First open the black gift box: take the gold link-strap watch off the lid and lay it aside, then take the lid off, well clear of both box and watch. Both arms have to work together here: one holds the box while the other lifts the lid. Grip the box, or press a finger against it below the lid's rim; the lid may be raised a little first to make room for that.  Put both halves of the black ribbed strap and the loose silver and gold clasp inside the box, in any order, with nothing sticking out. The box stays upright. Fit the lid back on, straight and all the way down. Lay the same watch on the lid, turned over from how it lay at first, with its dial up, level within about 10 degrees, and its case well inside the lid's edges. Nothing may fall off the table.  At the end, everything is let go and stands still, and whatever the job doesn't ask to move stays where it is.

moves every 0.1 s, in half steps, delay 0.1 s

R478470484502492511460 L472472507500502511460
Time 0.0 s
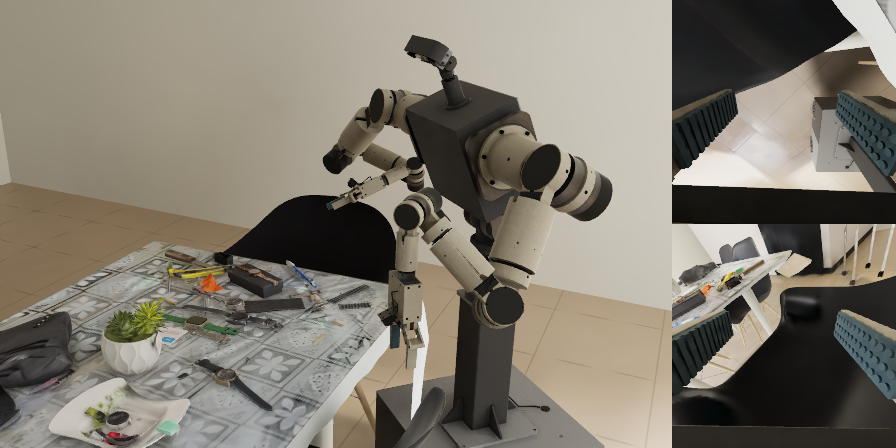C520 R493693815412535468478531592076e512659877 L535702592499600500469500595076e581664583

R456440469506484524460 L446444514501506522460
R448430466507482528462 L437436515500506523460e478458479
R448430466507482528481 L437436515500506523473e482454474
R448430466507482528495 L438436512499506525488
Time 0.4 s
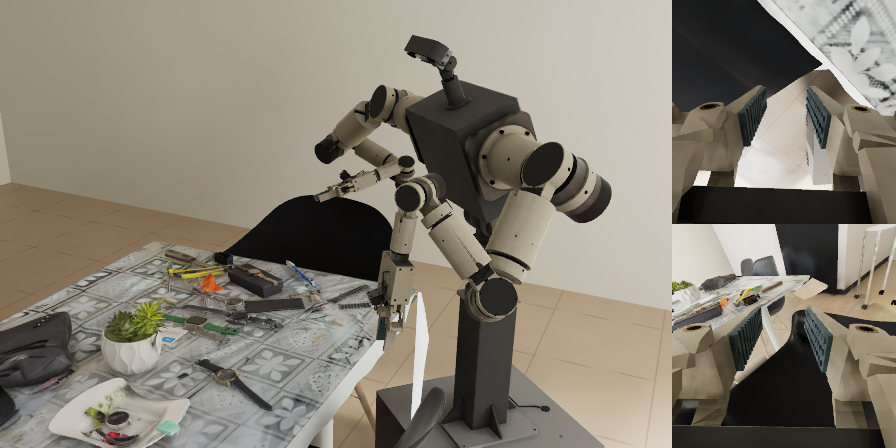C520 R484681808412522459463523590034e505651878 L524691595485599501473495596030e577659581

R448430466506482530500e459428502 L438436514499506525500
R448430466506482530500e465422502 L439436516500506523500
R449428465507482528500 L439436516500506523500e480466497
R448428466507484528500 L437434515500508523500e480468497
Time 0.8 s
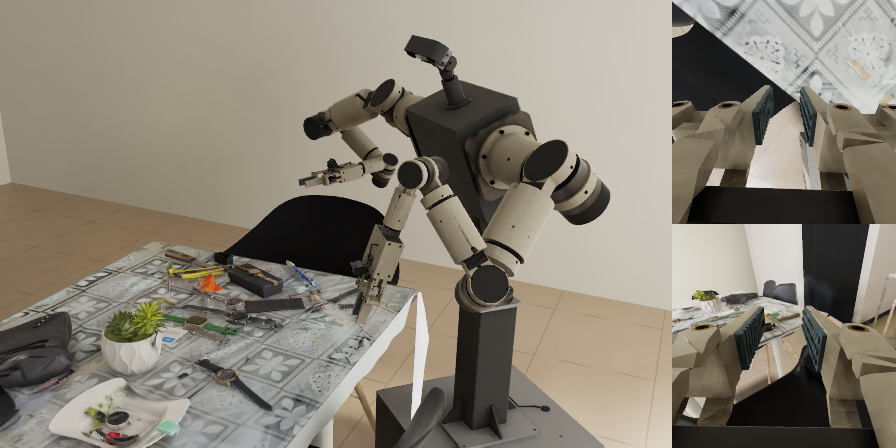C520 R474667800416506447447509585031e498635879 L511677598467594502479490597023e572652581

R448428466504484529500 L438434514500506523500
R470456483502490518500 L465464509499502515500
R490486498 L493492502
hold
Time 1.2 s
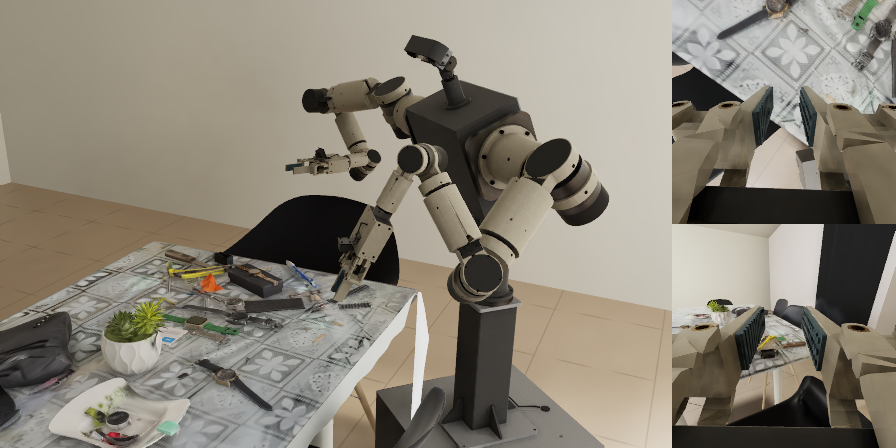C520 R466656795421495439439498579031e498621882 L501667601455589503483489598023e569648581

hold
L495504509502504501500e499502502
L478516530503514503500e496512511
L459530560504524506500e494524523
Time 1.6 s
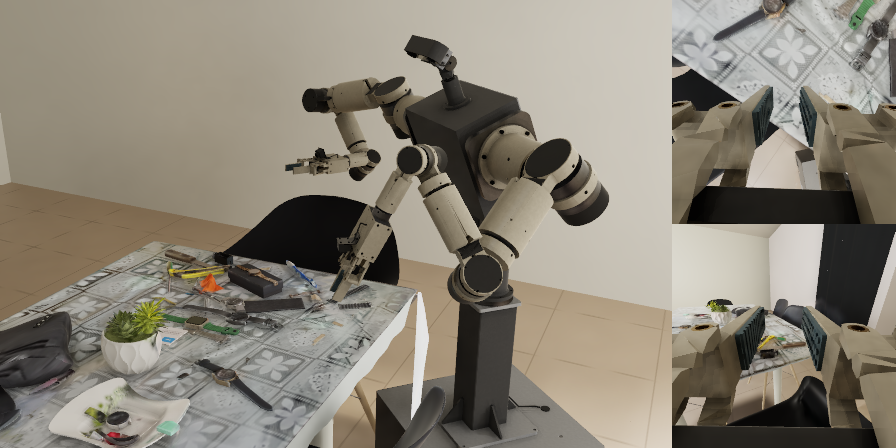C520 R466656795421495439439498579031e498620882 L500668602455589505487488598022e569649582

L446542589505532508500e490532535
L438552612509540512500e491542543
L434556629509546516500e494548553
L434556642507546522500e495550560
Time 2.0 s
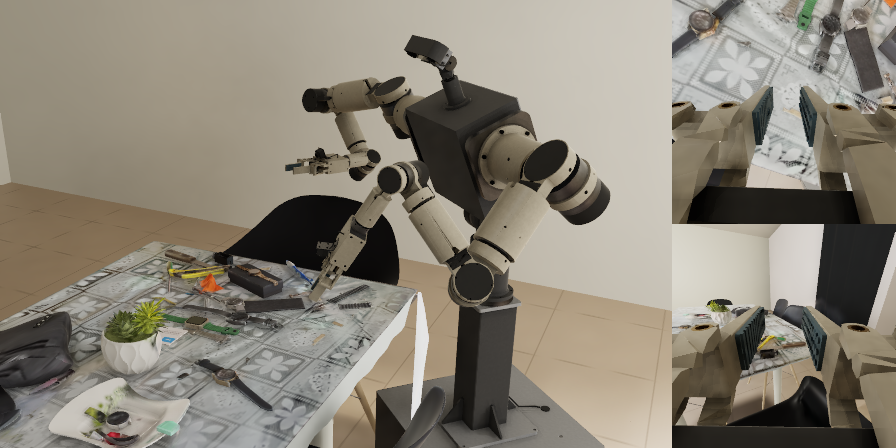C520 R466656795421495439439498579031e498620882 L487677623451584522515483597022e567656590

L440554648506546525500e498550563
L447548651504544529500e502548565
L456540646504540531500e505544563
L465532636504536531500e507538562
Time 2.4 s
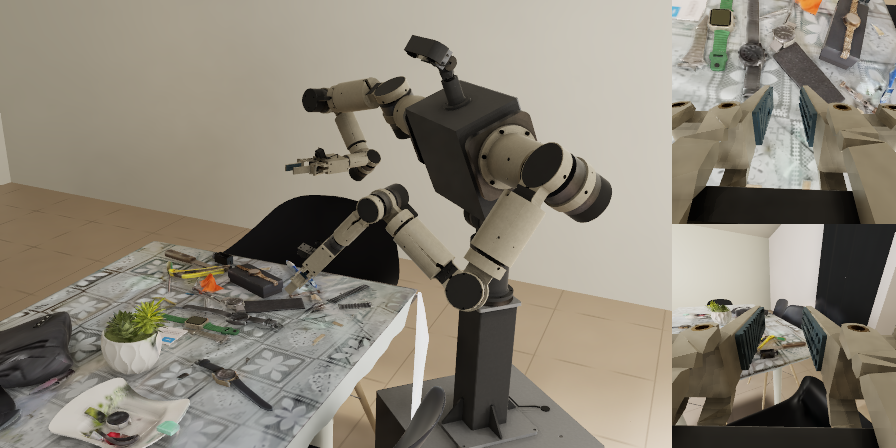C520 R466656795421495439439498579031e498620882 L474688655445572543550487586022e567666603

L475522621502530529500e507532556
L484514598502524524500e506524547
L489508572501516520500e507518534
L495504543500510511500e505510521
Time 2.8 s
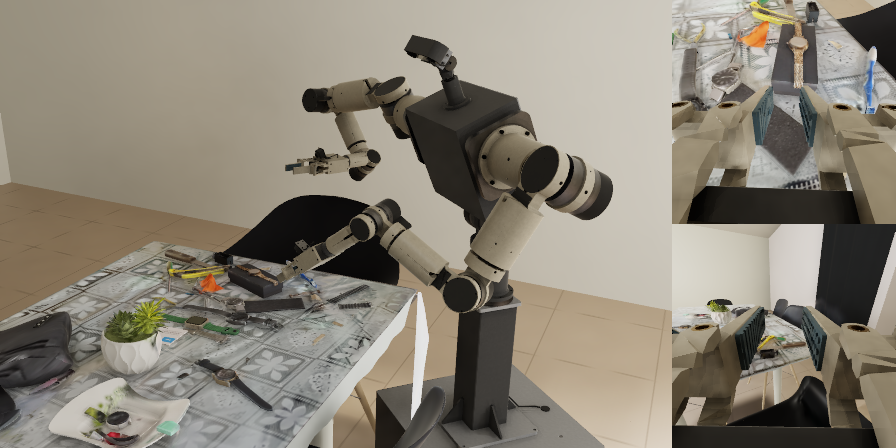C520 R466656795421495439439498579031e498620882 L468691679442559556568498573022e568672614

L500502517e501504509
hold
hold
hold
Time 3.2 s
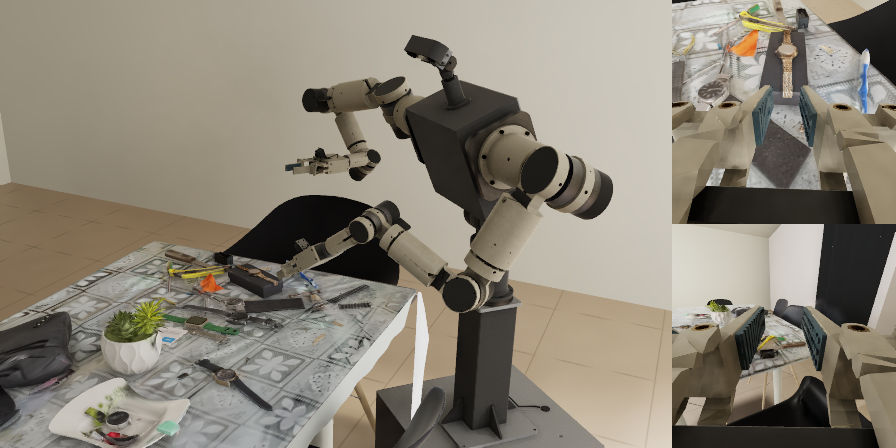C520 R466656795421495439439498579031e498620882 L468692683442557558571500571022e568673616

hold
L491512507e500502506
L475534527e494498517
L467548539500498500500e487494523
L475540529e489494517
L490518511e497498508
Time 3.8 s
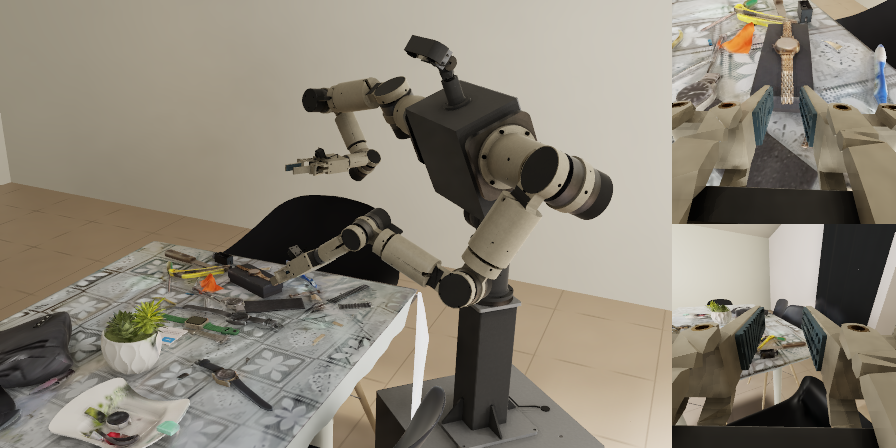C520 R466656795421495439439498579031e498620882 L463699688442557558570500571022e567672620

L497504503
hold
hold
hold
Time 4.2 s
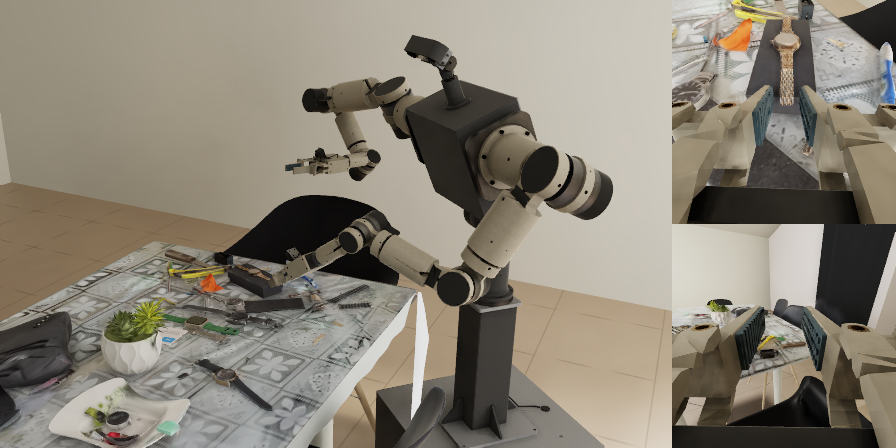C520 R466656795421495439439498579031e498620882 L462700689442557558570500571022e566672621

L501500498500500500494
L500500500500500500494
L500500500500500500489
L500500500500500500490
L500500500500500500492
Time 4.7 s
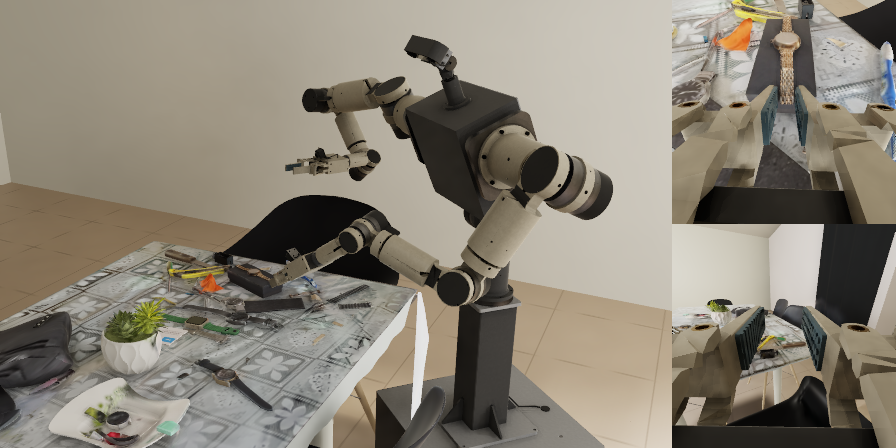C520 R466656795421495439439498579031e498620882 L462700689442557558570500571014e566672621

L502500501500500500493
L500500500500500500495
L500500500500500500495
L510486491500500500504
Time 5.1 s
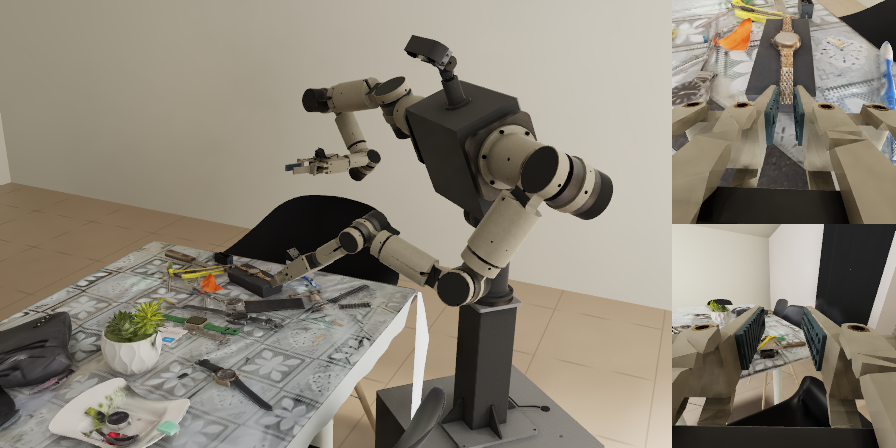C520 R466656795421495439439498579031e498620882 L462700689442557558570500571012e566672620

L520474480
L513484488
L503496497
hold
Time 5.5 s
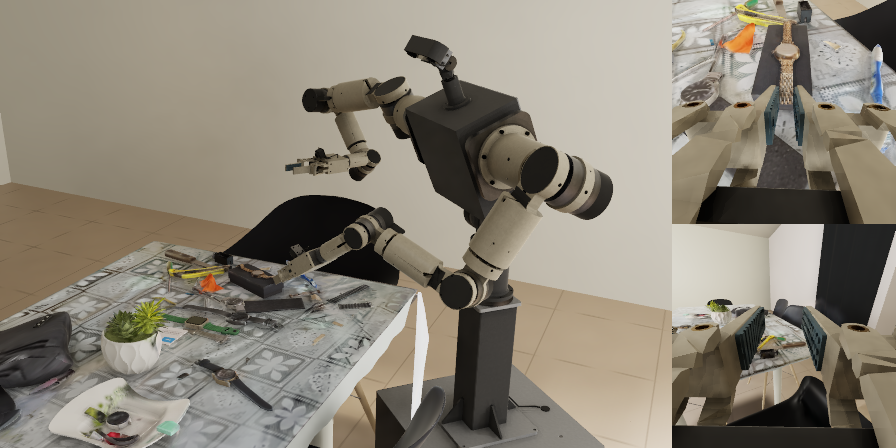C520 R466656795421495439439498579031e498620882 L464697686442557558570500571012e567673618

hold
L500500500501500503514
L500500500501500503510
L500502500500500500507
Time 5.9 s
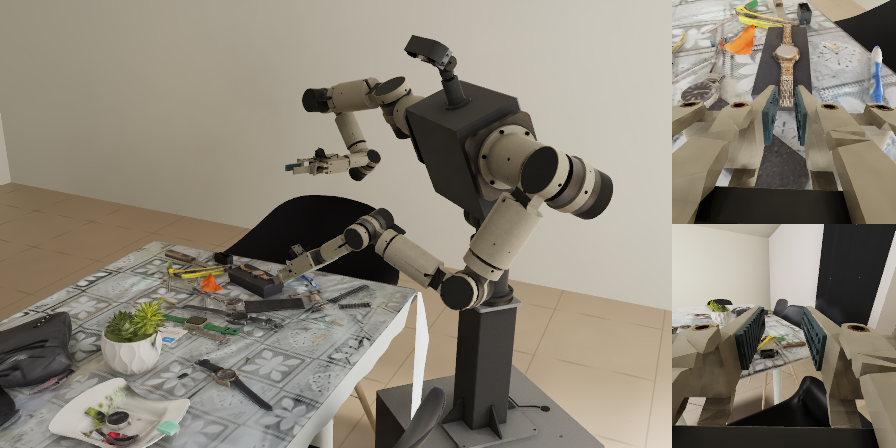C520 R466656795421495439439498579031e498620882 L464697687441557558570500571018e567673618

hold
hold
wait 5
L497508503e500500506
L490524509500498500500e499502515
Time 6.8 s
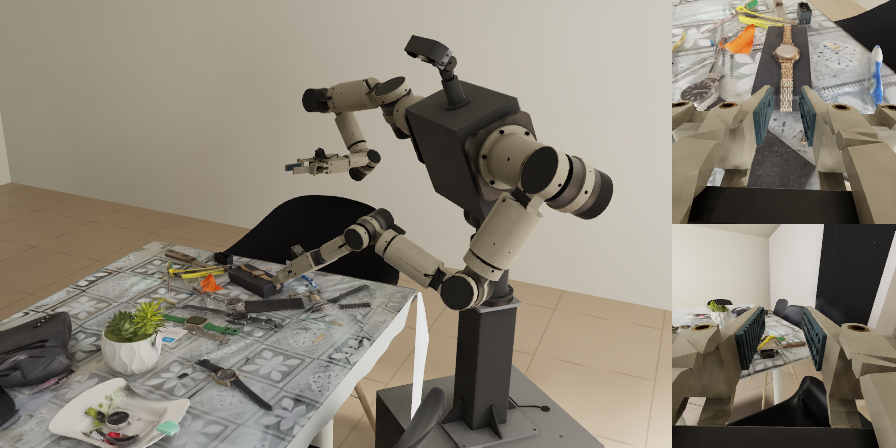C520 R466656795421495439439498579031e498620882 L464698687441557558570500571022e568673618

L490528511e499502515
L497516508e497500508
L499504502
hold
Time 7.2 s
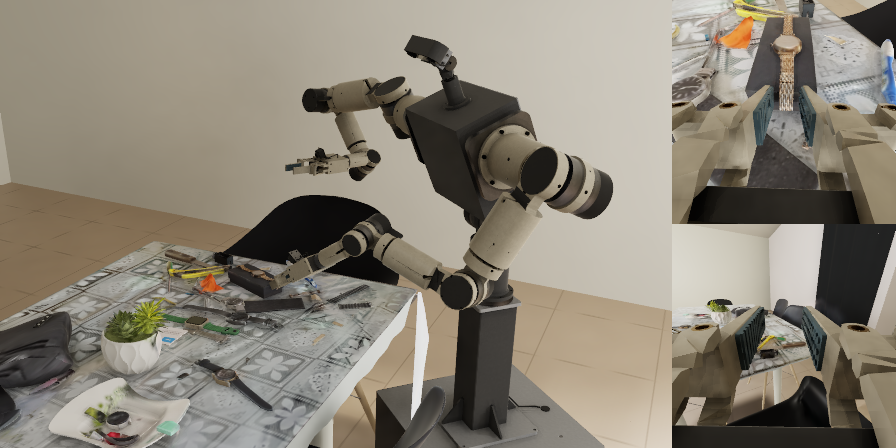C520 R466656795421495439439498579031e498620882 L463701688441556557570500572022e568674620

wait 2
L500500500499500497492
L500500500499500497492
L500498500500500500488
L500500500500500500490
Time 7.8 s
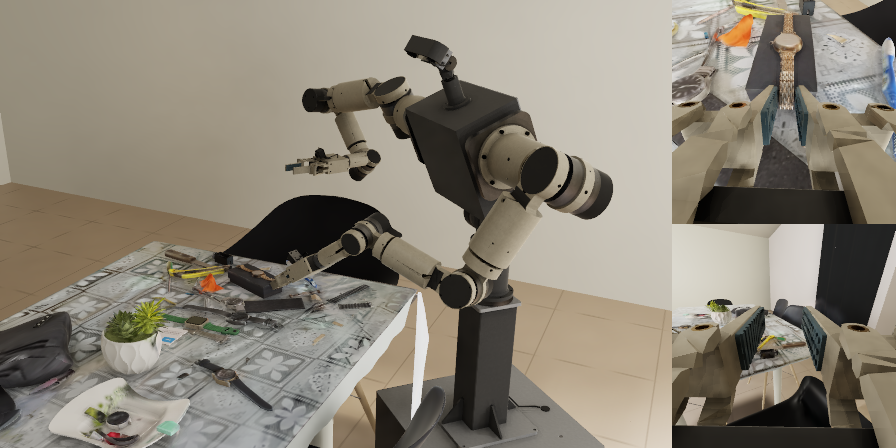C520 R466656795421495439439498579031e498620882 L463701688441557557570500572014e567673620

L500500500500500500491
L500500500500500500495
L500500500500500500495
L500500500500500500495
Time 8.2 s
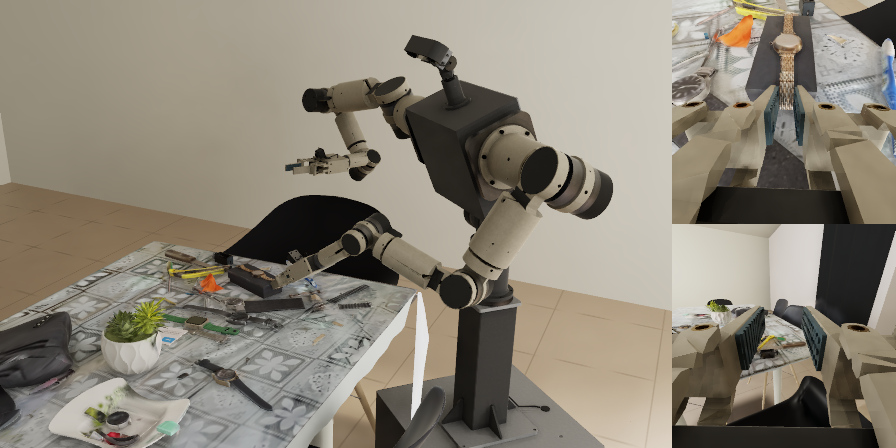C520 R466656795421495439439498579031e498620882 L463701688441557557570500572012e567673620

hold
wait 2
L493470508
L486440514
L477418523
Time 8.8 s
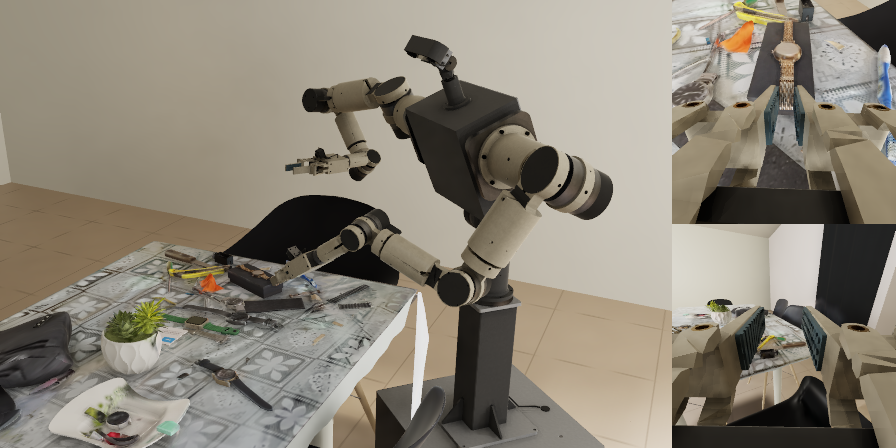C520 R466656795421495439439498579031e498620882 L462697689441557557570500572012e565671621

L469408531
L471400528503484503490
L475394523504468506490
L490410516502472505490e483478530
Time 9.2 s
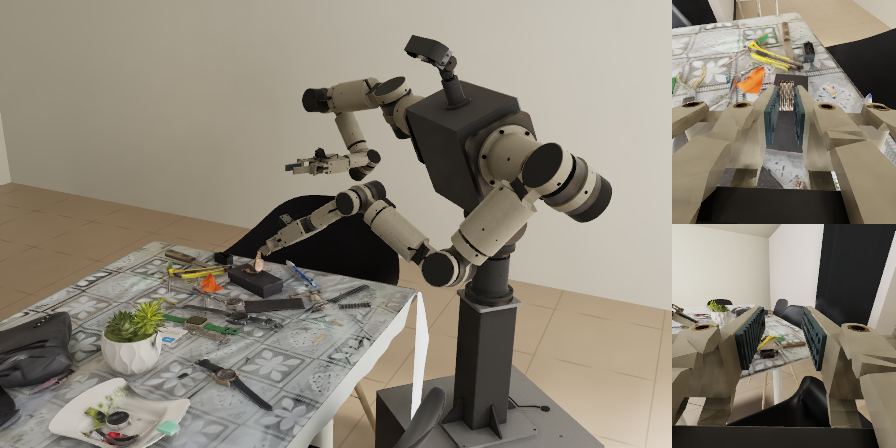C520 R466656795421495439439498579031e498620882 L456677694435556552563500578012e558663627

L501424504503480503490e484476509
L501430496503482503490
L503428499503482503490
L502458501501492503490
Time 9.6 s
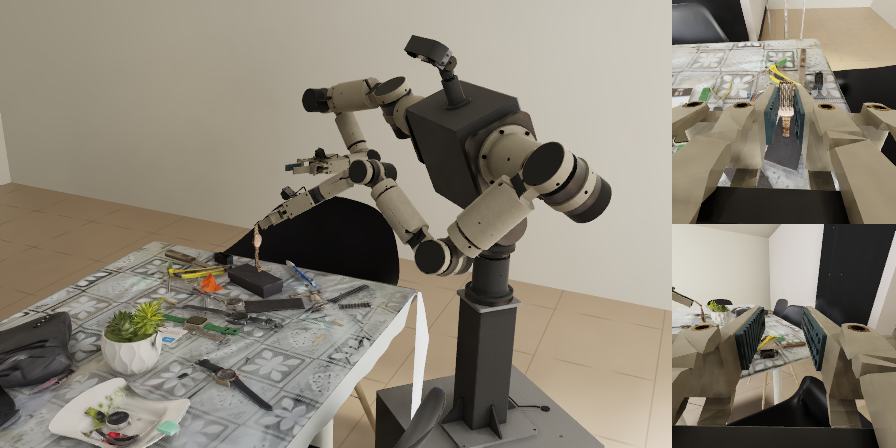C520 R466656795421495439439498579031e498620882 L456661695426554541548500587012e555659632

L501488503
hold
hold
hold
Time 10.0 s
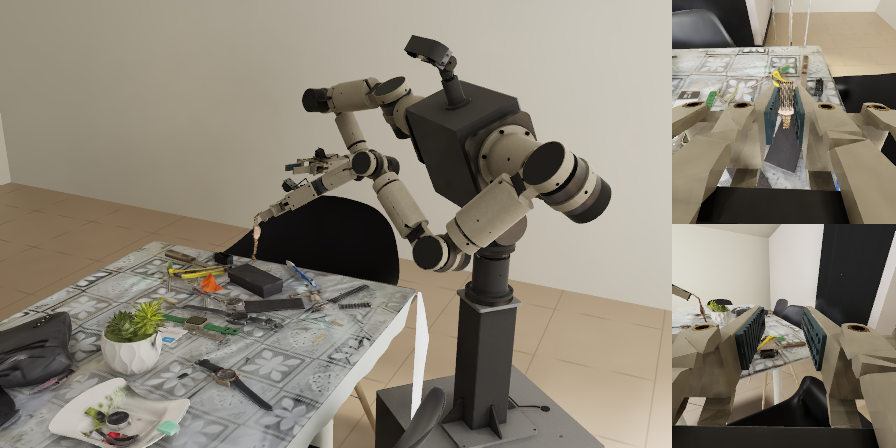C520 R466656795421495439439498579031e498620882 L456658695425553540547500588012e554657633

L498506487e500500487
L496518452498502499490e500502447
L496526411497504497490e503496403
L501524381497504497490e511488376
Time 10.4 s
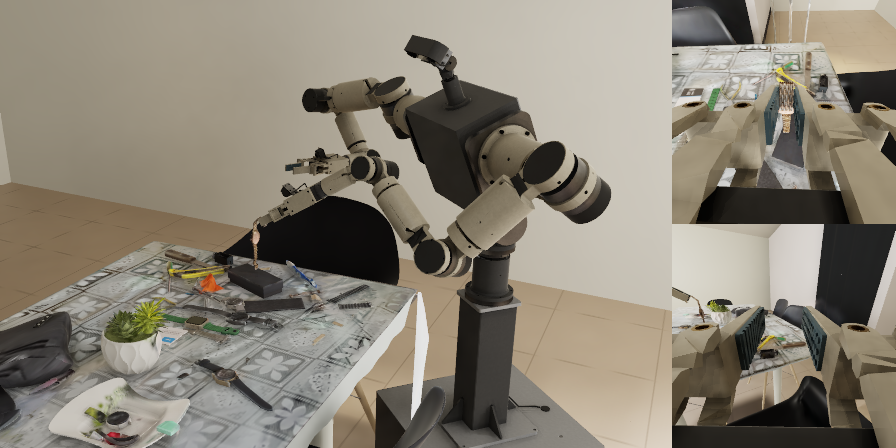C520 R466656795421495439439498579031e498620882 L455660688426554541548500588012e555657625

L506512372497502497490e519480371
L510502389e522476391
L507496428e516482431
L502498471e508492473
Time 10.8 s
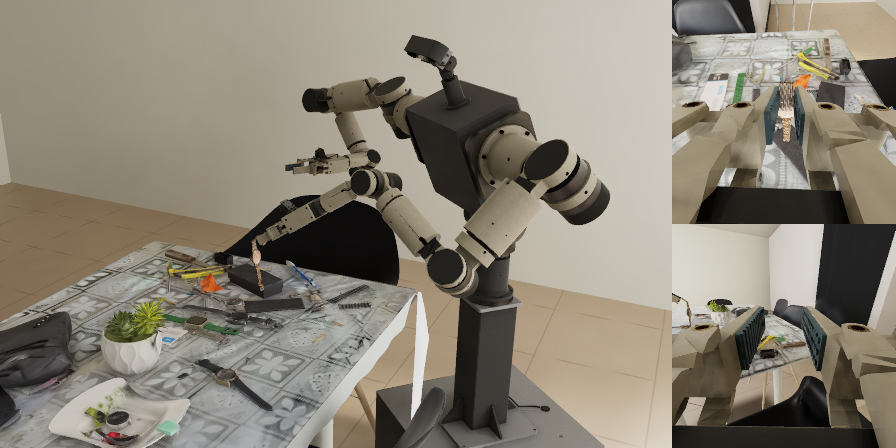C520 R466656795421495439439498579031e498620882 L457662665428556541550500587012e558654602

L500500494
hold
hold
hold
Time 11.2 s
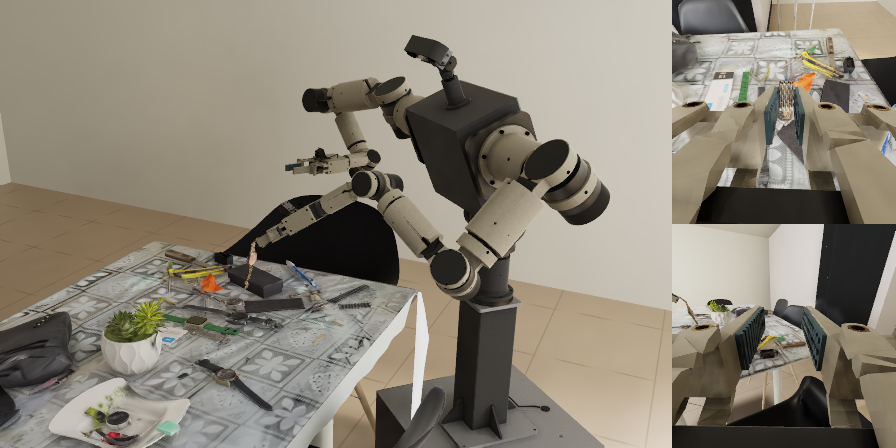C520 R466656795421495439439498579031e498620882 L457662663428556541550500587012e558653599

L500500500468526518490
L500500500436550536490
L499500496427554542490e499480480
L501500498427556542490e500488489
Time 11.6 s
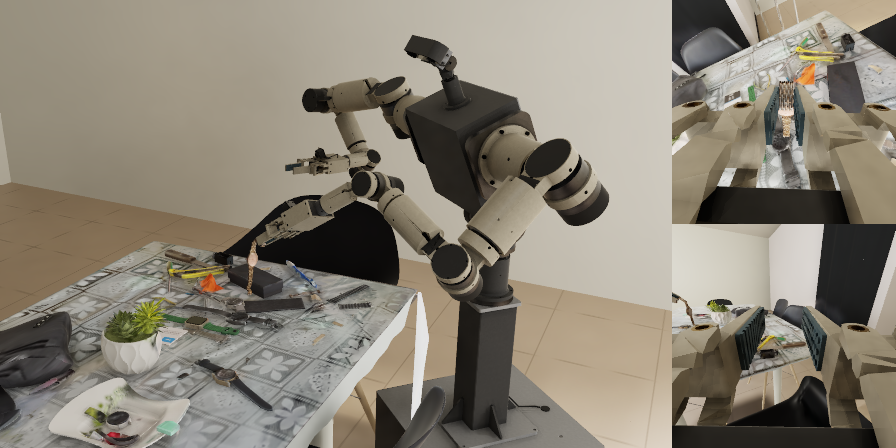C520 R466656795421495439439498579031e498620882 L457662663428556542566536566012e558648595

L501500503428556540490
L499500497427556542490
L499500496427556542490e500476481
L499500496427554542490e499486491
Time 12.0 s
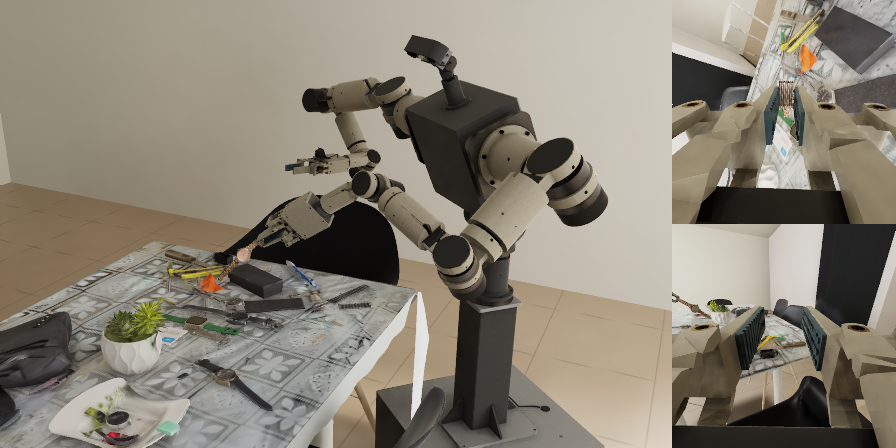C520 R466656795421495439439498579031e498620882 L457662663428556542562578503012e558643590

L500500500429556542490
L499500497427556542490
L499500497427554542490e498506506
L500500500428556540490e499510508
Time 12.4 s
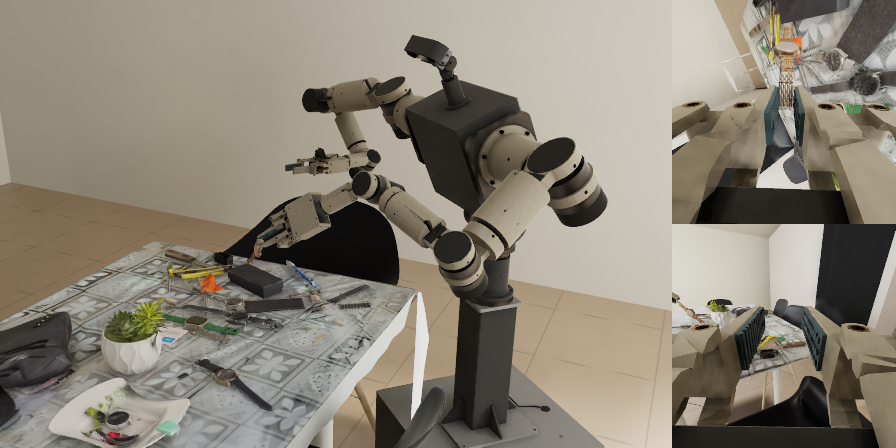C520 R466656795421495439439498579031e498620882 L457662663428556542522575437012e558640588

L501500503428556540490
L499498502430556541490
L499500497427556542490e501506503
L498500499429554542490e501510504
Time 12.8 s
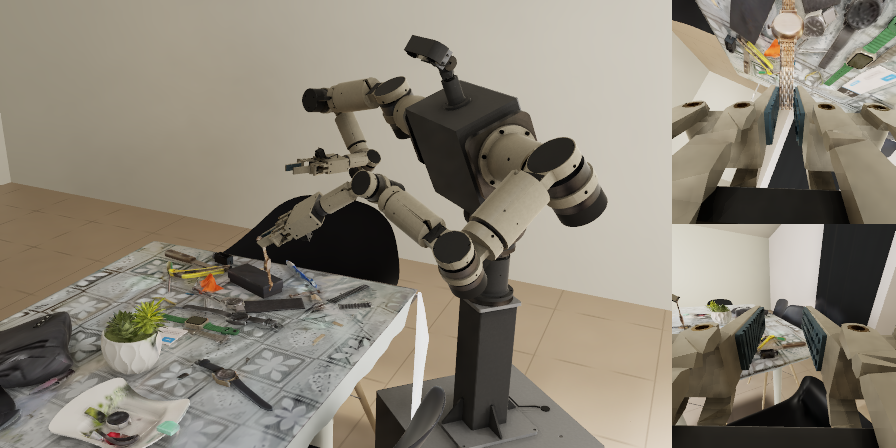C520 R466656795421495439439498579031e498620882 L457662663429556542469527409012e558640589

L499500502462530522490
L502500501492506504490
hold
hold
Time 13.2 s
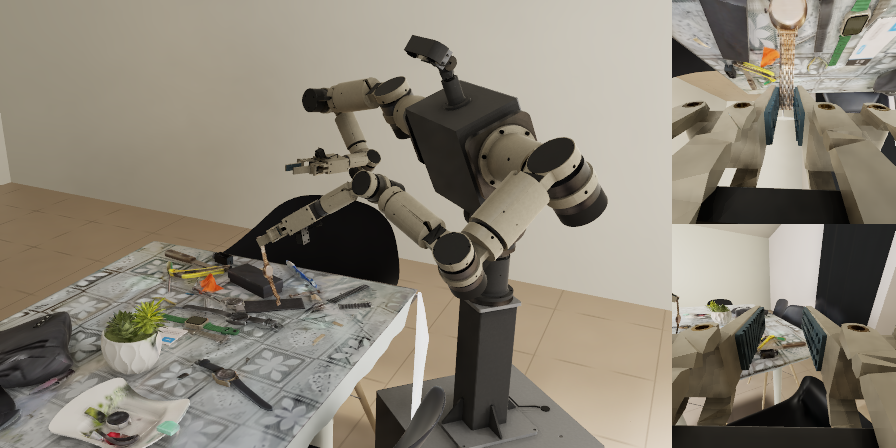C520 R466656795421495439439498579031e498620882 L457662663428556541450500413012e558641589

hold
L506510494499500497490e503504497
L529534479495498490490e512514491
L559564462490498480490e521524482
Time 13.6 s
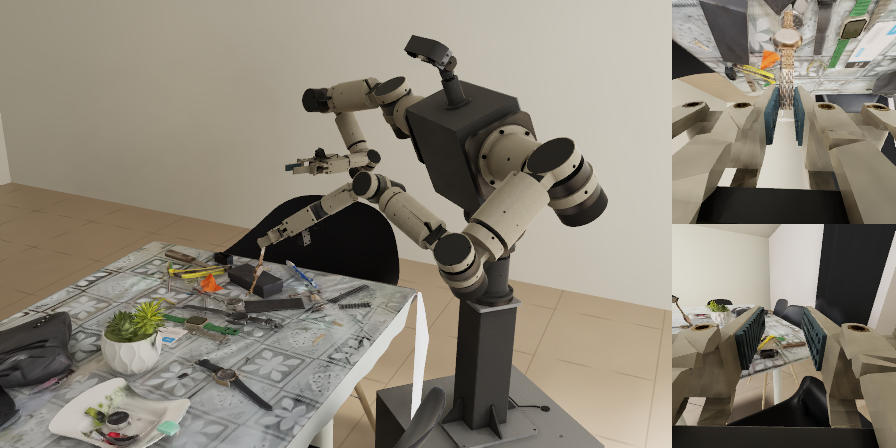C520 R466656795421495439439498579031e498620882 L459664662430558540450500413012e559642588

L585582448487498472490e530532477
L603588439484498469490e537536475
L611584440483502470490e539536476
L605572445484502473490e538532478
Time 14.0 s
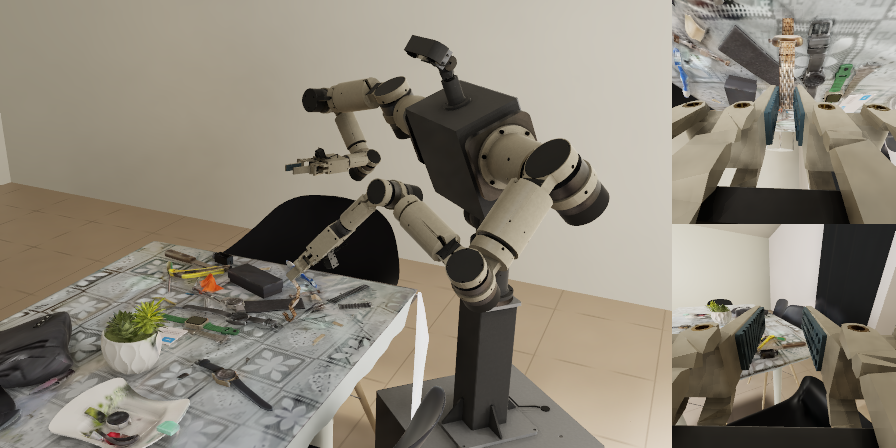C520 R466656795421495439439498579031e498620882 L478681650443576532451501413012e565648584

L587552455487502478490e530522483
L554530473492502487490e519514490
L520512490e508506495
L503502497
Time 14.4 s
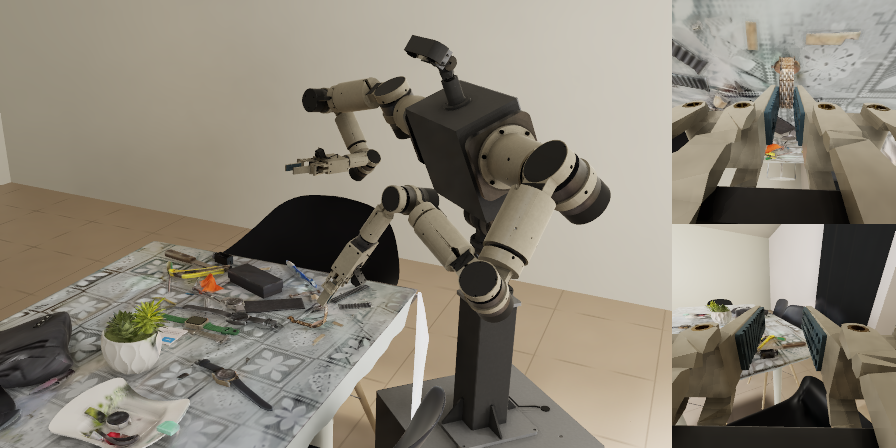C520 R466656795421495439439498579031e498620882 L493691642454585526450500413012e570653581

hold
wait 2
L495504502498500499490e493498508
L481514506495500492490e471492526
L468520512491500484490e449482546
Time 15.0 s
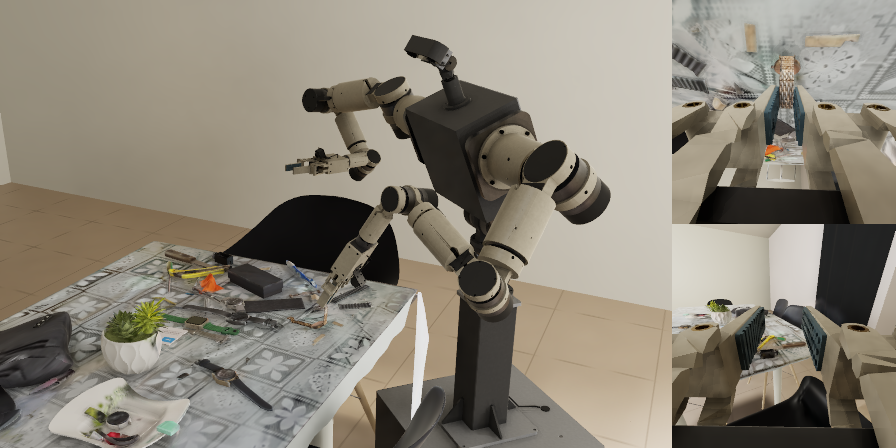C520 R466656795421495439439498579031e498620882 L493692642456586525450500413012e569652583

L465516519489500483490e444474556
L475510523491502484490e451474554
L485504518493502489490e467480537
L493500508e486490514
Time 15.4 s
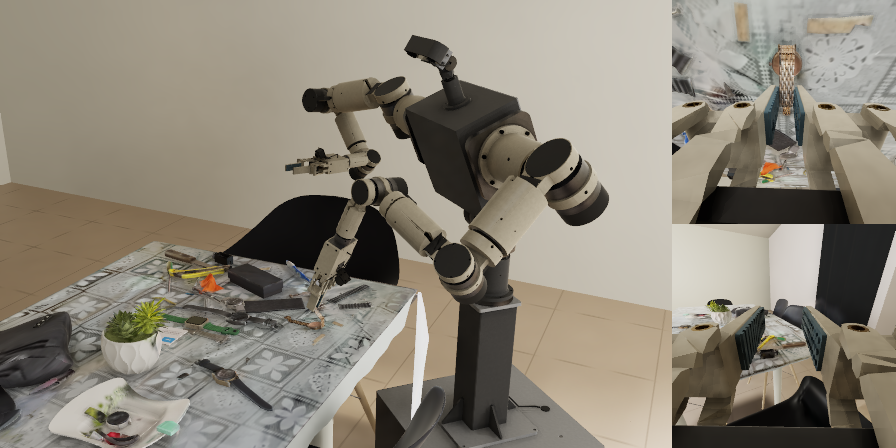C520 R466656795421495439439498579031e498620882 L487695646467592519450500413012e559648592

hold
hold
hold
hold
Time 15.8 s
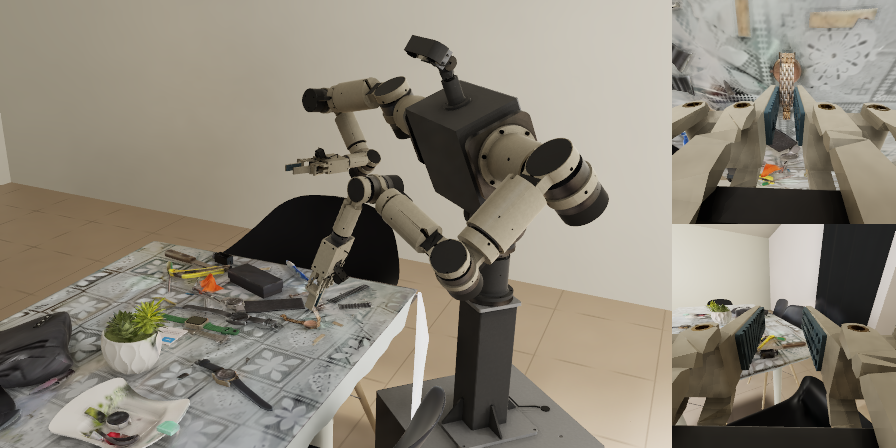C520 R466656795421495439439498579031e498620882 L486695647468593518450500413012e558646594

L500500500500500500540
L500498500500500500540
L500496500500500500540e501524520
L500496500500500500538e501530526
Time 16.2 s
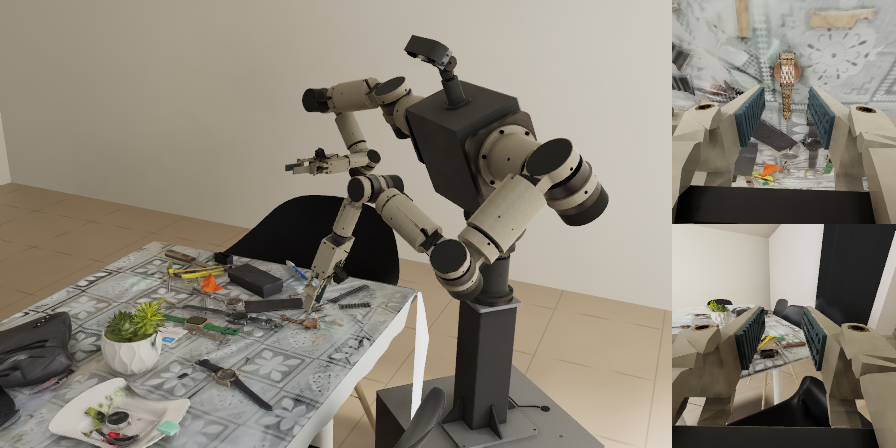C520 R466656795421495439439498579031e498620882 L486695646468593518450499413044e558647594

L490470511509500510523
L477442515514498520513
L474434514515498523500
L474434514515500523500
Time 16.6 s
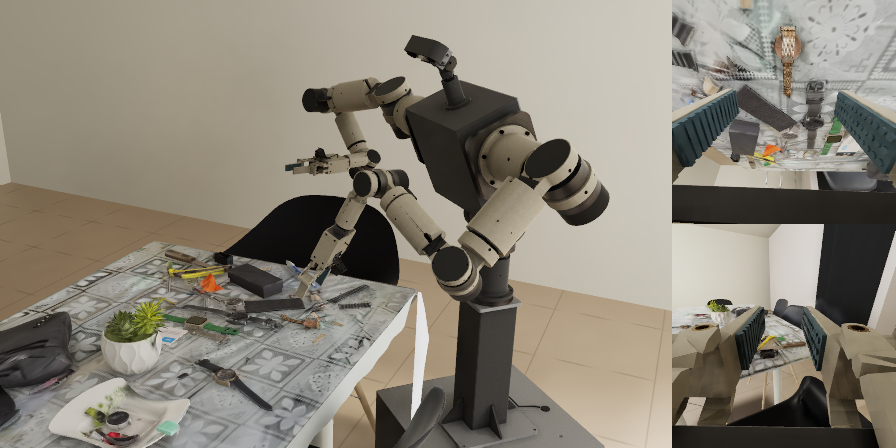C520 R466656795421495439439498579031e498620882 L483687648459588524450501413075e559650596

L487464506506500513500
L497492501
hold
hold
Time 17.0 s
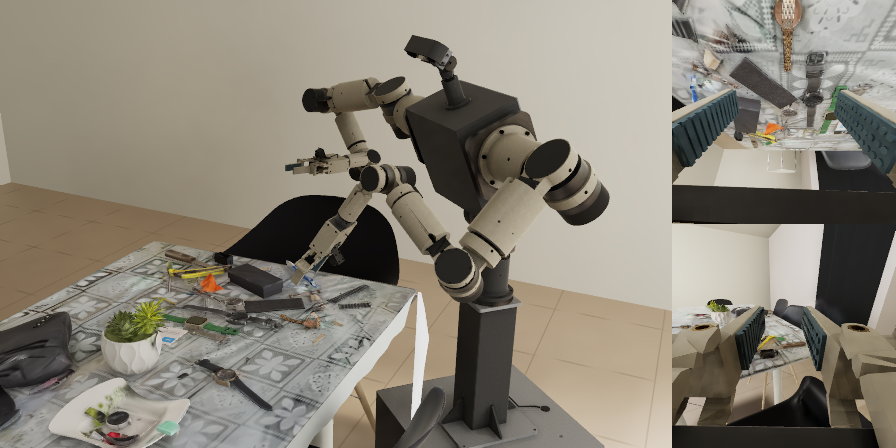C520 R466656795421495439439498579031e498621882 L481680650452583528450500413075e560651594

hold
R500504494501498498500e497500497
R500520477502494494500e488502487
R500538453502488488500e473506473
R499554432504482484500e462504459
R500566413507476481500e452502444
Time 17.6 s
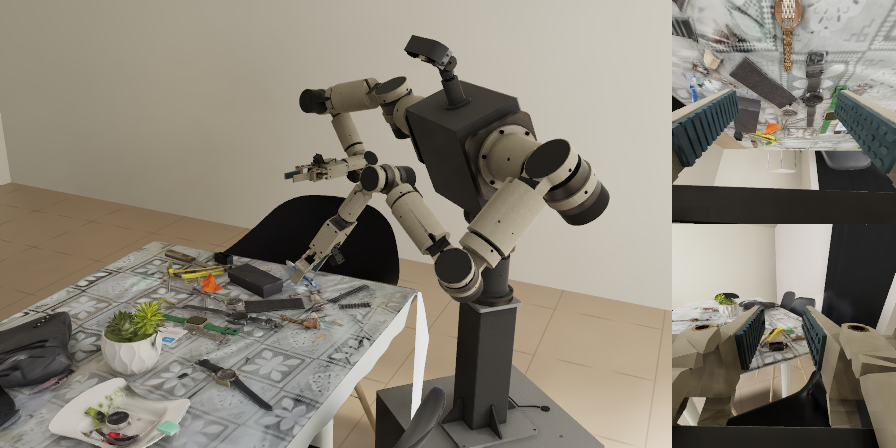C520 R466662788425502434434501575031e494621877 L481680650452583528450500413075e560651594

R503576399510472478500e447494430
R505578391513472477500e444488414
R504578389516472478500e444478401
R503576391521472478500e450464391
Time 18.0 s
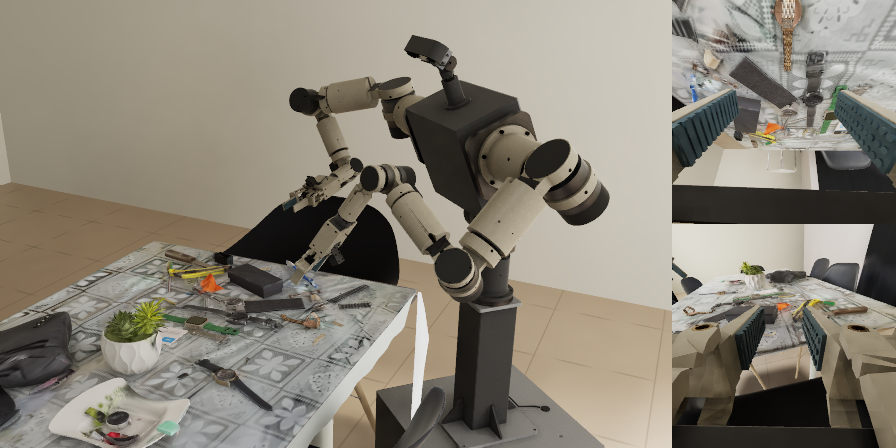C520 R466680766441520422421508561031e483619861 L481680650452583528450500413075e560651594

R500568396524476481500e460450381
R493556402525480484500e473440375
R490544409526484486500e488430374
R482528419527488491500e504424378
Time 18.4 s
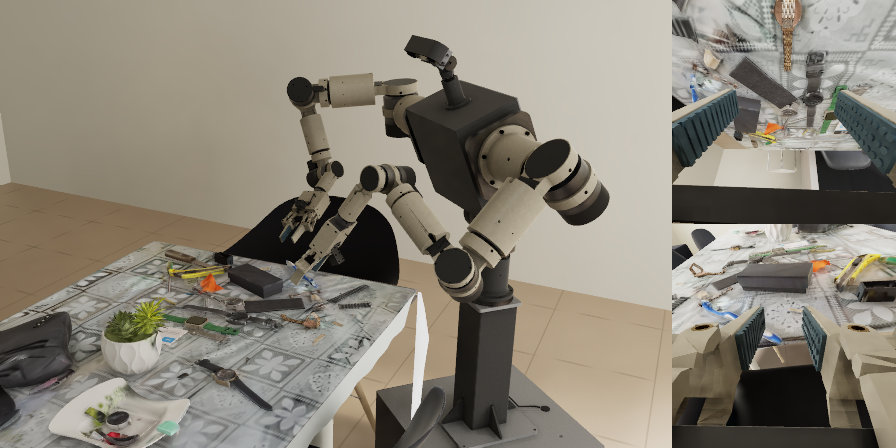C520 R465695744459543419414511549031e476608836 L481680650452583528450500413075e560651594

R477514428528492493500e519420383
R474500435525498496500e533422391
R477488441522502499500e542430401
R480480448519502500500e548438415
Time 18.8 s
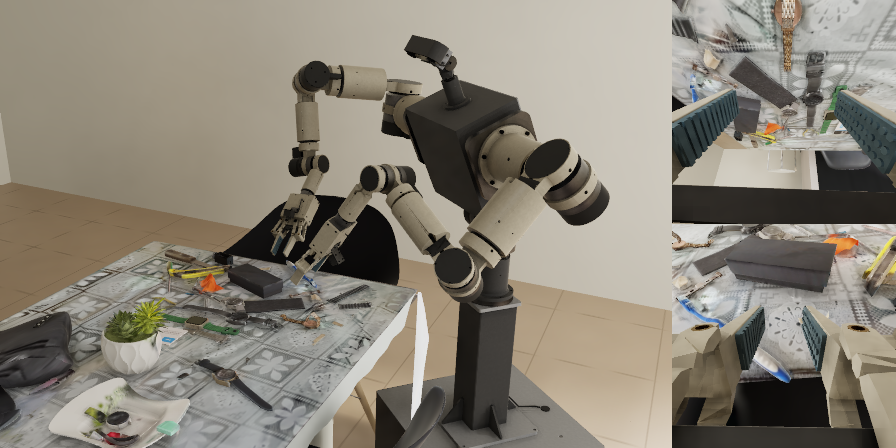C520 R460698730465561429413506548031e480592812 L481680650452583528450500413075e560651594

R482476455515504501500e547446430
R485478465510504502500e544460444
R492482474508502501500e533470461
R497488486e520482480
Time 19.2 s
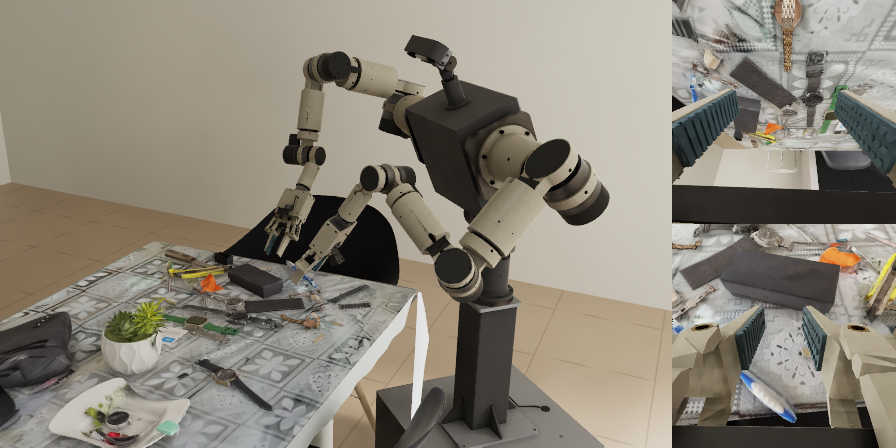C520 R457694721463568436414501551031e489582798 L481680650452583528450500413075e560651594

R498494493e507494492
hold
hold
hold
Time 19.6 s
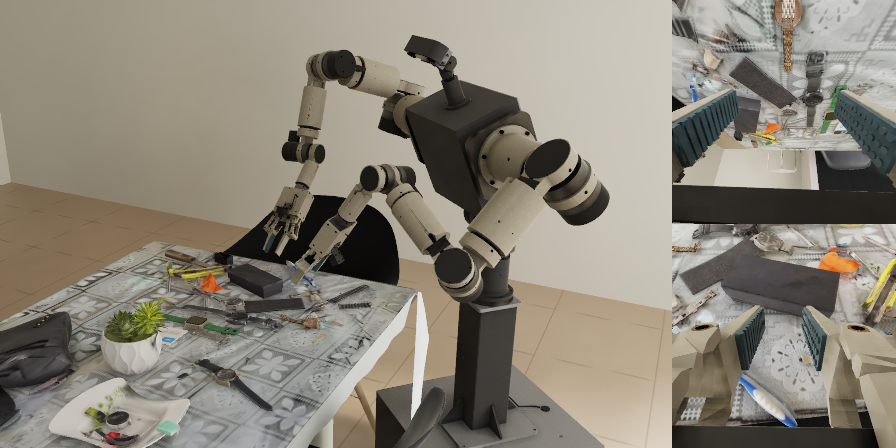C520 R457692720463568437414500551031e491580795 L481680650452583528450500413075e560651595

hold
L500500500524460487500
L500500500548420473500
L501502503553412470500
L501500503551412470500e498542570
L501500503551412470500e497540580
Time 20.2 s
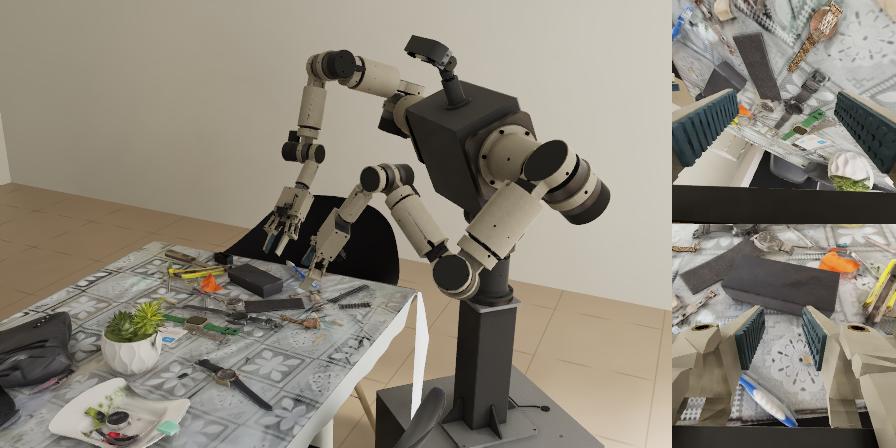C520 R457692720463568437414500551031e491580795 L480680649452583528508535407075e560657603

L502500507553412470500
L501500504553412470500
L501500504553412470500
L501500504553412470500
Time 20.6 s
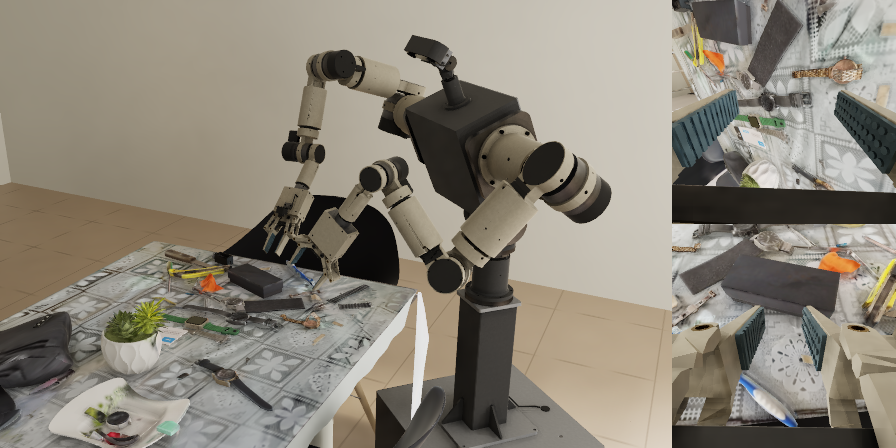C520 R457692720463568437414500551031e491580795 L480680649452583528570556455075e559663618

L501502504551412470500
L501500504529452485500e501502520
L501500504507492498500e502502488
hold
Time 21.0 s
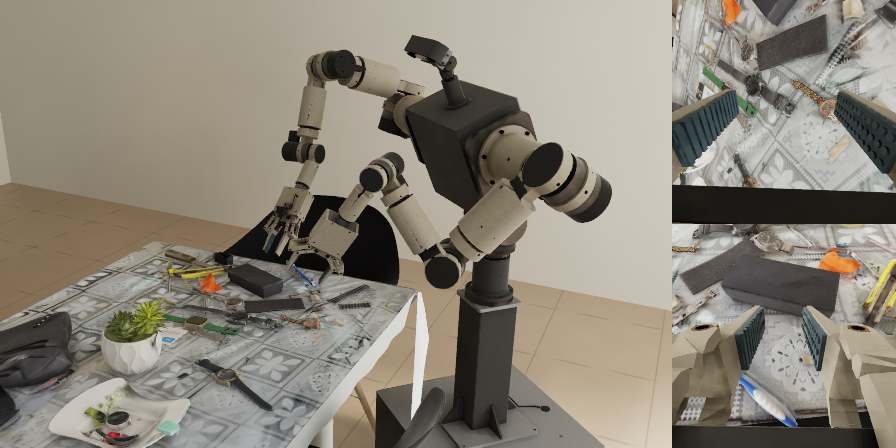C520 R457692720463568437414500551031e491580795 L480680650451583528587548508075e559664627

hold
hold
L495502507502500501500e499498502
L482506525509494499500e501500504
L468512548520488497500e501502509
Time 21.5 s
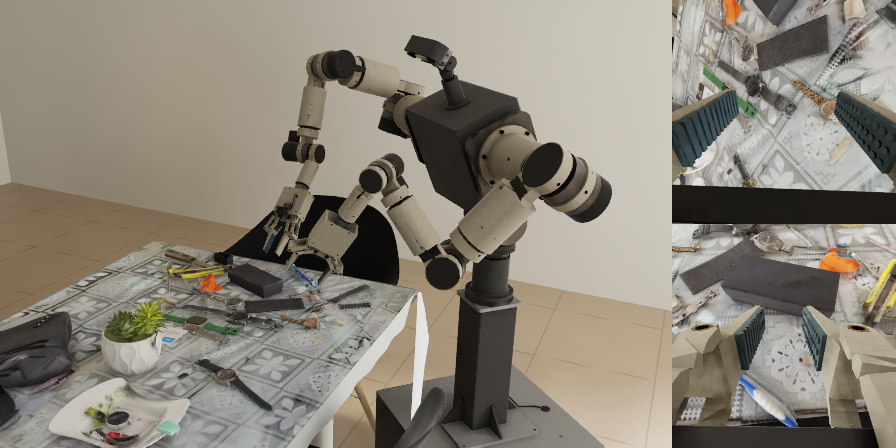C520 R457692720463568437414500551031e491580795 L479681651451582530587548510075e559664627

L456518569529484496500e503504516
L450522584536478494500e504506518
L448524592543476492500e506506519
L449528594546474489500e505506521
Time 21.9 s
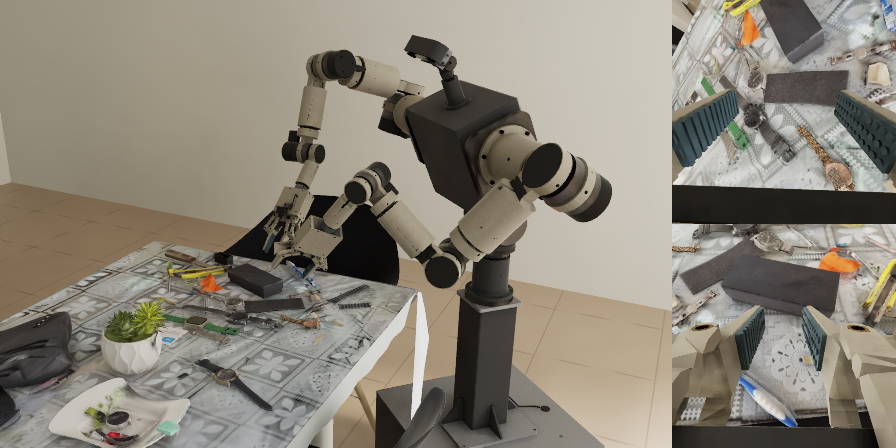C520 R457692720463568437414500551031e491580795 L469684667448575542585540534075e560665630

L454528592545472487500e504506523
L460526586543474486500e505504521
L465524574542476485500e504504518
L472522560535480487500e503502516
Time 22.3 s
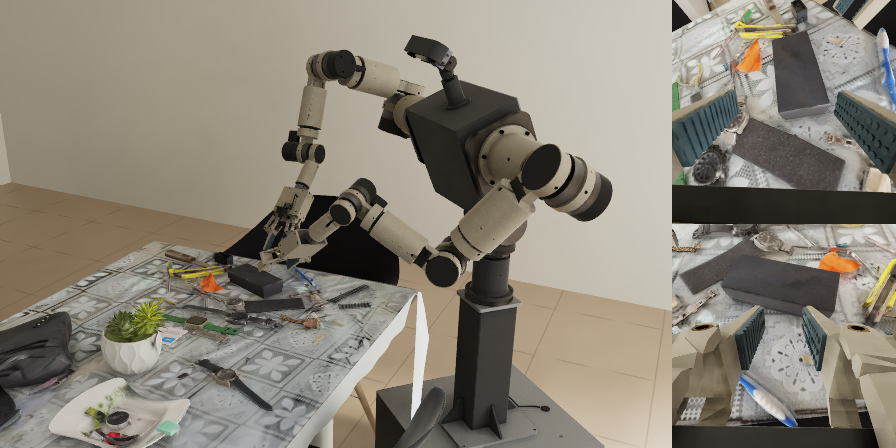C520 R457692720463568437414500551031e491580795 L459690686445563555578515561075e561666634

L482516543525484490500e504504512
L491510524515490493500e504502508
L497504509505498498500e501500503
hold
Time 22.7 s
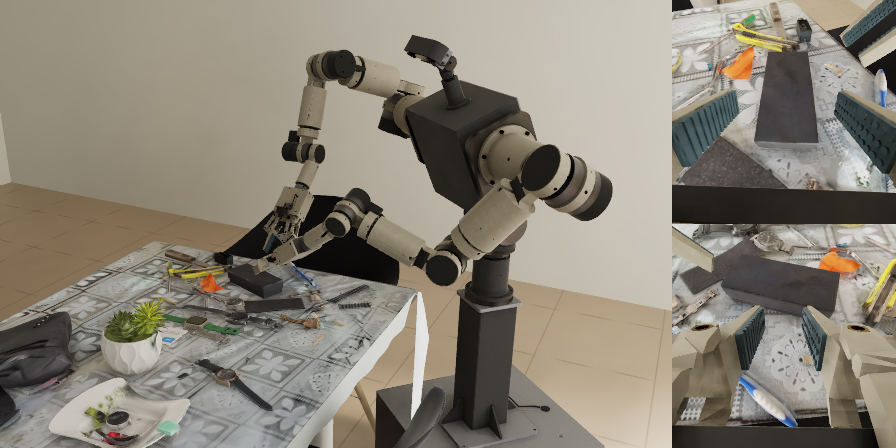C520 R457692720463568437414500551031e491580795 L455692694443557559572500569075e561666637

hold
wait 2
L496508505e499498502
L484526515e495492509
L473544527e489482513
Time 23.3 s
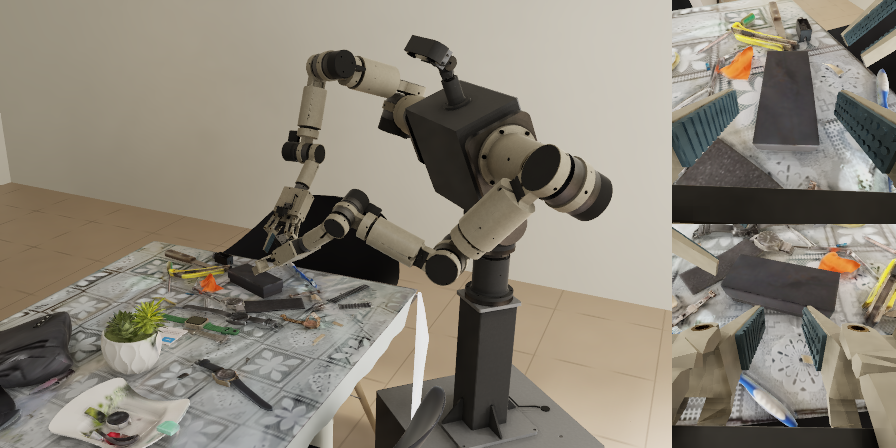C520 R457692720463568437414500551031e491580795 L454694695443557559572500569075e560665637

L473552528e486478514
L479550522e487480512
L488534515e492488510
L498512506e499496504
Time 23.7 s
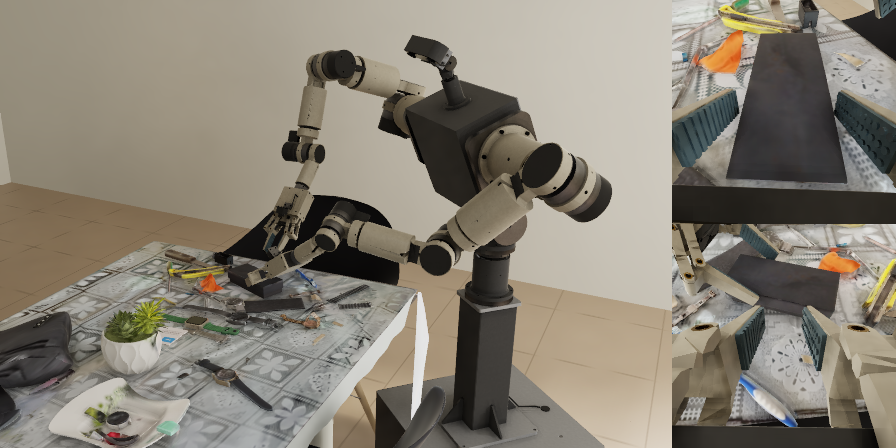C520 R457692720463568437414500551031e491580795 L449704700443557559572500569075e558661640

hold
hold
hold
hold
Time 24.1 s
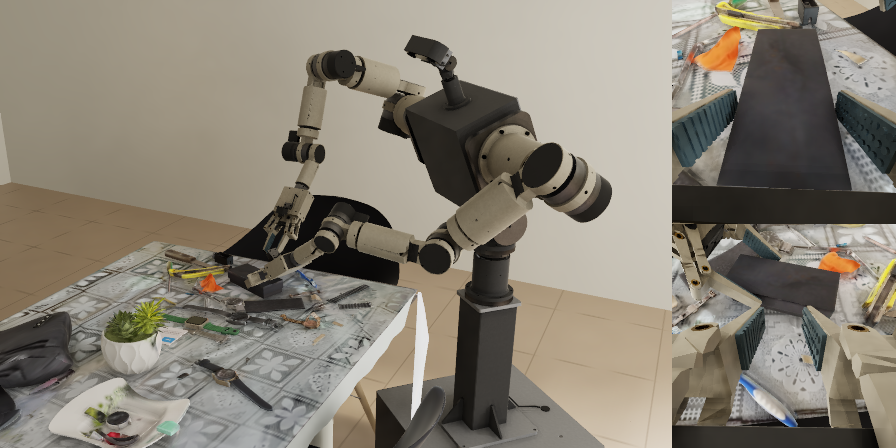C520 R457692720463568437414500551031e491580795 L449705700443557559572500569075e558661640

L500500500500498500460
L500500500500498500460
L499500502500500500460
L500500500500500500460
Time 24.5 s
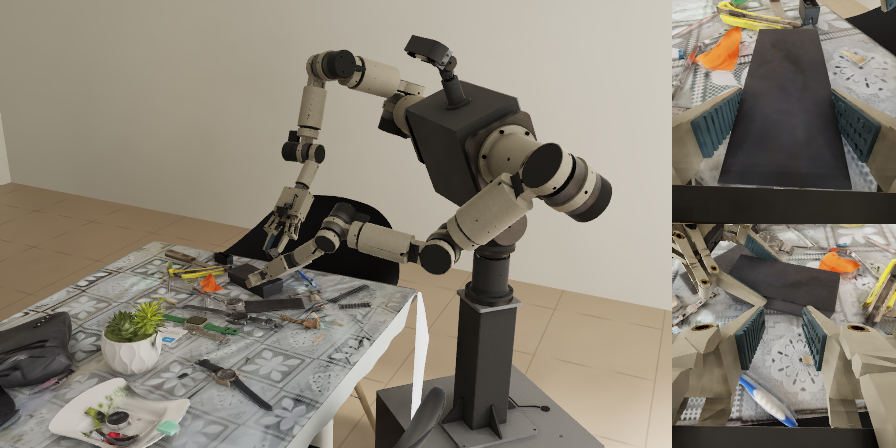C520 R457692720463568437414500551031e491580795 L449705700443557559572500570064e558661641

L500500500500500500460
L500502500500500500460
L498492499
L498482499502498501490
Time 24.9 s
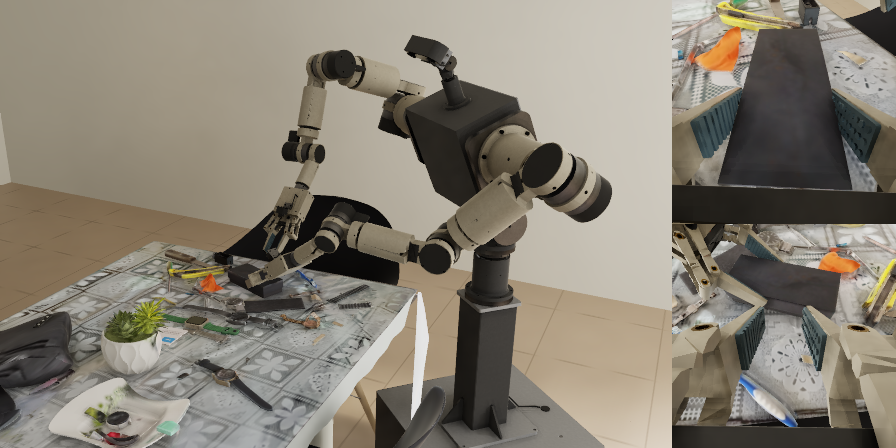C520 R457692720463568437414500551031e491580795 L449705700443557559572500569064e558661640

L498488499
Le497500484
Le495498485
hold
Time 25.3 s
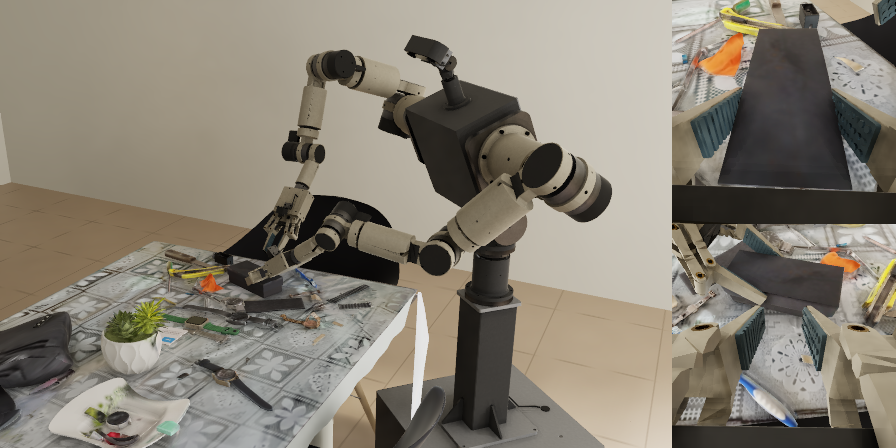C520 R457692720463568437414500551031e491580795 L449703700442557559571500570064e558661639

hold
hold
R499508497503500499500e499504496
R491526490508500495500e495516492
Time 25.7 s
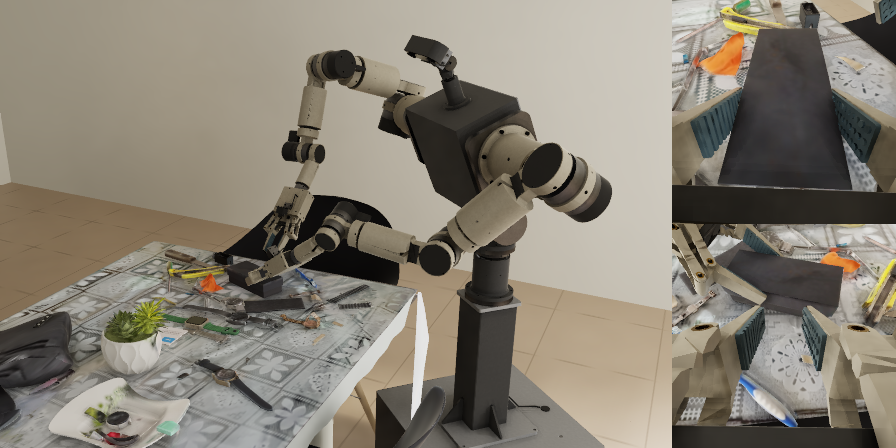C520 R457693720463569438414500551031e491581795 L449703700442557559571500570064e558661639

R482544485514500490500e490530488
R478552484517500489500e488538487
R477552487519500490500e488542485
R481542493516500491500e490536488
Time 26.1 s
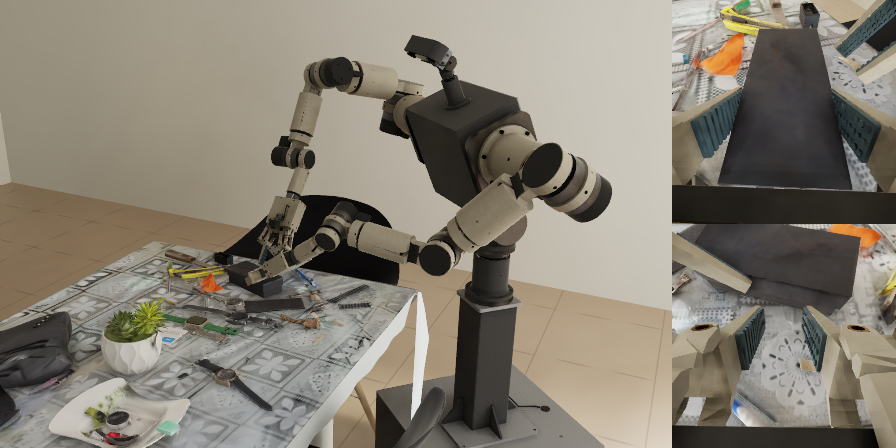C520 R453702717468578446414500551031e489586793 L449703700442557559571500570064e558661639

R489524496508500495500e494524494
R495510496e499510496
hold
hold
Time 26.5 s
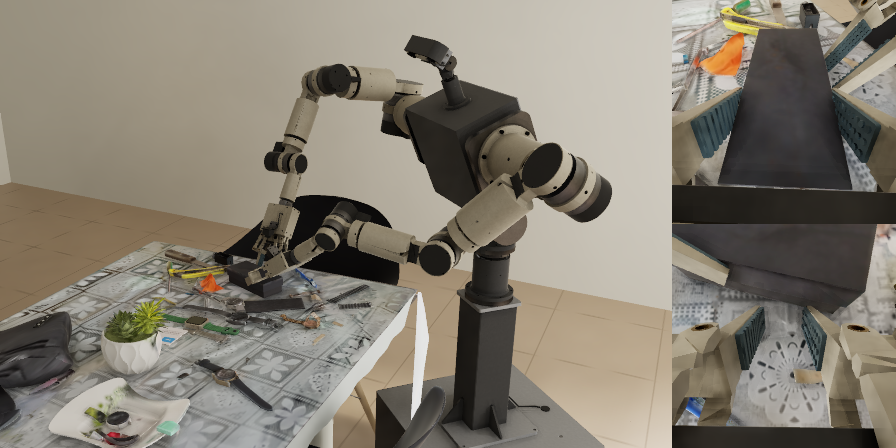C520 R451707716471582451414500551031e488591792 L449703700442557559571500570064e558661639

hold
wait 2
R498500499
hold
R499500497
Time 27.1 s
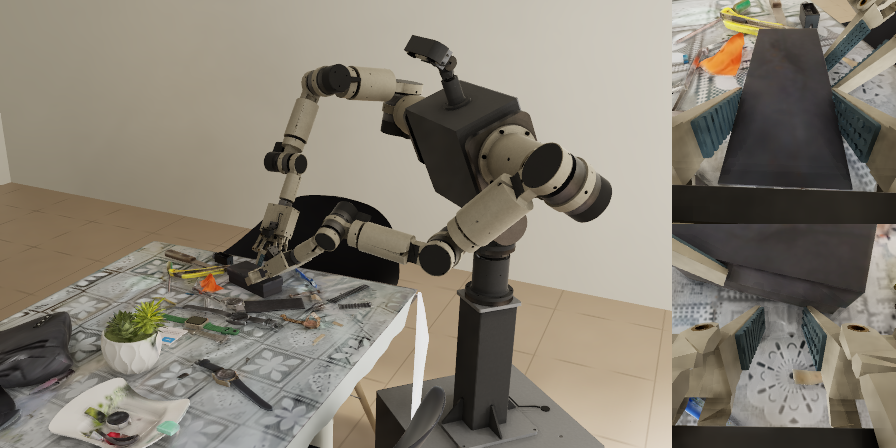C520 R450707716471582451414500551031e487591792 L449703700442557559571500570064e558661639

R497500497
hold
R498500499
R497500497
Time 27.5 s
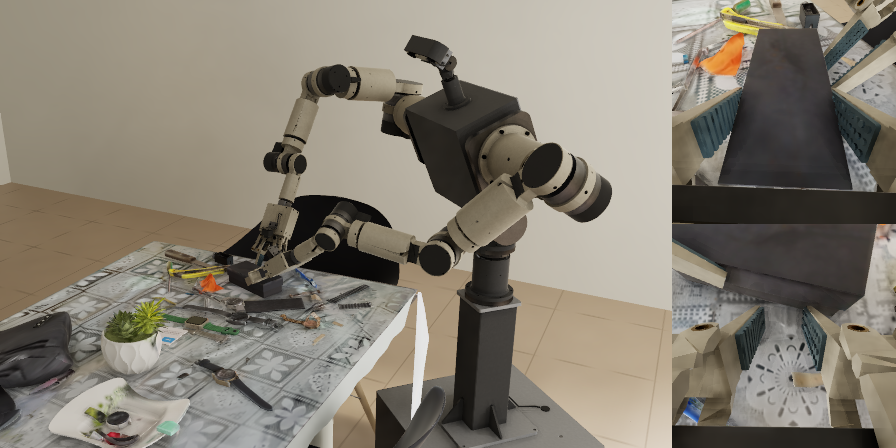C520 R450707716471582451414500551031e487591791 L449703700442557559571500570064e558661639

R497500497
hold
R496500499
R497500497
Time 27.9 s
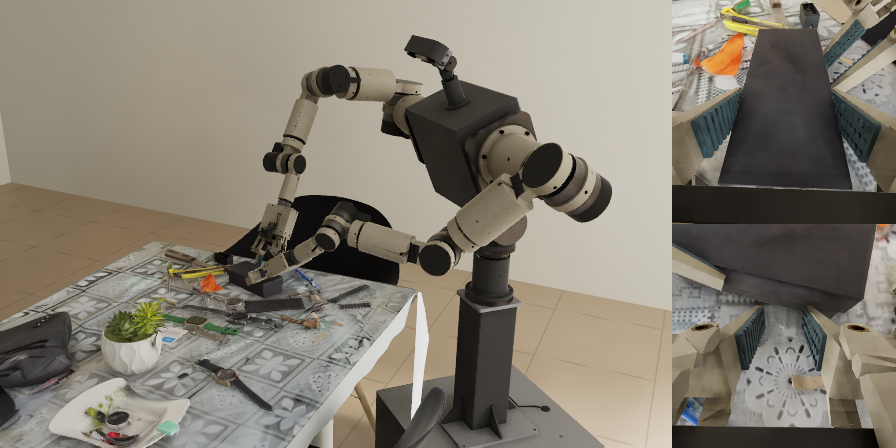C520 R450707716471582451414500551031e487592791 L449703700442557559571500570064e558661639

R500500500
hold
hold
hold
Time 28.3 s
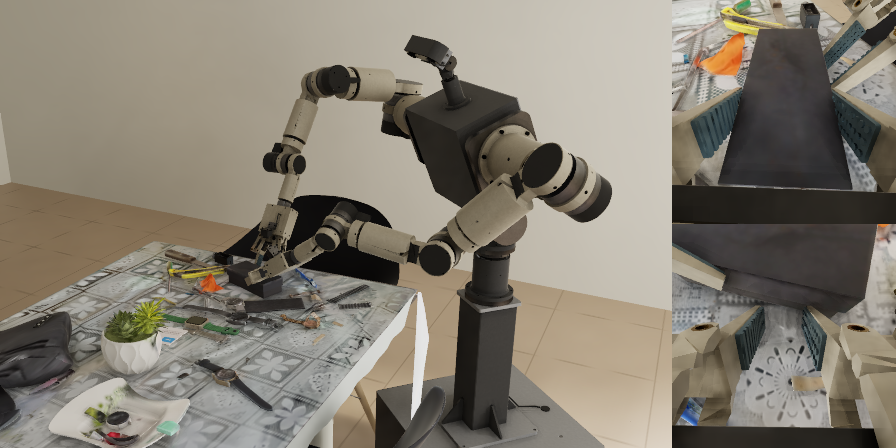C520 R449707716471582451414500551031e487592791 L449703700442557559571500570064e558661639

hold
R498500499 L500494500
L500488500
L500486500
R501500498 L500484500e489492471
R499500497 L500482500e488490464
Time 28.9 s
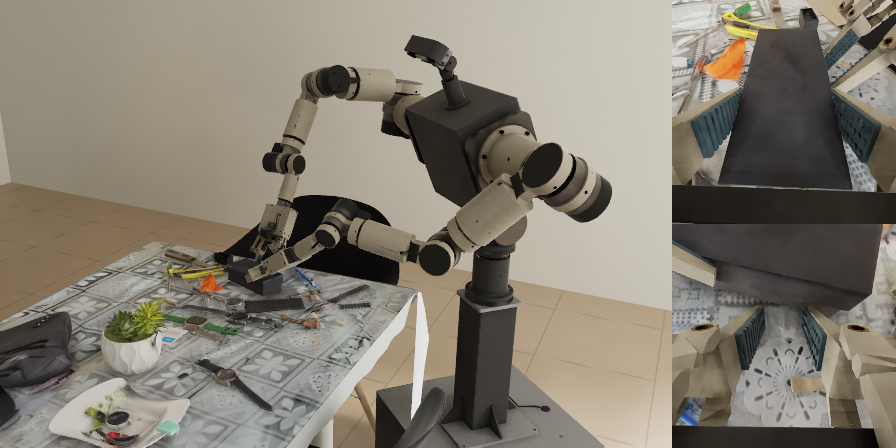C520 R449707715471582451414500551031e487592792 L449700700442557559571499570064e557661638

L499486496
L500478500
R499500497 L500472500
L498484499e490486480
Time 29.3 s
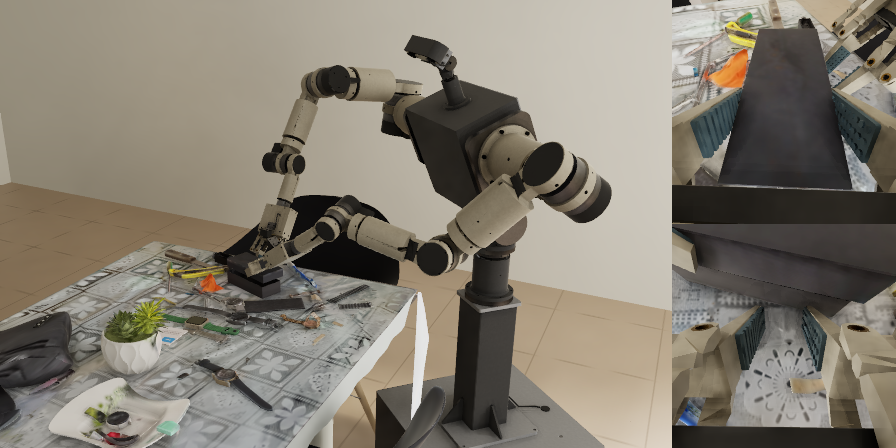C520 R449707715471582451414500551031e487592792 L449696700442557559571500570064e556660634

Re494506511 L498484499e488484474
Re491506512 L499478497
L500472500
R504478506 L500460500
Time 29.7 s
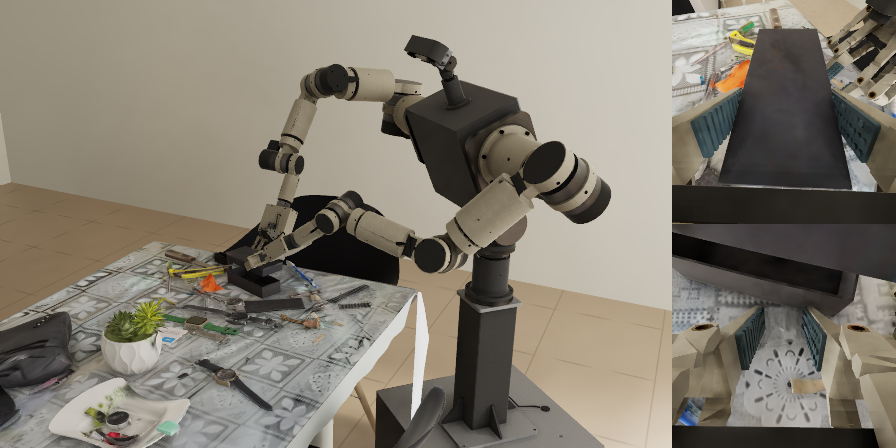C520 R449707715471582450414499550031e487592793 L449692700442557559571500570064e554657630

R512458513 L498450499
R512440513 L498446499e484472486
R513430511 L500444500e485470484
R505456504 L499468497
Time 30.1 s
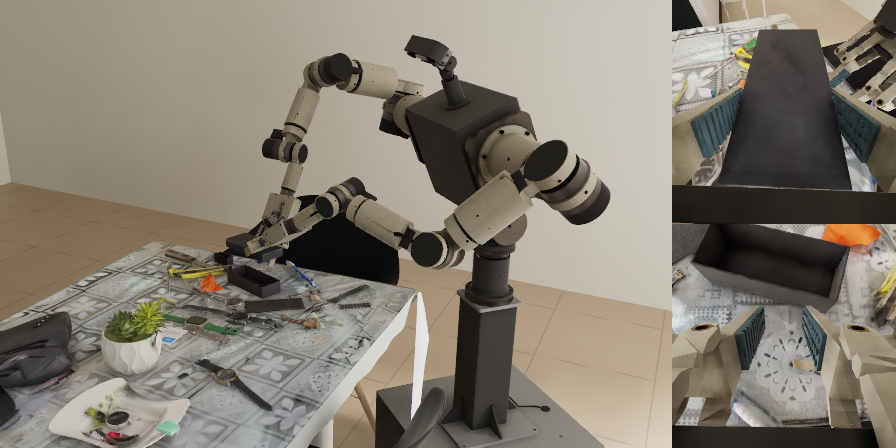C520 R452698718471582451413499550031e489585795 L449681701443557559571500570064e552653629

R499486497 L498492499
R499496497
R499496497
R497496497
R498496495
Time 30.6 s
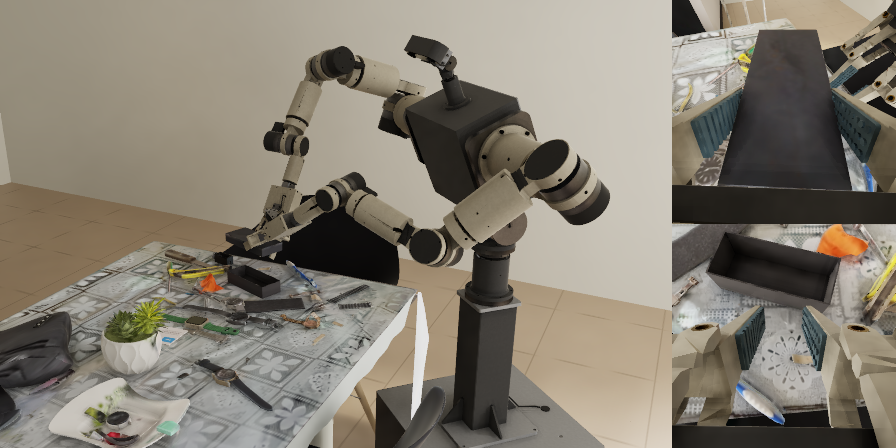C520 R453695719471582451414499550031e490581796 L449679700442557559571500570064e551652628

hold
hold
hold
hold
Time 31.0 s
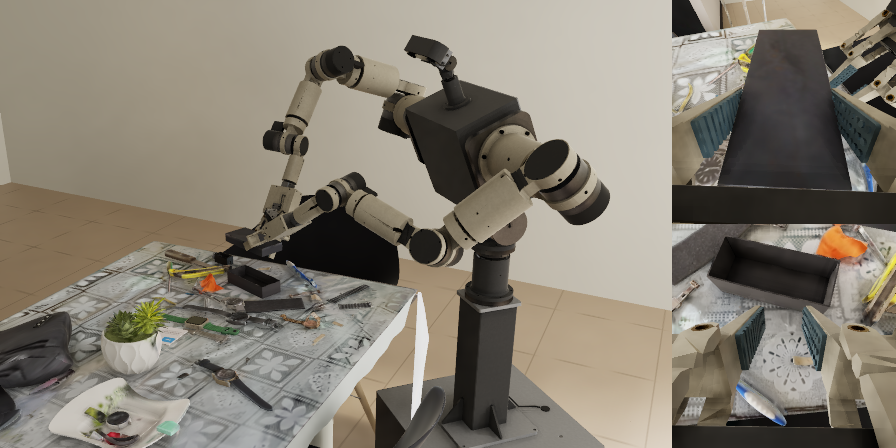C520 R452694718471582451414500551031e490581797 L449679700442557559571500570064e551652627

L500508483501498498490e503506491
L500526434506492496490e517528466
L504548372508486495490e539556433
L515566318508478495490e562570410
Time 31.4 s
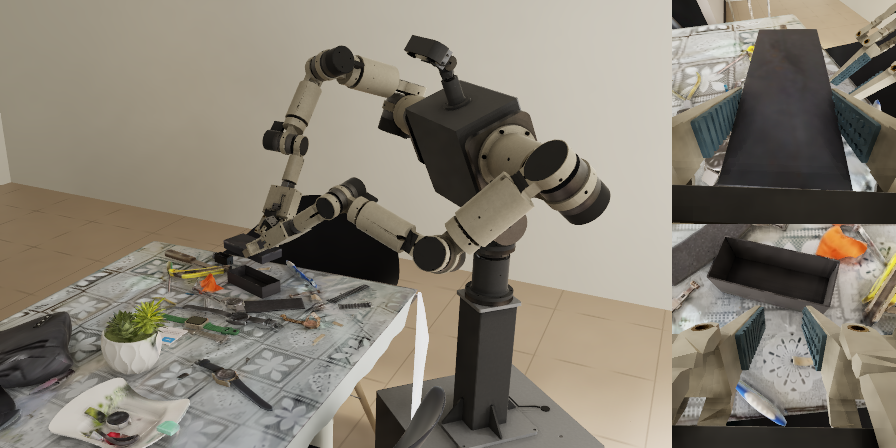C520 R452694718471582451414500551031e490581797 L449683690441556558568496573064e555656622

L532570284506474496490e584576398
L552566268499474497490e599566396
L566550277493476502490e606552402
L570534306490482503490e598534417
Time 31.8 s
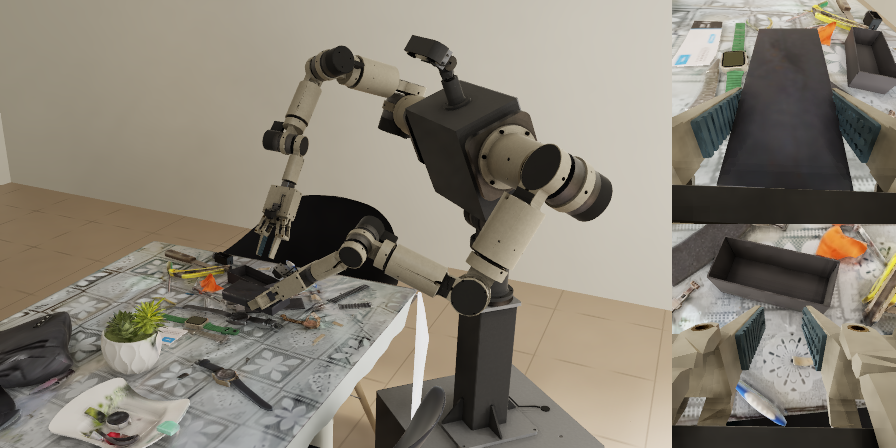C520 R452694718471582451414500551031e490581797 L457695644432556548554494584064e571670602

L564518353489488502490e580518438
L541506415491492501490e550508463
L515504469e520502486
L502502494
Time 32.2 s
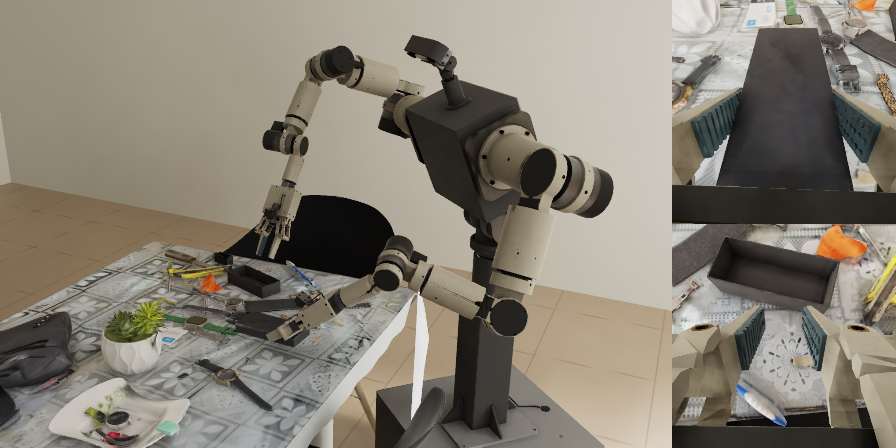C520 R452694718471582451414500551031e490581797 L468699619428558538547500588064e586674590

hold
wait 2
L500516500e506500494
L500546500e516500485
L503554499e517500483
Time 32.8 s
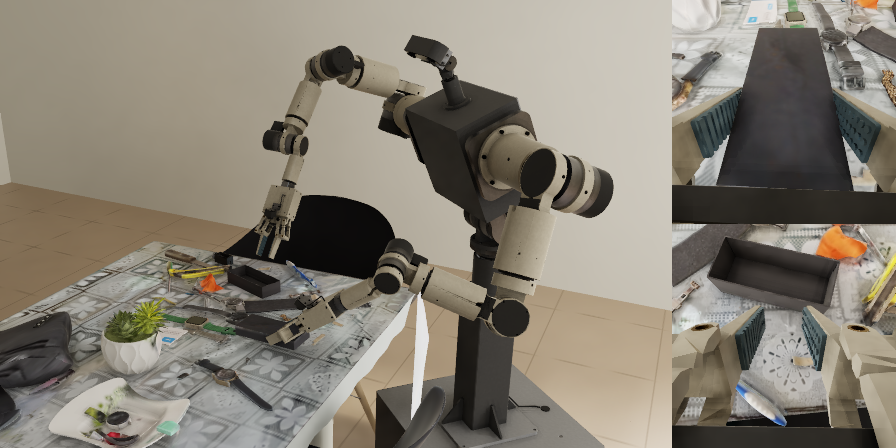C520 R452694718471582451414500551031e490581797 L468702618428557538547500589064e587674589

L503530499e509500493
L502508501
hold
hold
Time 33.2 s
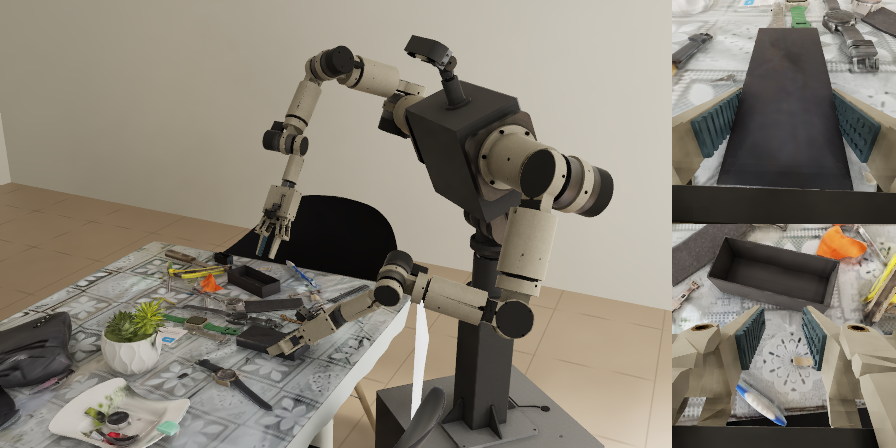C520 R452694718471582451414500551031e490581797 L468707618428558538547500588064e588674587

hold
L500500500500500500514
L500500500500500500512
L500500500500500500510
hold
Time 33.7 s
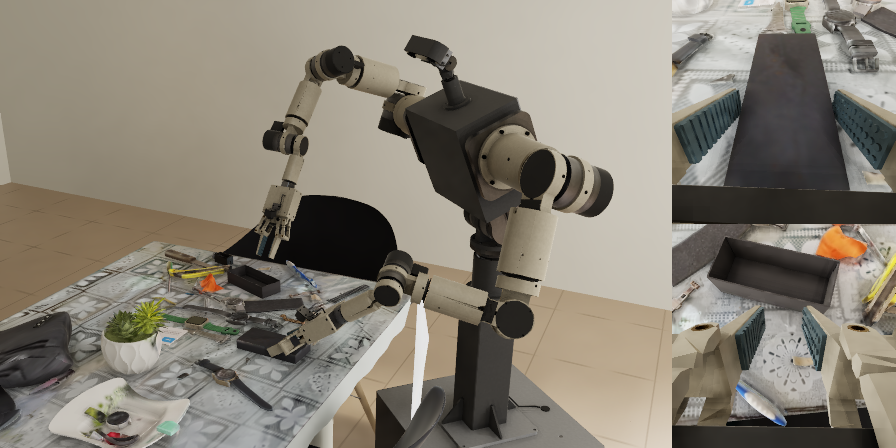C520 R452694718471582451414500551031e490581797 L468707618428558538547500588073e588674587

hold
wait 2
L500452500
L500404500
L499436497
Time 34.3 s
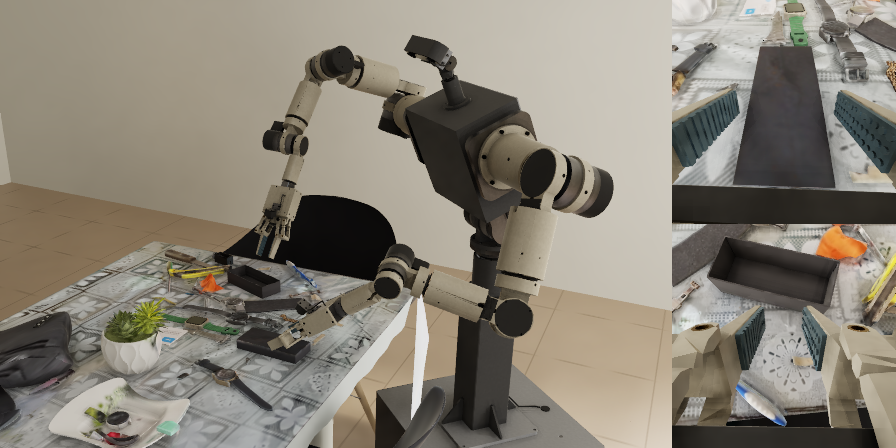C520 R452694718471582451414500551031e490581797 L468700618428558538547499588075e588673586

L499484497
hold
hold
R505502498e501502498
R522506487501496496500e500506494
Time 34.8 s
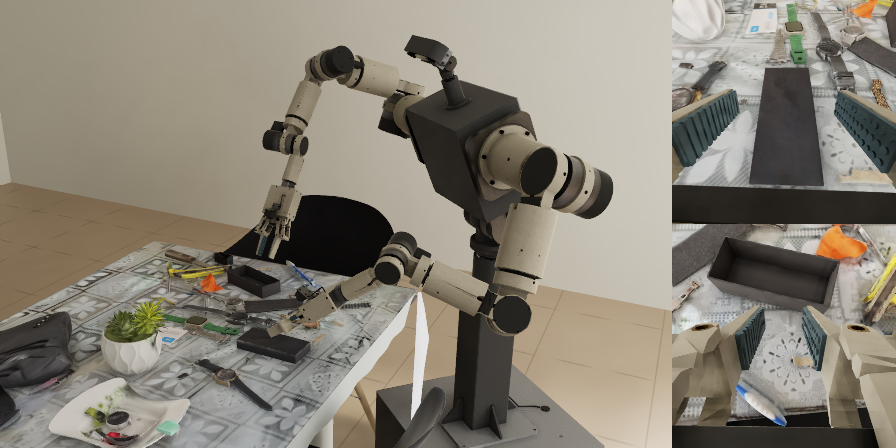C520 R453694718471582451414500551031e490581796 L468695618428558538547500588075e586670585

R540512472503494492500e500514487
R555518460503492491500e500520481
R566518452505490491500e500526477
R572518447507492492500e501530473
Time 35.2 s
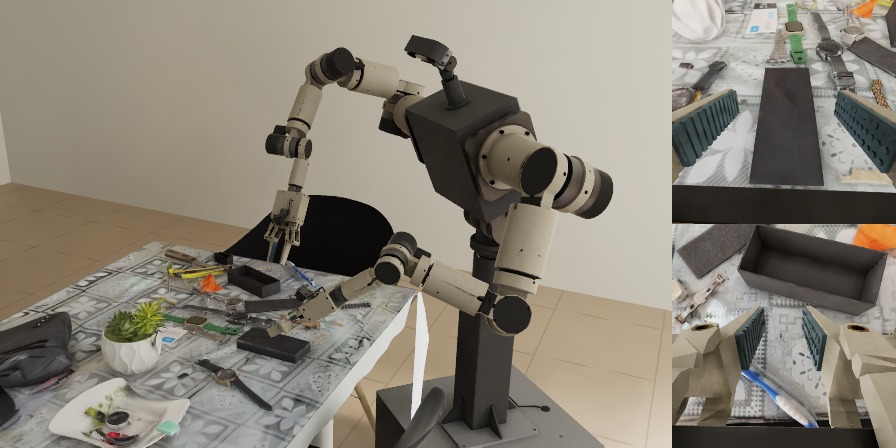C520 R462697712478585452412504547031e490584793 L468695618428558538547500588075e586670585

R571514445505496491500e505534468
R565512445505498493500e508536467
R556508446506502496500e509540463
R547502447507510498500e514542462
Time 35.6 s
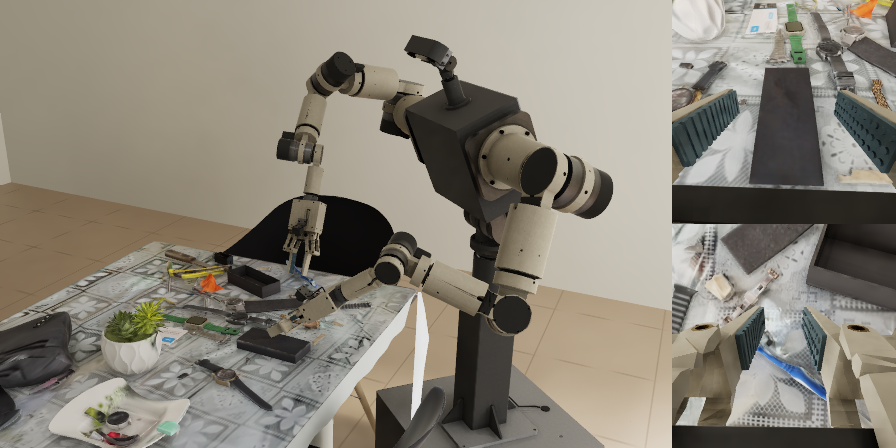C520 R476701701483588456411506545031e491592787 L468695618428558538547500588075e586670585

R533496450506516500500e516542461
R523492455504520501500e517540464
R514490462502526501500e519538464
R505488470502530501500e520534467
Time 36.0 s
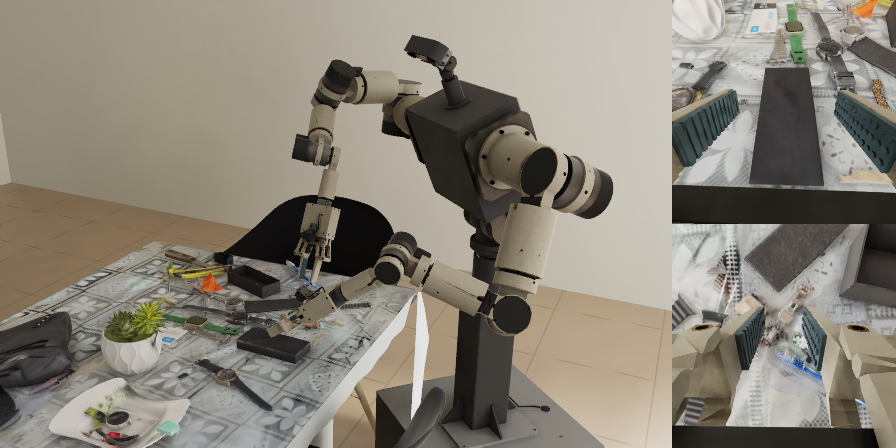C520 R482700691477590462418503557031e495601779 L468695618428558538547500588075e586670585

R499486480501532503500e522532470
R495488490501534503500e520528473
R494490498502532501500e521524478
R497492503501530498500e518520481
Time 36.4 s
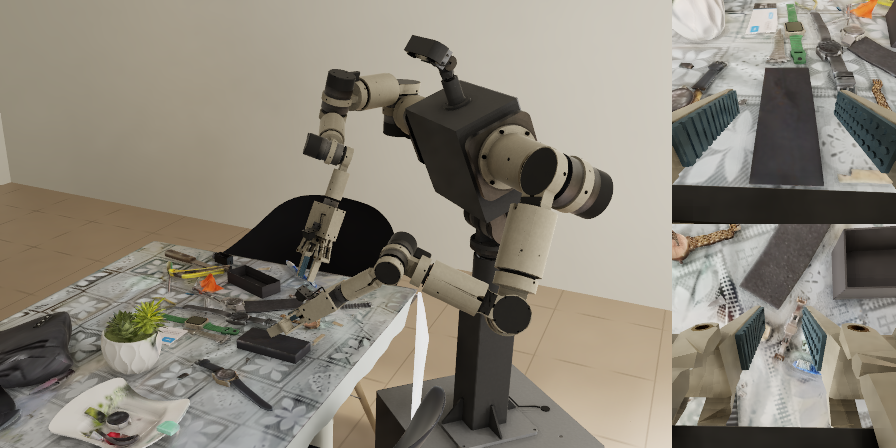C520 R480697688466590471435500576031e499607772 L468695618428558538547500588075e586670585

R495494507501526498500e514516486
R497496508502518501500e512512490
R501498504500510500500e507506492
Re503502497
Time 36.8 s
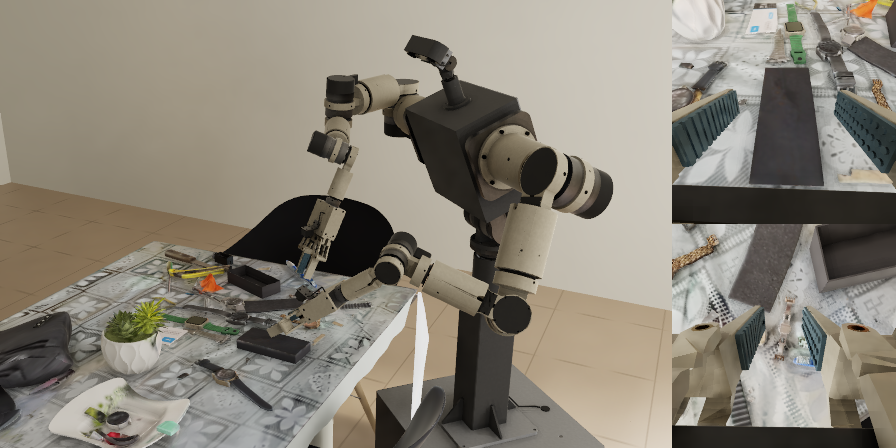C520 R479696690462590478449500586031e502610769 L468695618428558538547500588075e586670585

hold
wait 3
R501504498500502500500e503508497
R499518496500506500500e506526494
R499532496498512499500e510544491
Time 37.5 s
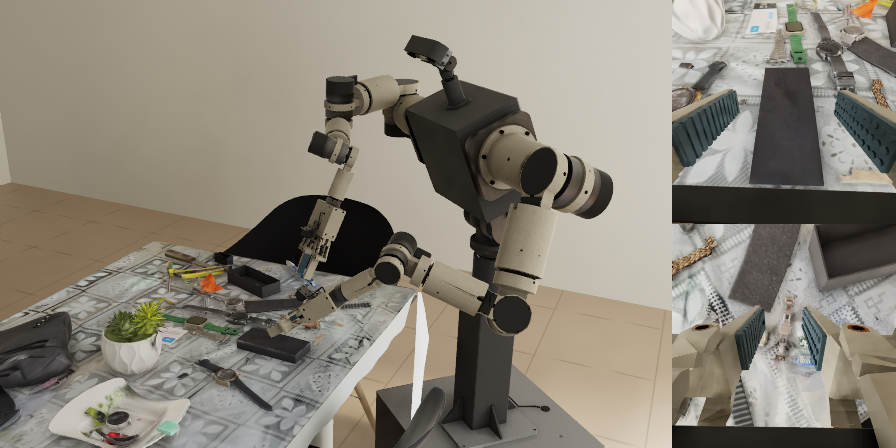C520 R479696689462590478451500587031e503612769 L468695618428558538547500588075e586670585

R499542502498516499500e512554491
R499548508501516498500e514556490
R500544511501516498500e516548491
R501528509501512498500e513532494
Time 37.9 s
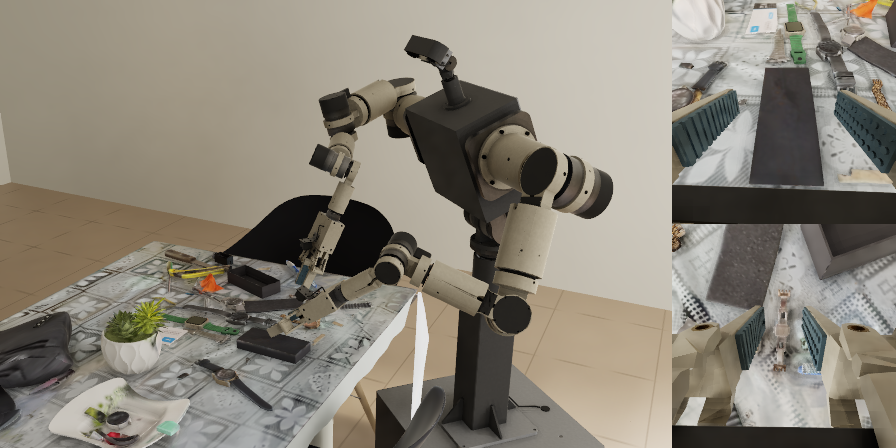C520 R478705690459590482461500592031e505622767 L468695618428558538547500588075e586670585

R503512503e506514496
R504504499
R500500500
hold
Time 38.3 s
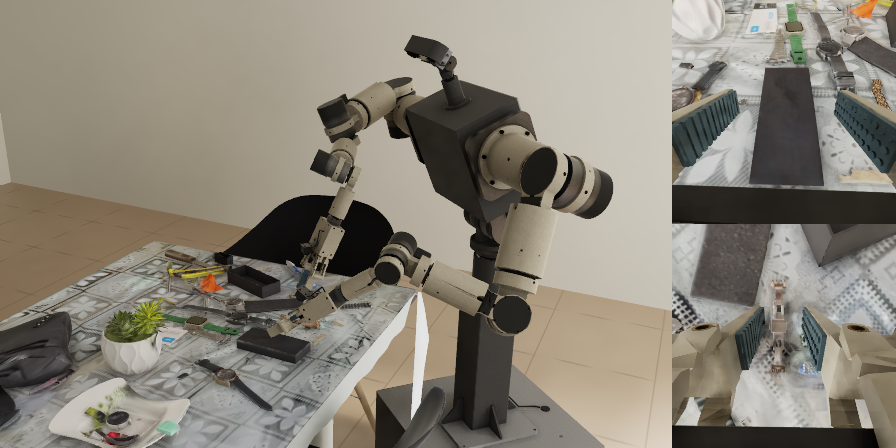C520 R478708691459590484464500593031e506626767 L468695618428558538547500588075e586670585

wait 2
R500502500
hold
R500502500
R500502500
R502502501
R500504500e501518503
Re501520503
R504504499
R500500500
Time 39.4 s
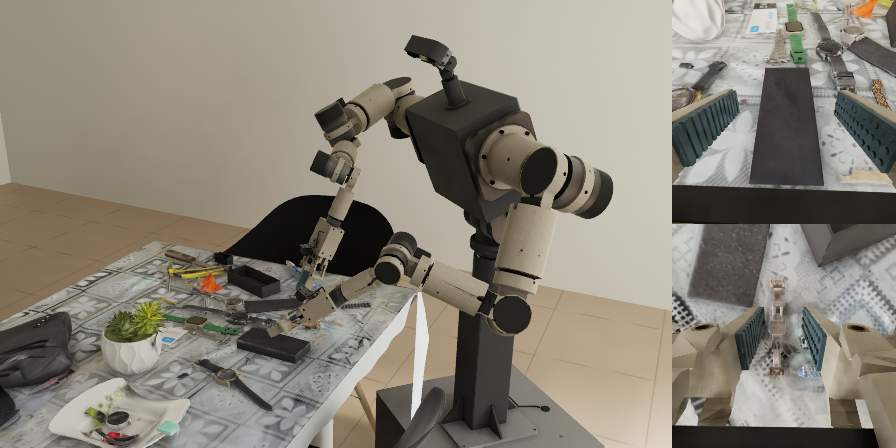C520 R478708691459590484464500593031e506628767 L468695618428558538547500588075e586670585

hold
R500498500
hold
hold
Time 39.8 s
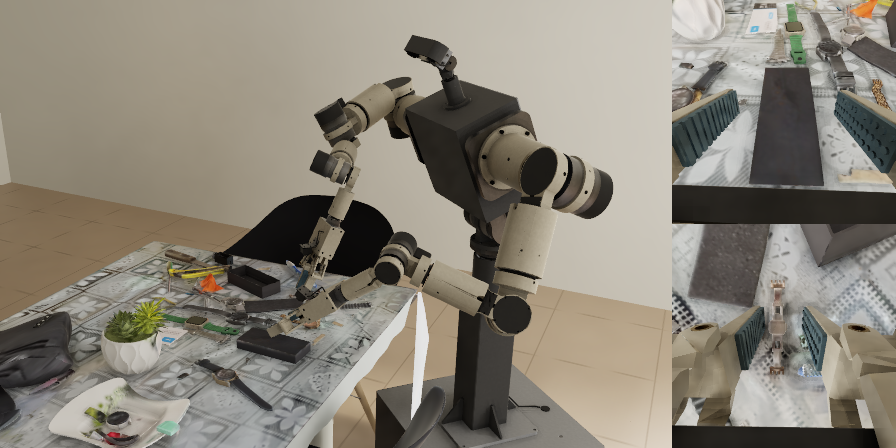C520 R478708691459590484464500593032e506628767 L468695618428558538547500588075e586670585

R500500500500500500494
R500500500500500500494
R500500500500500500489
R500500500500500500489
R500500500500500500489
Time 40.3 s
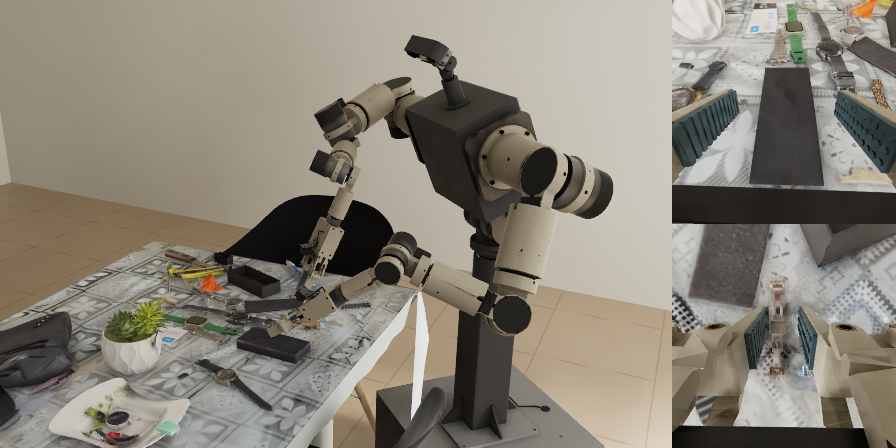C520 R478708691459590484464500593022e506628767 L468695618428558538547500588075e586670585

R500500500500500500490
R500500500500500500491
R501502498500500500492
R501502498500500500494
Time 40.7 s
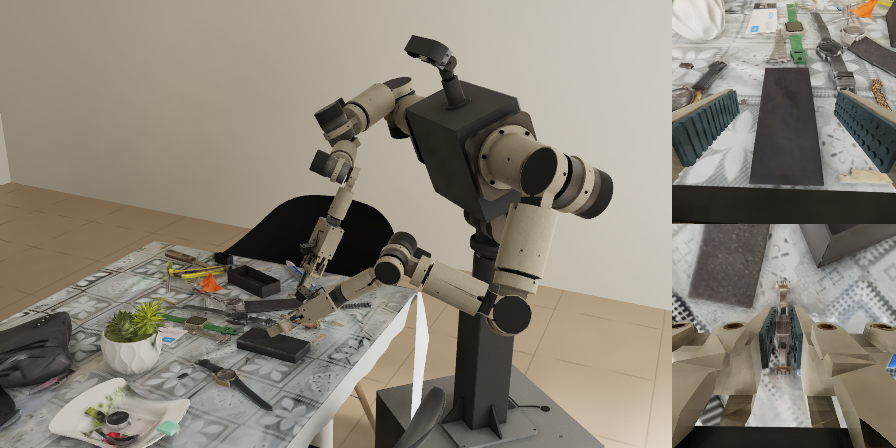C520 R478708691459590484464500593012e506628767 L468695618428558538547500588075e586670585

R502500501500500500495
R502500501500500500495
R500474500500500500504
R500448500
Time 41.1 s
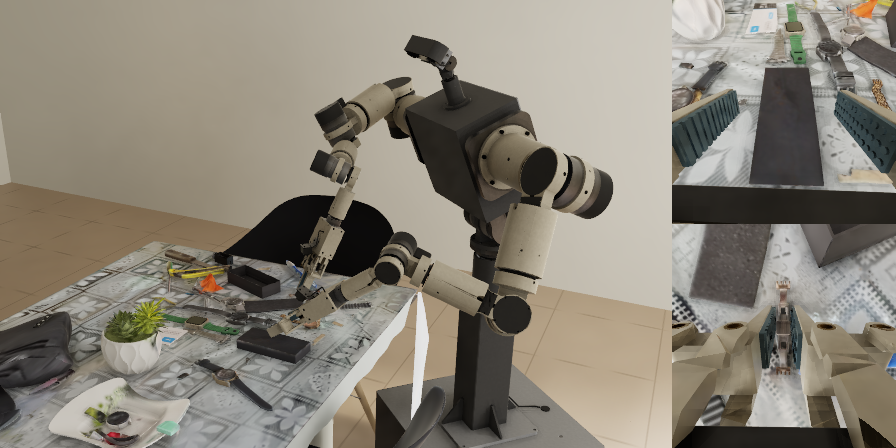C520 R478707691459590484464500593012e506627767 L468695618428558538547500588075e586670585

R500436500
R501436498
R501464498
R500490500
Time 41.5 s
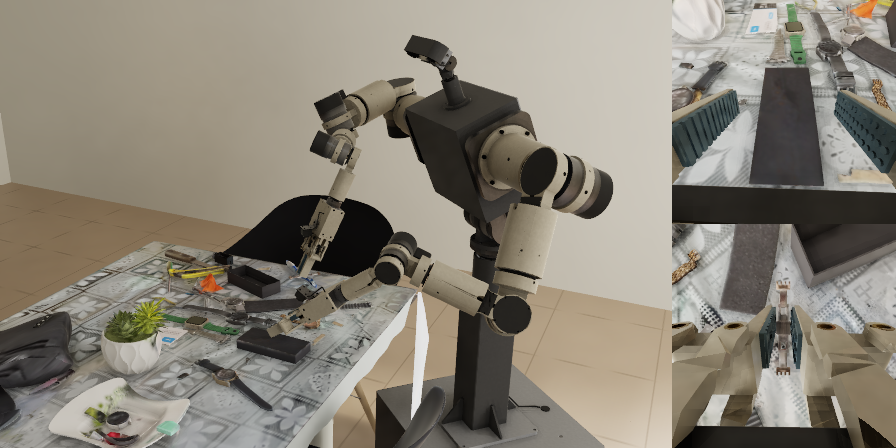C520 R478695691459590484464500593012e505621767 L468695618428558538547500588075e586670585

hold
hold
hold
R492498499497506501500e501502498
R469494497489520500500e500506500
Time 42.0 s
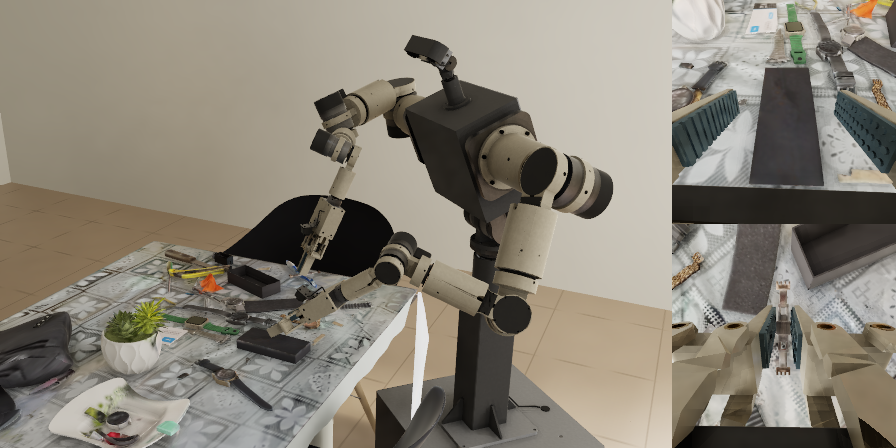C520 R478694691459590484465500594012e505621767 L468695618428558538547500588075e586670585

R443492499481540500500e497510503
R421492507475556499500e497514503
R408496520473564499500e494516506
R402502535472566501500e492518505
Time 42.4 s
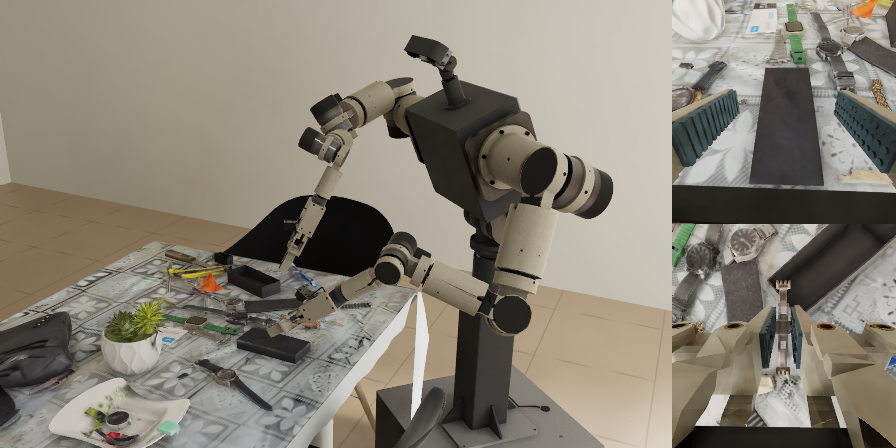C520 R464692692453587485498516599012e504623768 L468695618428558538547500588075e586670585

R411508546475564499500e490516509
R421512548481558500500e494514504
R442514543485546501500e497510501
R471512528492526499500e494508506
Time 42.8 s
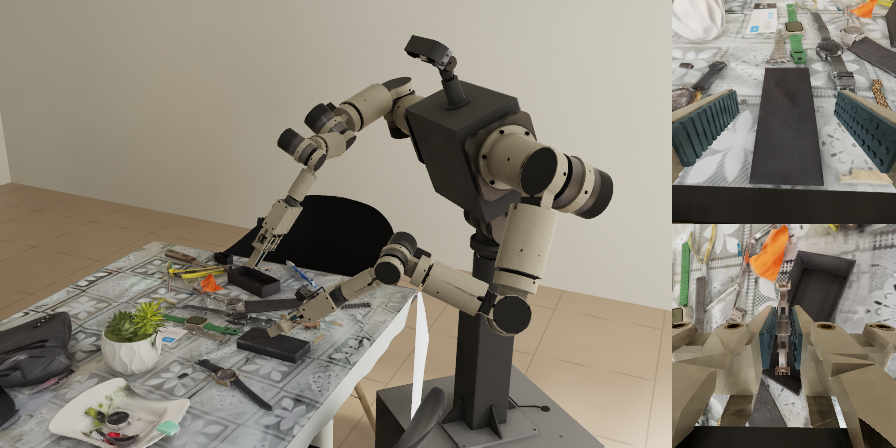C520 R445694701447585493541532585012e503626768 L468695618428558538547500588075e586670585

R487504512497508501500e497504503
hold
hold
hold
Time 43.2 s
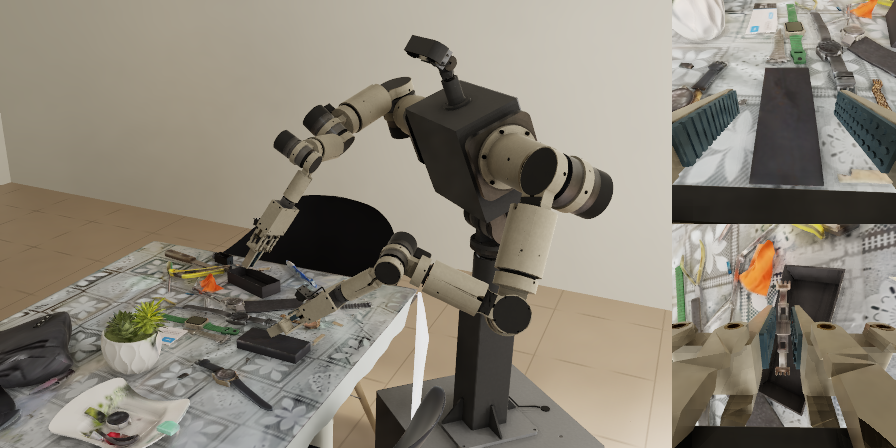C520 R443695704447584495547534581012e502627769 L468695618428558538547500588075e586670585

hold
hold
hold
R498520499e506504496
R498560499e513516492
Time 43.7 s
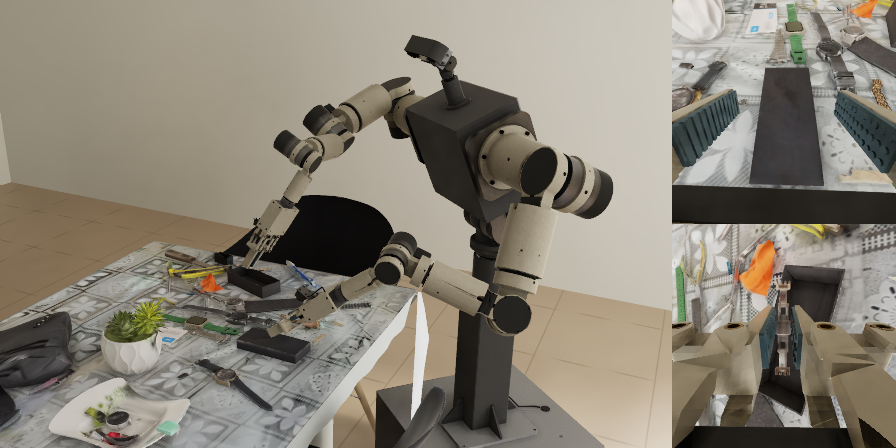C520 R443696704447584495547535581012e502628769 L468695618428558538547500588075e586670585

R502568501e515520493
R504534501e508510495
R504508501
hold
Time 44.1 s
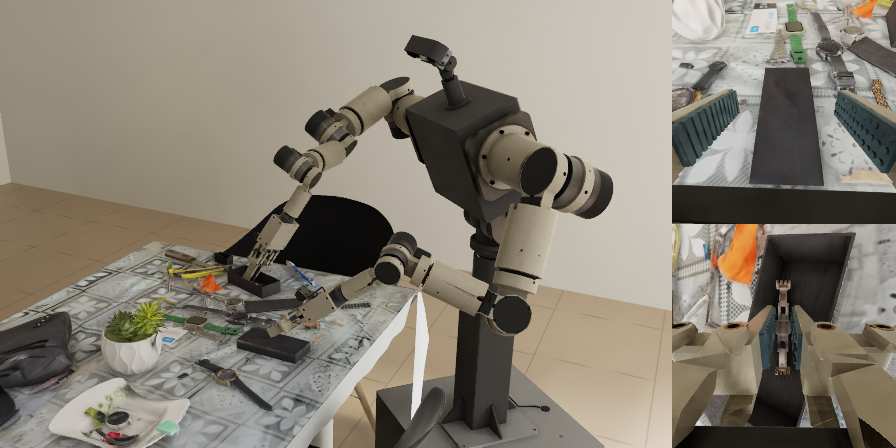C520 R443705704447584495547534581012e504630768 L468695618428558538547500588075e586670585

hold
hold
hold
R500500500500500500514
R500500500500500500512
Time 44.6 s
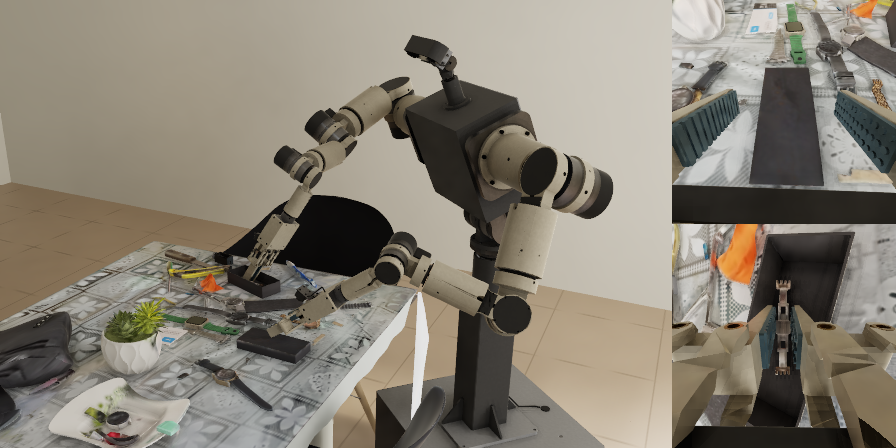C520 R443705704447584495547535581013e504630769 L468695618428558538547500588075e586670585

R500500500500500500509
hold
hold
hold
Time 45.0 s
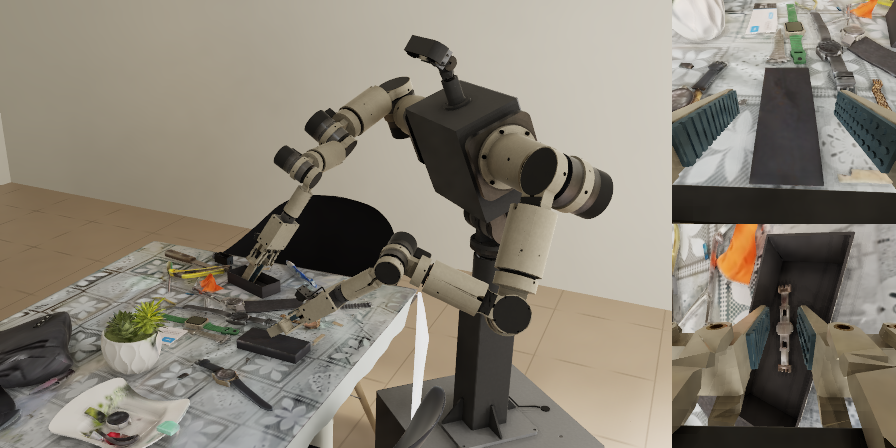C520 R443705704447584495547535581023e503630769 L468695618428558538547500588075e586670585

R507460509
R515418516
R526418529
R537432539
R539438544
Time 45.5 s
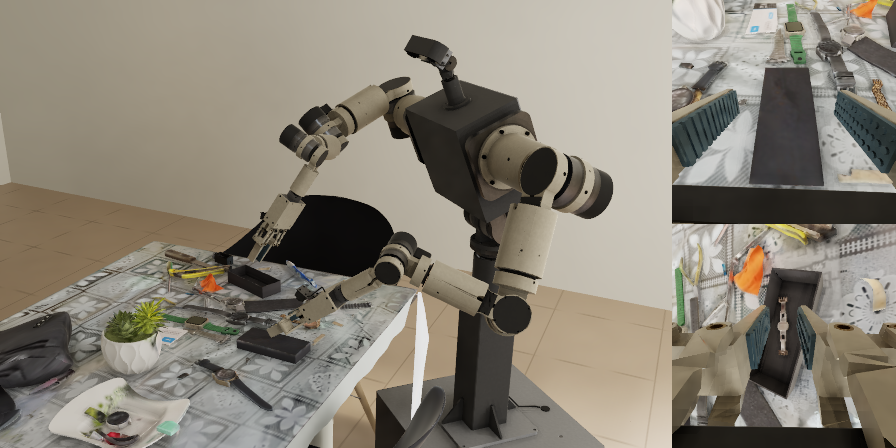C520 R448691709447585495547534581023e497630775 L468695618428558538547500588075e586670585

R539436544
R540436542
R540436542
R540436542
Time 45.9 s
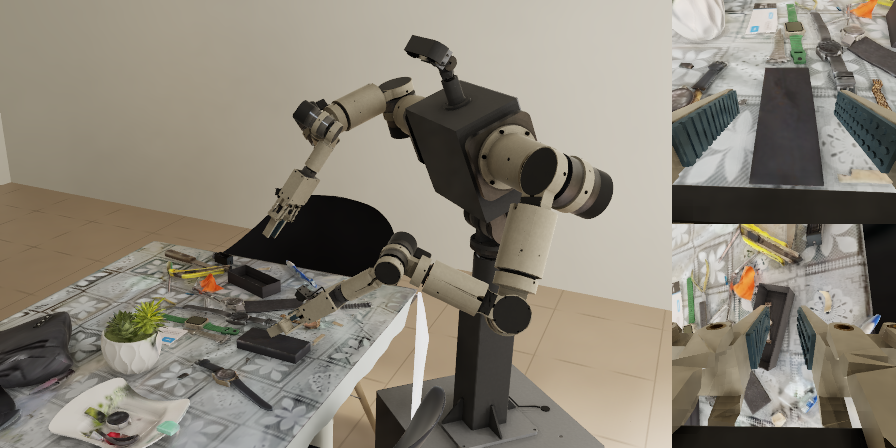C520 R458677718447585495547534581023e491629782 L468695618428558538547500588075e586670585

R540434542
R522462523
R503490503
hold
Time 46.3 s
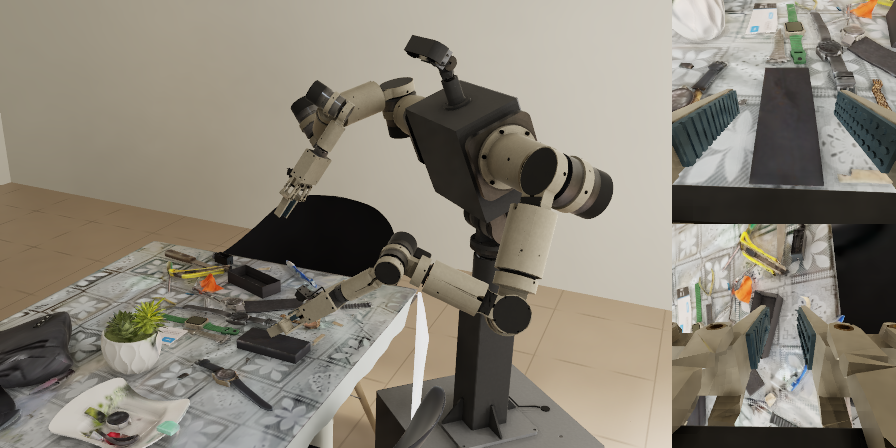C520 R464667725447584495547534581023e489625784 L468695618428558538547500588075e586670585

hold
L500484500500500500461
L500470500500500500461
L498480499534472483469
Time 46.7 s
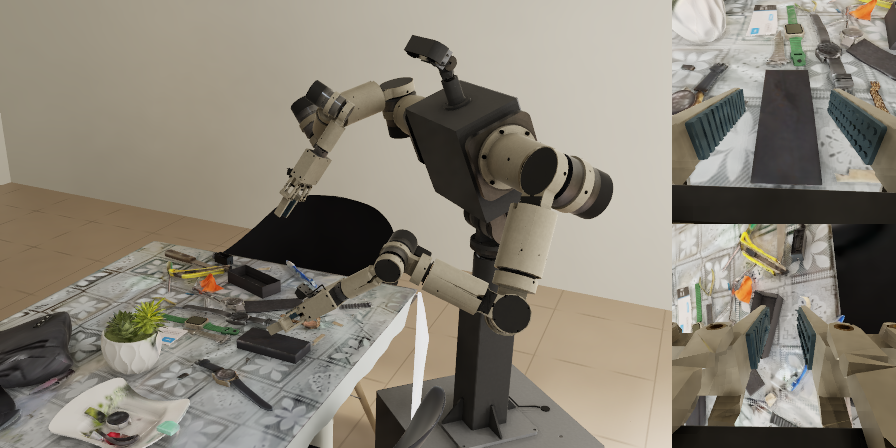C520 R464667725447584495547534581023e489625784 L468693618428558538547500588057e585670585

L498494499571444464488
L499498504578438460500
L499500502576438460500
L499500502578438460500
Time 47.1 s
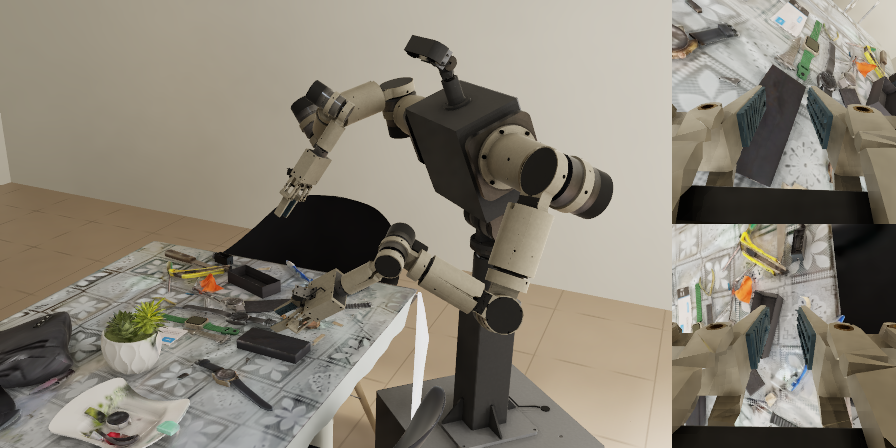C520 R464667725447584495547534581023e489625784 L468691618428558538503449586035e583673592

L499498502578438460500
L499498502542468477500
L499498504508494496500
hold
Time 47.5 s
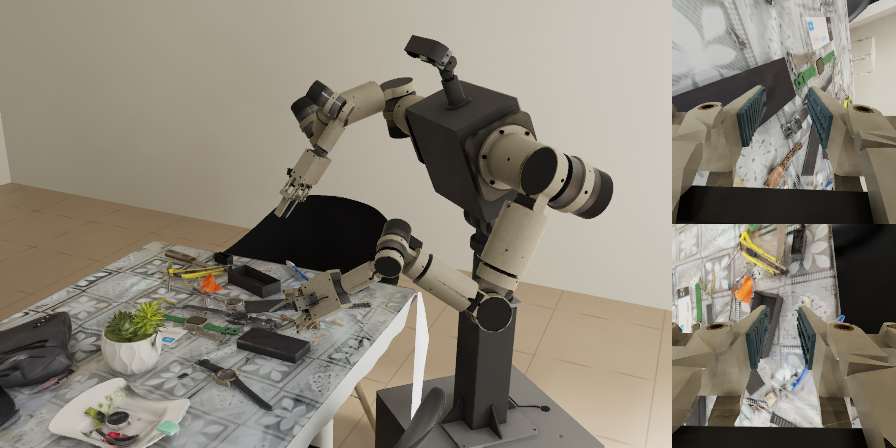C520 R464667725447584495547535581023e489625784 L468691618428558538466423553035e580676601

hold
hold
hold
L502500511501502498500e497498501
L509502539503506491500e487494506
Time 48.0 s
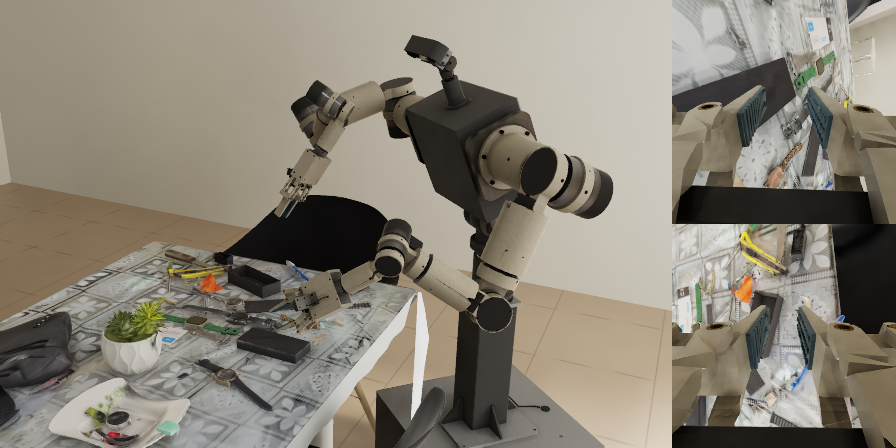C520 R464667725447584495547535581023e489625784 L468691619428558538466423553035e579676602

L520504575505508481500e474488514
L532502601501510473500e465484521
L543498609498510470500e456478527
L551496606494508468500e453474530
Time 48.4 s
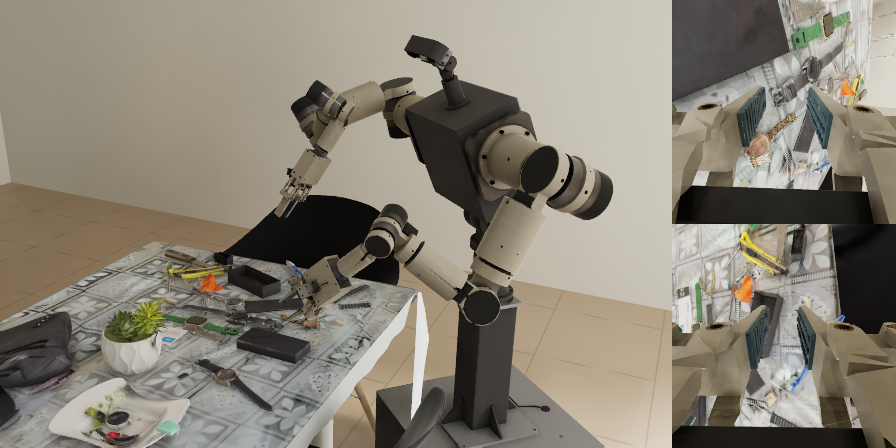C520 R464667725447584495547535581023e489625784 L474692636442569543456429554035e574673605

L558494593488506468500e452470532
L558488574484502473500e454468534
L552484555482498479500e461470533
L544484537481496482500e466472528
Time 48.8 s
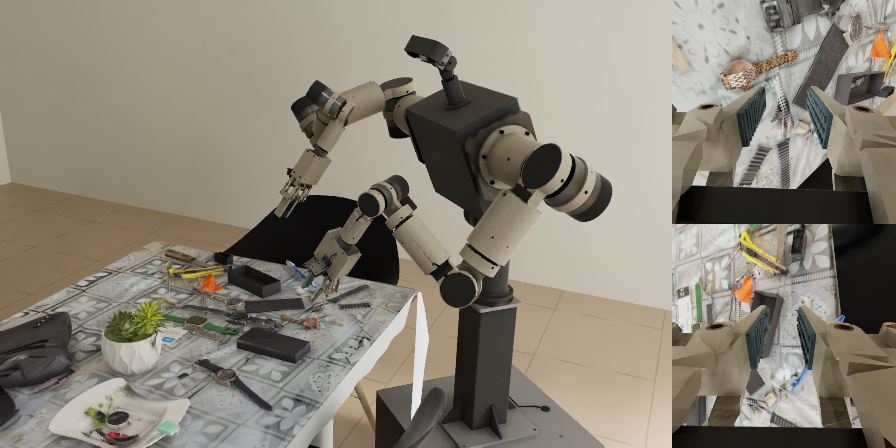C520 R464667725447584495547535581023e489625784 L487691654460584537442446561035e564667612

L532486522484496490500e475476523
L517490512491498495500e487488512
L505496504e494494504
hold
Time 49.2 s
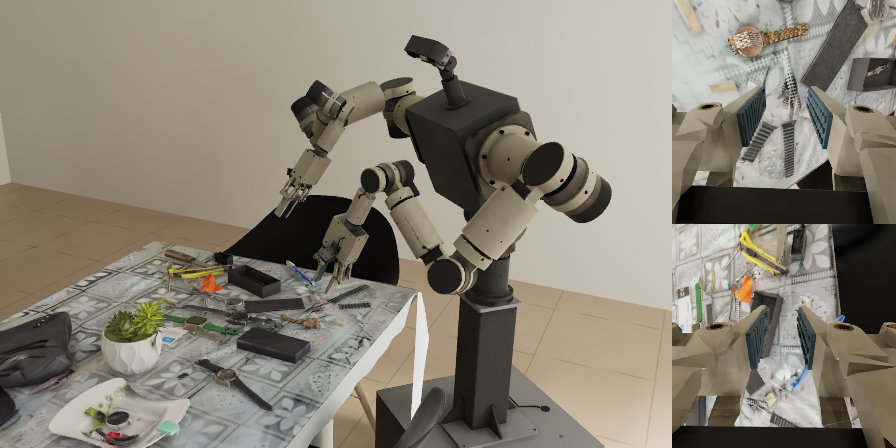C520 R464667725447584495547535581023e489625784 L493689658466590528437456564035e559663616

hold
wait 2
L502502511e499498504
L509506539501504492500e488488515
L521512571500508481500e475474527
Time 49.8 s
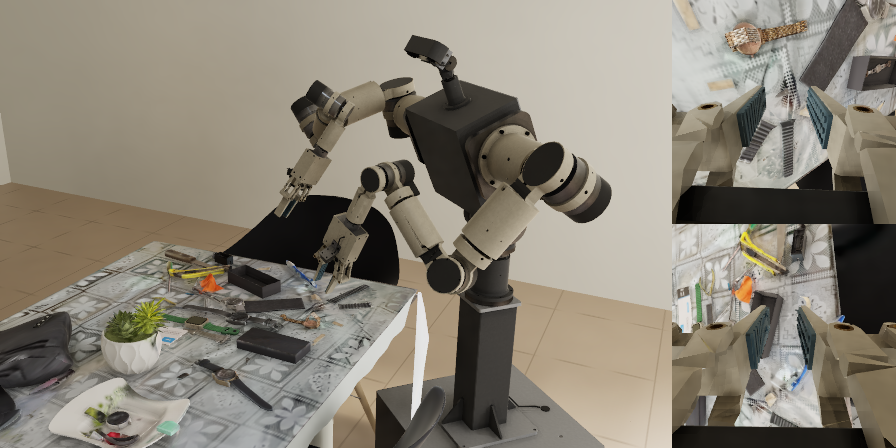C520 R464667725447584495547535581023e489625784 L493689661467590528437457565035e558662617

L532514593500510477500e469462540
L544516603498510471500e466454547
L553518600493508468500e464444553
L559514589488504468500e467440556
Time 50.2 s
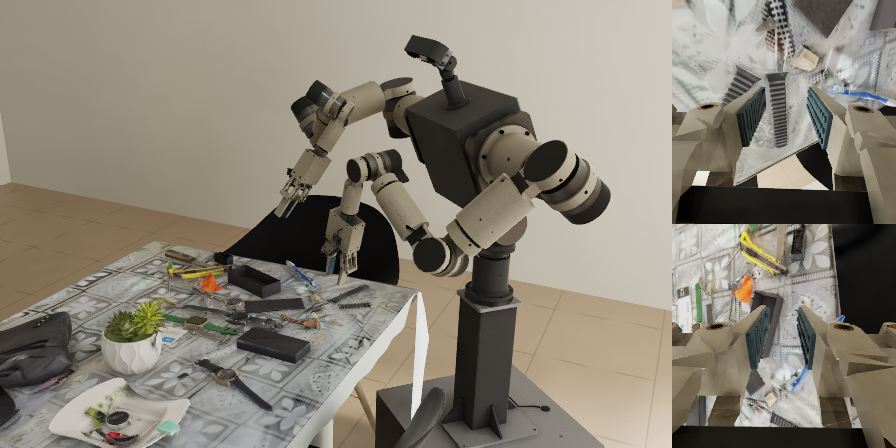C520 R464667725447584495547535581023e489625784 L502693680488595529434471569035e552654625

L560512575485500471500e473440556
L556508556484498475500e481444553
L545506540484496479500e486452546
L533502527488494487500e492462533
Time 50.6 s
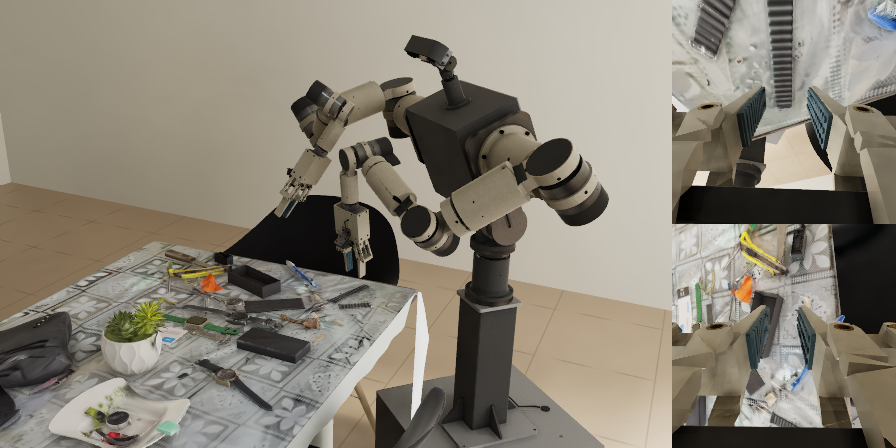C520 R464667725447584495547535581023e489625784 L514696695509598518430494571035e547642637

L519500513492496493500e496478518
L507500505e499492508
hold
hold
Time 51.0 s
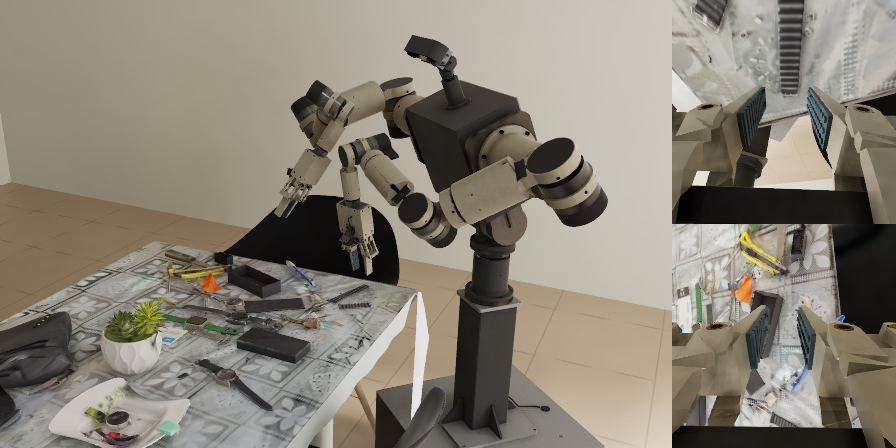C520 R464667725447584495547535581023e489625784 L518696698514598513428501569035e546638641

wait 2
L497524501e504516501
L493570502e513542505
L497578503e517546506
L502538501e509524503
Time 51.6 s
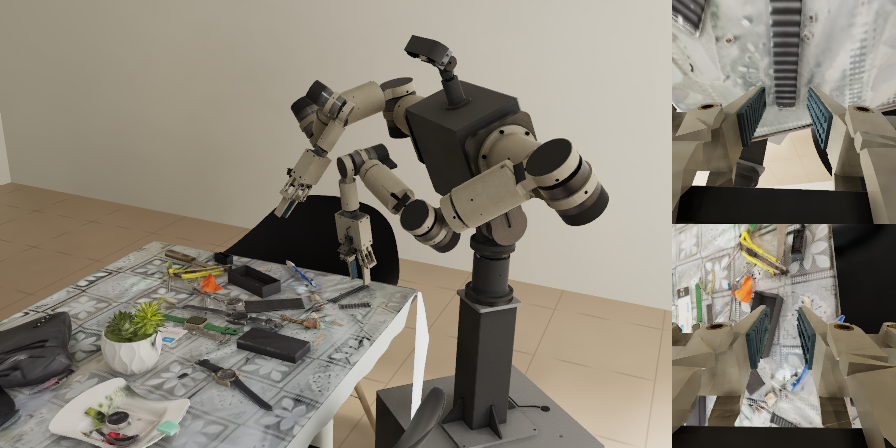C520 R464667725447584495547535581023e489625784 L517705698513598513428500569035e547642642

L502508501
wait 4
L500502500
hold
L500502500e510520512
Le510520512
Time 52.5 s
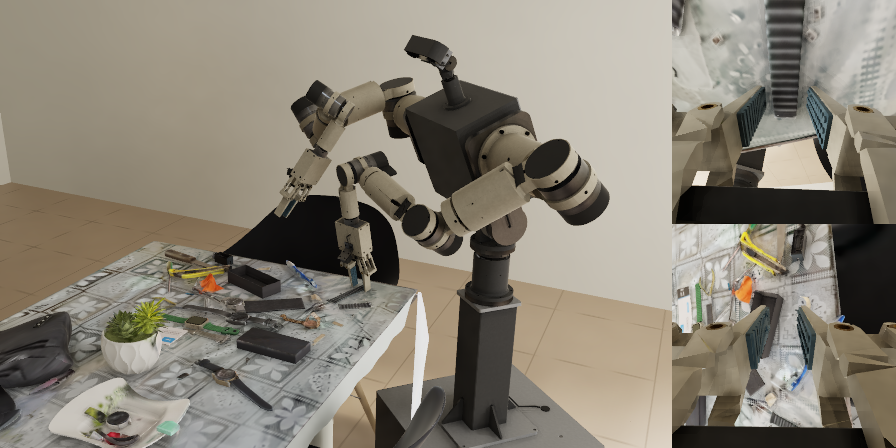C520 R464667725447584495547535581023e489625784 L517708698513598513428501569035e548644642

L503504503
hold
hold
L498502499
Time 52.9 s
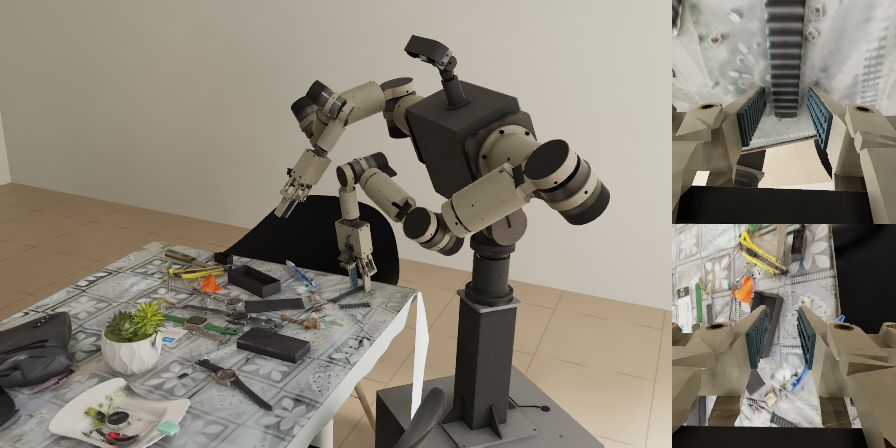C520 R464667725447584495547535581023e489625784 L517708698514598513428500570035e549646643

L498504499
L500500500
hold
L500500500
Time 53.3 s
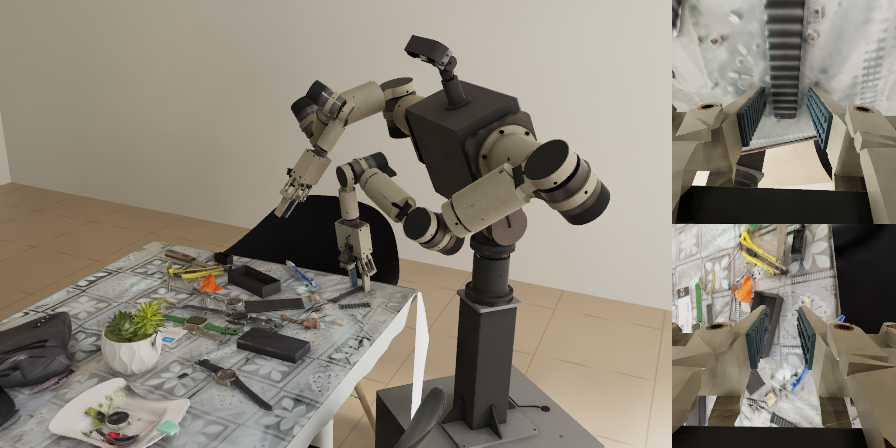C520 R464667725447584495547535581023e489625784 L517708698513598513428500569035e549646644

hold
hold
L501500498500500500494
L501500498500500500494
L500500500500500500488
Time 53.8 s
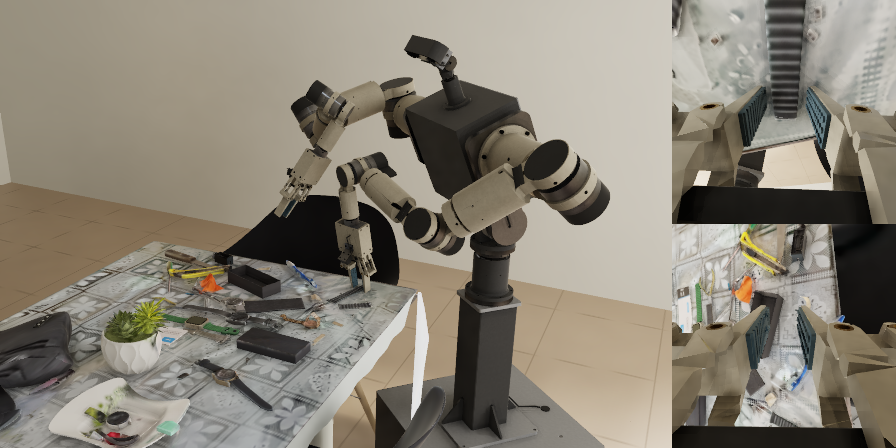C520 R464667725447584495547535581023e489625784 L517708698514598513428500569033e549646644

L500500500500500500488
L500498500500500500488
L498500499500500500488
L498498499500500500488
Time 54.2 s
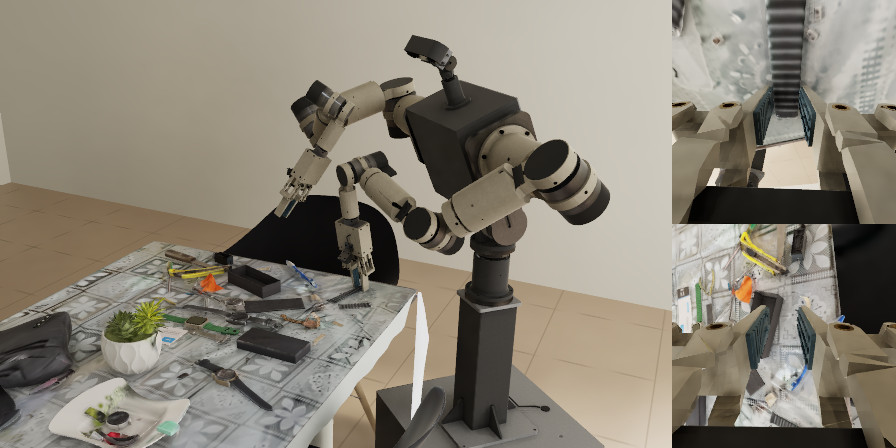C520 R464667725447584495547535581023e489625784 L517708698514598513428501570021e549646644

L500498500500500500489
L500498500500500500494
L500500500500500500494
L504468482500500500494
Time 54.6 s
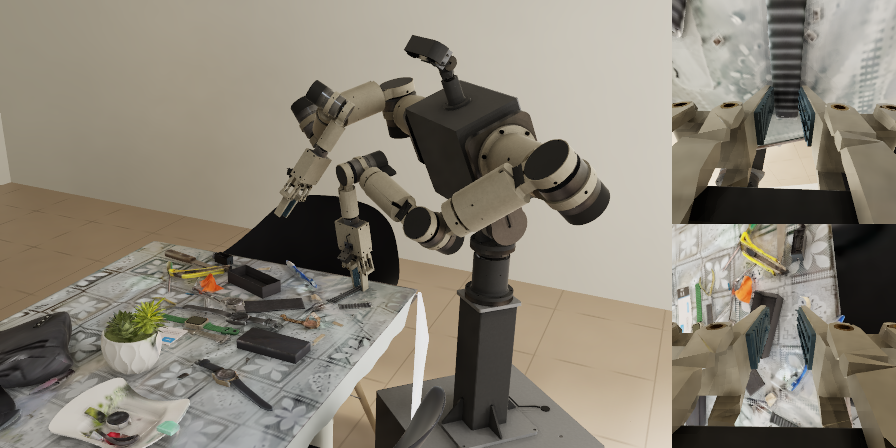C520 R464667725447584495547535581023e489625784 L517707698514598513428501570021e549645643

L507436464500500500504
L504428459
L506428460e498496493
L506426460e499494497
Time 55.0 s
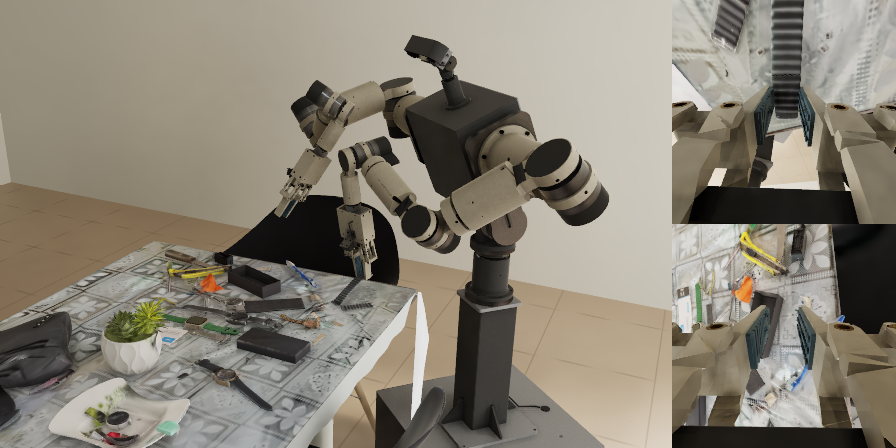C520 R464667725447584495547535581023e489625784 L518695691514598513428501570021e548643639

L509426463
L502458477507546509500
L498490495514592516500
L499500497514604516500
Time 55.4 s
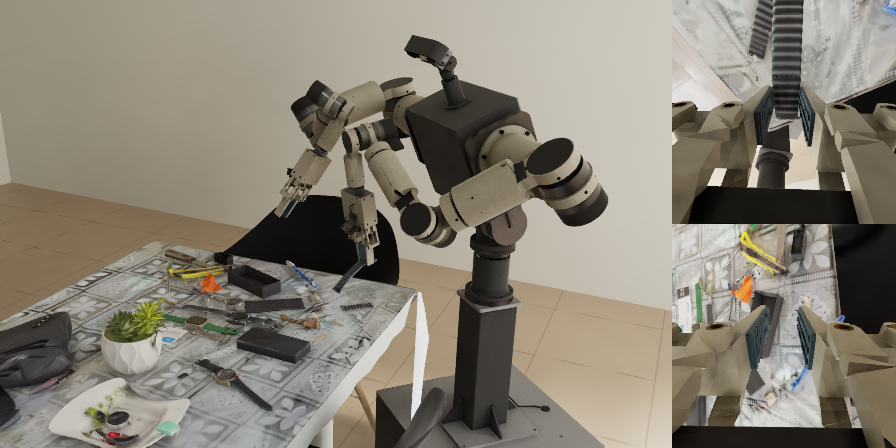C520 R464667725447584495547535581023e489625784 L519684685513598514449495586021e547640637

L501500498514604516500
L501500498512604515500
L498500499512604515500e501502509
L500500500514604514500
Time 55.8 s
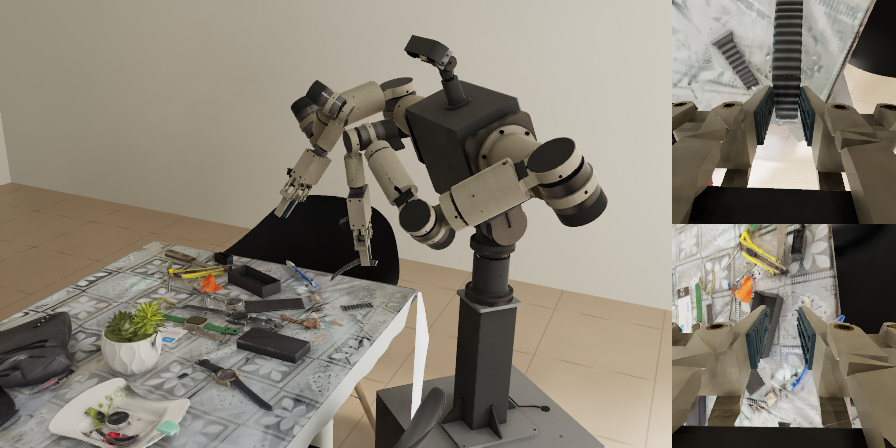C520 R464667725447584495547535581023e489625784 L519684685513598513529484594021e546638634

L502500501514604514500
L498500499507556509500
L498500499502510501500
hold
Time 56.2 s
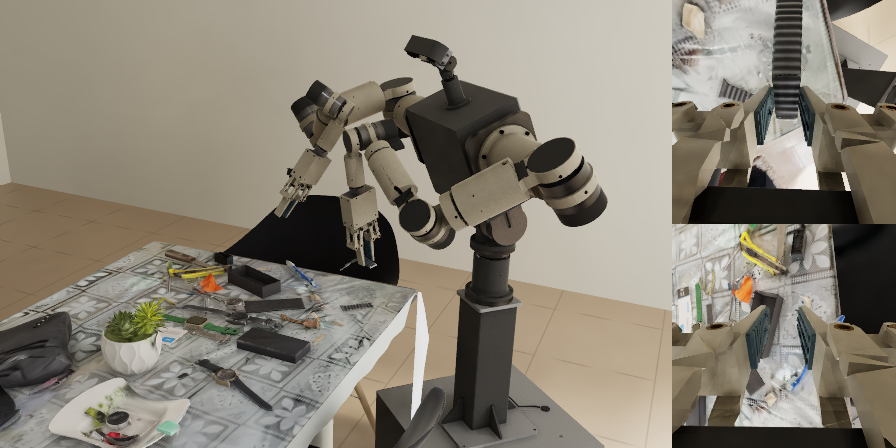C520 R464667725447584495547535581023e489625784 L519684685513598514575481563021e546638634

hold
hold
hold
L494500506503498503500e500502500
L471504521511496506500e502504501
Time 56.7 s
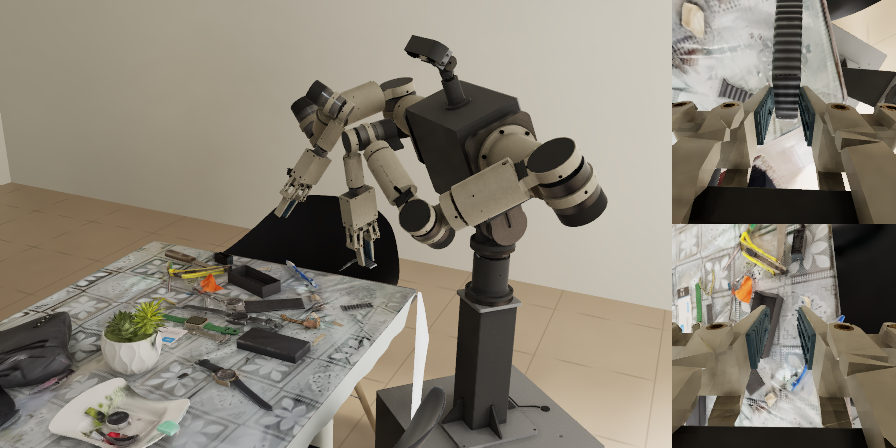C520 R464667725447584495547535581023e489625784 L519684685513598514575481563021e546638634

L442506536517494511500e503506503
L416506544524492517500e503508503
L393506544528490523500e504512501
L374506535528488529500e506514502
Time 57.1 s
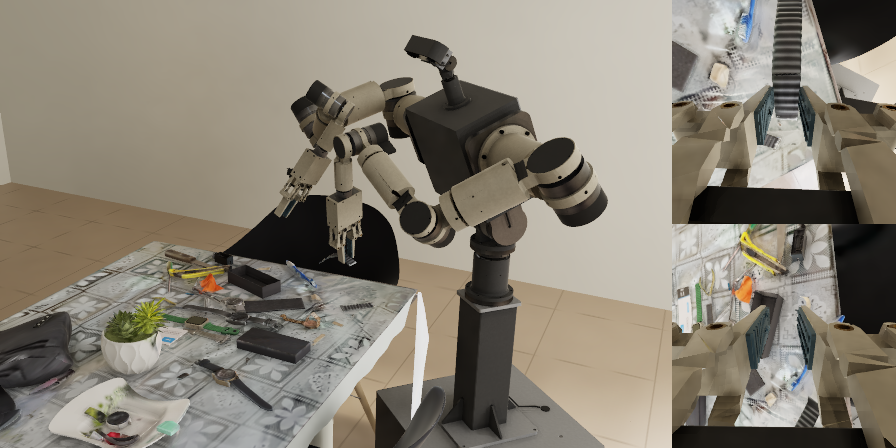C520 R464667725447584495547535581023e489625784 L503685693501596530574480564021e546640635

L367504522524488532500e507516505
L366504507519488535500e506514506
L372504494513490535500e507512505
L387504483507492532500e504510506
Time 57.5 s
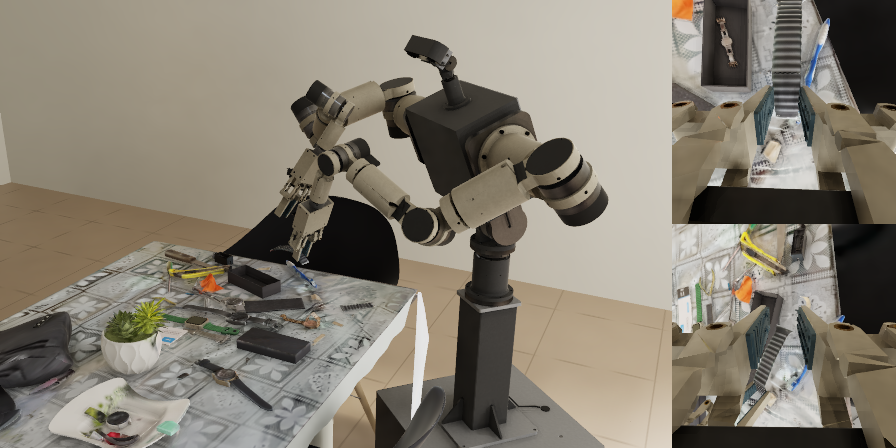C520 R464667725447584495547535581023e489625784 L474685697473586544573488568021e547643636

L408504477505494527500e505510504
L435504481501496520500e503508503
L464504489500498513500e501504503
L489502496e502504501
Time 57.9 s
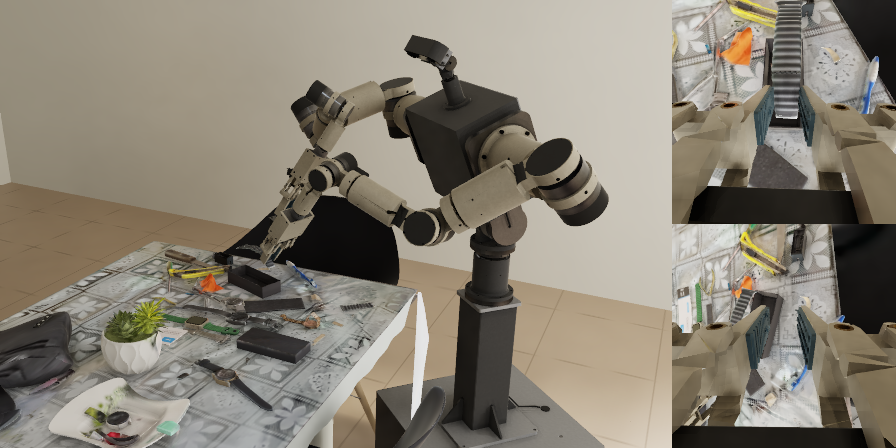C520 R464667725447584495547535581023e489625784 L456686693456578545571499570021e548644637

hold
hold
hold
hold
L497530501e501506492
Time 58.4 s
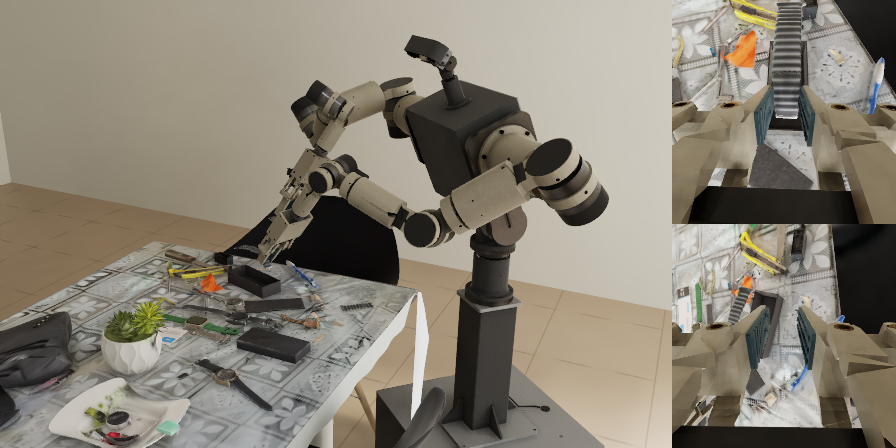C520 R464667725447584495547535581023e489625784 L456686693455577545571500570021e549645636

L497588501e506524477
L503602497e510528474
L506554496e505514487
L503512497
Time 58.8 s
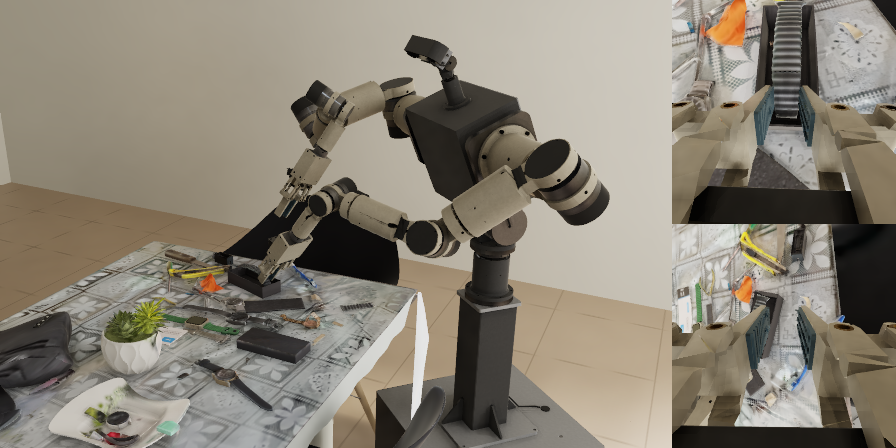C520 R464667725447584495547535581023e489625784 L455700693455577545571501570021e550649633

hold
hold
hold
hold
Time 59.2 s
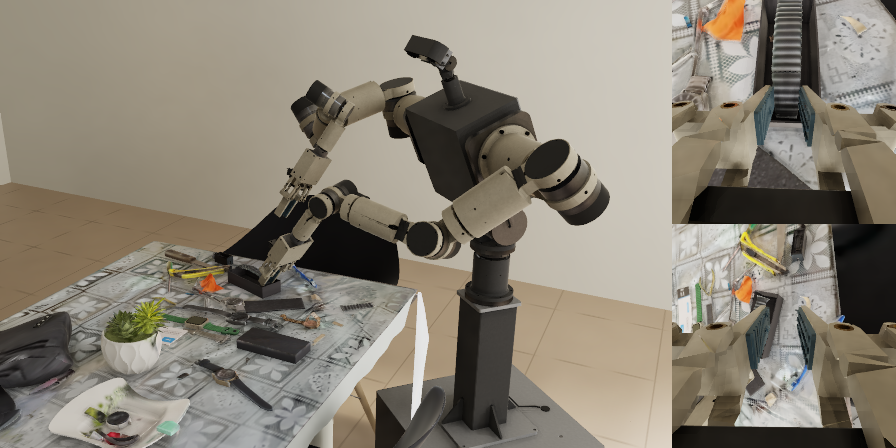C520 R464667725447584495547535581023e489625784 L456701692455577545571501570021e550649632

L500500500501498498514
L500500500501500498513
L500500500500500500509
hold
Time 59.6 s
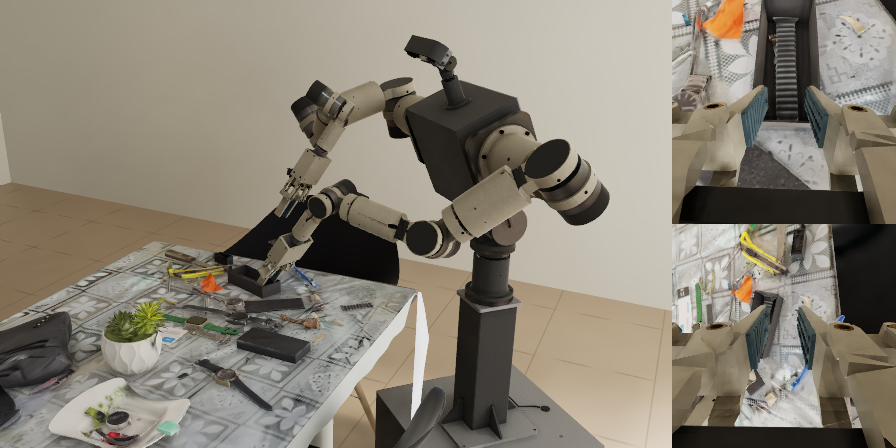C520 R464667725447584495547535581023e489625784 L456701692456578545571500570032e550649632

hold
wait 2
L498470499
L497440501
L504424495
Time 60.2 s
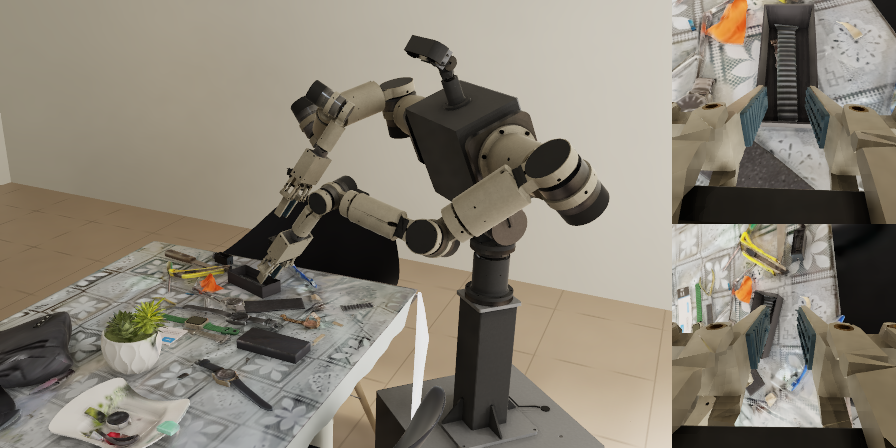C520 R464667725447584495547535581023e489625784 L456697692456578545571500571033e549647632

L512418485
L508454490
L501488498
hold
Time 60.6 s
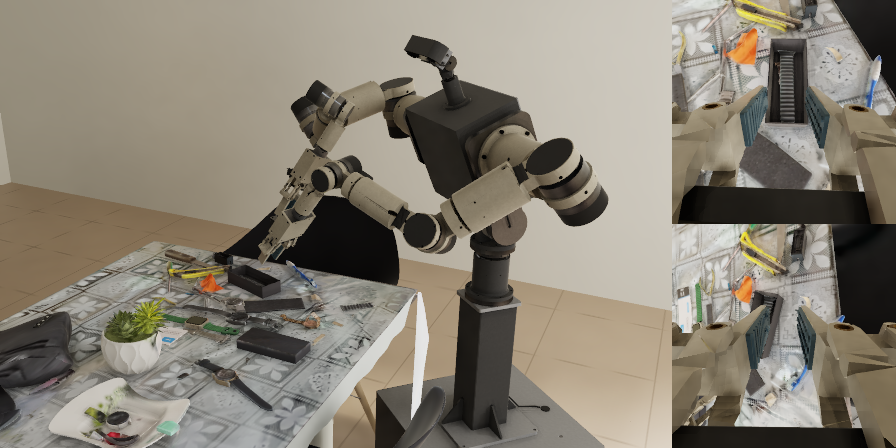C520 R464667725447584495547535581023e489625784 L457685691455578545571500571033e548644630

hold
L500486500
L500470500
L498478499521462478500
L498494499544424456500
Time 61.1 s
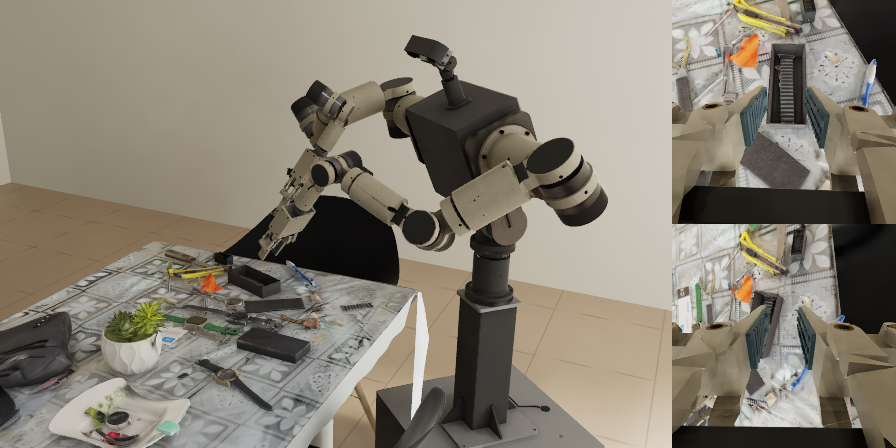C520 R464667725447584495547535581023e489625784 L457681691456578544566495575033e547642631

L501500503549416454500
L501500503547418453500
L501500503527456473500e499498504
L501500503506492496500e498496489
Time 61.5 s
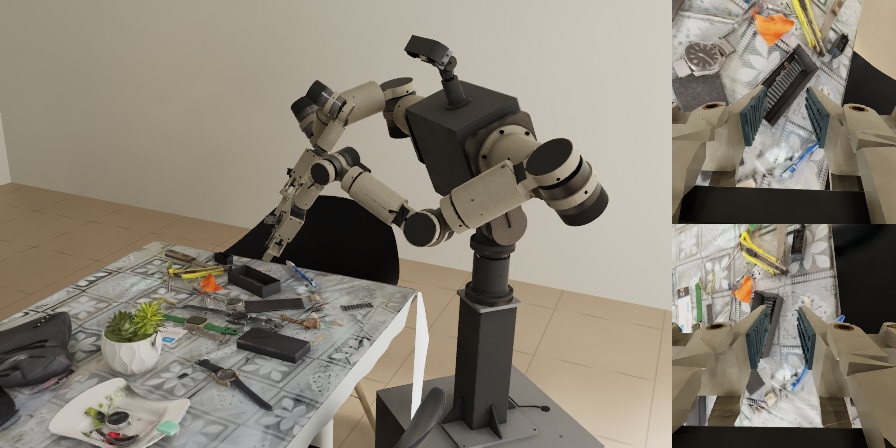C520 R464667725447584495547535581023e489625784 L457681691456578544508454589033e548644636

hold
hold
hold
L506504500499500497500e499498502
L523510500496498492500e502502501
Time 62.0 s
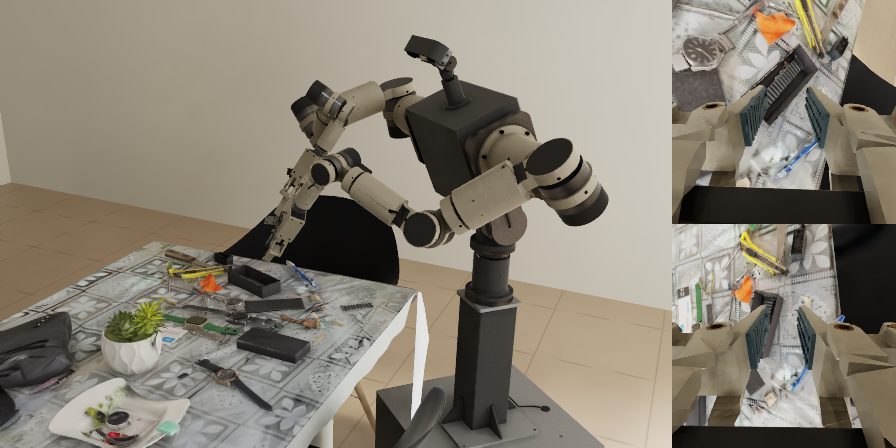C520 R464667725447584495547535581023e489625784 L458681691456578544506453588033e548644634

L547518500492498487500e504510501
L569528497490498481500e506516500
L585534495487496478500e508522501
L598536487481494476500e510526502
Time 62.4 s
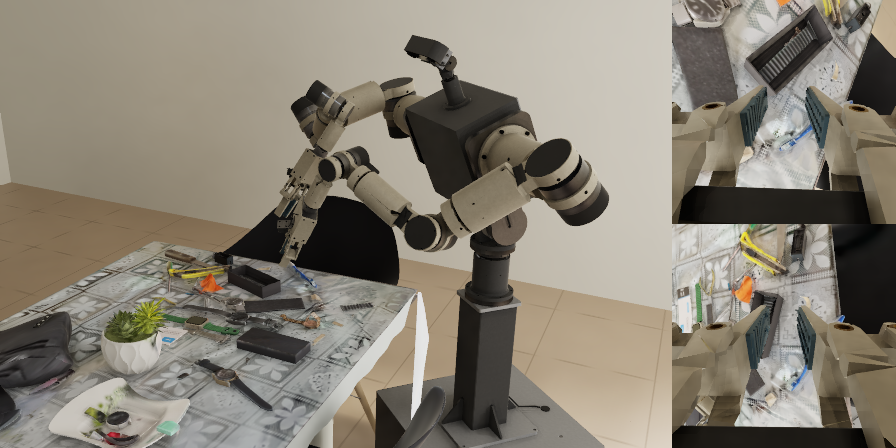C520 R464667725447584495547535581023e489625784 L470686690465585538499459591033e549647635

L607534479479492475500e512528502
L613530471478492479500e515530501
L611526464475490480500e515532501
L605522457475490482500e513528505
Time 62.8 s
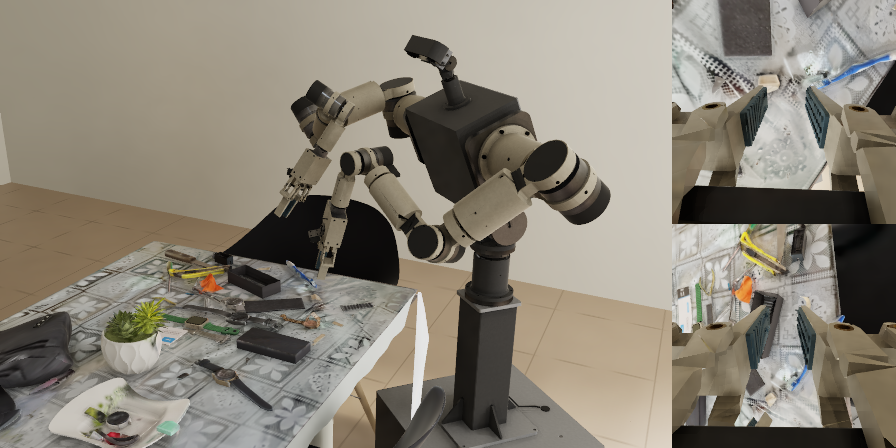C520 R464667725447584495547535581023e489625784 L493693684479596521487476596033e551653635

L595516456477490487500e514528503
L583510458477490492500e514524503
L567506463481492493500e511520504
L547502470487494495500e508514503
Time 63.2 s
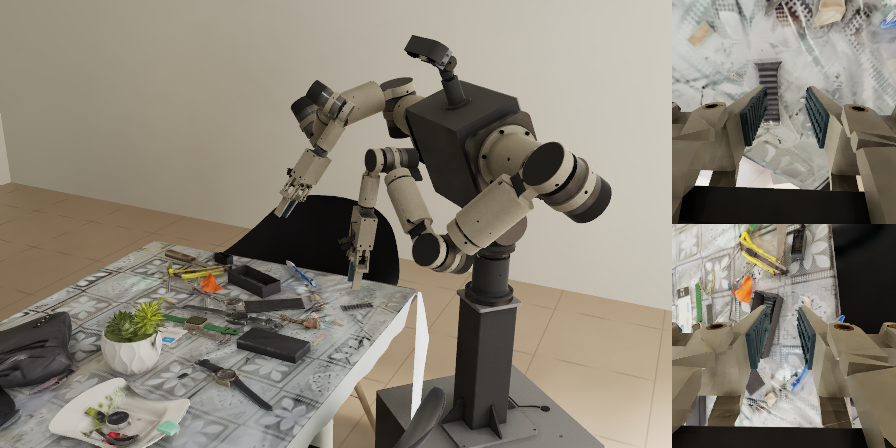C520 R464667725447584495547535581023e489625784 L513696675487599502477495597033e554658636

L526500482492498499500e506508500
L508500495e503504499
hold
hold
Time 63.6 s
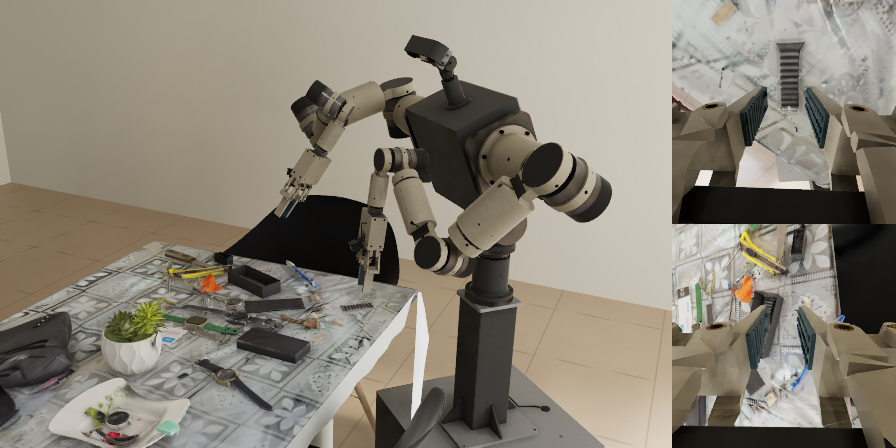C520 R464667725447584495547535581023e489625784 L518696672488599497476500597033e556660636

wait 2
L499526504502498501500e513518505
L495570507502496501500e537550516
L499578504e541552521
L504540501e521526512
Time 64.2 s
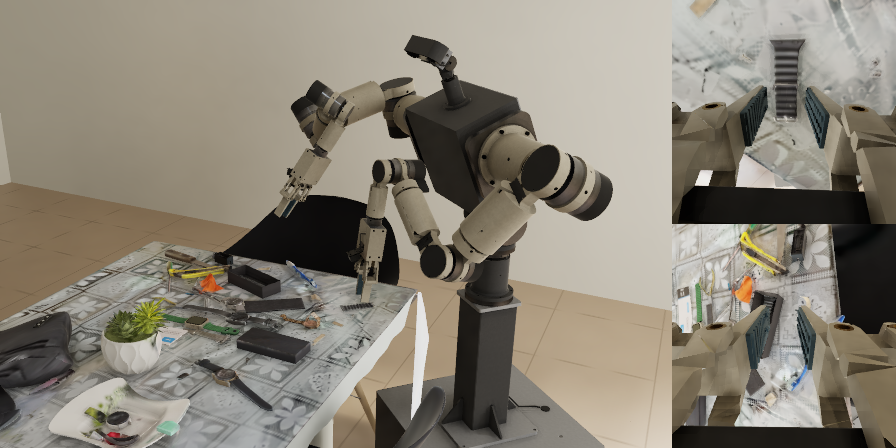C520 R464667725447584495547535581023e489625784 L517705672487599497474499597033e559665638

L504508501
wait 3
L500502500
hold
L500502500
L500504500
hold
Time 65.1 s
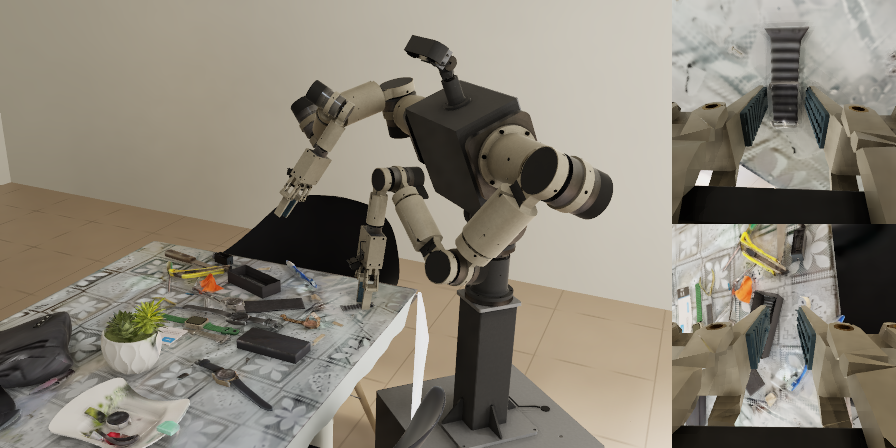C520 R464667725447584495547535581023e489625784 L517708673488599497474500597033e562668638

Le491492488
L500502500e492492487
L499502497
L500504500
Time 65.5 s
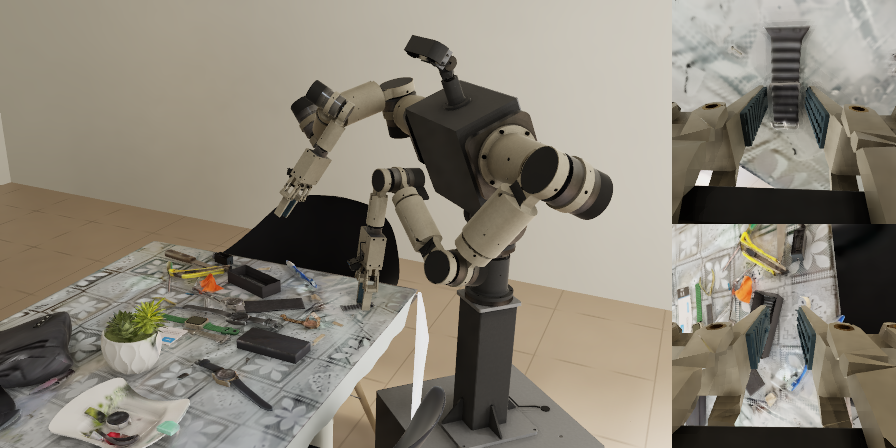C520 R464667725447584495547535581023e489625784 L517708672488599497474500597033e561668637

hold
L500500500
hold
L500498500
hold
L500500500500500500494
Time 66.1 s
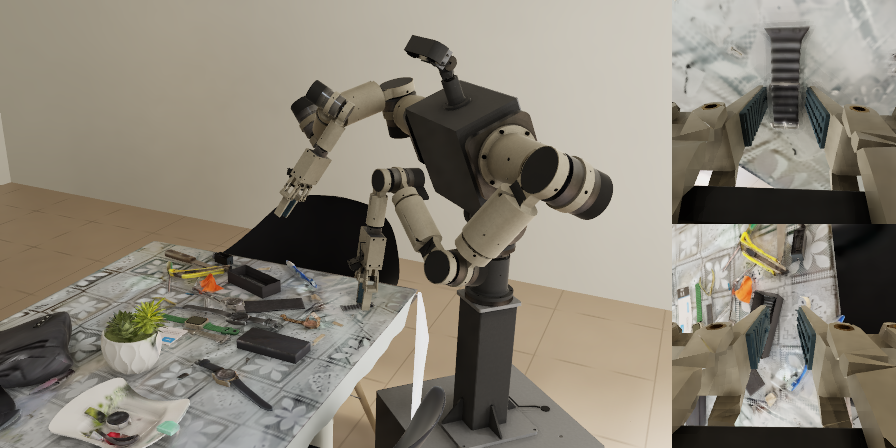C520 R464667725447584495547535581023e489625784 L517708672488599497474500597033e561667637

L502500501500500500494
L502500501500500500488
L500500500500500500488
L500500500500500500488
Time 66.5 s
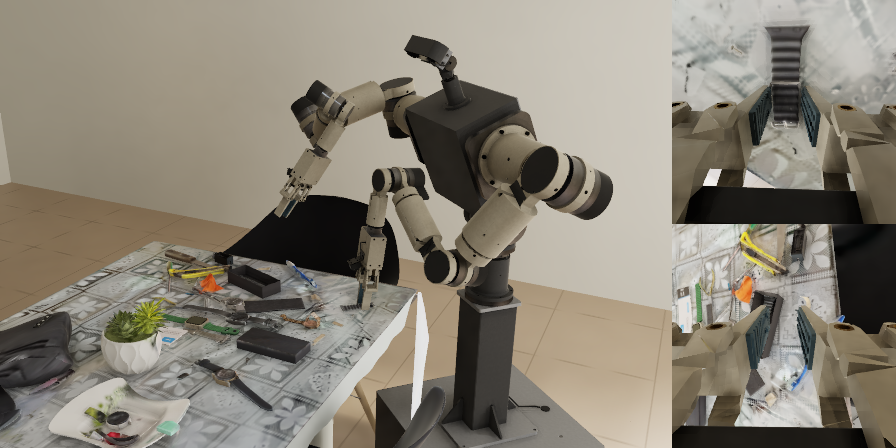C520 R464667725447584495547535581023e489625784 L517708672488599497474500597024e561667637

L500500500500500500488
L500500500500500500494
L500502500500500500494
L500468500500498500494
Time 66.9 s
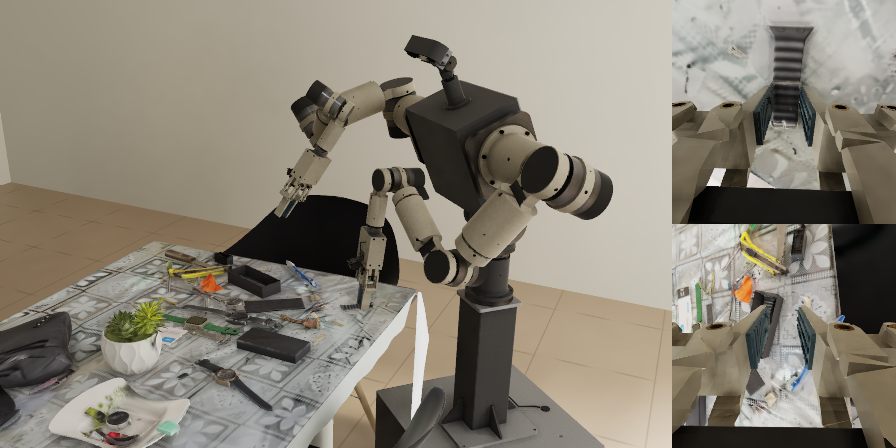C520 R464667725447584495547535581023e489625784 L517708672488599497474500597022e560667637

L502436501500498500504
L499424504
L499424502e465446502
L499456502494548498500e465450468
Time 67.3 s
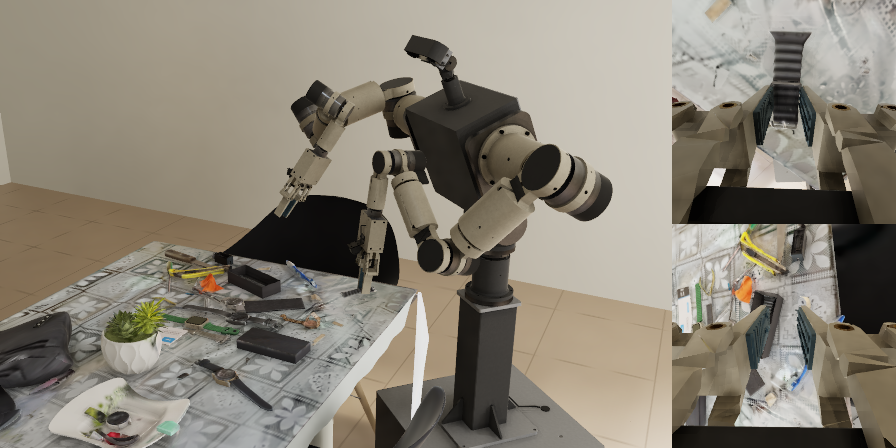C520 R464667725447584495547535581023e489625784 L518696673488599497474500596022e557661639

L496490499488596498500
L498500495486606497500
L499498496486606497500
L499498497492558499500
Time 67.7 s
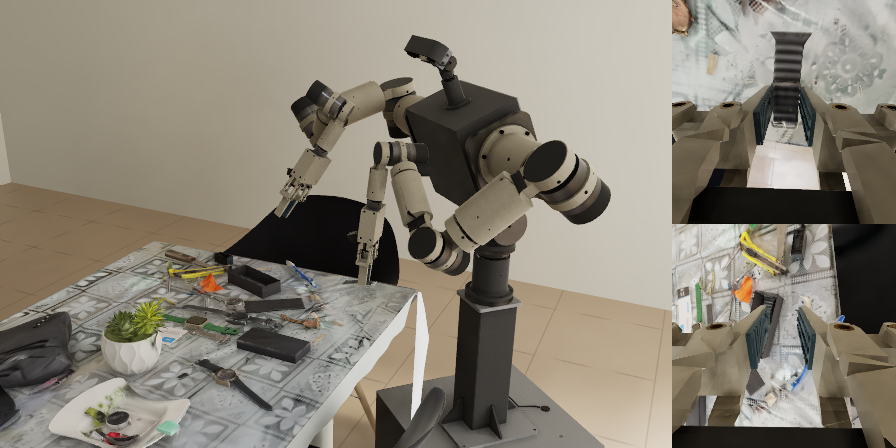C520 R464667725447584495547535581023e489625784 L517692673488599497541507591022e551653632

L499500497497510501500e502504505
Le505508508
hold
hold
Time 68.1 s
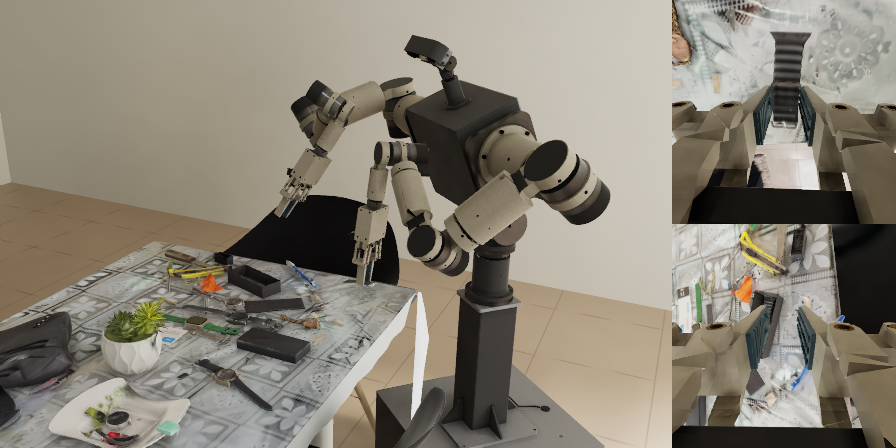C520 R464667725447584495547535581023e489625784 L517692673488599497553509584022e551652631

hold
hold
hold
L494500504502500501500e500500500
L481502518508502501500e499498502
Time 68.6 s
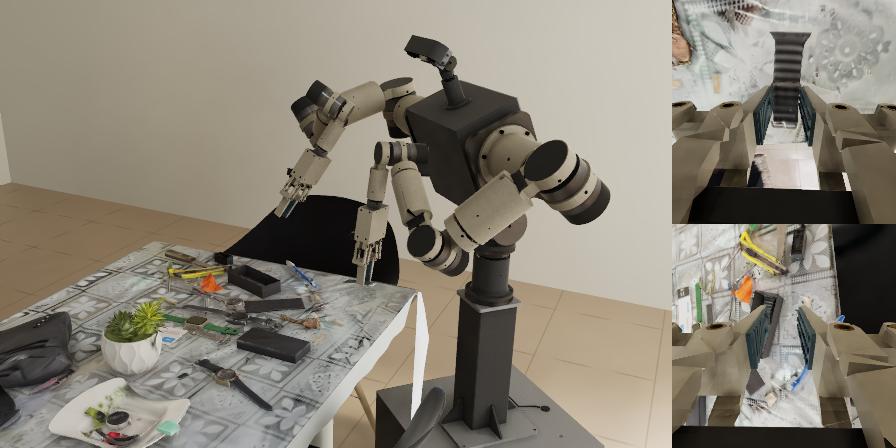C520 R464667725447584495547535581023e489625784 L517692673488599497553509584022e550652631

L464504536515506501500e499496504
L444502548520508503500e498492506
L426500556525508507500e498492506
L411498557528510510500e497492508
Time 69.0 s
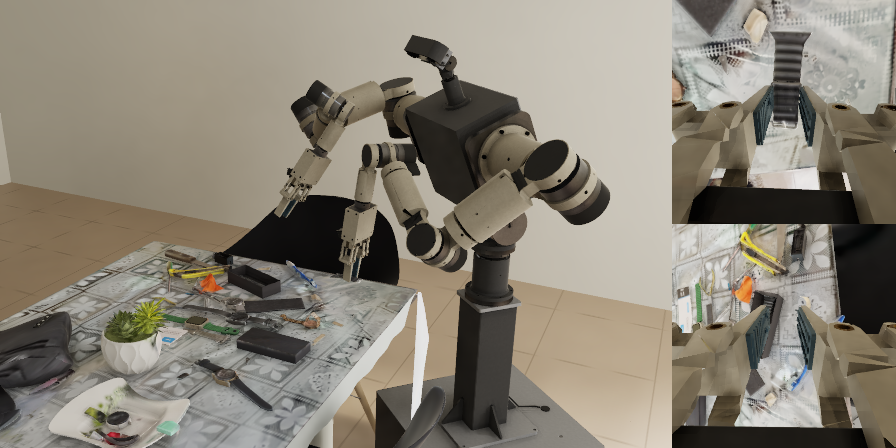C520 R464667725447584495547535581023e489625784 L507693682486598511557499582022e550651632

L399494555529510515500e497490508
L389492549527510520500e497490509
L385492537525510524500e497490509
L386492527523508525500e498492510
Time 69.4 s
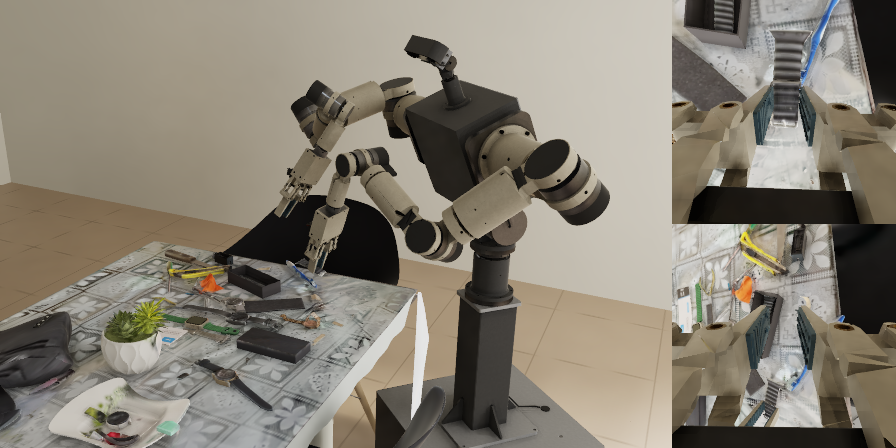C520 R464667725447584495547535581023e489625784 L484692693475591533565491576022e549649633

L392492516516506525500e498490512
L404494508512506526500e498490510
L417496500510504525500e500494506
L434498495508502520500e500496506
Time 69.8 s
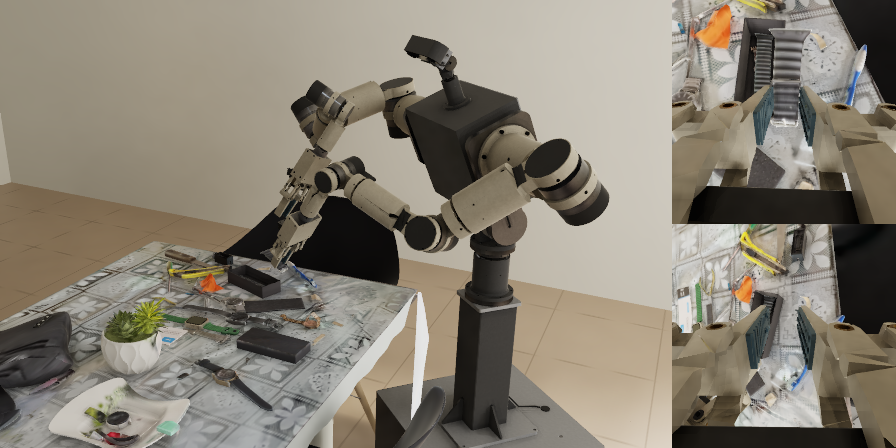C520 R464667725447584495547535581023e489625784 L461690696459579545570495571022e549647636

L453500494503502514500e500494506
L474500495501502509500e499496504
L492500499e500500500
hold
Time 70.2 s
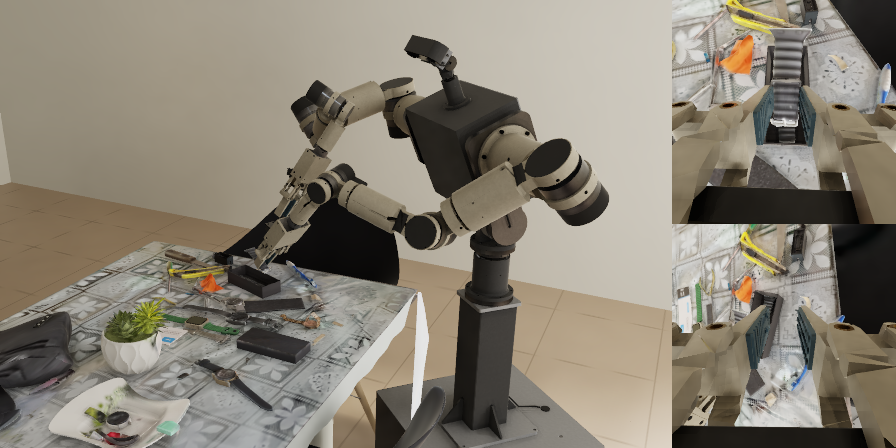C520 R464667725447584495547535581023e489625784 L453690695453574548571500570022e549646636

hold
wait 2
L500520500e500502494
L499560502e501508479
L501568498e500508477
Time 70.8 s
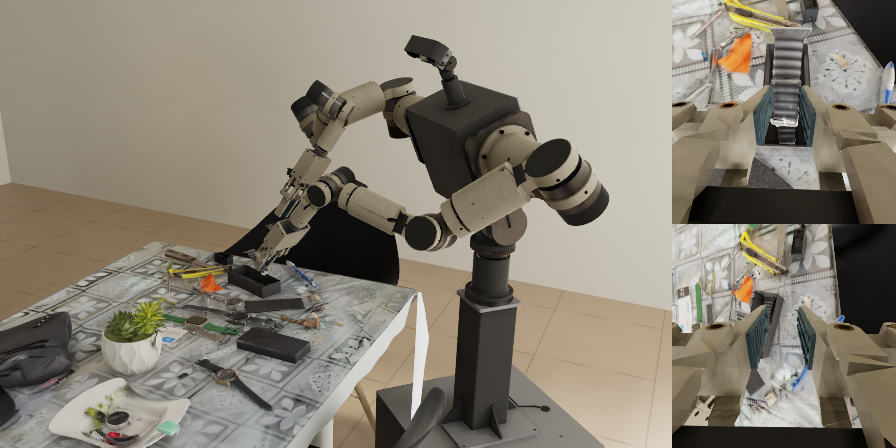C520 R464667725447584495547535581023e489625784 L453693696453574548571500570022e549647635

L502536494e500504487
L501508496
hold
hold
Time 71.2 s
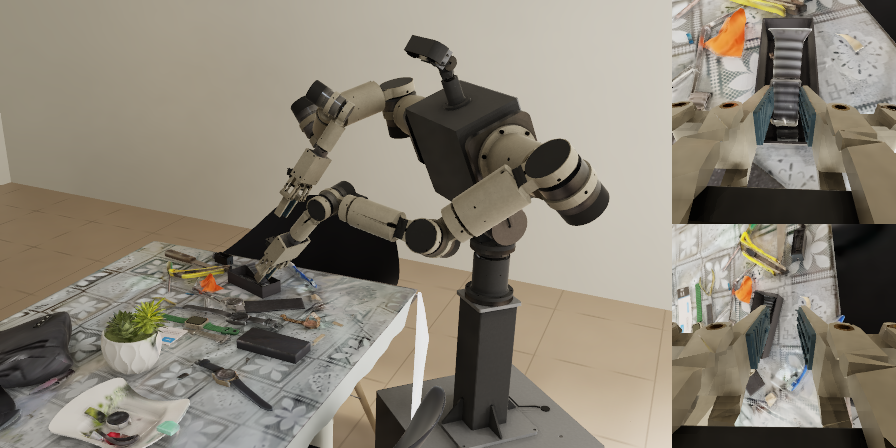C520 R464667725447584495547535581023e489625784 L453700695453574548571500570022e549648632

hold
L500500500500500500514
L500500500500500500512
L500500500500500500509
hold
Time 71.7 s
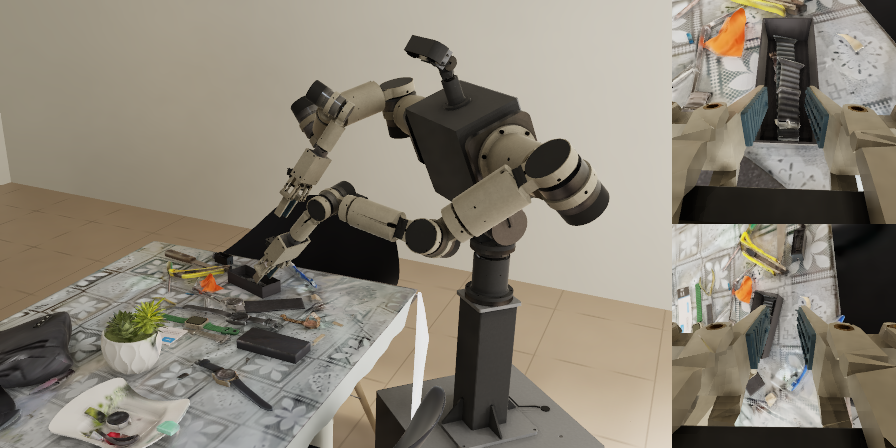C520 R464667725447584495547535581023e489625784 L453700695453574548571500570032e549648632

hold
hold
L500470500
L500440500
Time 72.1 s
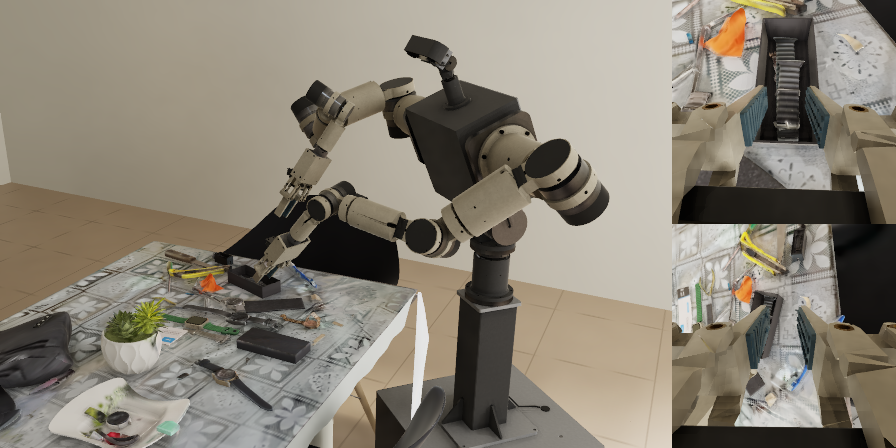C520 R464667725447584495547535581023e489625784 L453699695453574548571500570033e549647632

L505424493
L511420487
L506454489
L499488496
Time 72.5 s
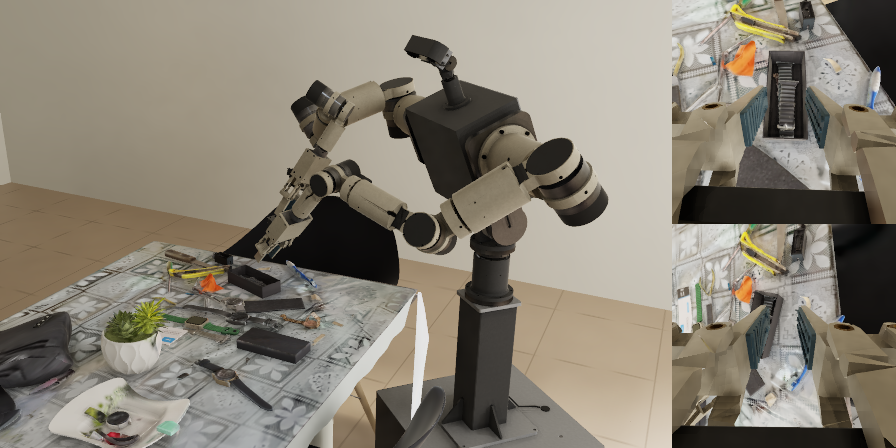C520 R464667725447584495547535581023e489625784 L454684694453574548571500570033e547643630

hold
hold
hold
L500484500500500500540
L500470500500500500540
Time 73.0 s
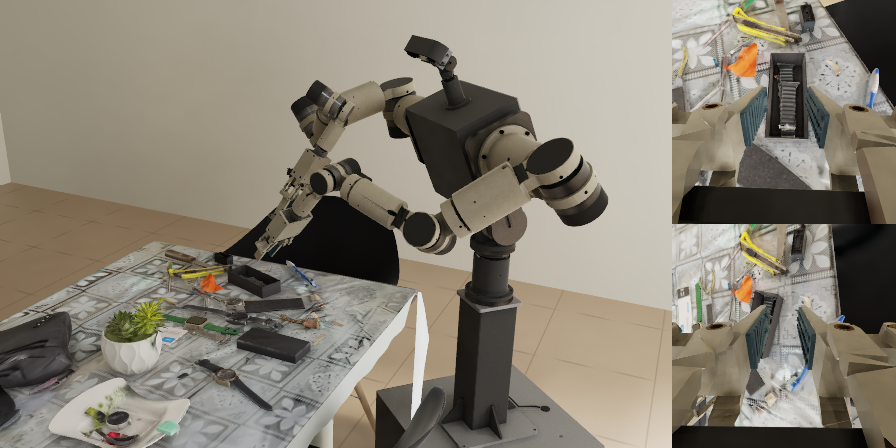C520 R464667725447584495547535581023e489625784 L454683694453574548571500570038e547643629

L499480502500498500531
L499494502500498500513
hold
hold
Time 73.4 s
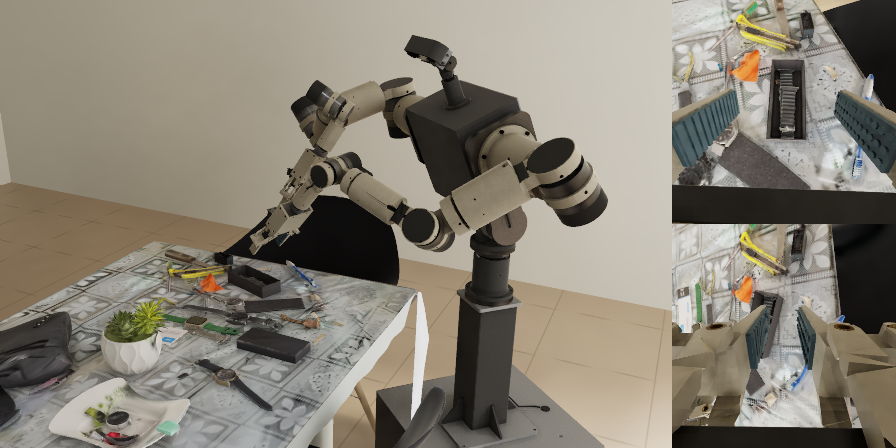C520 R464667725447584495547535581023e489625784 L454680694453574548571500571075e547642629

hold
L499504491503500499500e503506492
L498516465509496499500e510526474
L494530428515490501500e525556449
L497542390516486502500e542576430
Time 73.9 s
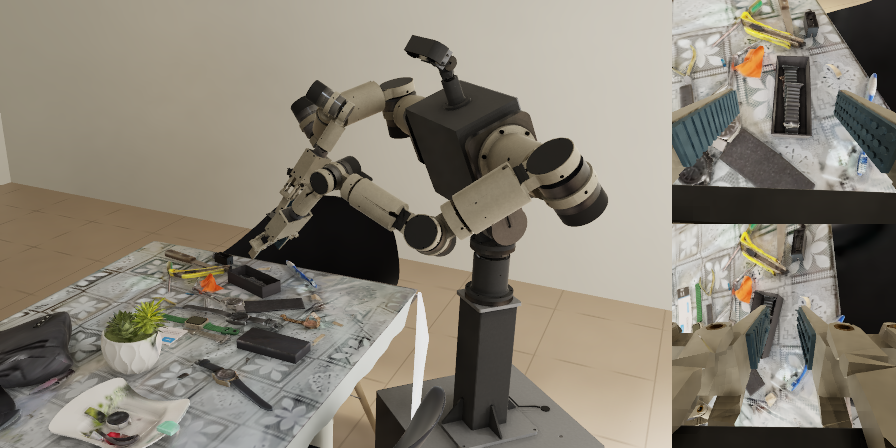C520 R464667725447584495547535581023e489625784 L454682688451572550569497572075e549646625

L504548359518482504500e560586417
L514550333516478510500e580590410
L528548317509476512500e594584411
L543540316502476511500e600570417
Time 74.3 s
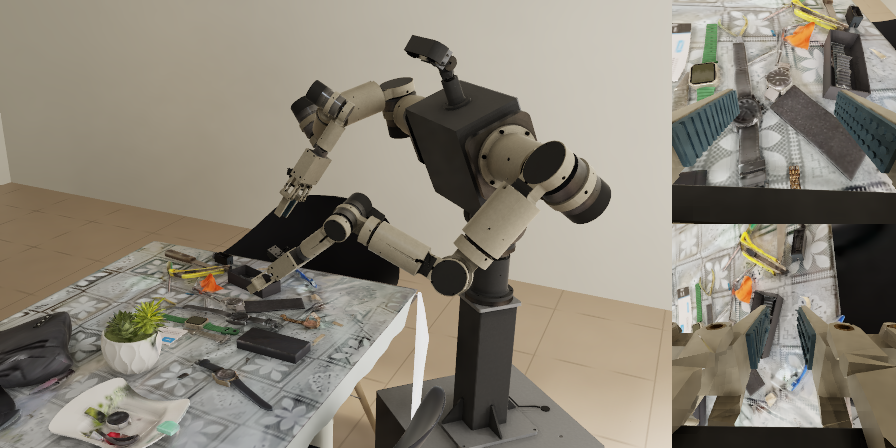C520 R464667725447584495547535581023e489625784 L456691657440563550559491580075e562663608

L551528329498478512500e599554425
L552516357494484511500e590538439
L544508395492488510500e569522455
L529504438494494506500e543512475
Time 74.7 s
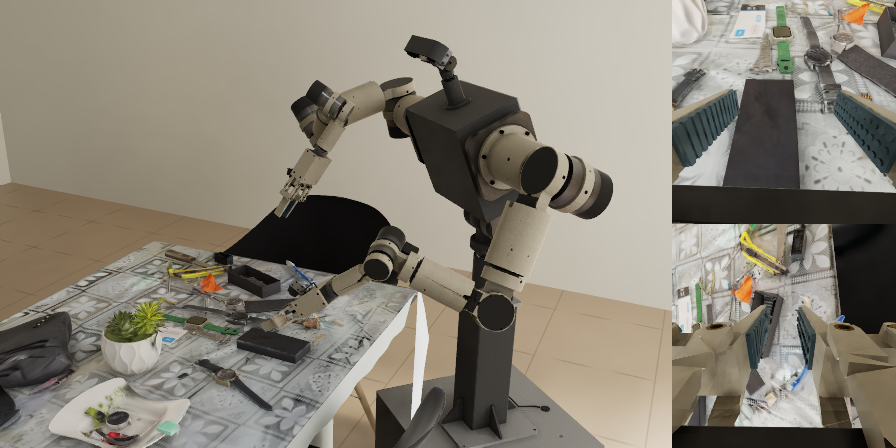C520 R464667725447584495547535581023e489625784 L466695623428557540547498588075e581673594

L513502477e513504492
L501500496
hold
hold
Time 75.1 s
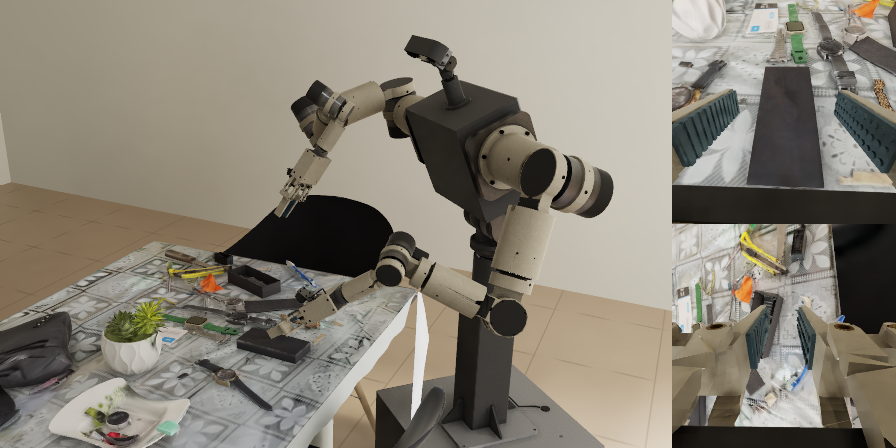C520 R464667725447584495547535581023e489625784 L468696618427557538546500589075e586675591

hold
L499514502e506500496
L497548501e516500485
L500576500e523500478
L505566498e519500482
L505530498e509500493
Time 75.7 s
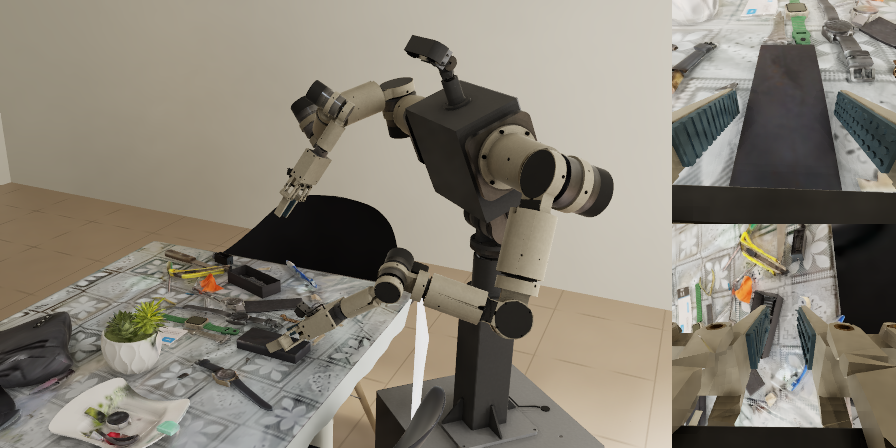C520 R464667725447584495547535581023e489625784 L468706618427557538546500589075e588675588

L503506499
hold
hold
hold
L500500500500498500460
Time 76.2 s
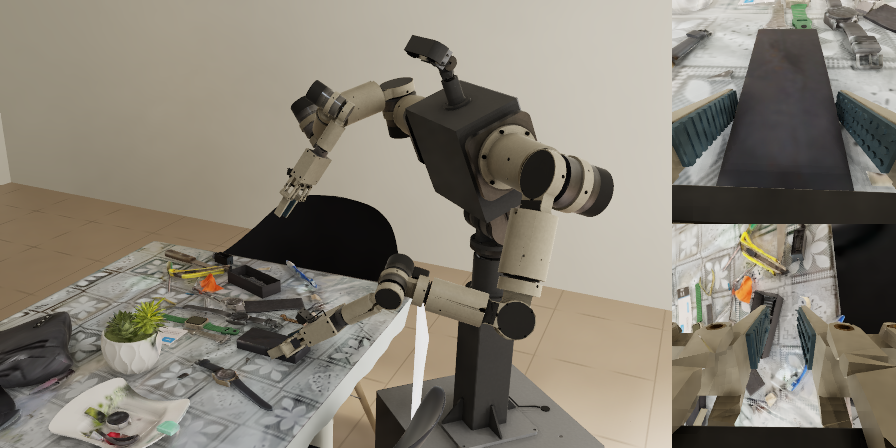C520 R464667725447584495547535581023e489625784 L468708618427557538546500589075e589675587

L500500500500498500460
L499500502500500500460
L500500500500500500460
L500500500500500500460
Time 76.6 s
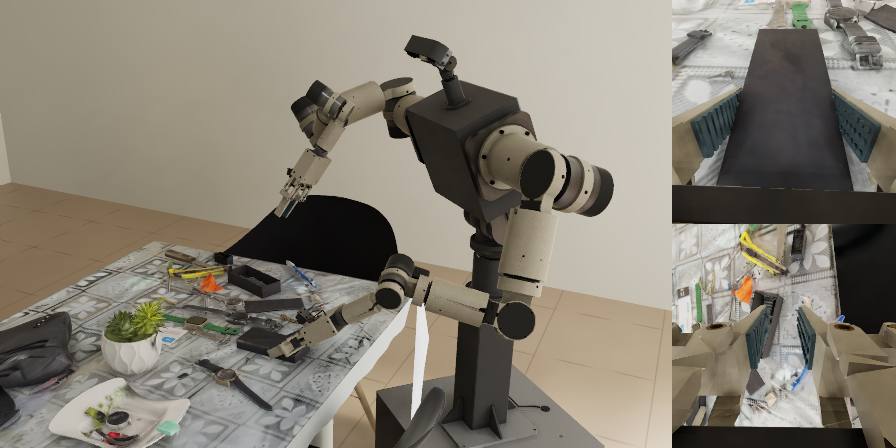C520 R464667725447584495547535581023e489625784 L468708618427557537545500589064e589675588

L500500500500500500460
L490468505
L481436510
L477422511
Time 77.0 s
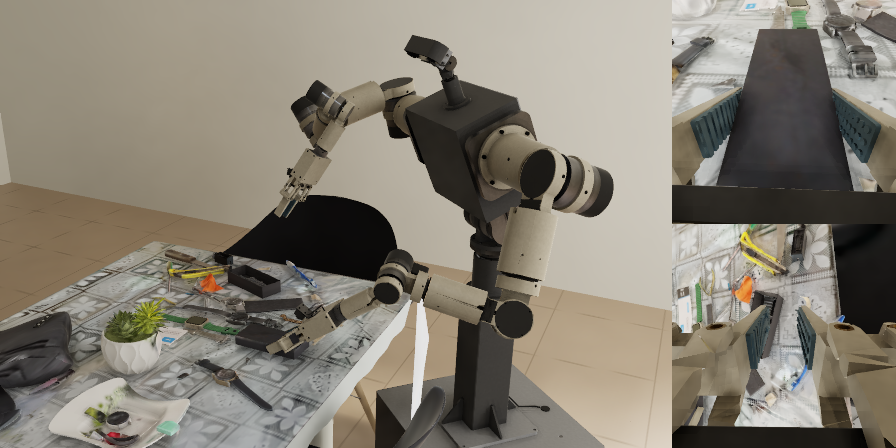C520 R464667725447584495547535581023e489625784 L467704619427557537545500589064e587673587

L477422511
L487454506
L496486501
L500500500
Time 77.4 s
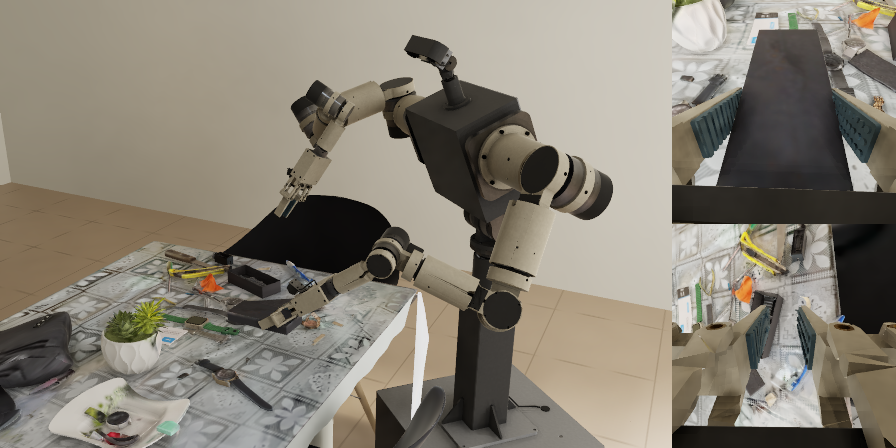C520 R464667725447584495547535581023e489625784 L464692621427557537545500589064e582669587

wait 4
L495502513501500498490e491500507
L482510551503504497490e473496522
L465518598504510495490e451492542
L457520637500514494490e431482560
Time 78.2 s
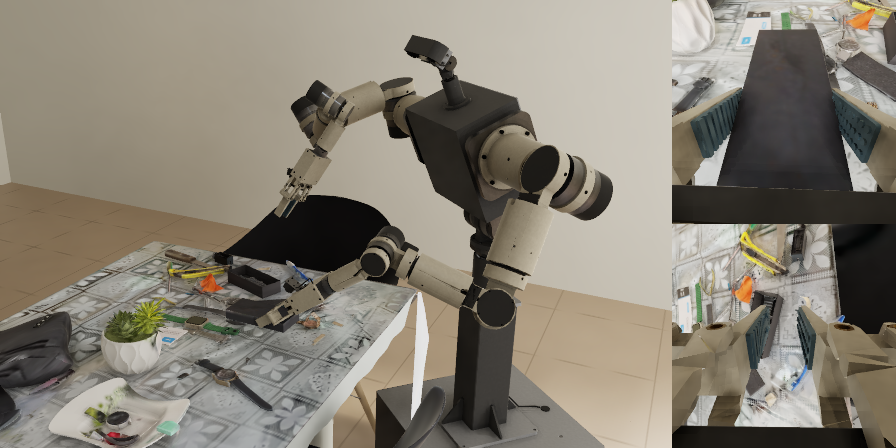C520 R464667725447584495547535581023e489625784 L461694629429558540548498588064e577668591

L455514671498518495490e420472575
L458504691492522497490e417460587
L468492695487524502490e418450596
L476482685483524505490e431442596
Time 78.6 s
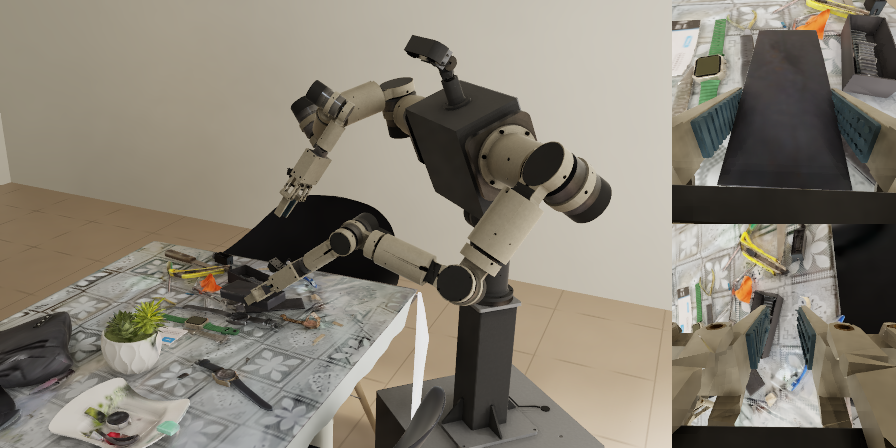C520 R464667725447584495547535581023e489625784 L452697665437562547559500580064e561661607

L483474664482522508490e443440592
L490470633481518510490e458444581
L495474596484514509490e472454560
L497482556491508507490e484472537
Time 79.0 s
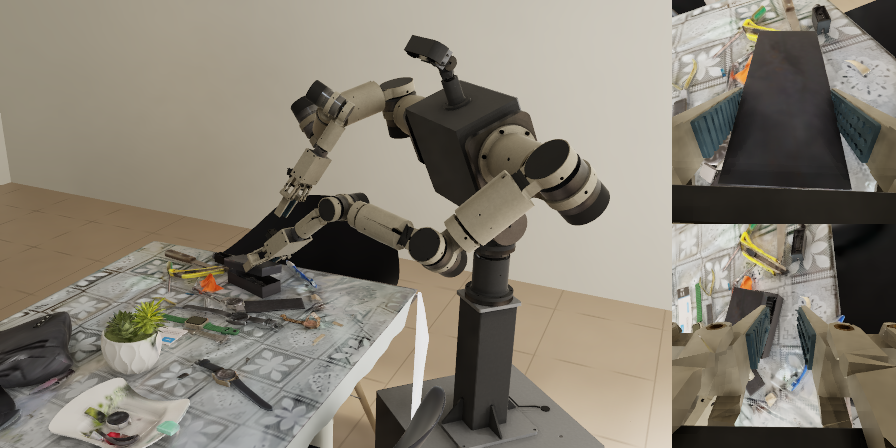C520 R464667725447584495547535581023e489625784 L448692697440565547570514570064e550650624

L499492521e495490513
hold
hold
hold
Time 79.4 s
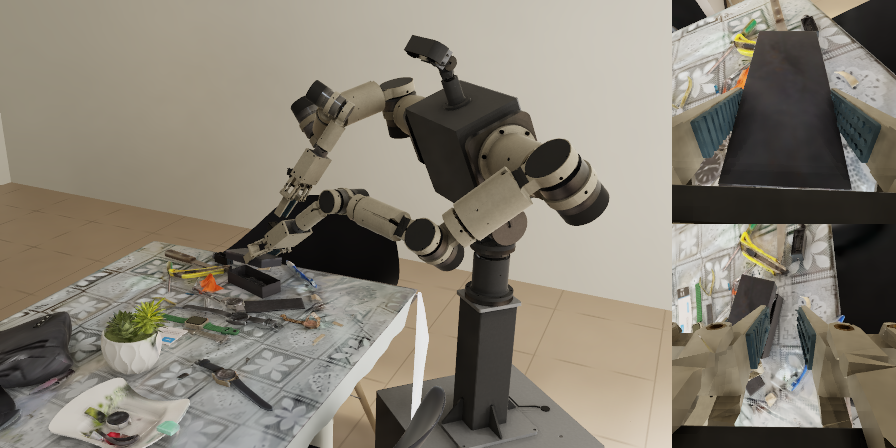C520 R464667725447584495547535581023e489625784 L448690702440564547571517568064e549648628

hold
L500516500e501504503
L500544500e506516506
L500550500e507520509
L502526501e504510506
L502506501
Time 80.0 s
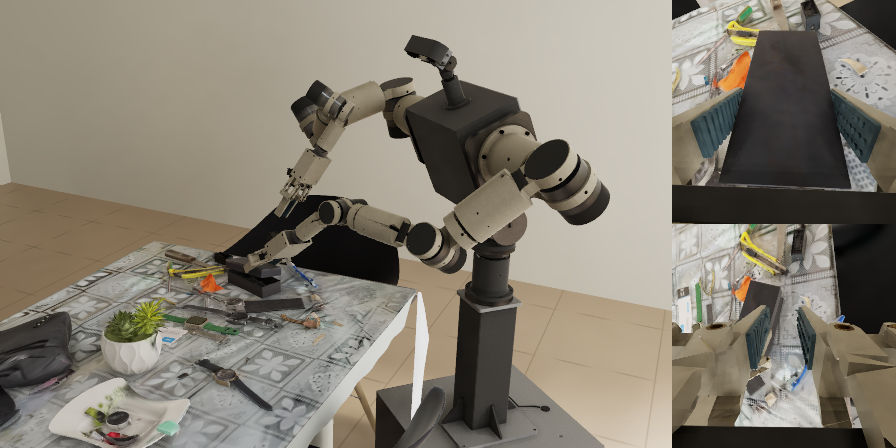C520 R464667725447584495547535581023e489625784 L448697702440564547571517568064e550650629

hold
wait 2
L505504493501500503490
L510506489503502503490
L507504492
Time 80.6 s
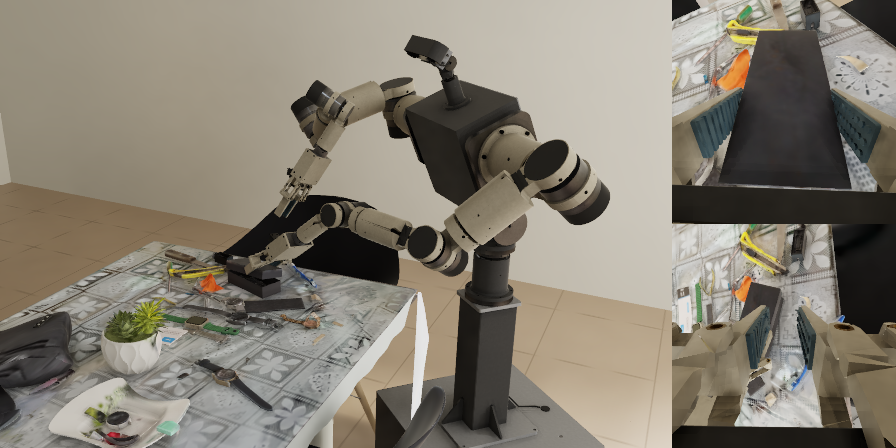C520 R464667725447584495547535581023e489625784 L449698701439563548571517568064e551652628

L502506494504500506490e526546510
L503510492509500510490e539566510
L508514495512500507490
L500508494508500503490
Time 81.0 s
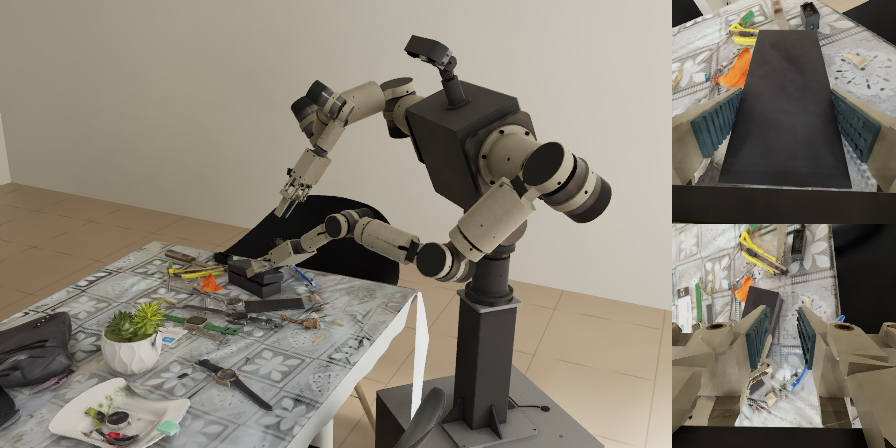C520 R464667725447584495547535581023e489625784 L450699700436558551571517568064e555660628

L495504492503500497490
L494500494
L495502496507500492490e498496512
L497504497514500486490e494488511
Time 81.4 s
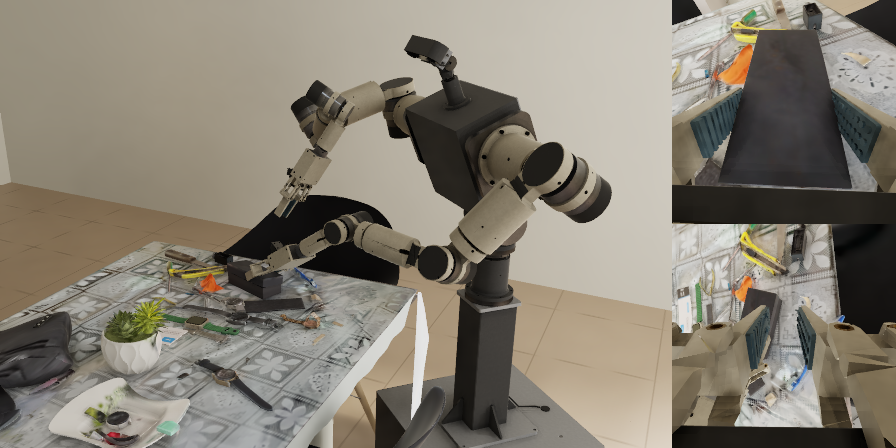C520 R464667725447584495547535581023e489625784 L449700698438557553571513569065e556660627

L494502498516498486490
L495502496512500490490
L499504497506500494490
L498504499
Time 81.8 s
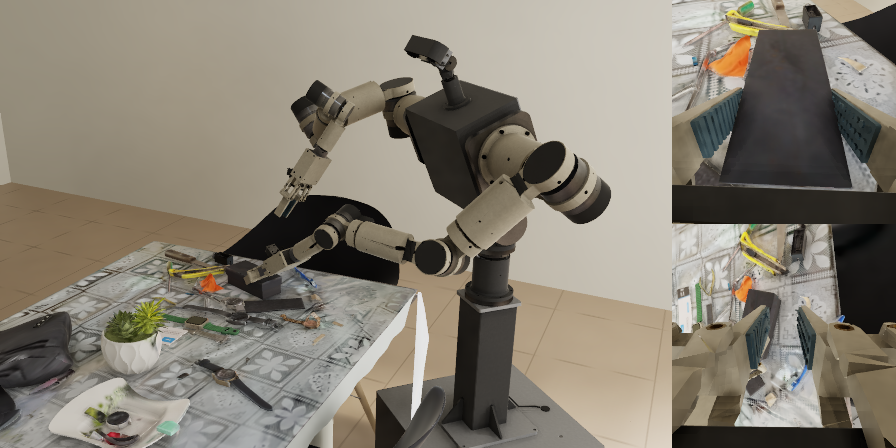C520 R464667725447584495547535581023e489625784 L448701698443557559572500570064e554658628

L499504502
L500504500
L500504500
L500506500
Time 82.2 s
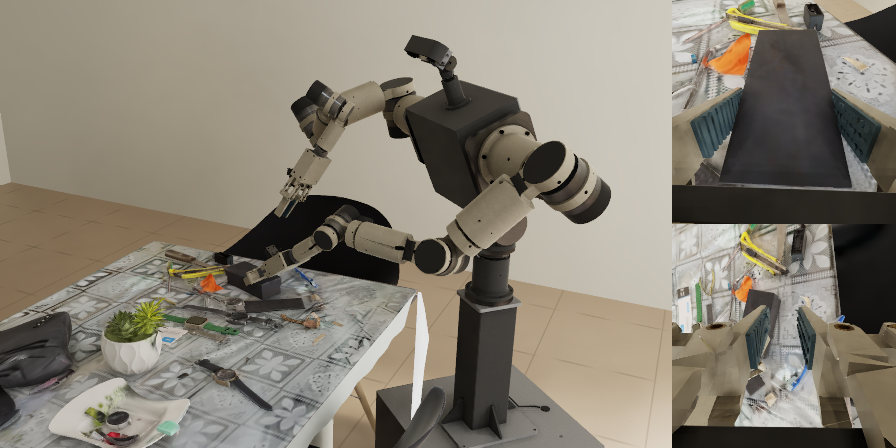C520 R464667725447584495547535581023e489625784 L448702698443557559571500570064e554657628

L500506500
L500504500
L500504500
L500506500
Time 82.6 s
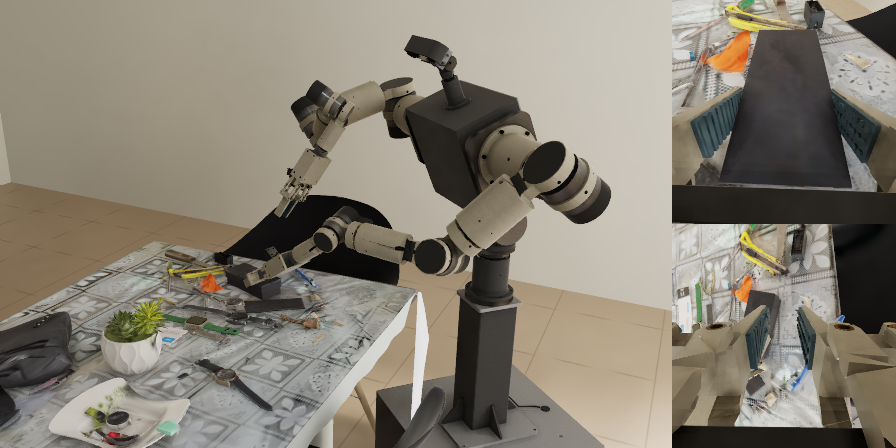C520 R464667725447584495547535581023e489625784 L448703698443557559571500570064e554658628

L500506500
L500504500
L500504500
hold
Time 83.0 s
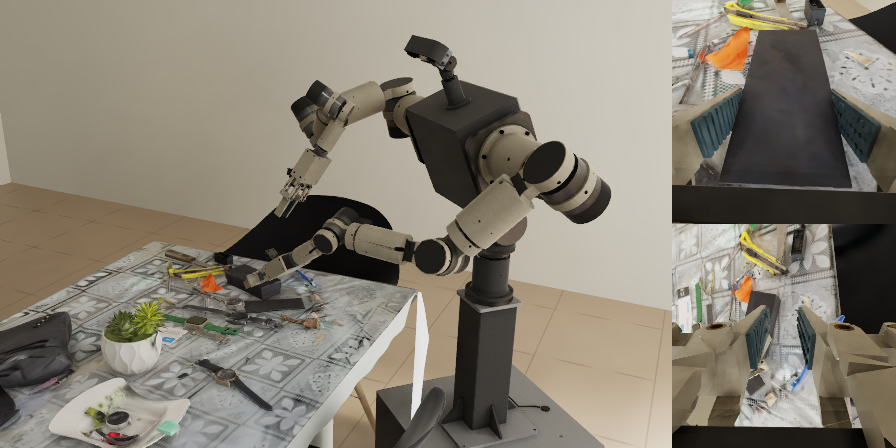C520 R464667725447584495547535581023e489625784 L448704698443557559571500570064e554658628

hold
hold
hold
L500500500499500502514
L500500500500500500512
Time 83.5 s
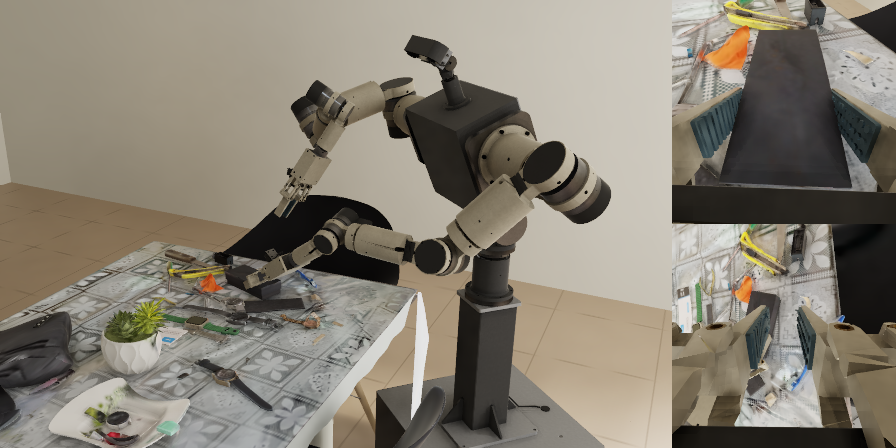C520 R464667725447584495547535581023e489625784 L448704698443557559571500570065e554658628

L500500500500500500510
hold
hold
hold
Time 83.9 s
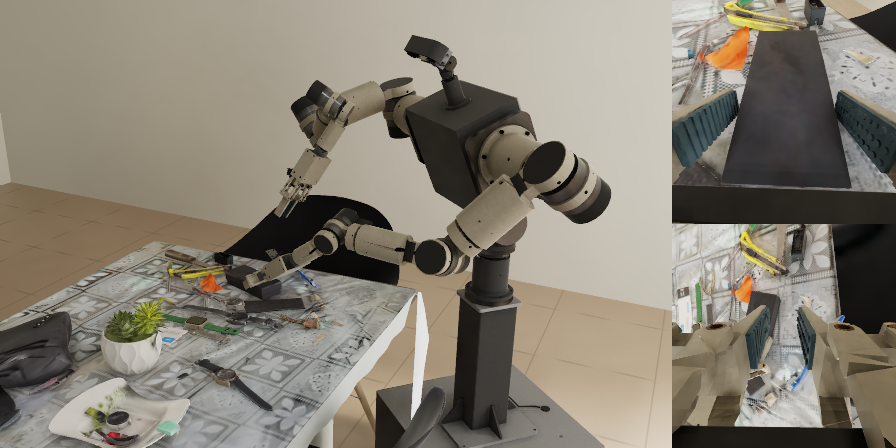C520 R464667725447584495547535581023e489625784 L448704698442557559571500570075e554658628

hold
L503476497
L508450495
L521428478
L535412462
L522448476
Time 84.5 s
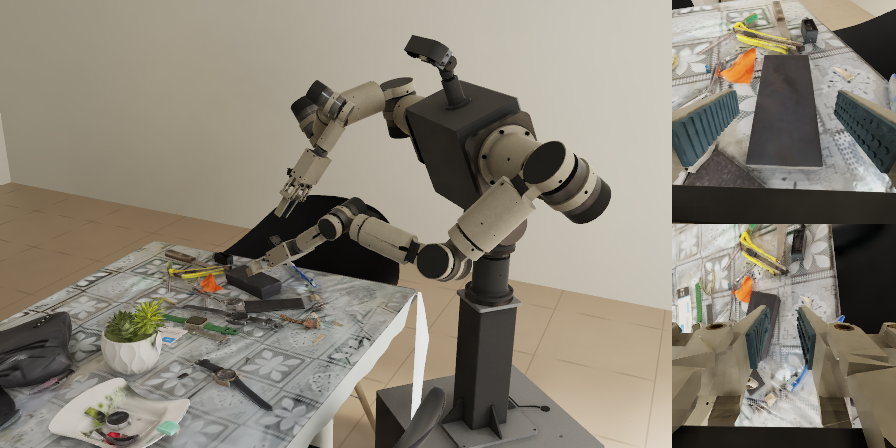C520 R464667725447584495547535581023e489625784 L452692695443557559571500570075e555659623

L504488495
hold
hold
L501502496499500497500e498496499
L509506488496500492500e496494499
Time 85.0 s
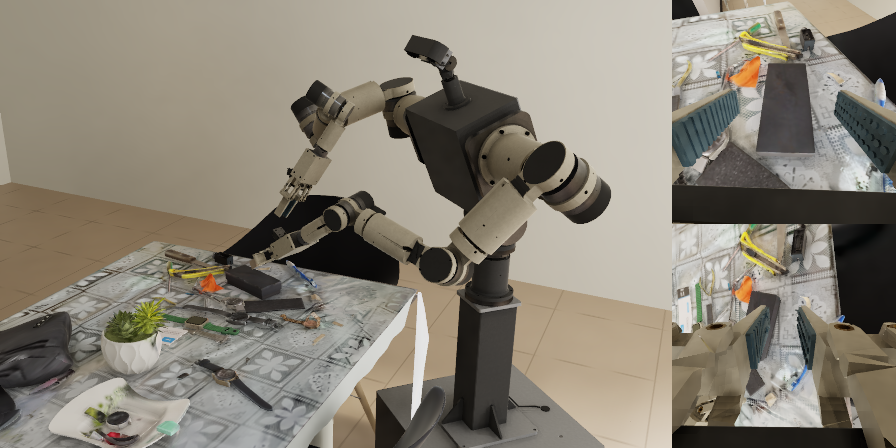C520 R464667725447584495547535581023e489625784 L454688693443557558571500570075e556659620

L517510476491498488500e497494497
L523512466488496485500e496492494
L530514453486494480500e495490492
L538512442483492477500e495488492
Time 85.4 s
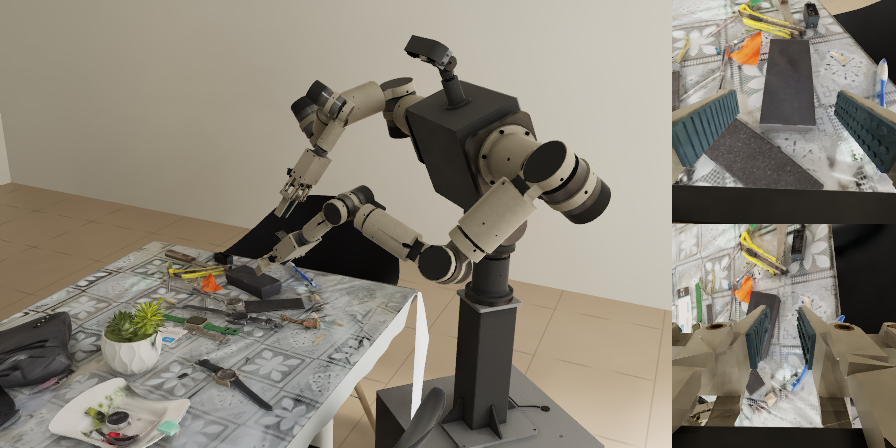C520 R464667725447584495547535581023e489625784 L458691686448567553570498572075e555657619

L545510433481492476500e495488492
L548508426481490476500e495486492
L552504421479488475500e495486492
L555498418479486475500e492484493
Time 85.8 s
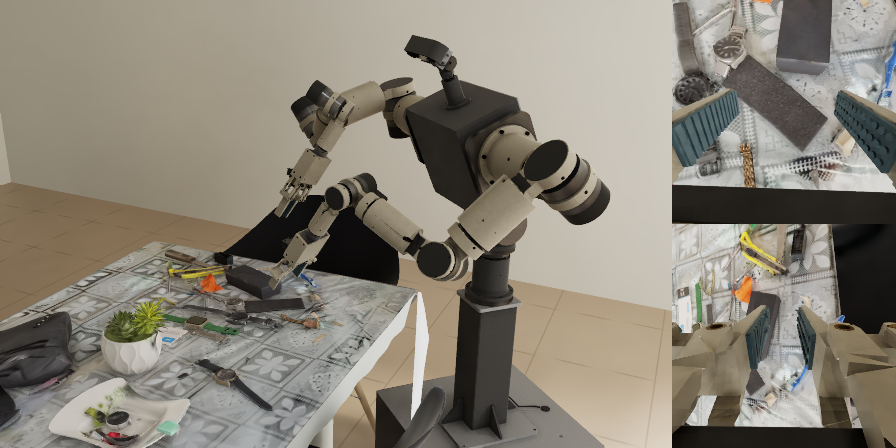C520 R464667725447584495547535581023e489625784 L469694671460583538564496577075e554655617

L555492418479486475500e495484492
L551490423480486480500e494484494
L546486432483486483500e496490492
L542488443486488486500e498492495
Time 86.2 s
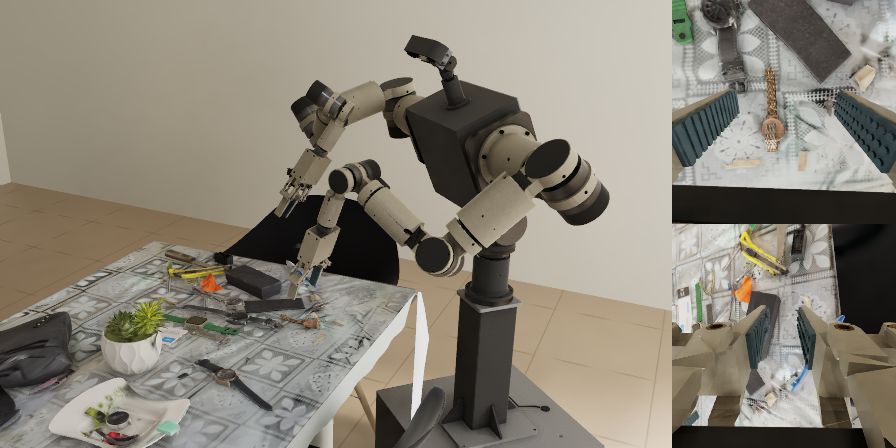C520 R464667725447584495547535581023e489625784 L481693654472594520554498584075e552652616

L530490458491492490500e498494495
L517494476494496494500e499496497
L505496491e498498499
hold
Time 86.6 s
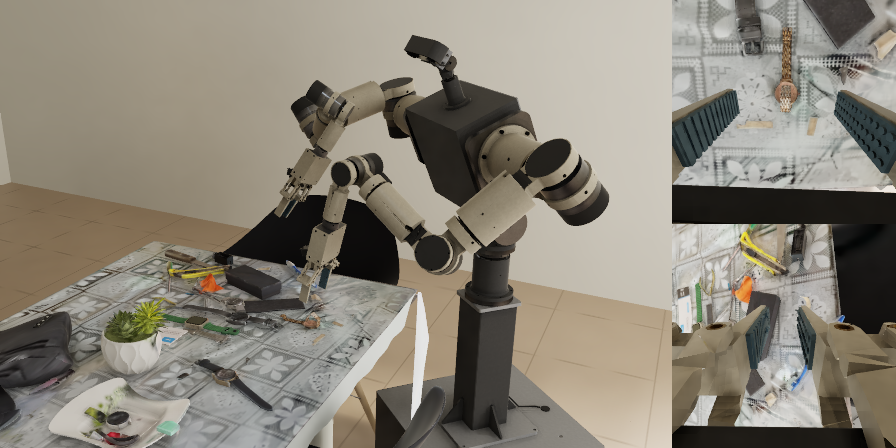C520 R464667725447584495547535581023e489625784 L486691646478597513550500587075e552650615

hold
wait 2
L498526499e510516497
L498574499e523542496
L503584499e527546495
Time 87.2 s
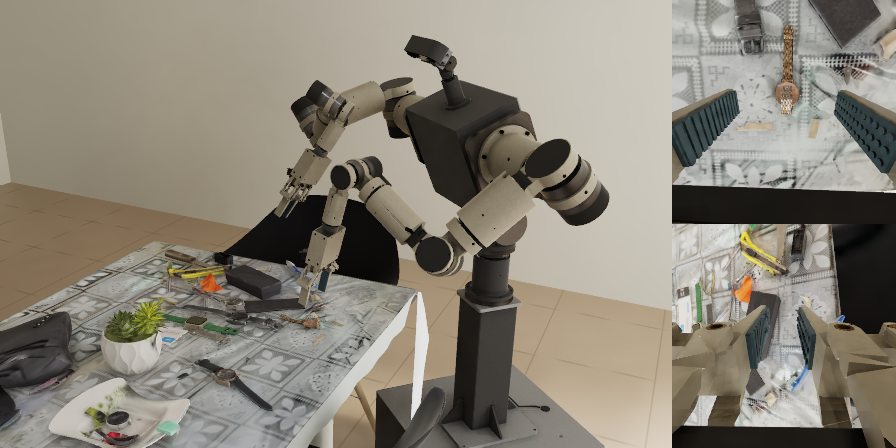C520 R464667725447584495547535581023e489625784 L486695646477597513550500587075e553652615

L504542499e514524497
L503508499
hold
hold
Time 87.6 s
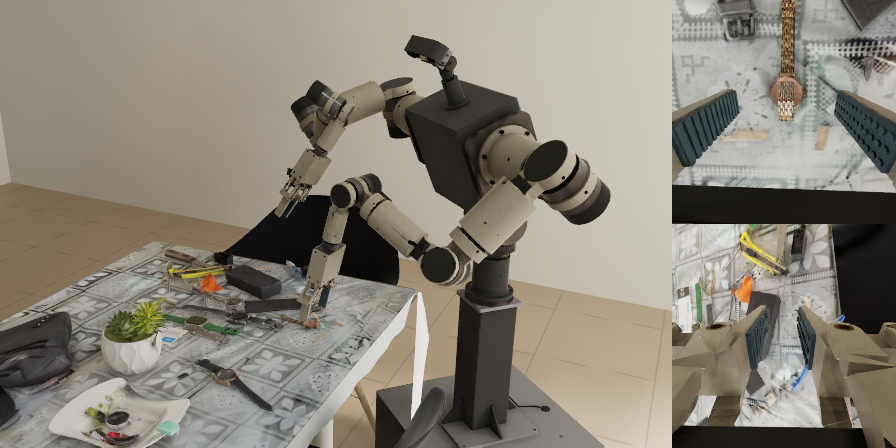C520 R464667725447584495547535581023e489625784 L486703646478597513550500587075e556657614

hold
L500500500500500500492
L500500500500500500492
L500500500500500500485
L500500500500500500485
L500500500500500500485
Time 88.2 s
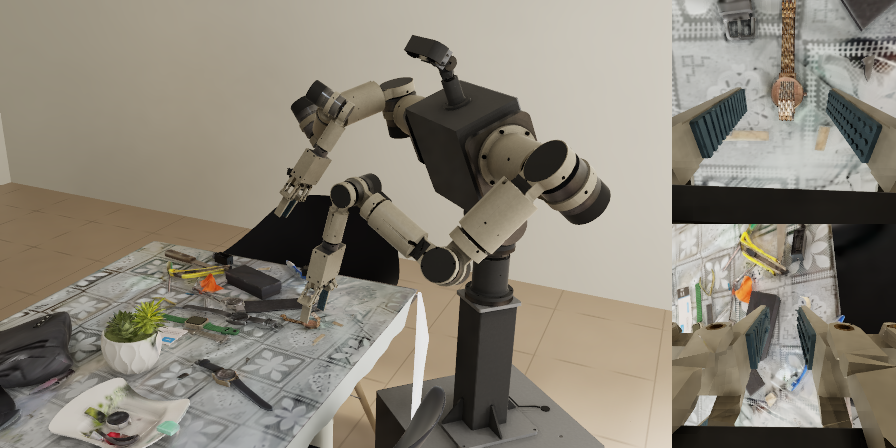C520 R464667725447584495547535581023e489625784 L486703646478597513550500587061e556657614

L500500500500500500485
L500500500500500500485
L500500500500500500485
L500500500500500500485
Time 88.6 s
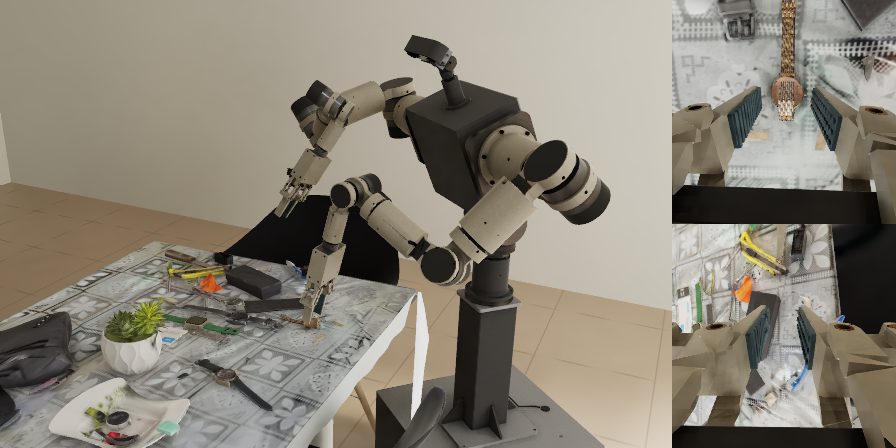C520 R464667725447584495547535581023e489625784 L486703646478597513550500587040e556657614

L500500500500500500485
L500500500500500500485
L500500500500500500485
L500500500500500500487
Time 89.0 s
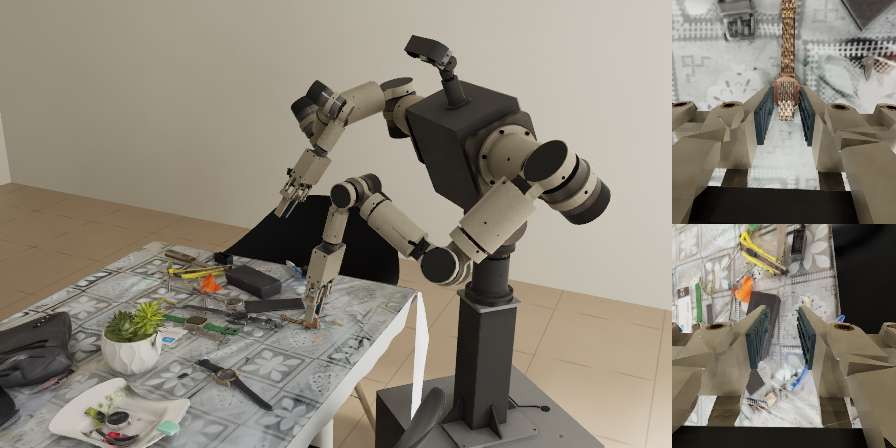C520 R464667725447584495547535581023e489625784 L486703646478597513550500587018e556657614

L500500500500500500490
L500500500502500501491
L500500500500500500495
L500502500500500500495
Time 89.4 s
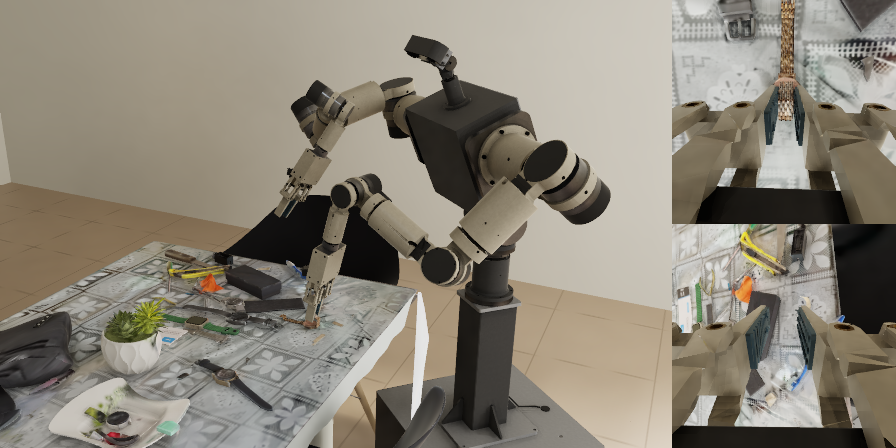C520 R464667725447584495547535581023e489625784 L486703646478597513550500587012e556657614

L486458510509498516495
L472414518515496529490
L469402516517494534490
L469402516517494534490
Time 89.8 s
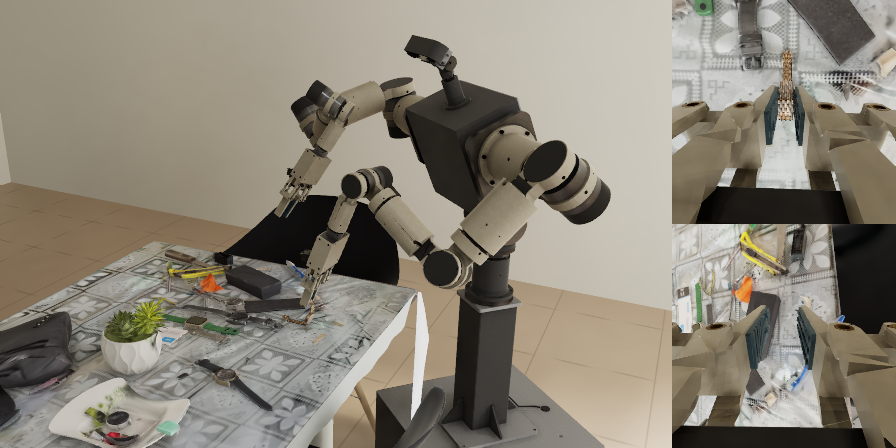C520 R464667725447584495547535581023e489625784 L482691648464591519548501588012e557658613

L470404517517494534490e505514517
L468402518517494534490e504514523
L469402521518496532490
L470400519518496532490
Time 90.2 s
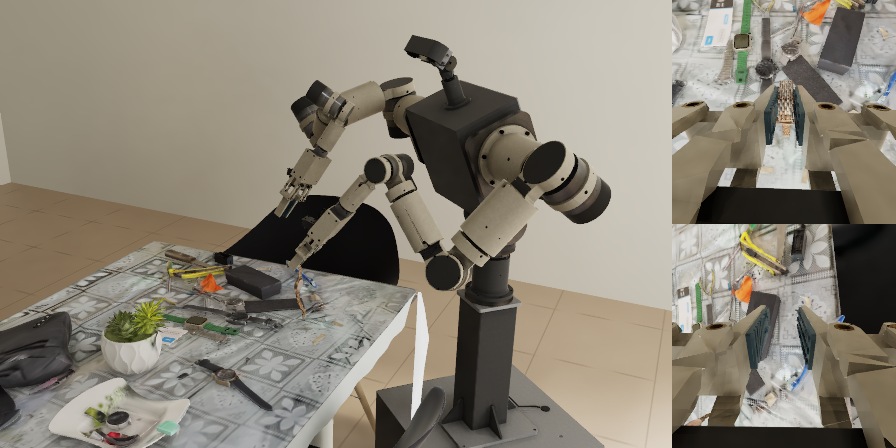C520 R464667725447584495547535581023e489625784 L476670652441575528544501590012e558661615

L484444509510496519490
L497488501
hold
hold
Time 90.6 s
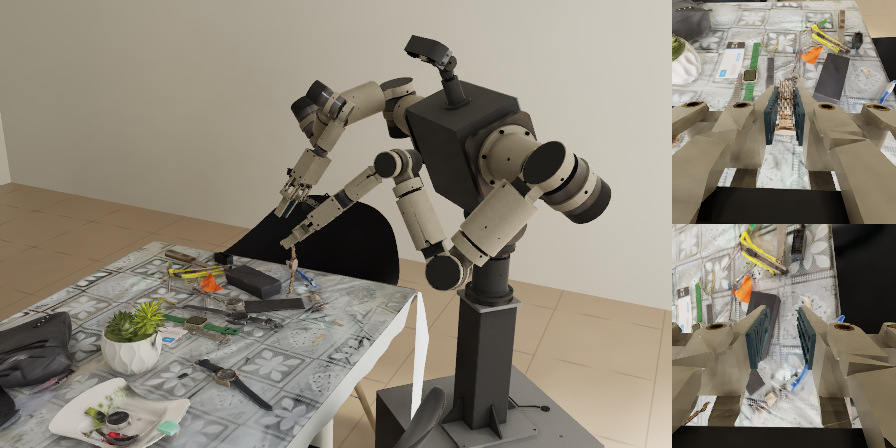C520 R464667725447584495547535581023e489625784 L473660654432567531542500591012e558661616

L496500505e500500500
L487500519501504503490e499498504
L476500536503510503490e497496509
L468502552505512504490e493494514
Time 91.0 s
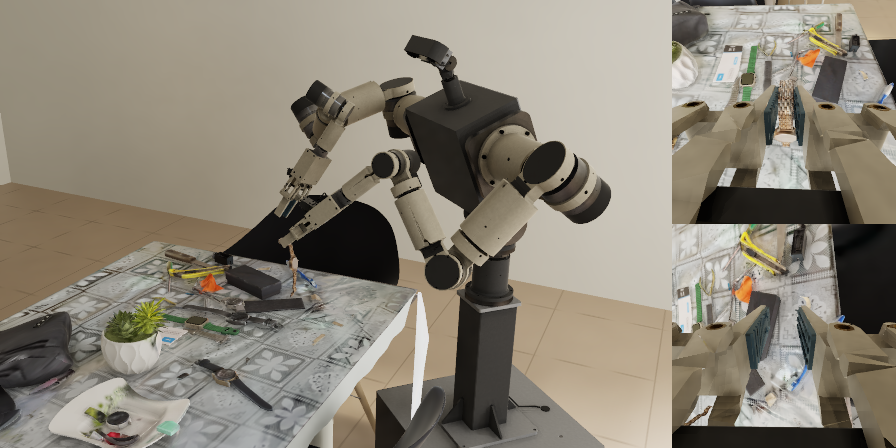C520 R464667725447584495547535581023e489625784 L471660657432565534544500590012e558660616

L462502565506514506490e489490517
L455502577506516506490e489488519
L450502584508516507490e485484524
L448504590509516510490e486484527
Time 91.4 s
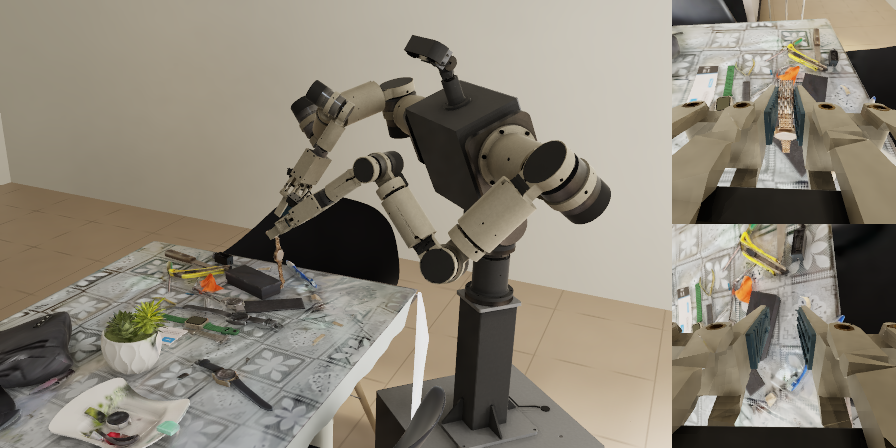C520 R464667725447584495547535581023e489625784 L461660672434560544554497584012e555658620

L450506592509516510490e486482527
L450506590509514510490e485480529
L450506586510512512490e487480529
L454506579510510512490e489480530
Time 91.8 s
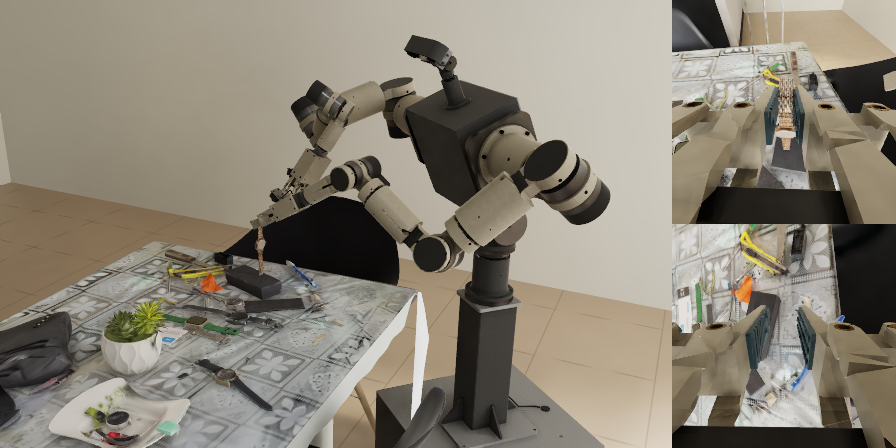C520 R464667725447584495547535581023e489625784 L450661692435551556563496577012e552654626

L458508570509506512490e489480530
L459508562509504512490e490478528
L462508552509502512490e490480526
L466508541507500511490e493482525
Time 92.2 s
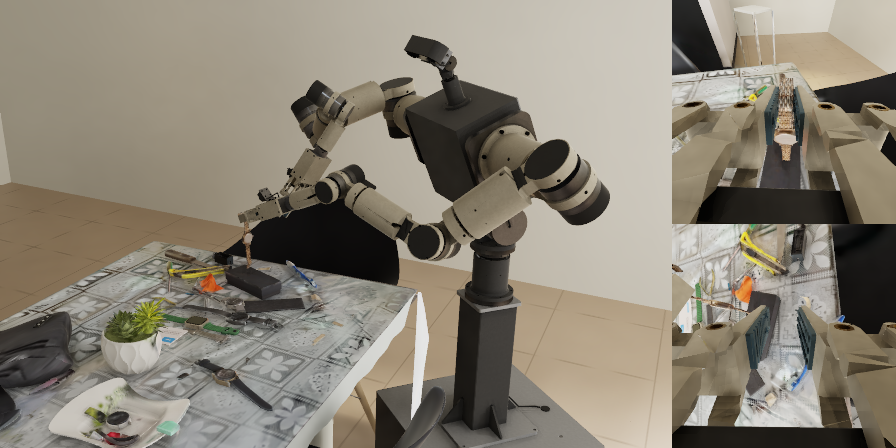C520 R464667725447584495547535581023e489625784 L440663707433540562567496574012e550650632

L469508531505500510490e494482523
L475506523503500510490e495484519
L480506514501498509490e497490514
L486504510502498507490e498494510
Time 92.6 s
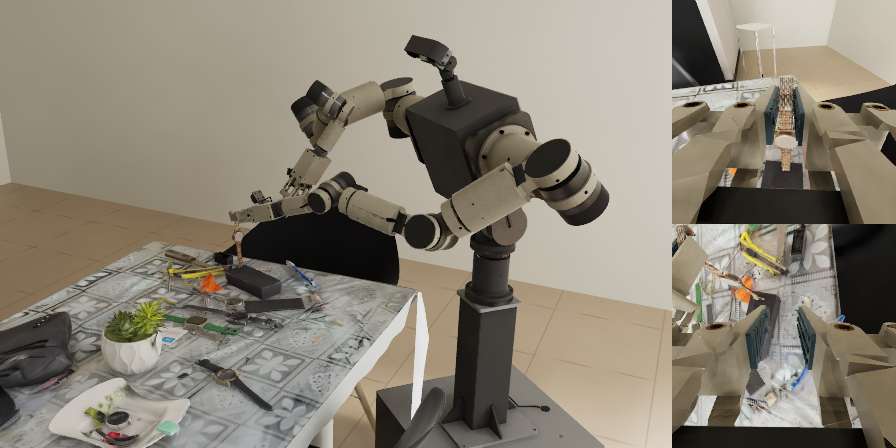C520 R464667725447584495547535581023e489625784 L434664713430533563567499574012e549646637

L492502505e498496506
Le499498502
hold
hold
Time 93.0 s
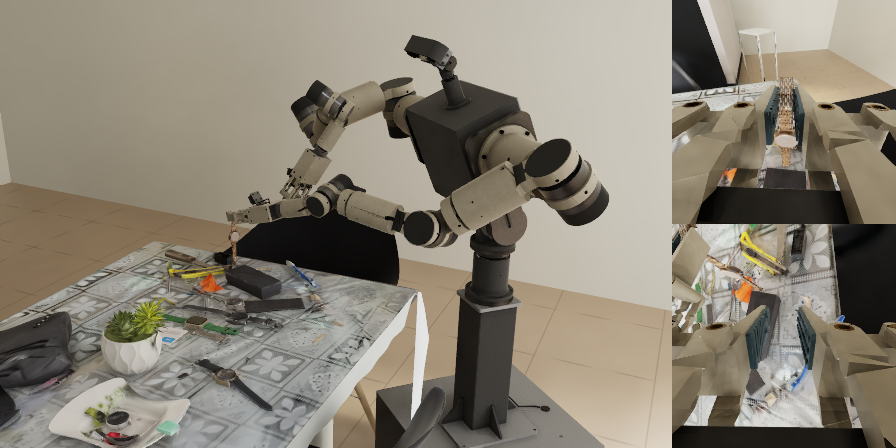C520 R464667725447584495547535581023e489625784 L433665714429531563566500575012e549645638

hold
hold
hold
hold
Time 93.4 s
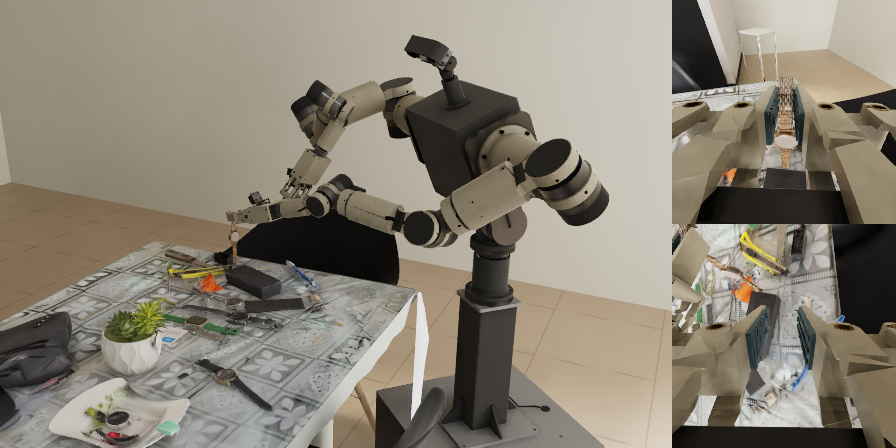C520 R464667725447584495547535581023e489625784 L433665714429531563566500575012e549645639

hold
hold
hold
hold
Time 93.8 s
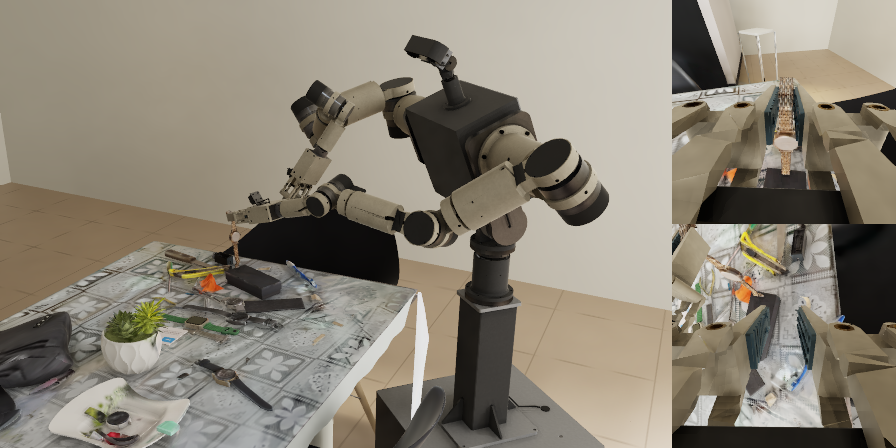C520 R464667725447584495547535581023e489625784 L433665714429531563566500575012e549645639

hold
hold
hold
hold
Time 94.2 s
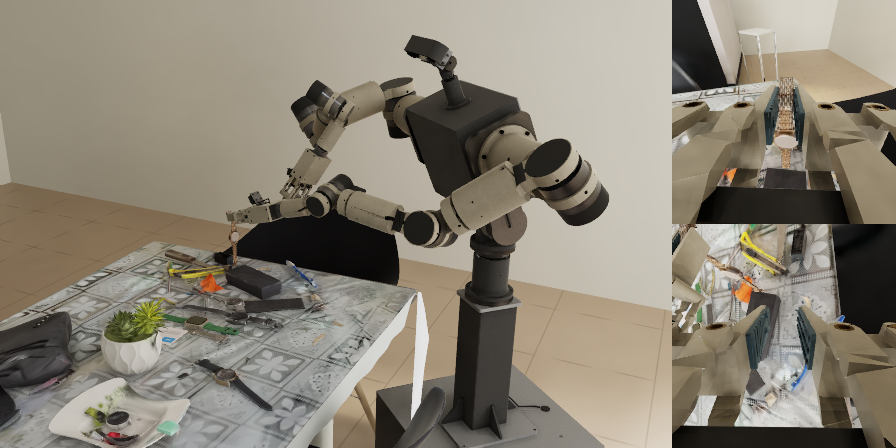C520 R464667725447584495547535581023e489625784 L433665714429531563566500575012e549645639

hold
hold
hold
hold
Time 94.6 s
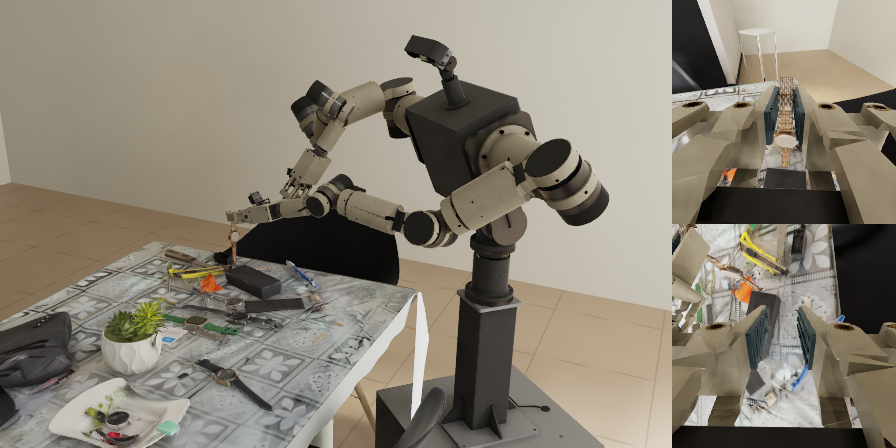C520 R464667725447584495547535581023e489625784 L433665714429531563566500575012e549645639

hold
hold
hold
hold
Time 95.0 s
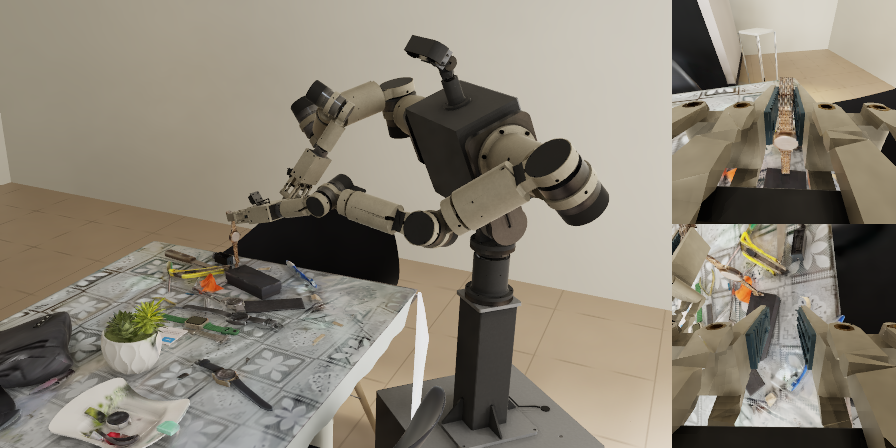C520 R464667725447584495547535581023e489625784 L433665714429531563566500575012e549645639

hold
hold
hold
hold
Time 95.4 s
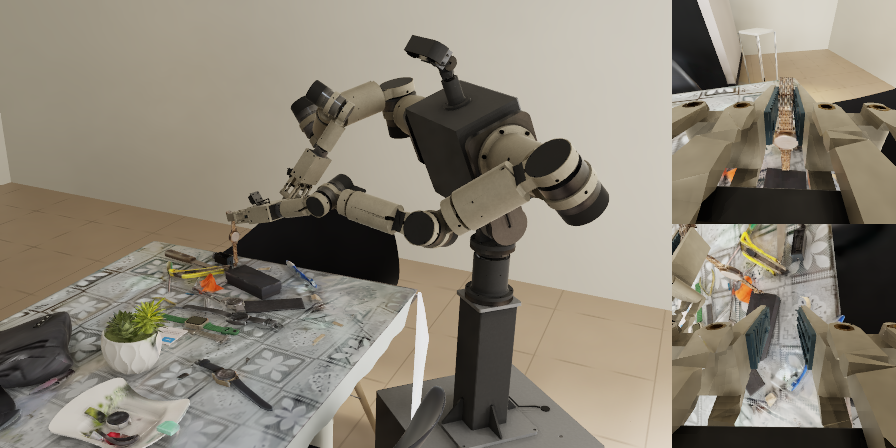C520 R464667725447584495547535581023e489625784 L433665714429531563566500575012e549645639

hold
hold
hold
hold
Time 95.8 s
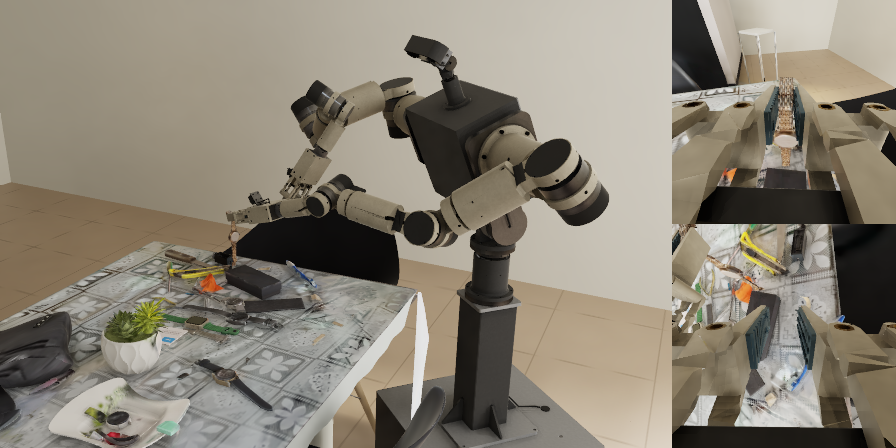C520 R464667725447584495547535581023e489625784 L433665714429531563566500575012e549645638

hold
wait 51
L503502499
L503504497500504500490
L503506497500506500490
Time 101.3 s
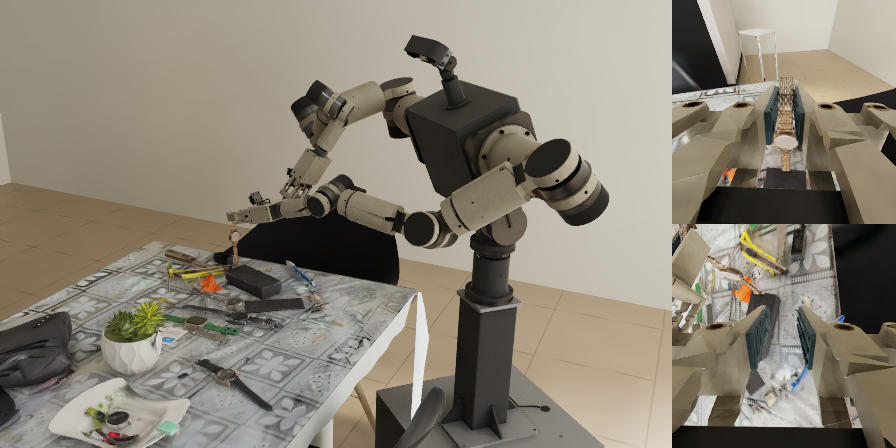C520 R464667725447584495547535581023e489625784 L433665714429531564567500574012e549645638

L501502496500506500490
L503504497500506500490
L503502497500506500490
L504506495
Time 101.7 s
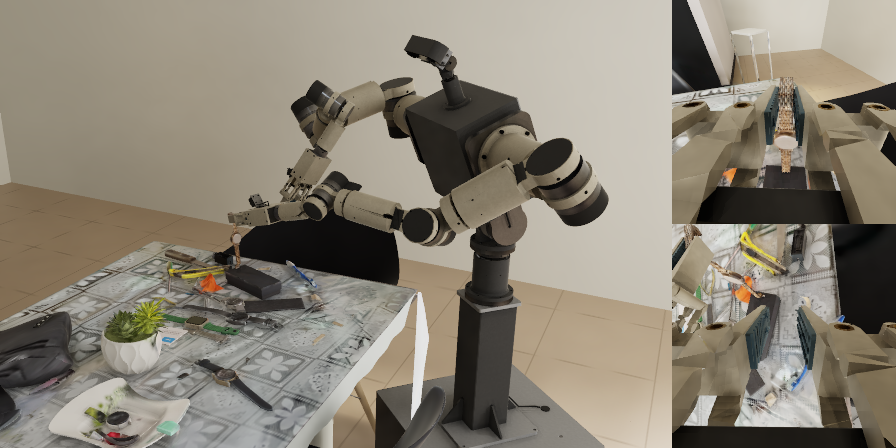C520 R464667725447584495547535581023e489625784 L434666713432531567570500571012e548643636

L505508491
L510510491498500499490e502514477
L510510491e502510477
L508512490499500497490
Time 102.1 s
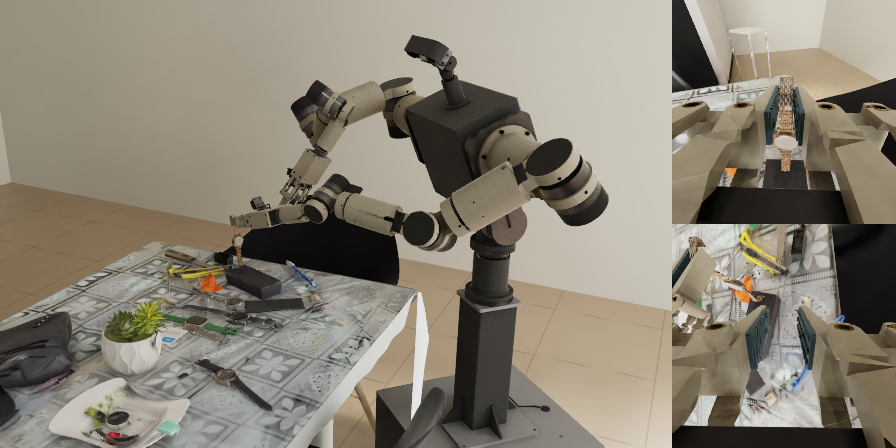C520 R464667725447584495547535581023e489625784 L435668711433531568571500570012e548644633

L507510492
L507510492498500499490
L510512491
L510510491499500497490
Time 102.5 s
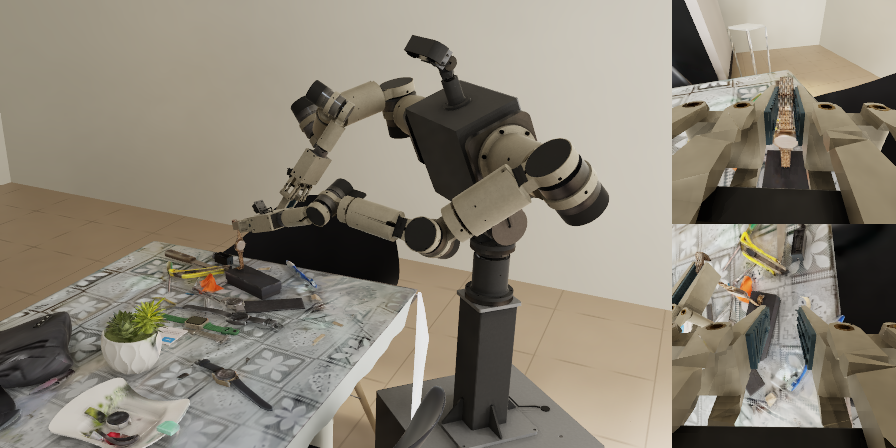C520 R464667725447584495547535581023e489625784 L437670710433533567571500570012e549647630

L507510492
L507510492498500499490
L509510493
L509510493499500497490
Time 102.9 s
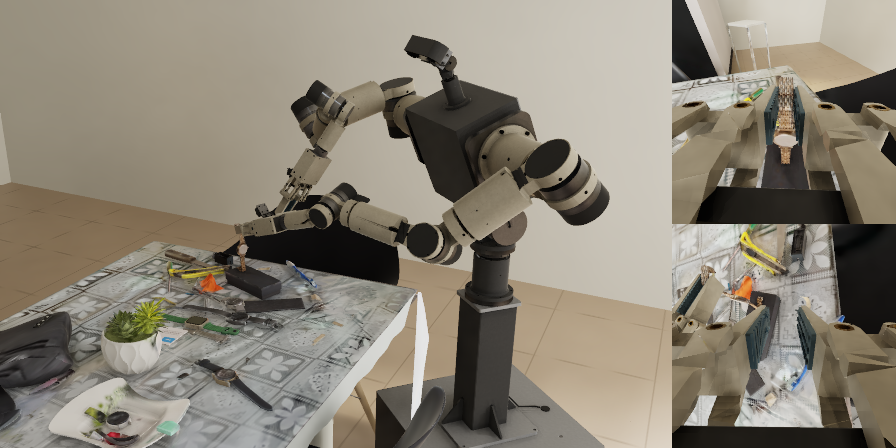C520 R464667725447584495547535581023e489625784 L439672708434534567571500570012e550649628

L508510490
L508510490499498497490e508518501
L507510492e510518502
L508510495
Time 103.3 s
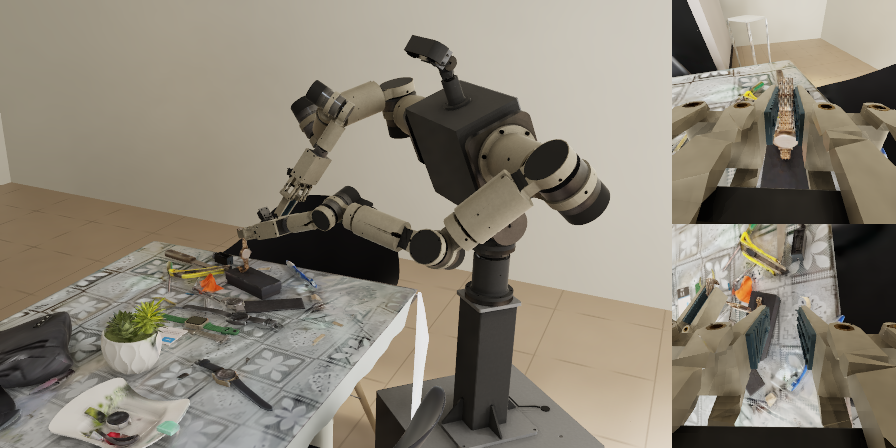C520 R464667725447584495547535581023e489625784 L440674706434536566571500571012e551652627

L510510491498500499490
L510510491
L507510492499500497490
L507512492
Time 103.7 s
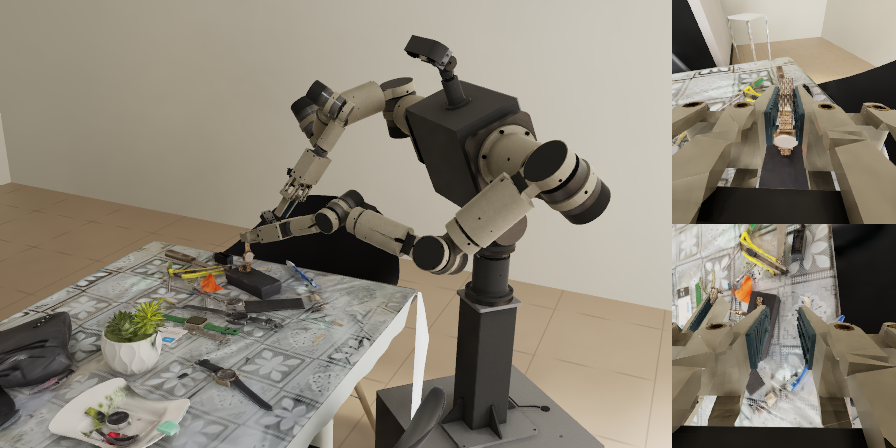C520 R464667725447584495547535581023e489625784 L442676704434537566571500571012e553655625

L507510492
L510510491499500497490
L510510491
L507510492498500499490
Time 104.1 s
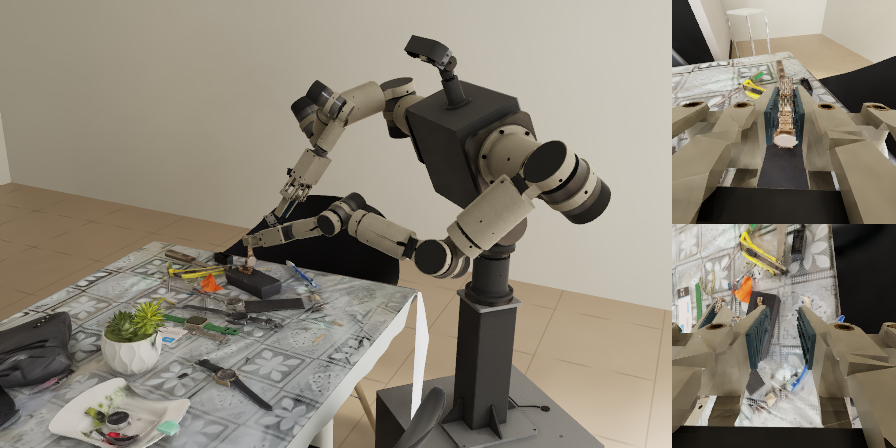C520 R464667725447584495547535581023e489625784 L444678702435538565571500571012e554657624

L507510492
L507510492499500497490
L510510491
L510508491e510516502
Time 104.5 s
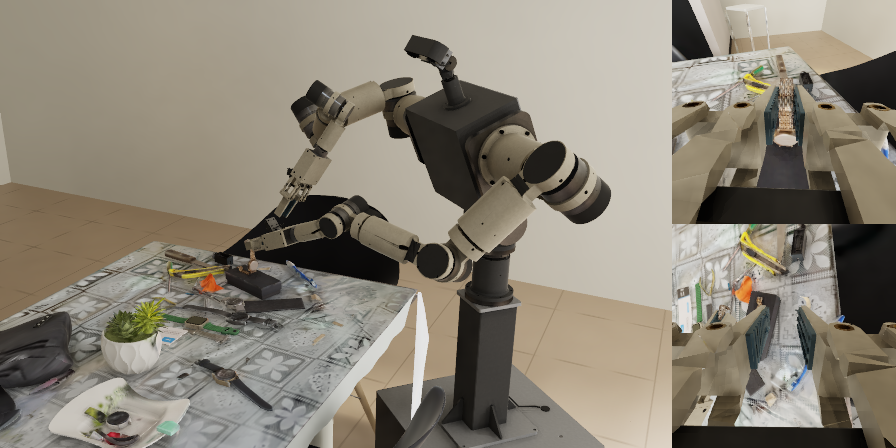C520 R464667725447584495547535581023e489625784 L446680701435540565571500571012e555658622

L508510490e511518504
L509510493
L509512493
L509512493
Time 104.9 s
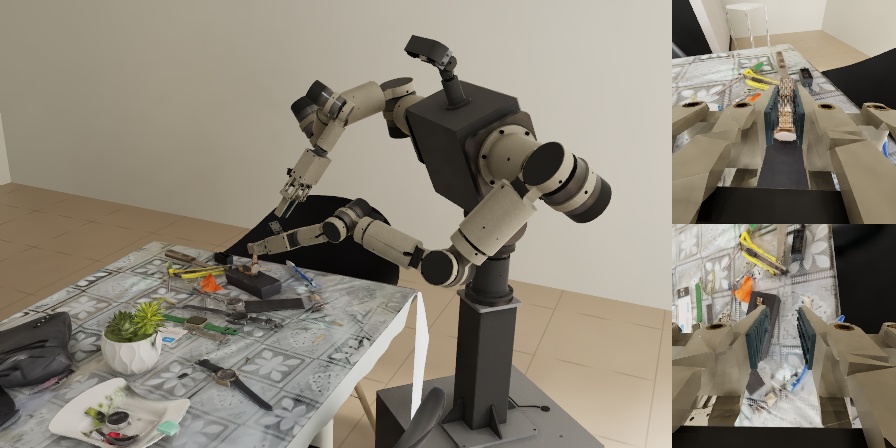C520 R464667725447584495547535581023e489625784 L448682699435540565571500571012e557662622

L508510490
L511514487
L513518488
L513518488
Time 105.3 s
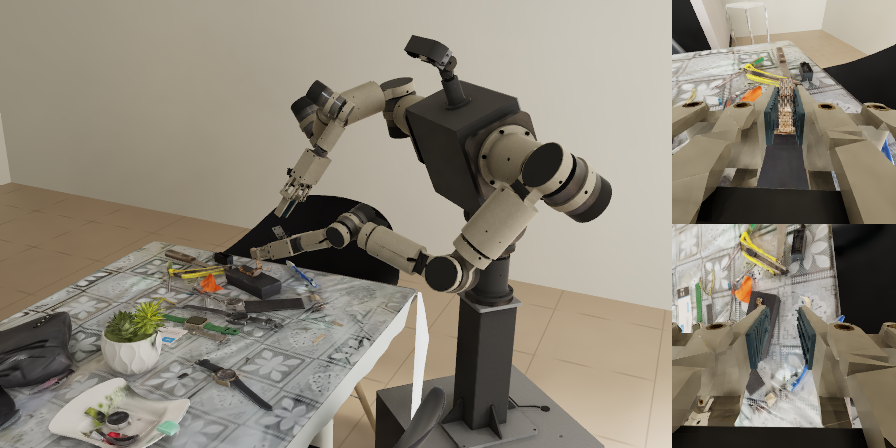C520 R464667725447584495547535581023e489625784 L450685697435540565571500571012e559664620

L511516487
L510514489
L509512493
L506512494
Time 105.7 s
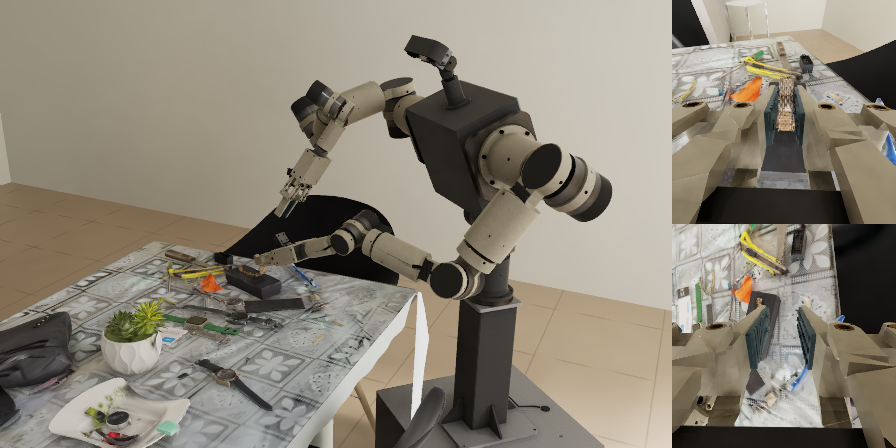C520 R464667725447584495547535581023e489625784 L452688694435540565571500571012e562667618

L506512494
L506510494
L506510496
L504510495
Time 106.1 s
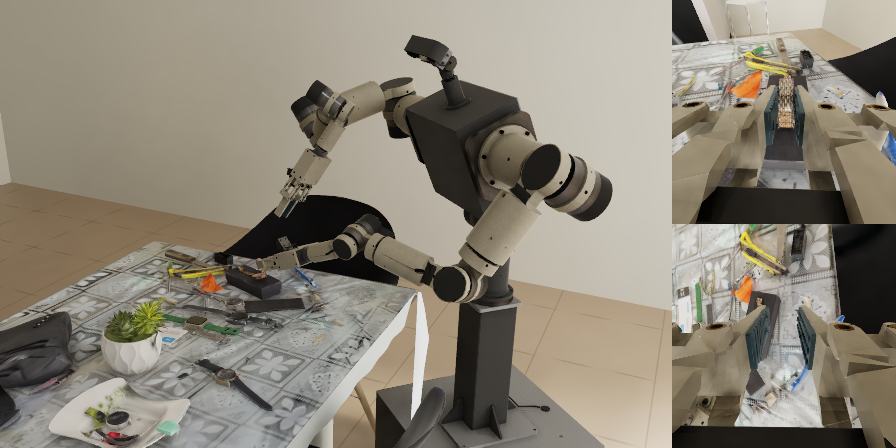C520 R464667725447584495547535581023e489625784 L453690693435540565571500571012e563668616

L504508495
L503506497
L503506497
L503506497
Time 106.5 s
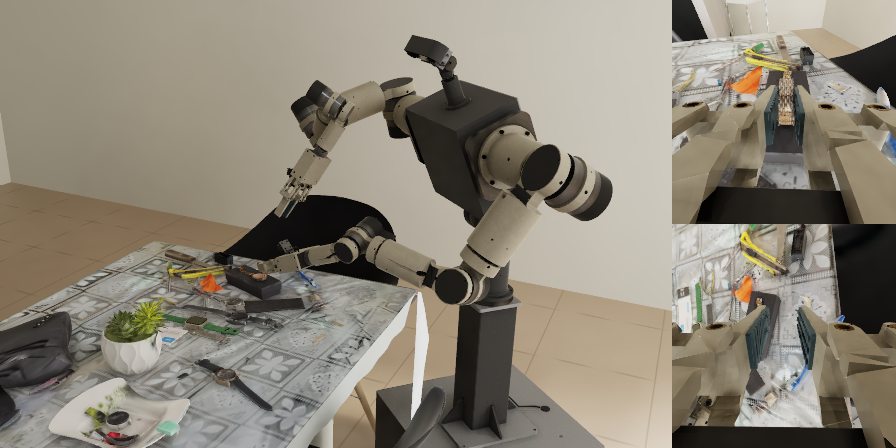C520 R464667725447584495547535581023e489625784 L454691692435540565571500571012e564669616

L503506497
L503506499
L503504499e504506508
L503504497
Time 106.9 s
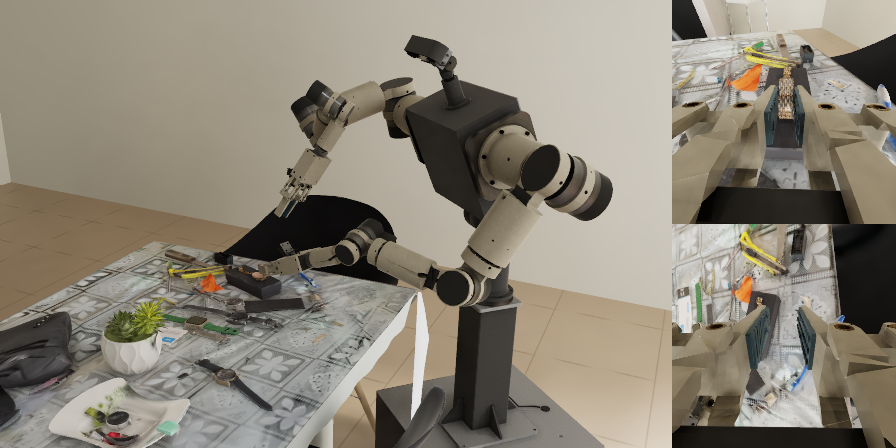C520 R464667725447584495547535581023e489625784 L455693692435540565571500571012e565670615

L503504499
L503504499
L503504499
L501504498
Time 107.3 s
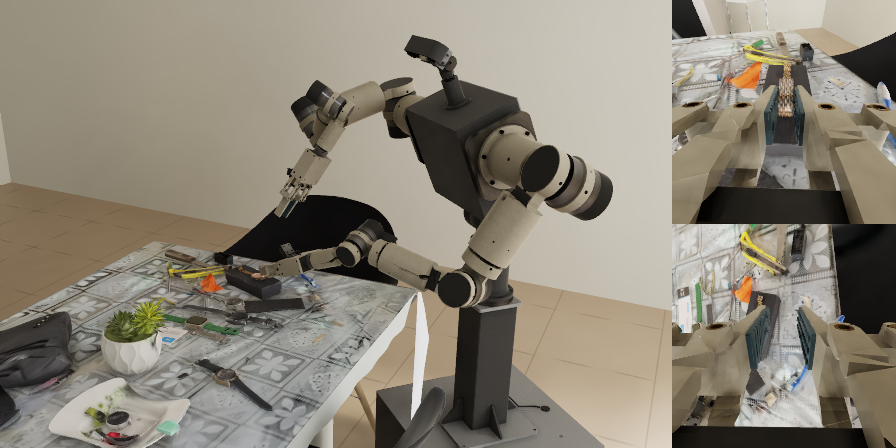C520 R464667725447584495547535581023e489625784 L455693691435540565571500571012e566671616

L501504496
L503504497
L503504499
L503506499
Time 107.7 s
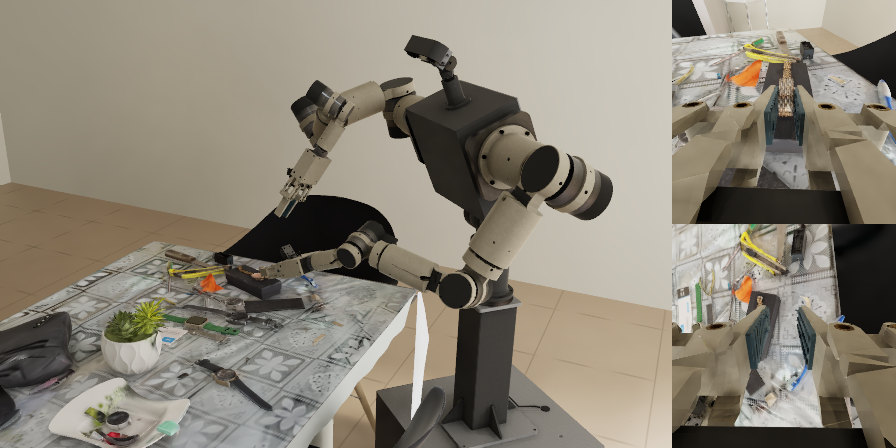C520 R464667725447584495547535581023e489625784 L455694691435540565571500571012e566671616

L501504498
hold
hold
hold
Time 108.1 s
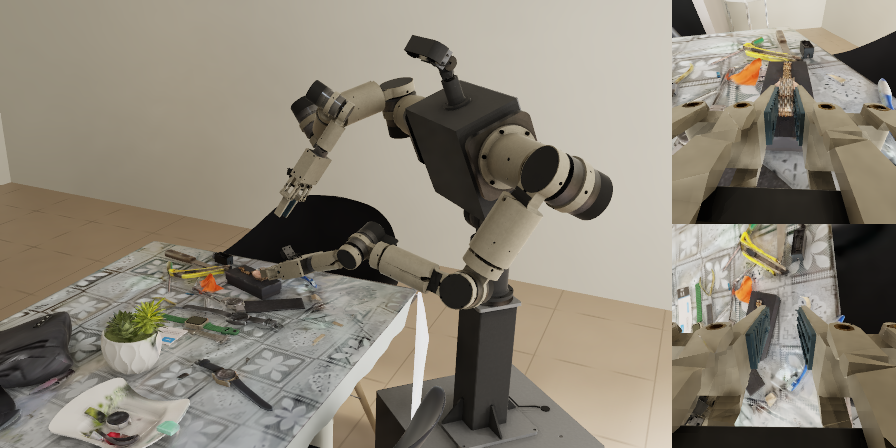C520 R464667725447584495547535581023e489625784 L456695691435540565571500571012e566672615

hold
L500500500498500499529
L500498500498500499529
L500492500500500500523
L500490500500500500506
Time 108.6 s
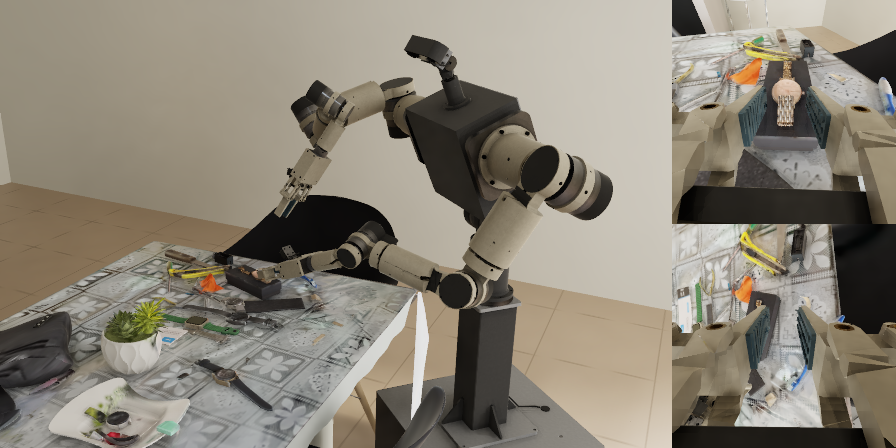C520 R464667725447584495547535581023e489625784 L456694691435540565571500571037e566671615

L506464494
L514438486
L525434473
L537436462
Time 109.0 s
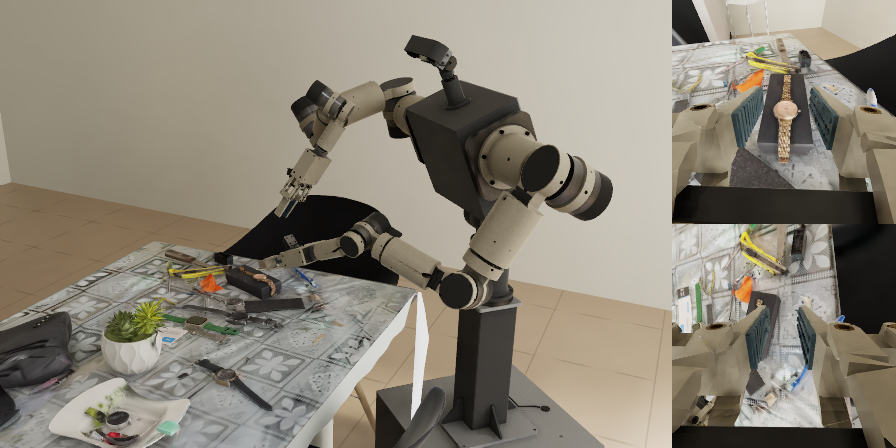C520 R464667725447584495547535581023e489625784 L458685688436540565571500570039e566670612

L541436457
L539436457
L520464475
L503492492
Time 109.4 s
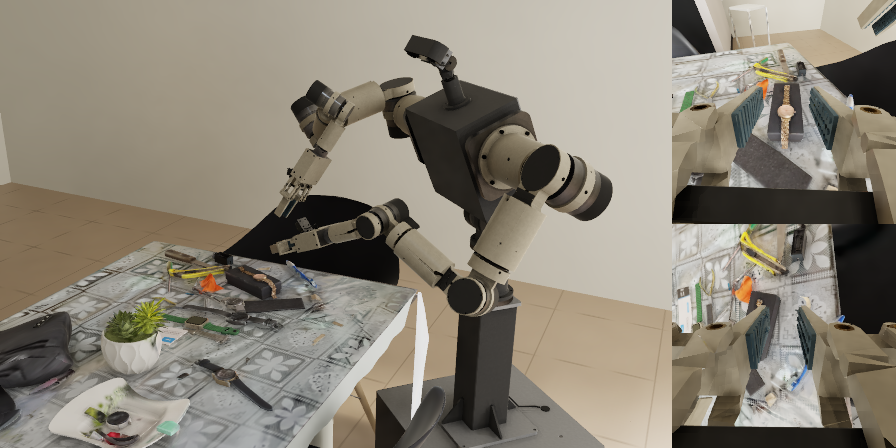C520 R464667725447584495547535581023e489625784 L466673680436540565571500570039e569670604

hold
hold
hold
hold
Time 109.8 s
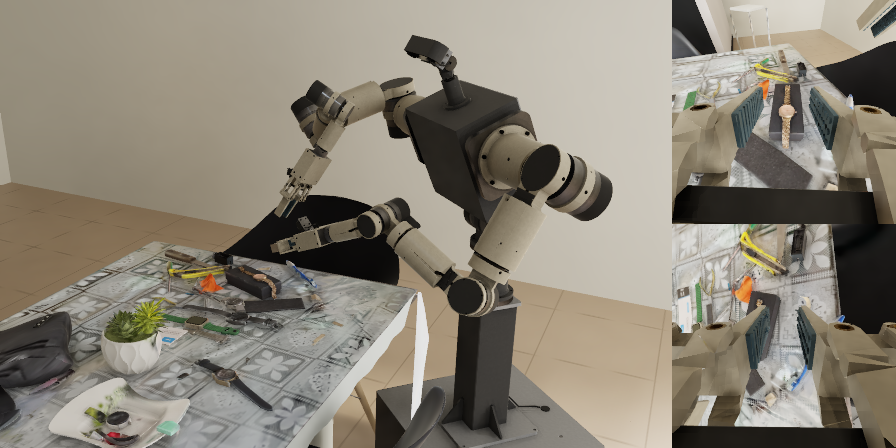C520 R464667725447584495547535581023e489625784 L466672680435540565571500570039e569669604

hold
hold
hold
hold
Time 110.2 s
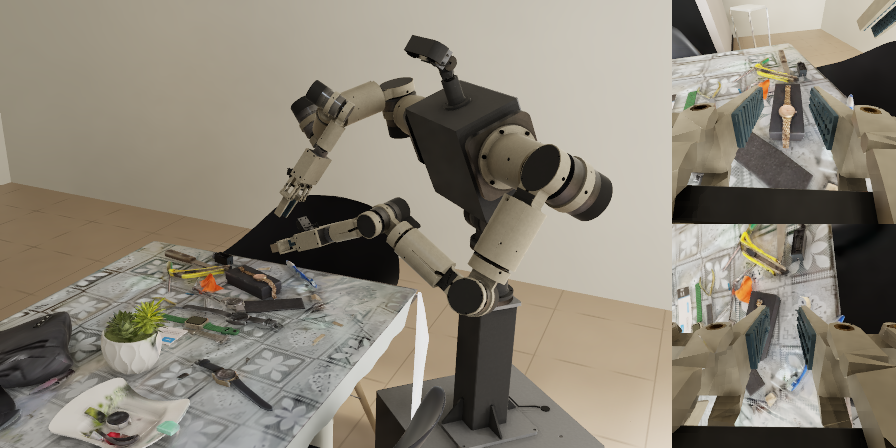C520 R464667725447584495547535581023e489625784 L466672680435540565571500571039e569669604

hold
hold
hold
hold
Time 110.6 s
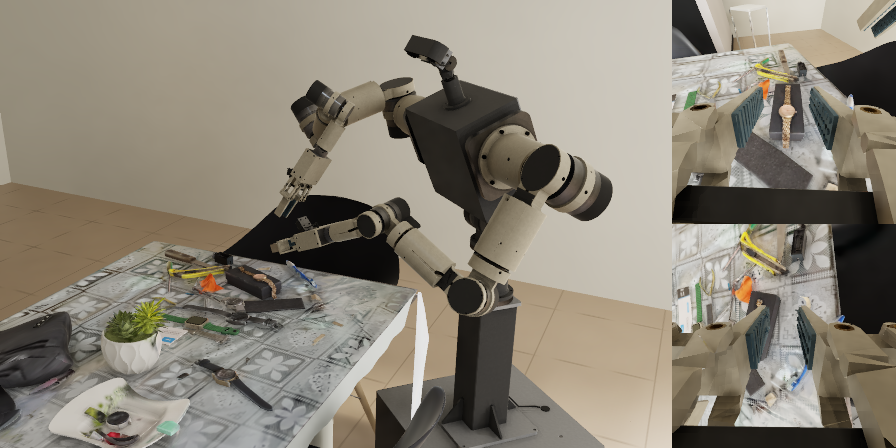C520 R464667725447584495547535581023e489625784 L466672680435541565571500571039e569669604

done
